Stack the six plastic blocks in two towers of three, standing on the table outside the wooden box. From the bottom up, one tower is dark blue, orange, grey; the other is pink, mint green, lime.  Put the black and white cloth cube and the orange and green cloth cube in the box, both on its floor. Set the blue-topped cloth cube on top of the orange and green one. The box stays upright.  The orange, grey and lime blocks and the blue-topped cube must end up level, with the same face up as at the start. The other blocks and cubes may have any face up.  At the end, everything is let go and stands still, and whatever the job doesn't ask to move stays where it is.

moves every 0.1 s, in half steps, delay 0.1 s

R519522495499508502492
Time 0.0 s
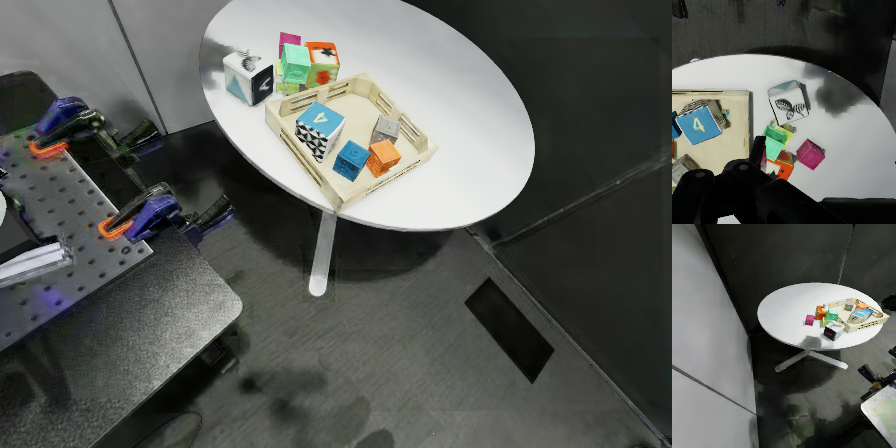C560 R456506374496599512435488575088e386432270

R538546488497516501492
R556566485497524501494
R549556486497522501500
R553560483496524500500
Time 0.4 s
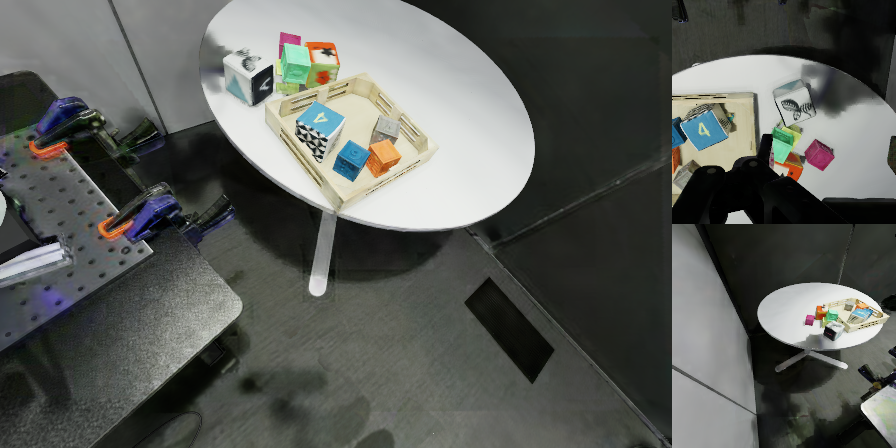C560 R461513373495599512441488580080e388431273

R557560483496526500500
R563568479496528498500
R552554480496522498500
R554556479494522498500
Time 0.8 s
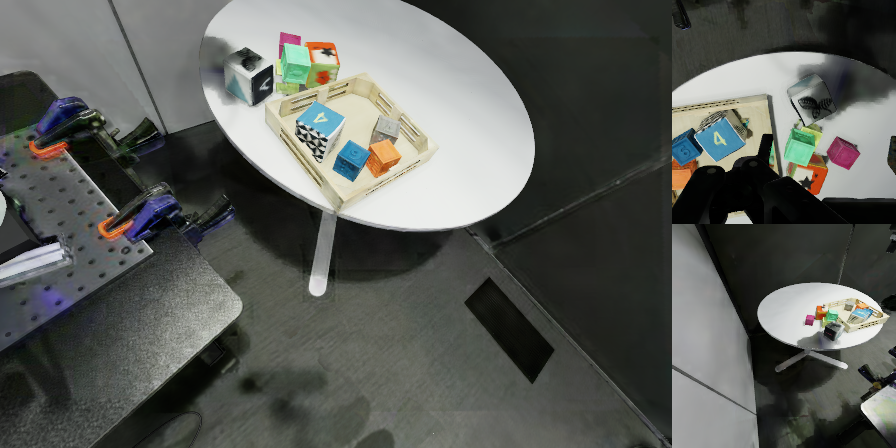C560 R467520371495599511450488586080e391430276

R556558480494524498500
R563566479494528498500
R551554482494522498500
R553558481494524498500
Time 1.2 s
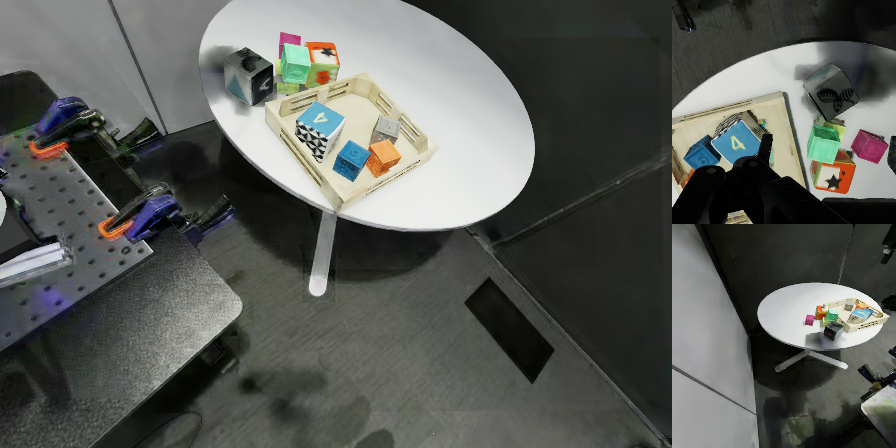C560 R475530369496599510461489591080e396429282

R558560481494526498500
R564568477494528498500
R552554480496522498500
R554558479496522500500
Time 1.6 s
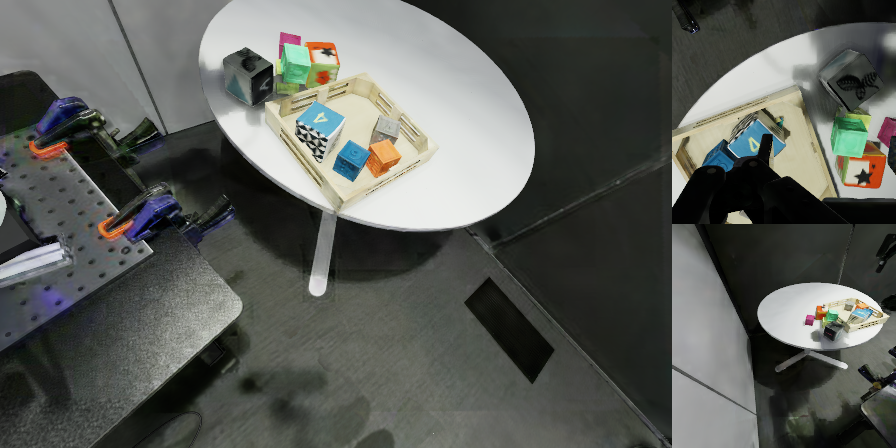C560 R482537367497600509470490595080e401429286

R556560480496524500500
R565566480494528498500
R553550483494522498500
R556554485494522498500
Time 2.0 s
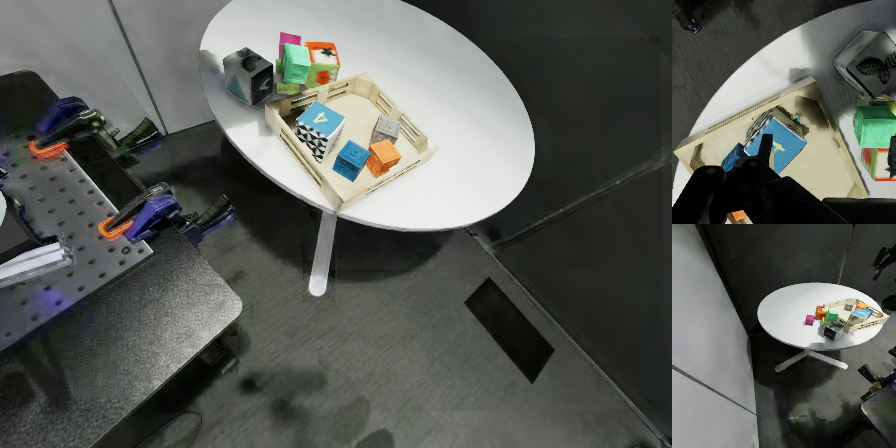C560 R488546364497600508481491598080e407429291

R561556484494524498500
R570562484494528498500
R557548487496522500500
R562554487496522500500
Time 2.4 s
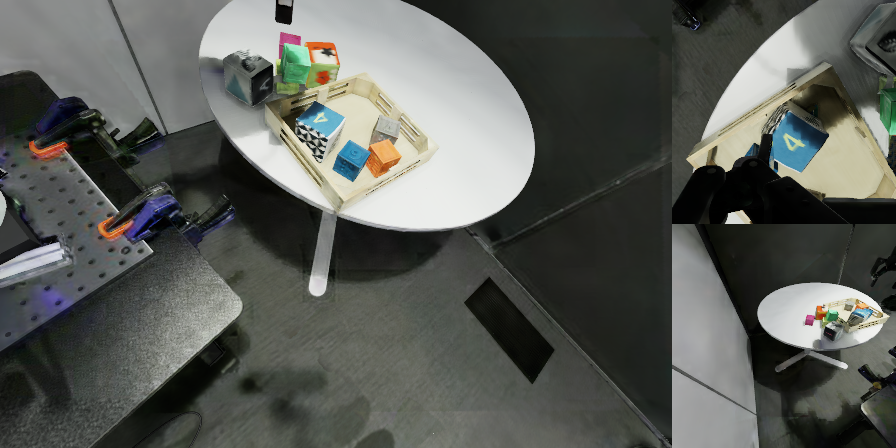C560 R495555362498600507492493599080e414430295

R566558488496524500500
R573566485494528498500
R559550488496522498500
R561556489494522500500
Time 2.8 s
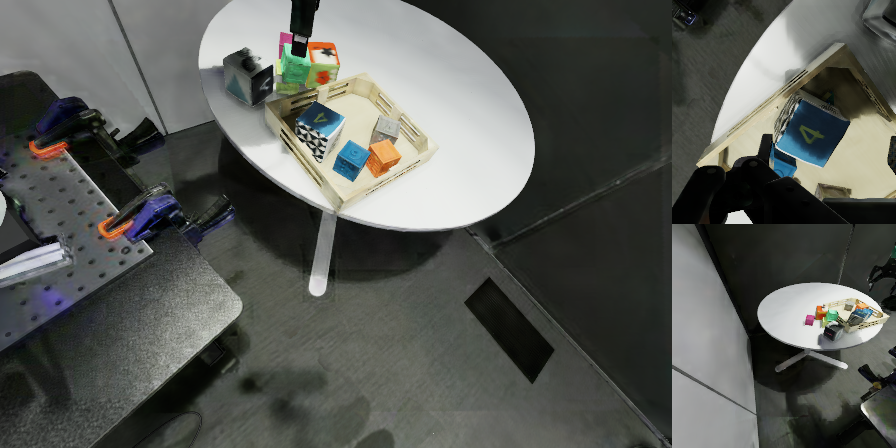C560 R502564360498600506503494600080e421433300

R566558488496524500500
R573564487494528498500
R561552489496520498500
R562556487496522498500
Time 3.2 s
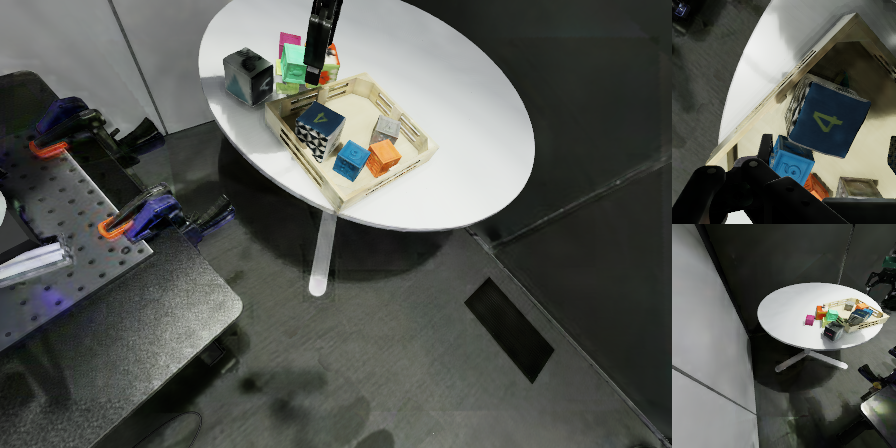C560 R509572358499600505515495599080e429436305

R564560488496524500500
R572566484496528500500
R558552490496522498500
R562558491496522498500
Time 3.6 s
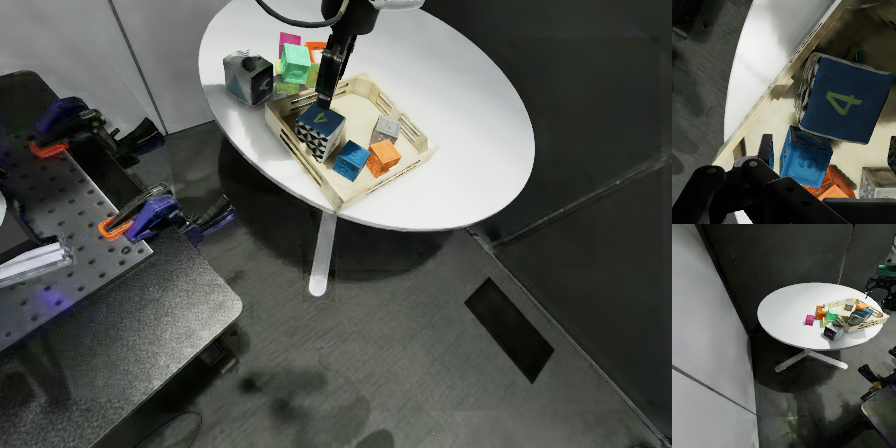C560 R517580355499600503525497597080e437441309

R562562491496524498500
R567566491498526499500
R558554492498522499500
R550554495500520500500
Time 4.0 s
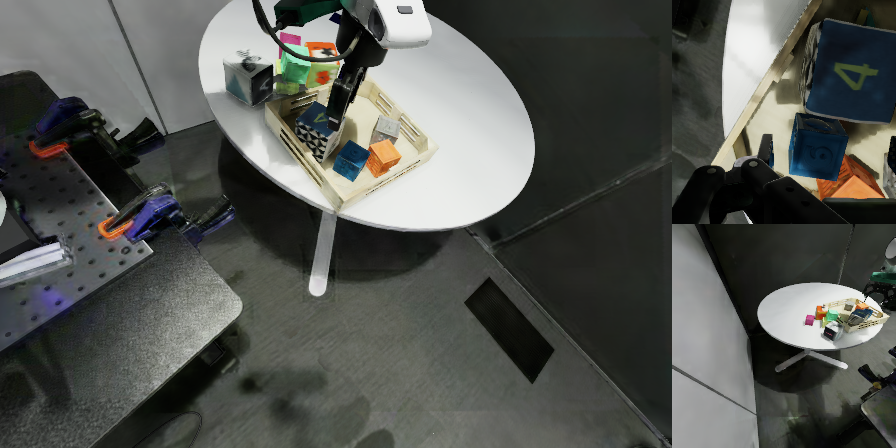C560 R524589353500600501535499594080e444446313

R542548498500516500500
R535542499500514500500
R530536500500512500500
R528530501502512501500
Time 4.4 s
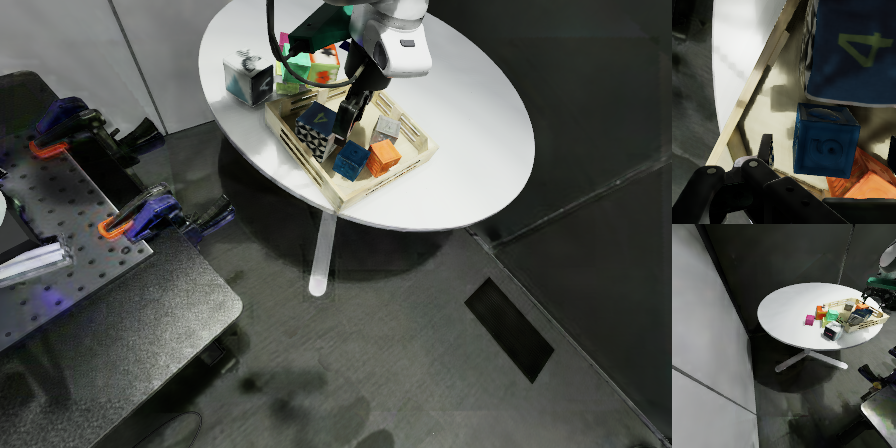C560 R529597352500600500541500591080e450452316

R525526502503510499500
R523522501503510499500
R522520500503510499500
R519518501502510501500
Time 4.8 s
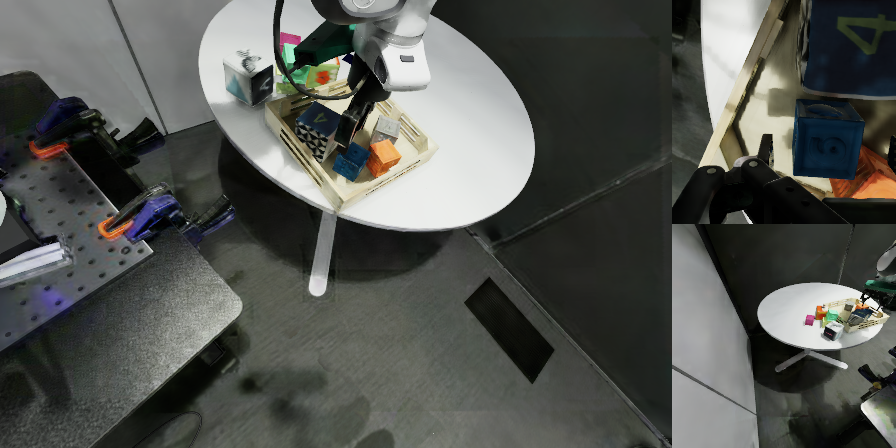C560 R530600351500600500543500590080e452454317

R519518501502508501500
R517514501500508500500
R514508502500506500500
R512504503
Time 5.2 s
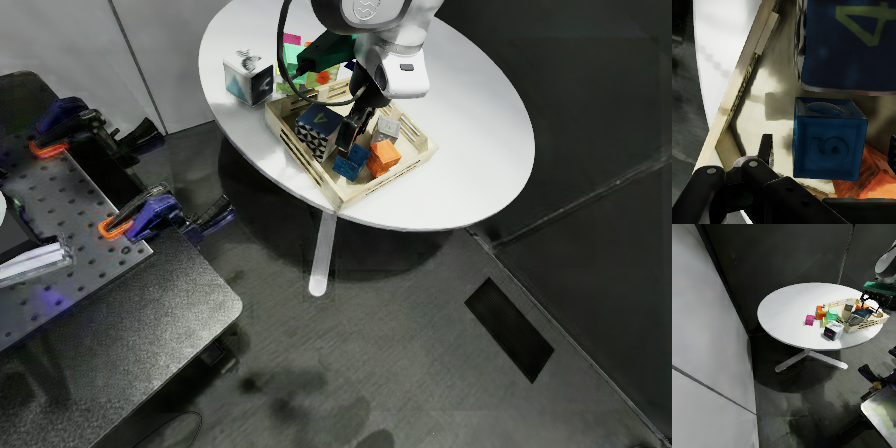C560 R532602351500600500545500589080e454456318

R510502502
R508500501
R508500501
R506500502
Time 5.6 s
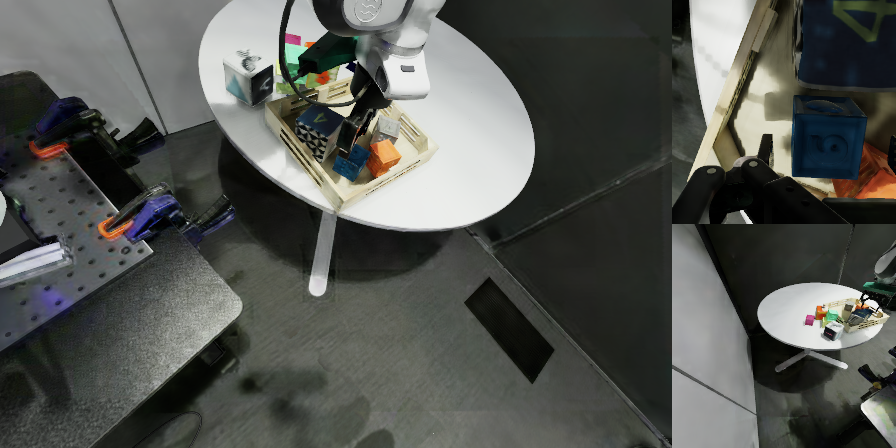C560 R532602351501600500546500589080e454456318

R504502502
hold
hold
hold
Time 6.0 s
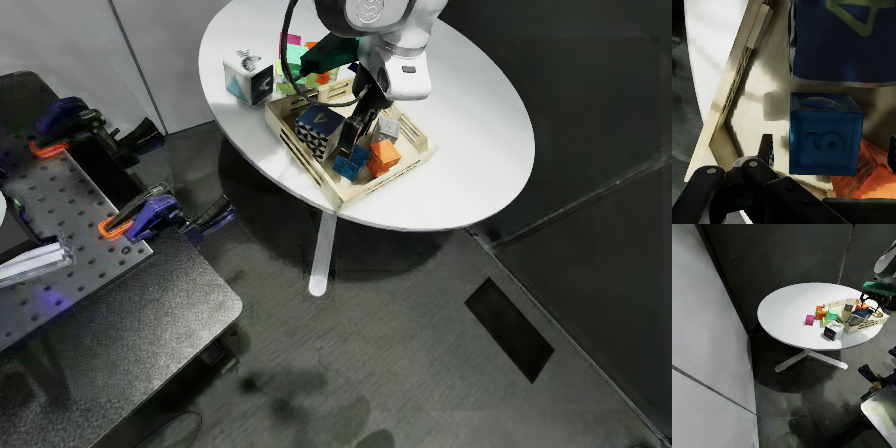C560 R533603351501600500547500588080e455457318

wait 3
R500516500
R504532502
R503534503
R503538503
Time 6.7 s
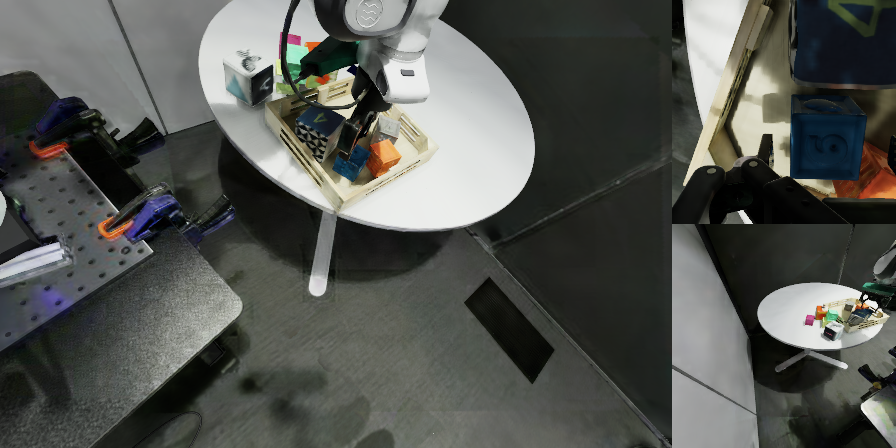C560 R533605351500600499547501588080e456458319

R505536504
R505534504
R504530506
R504526506
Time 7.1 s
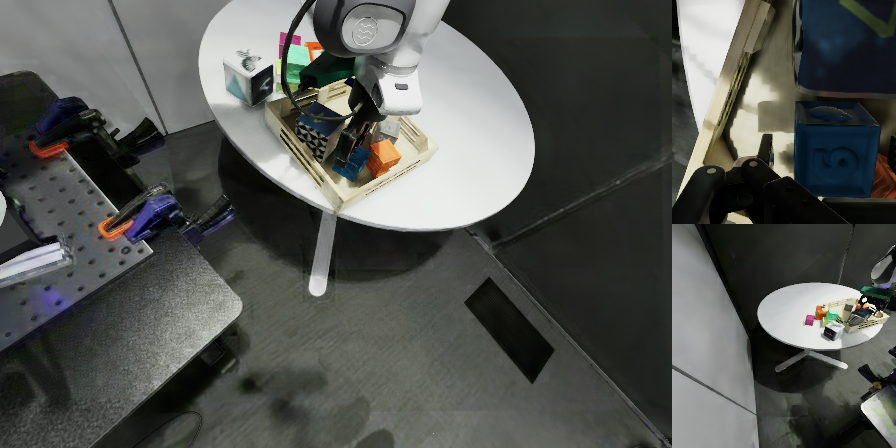C560 R533609351499600499548502588080e457461320

R503524508
R503522508
R503520508
R503516508
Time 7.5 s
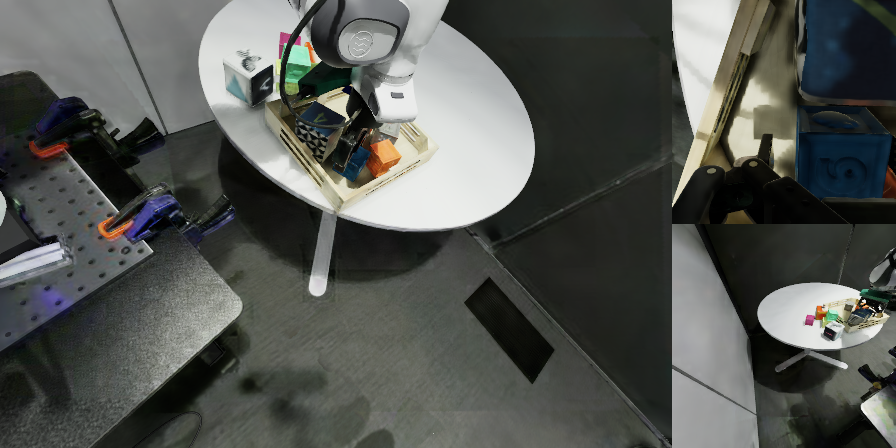C560 R533613350499600498548502588080e459463321

R503510508
R503506508
R502502510
R502502510
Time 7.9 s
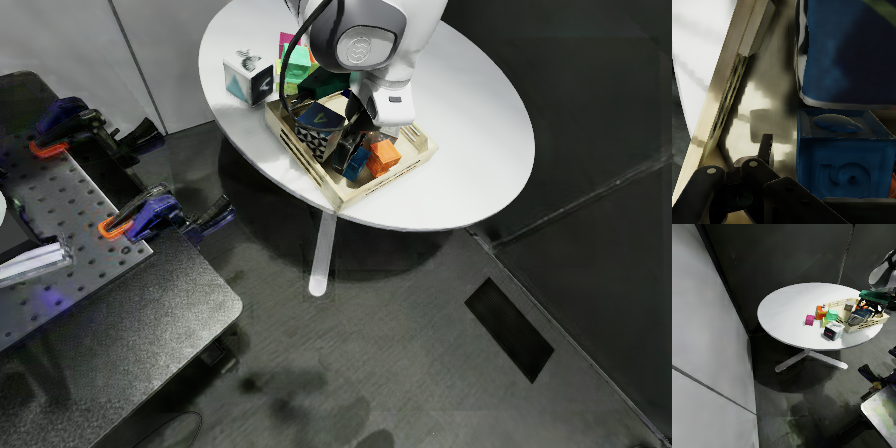C560 R533614351500600498548502588080e459464321

R501502507
hold
hold
hold
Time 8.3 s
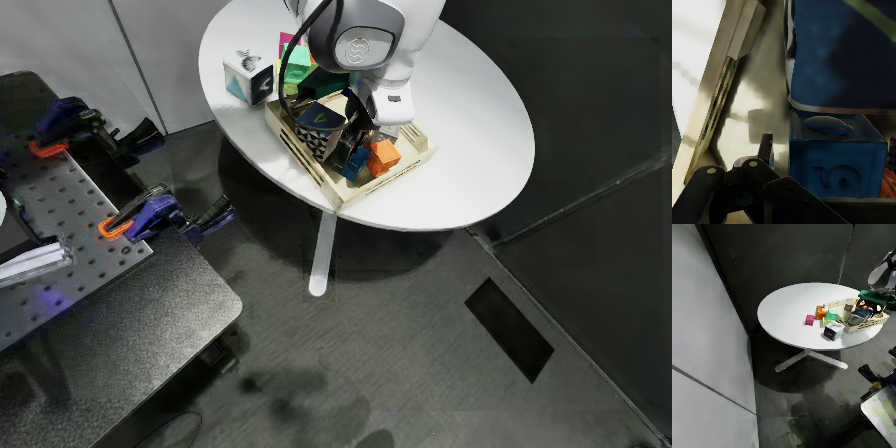C560 R533614352500600500548500588080e459464321

hold
hold
hold
hold
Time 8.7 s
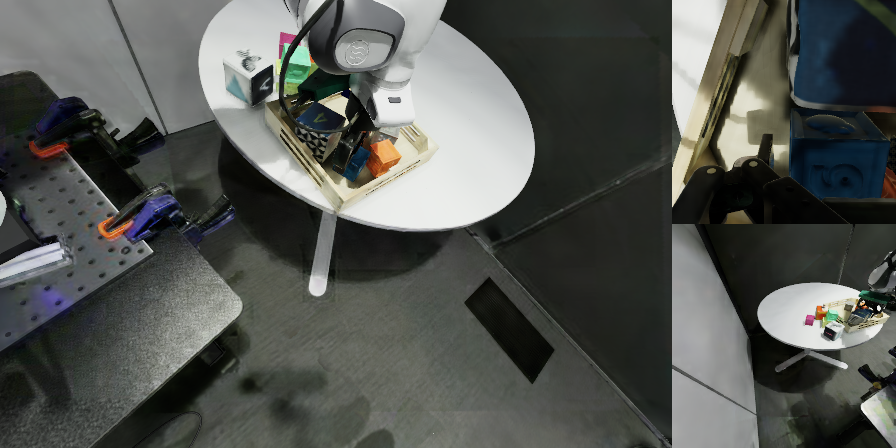C560 R533614352500600500547500588080e460464321

hold
hold
R498498499500500500460
R498498499500500500460
R498498499500500500460
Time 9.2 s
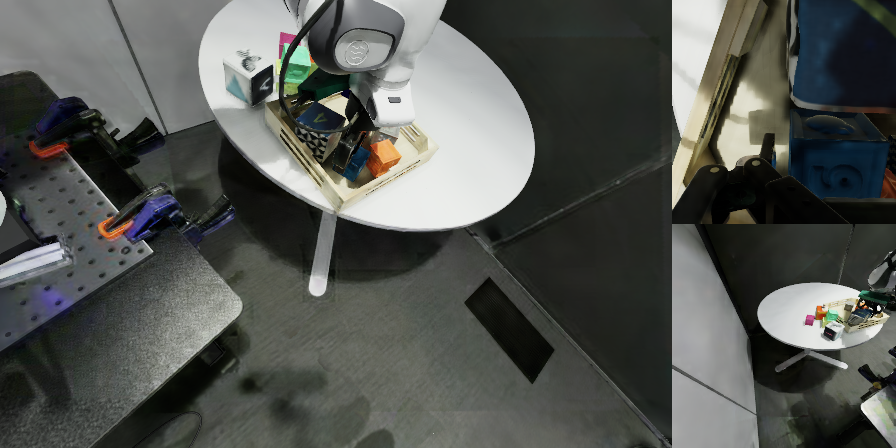C560 R533614352500600500547500588072e460464321

R498498499500500500460
R498498499500500500460
R498498499500500500460
R493482497500500500460
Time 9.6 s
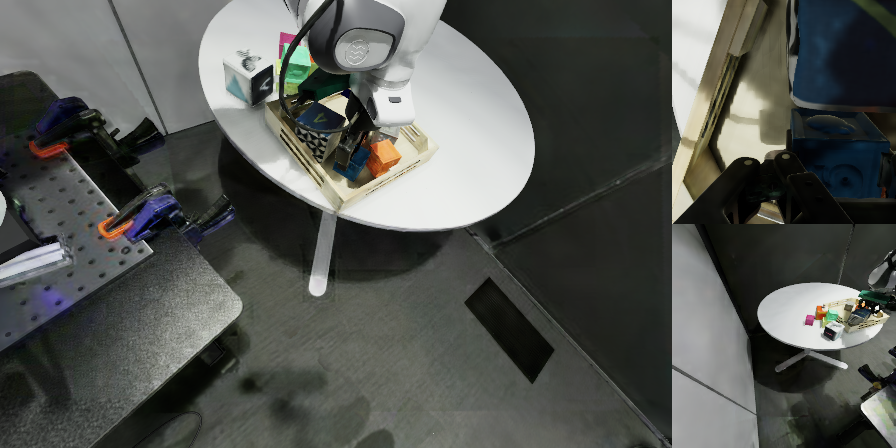C560 R533614352500600500547500588048e460464321

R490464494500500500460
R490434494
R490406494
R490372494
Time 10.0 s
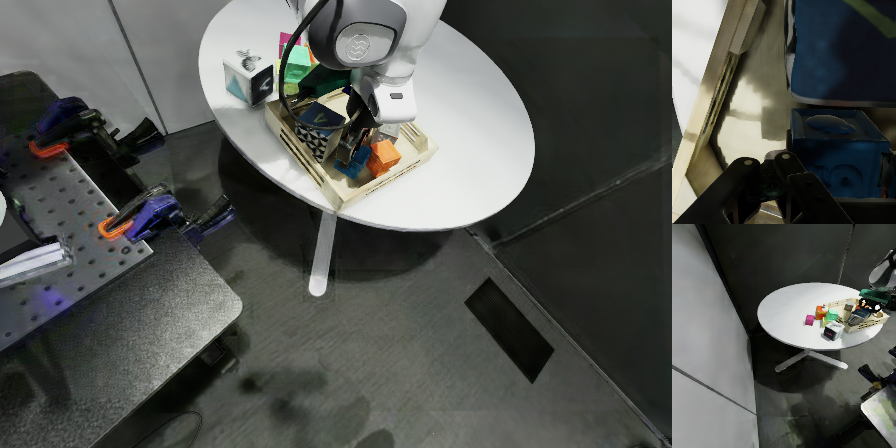C560 R534611352501600501547499588048e458462320

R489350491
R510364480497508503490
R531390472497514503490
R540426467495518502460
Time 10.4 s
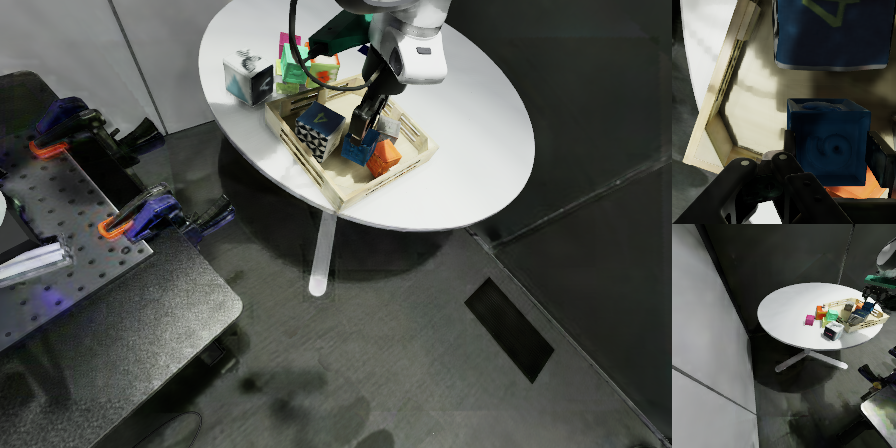C560 R536593353501600503548497588046e452454316

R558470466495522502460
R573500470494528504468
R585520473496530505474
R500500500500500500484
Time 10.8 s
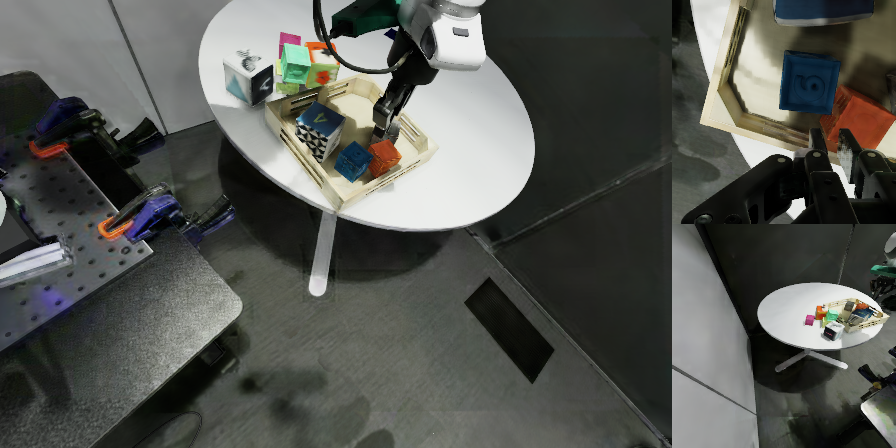C560 R543586348502600502555497583011e451452314

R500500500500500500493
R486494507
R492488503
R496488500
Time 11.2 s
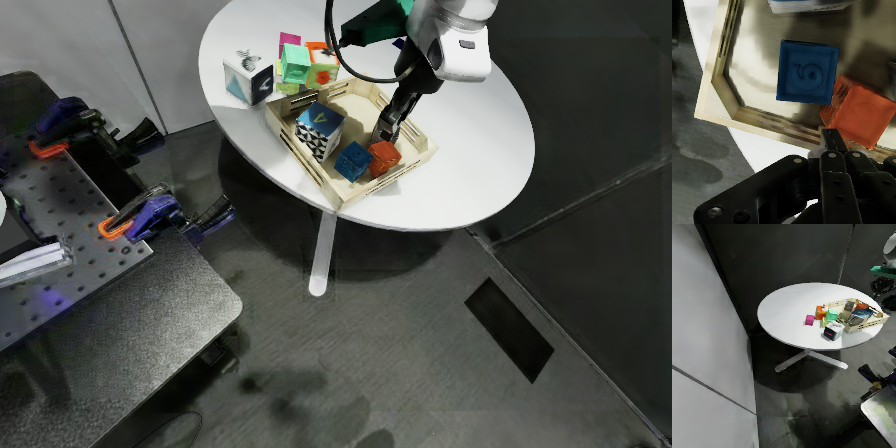C560 R545588347501600502556497583000e453454314

R496488498
R477510508498504499540
R462528514498508499540
R451542518497510501540
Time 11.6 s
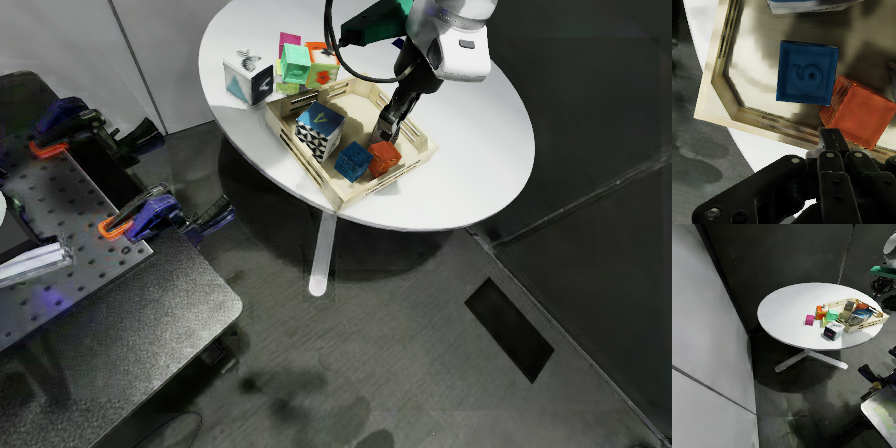C560 R544589348501600502556497583012e453454315

R459536515497510501540
R466534514497510501540
R476530511498510499540
R478530510496510498540
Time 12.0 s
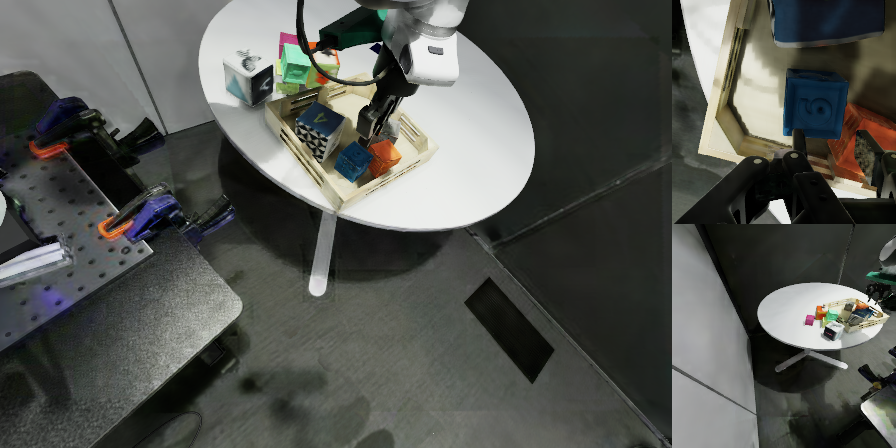C560 R538593350500600502558498582044e452454316

R481530509496510498531
R483528510496508498522
R488524508498508499512
R489522506498508499500
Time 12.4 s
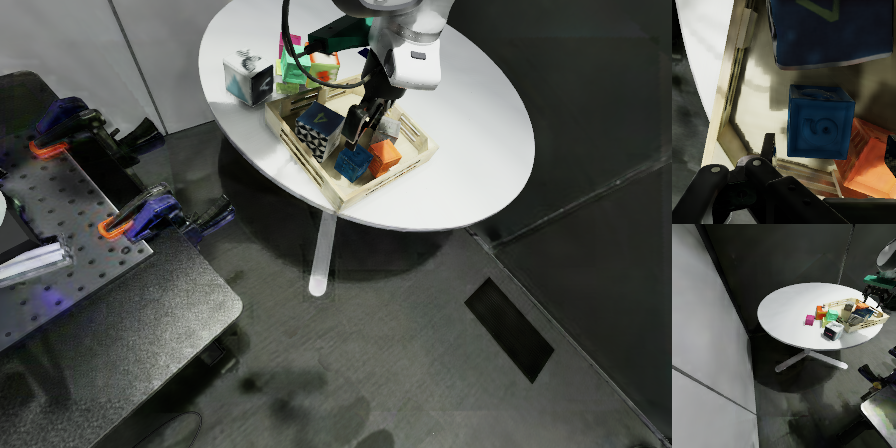C560 R535597351500600501559499581079e452454318

R491520507498508499500
R491520507498508499500
R492518508498508499500
R495514507498506499500
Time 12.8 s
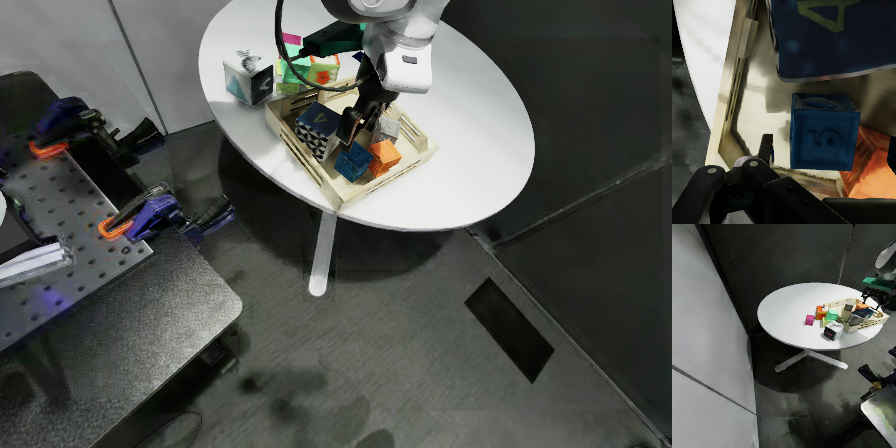C560 R533599352500600501560499580079e452455319

R498510506498506499500
R500508504498506499500
R500506504498506499500
R501506503498506499500
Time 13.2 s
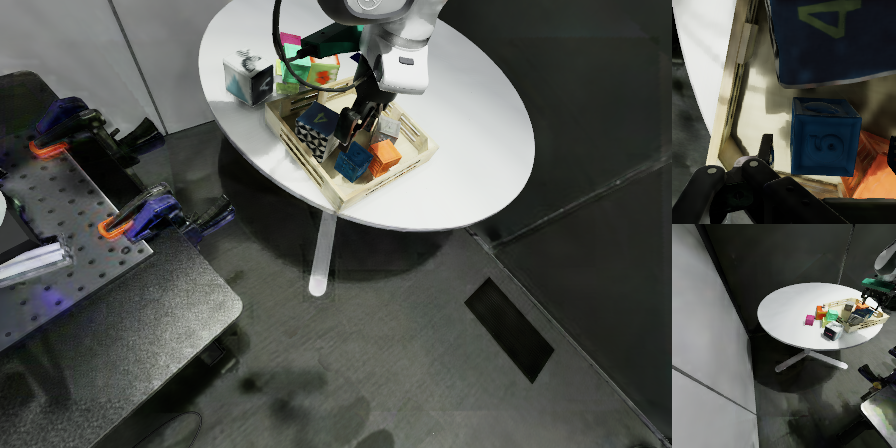C560 R533600352500600501560499580079e452455319

R501506503
R502506501
R503504499
R505502498
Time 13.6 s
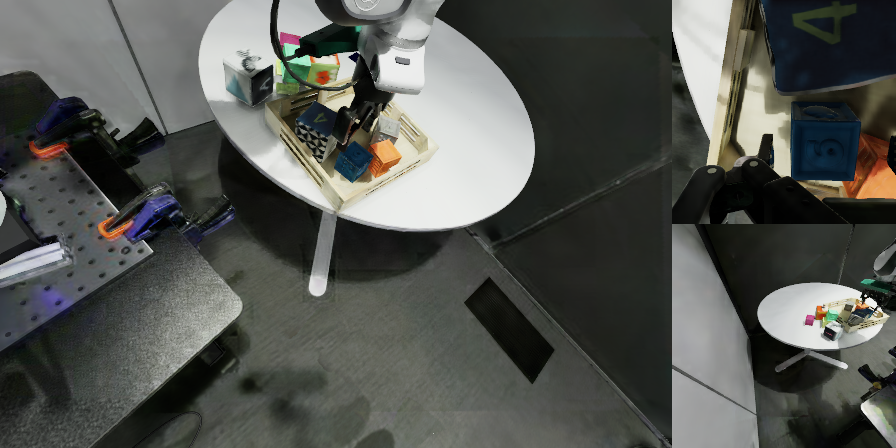C560 R532600353500600501562499578079e452456320

R505500498
R505498498
R505498498
R504498500
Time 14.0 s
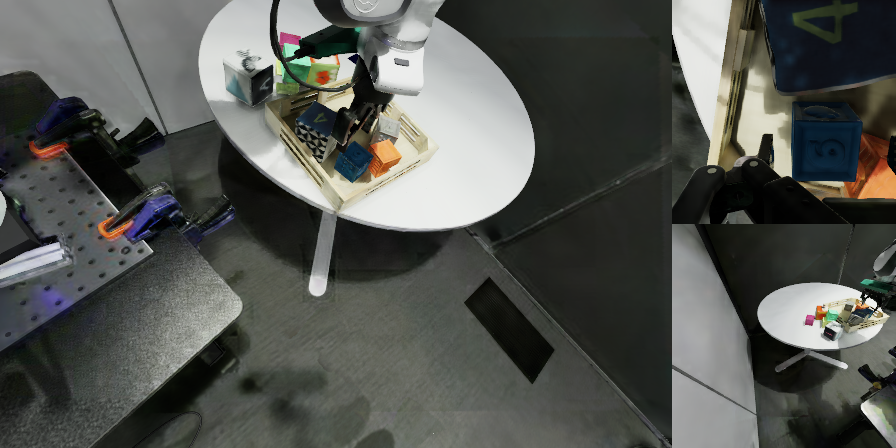C560 R532601352500600500563499578079e453456320

hold
hold
hold
hold
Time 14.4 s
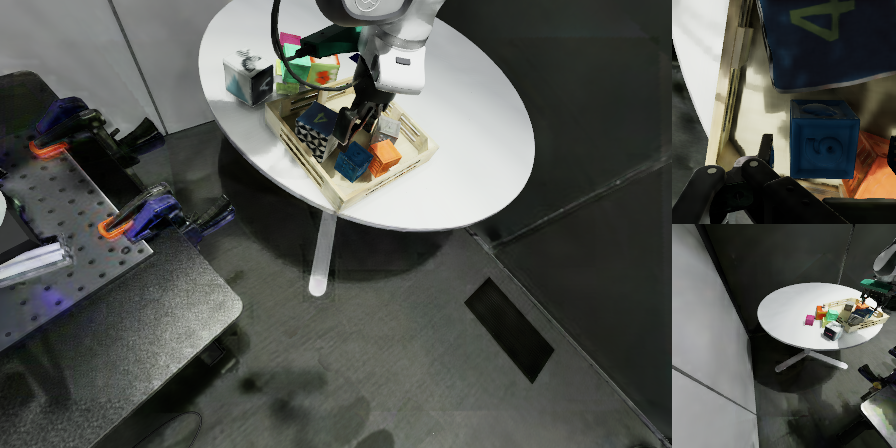C560 R533600353501600500562499578079e453456320

hold
hold
hold
hold
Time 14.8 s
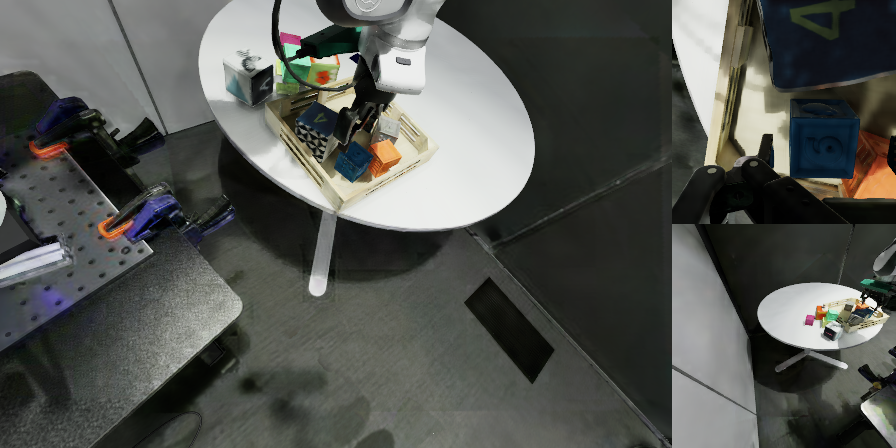C560 R533601352501600500562499578079e453457320

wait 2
R502516501
R504530502
R506540502
R506534502
R507530505
R507526505
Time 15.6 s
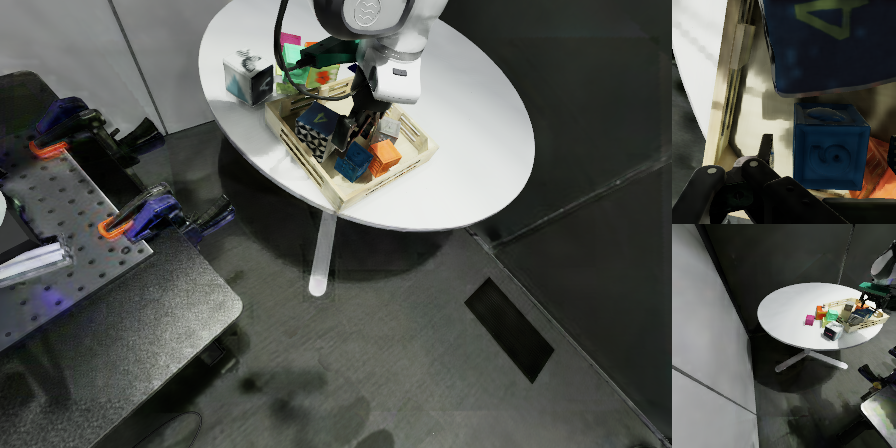C560 R533605352500600499562501579079e454459321

R504522506
R502522505
R502522505
R501522507
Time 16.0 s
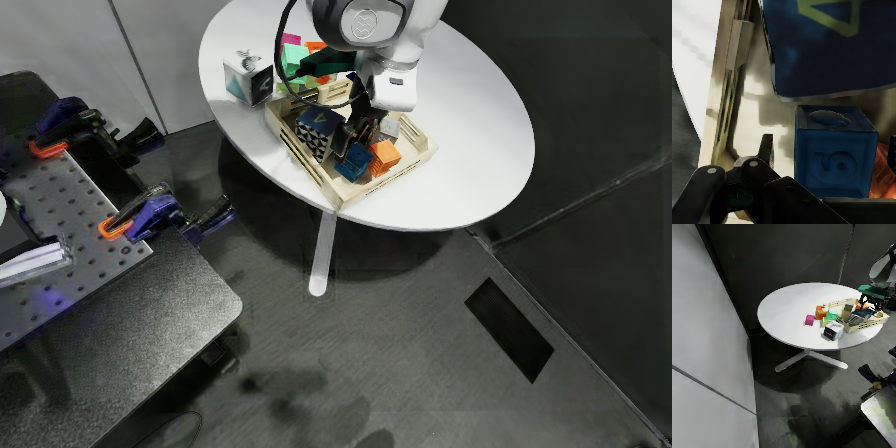C560 R533608351500600498562502579079e456461322

R501520509
R502514510505502498500
R502510510505502498500
R502504510505502498500
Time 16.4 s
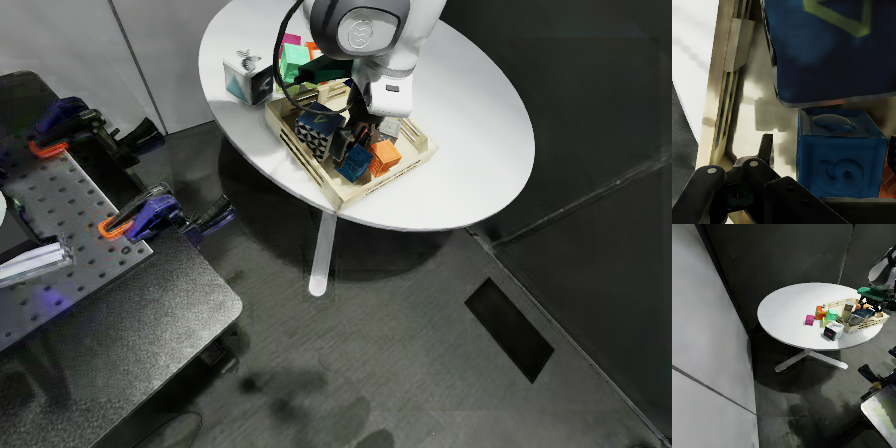C560 R533611351500600497562502579079e457462323

R502502512505502498500
R502502512505502498500
R502502512505502498500
R499502508505502498500
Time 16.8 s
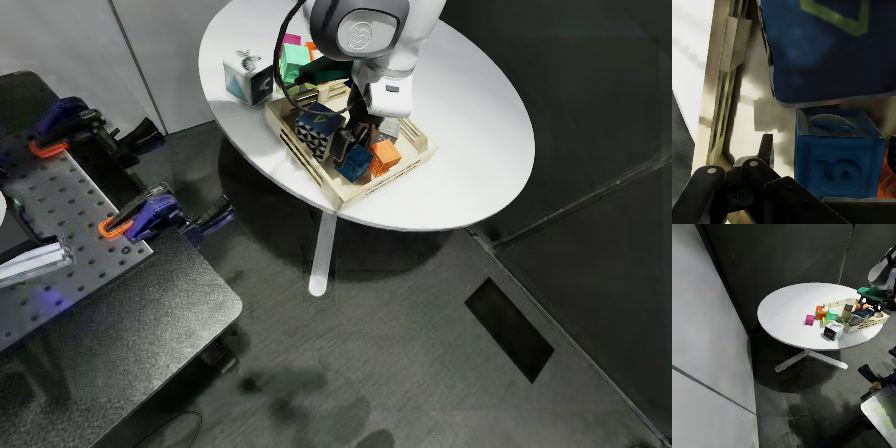C560 R533611351501600498562501579079e457463323

R498502506
hold
R497500497
R497498497
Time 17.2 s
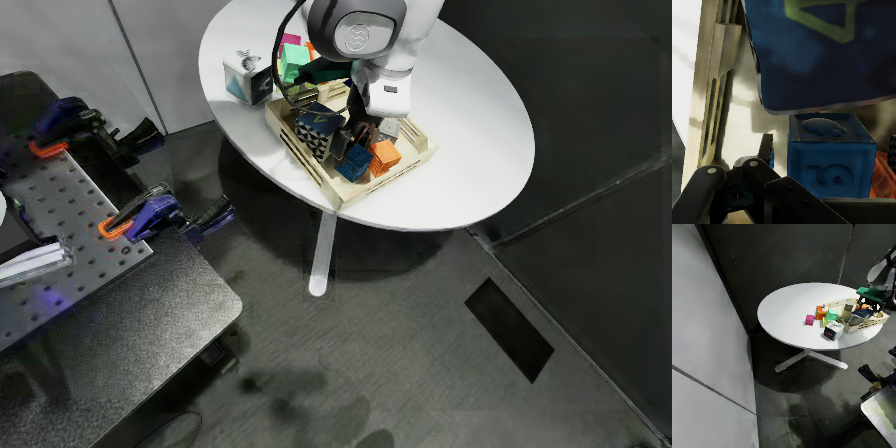C560 R533611353501600500563499578079e457463323

R497498497
R494498498
R494498498
R496498498
R496498498
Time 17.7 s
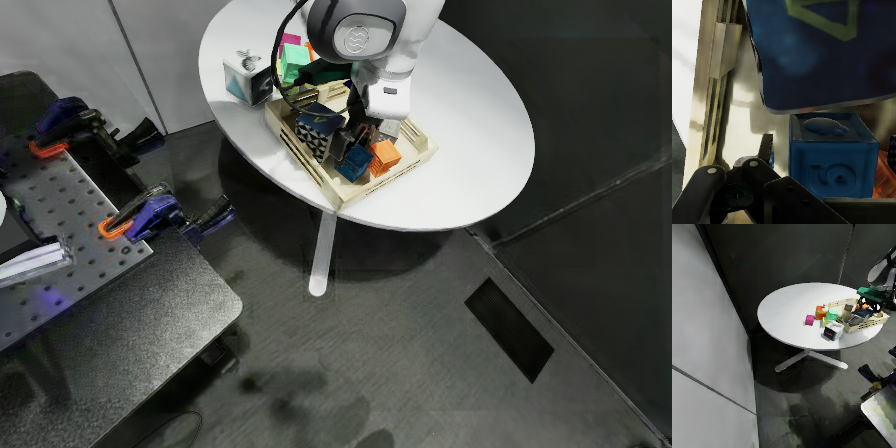C560 R533612352501600500563499578079e457463323

R498496499
R498496499
R498496499
R498496499
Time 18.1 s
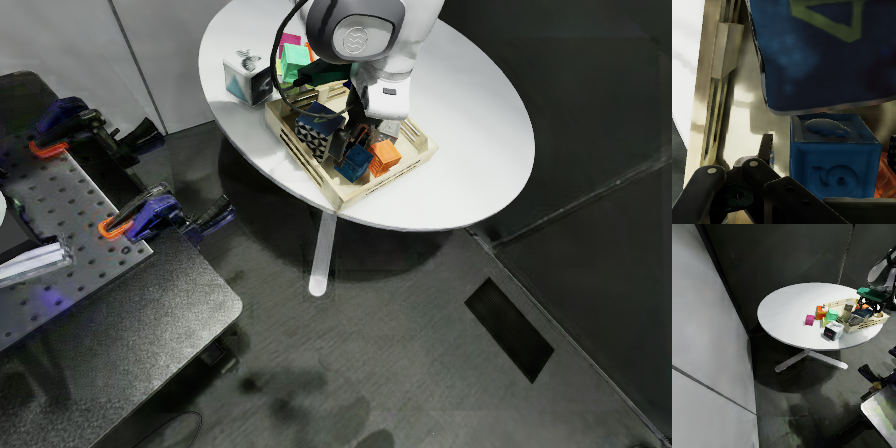C560 R533612352501600500562499578079e457463323

R498496499500500500460
R498496499500500500460
R498496499500500500460
R500496500499500502460
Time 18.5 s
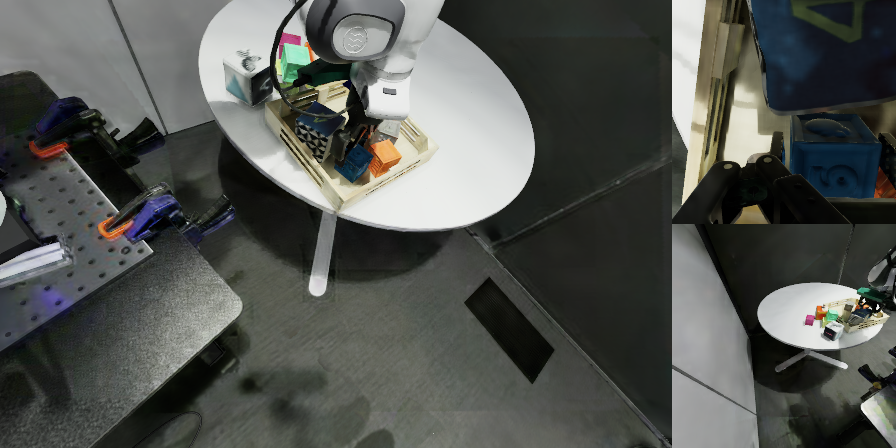C560 R533611352501600500562499578062e457463323

R500496500499500502460
R498498499499500502460
R492484499499500502460
R485466500499500502460
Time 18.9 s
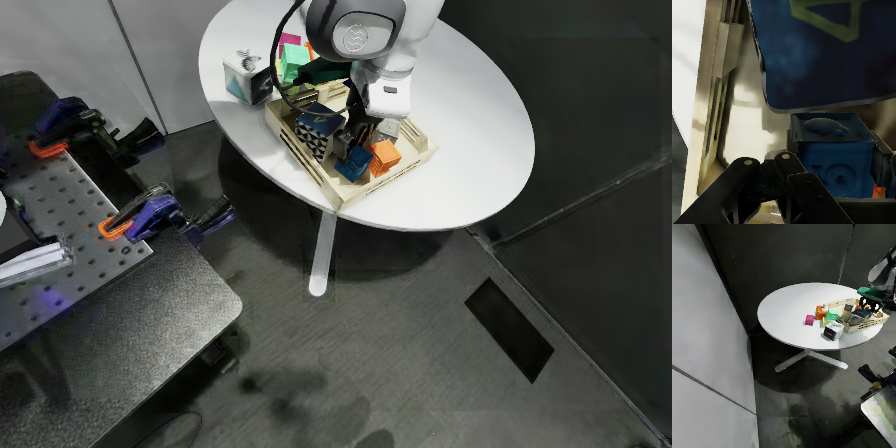C560 R533611352501600500562499578048e456462322

R485438500
R487414501
R492384499
R496362494
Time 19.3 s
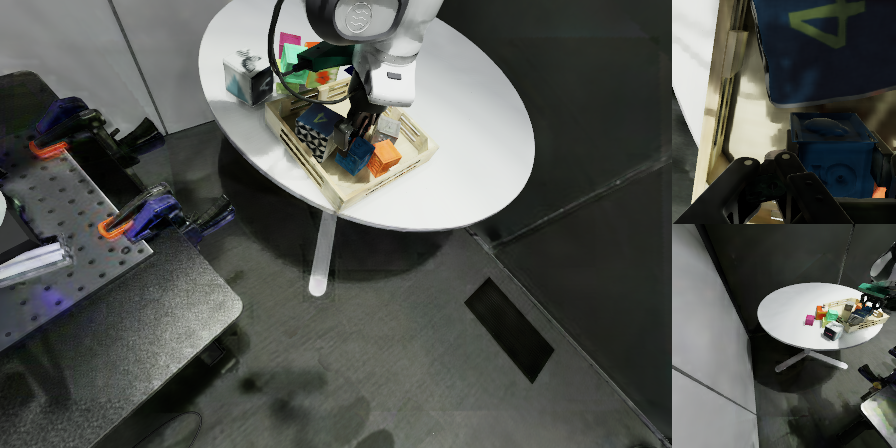C560 R532604353501600501562498578048e454458321

R524370484496506500490
R550384473496510500490
R574436464494514500490
R592482463494518500490
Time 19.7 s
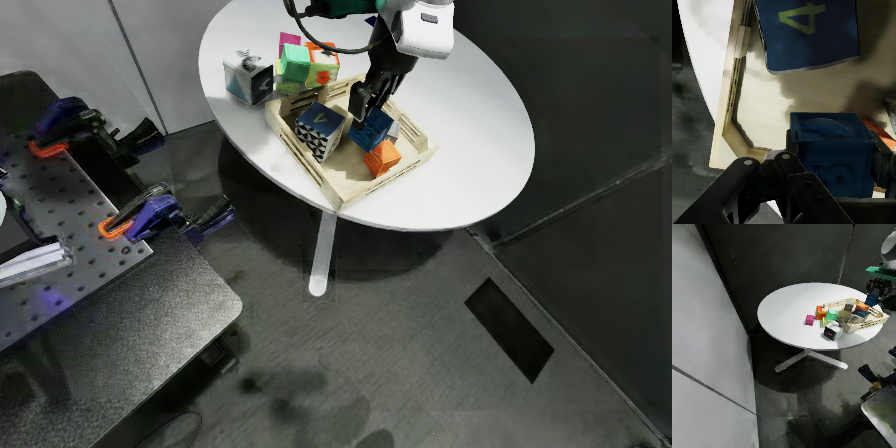C560 R537583352501600503564497577048e448450316

R601518466492518499490
R608538470491520501490
R612548476493520501490
R617550480493520501490
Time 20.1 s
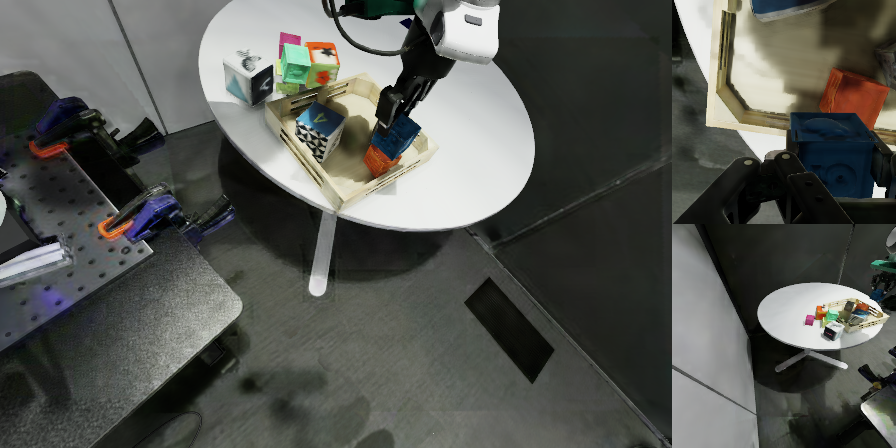C560 R546583346502600502569497573048e451452315

R615558483496520500490
R612564486496520500490
R602566489496518500490
R580556495496514500490
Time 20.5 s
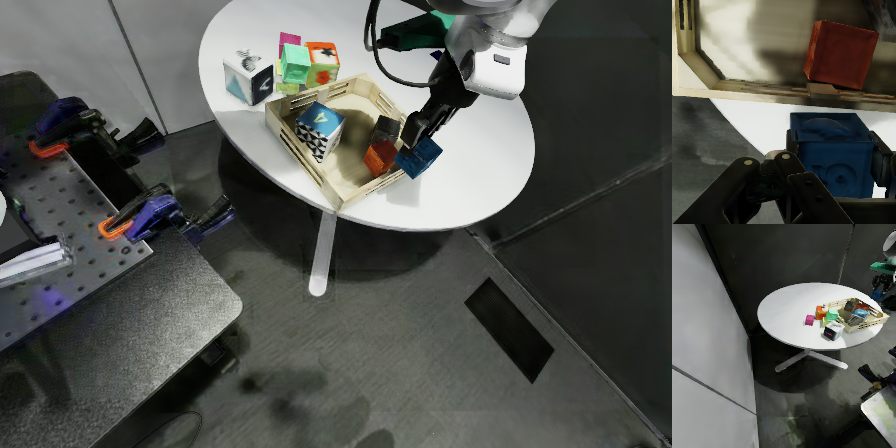C560 R559589342502600501574498568048e460461316

R564556498496512500490
R549556503497510501490
R542554504497510501490
R535550504497510501490
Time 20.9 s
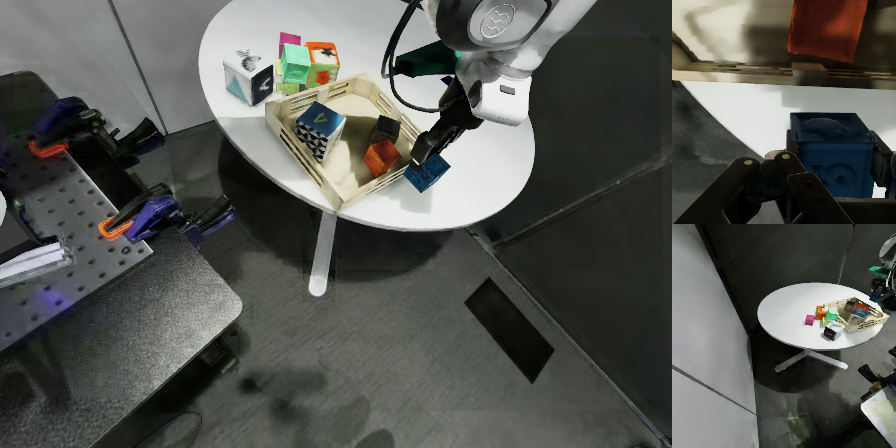C560 R567596341502600501576498565048e466469317

R533544503497508501490
R531538504497508501490
R528536505497508501490
R526534506497508501490
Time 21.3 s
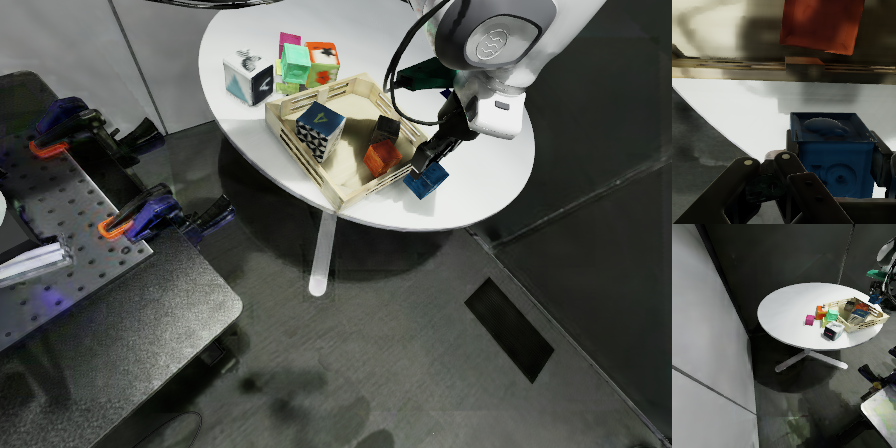C560 R569600340502600501577498564048e468473317

R524534506497506501490
R522532505497506501490
R520528504497506501490
R517522505497506501490
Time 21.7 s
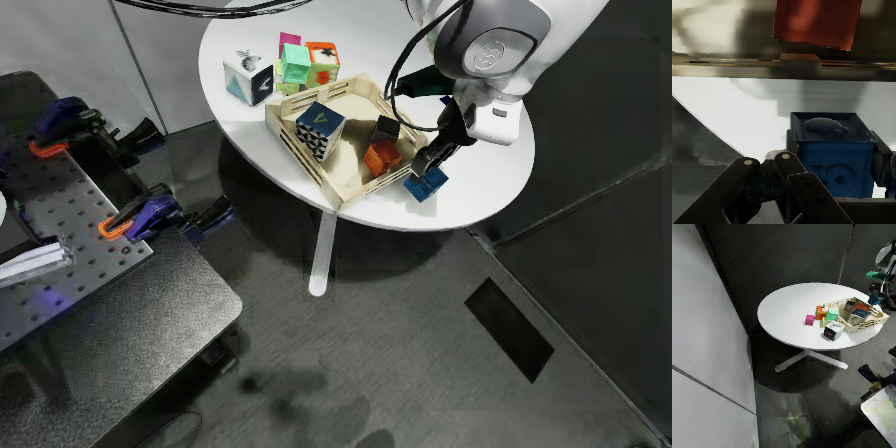C560 R570602340502600500577498564048e469476318

R517518507497506501490
R515516506499506502490
R515514506499506502490
R513516505499506502490
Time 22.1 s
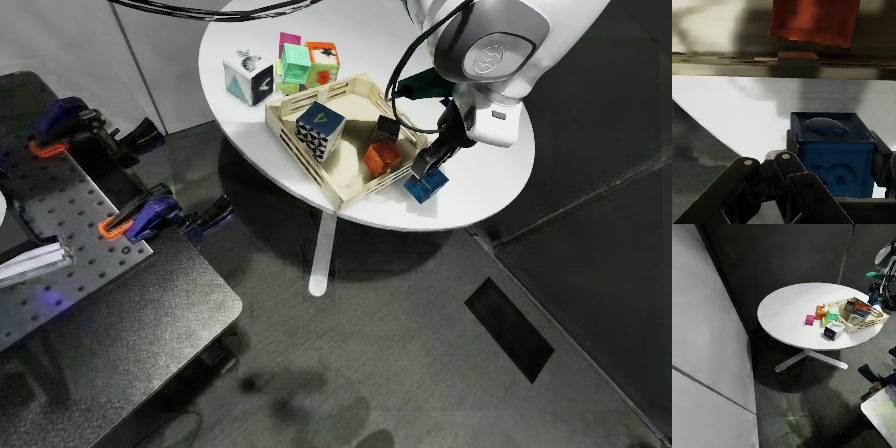C560 R570603340502600500577499563048e469477318

R513514505
R512510507
R508504506
R506498502
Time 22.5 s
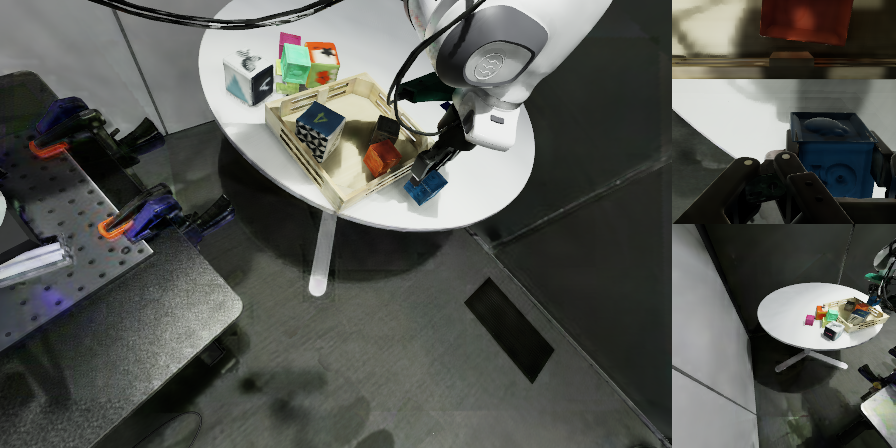C560 R572605341501600500579499562048e470479318

R502496501
R499494497
R496496498
R494498498
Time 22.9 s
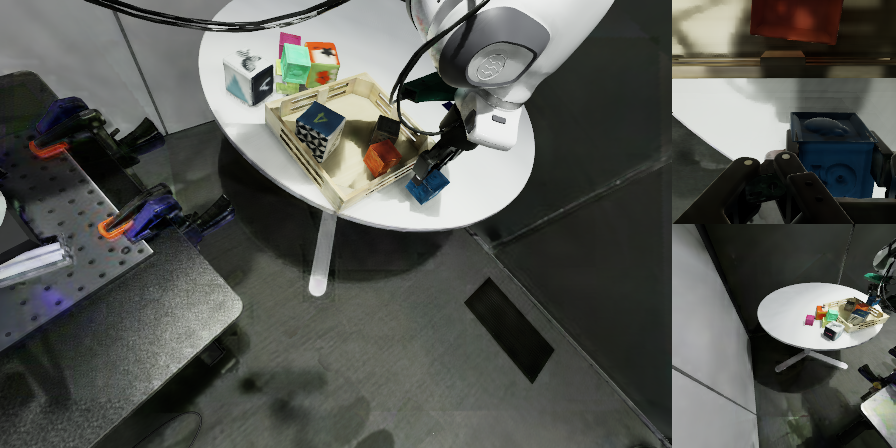C560 R573605341501600500579499561048e471480318

R494498498
R494498498
R494498498
R494498498
R495498496
R497510497
R497518497
R497526497
R501530498
R503530499
R507526499
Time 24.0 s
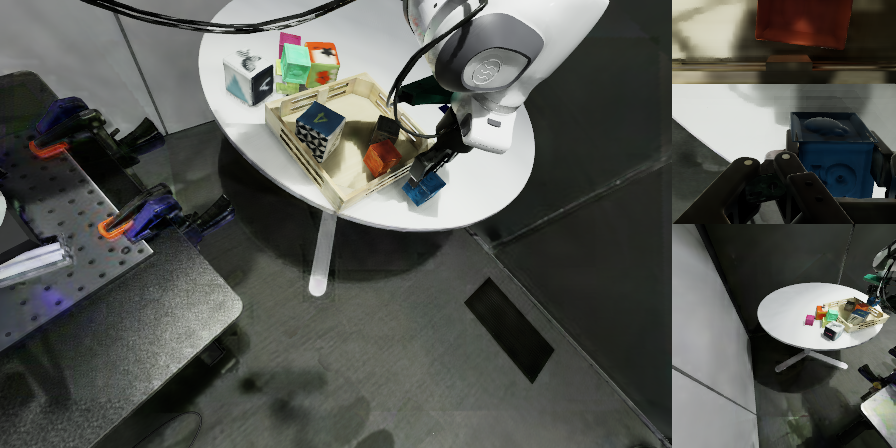C560 R571607341500600500579500561048e471481318

R511524500
R513524501
R514526502
R514522502
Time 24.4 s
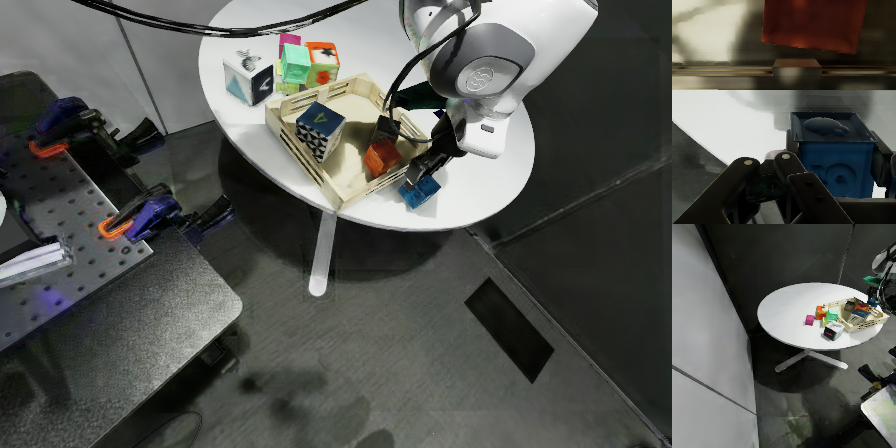C560 R570610341499600499579501561048e472482318

R516518503
R516512503
R518510503
R518508503
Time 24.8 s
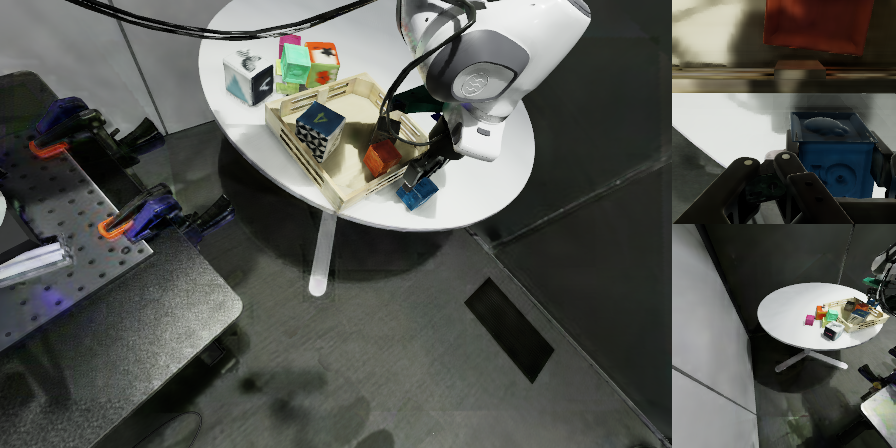C560 R570611340499600499579501561048e472483318

R518508503
R514508504
R512508503
R507506503
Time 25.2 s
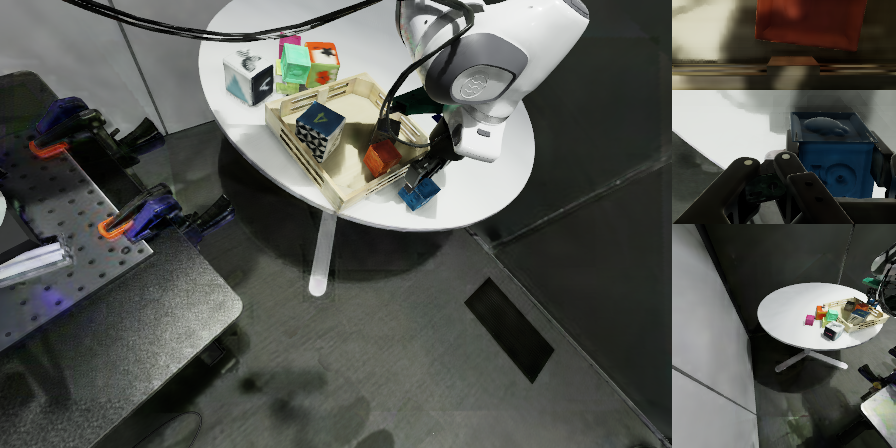C560 R571612341501600499579500561048e472484318

R504502502
hold
hold
hold
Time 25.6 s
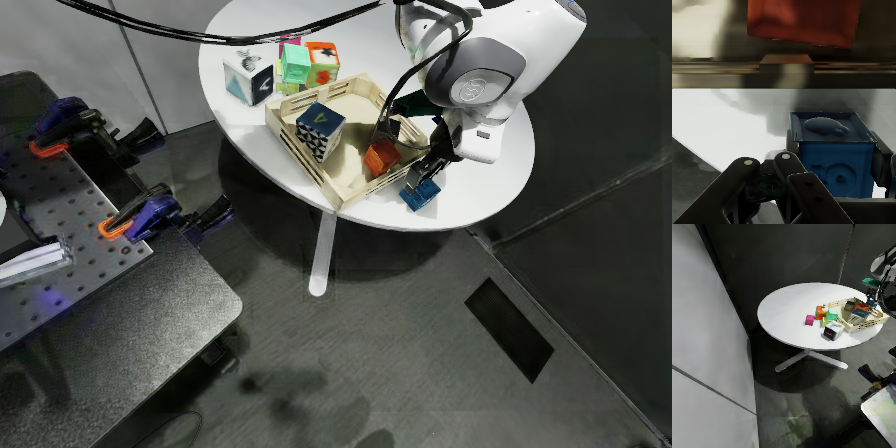C560 R572612341501600499579499562048e472485318

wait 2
R497498501500500500531
R497498501500500500531
R497498501500500500531
R497498501500500500524
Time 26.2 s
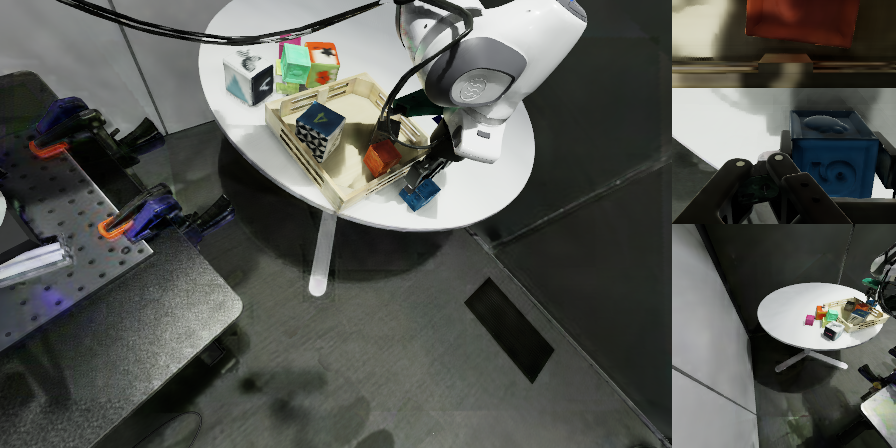C560 R572612341502600500579499562060e472485318

R494480500500500500515
R490460498500500500505
R481430503
R471402507499502502500
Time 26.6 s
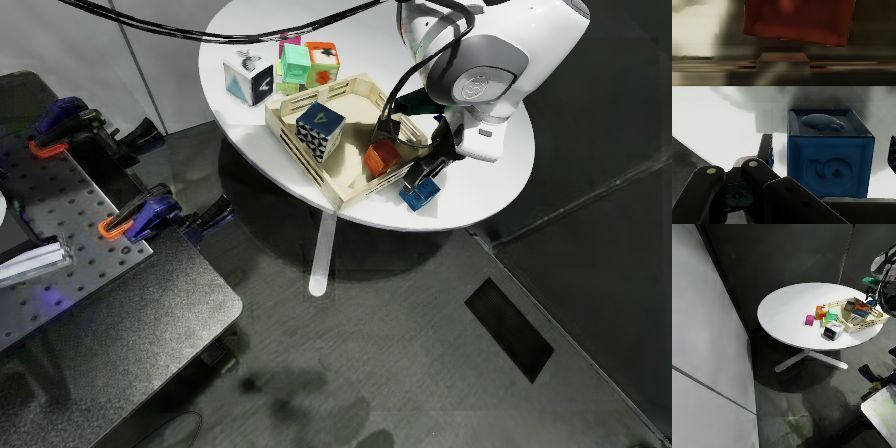C560 R573611341502600500579498562080e472483318

R443408522498506504500
R416422534498510506500
R404442538496512505500
R411464526495512507500
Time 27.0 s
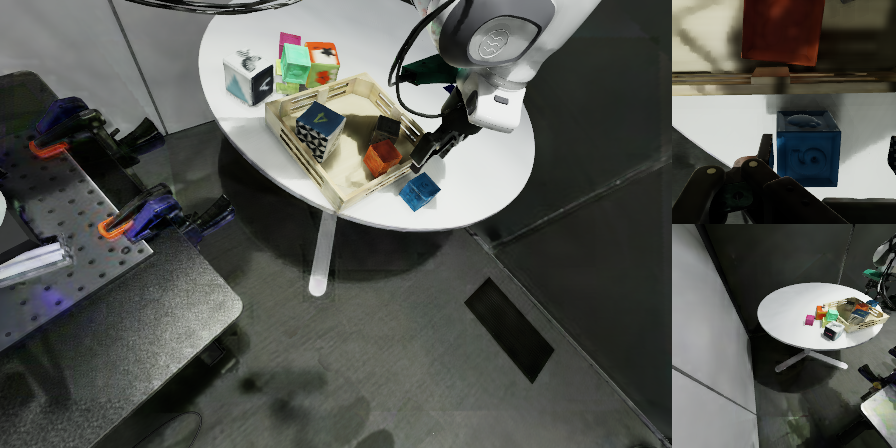C560 R570599347503600502580496560080e468476319

R423488518494512504500
R439502507495512502500
R449512502496510500500
R456512501496510500500
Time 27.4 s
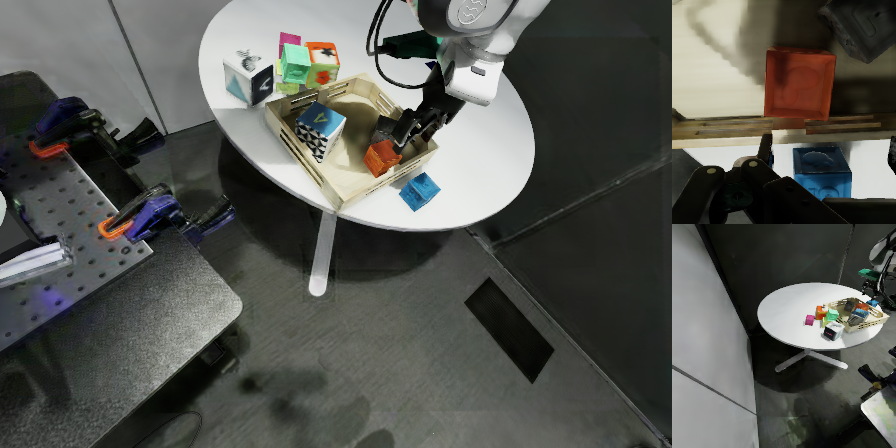C560 R561598353501600501582499558080e464471322

R463508500497508501500
R468504499498508499500
R472500499498508499500
R471500501498508499500
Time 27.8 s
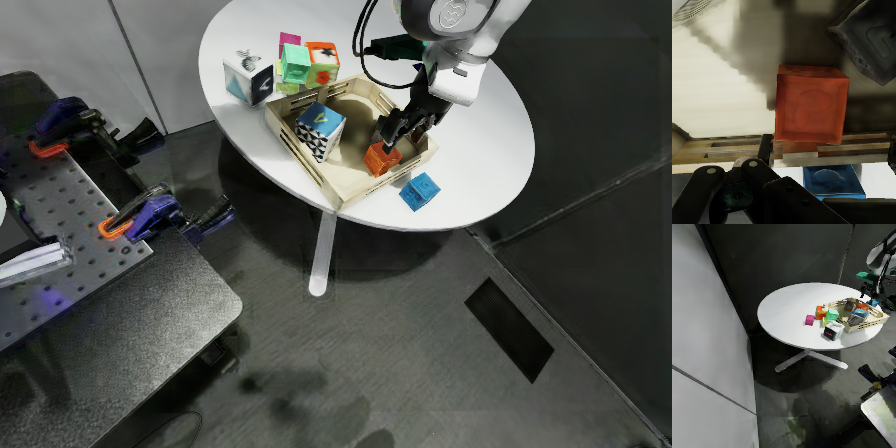C560 R557601355501600500583499556080e463471324

R473500502498508499500
R472500504498508499500
R477496499500506500500
R481494494
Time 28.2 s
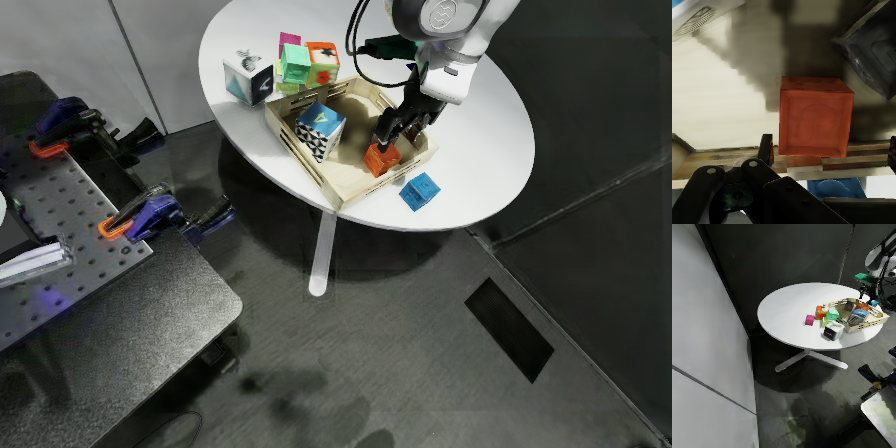C560 R556602356501600500583500555080e462471324

R484492491
R486490492
R486490492
R488490493
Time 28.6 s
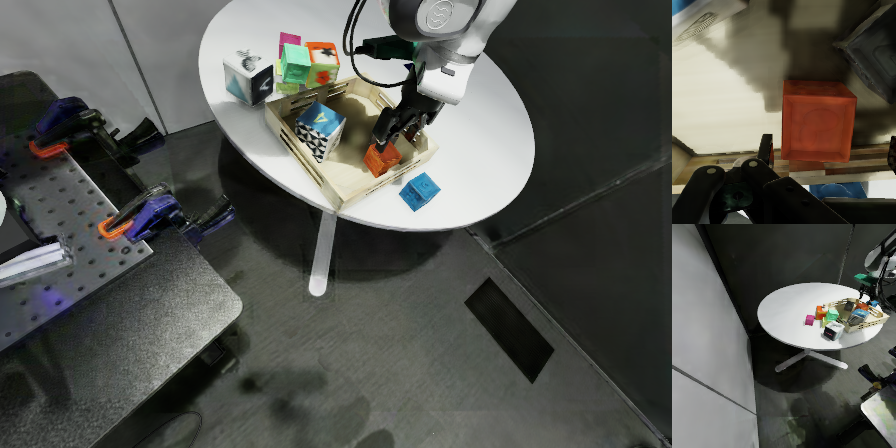C560 R555602356500600500584500555080e462470325

R490492494
R493494497
hold
hold
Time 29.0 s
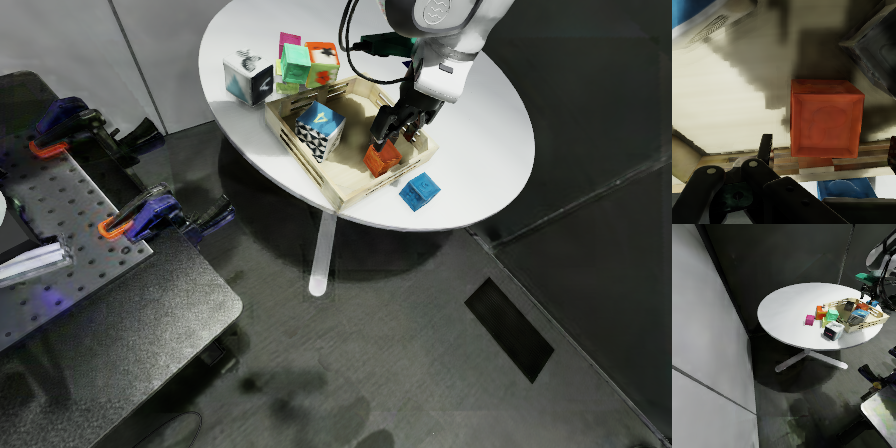C560 R553601355500600500585500553080e461468324

R502504501
R504504502
R504504500
R504504500
R504504502
R504504502
R504504502
R504504502
R504516506
R507530509500502500500
R505544509
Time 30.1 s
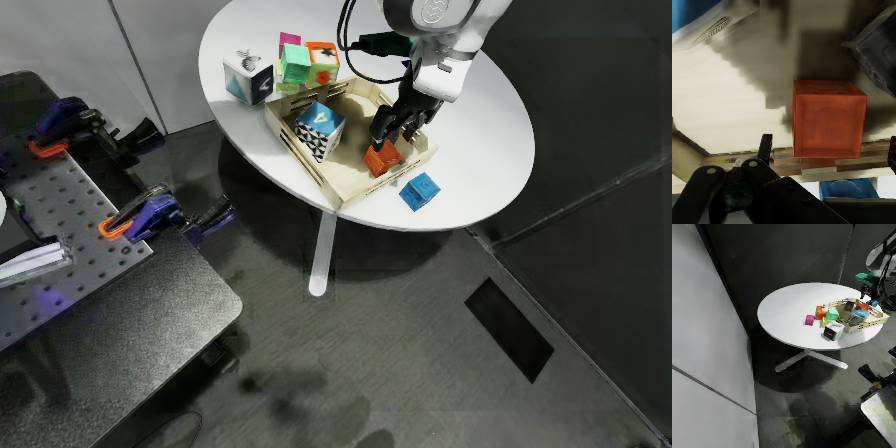C560 R553601355500600500585500553080e460468325

R505550509
R506548511
R508542512
R510534513
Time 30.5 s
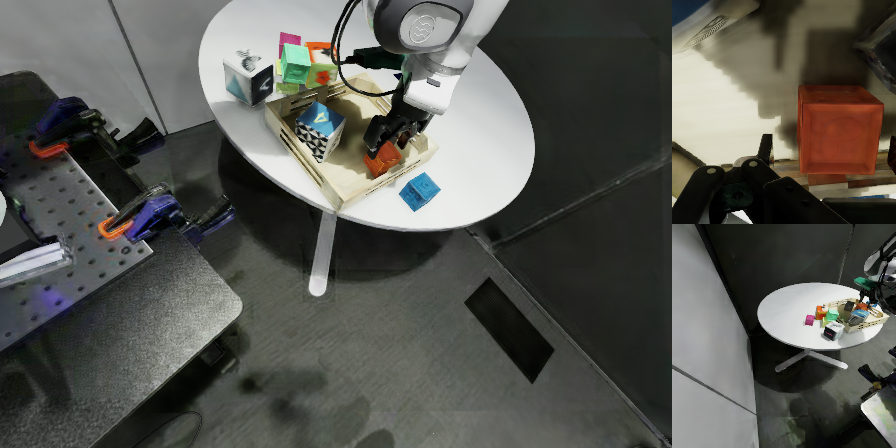C560 R552607355500600499585500552080e462471326

R510528513
R510524513
R508524512
R508524512
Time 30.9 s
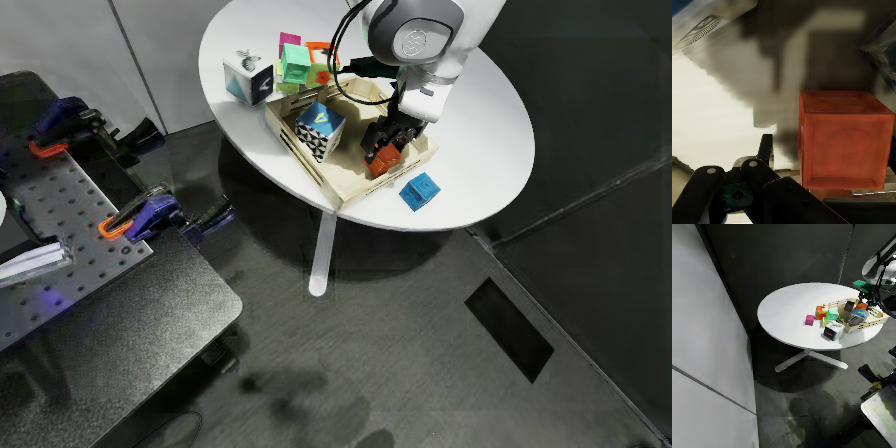C560 R552611355501600499585500552080e463474327

R509520510
R509514510
R511508511
R511506511
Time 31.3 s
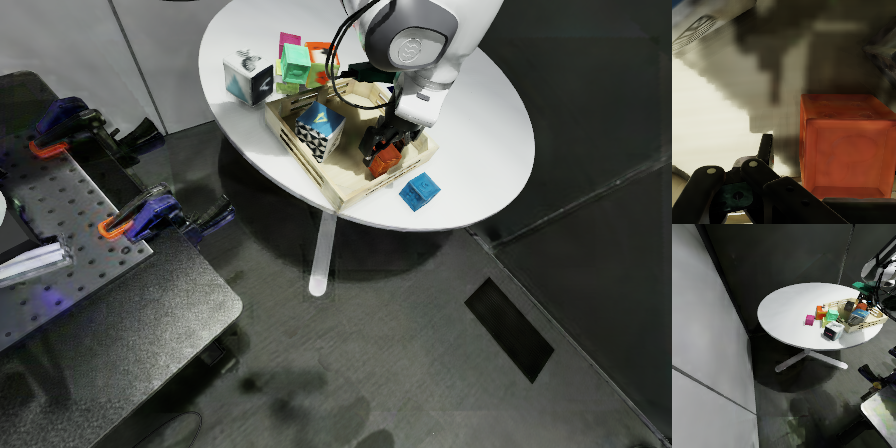C560 R552613355501600499585500552080e463475327

R511504511
R509504510
R507506509
R504504506
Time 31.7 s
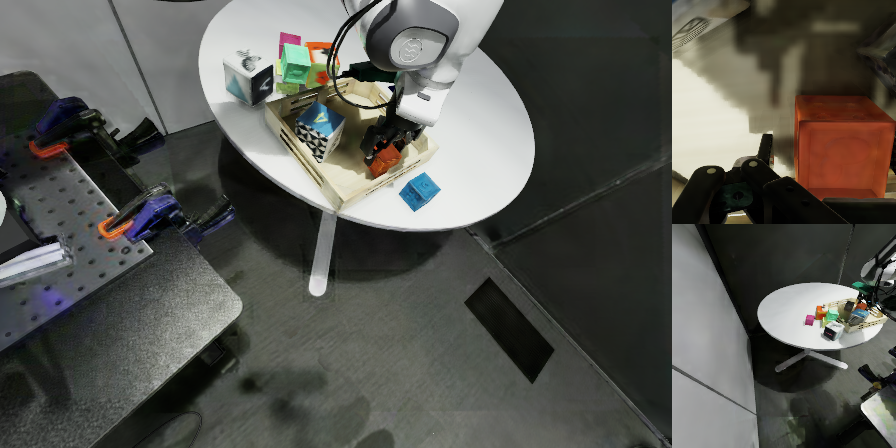C560 R553613356501600499585499552080e464476327

R502504501
hold
hold
R496498498
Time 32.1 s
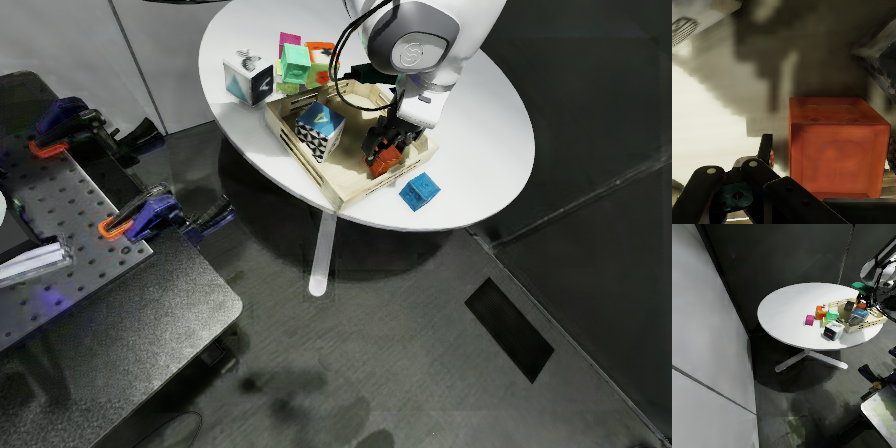C560 R554614356501600500585499552080e464477327

R496496500
R496496500
R496496500
R496496498
hold
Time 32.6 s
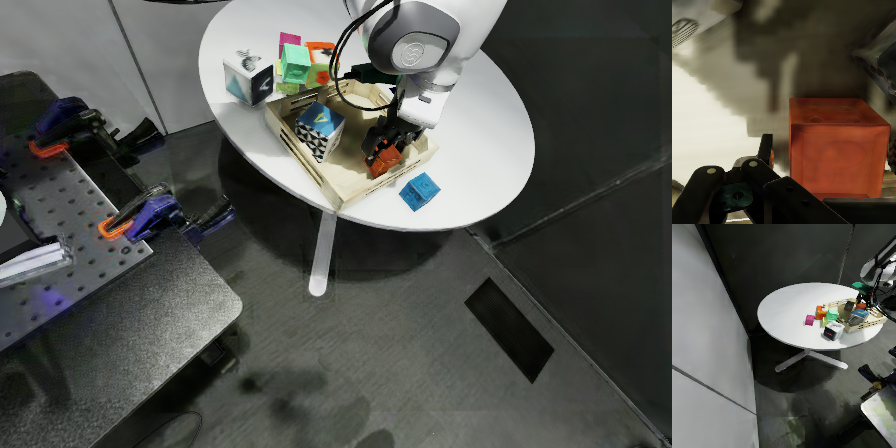C560 R553614356501600500585499552080e464477327

hold
R498496499498500499460
R498496499498500499460
R498496499498500499460
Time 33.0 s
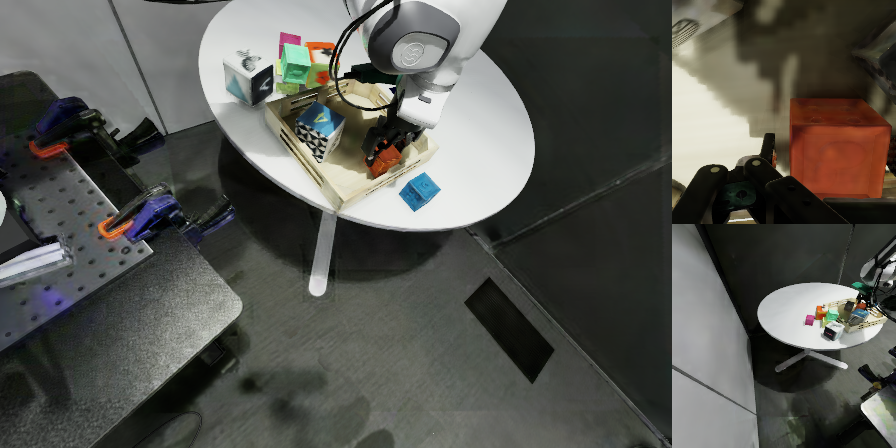C560 R553614356500600500585500552067e464477327

R498496499498500499460
R498496499498500499460
R499498497498500499460
R493484495498500499460
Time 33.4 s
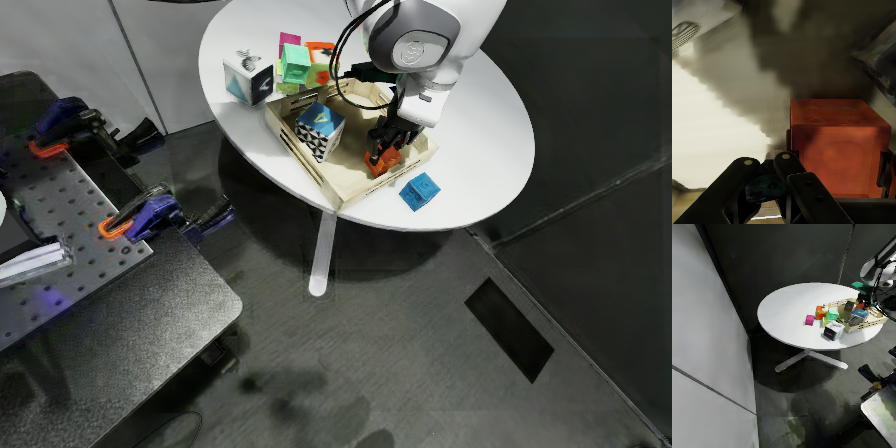C560 R553614357501600500585499552048e464476327

R490468492498500499460
R491444490
R489424489
R493398486
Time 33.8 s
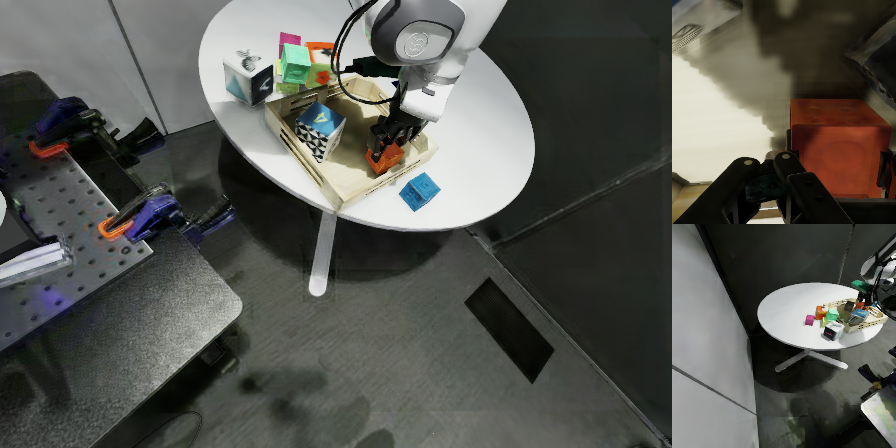C560 R554609357501600500585499552048e462473326

R494380484
R518388462499496502490
R539402443499492502490
R556442428500490500490
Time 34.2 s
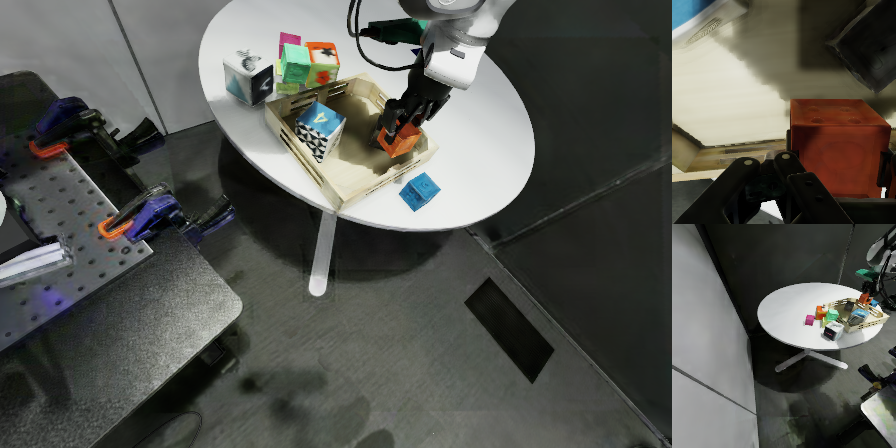C560 R556592355501600500585499552048e460466323

R568478425500486500490
R569502434500486500490
R555514458500486500490
R550526473498488499490
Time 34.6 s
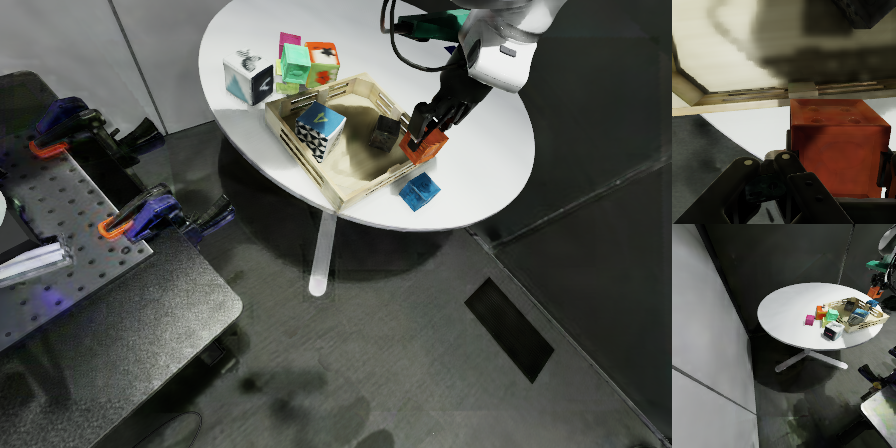C560 R563587345501600500584499554048e461465319

R546534484500488500490
R543536485500488500490
R543534485500488500490
R538530486500490500490
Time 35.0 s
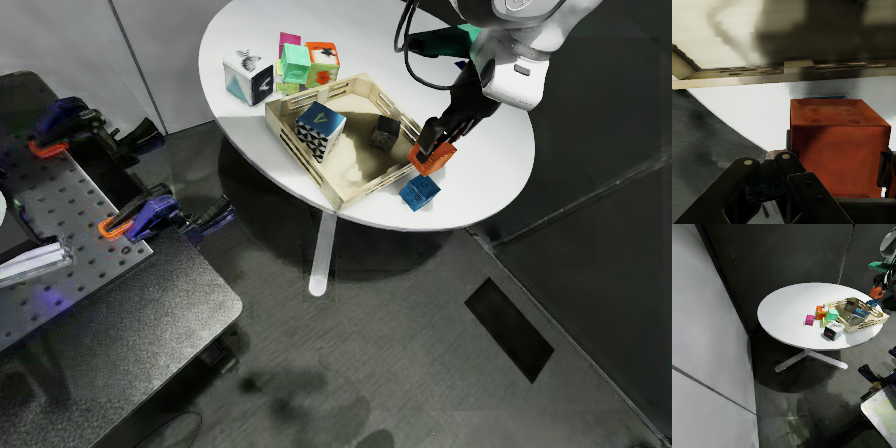C560 R568589341500600499582500557048e464468318

R535526489502490501490
R532524492503492499490
R531522493503492499490
R531522493503492499490
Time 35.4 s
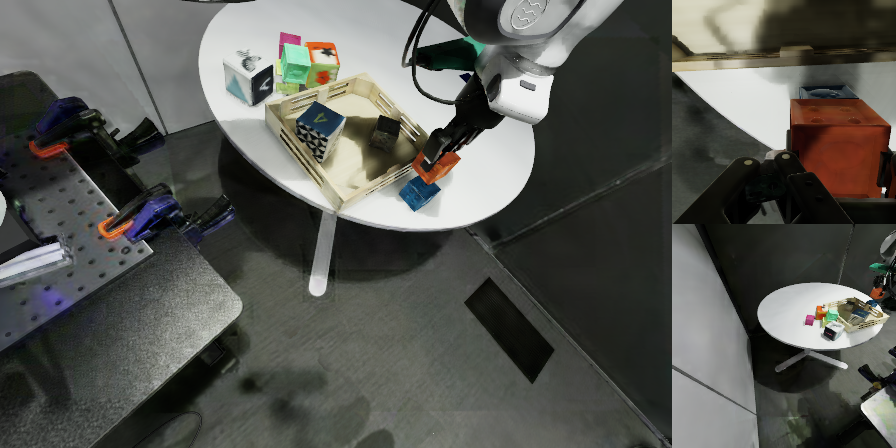C560 R570592339500600499582500558048e466471318

R528520495503492499490
R523518497502492501490
R520516500502492501490
R516514503502492501490
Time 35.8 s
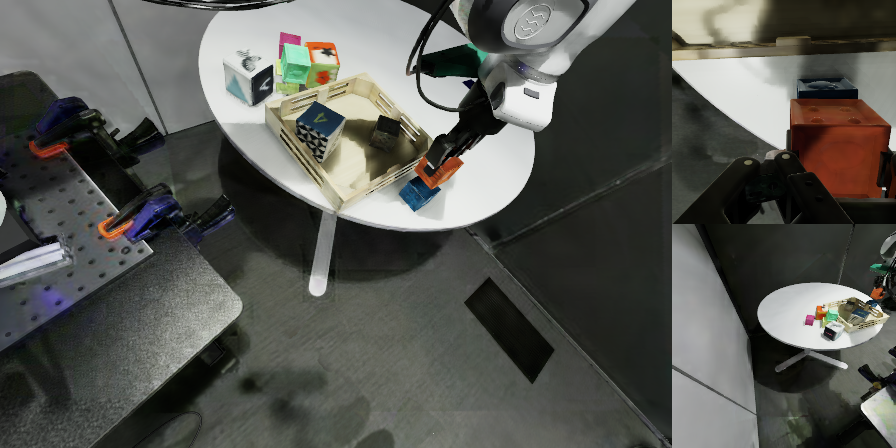C560 R572593337500600499581500558048e468473317

R516514504503492499490
R514514504503494499490
R514514502503494499490
R513512499
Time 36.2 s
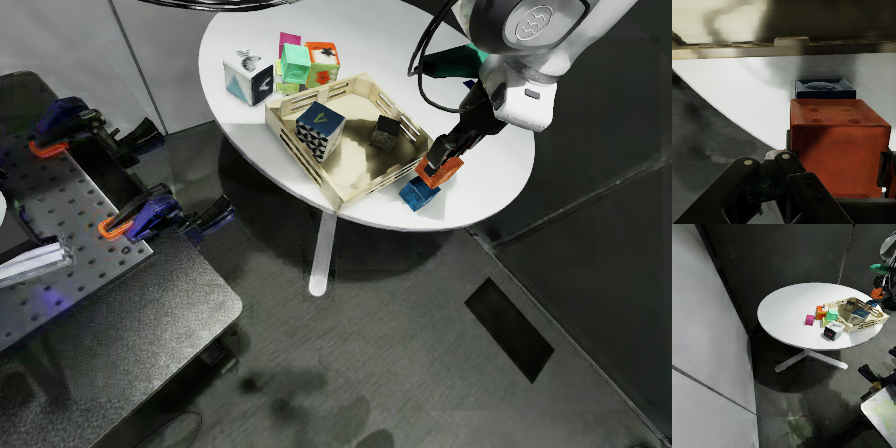C560 R573593338500600499581500559048e468474317

R512508498
R507504499
R504500502
hold
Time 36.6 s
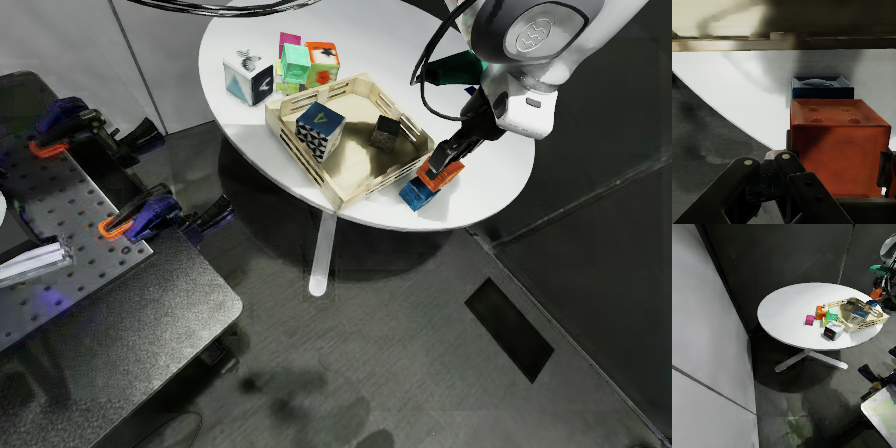C560 R574595337500600500580500561048e469475316

hold
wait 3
R497512501
R499520502500498500490
R499528502
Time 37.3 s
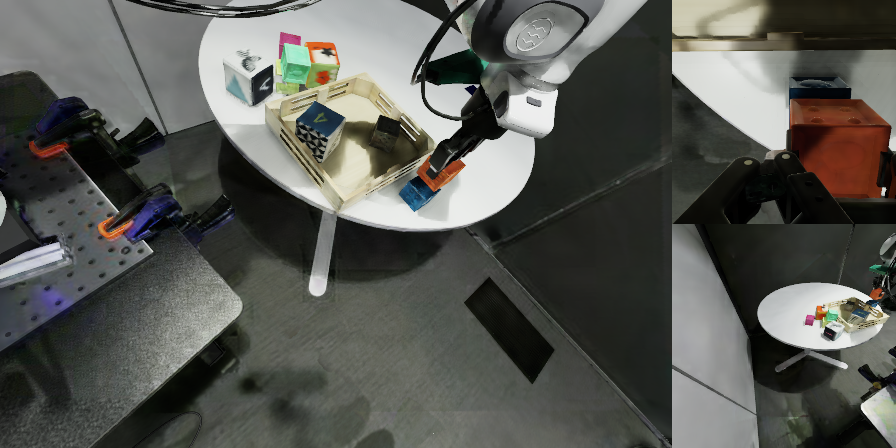C560 R574595338501600500579499561048e469476316

R499530502
R501528503
R504520502
R504518502
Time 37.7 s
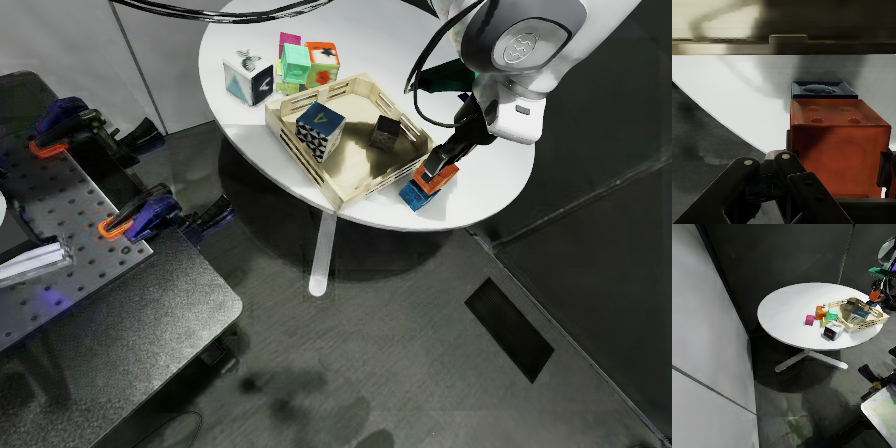C560 R574599338500600500579500561048e470477317

R504518502
R504518502
R504514502
R504510502
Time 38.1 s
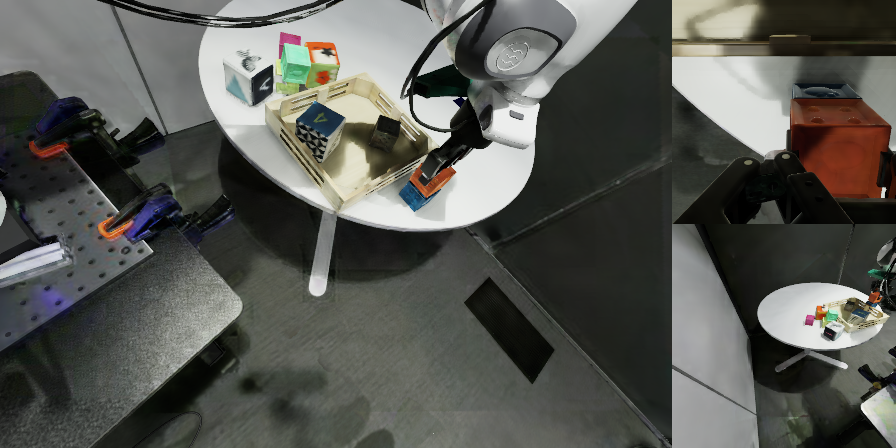C560 R574601338500600500579500561048e471478317

R506506502
R506504502
R506502502
R504504502
R504504502
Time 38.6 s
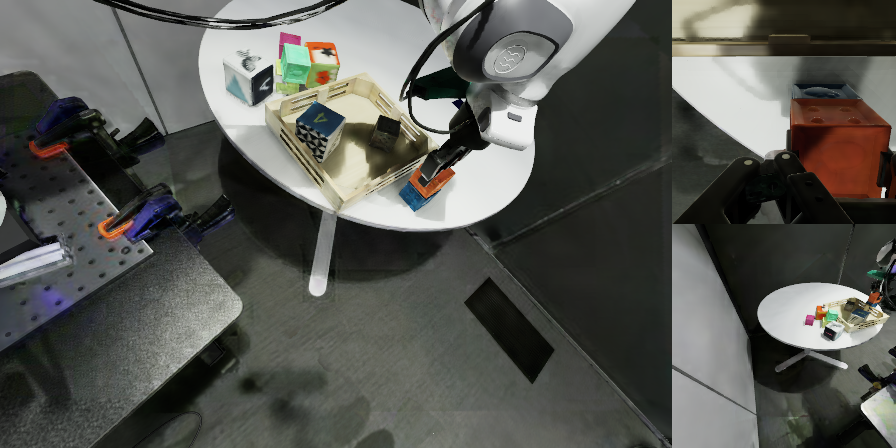C560 R574601338501600500579500562048e471479317

R502504501
hold
hold
hold
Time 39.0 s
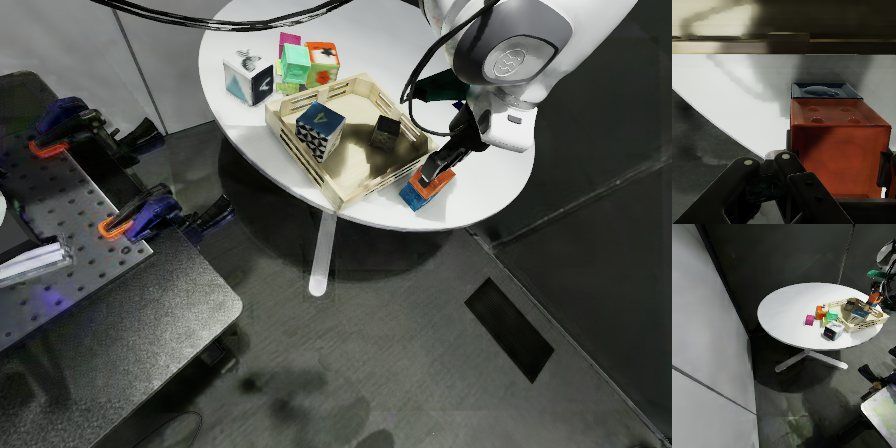C560 R574602338501600500579500562048e471479317

R498498504
R498498504
hold
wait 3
R498498499498498499531
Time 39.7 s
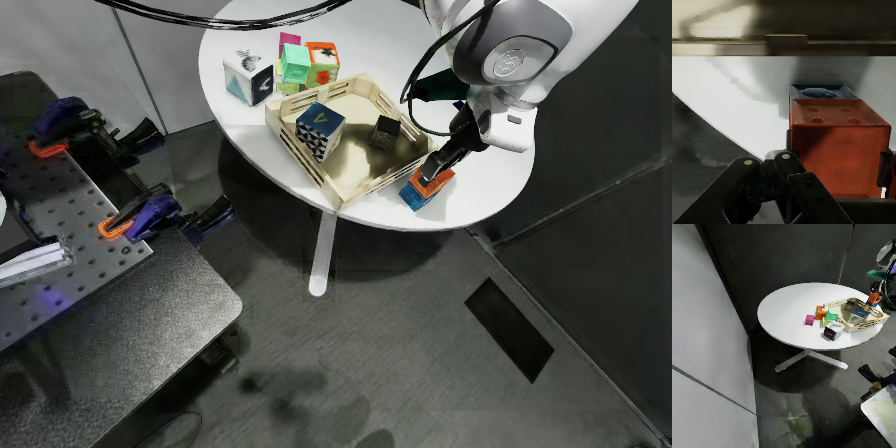C560 R574602338501600501579499562048e471479317

R498498499498498499531
R498498499498498499531
R498498499498500499524
R494482498498500499515
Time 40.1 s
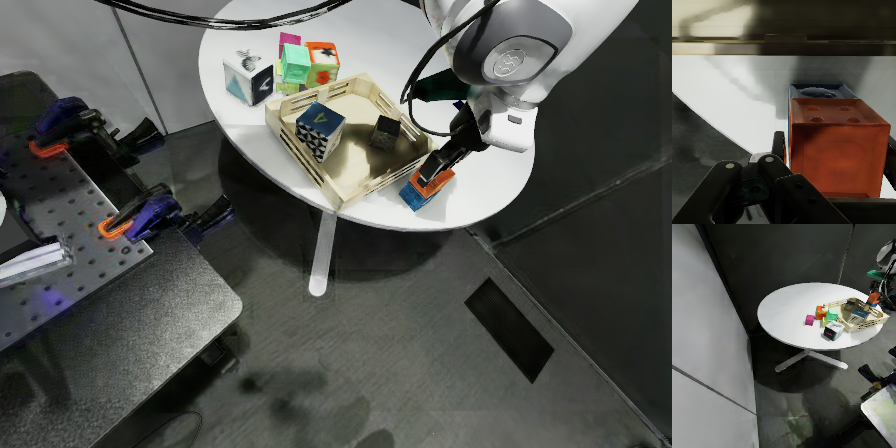C560 R574602338501600501578499562070e471479317

R491464496500500500505
R487434499499498502500
R484410502497496501500
R466414525497482503500
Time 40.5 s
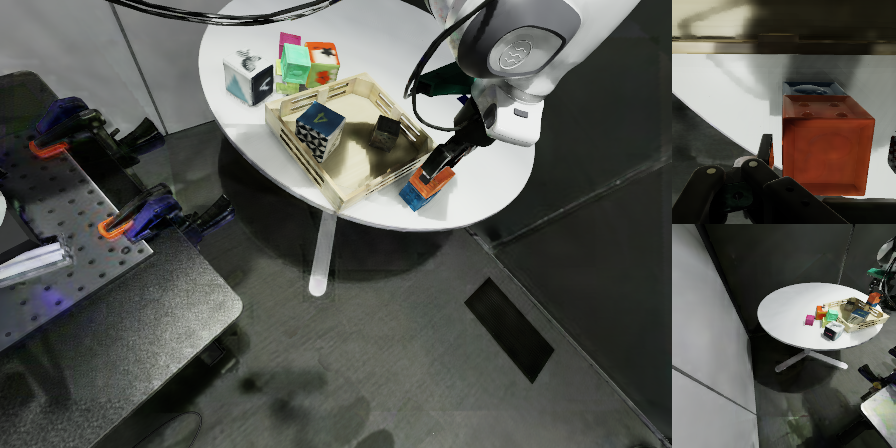C560 R576598340502600501578497562080e470478317

R448430546496470505500
R444456540494470504500
R439484548494466504500
R438500554494462504500
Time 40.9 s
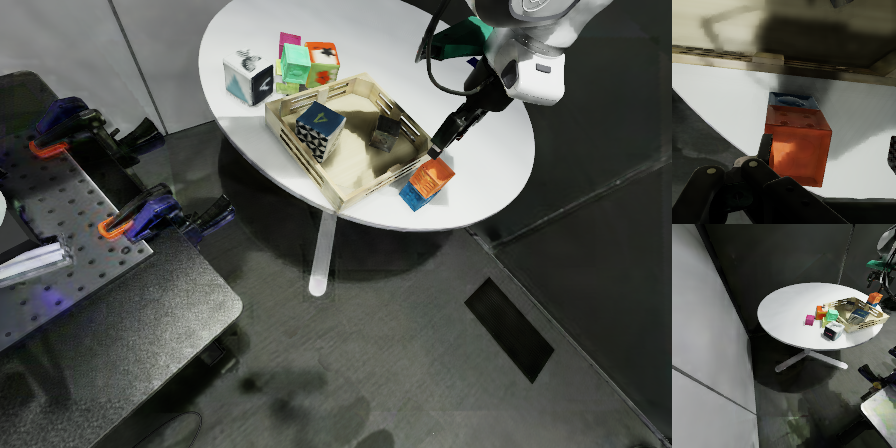C560 R573588348503600502570496571080e467472318

R449506539494468504500
R451512544495466502500
R453518550496462500500
R461518542496466500500
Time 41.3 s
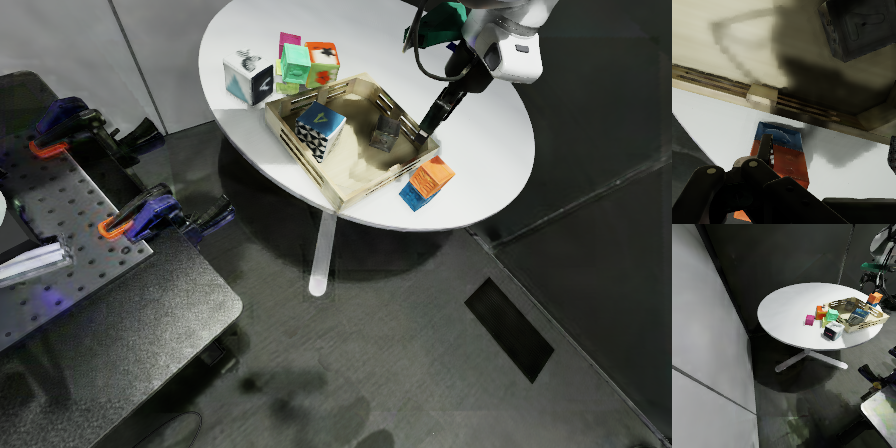C560 R566590358501600502554498584080e465472321

R461528547496466500500
R464536545496466498500
R469542543496466498500
R478536526494476498500
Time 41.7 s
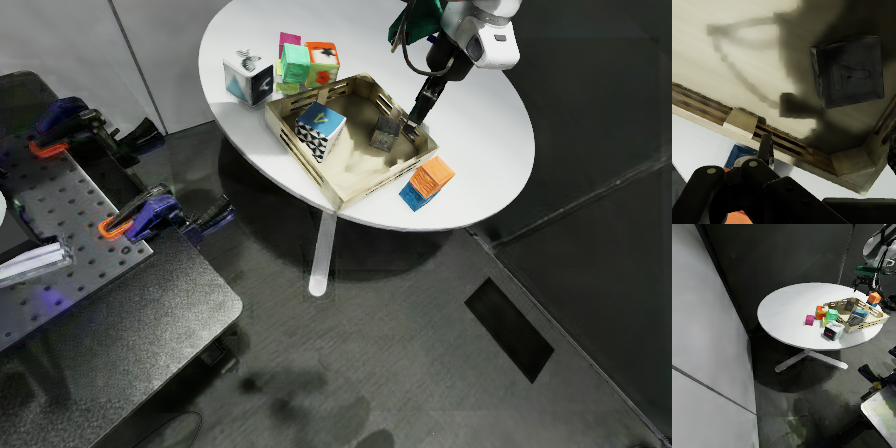C560 R561593368500600503539498592080e464472324

R483532519494480498500
R487528516494482498500
R489524517496482498500
R491524516496484498500
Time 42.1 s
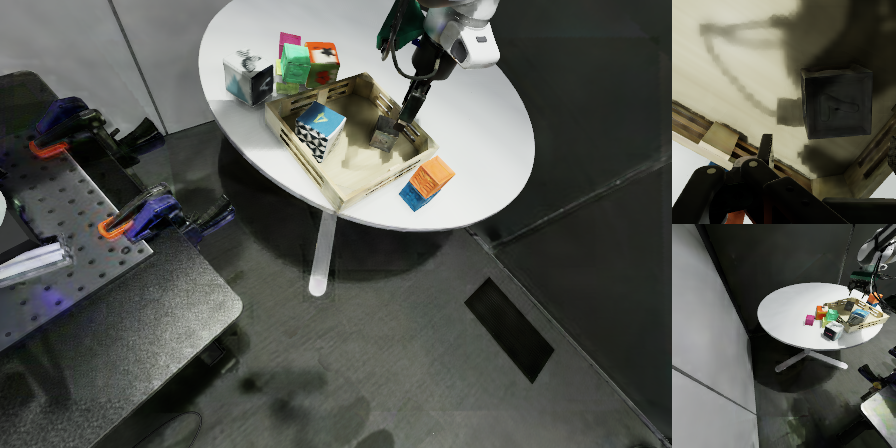C560 R558597372500600502531498595080e464474325

R495522513496486498500
R496520509496488498500
R499518508494488498500
R501516509494490498500
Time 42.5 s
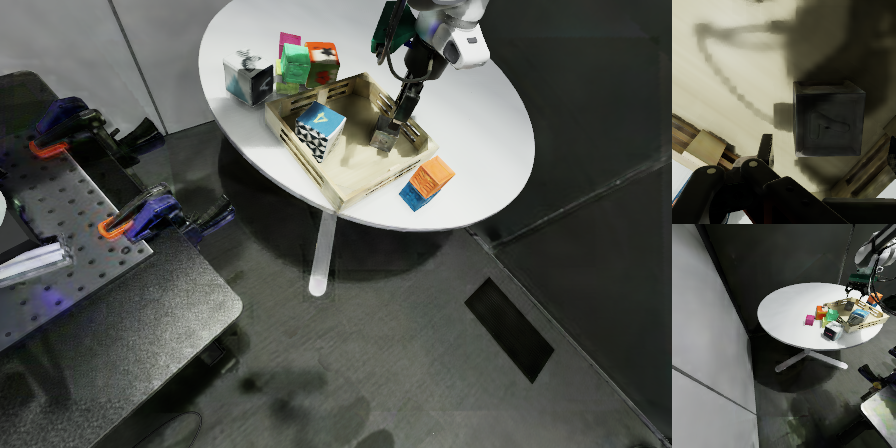C560 R556599374500600502526498597080e464475326

R502516512494490498500
R502514510497492497500
R505512504497494497500
R507510499
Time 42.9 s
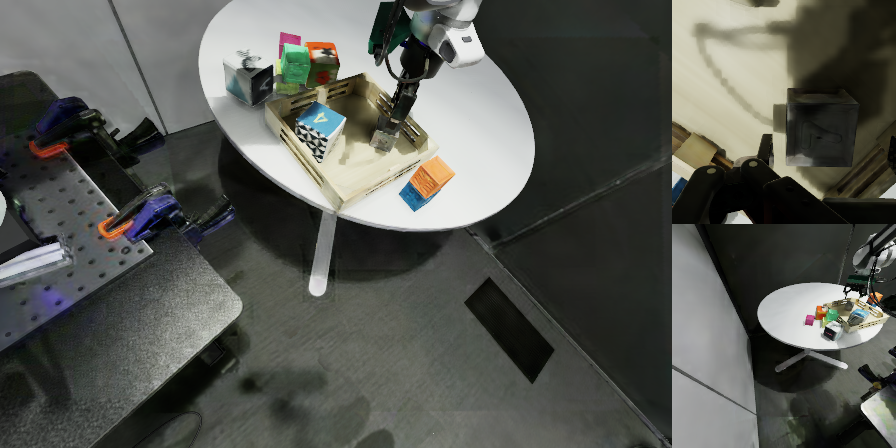C560 R555601377500600502522498598080e464476327

R507508494
R507506494
R506506496
R505504498
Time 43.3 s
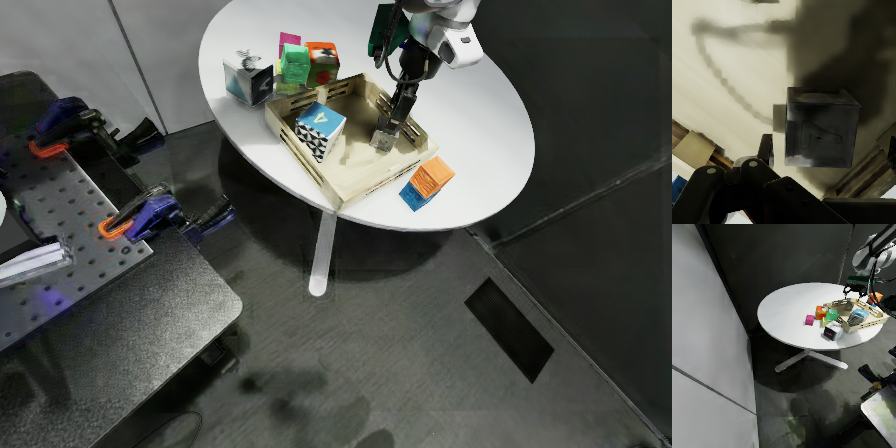C560 R555601376501600501520499598080e464476327

R504502500
hold
hold
hold
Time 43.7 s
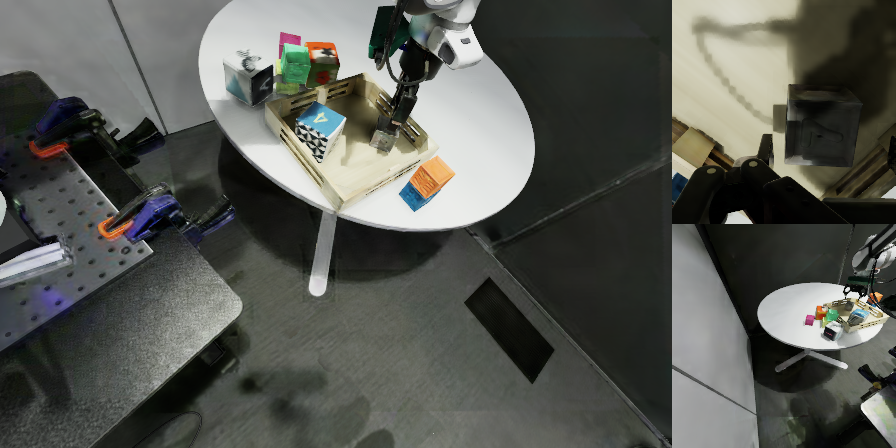C560 R556602376501600501520499598080e464477327

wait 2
R502512496499506502495
R503524497499508502495
R503536497499506502500
R501544498
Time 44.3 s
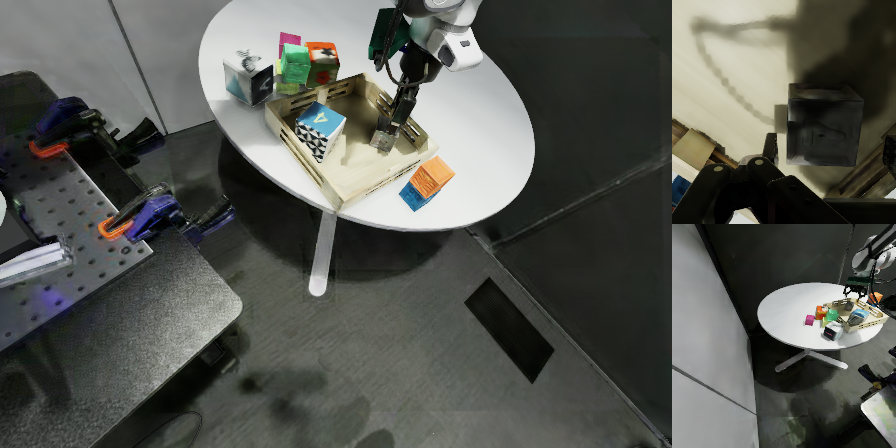C560 R556603376501600500522500598075e464478327

R500542500
R501536503
R500528504
R502522505
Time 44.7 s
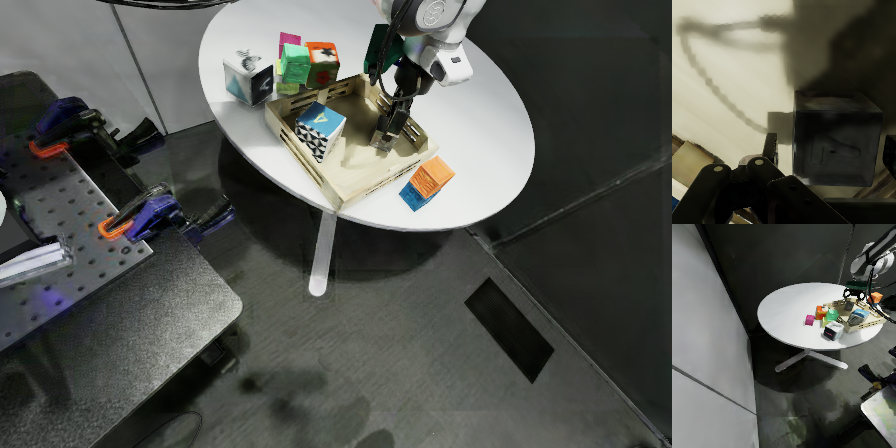C560 R556609375500600499523501597075e466482328

R500520504
R500518504
R500520506
R500514506
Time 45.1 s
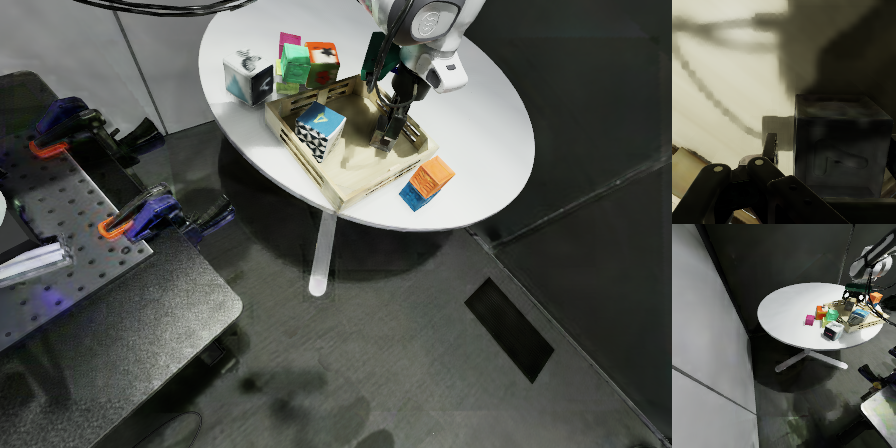C560 R556613375500600499523501597075e466484329

R500508506
R500504506
R500500506
R500500506
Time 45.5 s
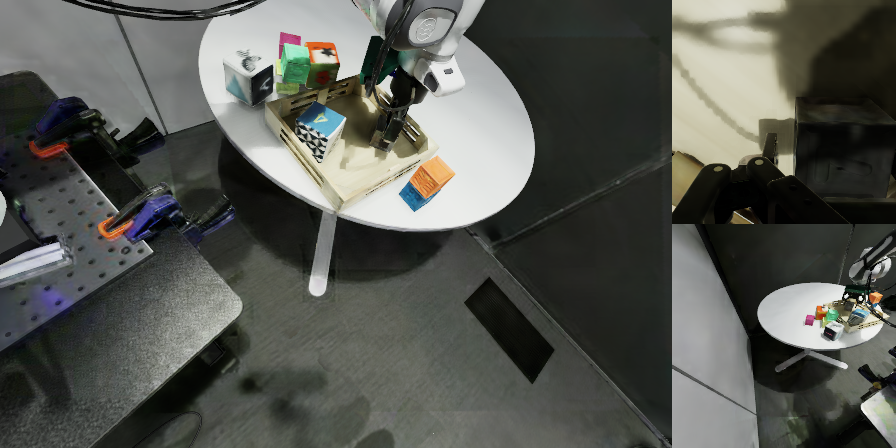C560 R556614375501600499523501597075e467485329

R500500506
R498500504
hold
hold
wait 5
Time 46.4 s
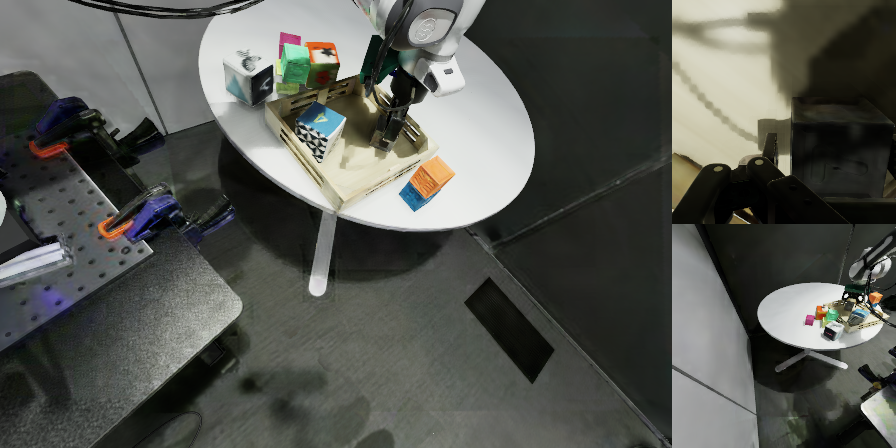C560 R556614375500600500523500597075e467485329

hold
R500500500500500500460
R500500500500500500460
R500500500500500500460
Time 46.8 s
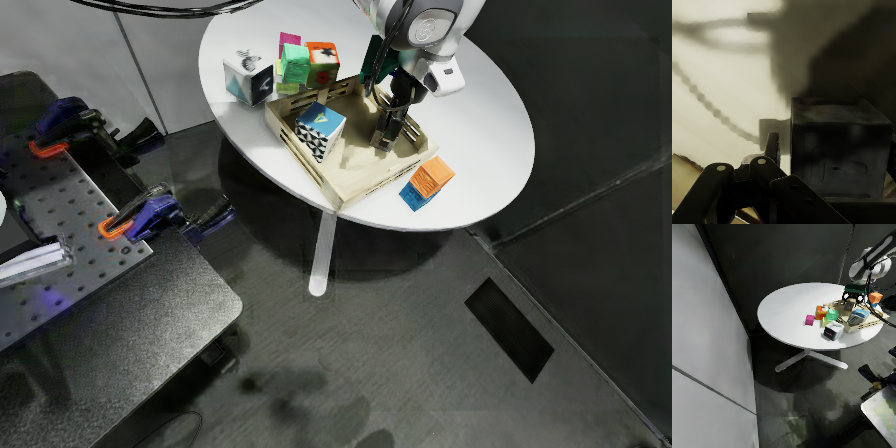C560 R556614375500600500524500597067e467485329

R500500500500500500460
R498500499500500500460
R498500499500500500460
R494482498500500500460
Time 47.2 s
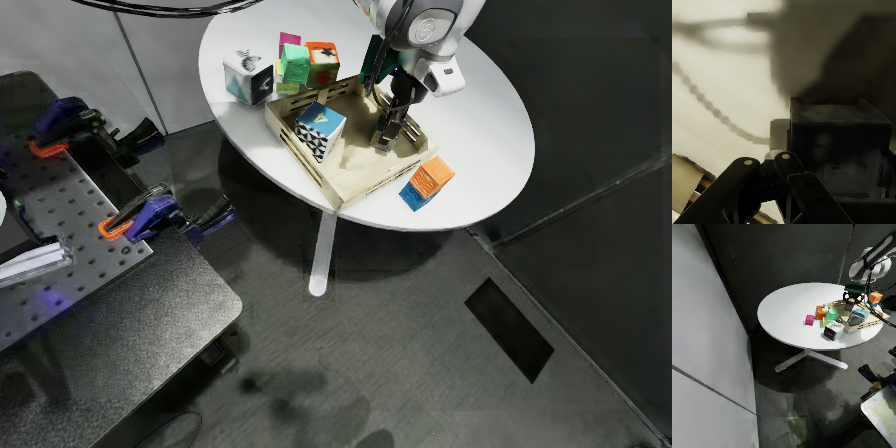C560 R556614375500600500524499597048e467485329

R492466494500500500460
R492438494
R490410492500498500490
R496384472497486501490
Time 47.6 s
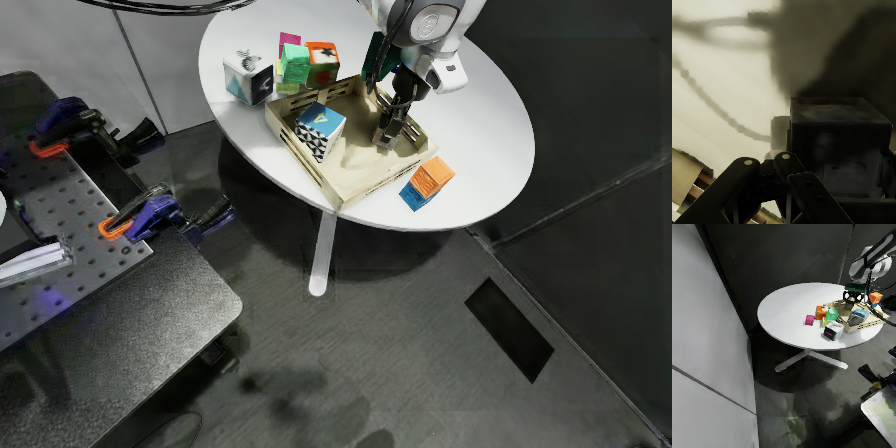C560 R558610377502600502524498597048e466482328

R499368450497474503490
R505372426497462503490
R512386410495454502490
R513400401492448503490
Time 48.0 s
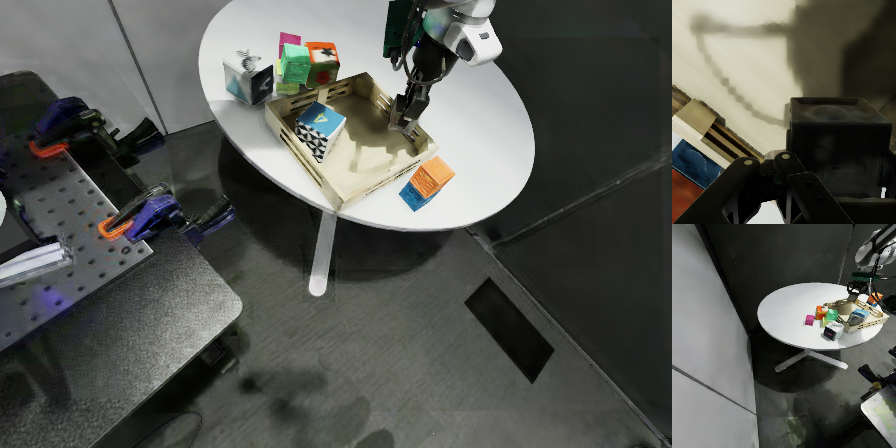C560 R561595373503600503513497599048e465475325

R510412404492446503490
R509418411494444504490
R510422415494444504490
R510436415495444502490
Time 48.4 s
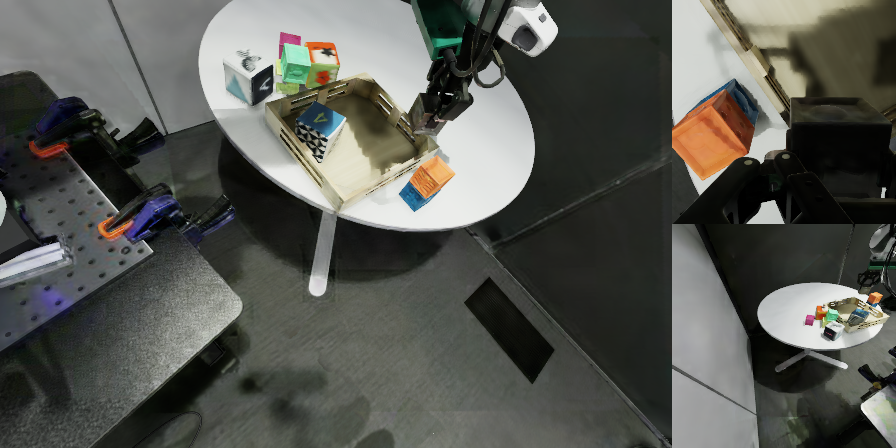C560 R567583361502600503488498599048e465468317

R511448416495444502490
R510472420495446502490
R507492427495452502490
R504502439493458501490
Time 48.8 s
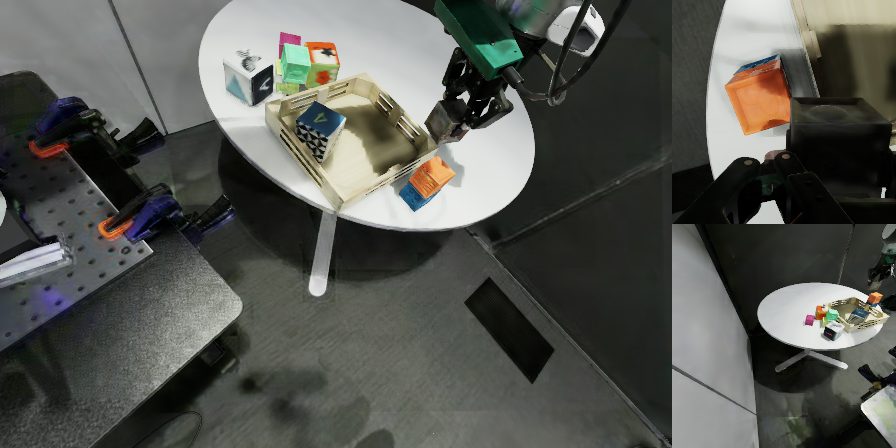C560 R572578349502600503463498593048e466466311

R501506451493466501490
R499508461493470501490
R500510470495476502490
R501510472495480502490
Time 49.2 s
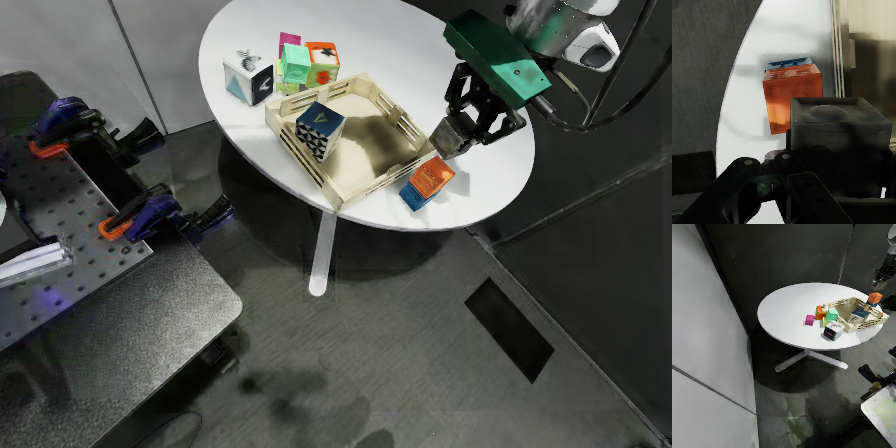C560 R573579343501600503449499586048e467466308

R503508473496482500490
R505506474496482500490
R506506474496484500490
R508504475496484498490
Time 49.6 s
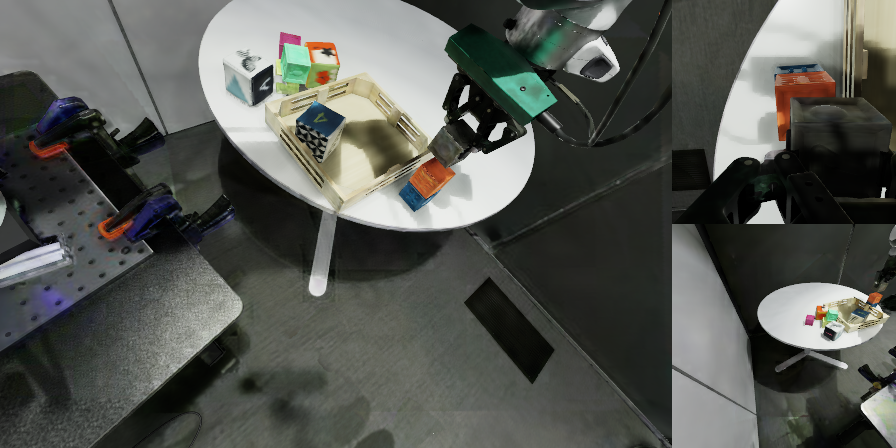C560 R573581340500600503443498582048e468467307

R508502482494488498490
R507500488494492498490
R506498492496494498490
R505498493496494498490
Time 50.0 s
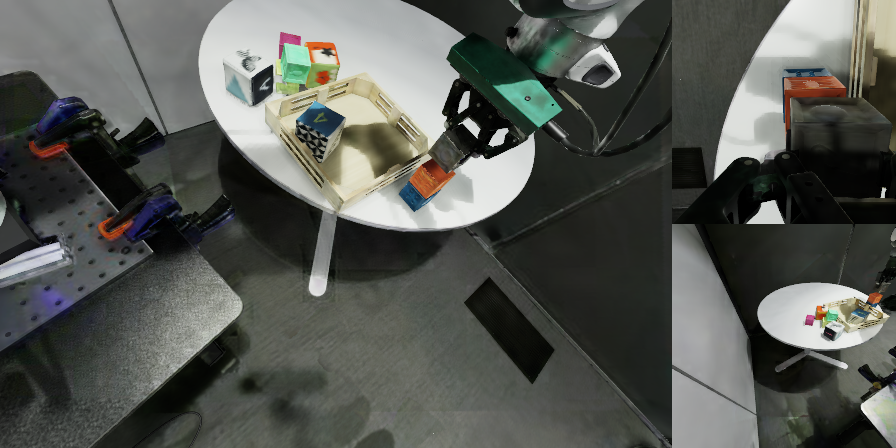C560 R574581338500600502441498580048e468467306

R506498492496494498490
R506498492496494498490
R506498492
R504498495
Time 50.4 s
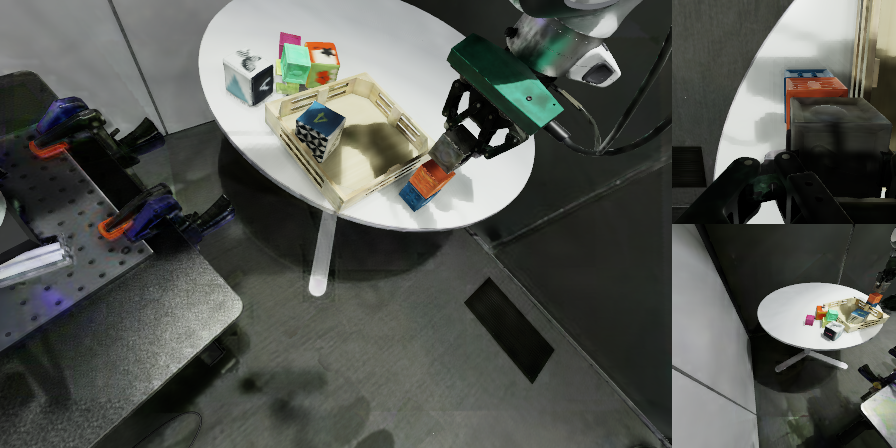C560 R574581338500600501439499579048e468467306

R505498498
hold
hold
hold
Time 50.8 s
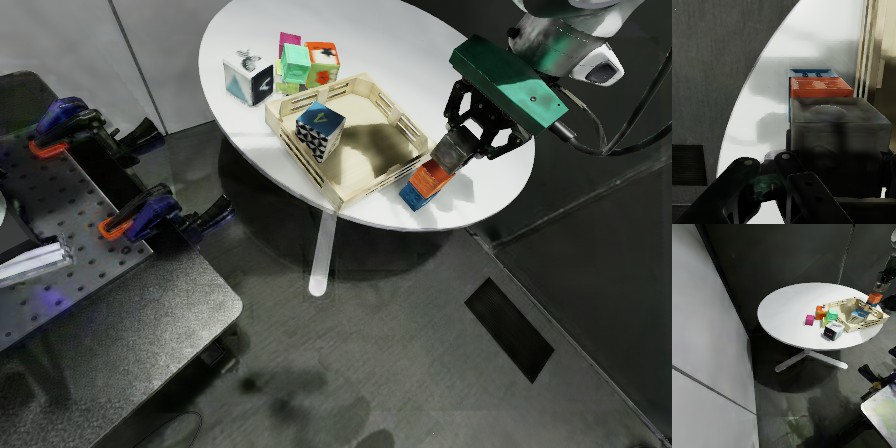C560 R575581337501600501438500579048e468467306

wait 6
R498510499
R499520497
R501526498
R503528497
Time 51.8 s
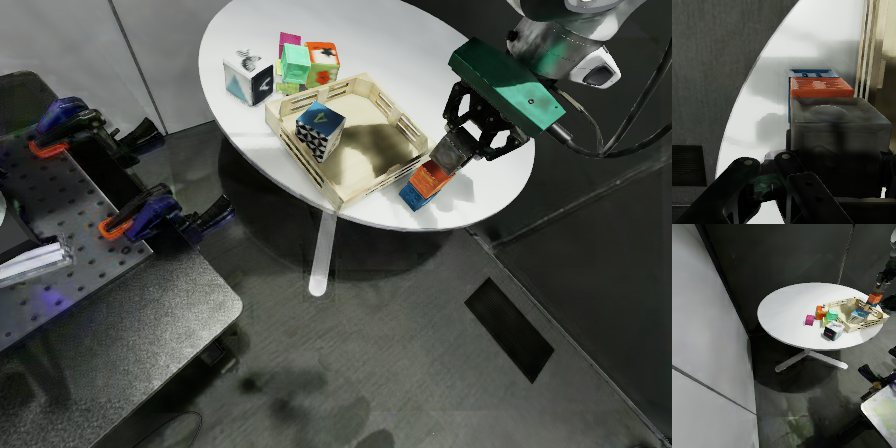C560 R574582337500600501438500579048e469468306

R505526498
R507518499
R507516499
R504516500
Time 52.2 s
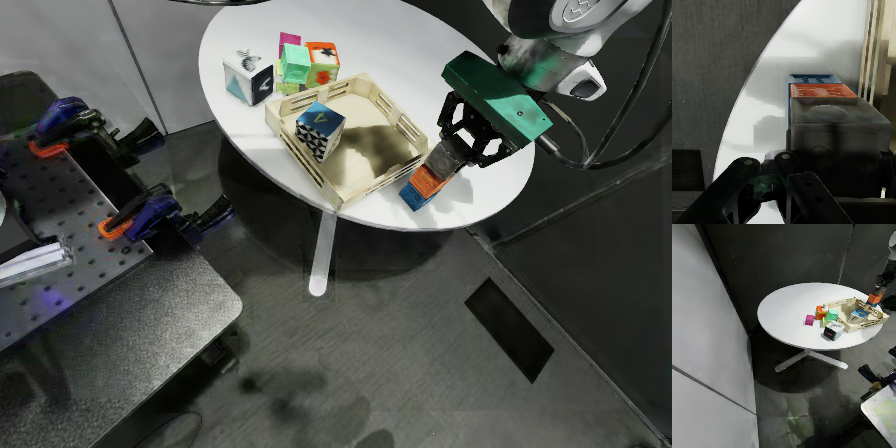C560 R574586337500600501438499579048e470470306

R504516500
R504512500
R504508500
R504502500
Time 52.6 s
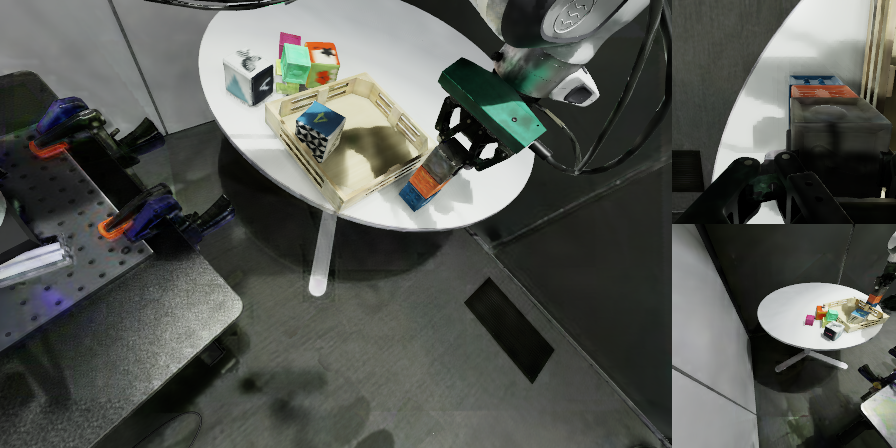C560 R574588337500600501438499579048e471471306

R504500500
hold
hold
hold
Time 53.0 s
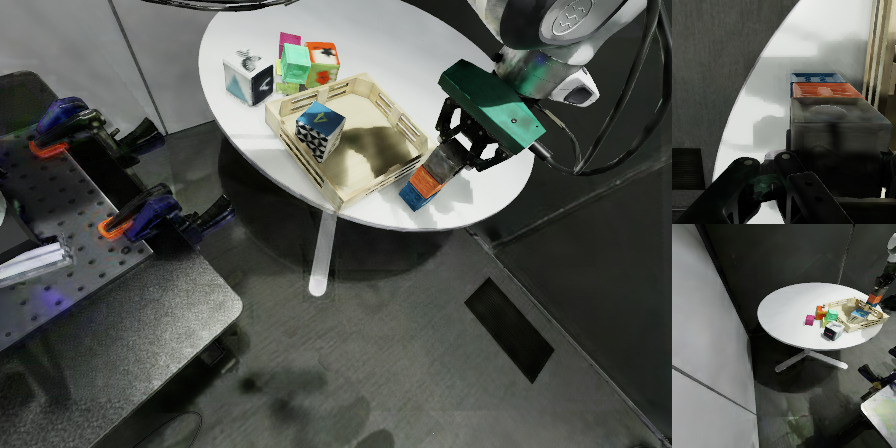C560 R575588337501600501438500579048e471471306

hold
hold
R498500499500498500540
R498500499500498500540
R498500499500498500540
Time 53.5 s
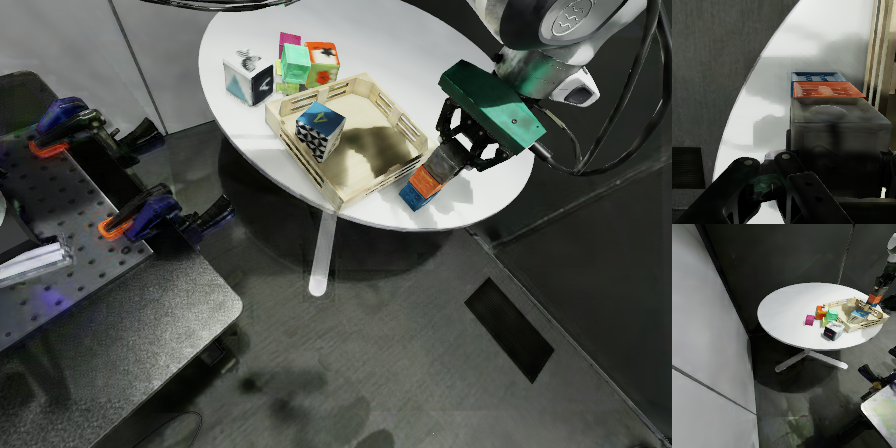C560 R575588337501600501438500578052e471471306

R498500499500500500532
R493482497500500500523
R488464497500500500514
R483432504500502500505
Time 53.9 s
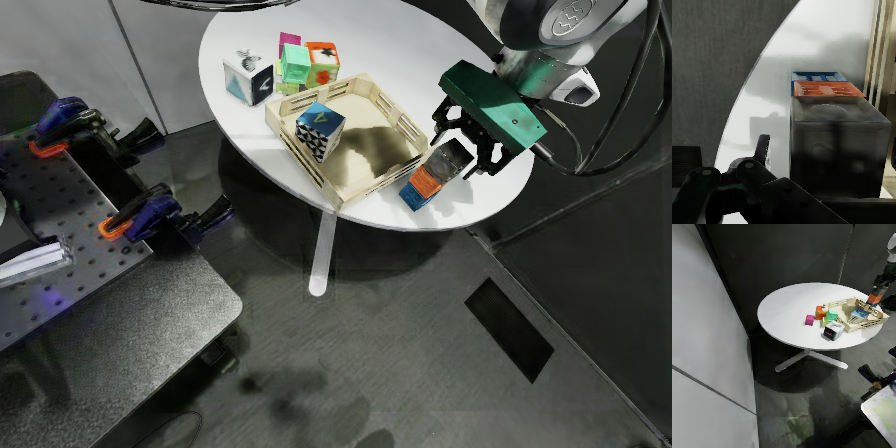C560 R575588337501600501438500578086e470470306

R478406512
R456416533498508504500
R433438556498512504500
R417464574498516506500
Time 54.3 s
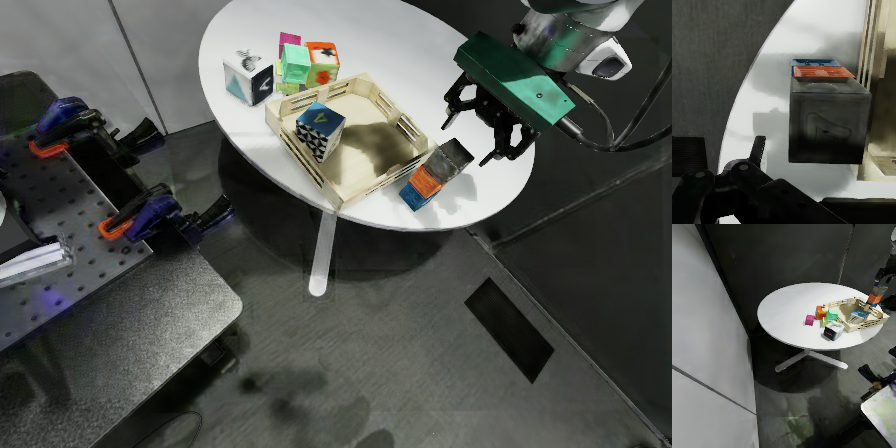C560 R576578339503600502438501578088e468467306

R409486581498518506500
R412496580498520506500
R418500576498520504500
R439498548499518502500
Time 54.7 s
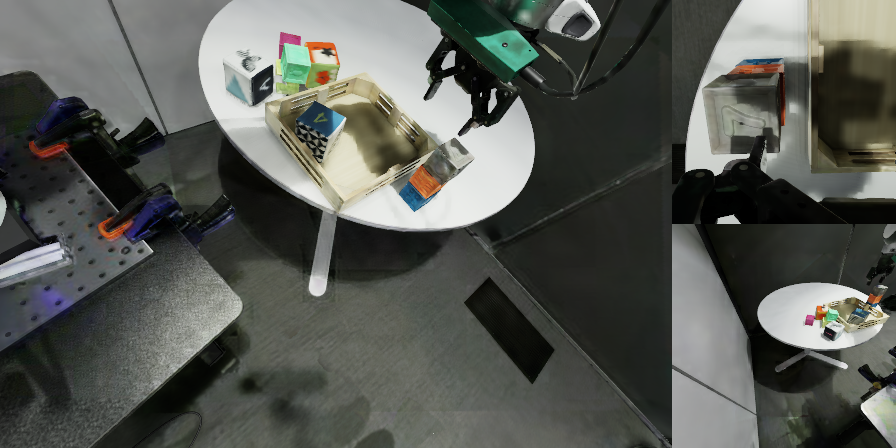C560 R566577353501600501442500582088e464463310

R442498545500518500500
R440500549500518500500
R435502562500520500500
R445500548499516502500
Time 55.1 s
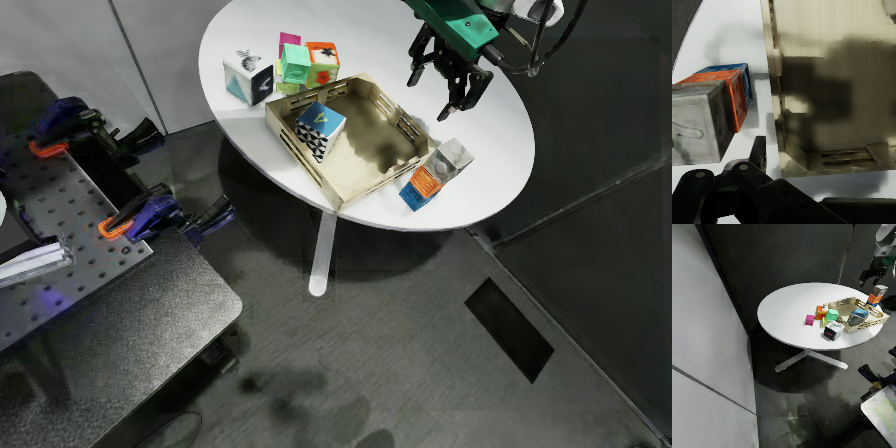C560 R559579363501600501448500585088e461462314

R441500553499518502500
R440502555500518500500
R437504562500520500500
R446502547500516500500
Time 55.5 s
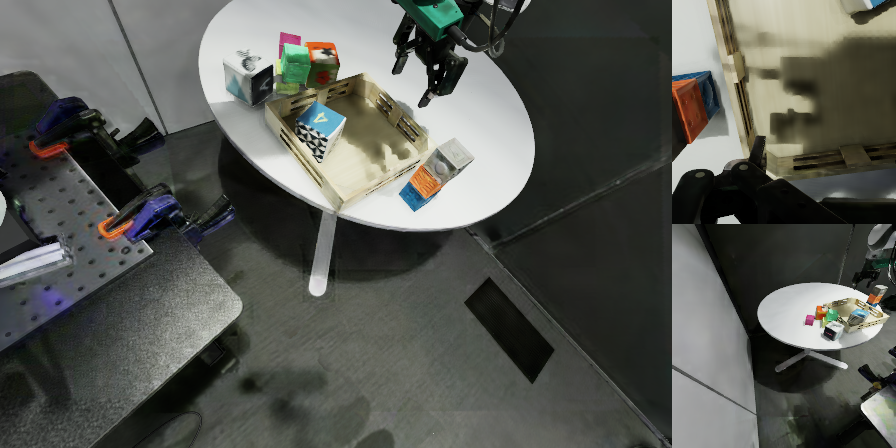C560 R552581372501600501452499588088e459461318

R444502550499518502500
R442504551500518500500
R438506561500520500500
R448504547500518500500
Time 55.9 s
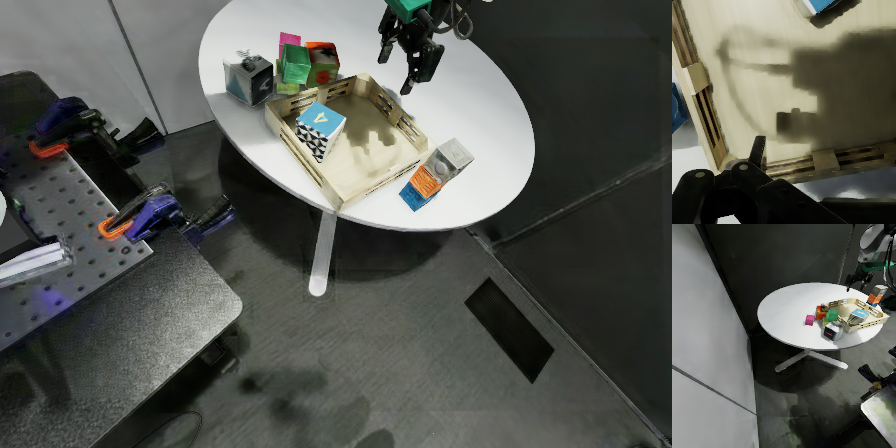C560 R547582380501600501456499590088e457461321

R444506550499518502500
R444508555499518502500
R441512562499520502500
R453510550500518500500
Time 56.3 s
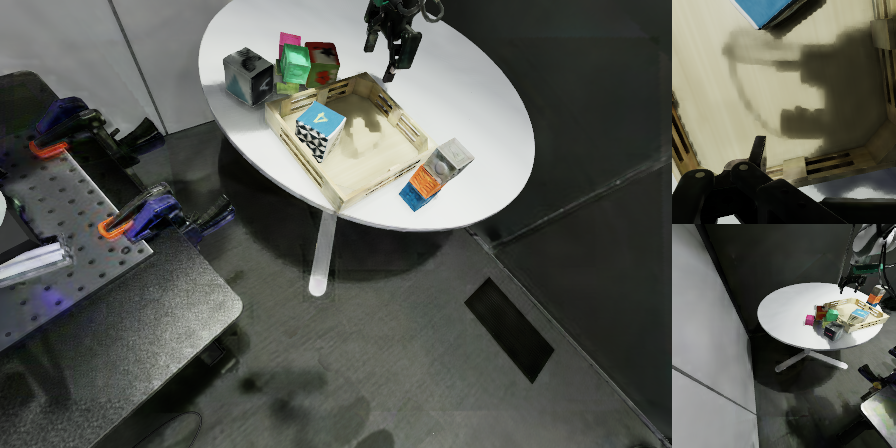C560 R539584389501600501461499592088e455462325

R452514553500518500500
R450518557500520500500
R445520564498520499500
R457516551497518501500
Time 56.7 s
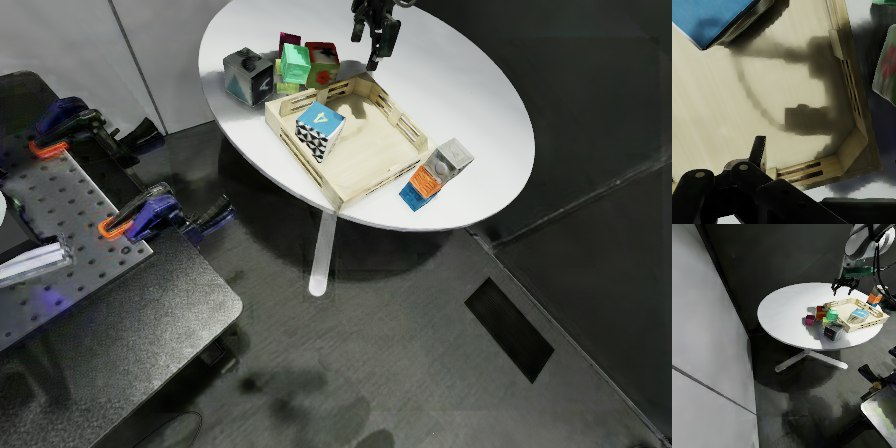C560 R532585398501600501467499594088e452462329

R457520556498518499500
R460522559500518500500
R460524565500520500500
R468520556500516500500
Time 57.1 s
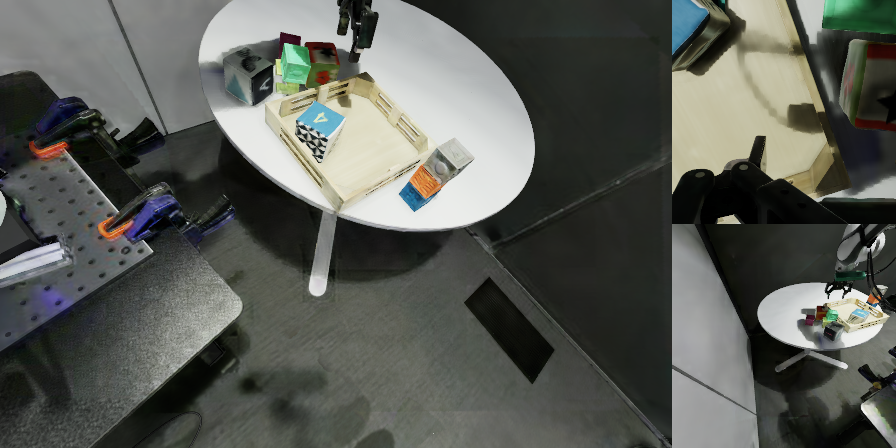C560 R524589407501600501473499596088e450464333

R472522551500516500500
R480522543500516500500
R484522539500514500500
R485520535500514500500
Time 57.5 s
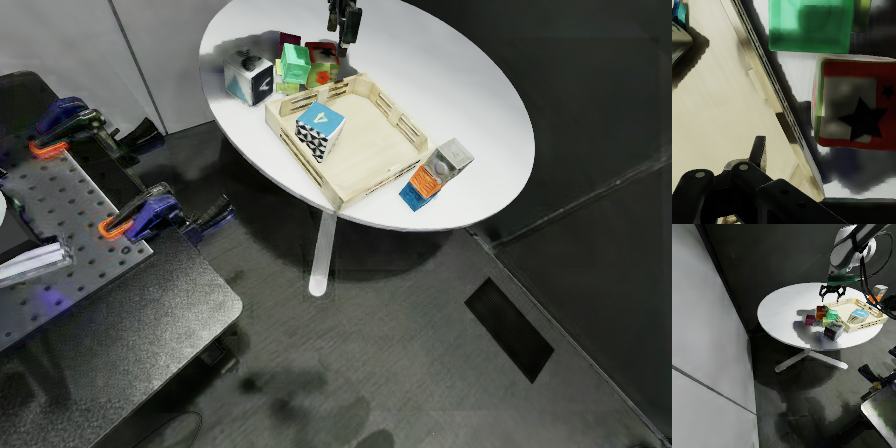C560 R520591412501600501476499597088e449466336

R487518531500512500500
R488514528499512502500
R491512527499512502500
R492510525499512502500
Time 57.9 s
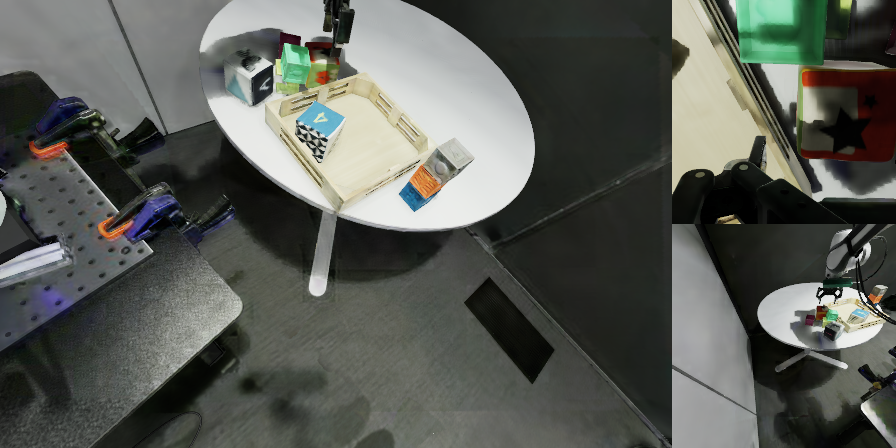C560 R517594416501600501478499598088e448468338

R490510524499510502500
R488510523499510502500
R490508518499510502500
R493506512499510502500
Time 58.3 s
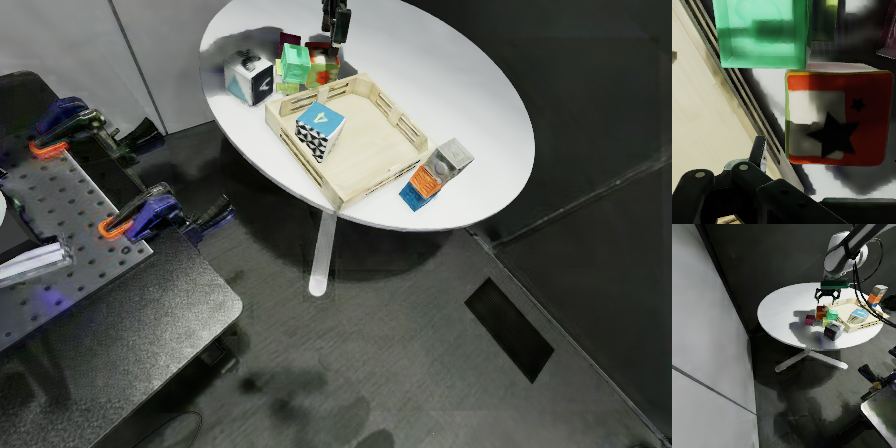C560 R516596419501600501479499598088e448470340

R496502509499508502500
R497500507499508502500
R497500507499508502500
R497500507499508502500
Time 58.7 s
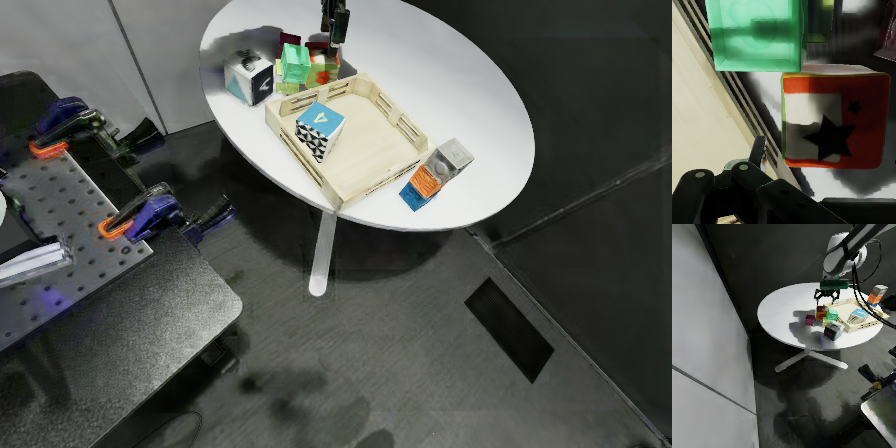C560 R516596419501600501480499598088e448470340

R497500507497506501500
R496500505
hold
hold
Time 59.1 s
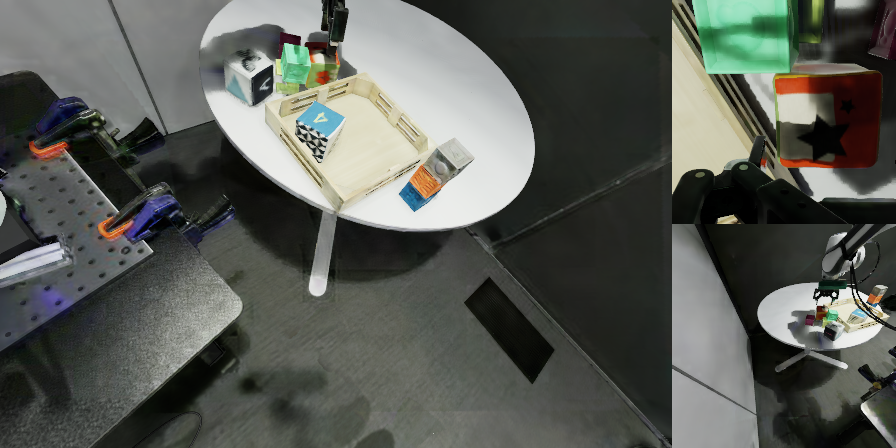C560 R516596420501600501483499598088e448471341

hold
R502500496
hold
hold
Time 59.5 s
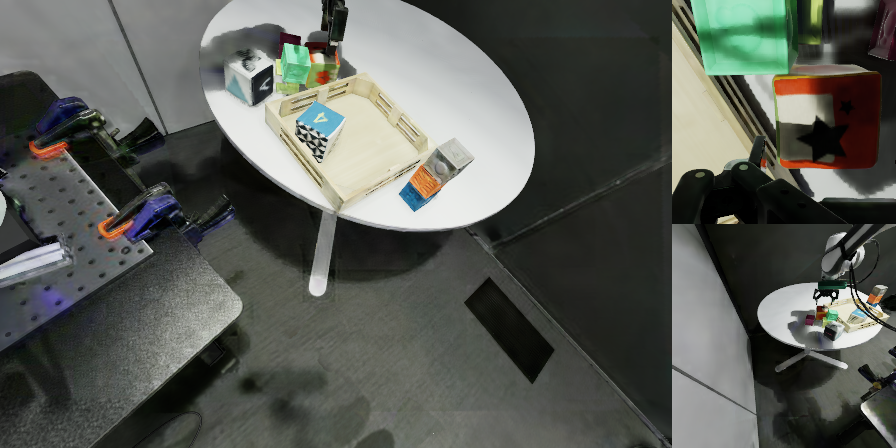C560 R516596420501600500483500599088e448472341

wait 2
R497512503502494501500
R495526507502490501500
R494538504502490501500
R496544505503490499500
R500542506503492499500
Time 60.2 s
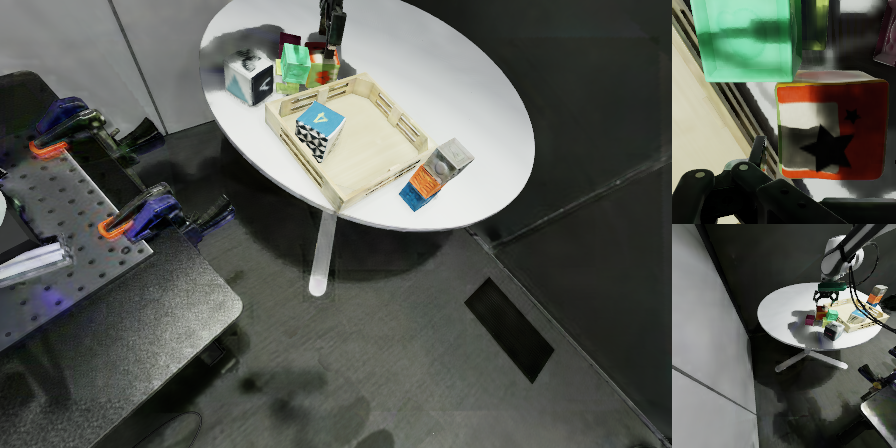C560 R515599419500600499482501598088e448473342

R502536510503492497500
R504528510503492497500
R502524510505492498500
R502522510505494498500
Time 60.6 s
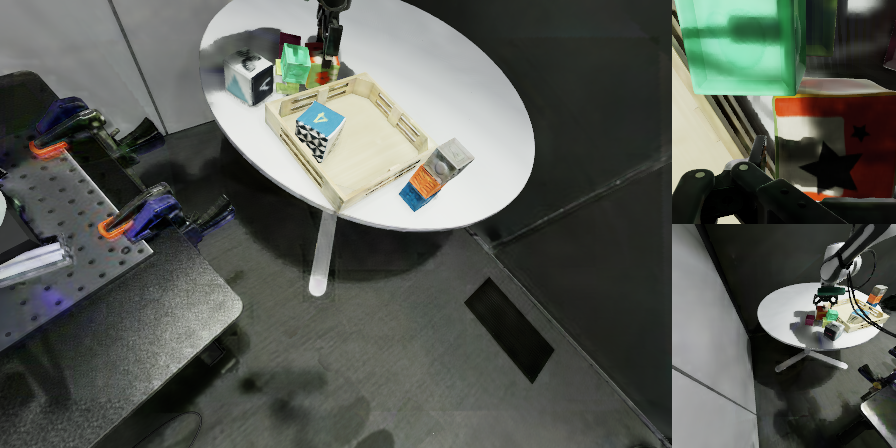C560 R514604419499600499482501598088e449476343

R502520510505494498500
R502520510503494497500
R502514510503494497500
R502508510503494497500
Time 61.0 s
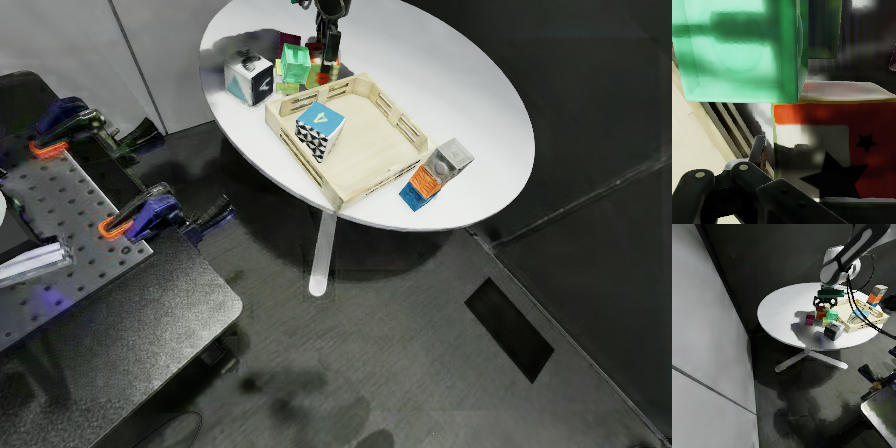C560 R514607419499600499481501598088e449477344

R504504510505494498500
R505500509505494498500
R505500509505494498500
R503500508503494497500
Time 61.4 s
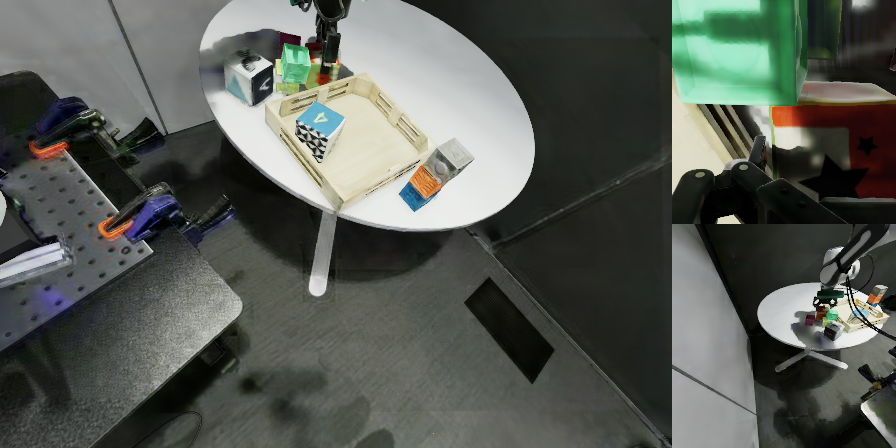C560 R514608419500600499481501598088e449478344

R502502505503494499500
hold
hold
hold
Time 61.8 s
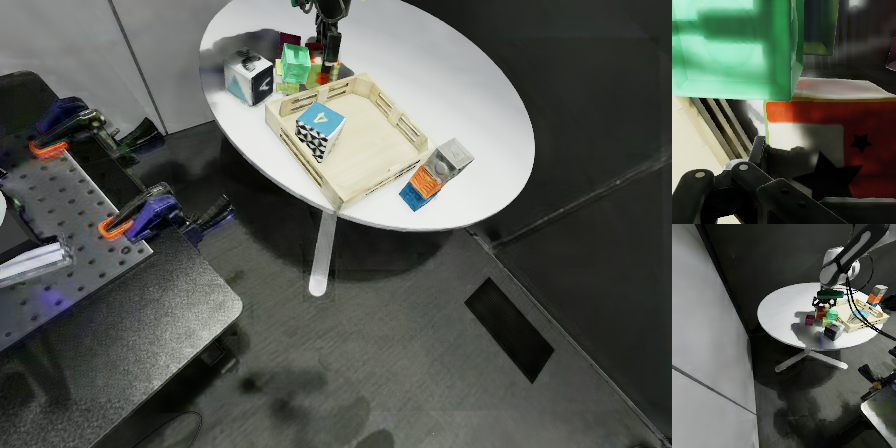C560 R515608420500600500479500598088e449478344

hold
hold
hold
hold
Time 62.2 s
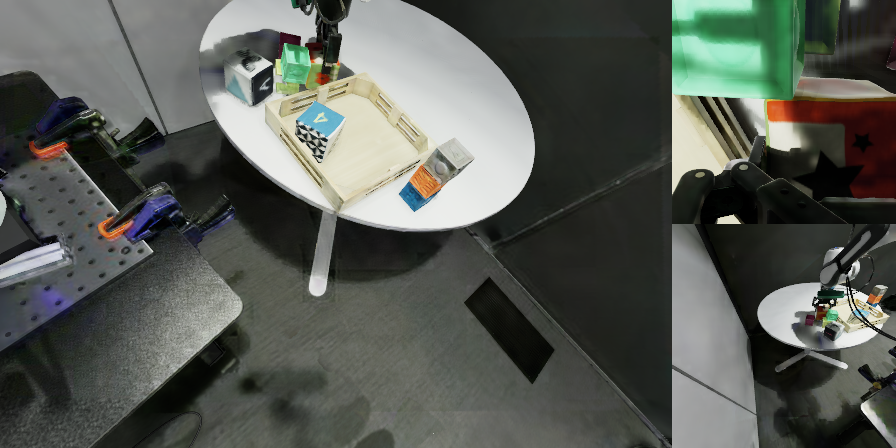C560 R515608420500600501479499598088e450478344

hold
hold
R498498499500500500460
R498498499500502500460
R500498500500502500460
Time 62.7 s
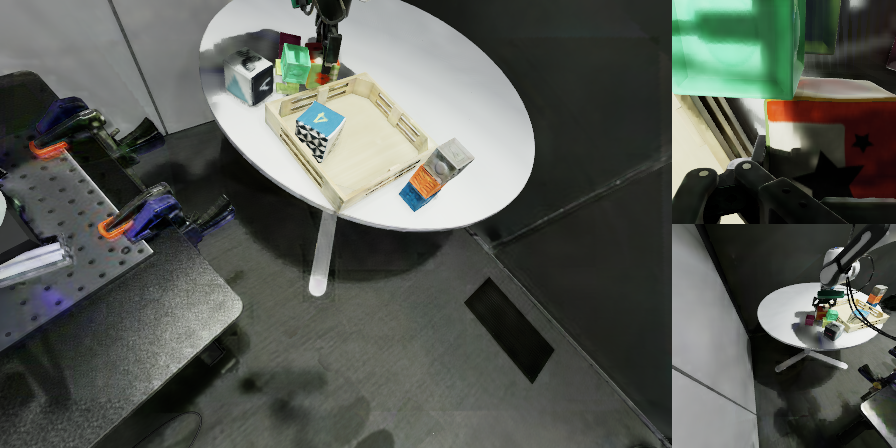C560 R515608420500600501478499598080e450478344

R501498498500502500460
R496480494500502500460
R495462491500502500460
R492432492500502500460
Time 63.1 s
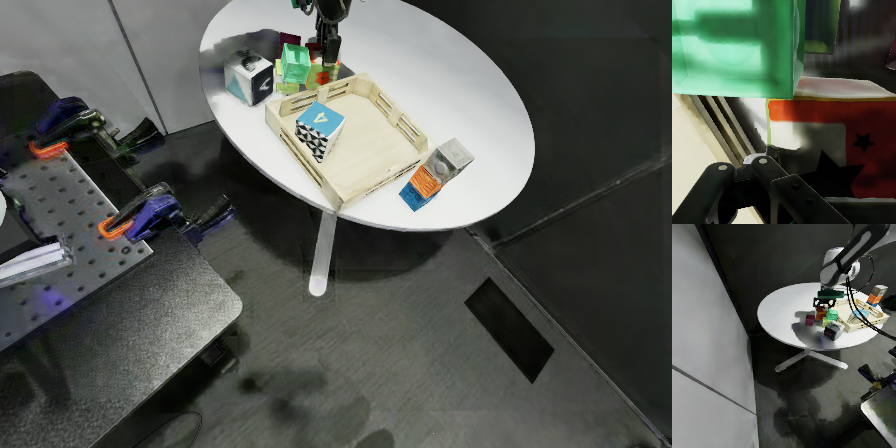C560 R515608420500600501478499598071e450477343

R491404490
R488372486
R484350482
R487340475
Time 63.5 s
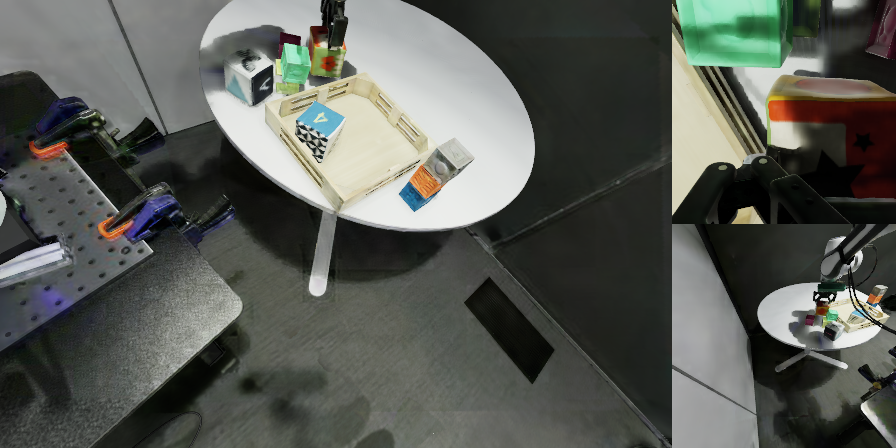C560 R517596422502600503478498598071e448472341

R490338468
R507386442
R521434418
R531476405
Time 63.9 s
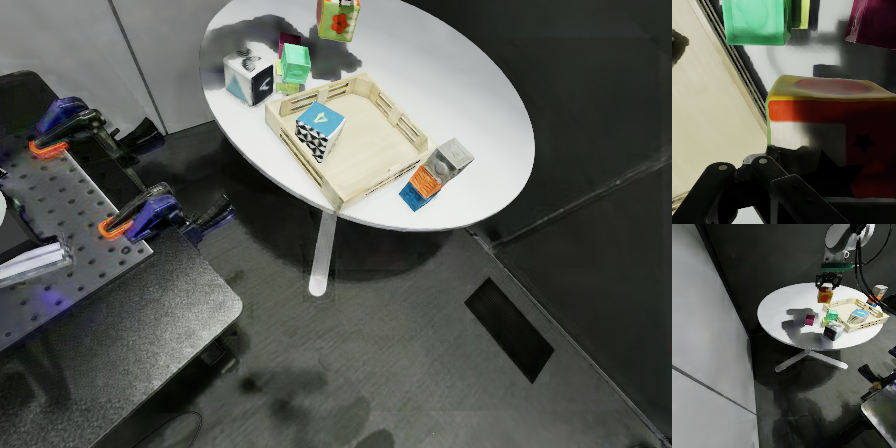C560 R519573419502600503479498598071e445462335

R535512400
R536528404
R535534413
R535538421
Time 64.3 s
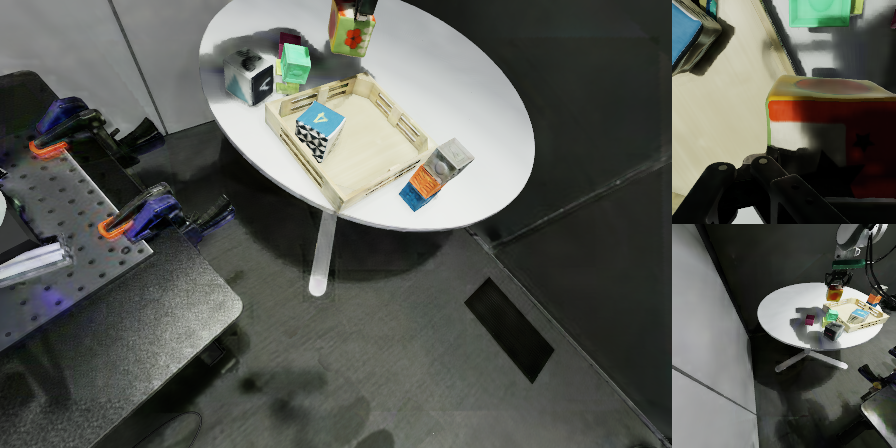C560 R527577405500600500480500598071e448460331

R536540424
R536544429
R539552432
R538560436
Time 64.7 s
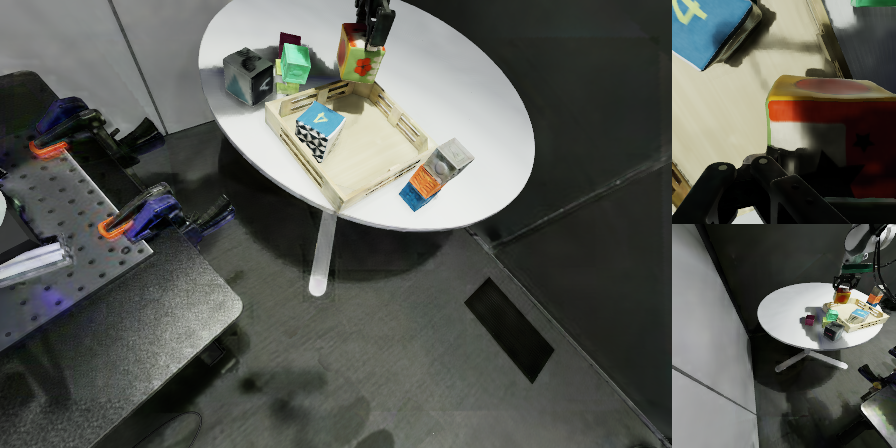C560 R532582395501600500479500598071e451460328

R535560443
R525546461
R519542471
R513536479
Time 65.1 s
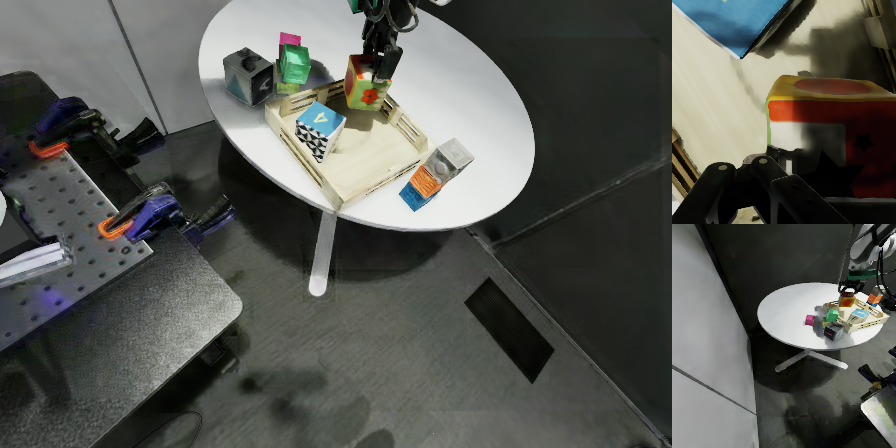C560 R538590386501600499479501598071e455463327

R511534483
R511530485
R511526485
R511522489
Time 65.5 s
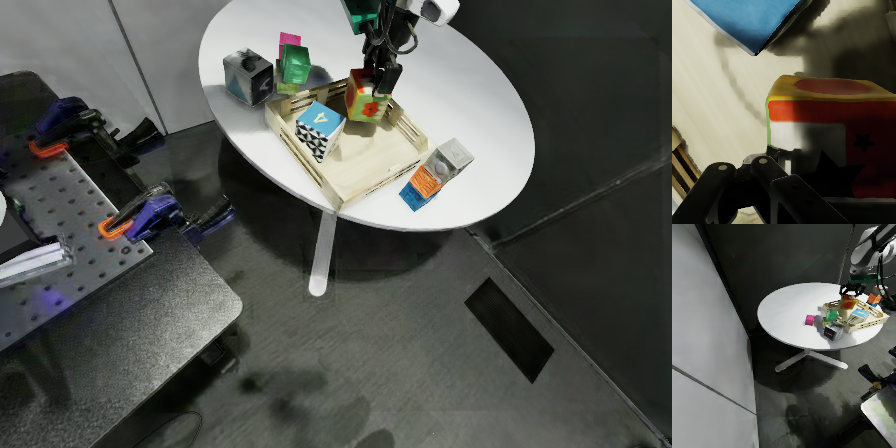C560 R540595383501600499479501598071e457466327

R510518491
R509516493
R509516493
R509516493
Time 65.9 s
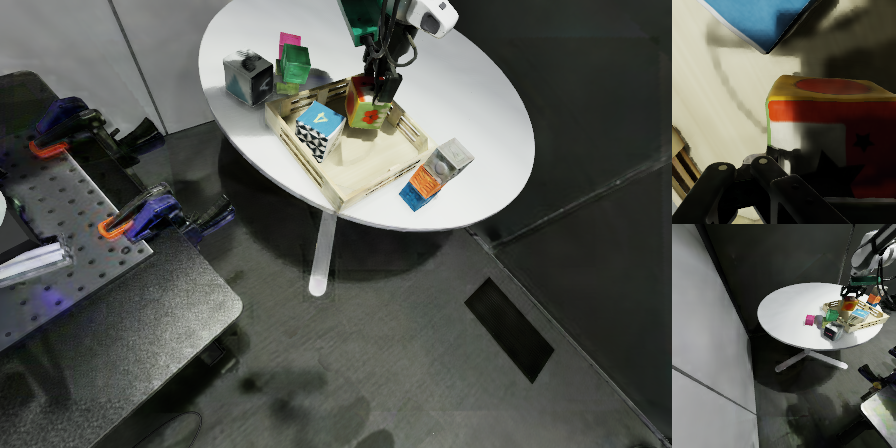C560 R541598381501600499479501598071e458467326

R509512495
R507508499
R506504502
R505502504
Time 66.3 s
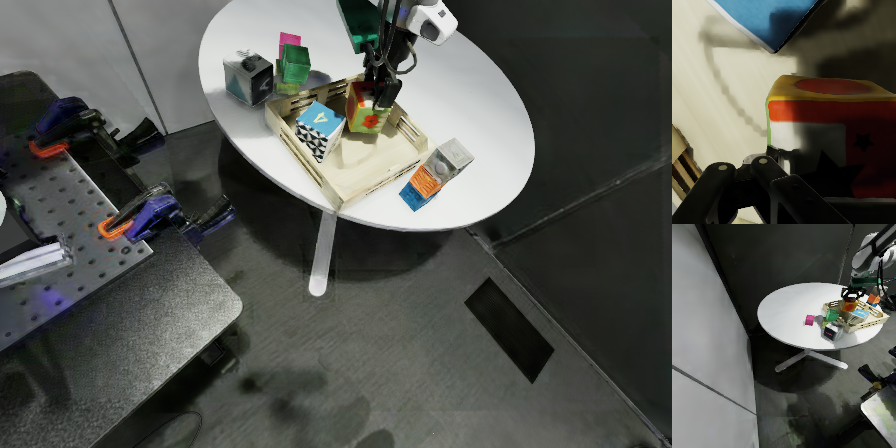C560 R541599380500600500479500598071e459468326

R505500504
R504500502
R503502503
R500502504
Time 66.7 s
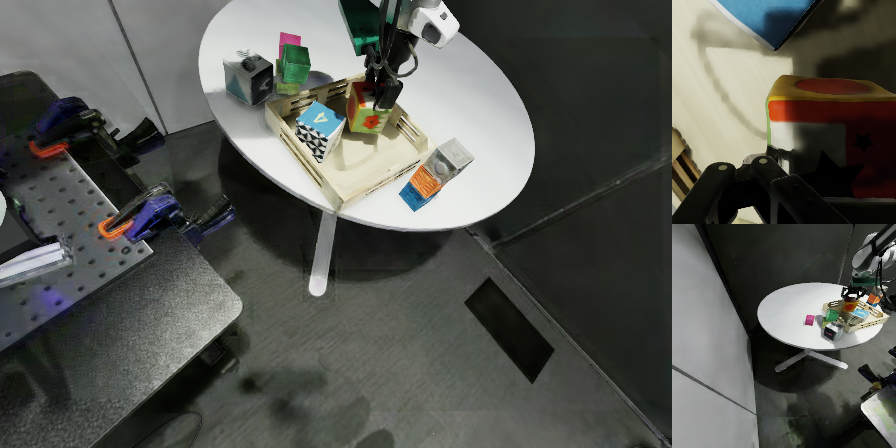C560 R542599380500600501479499598071e459468326

R500502504
hold
hold
hold
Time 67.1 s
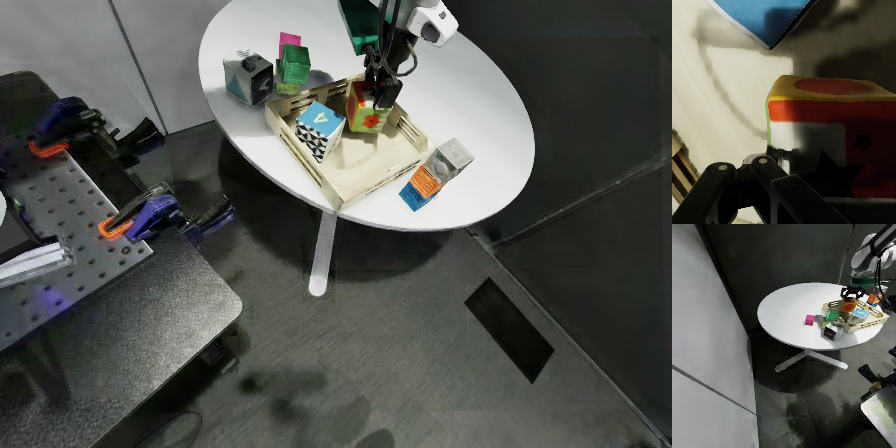C560 R542600381500600501479499598071e458468327

hold
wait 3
R500510500
R500520500
R502526501
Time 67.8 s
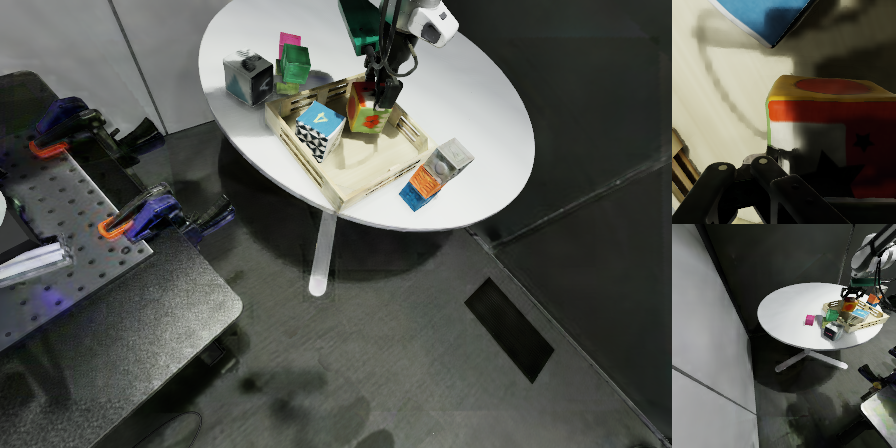C560 R542600381500600501479499598071e459469327

R502528501
R503526503
R503518503
R503516503
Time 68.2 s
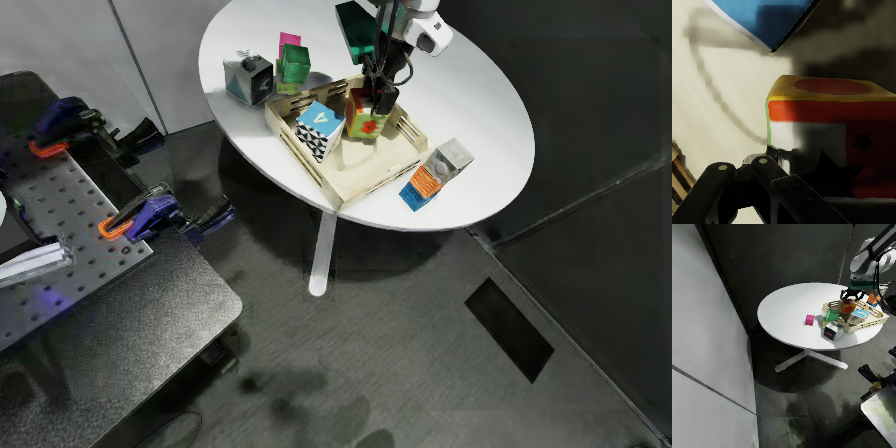C560 R542604380500600500479500598071e460471328

R501516503
R501516503
R501512503
R501508503
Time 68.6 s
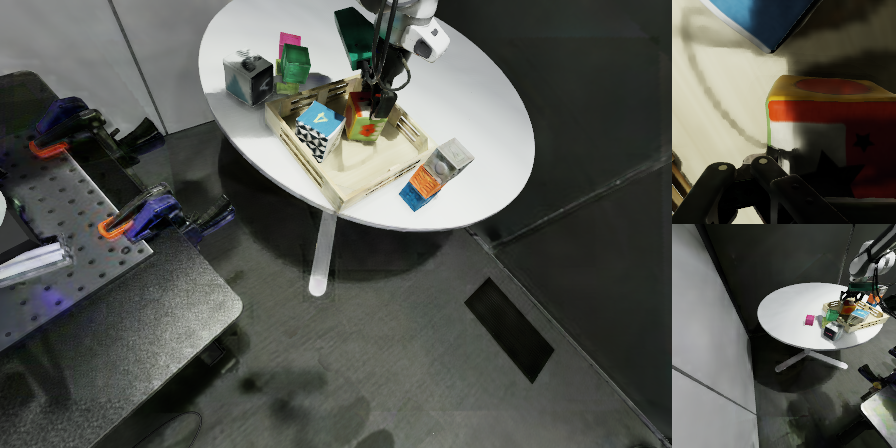C560 R542606380500600500479500598071e460472328

R501502503
hold
hold
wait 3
R499500502500500500517
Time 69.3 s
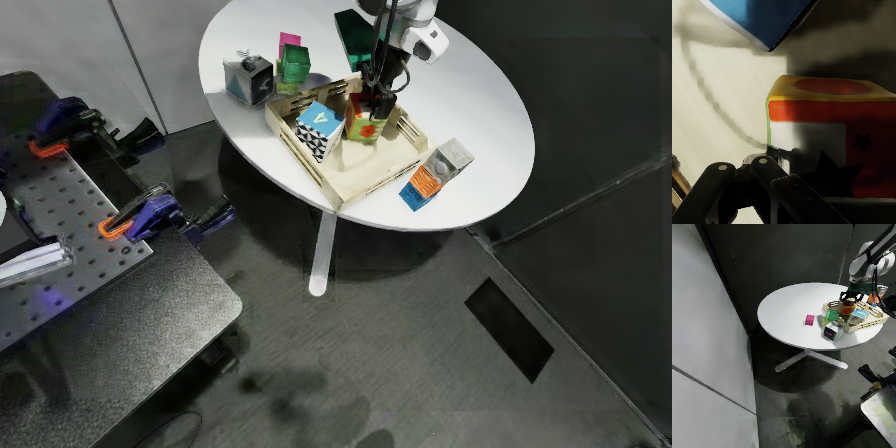C560 R542606381500600501479500598071e460472329

R499500502500500500517
R499500502500500500517
R500500500500500500512
R494484498
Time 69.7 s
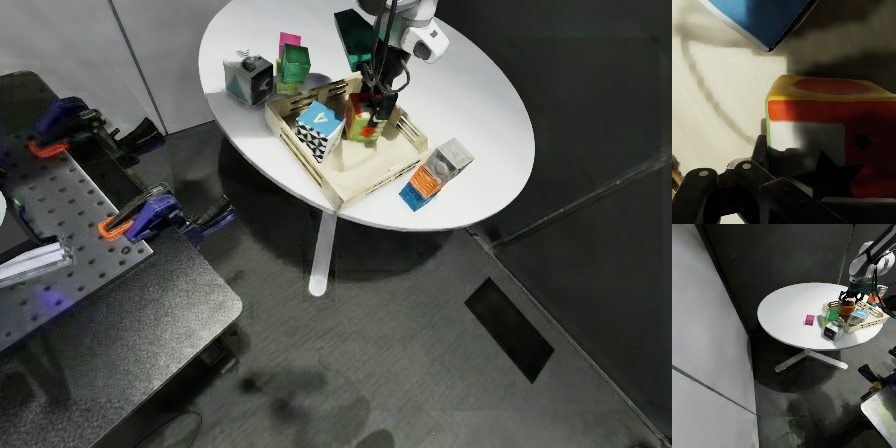C560 R542606381500600501479499598087e460472329

R492466494
R488436493500502500500
R483406489500506500500
R460400472499520502500
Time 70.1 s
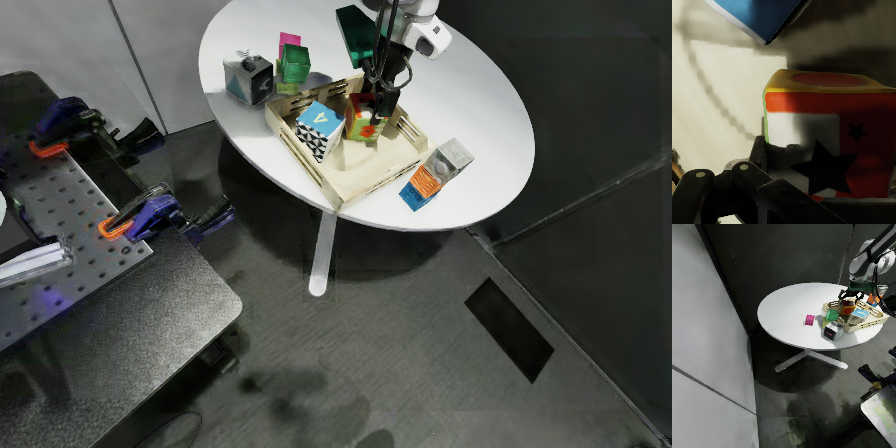C560 R543603382502600502479499598088e460471328

R432406454498536504500
R411432439496548505500
R399452431496554505500
R395472430494556504500
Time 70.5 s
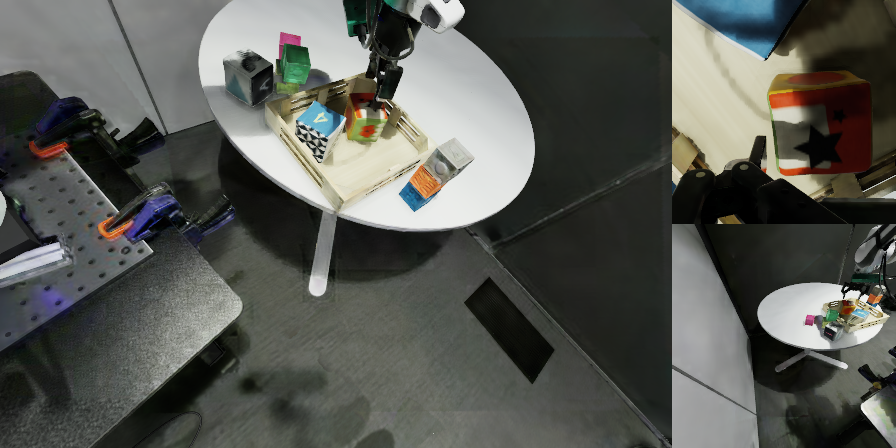C560 R539593379502600503494497600088e455462325

R398482433497556501500
R405494436497554501500
R414498440498548499500
R425500447498542499500
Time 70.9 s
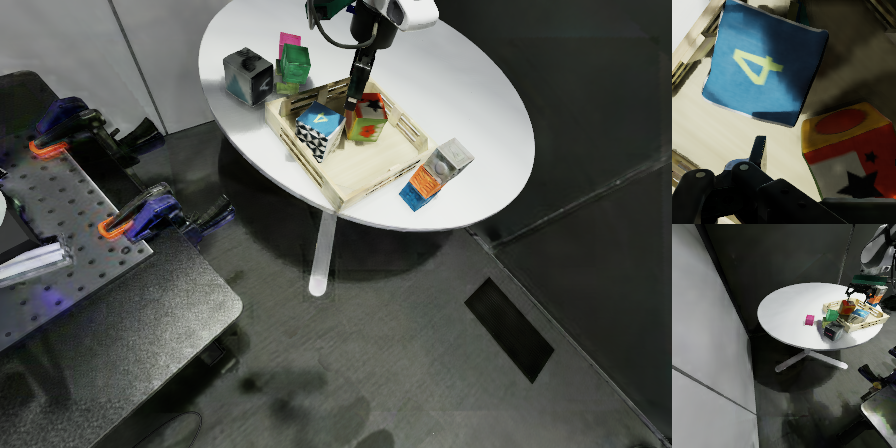C560 R528592373501600501520499598088e448455324

R445494460498530499500
R454494465498524499500
R460494470498522499500
R462496471500522500500
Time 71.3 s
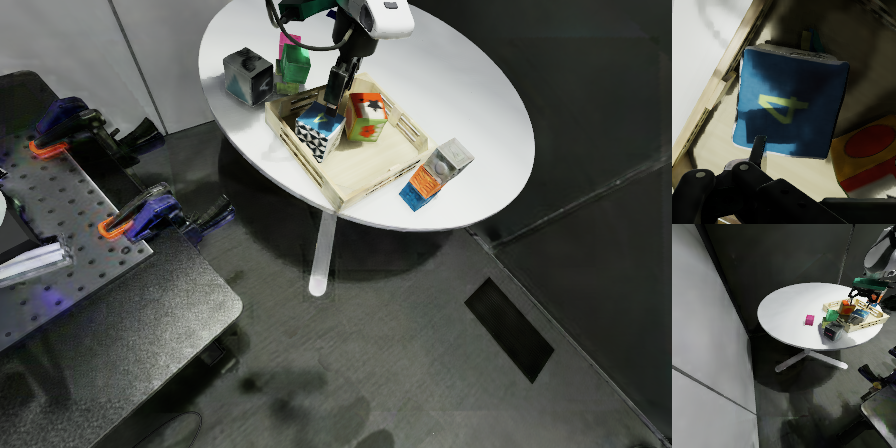C560 R522594369501600501534499594088e445452323

R464496472500520500500
R465496475500518500500
R467494475498516499500
R467494475498516499500
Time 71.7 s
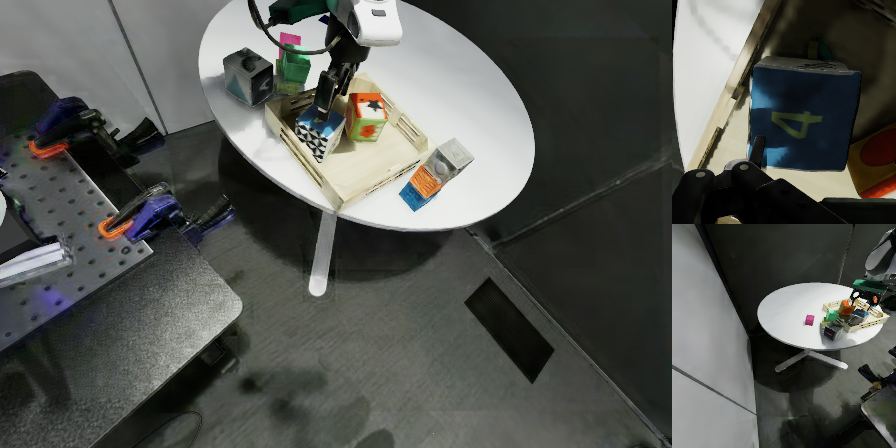C560 R519596367500600501542499591088e445452323

R468492478498514499500
R474490480500512500500
R477486484500508500500
R480484485500506500500
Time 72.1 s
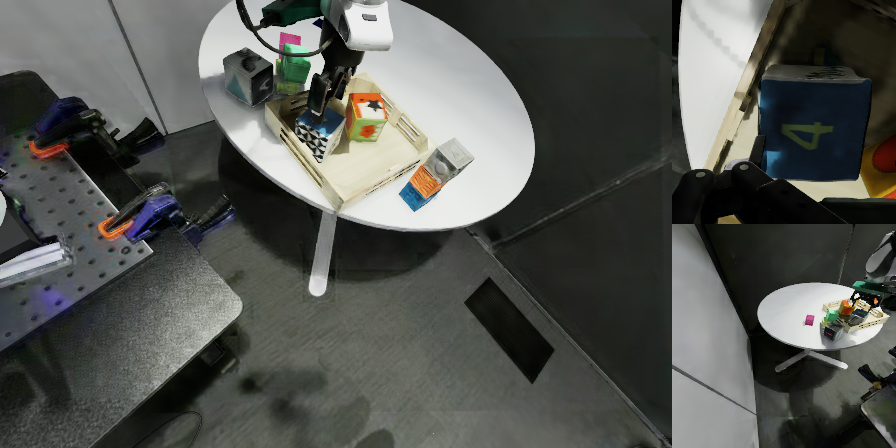C560 R518598366500600500545500589088e444452324

R482484486
R482484486
R482484486
R484484487
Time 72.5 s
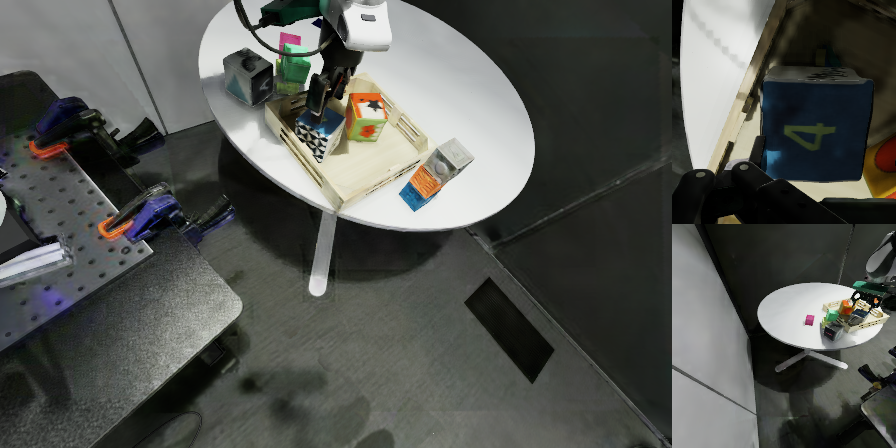C560 R517597365500600500546500589088e444451323

R489488491
R493492495
hold
hold
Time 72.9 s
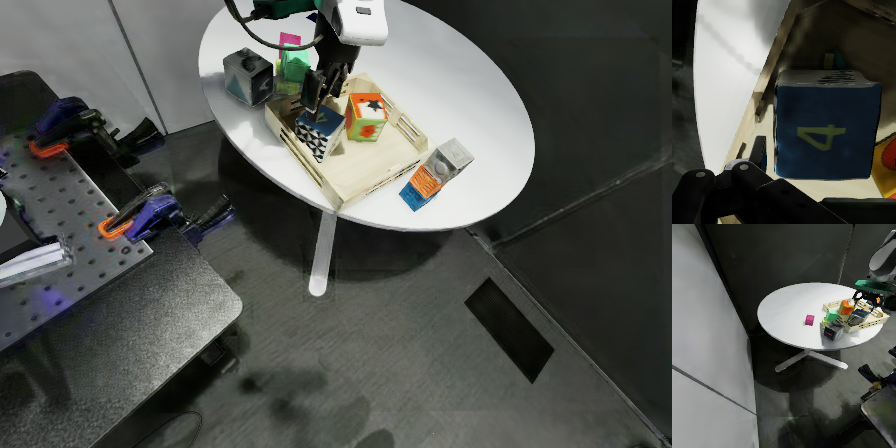C560 R515595364500600500547500588088e442449322

R504506502
R504506502
R504506502
R504506502
R504506502
R504506502
R504506502
R504504502
R503504503
R503502503
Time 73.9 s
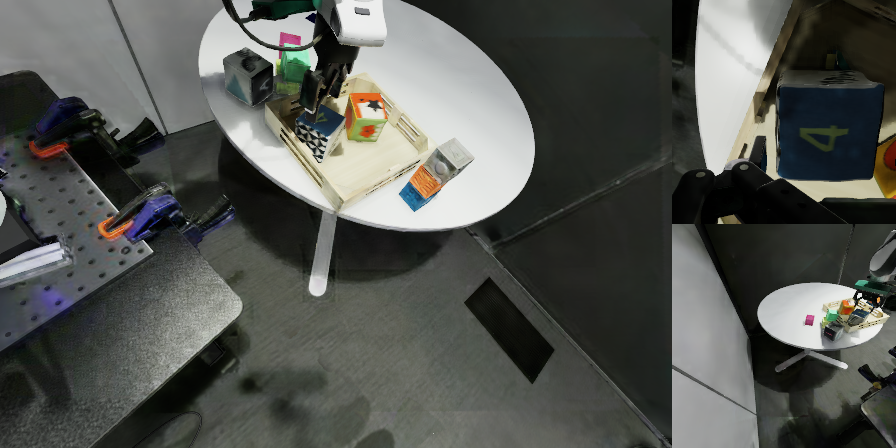C560 R515595364500600500547500588088e442449322

R505500504
R505500504
R505498504
hold
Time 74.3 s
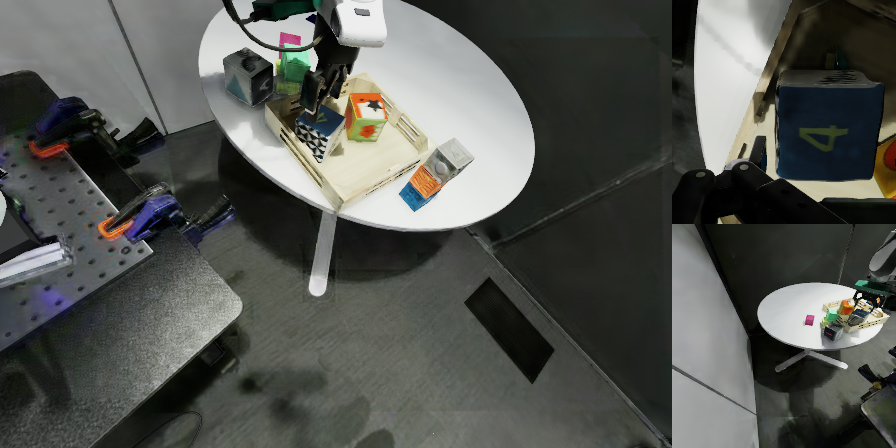C560 R516595364501600500547499588088e442449322

hold
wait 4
R500518500
R504532502
R506540502
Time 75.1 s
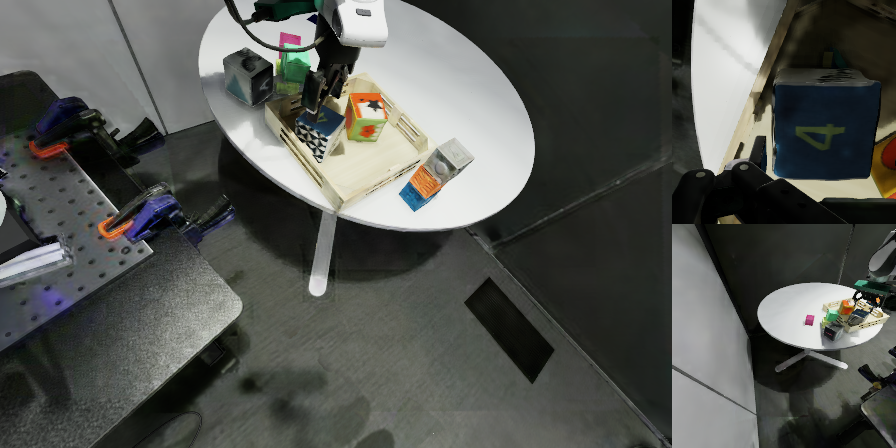C560 R516597364500600500548500588088e443450323

R506542502
R507538505
R505532504
R505526504
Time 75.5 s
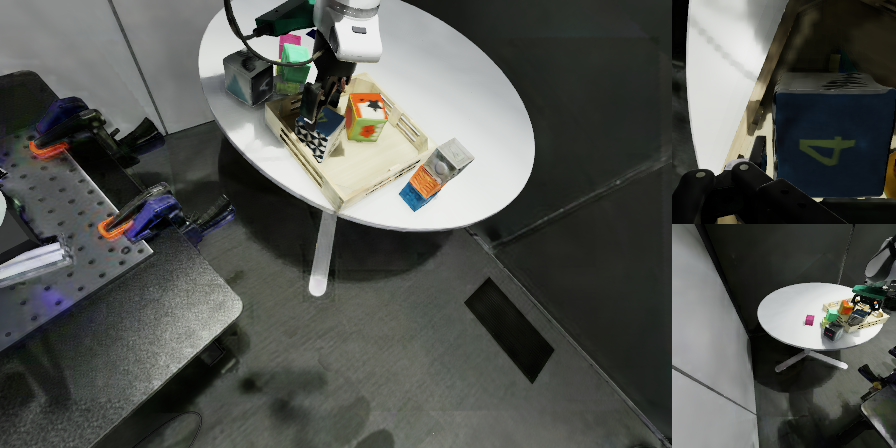C560 R516602364500600499548501588088e445453325

R506522502
R504522502
R504520502
R504518502
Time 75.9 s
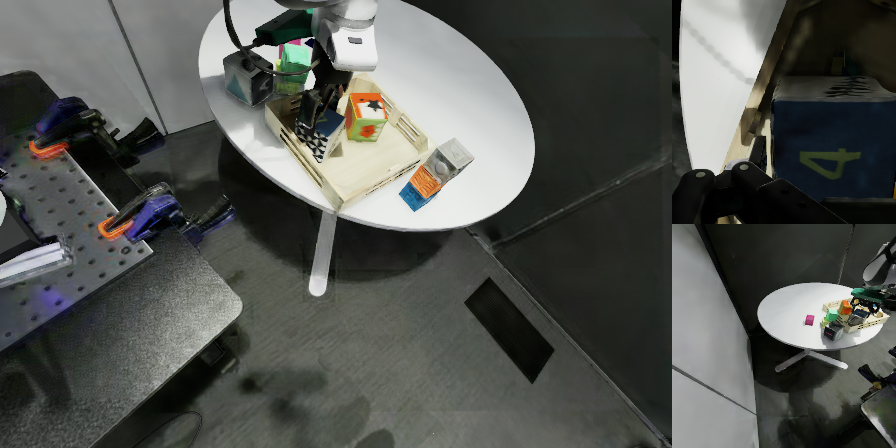C560 R515606364500600499548501587088e446455327

R506512502
R506506502
R506502502
R506500502
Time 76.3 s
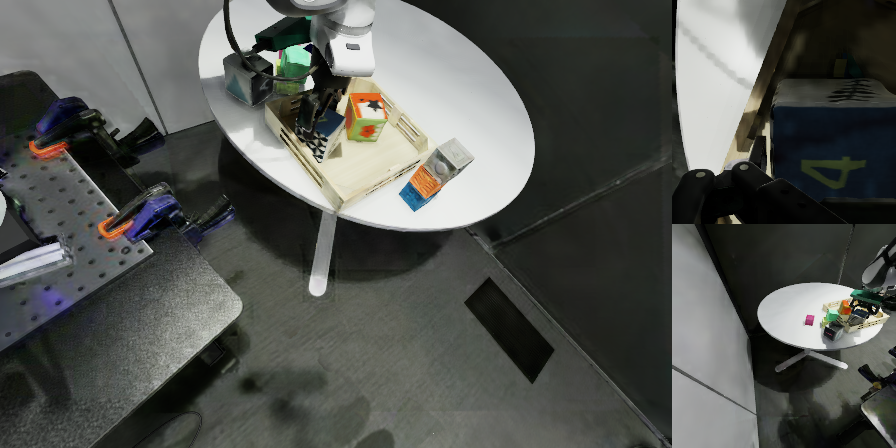C560 R515607364500600499549501587088e447456327

R504500502
hold
hold
hold
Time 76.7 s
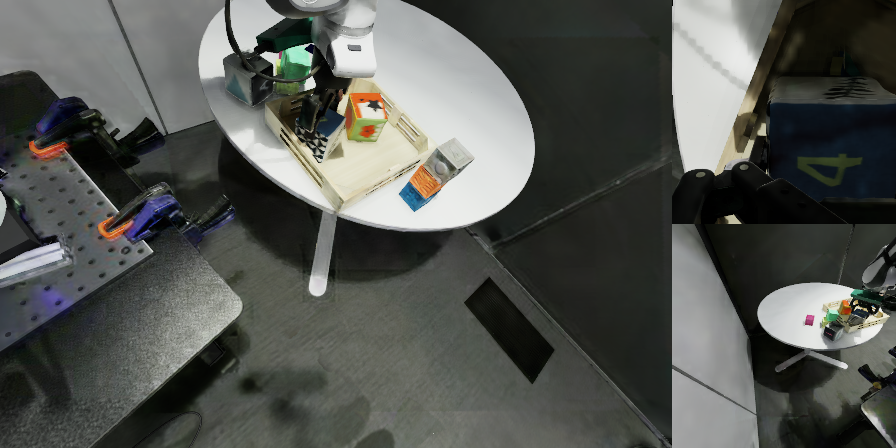C560 R516607364500600500547500588088e447456327

hold
hold
hold
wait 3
R499500497498500499460
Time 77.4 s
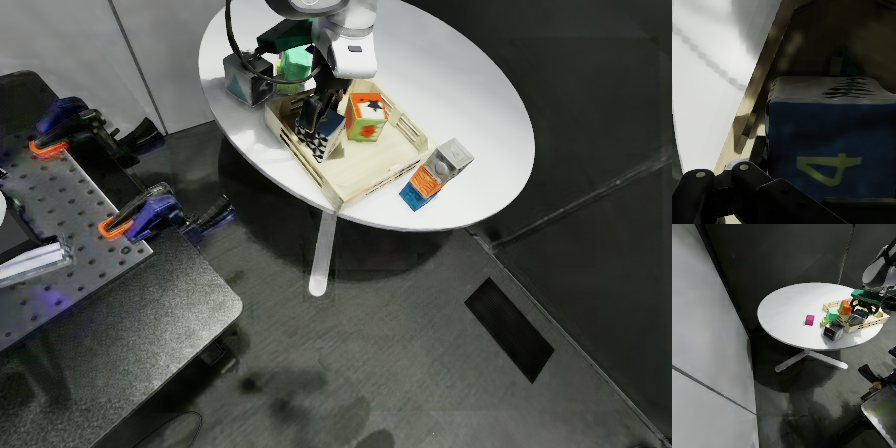C560 R516607364500600500547499588088e448456327

R499498497498500499460
R499498497498500499460
R499498497498500499460
R495480496498500499460
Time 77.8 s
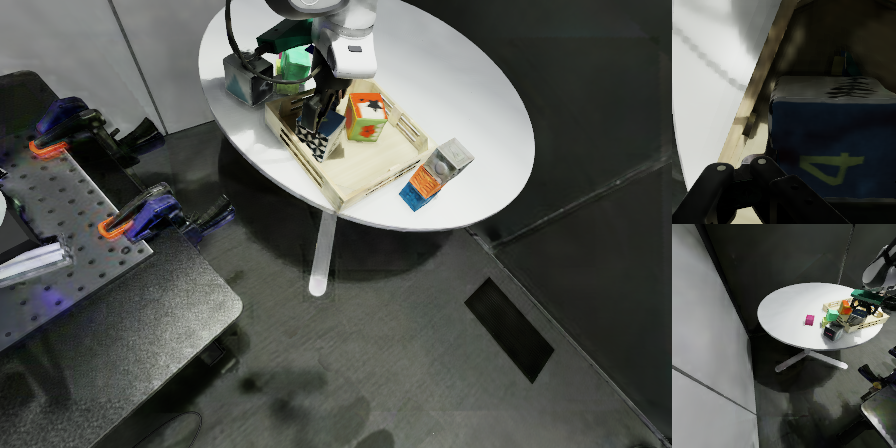C560 R516607364500600500547499588072e447456327

R493462495498500499460
R493430495500500500460
R493398495
R492362492
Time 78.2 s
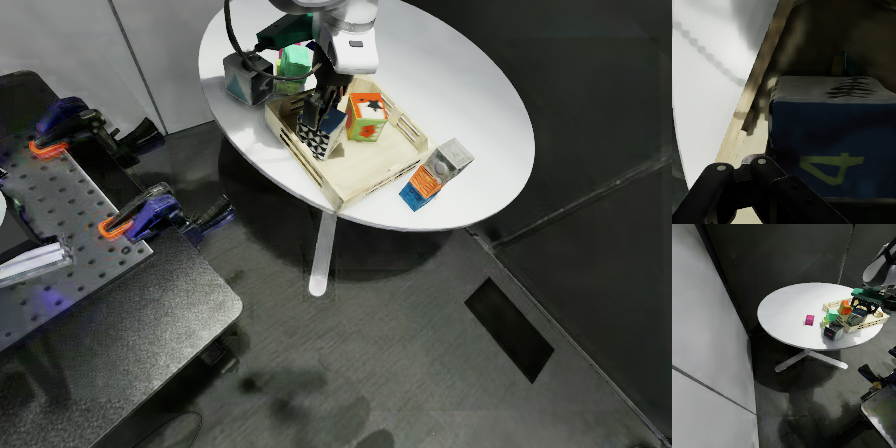C560 R517604365501600501547499588072e446454326

R490338492
R506340500497486501490
R521354511496474500490
R539394521496460500490
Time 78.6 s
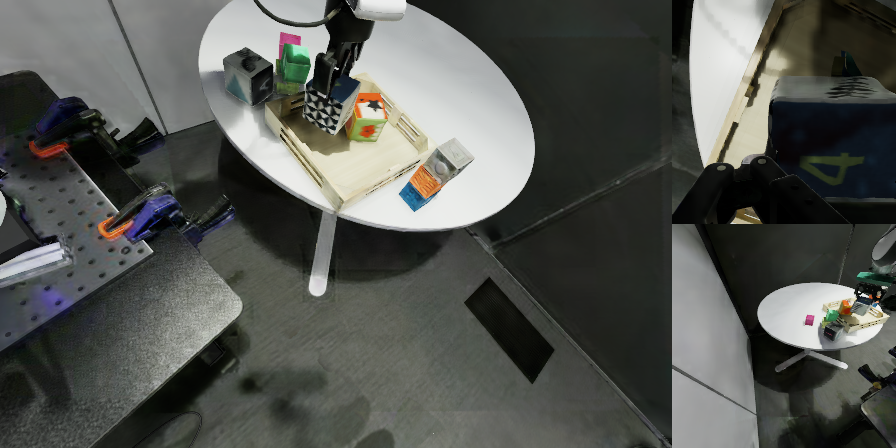C560 R519585366502600502544497590072e439446320

R557432528495452502490
R573466533495448502490
R583486535493446501490
R585508536493448501490
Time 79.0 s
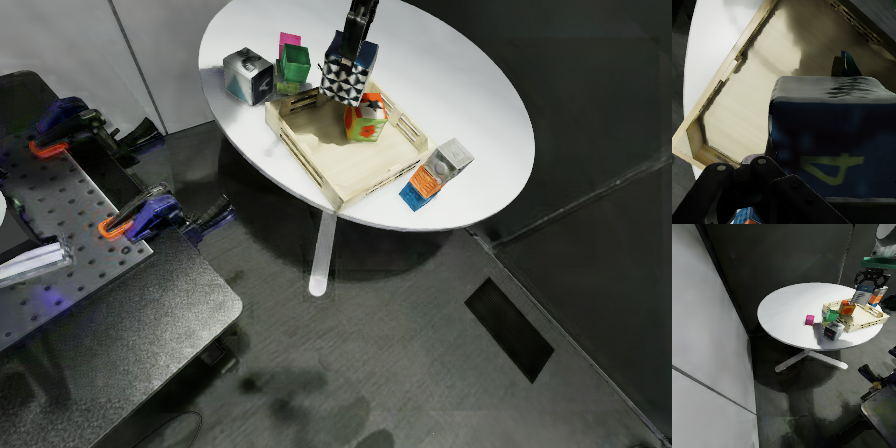C560 R524573371502600503522497597072e438444317

R580520536493452501490
R571524532495458502490
R560524527495466502490
R552518522495472502490
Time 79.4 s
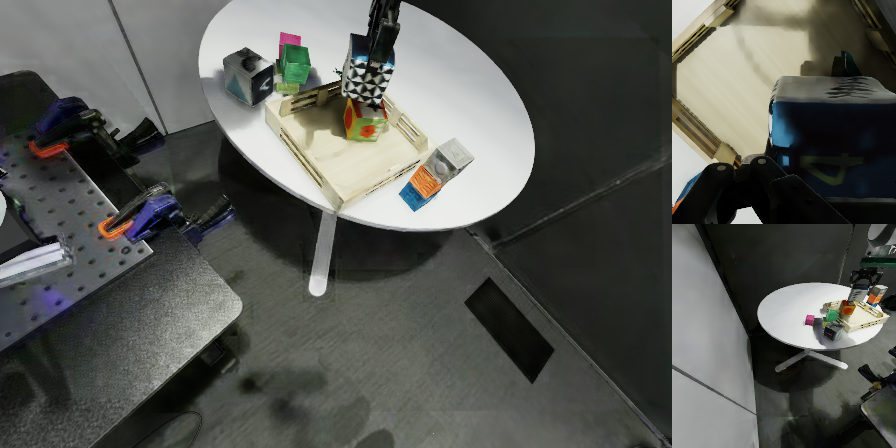C560 R533575376502600503499497600072e444449321

R542514518495478502490
R538510514495482502490
R532506511495484502490
R531506509495484502490
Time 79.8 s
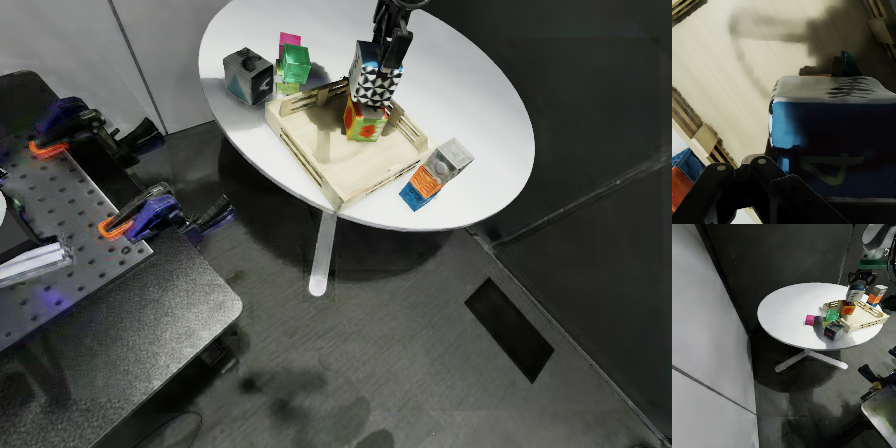C560 R538578378501600503489497599072e448454323

R529506508495486502490
R529506508495486502490
R524504506495490502490
R521502502496492500490
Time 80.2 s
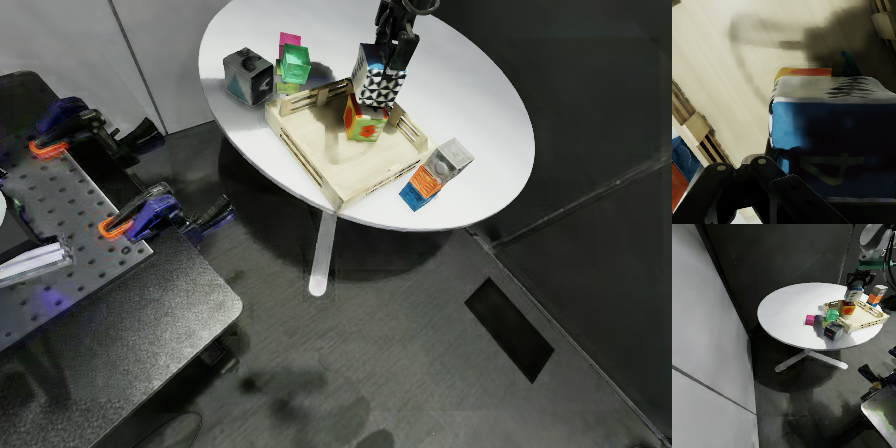C560 R540579380501600502483498599072e450456324

R517498501496496500490
R513496499
R513496499
R512496498
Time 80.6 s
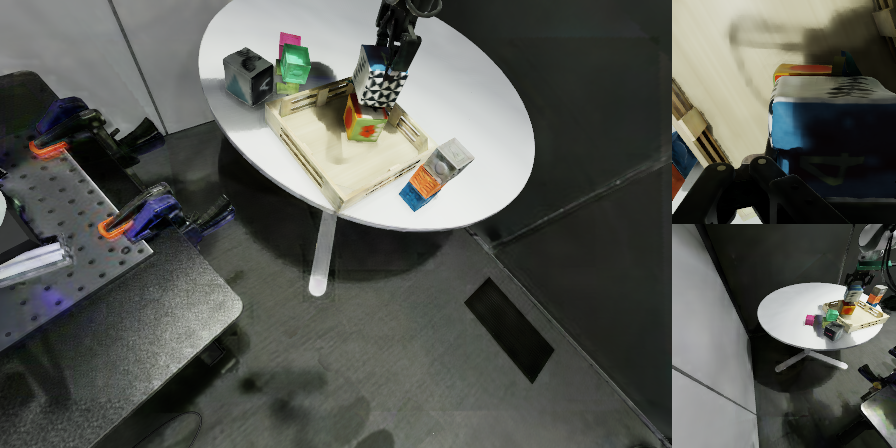C560 R541579380501600502481498598072e451457324

R510496498
R507498499
R504500500
hold
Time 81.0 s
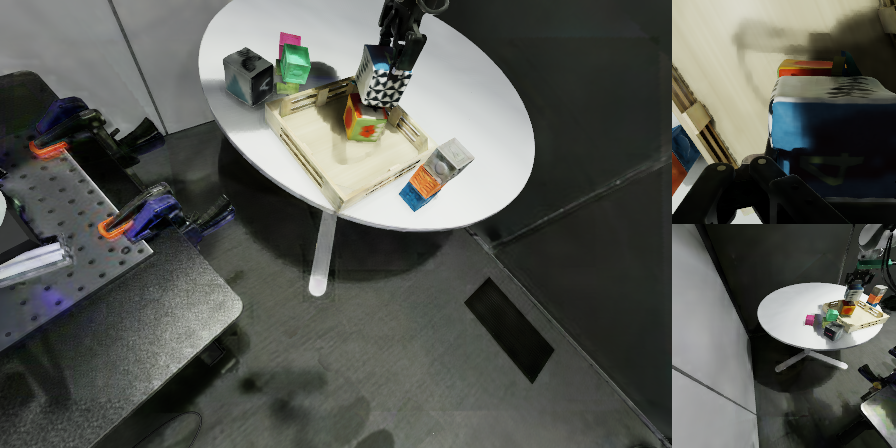C560 R542579380501600501480499598072e451458324

hold
hold
hold
hold
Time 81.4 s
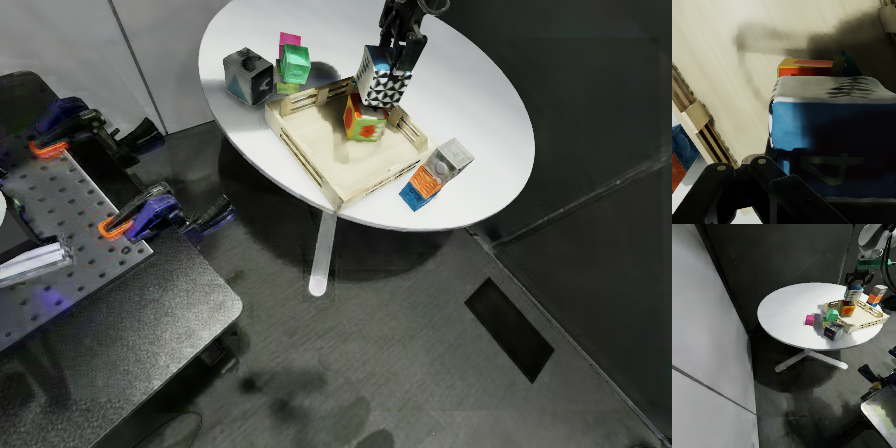C560 R543579380501600501480500598072e452458324

hold
R498510499
R496520498
R496526500
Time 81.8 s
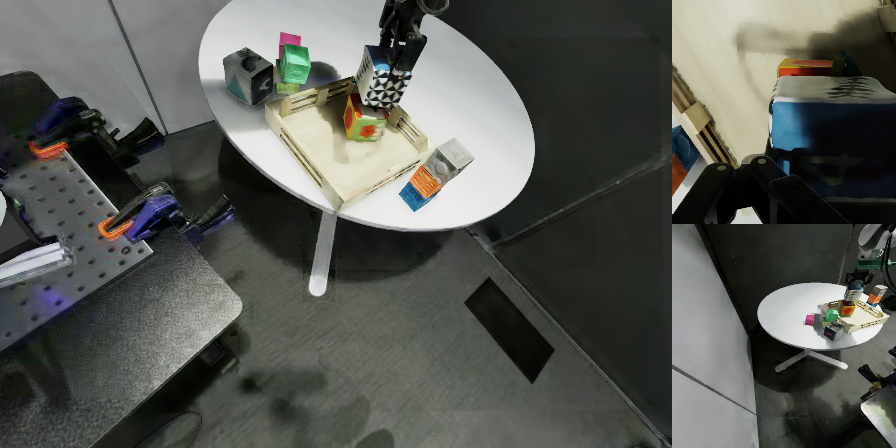C560 R543579380500600500481500598072e452458324

R497528501
R499528502
R503520503
R505520504
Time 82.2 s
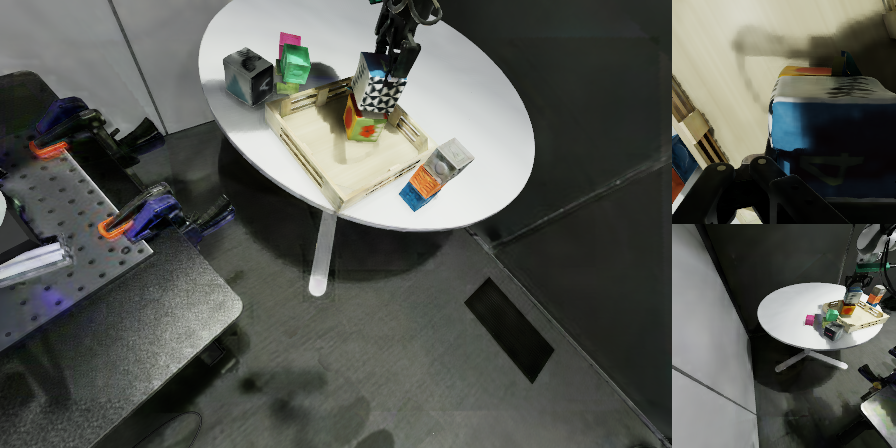C560 R541583380499600499481500598072e453460325

R505518504
R503518503
R503514503
R503510503
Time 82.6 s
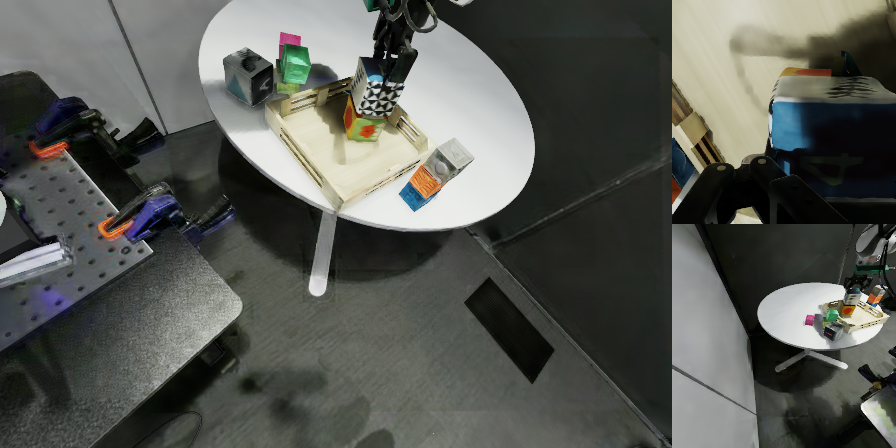C560 R541585380499600499481501598072e453461326

R505506504
R506504502
R502502501
hold
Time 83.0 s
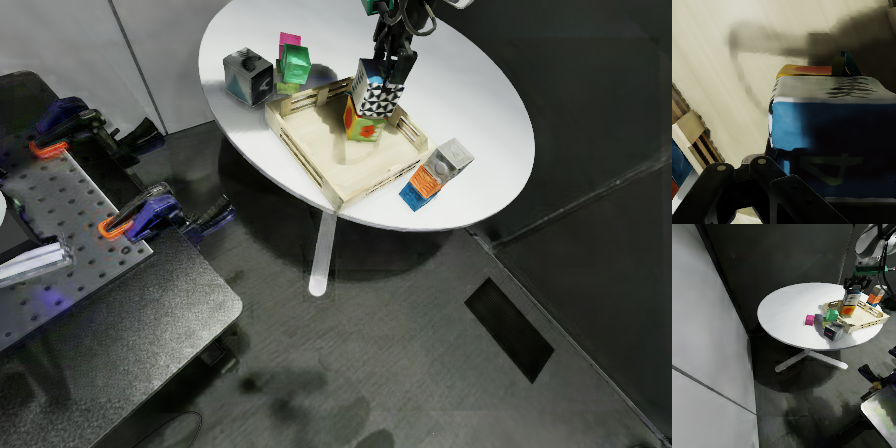C560 R542586380500600500481500598072e454461326

hold
R496502498
R494500498
R496500498
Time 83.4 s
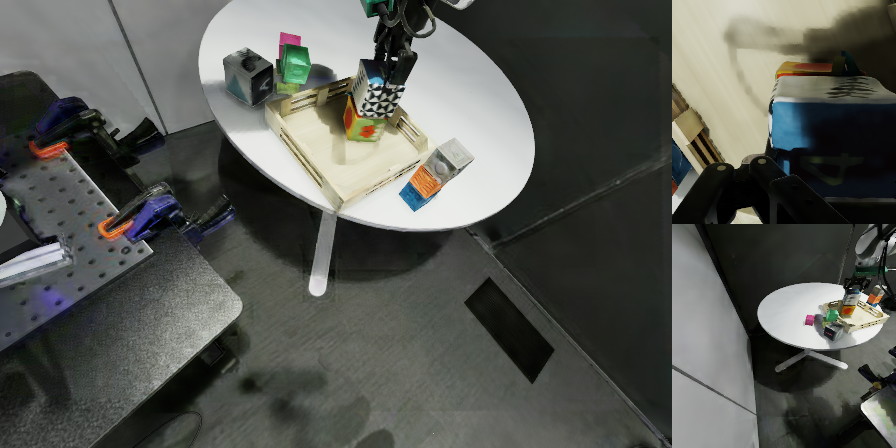C560 R542586380501600500481500598072e454461326

R496500498
R496498498
R496498498
R496498498501500503516
R498496499501500503516
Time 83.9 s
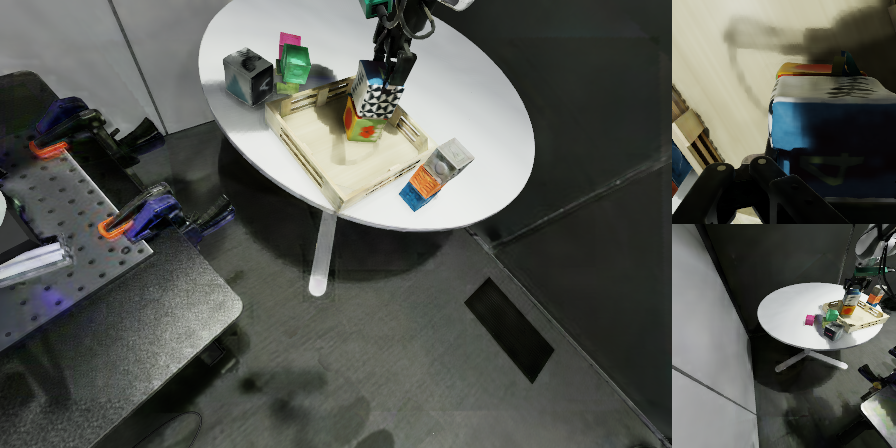C560 R542586380501600500481500598072e454461326

R498496499502500501516
R498496499502500501510
R494478498
R492462494
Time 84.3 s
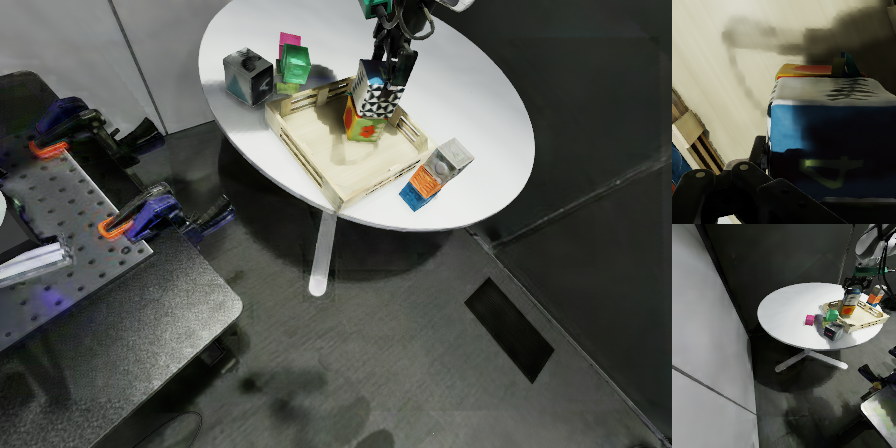C560 R542586380501600501481500598088e453461326

R486434496500498500500
R480412496499496502500
R451422503499486502500
R426438510497474501500
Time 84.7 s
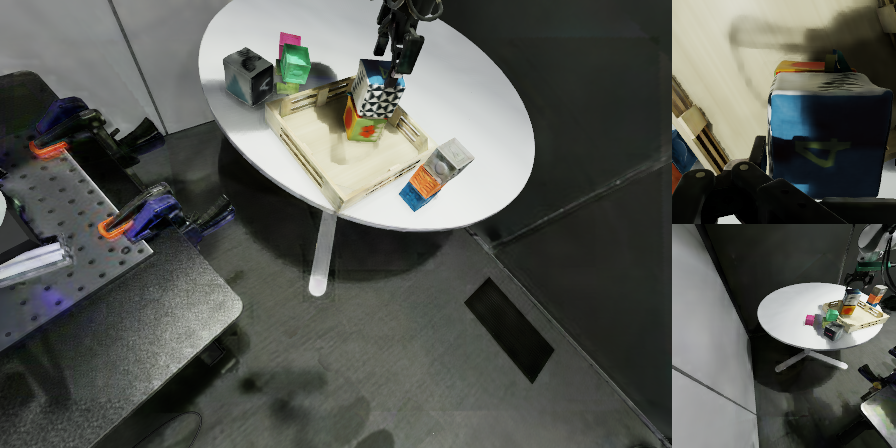C560 R541577381501600502481498598088e450456323

R410462512497468501500
R400484512495464502500
R400496510494462500500
R409502510494462498500
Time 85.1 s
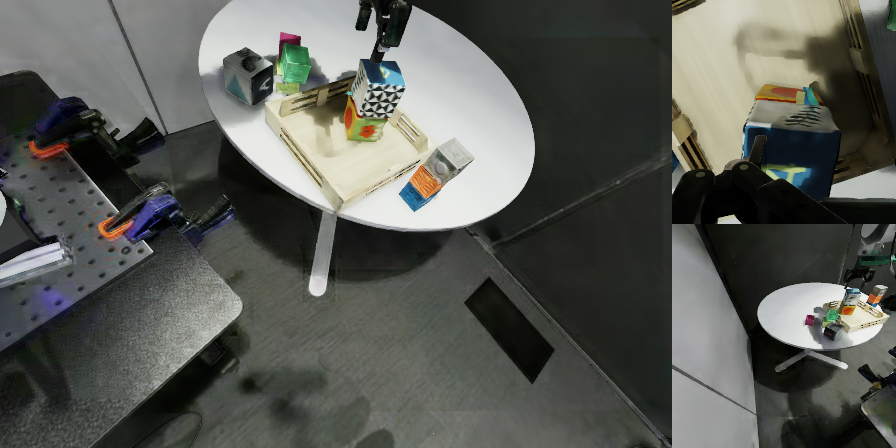C560 R527573384498600502467497595088e444450321

R411510510498462495500
R412514513498460495500
R417516511498462495500
R417520511498462495500
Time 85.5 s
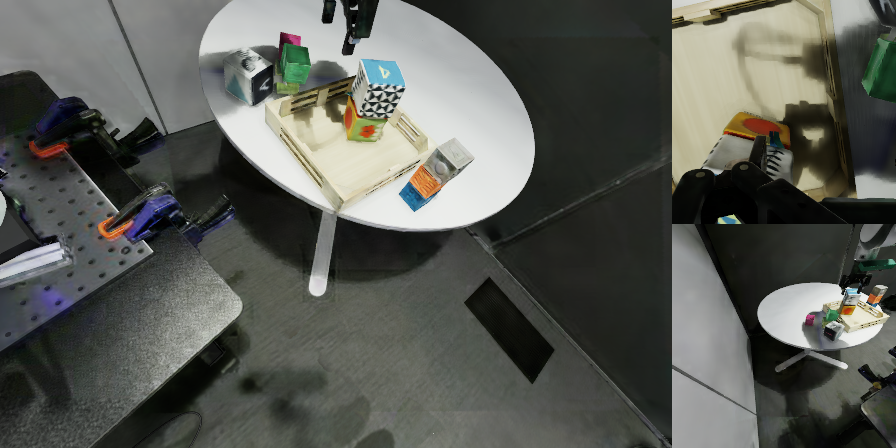C560 R513576388498600502452498588088e439447321

R418522513498462495500
R423524513498462495500
R422526515500462496500
R422526515500462496500
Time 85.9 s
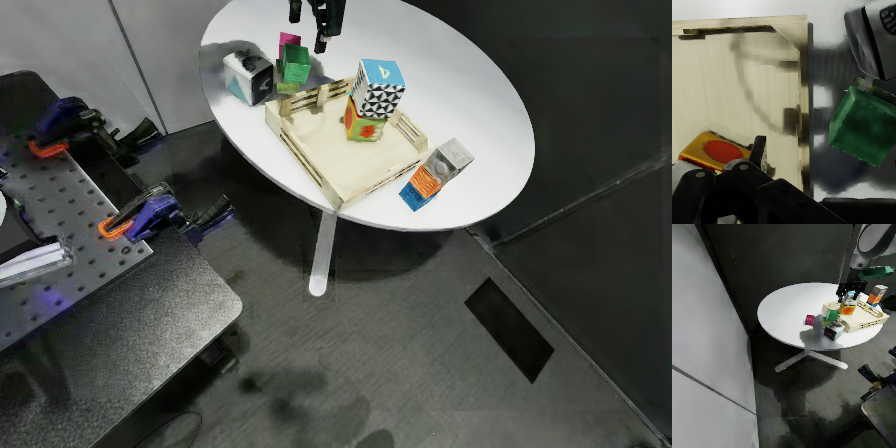C560 R500581391498600501439498579088e436445321

R425526514500462496500
R425528514500462496500
R426528517500464496500
R433528515500466494500
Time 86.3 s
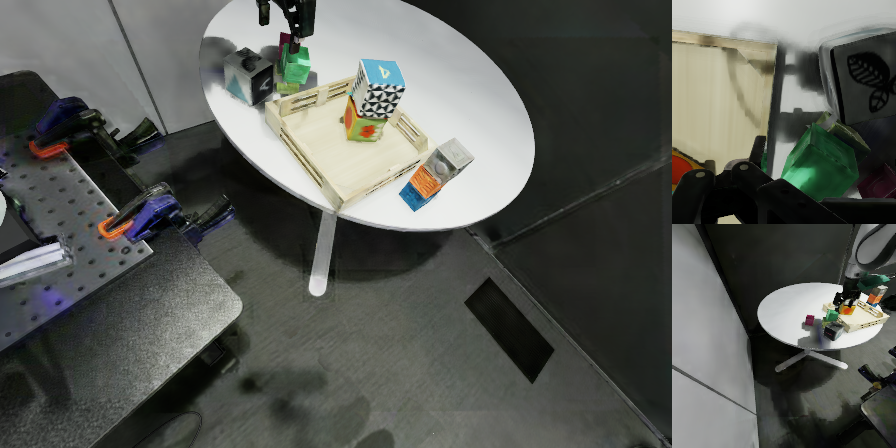C560 R487586393497600501427497568088e433444322

R453518513500472494500
R466520509500476496500
R477522508500480496500
R484524508500482496500
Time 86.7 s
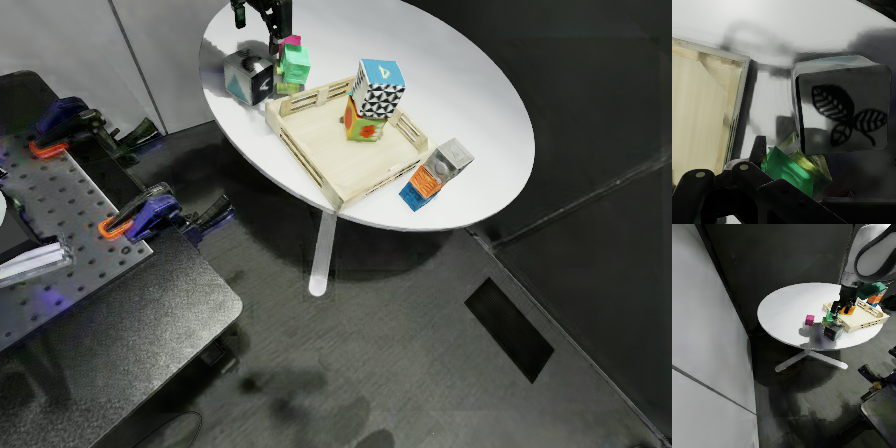C560 R479590395498600501421498561088e432444323

R487526510500484496500
R491526511500486496500
R495524513500488496500
R496524514500488496500
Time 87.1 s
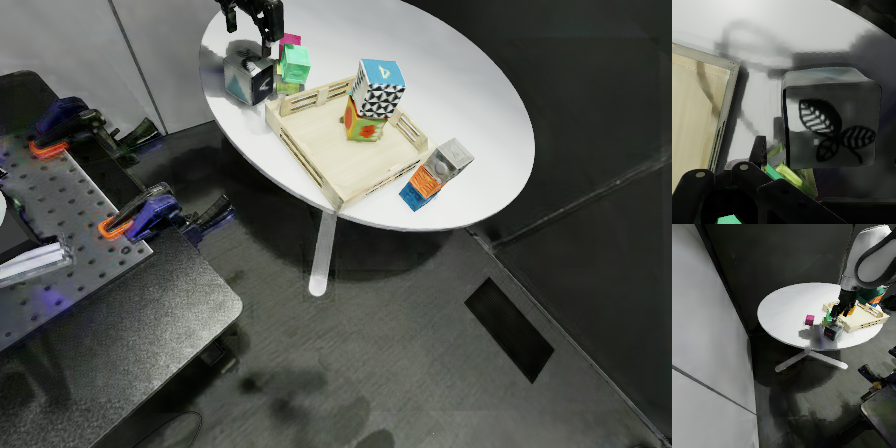C560 R475592395498600501418498557088e432445324

R498522514500488496500
R498522514501488498500
R499520513501490498500
R504516512501490498500
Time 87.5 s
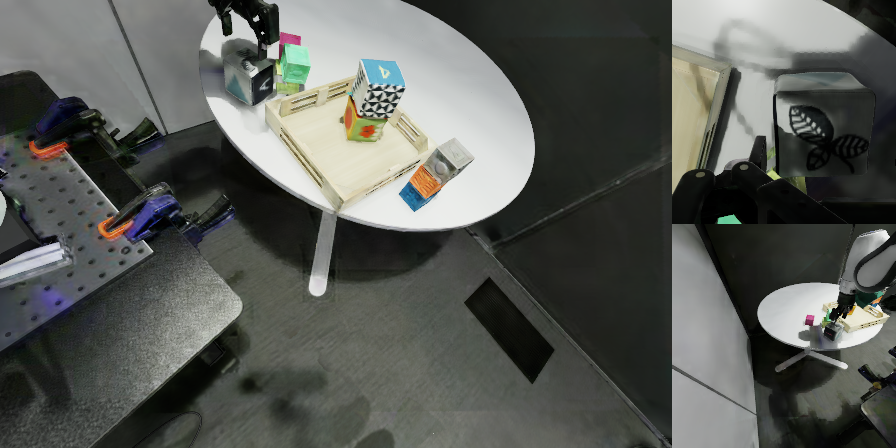C560 R473594395498600501416498555088e432446326

R506512511502492496500
R509510510500492496500
R509508510500494496500
R509508510499494497500
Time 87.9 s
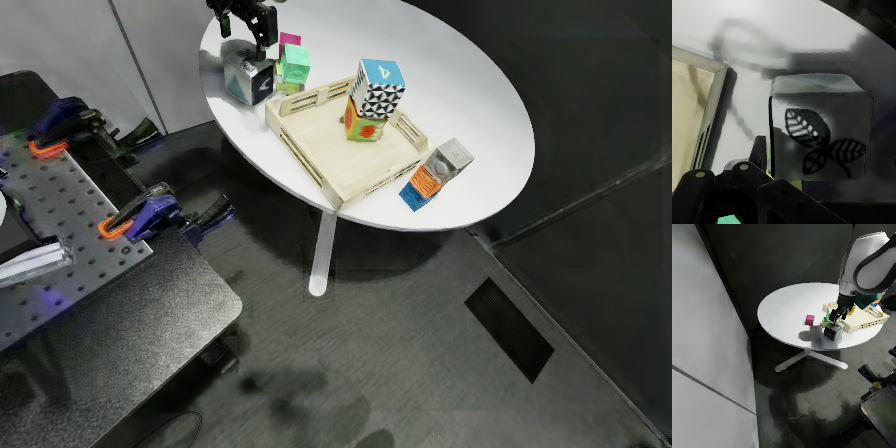C560 R473595395498600501416498554088e432446326

R511508511499494497500
R511508509
R511506509
R511504509
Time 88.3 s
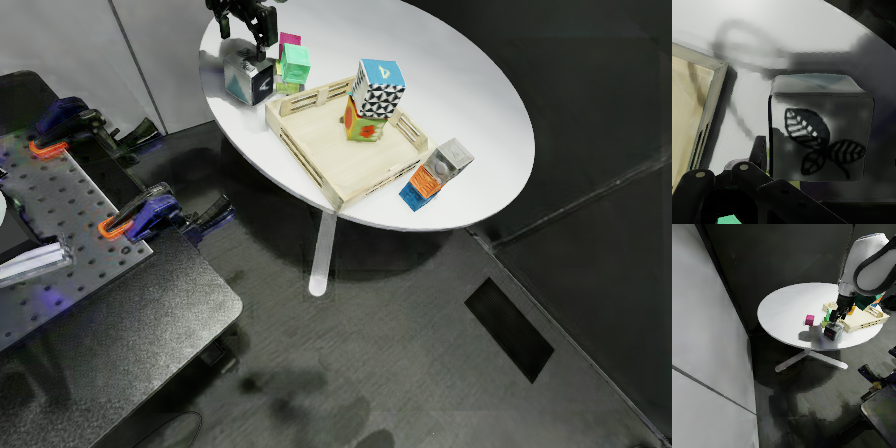C560 R473596395499600501415499552088e432446326

R508502506
R505500504
hold
hold
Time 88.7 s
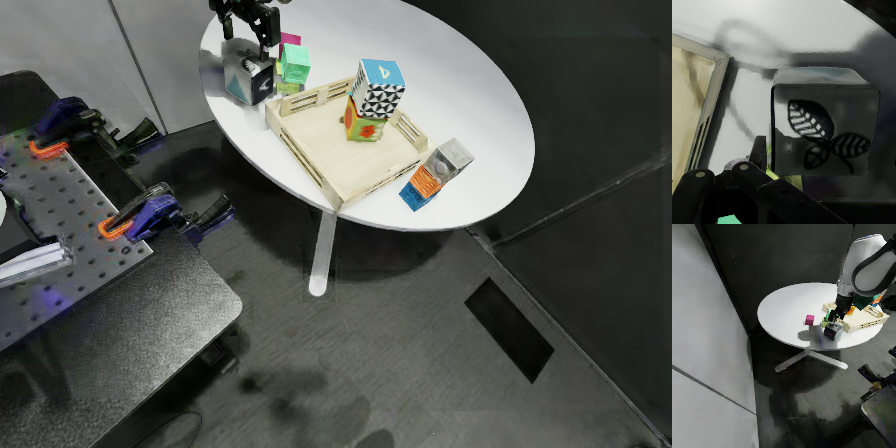C560 R474597397500600501414499551088e433447327

hold
R499498497
R500498496
R499498497
R499498497
R497498497
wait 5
R504516502
R505530504
R507536505
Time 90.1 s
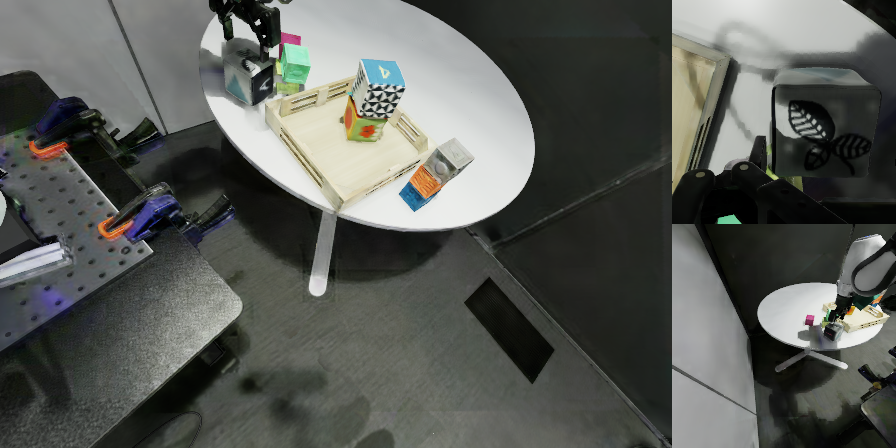C560 R474597396500600500414500551088e433448328

R507544505
R508544508
R507542509
R507538509
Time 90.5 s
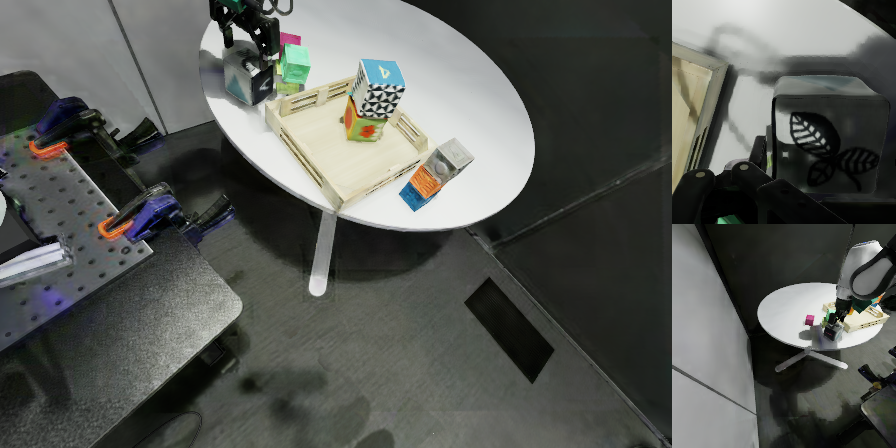C560 R474602395498600499414499552088e435450330

R507534509
R507532509
R507532509
R507530509
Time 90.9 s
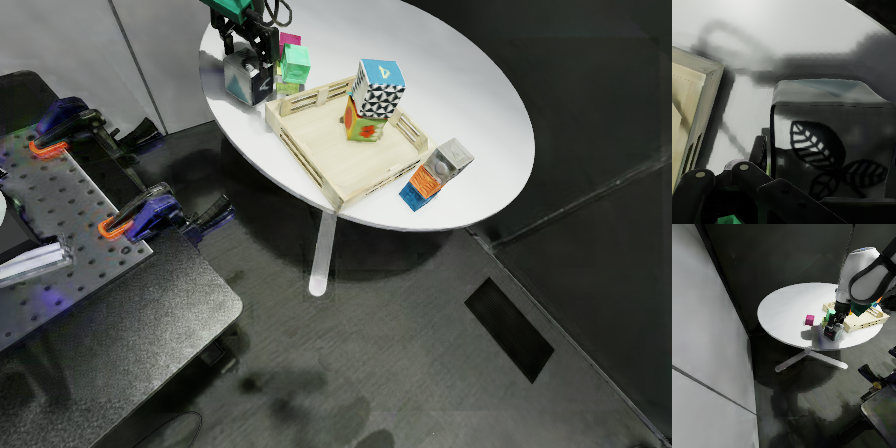C560 R474605395498600499414499551088e436452331

R507524509
R507518509
R509512510
R507510509
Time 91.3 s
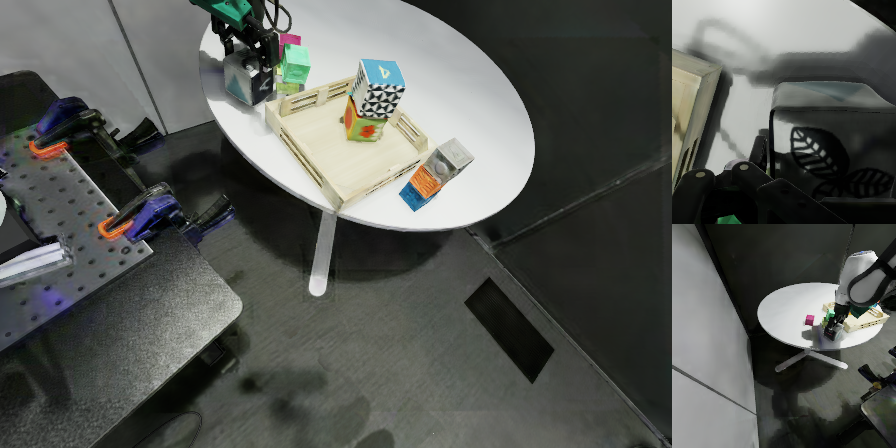C560 R474607396499600499414499551088e437453333

R505510509
R502508505
R501506503
hold
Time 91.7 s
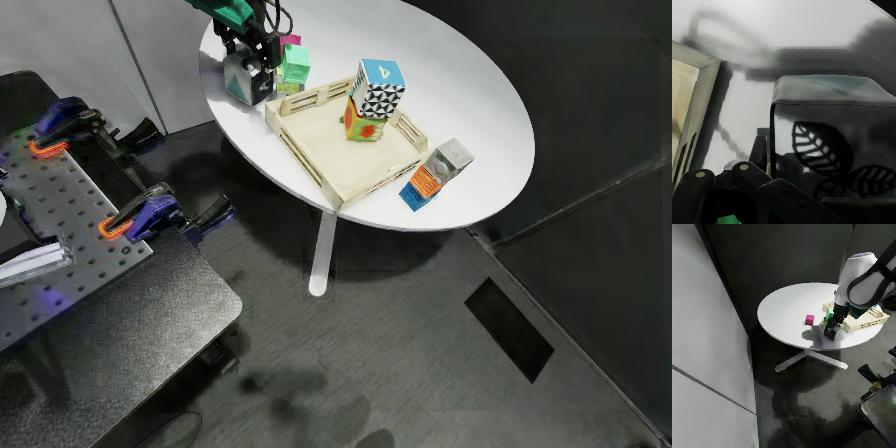C560 R474608397499600500414499551088e437454333

hold
hold
hold
hold
hold
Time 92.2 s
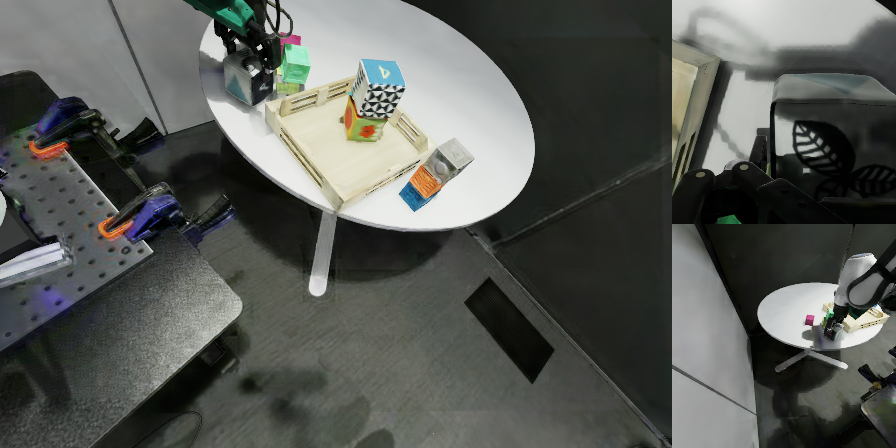C560 R475608397500600501414499551088e437454334

hold
hold
hold
hold
R498496499500500500460
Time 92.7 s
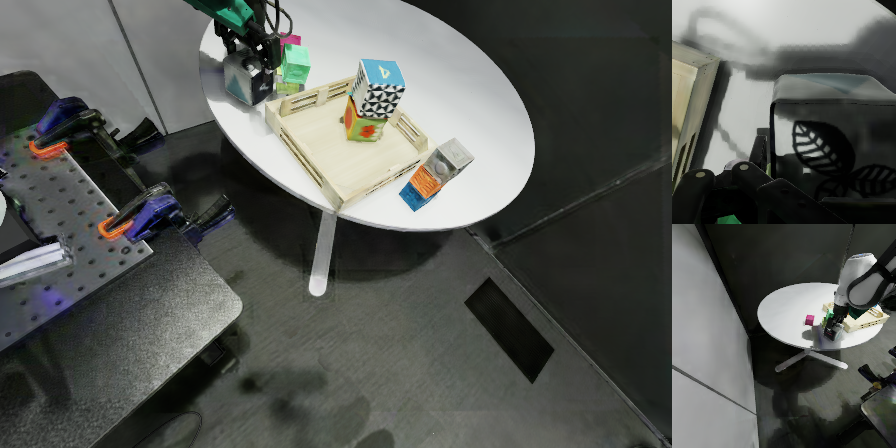C560 R475608397500600500414499551088e437454334

R498496499500500500460
R498496499500500500460
R499496497500500500460
R494478493500500500460
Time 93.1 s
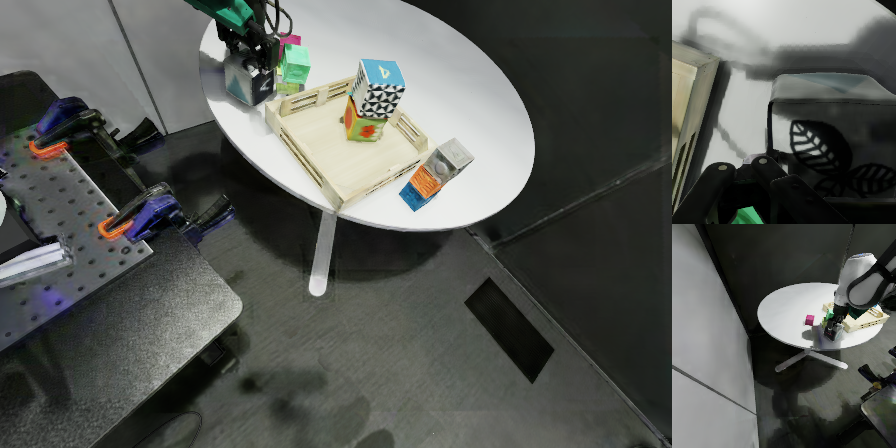C560 R475608397500600501414499551071e437454333

R490458487500500500460
R490424487500500500460
R487396484
R486362486
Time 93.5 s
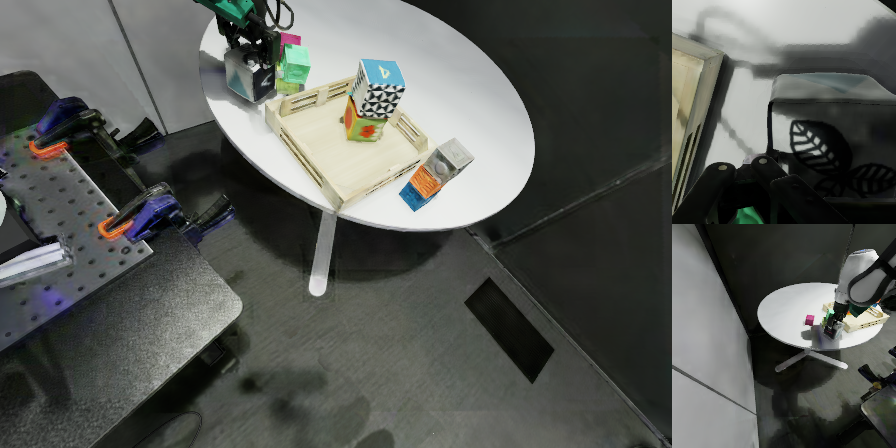C560 R476602397501600501414500551071e434450330

R486340486
R501336477500506504490
R514340467500510504490
R536390450500514504490
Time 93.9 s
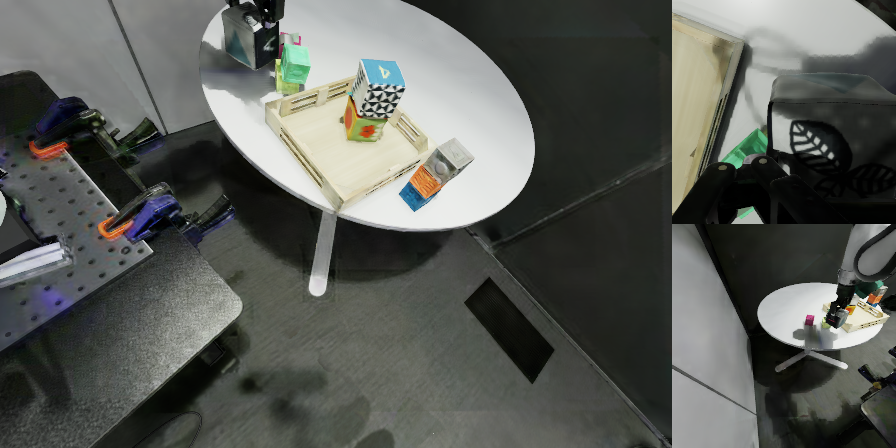C560 R478580398502600500415502553071e428442321

R552440439502516505490
R562480435501518507490
R547504446501514507490
R549510451501512509490
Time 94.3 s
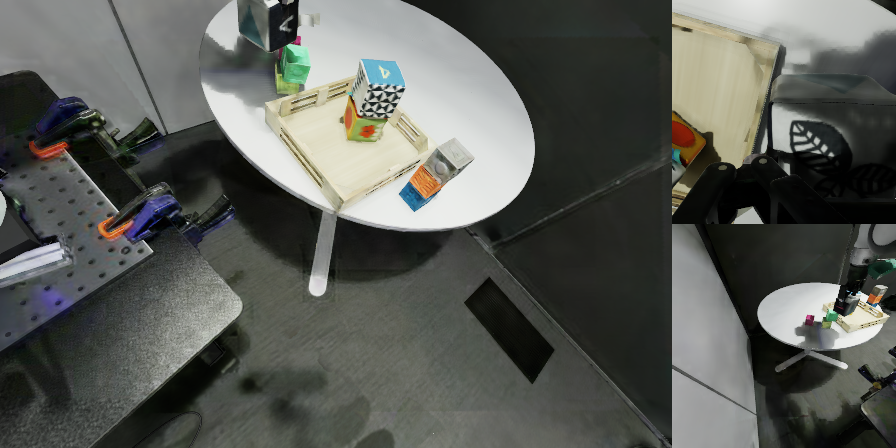C560 R488571390503600500421502562071e425437314

R552510454501514507490
R562512455501516507490
R551510465501512507490
R557522468501512507490
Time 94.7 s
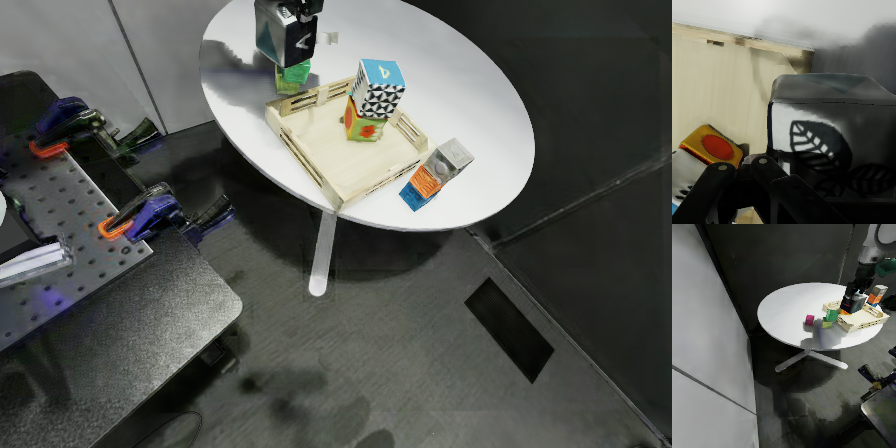C560 R495571383503600500427502568071e427438313

R560534471503512508490
R568544468503514508490
R554538479504510506490
R548556488505506504490
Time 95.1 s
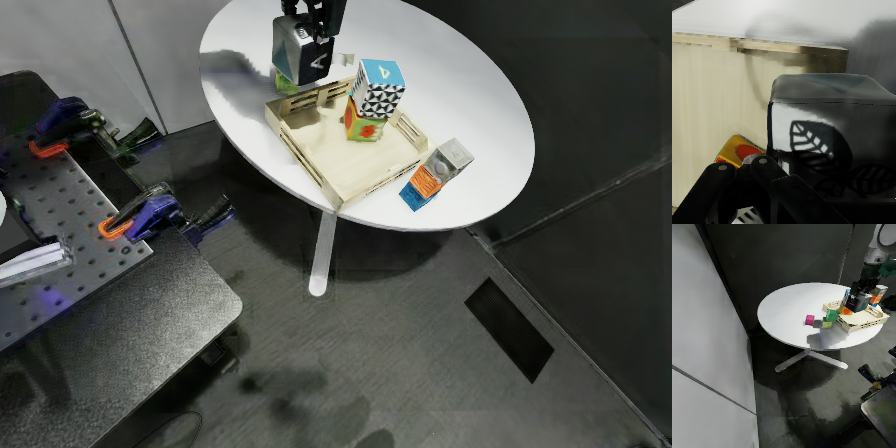C560 R503574376502600499433502574071e431439313

R539574495505504504490
R536586498505504504490
R530578500505502504490
R530574502
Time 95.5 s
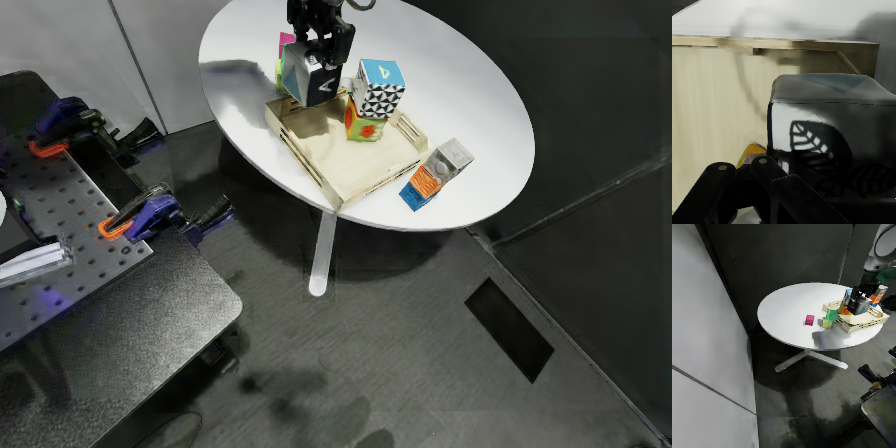C560 R509584373502600499436502577071e437443316

R527564503505500504490
R524556504
R523548503506500502490
R520542504
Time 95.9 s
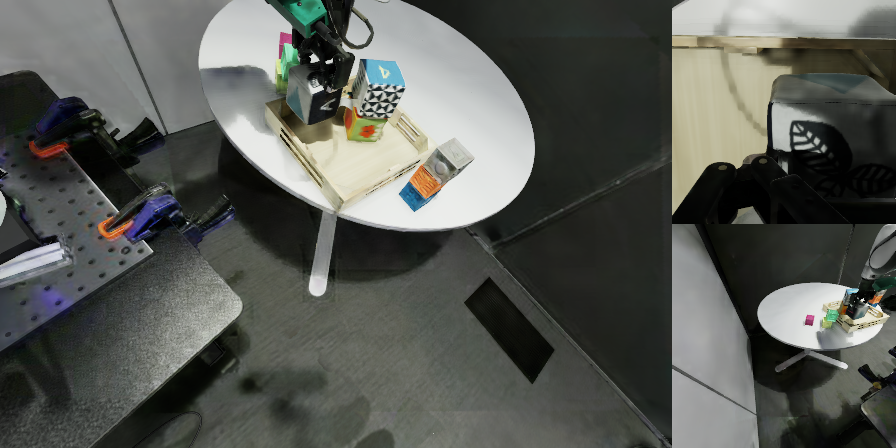C560 R511592372501600499438502578071e442447319

R517536505
R516532504
R516530504
R516530504506498502490
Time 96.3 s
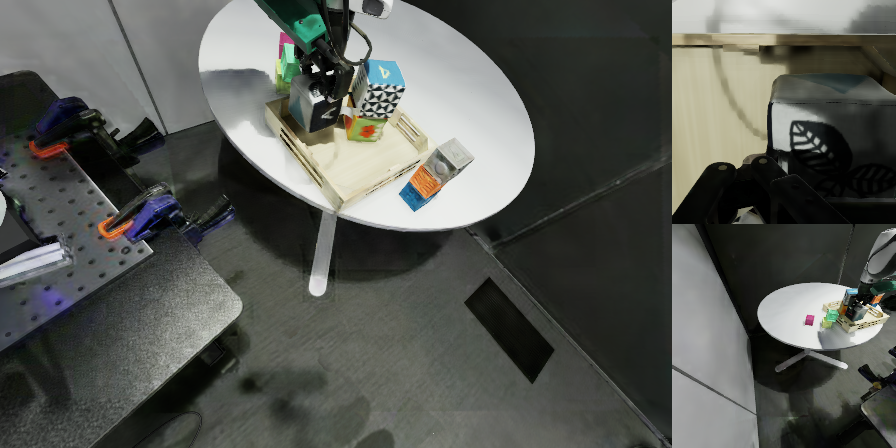C560 R512596371501600499438502578071e444450321

R516530504
R514524504
R511520505
R510514506
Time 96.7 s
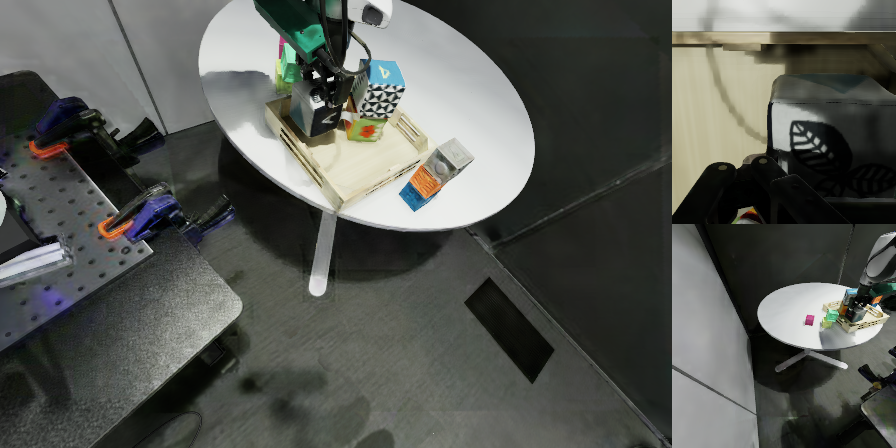C560 R513598371502600499438502579071e445451322

R508510506
R508510506
R508510506
R507510505
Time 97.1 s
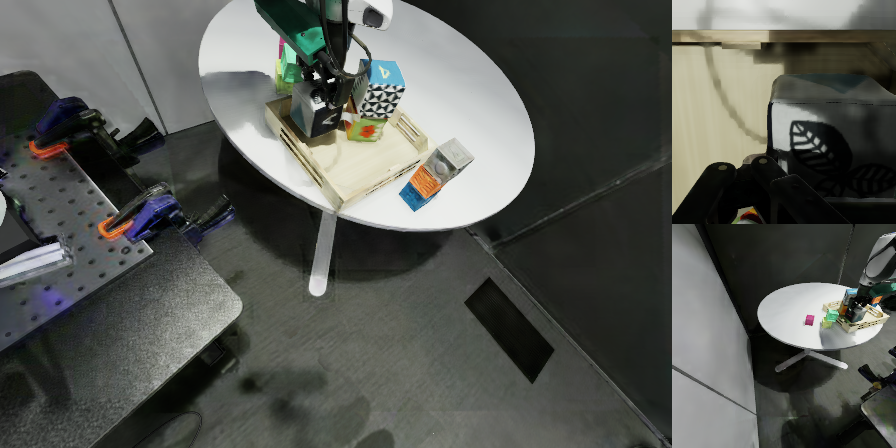C560 R513599371501600500438501579071e446452322

R505508504
R500506504
R498502506
R497498503
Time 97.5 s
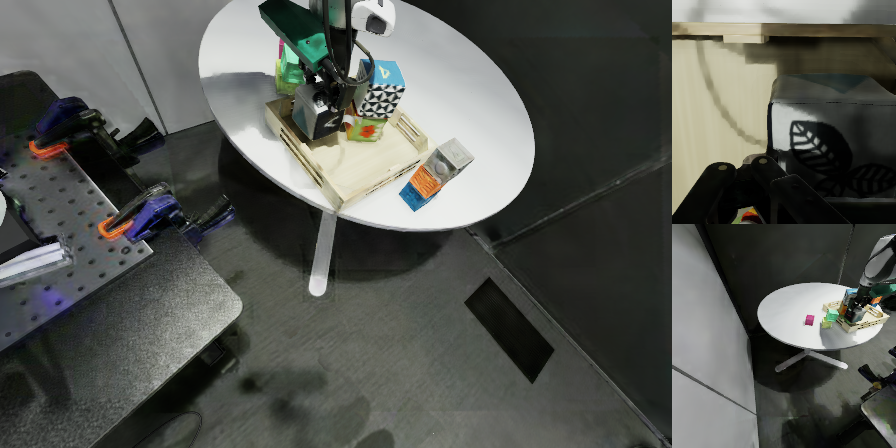C560 R514600371501600501437500578071e447452322

R497496501
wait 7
R500508500
R500518500
R501524503
R501530503
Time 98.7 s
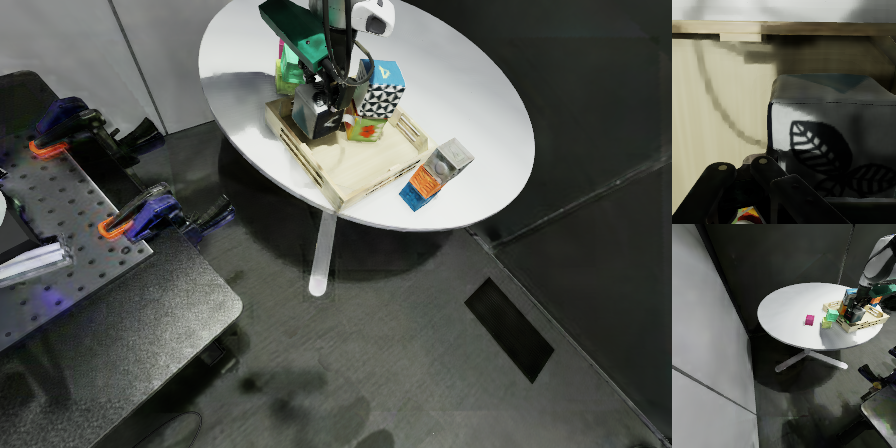C560 R514600372500600501437499578071e447453322

R503534503
R504530502
R506530502
R506528502
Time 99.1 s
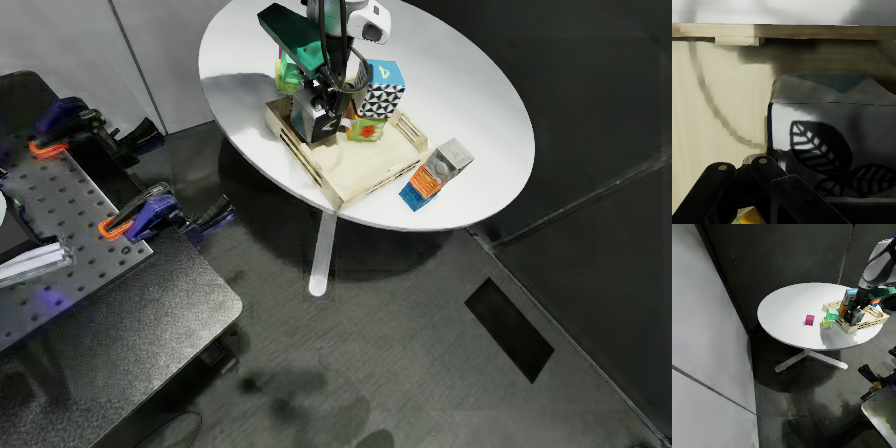C560 R513603372500600501437499578071e448454323

R505528504
R505524504
R505518504
R507514505
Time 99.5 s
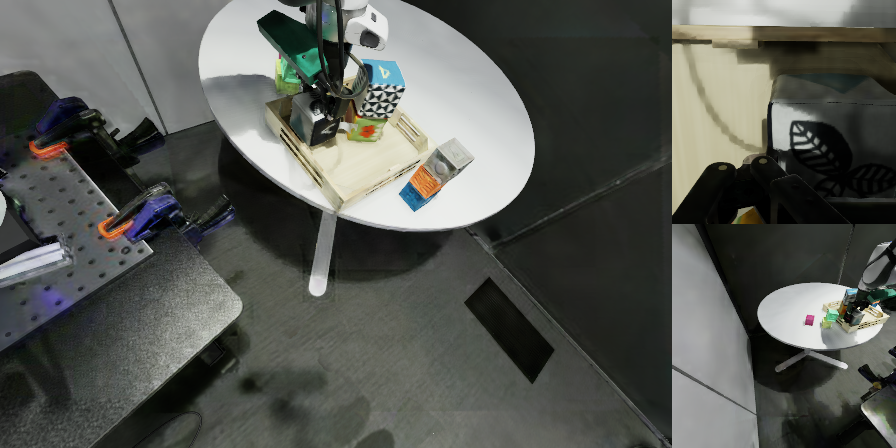C560 R513605371500600501437499578071e449455324

R507512505
R507510505
R505512504
R505512504
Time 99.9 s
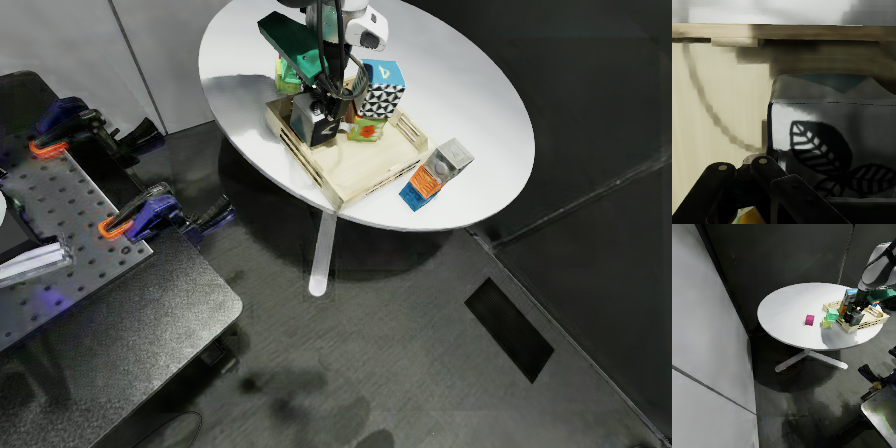C560 R514605372500600501437499578071e449456324

R503510503
R501506503
R502500501
hold
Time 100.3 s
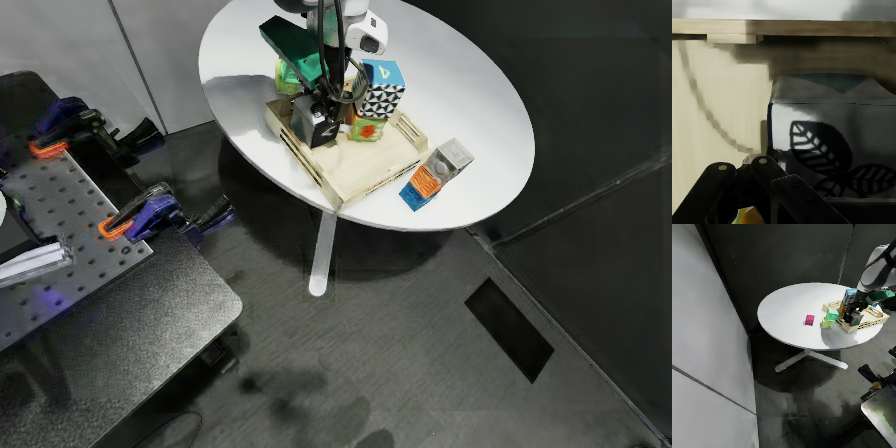C560 R514607372500600501437499578071e450457324

hold
R498498499499502502517
R498498499499502502517
R498498499499502502517
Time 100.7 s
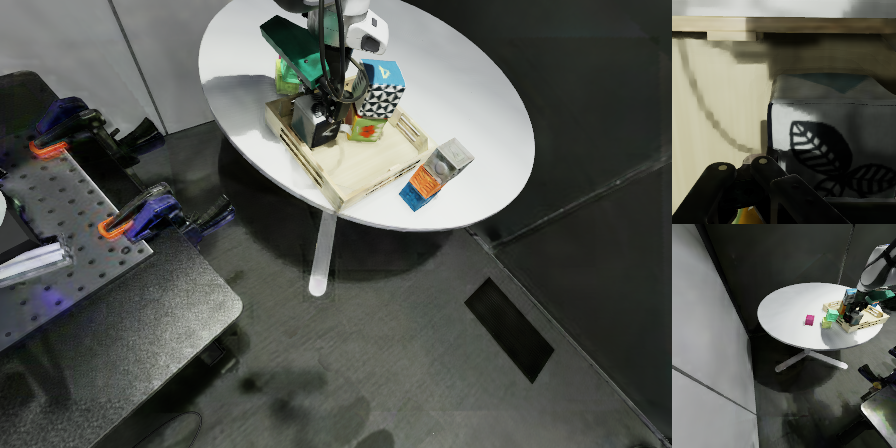C560 R514607372500600501438499578074e450457324

R496498498497500501512
R493482495
R489464491
R489434491
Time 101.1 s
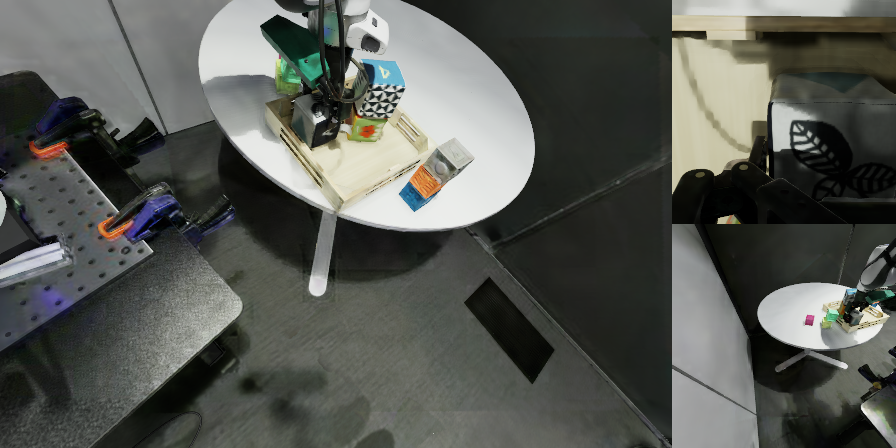C560 R514607372500600502438499578088e450456324

R489408491
R481382509501508503500
R470368524503516503500
R456394549506526507500
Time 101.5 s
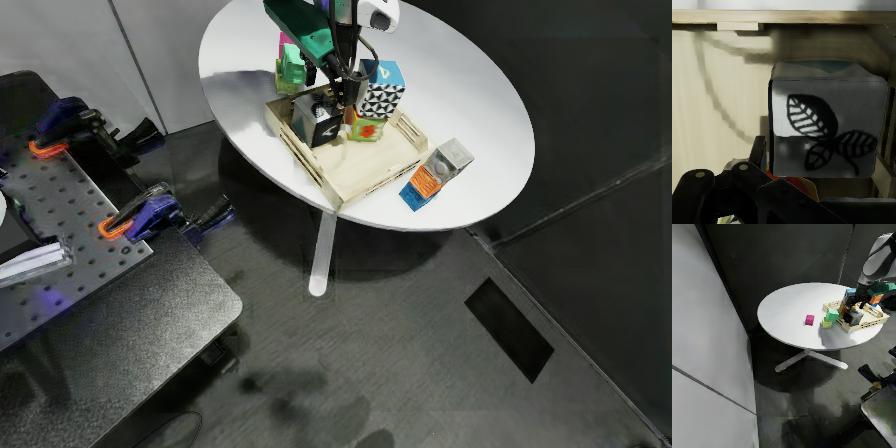C560 R515594375500600503439498579088e446451321

R444426566507534509500
R444460561505534509500
R449488565504536510500
R455504566504536512500
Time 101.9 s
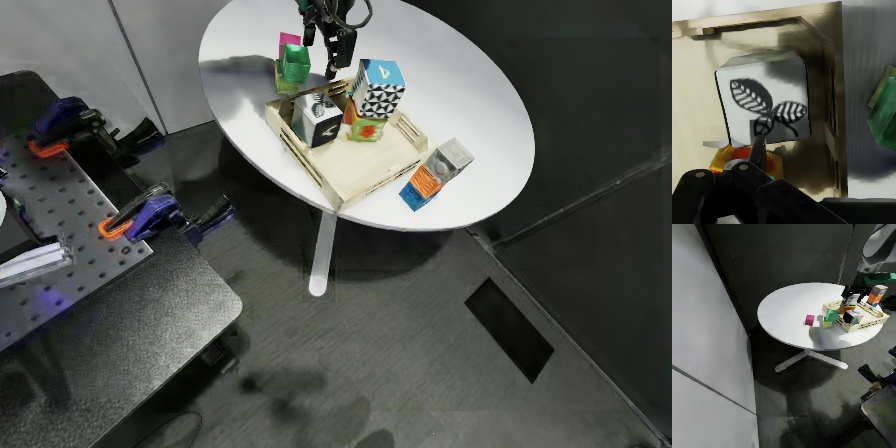C560 R508585385496600508451491587088e441447320

R462508564504536512500
R471518559502532510500
R479522550501526509500
R483524541501522507500
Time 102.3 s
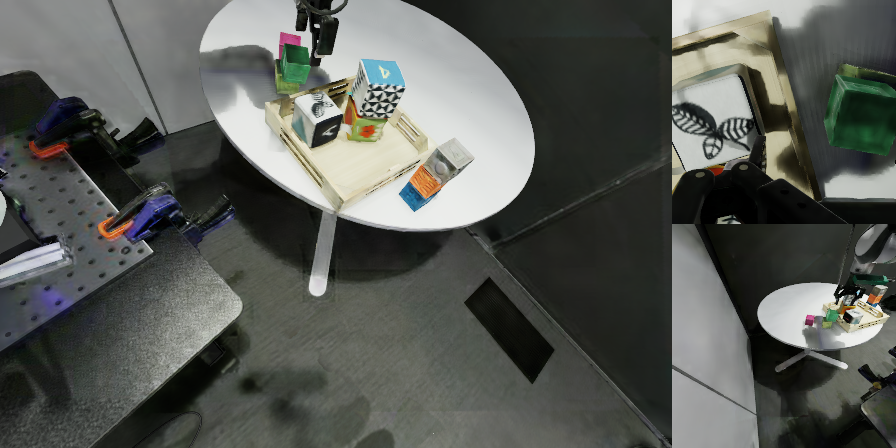C560 R504586393493599512464487592088e440448322

R488522534500518506500
R490520528500516504500
R494516526498514504500
R493514523499514502500
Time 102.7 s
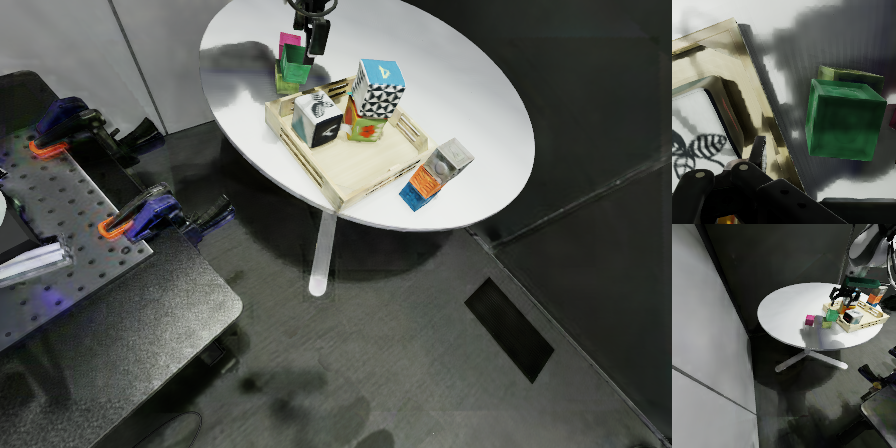C560 R502588398490599513470484594088e442451325

R493512521499512502500
R493512521499512502500
R494512519499512502500
R496510514499510502500
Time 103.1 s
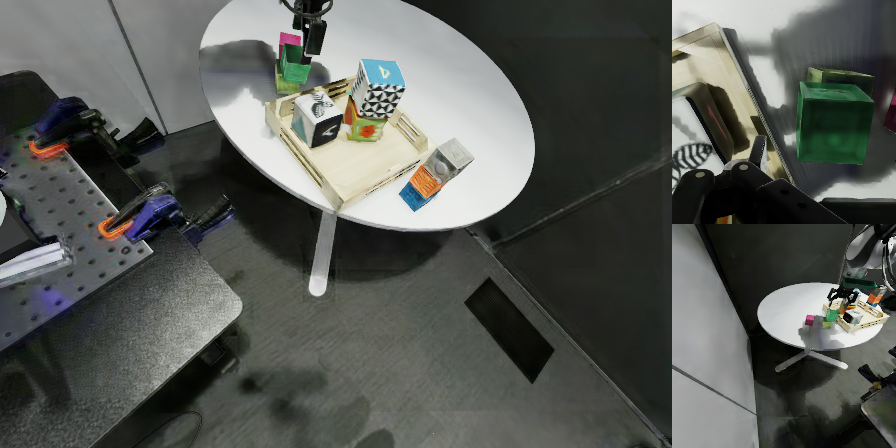C560 R500590401489598514475483595088e442452326

R498508510498508499500
R500506506498506499500
R498504504498506499500
R498504504
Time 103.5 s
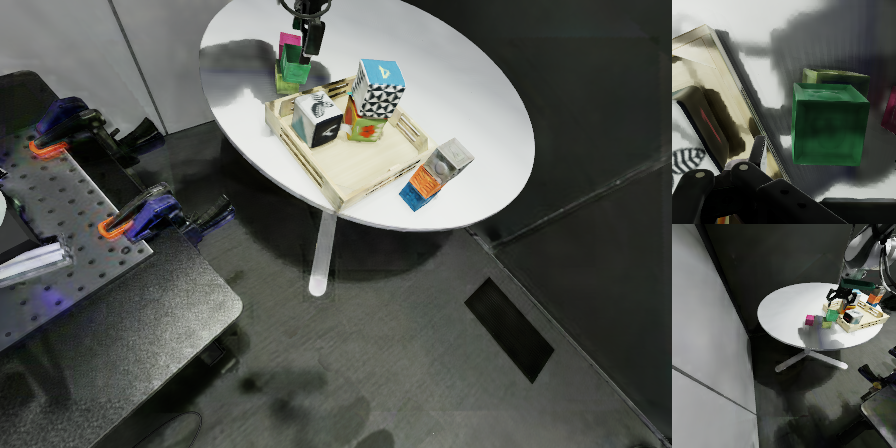C560 R500590401489598515476483596088e443453327

R498504504
R498504504
hold
R504502500
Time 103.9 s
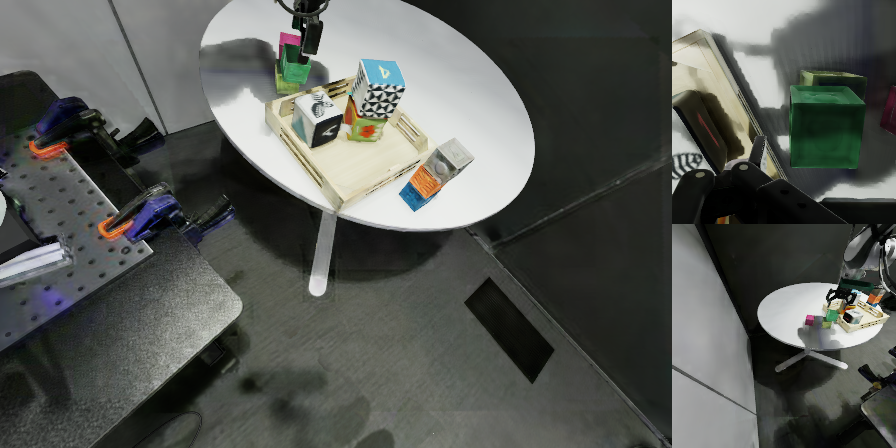C560 R500591402489598515478483596088e442453327

R506500496
R506500496
R503500497
hold
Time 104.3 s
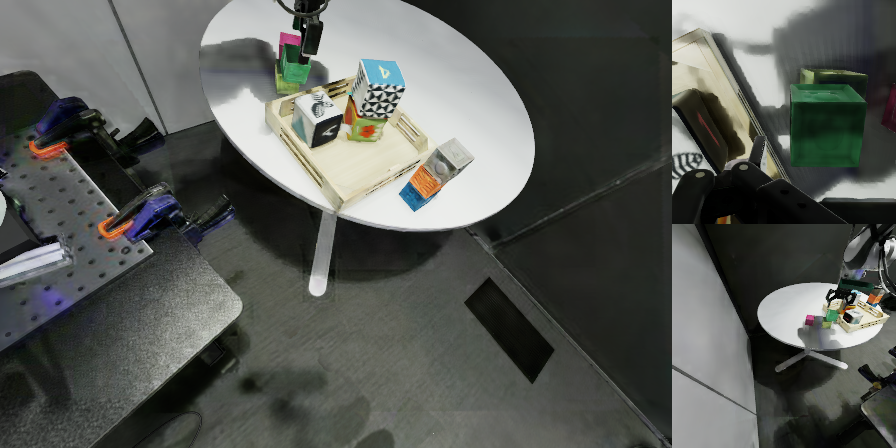C560 R500591402489598514479484596088e442453328

hold
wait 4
R500516504501498503492
R501532509502496505492
R501532509504496506494
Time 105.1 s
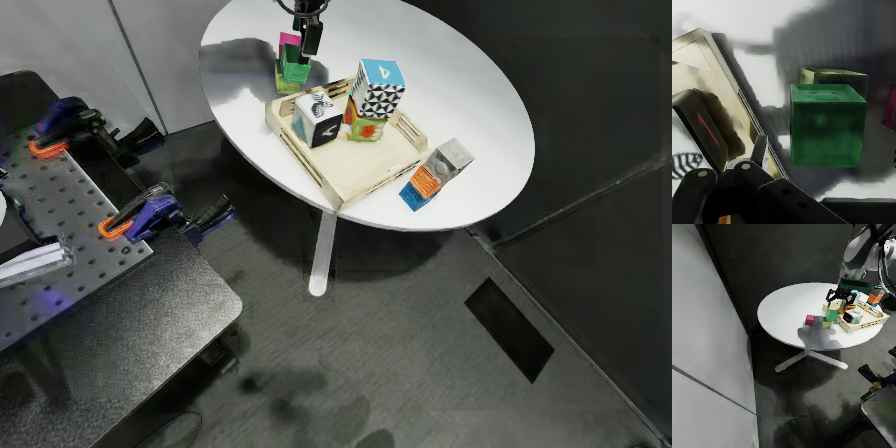C560 R500592402489598514478484596083e443453328

R498536510504496506500
R497534512505496504500
R495528511505496504500
R493524512505496504500
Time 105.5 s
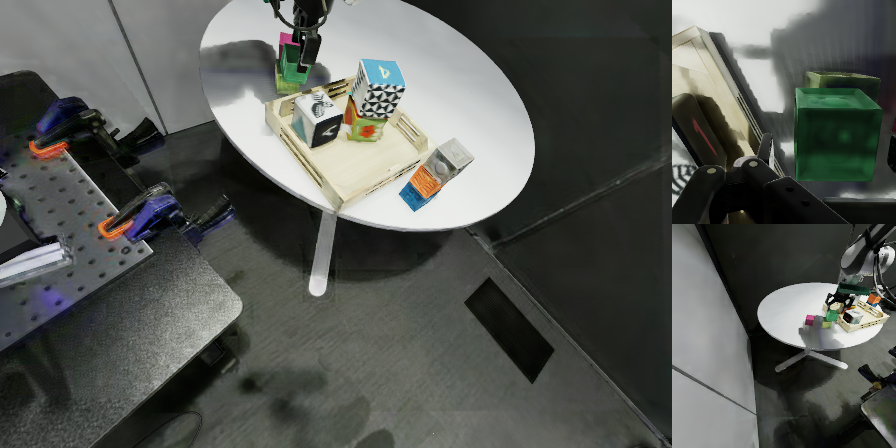C560 R500598402488598513478485596080e445457330

R494520510505496504500
R494518510507496503500
R494518510507496503500
R494518510506496502500
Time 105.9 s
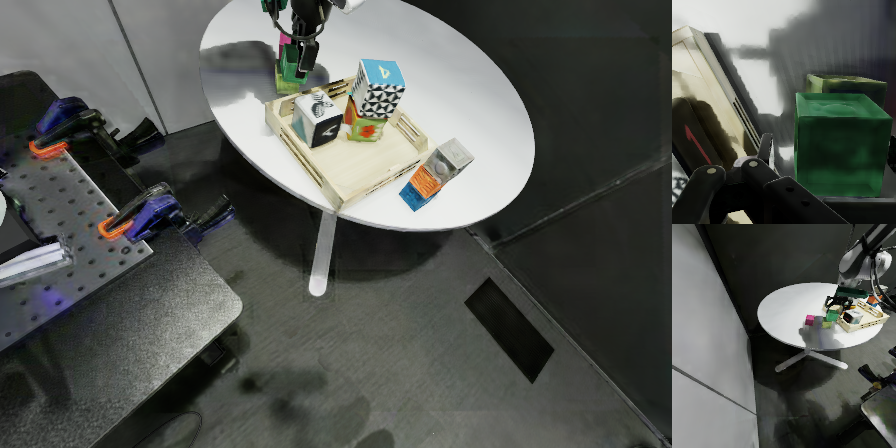C560 R499601403488598513478484596080e446459331

R495512507505498504500
R497506507505498504500
R497500507505498504500
R497498507506498502500
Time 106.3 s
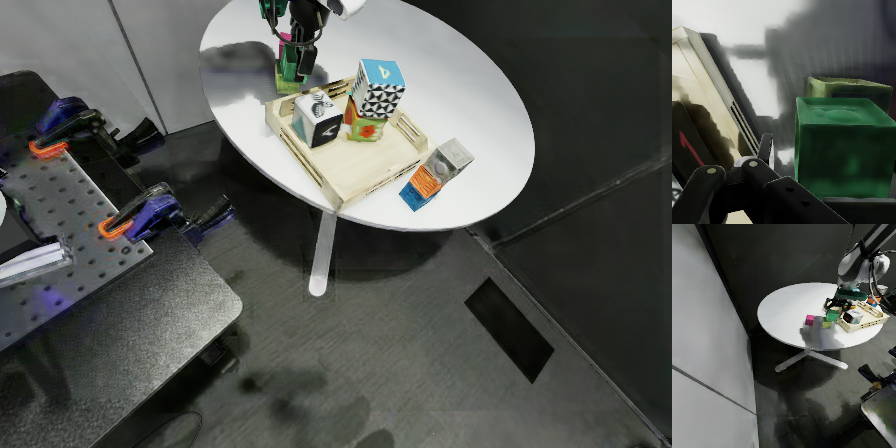C560 R499603403488598513478484596080e446460332

R497496507506498502500
R496498505505498504500
R496498505505498504500
hold
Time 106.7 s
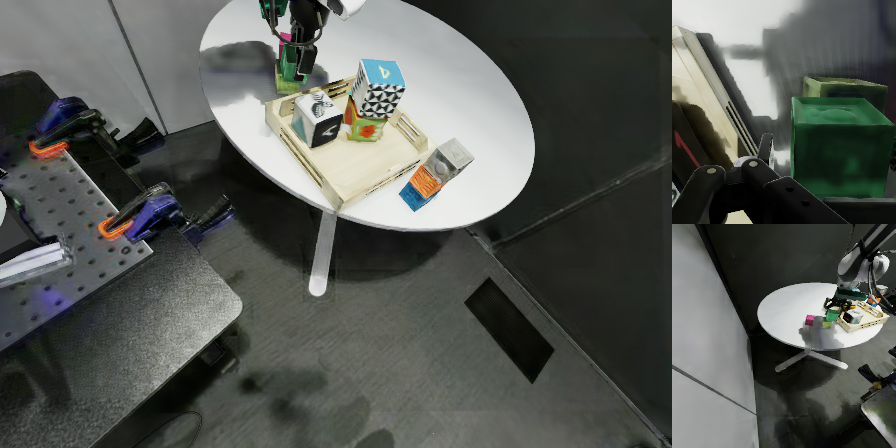C560 R499602404487598515477483596080e447460332

hold
hold
hold
hold
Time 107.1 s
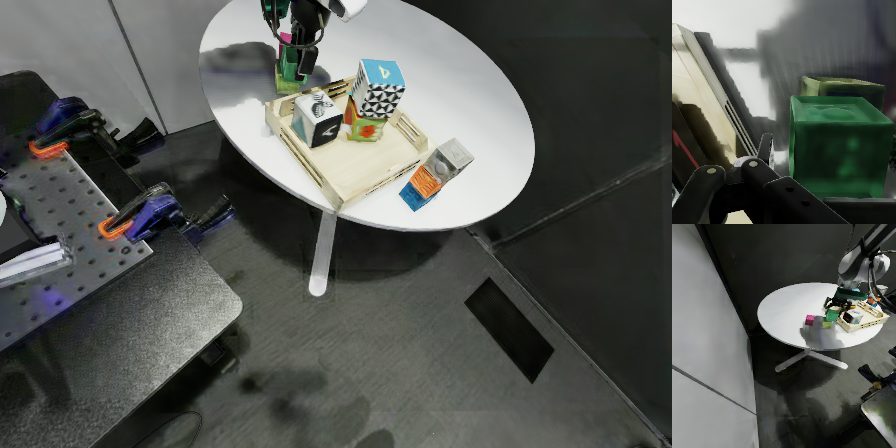C560 R499602404486598516477481596080e447460331

R498500499500500500460
R500500500500500500460
R501498498500500500460
R501498498500500500460
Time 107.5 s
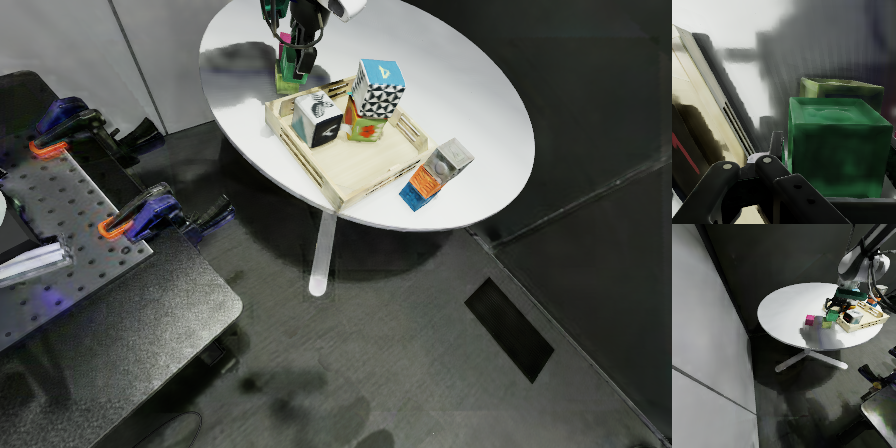C560 R499602404486598516477481596062e447460331

R501498498498500499460
R499498497498500499460
R496482494498500499460
R493466491498500499460
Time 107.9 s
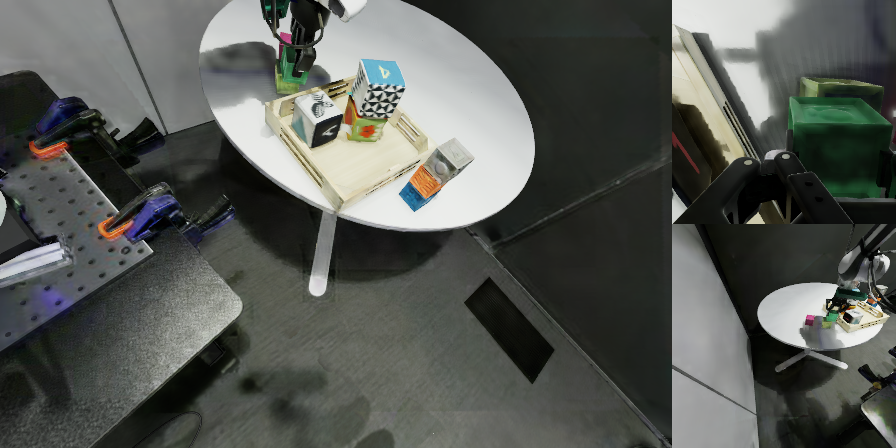C560 R499602404486598516477481596049e447459331

R492442503496502498490
R489420515494504498490
R485420541490508494490
R483432562487514490490
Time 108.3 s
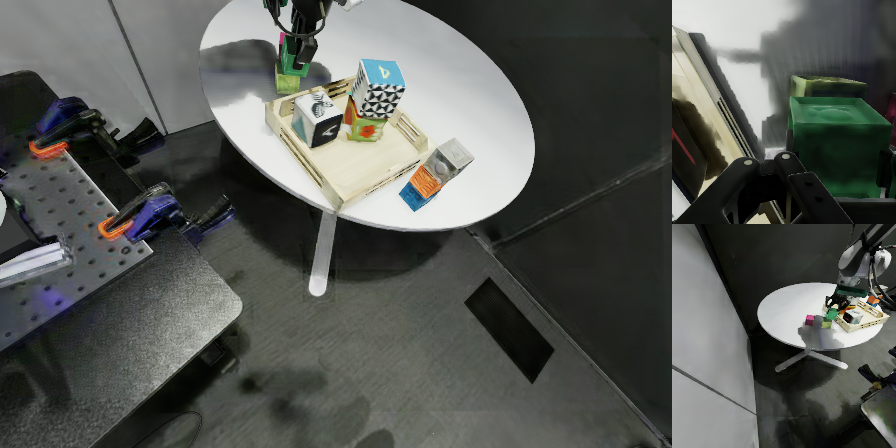C560 R498597406486598516477481595049e445458331

R481448572483516489490
R482472579481518488490
R489490582479518487490
R499502580480518485490
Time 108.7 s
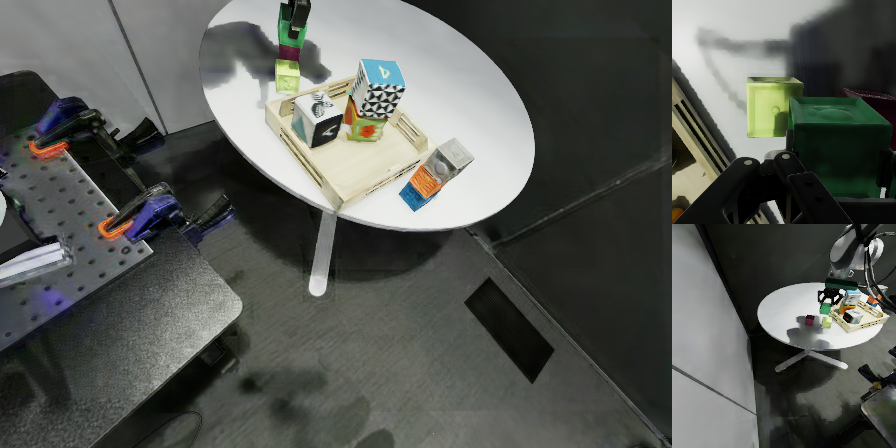C560 R494588420491599511483487598049e439457336

R508510560484516487490
R511520550486514488490
R515524541487512490490
R516524535489512491490
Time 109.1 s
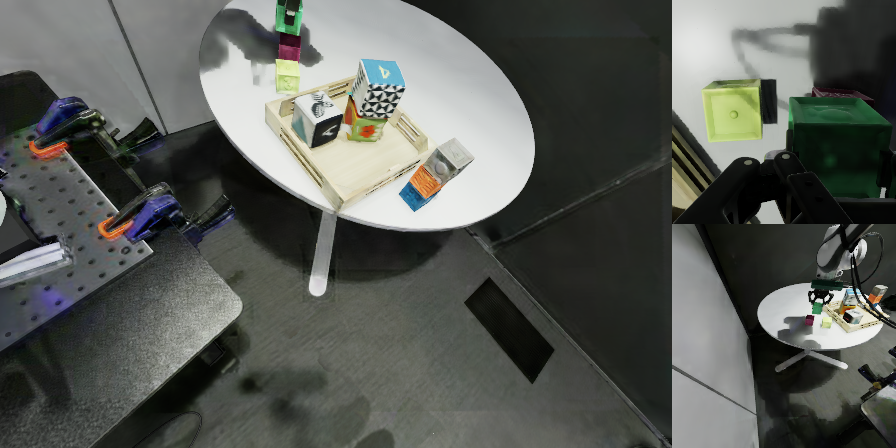C560 R492589428495600507488492599049e437461341

R515522532489510489490
R512518529491510490490
R511514524491508490490
R510510522490508492490
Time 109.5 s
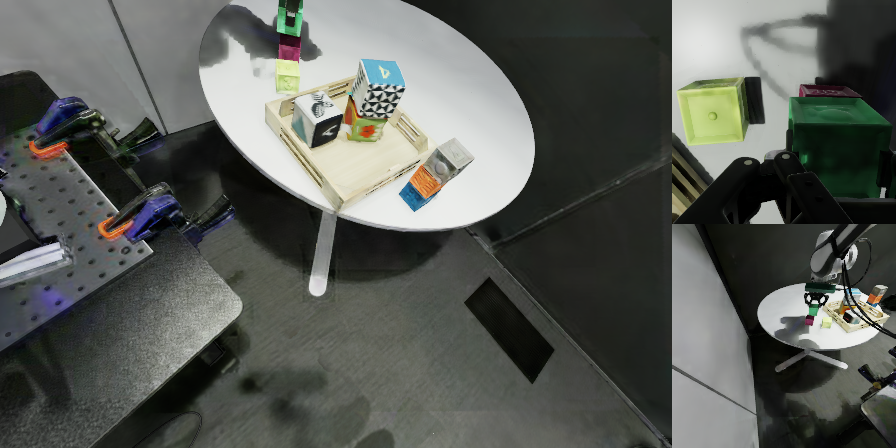C560 R492593433497600505491495599049e436466345

R510508517490506492490
R510506517490506492490
R510508517493506491490
R510506513493506491490
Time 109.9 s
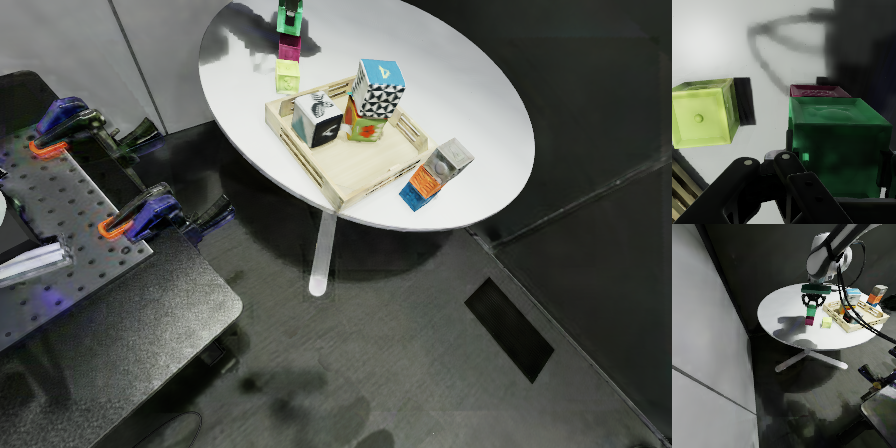C560 R492594436498600503492497600049e436469348

R510504506492506492490
R510500502494504493490
R510498498494504493490
R510498498494504493490
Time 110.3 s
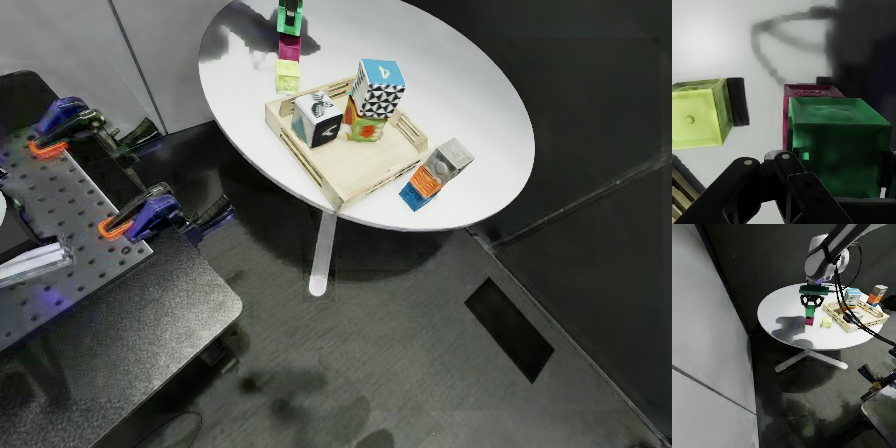C560 R492595437498600503493497600049e436471349

R508498497494504493490
R505498498496504494490
hold
hold
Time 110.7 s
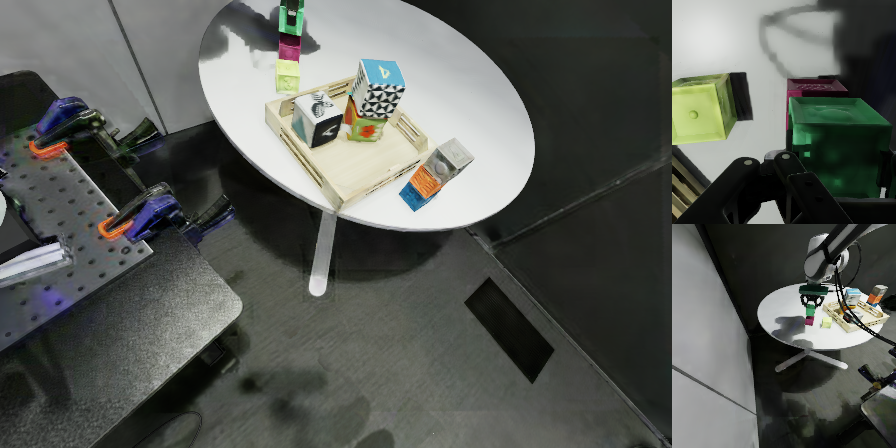C560 R493594437501600501494499600049e435471349

hold
hold
hold
hold
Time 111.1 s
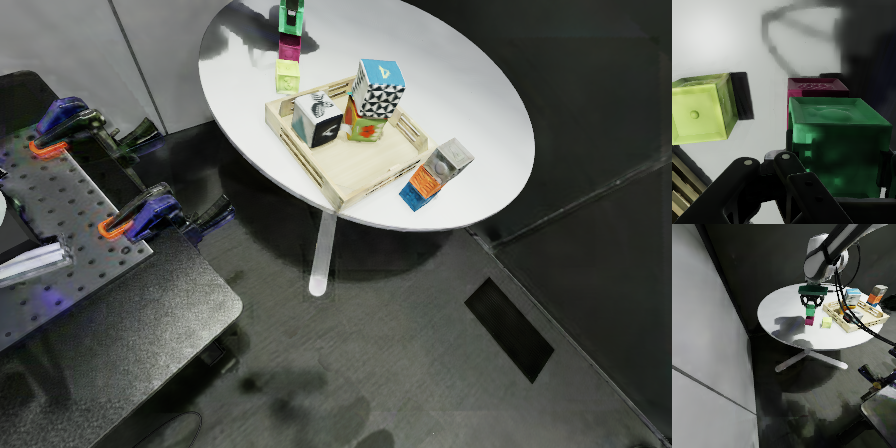C560 R493594437502600500495500600049e435471349

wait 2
R500512500
R502520501
R502528501
R504528502500498500490
R505526504
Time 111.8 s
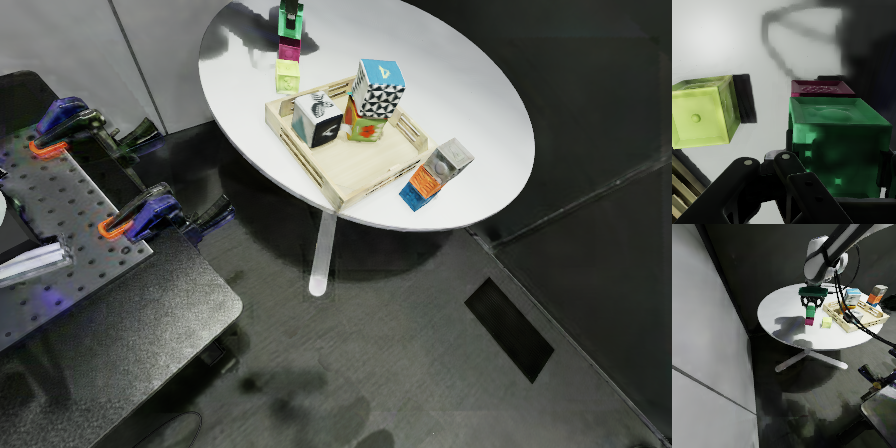C560 R493597436501600499495501600049e435472350

R506518507
R506518507
R506516507
R506518507
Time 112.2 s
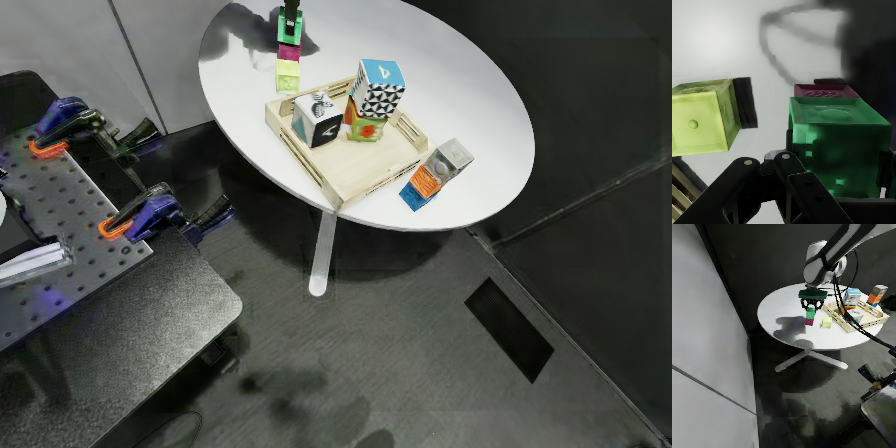C560 R493600436501600498495502600049e436474351

R506514507
R506508507
R506504507
R506504507
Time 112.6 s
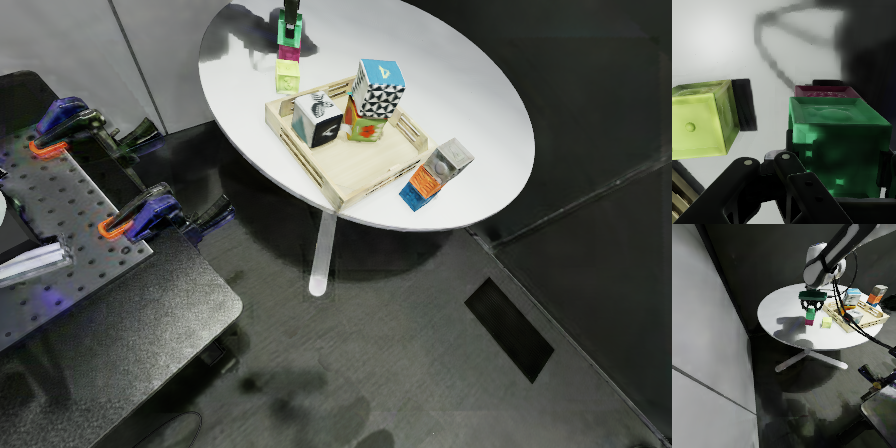C560 R493601436501600498495502600049e436475351

R506504507
R506504507
R504504506
R503504503
hold
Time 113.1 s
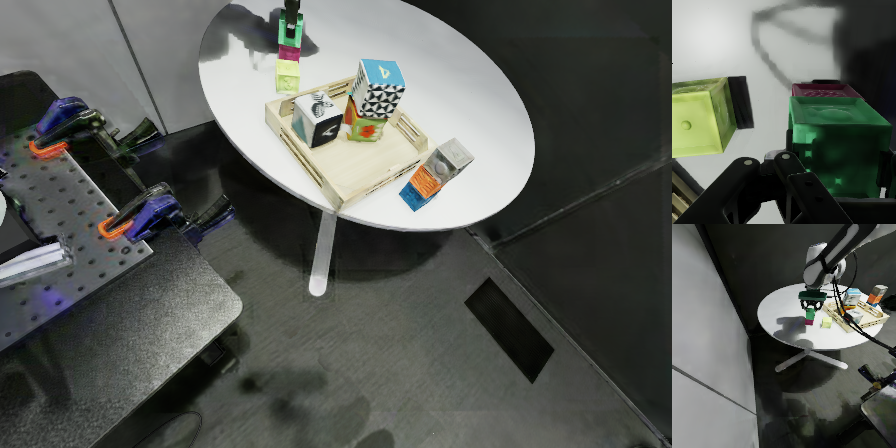C560 R493601436502600499495501600049e436475351

hold
hold
R500502500502498501531
R500500500502498501531
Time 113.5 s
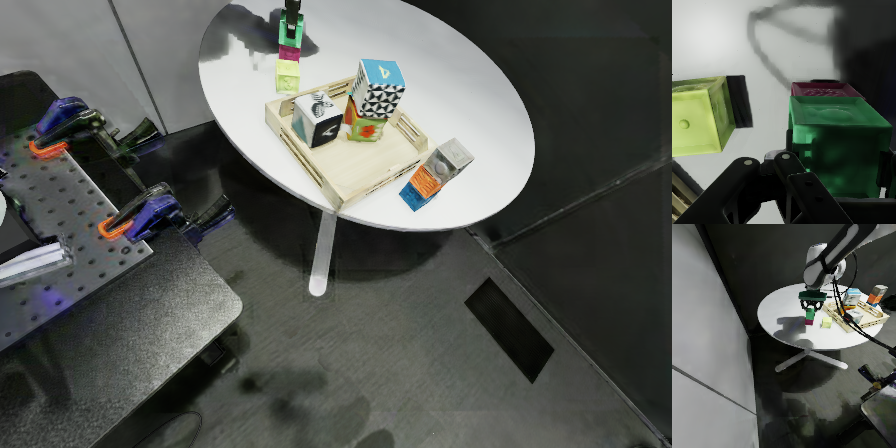C560 R494602436502600500495500600049e436475351

R498500499502498501531
R496500498499500502524
R492482494499500502515
R489464491499500502505
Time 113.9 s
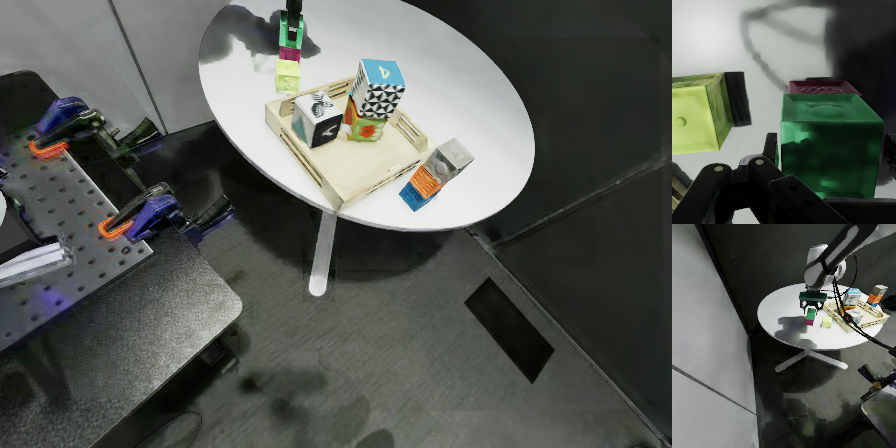C560 R494602437502600501494499600077e437475351

R489438489
R490414487
R488410456497496503500
R489414424497494503500
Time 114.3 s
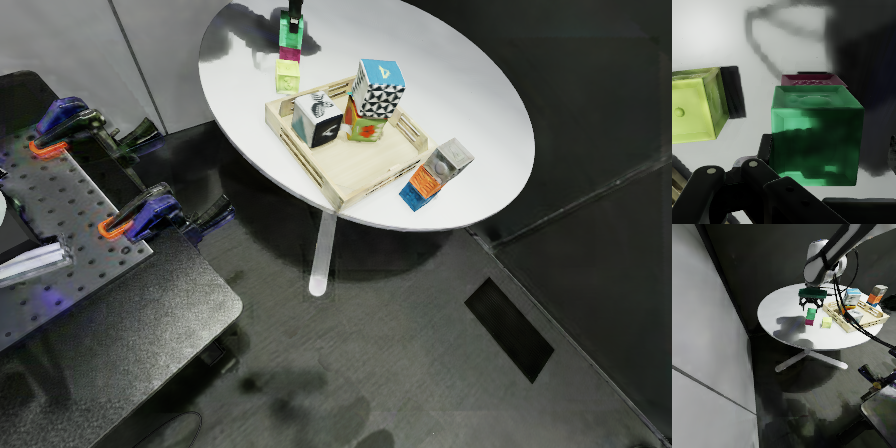C560 R495595438503600503493498600080e436472349

R487434412494494504500
R487458392494492504500
R486478384495490502500
R484488387497490501500
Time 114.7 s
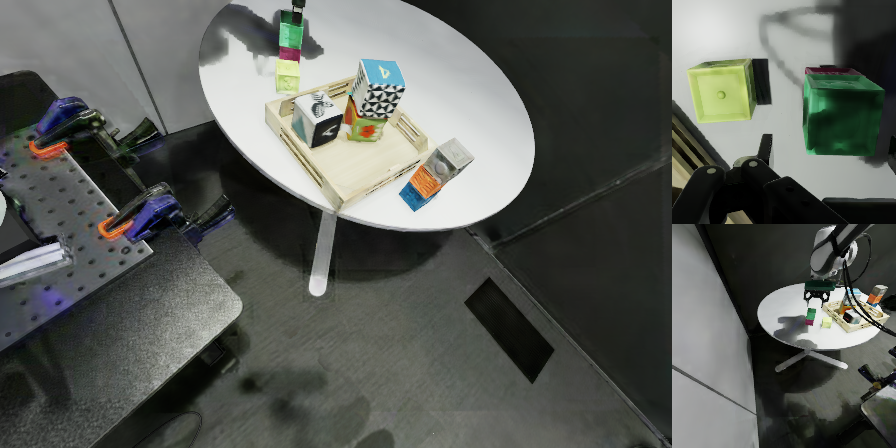C560 R496589430501600502490498599080e436465345

R486508390497490501500
R485518396497492501500
R485522407497492501500
R484512430
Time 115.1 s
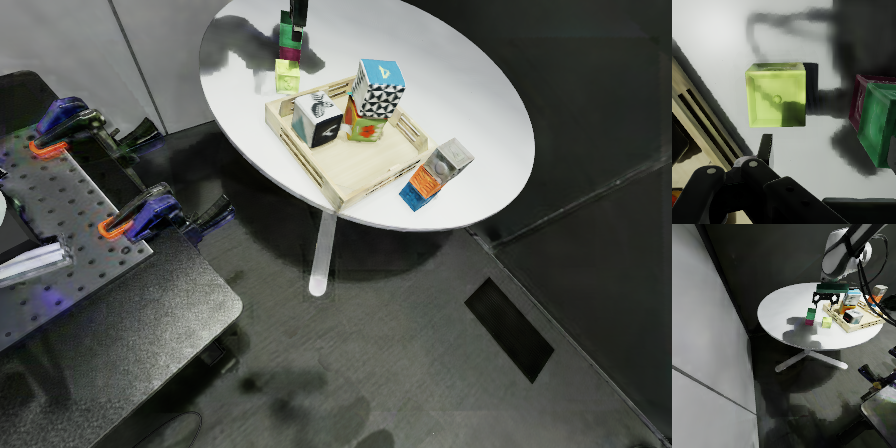C560 R497593417501600501485499599080e436460340

R484512450
R484512465
R486514472
R489516476
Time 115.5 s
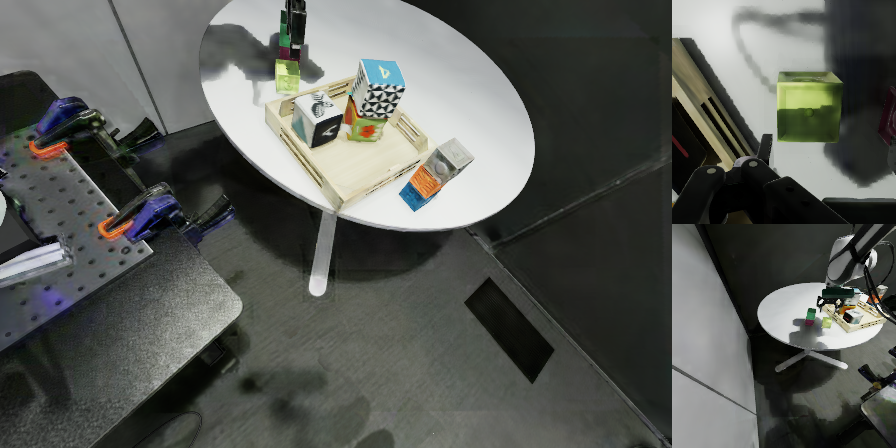C560 R496598411501600500483500599080e437459339

R492516477
R495516481
R497516481500500500500
R496516483
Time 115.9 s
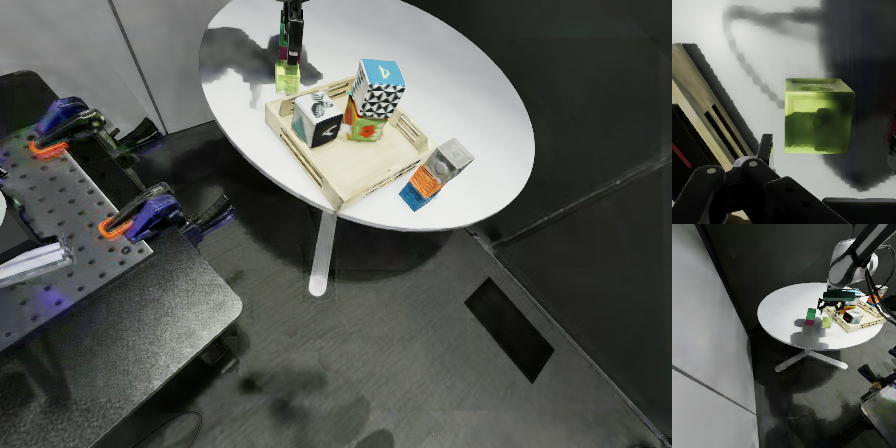C560 R495600410501600500483500598080e437460340

R496516483
R497514486
R496508488
R496502488
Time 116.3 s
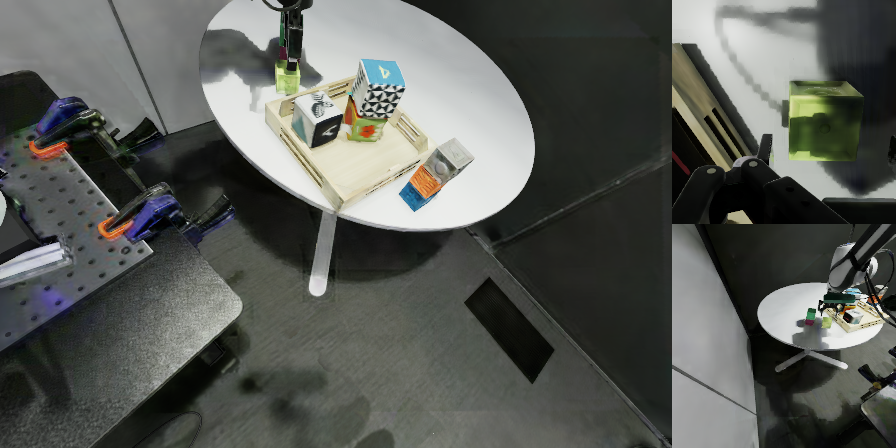C560 R495603409501600500482500598080e438461340

R496498490
R496496490
R496496490
R496496490
R498494490
R497494492
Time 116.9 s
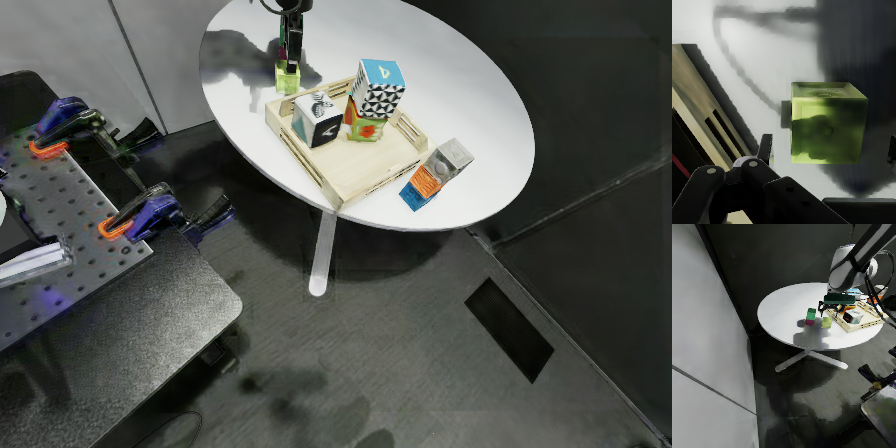C560 R495604408501600500482500598080e438461340

R496492494
R495492496
R496492498
R496492498
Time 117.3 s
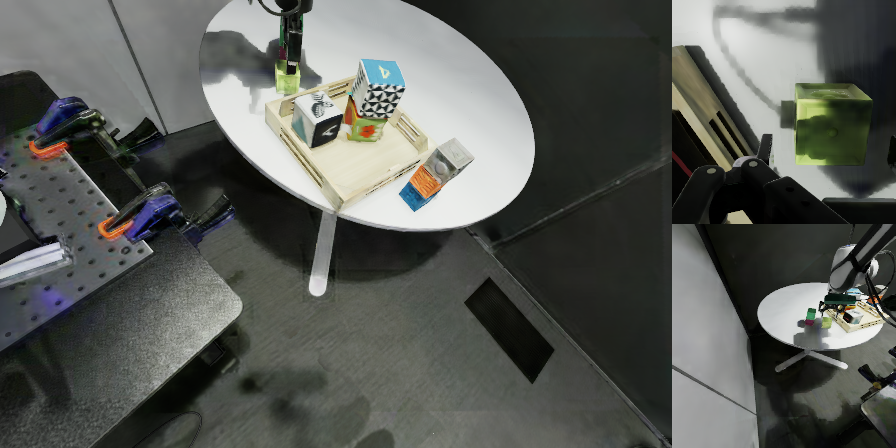C560 R495604407501600500483500598080e438461340

R498496499
hold
hold
hold
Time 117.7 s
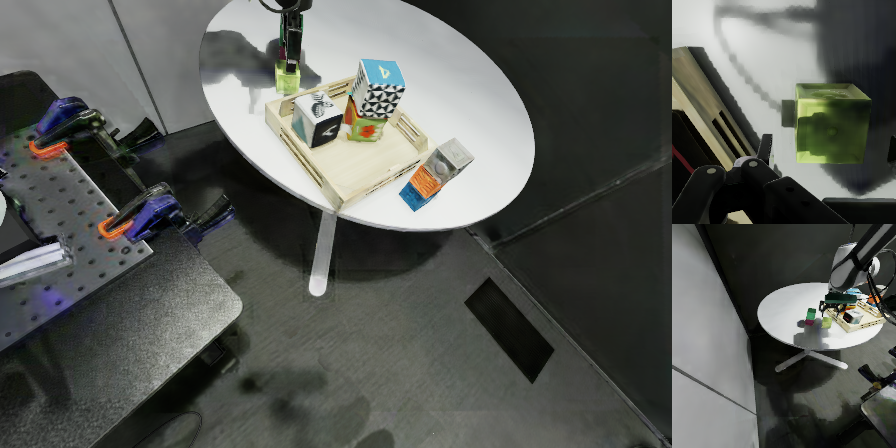C560 R495603407501600500483500598080e438460340

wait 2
R501520507
R502536510
R502542510
R505550509
R507550509
R509546510
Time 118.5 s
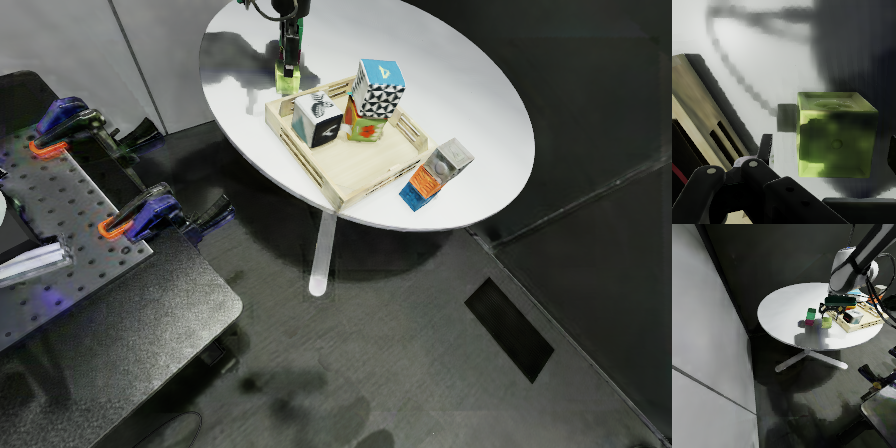C560 R494606407500600500483500599080e438462341

R510540513
R511536515
R513534516
R513534516
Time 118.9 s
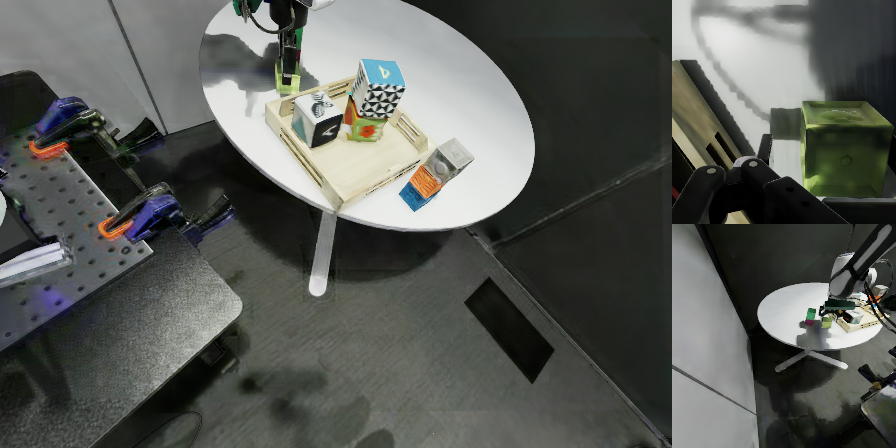C560 R493611406500600500483500599080e439464342

R513534516
R513528516
R513524516
R513518516
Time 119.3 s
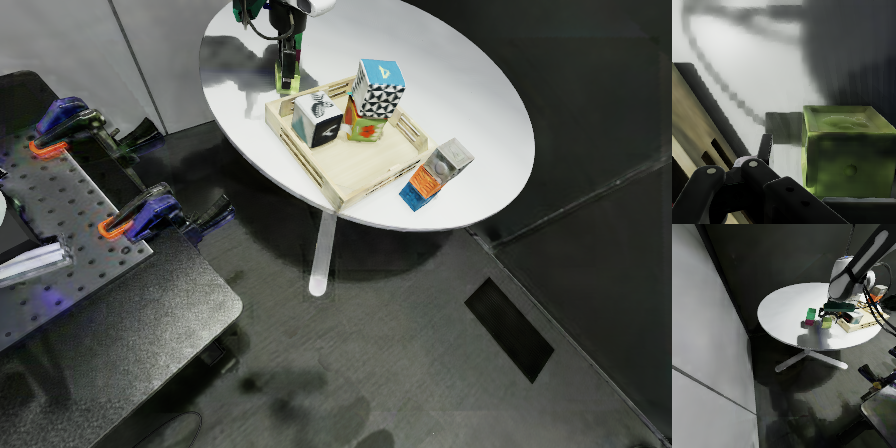C560 R493613406501600500483500599080e440466343

R513516516
R513514516
R513514516
R512514514
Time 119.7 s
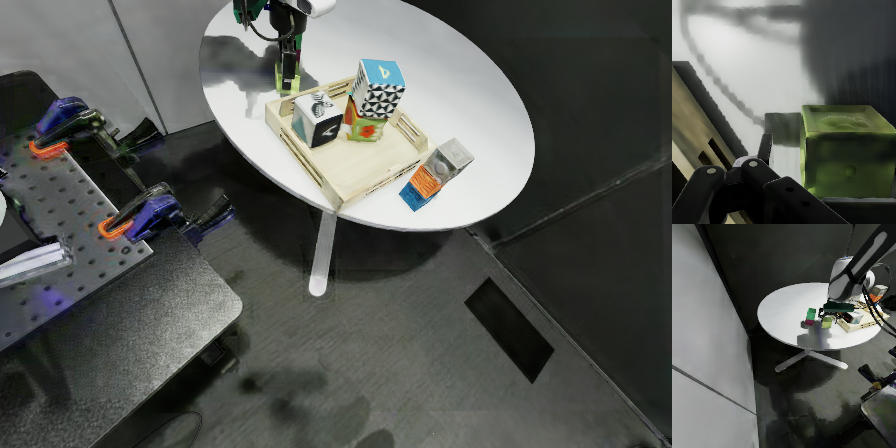C560 R494614406501600500483500599080e440466343

R509512510
R507508505
R504502502
R500498500
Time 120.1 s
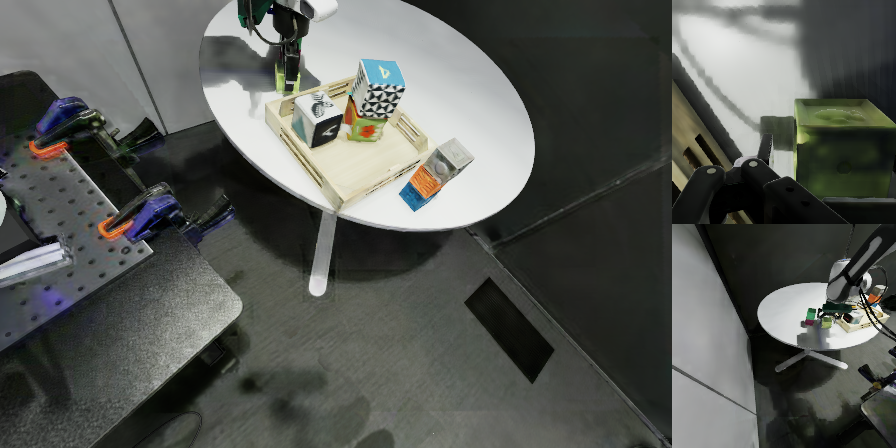C560 R495616408501600500483500599080e441468344

R498496499
R496496498
R497496497
R497496497
R497496497
R497496497
R497496497
R497496497
R497496497500500500460
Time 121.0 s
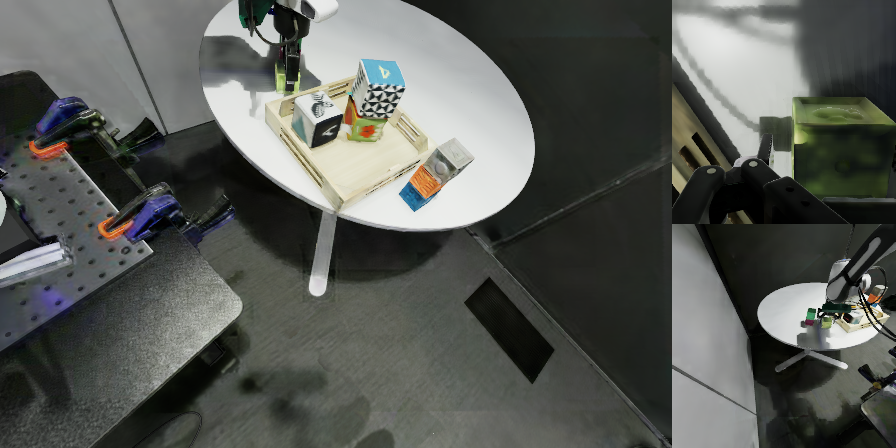C560 R495616408501600501483500599080e441469344

R497496497500500500460
R497496497500500500460
R497496497500500500460
R497496497500500500460
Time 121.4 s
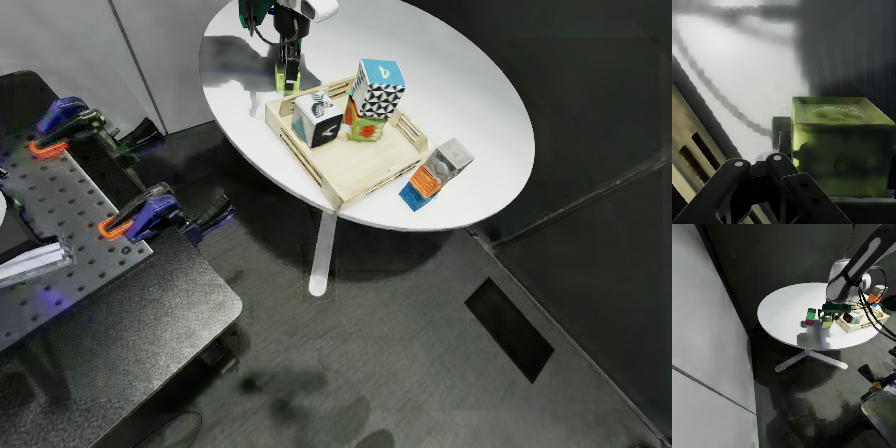C560 R495616408501600501483500599053e441469344

R497498497500500500460
R496480490499500502460
R495462485500500500460
R495430487
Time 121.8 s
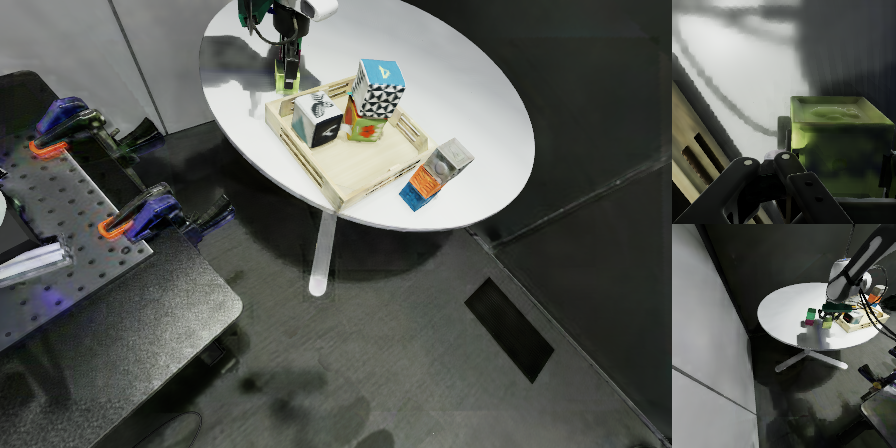C560 R495615408501600501483499599049e441468344

R496404490
R496374498
R499354508497502501490
R498350532497506501490
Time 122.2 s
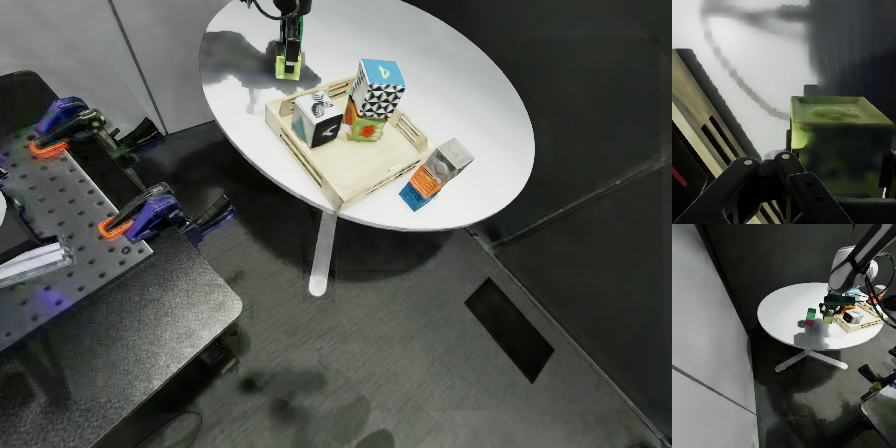C560 R495600409500600502483498599049e437459339

R498354551496510498490
R498388571495514496490
R501424585495516496490
R507456587493516495490
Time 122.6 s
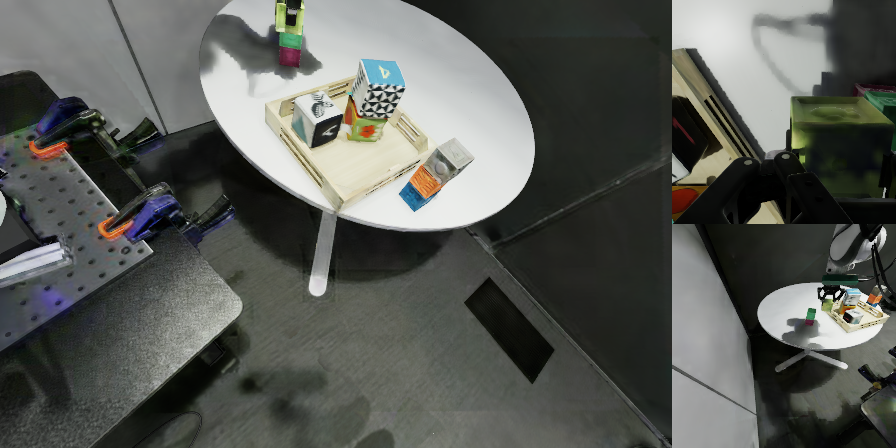C560 R493581416499600503486497599049e433452334

R515482567493514495490
R522508561493514495490
R525528554493512495490
R526536552493512495490
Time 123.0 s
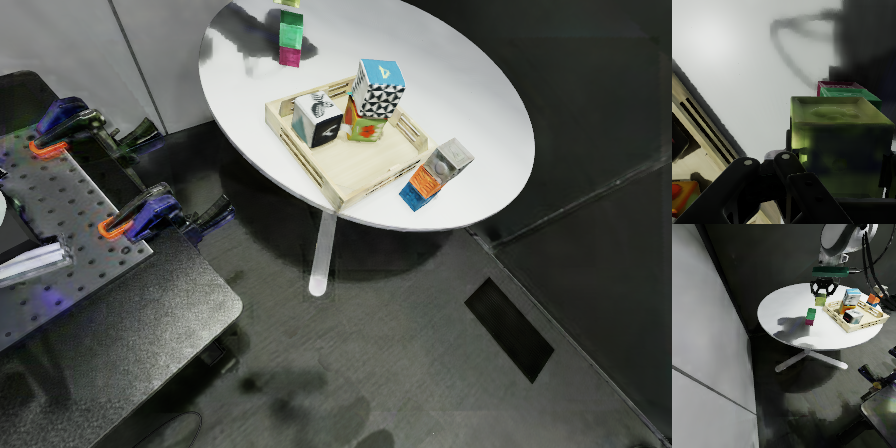C560 R491575426498600503490497599049e432454337

R522538551494512493490
R519532547494510493490
R517526542494510493490
R519522538493510495490
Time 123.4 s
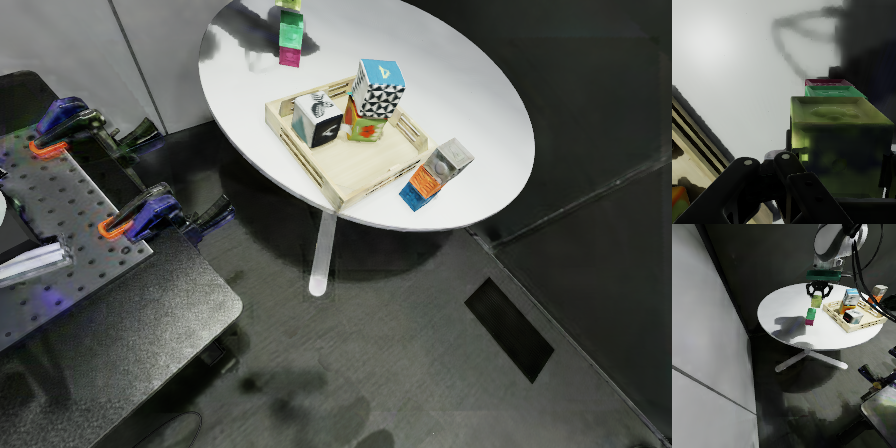C560 R491578430499600503493497600049e433458340

R520520535493508495490
R521520533494508493490
R519520532496508494490
R518520525494508493490
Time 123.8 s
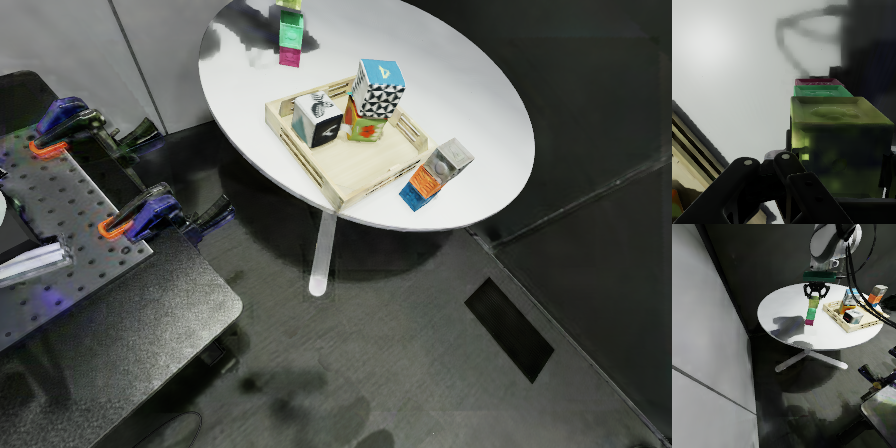C560 R492580433499600503494497600049e433461343

R516516520493508495490
R515514515493506495490
R516512513496506494490
R516512513496506494490
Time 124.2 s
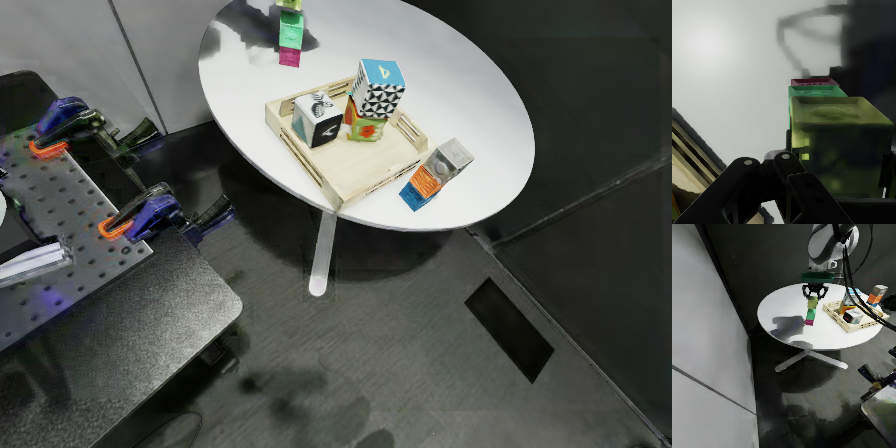C560 R492580435499600502495498600049e433462344

R517512511496506494490
R514510512496504494490
R511508509495502496490
R508504506
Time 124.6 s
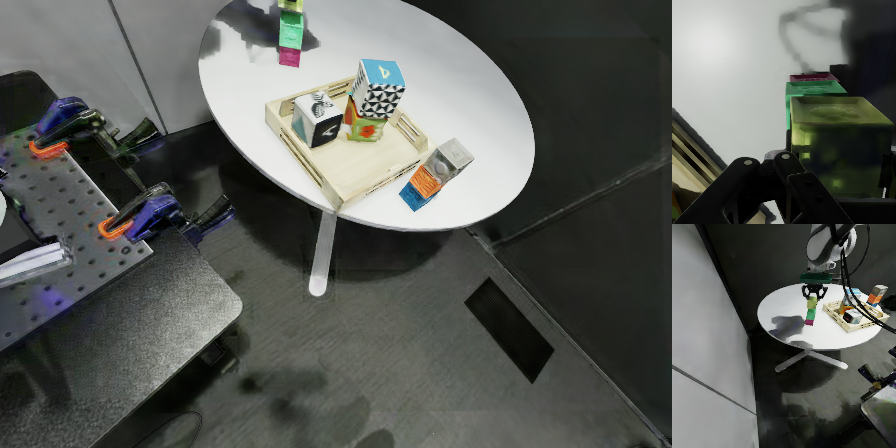C560 R493582436501600501498499600049e433464345

R506500502
R504496500
R502496496
R499496497
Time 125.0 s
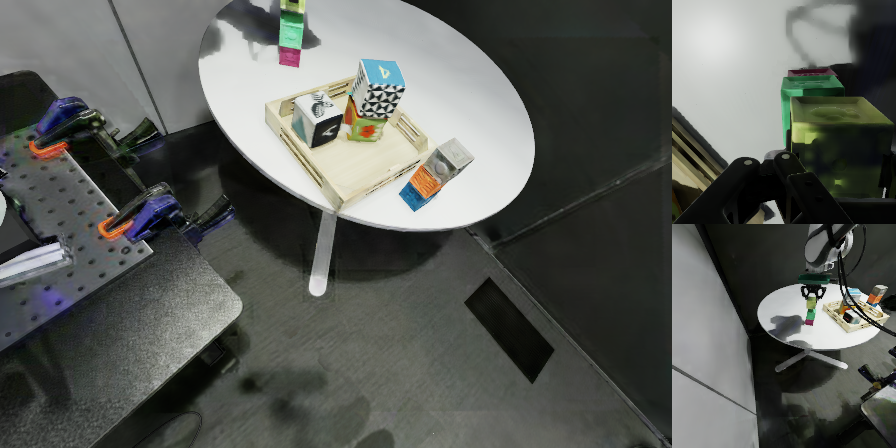C560 R494582437502600500498500600049e434465346

R497498497
R497498497
R497498497
R497498497
R497498497
R497498497
R498504490502494501490
R499510487502490501490
R499520487502490501490
R498524488502492501490
R499526493504494500490
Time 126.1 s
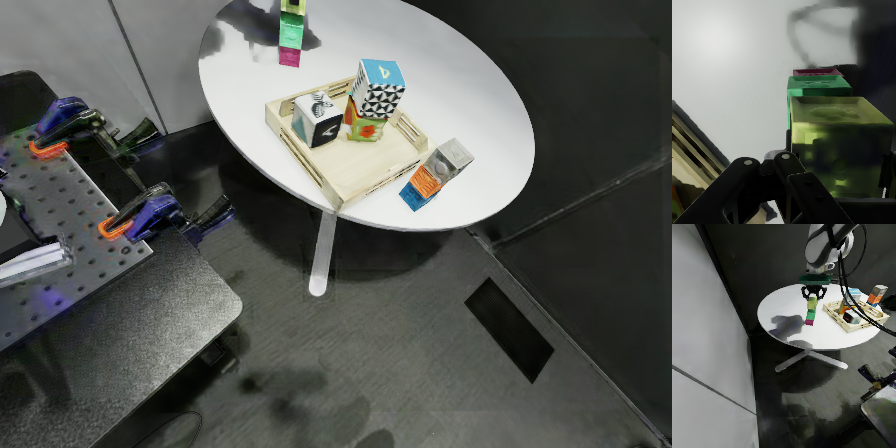C560 R494584435501600499496502600049e434466346

R498526499504494500490
R499528502504494500490
R501530503504494500490
R502528505504494500490
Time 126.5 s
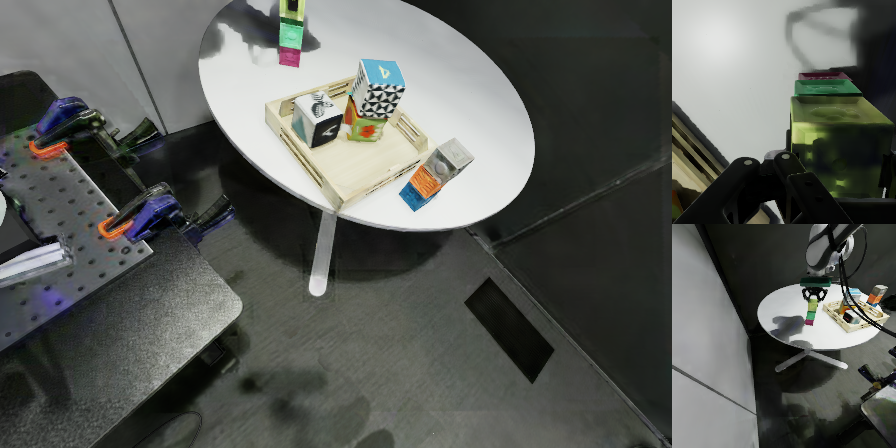C560 R494586434501600498496502600049e434466347

R502524505504494500490
R502518505504496500490
R502512505504496500490
R503508508504496500490
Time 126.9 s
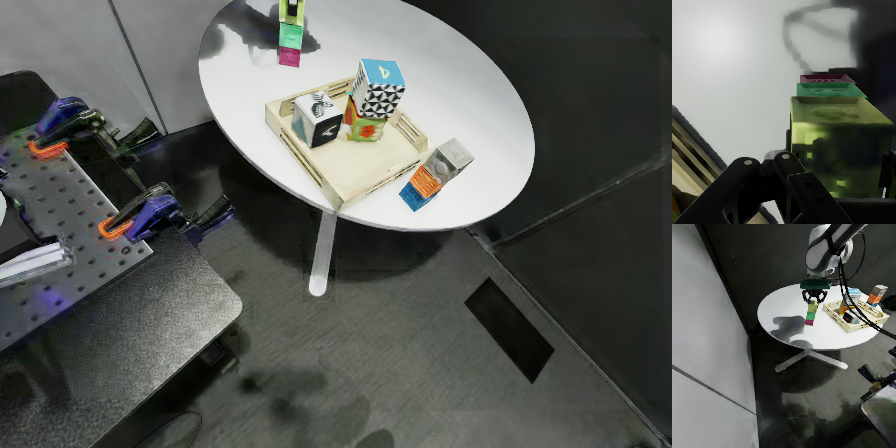C560 R494588434501600498496502600049e434467347

R503508508506496500490
R503508508506496500490
R502508505504496500490
R502508501
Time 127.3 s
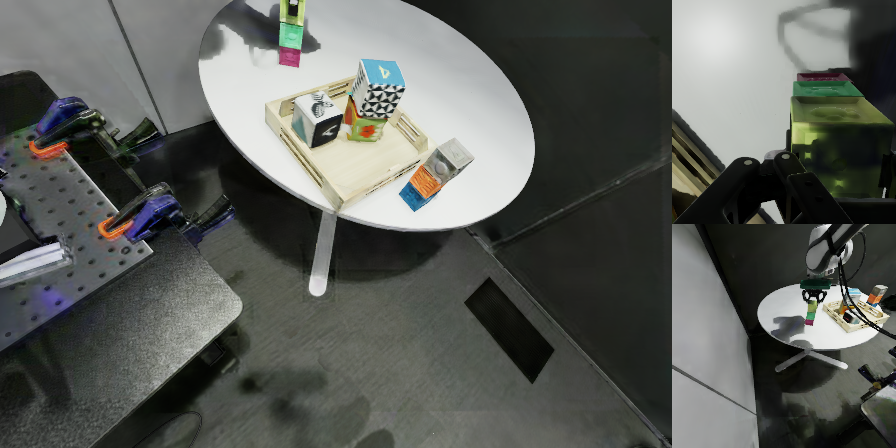C560 R494588435501600499495501600049e434467347

R498506499
hold
R498500499500500500540
R498500499500500500540
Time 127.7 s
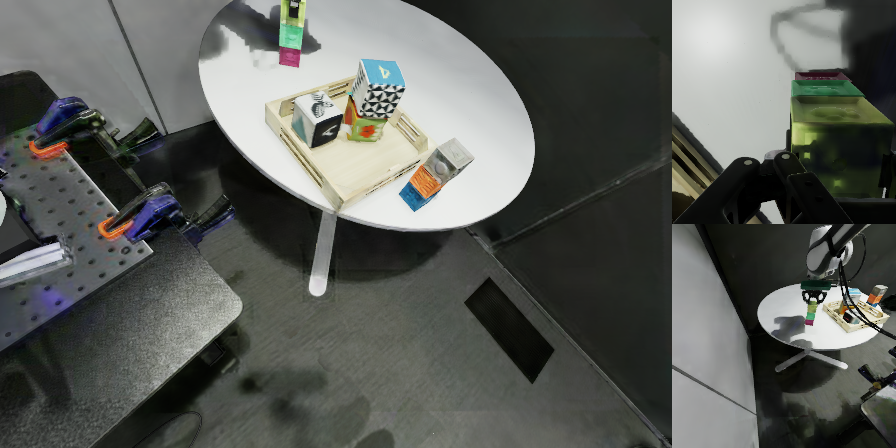C560 R494589435502600500494500600049e435467347

R498500499500500500540
R498498499500500500532
R495484496500500500523
R494468493500500500514
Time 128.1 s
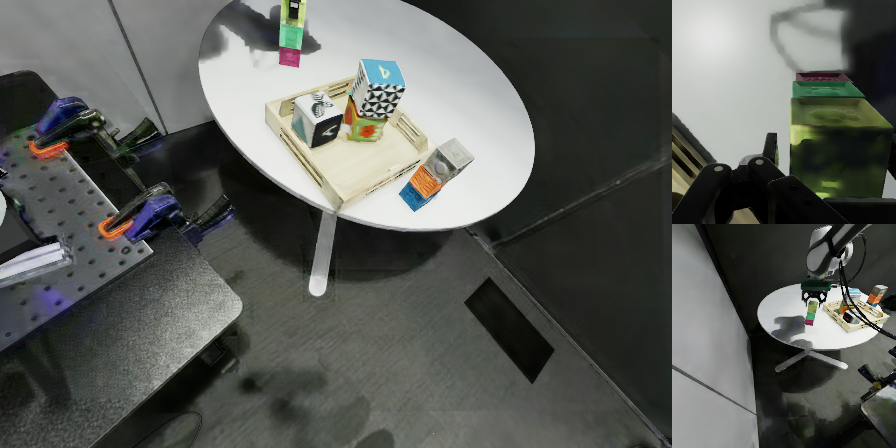C560 R494589435502600500494500600079e435467347

R494444493
R494422493
R493394486
R491376481
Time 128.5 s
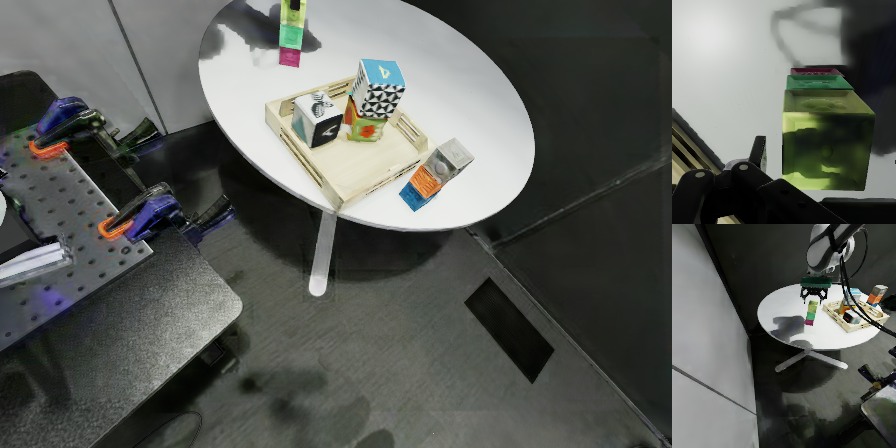C560 R495584436502600502494498600088e434465345

R495368461
R497368440
R501380416
R504392398495500502500
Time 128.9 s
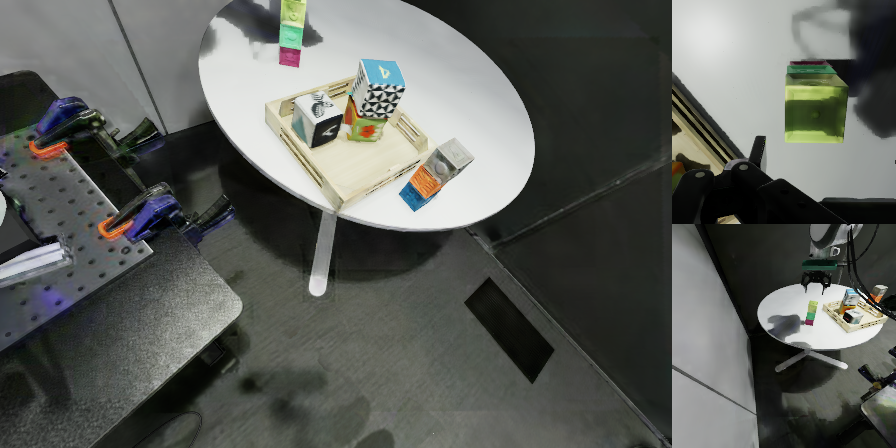C560 R495566434502600503494497600088e432457340

R499426415
R496454438
R490478461
R490492476
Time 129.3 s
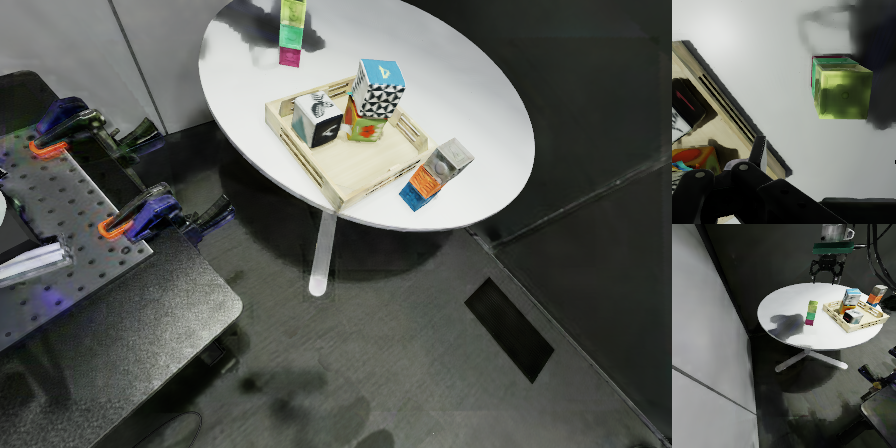C560 R496556425501600503494497600088e429449332

R493496482
R495494485
R496490490
R497490492
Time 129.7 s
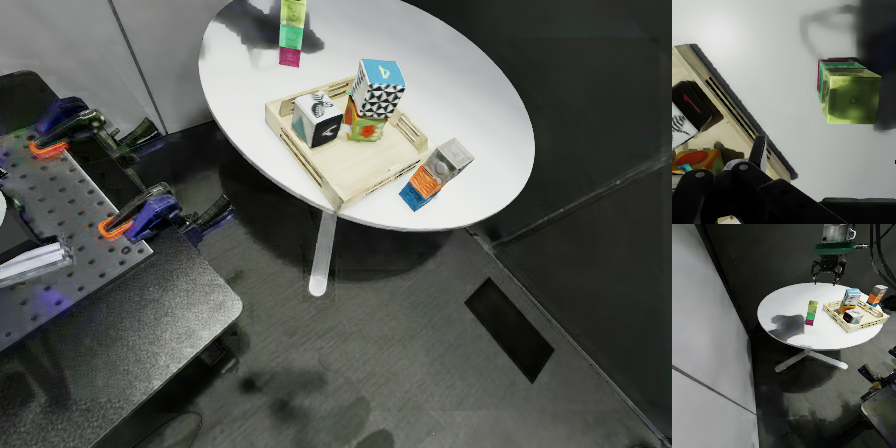C560 R495556423500600501493499600088e429448331

R498492495
R500496496
hold
hold
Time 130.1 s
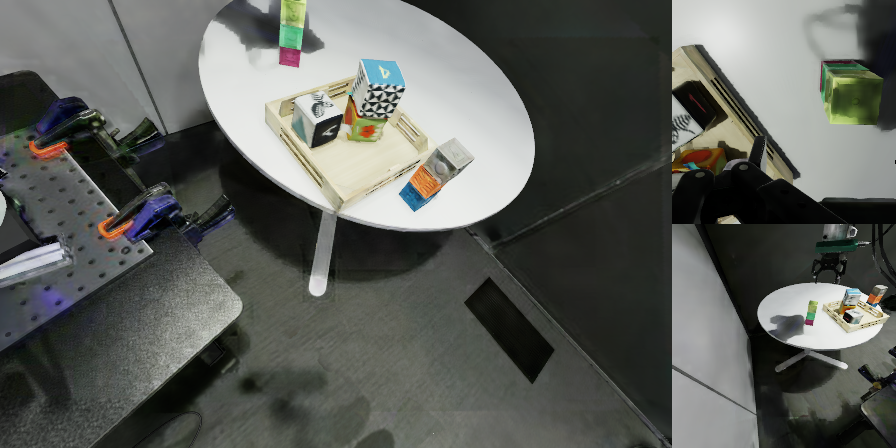C560 R495555422501600501493499600088e428447331

hold
hold
hold
hold
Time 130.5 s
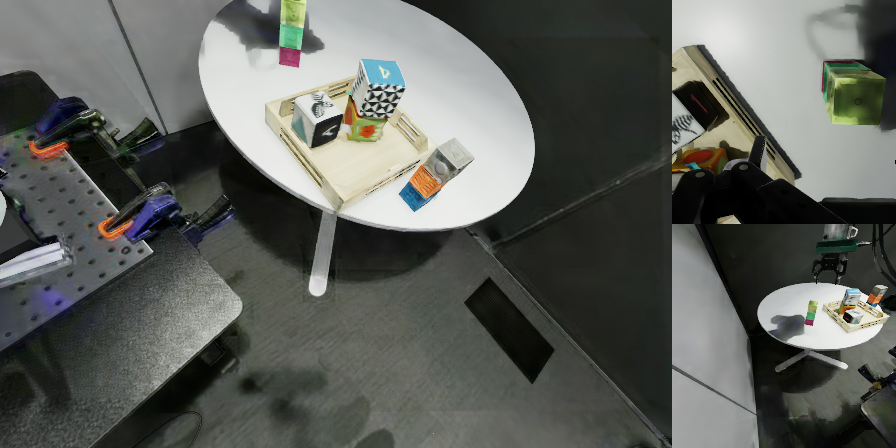C560 R495555422501600500493500600088e428447330

hold
hold
hold
hold
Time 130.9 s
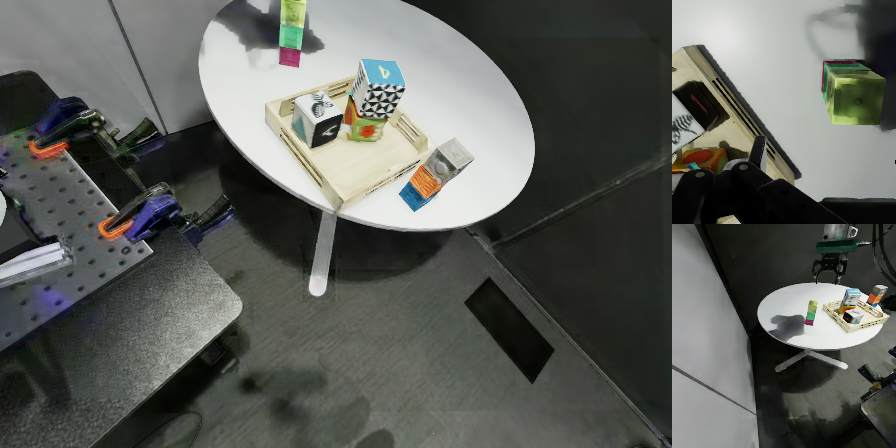C560 R495555422501600500493500600088e428447330

hold
hold
hold
hold
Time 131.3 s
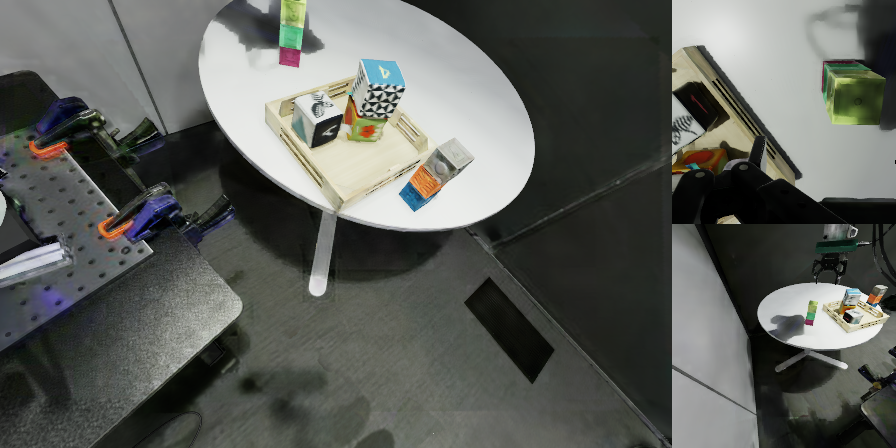C560 R495555422501600500494500600088e428447330

done
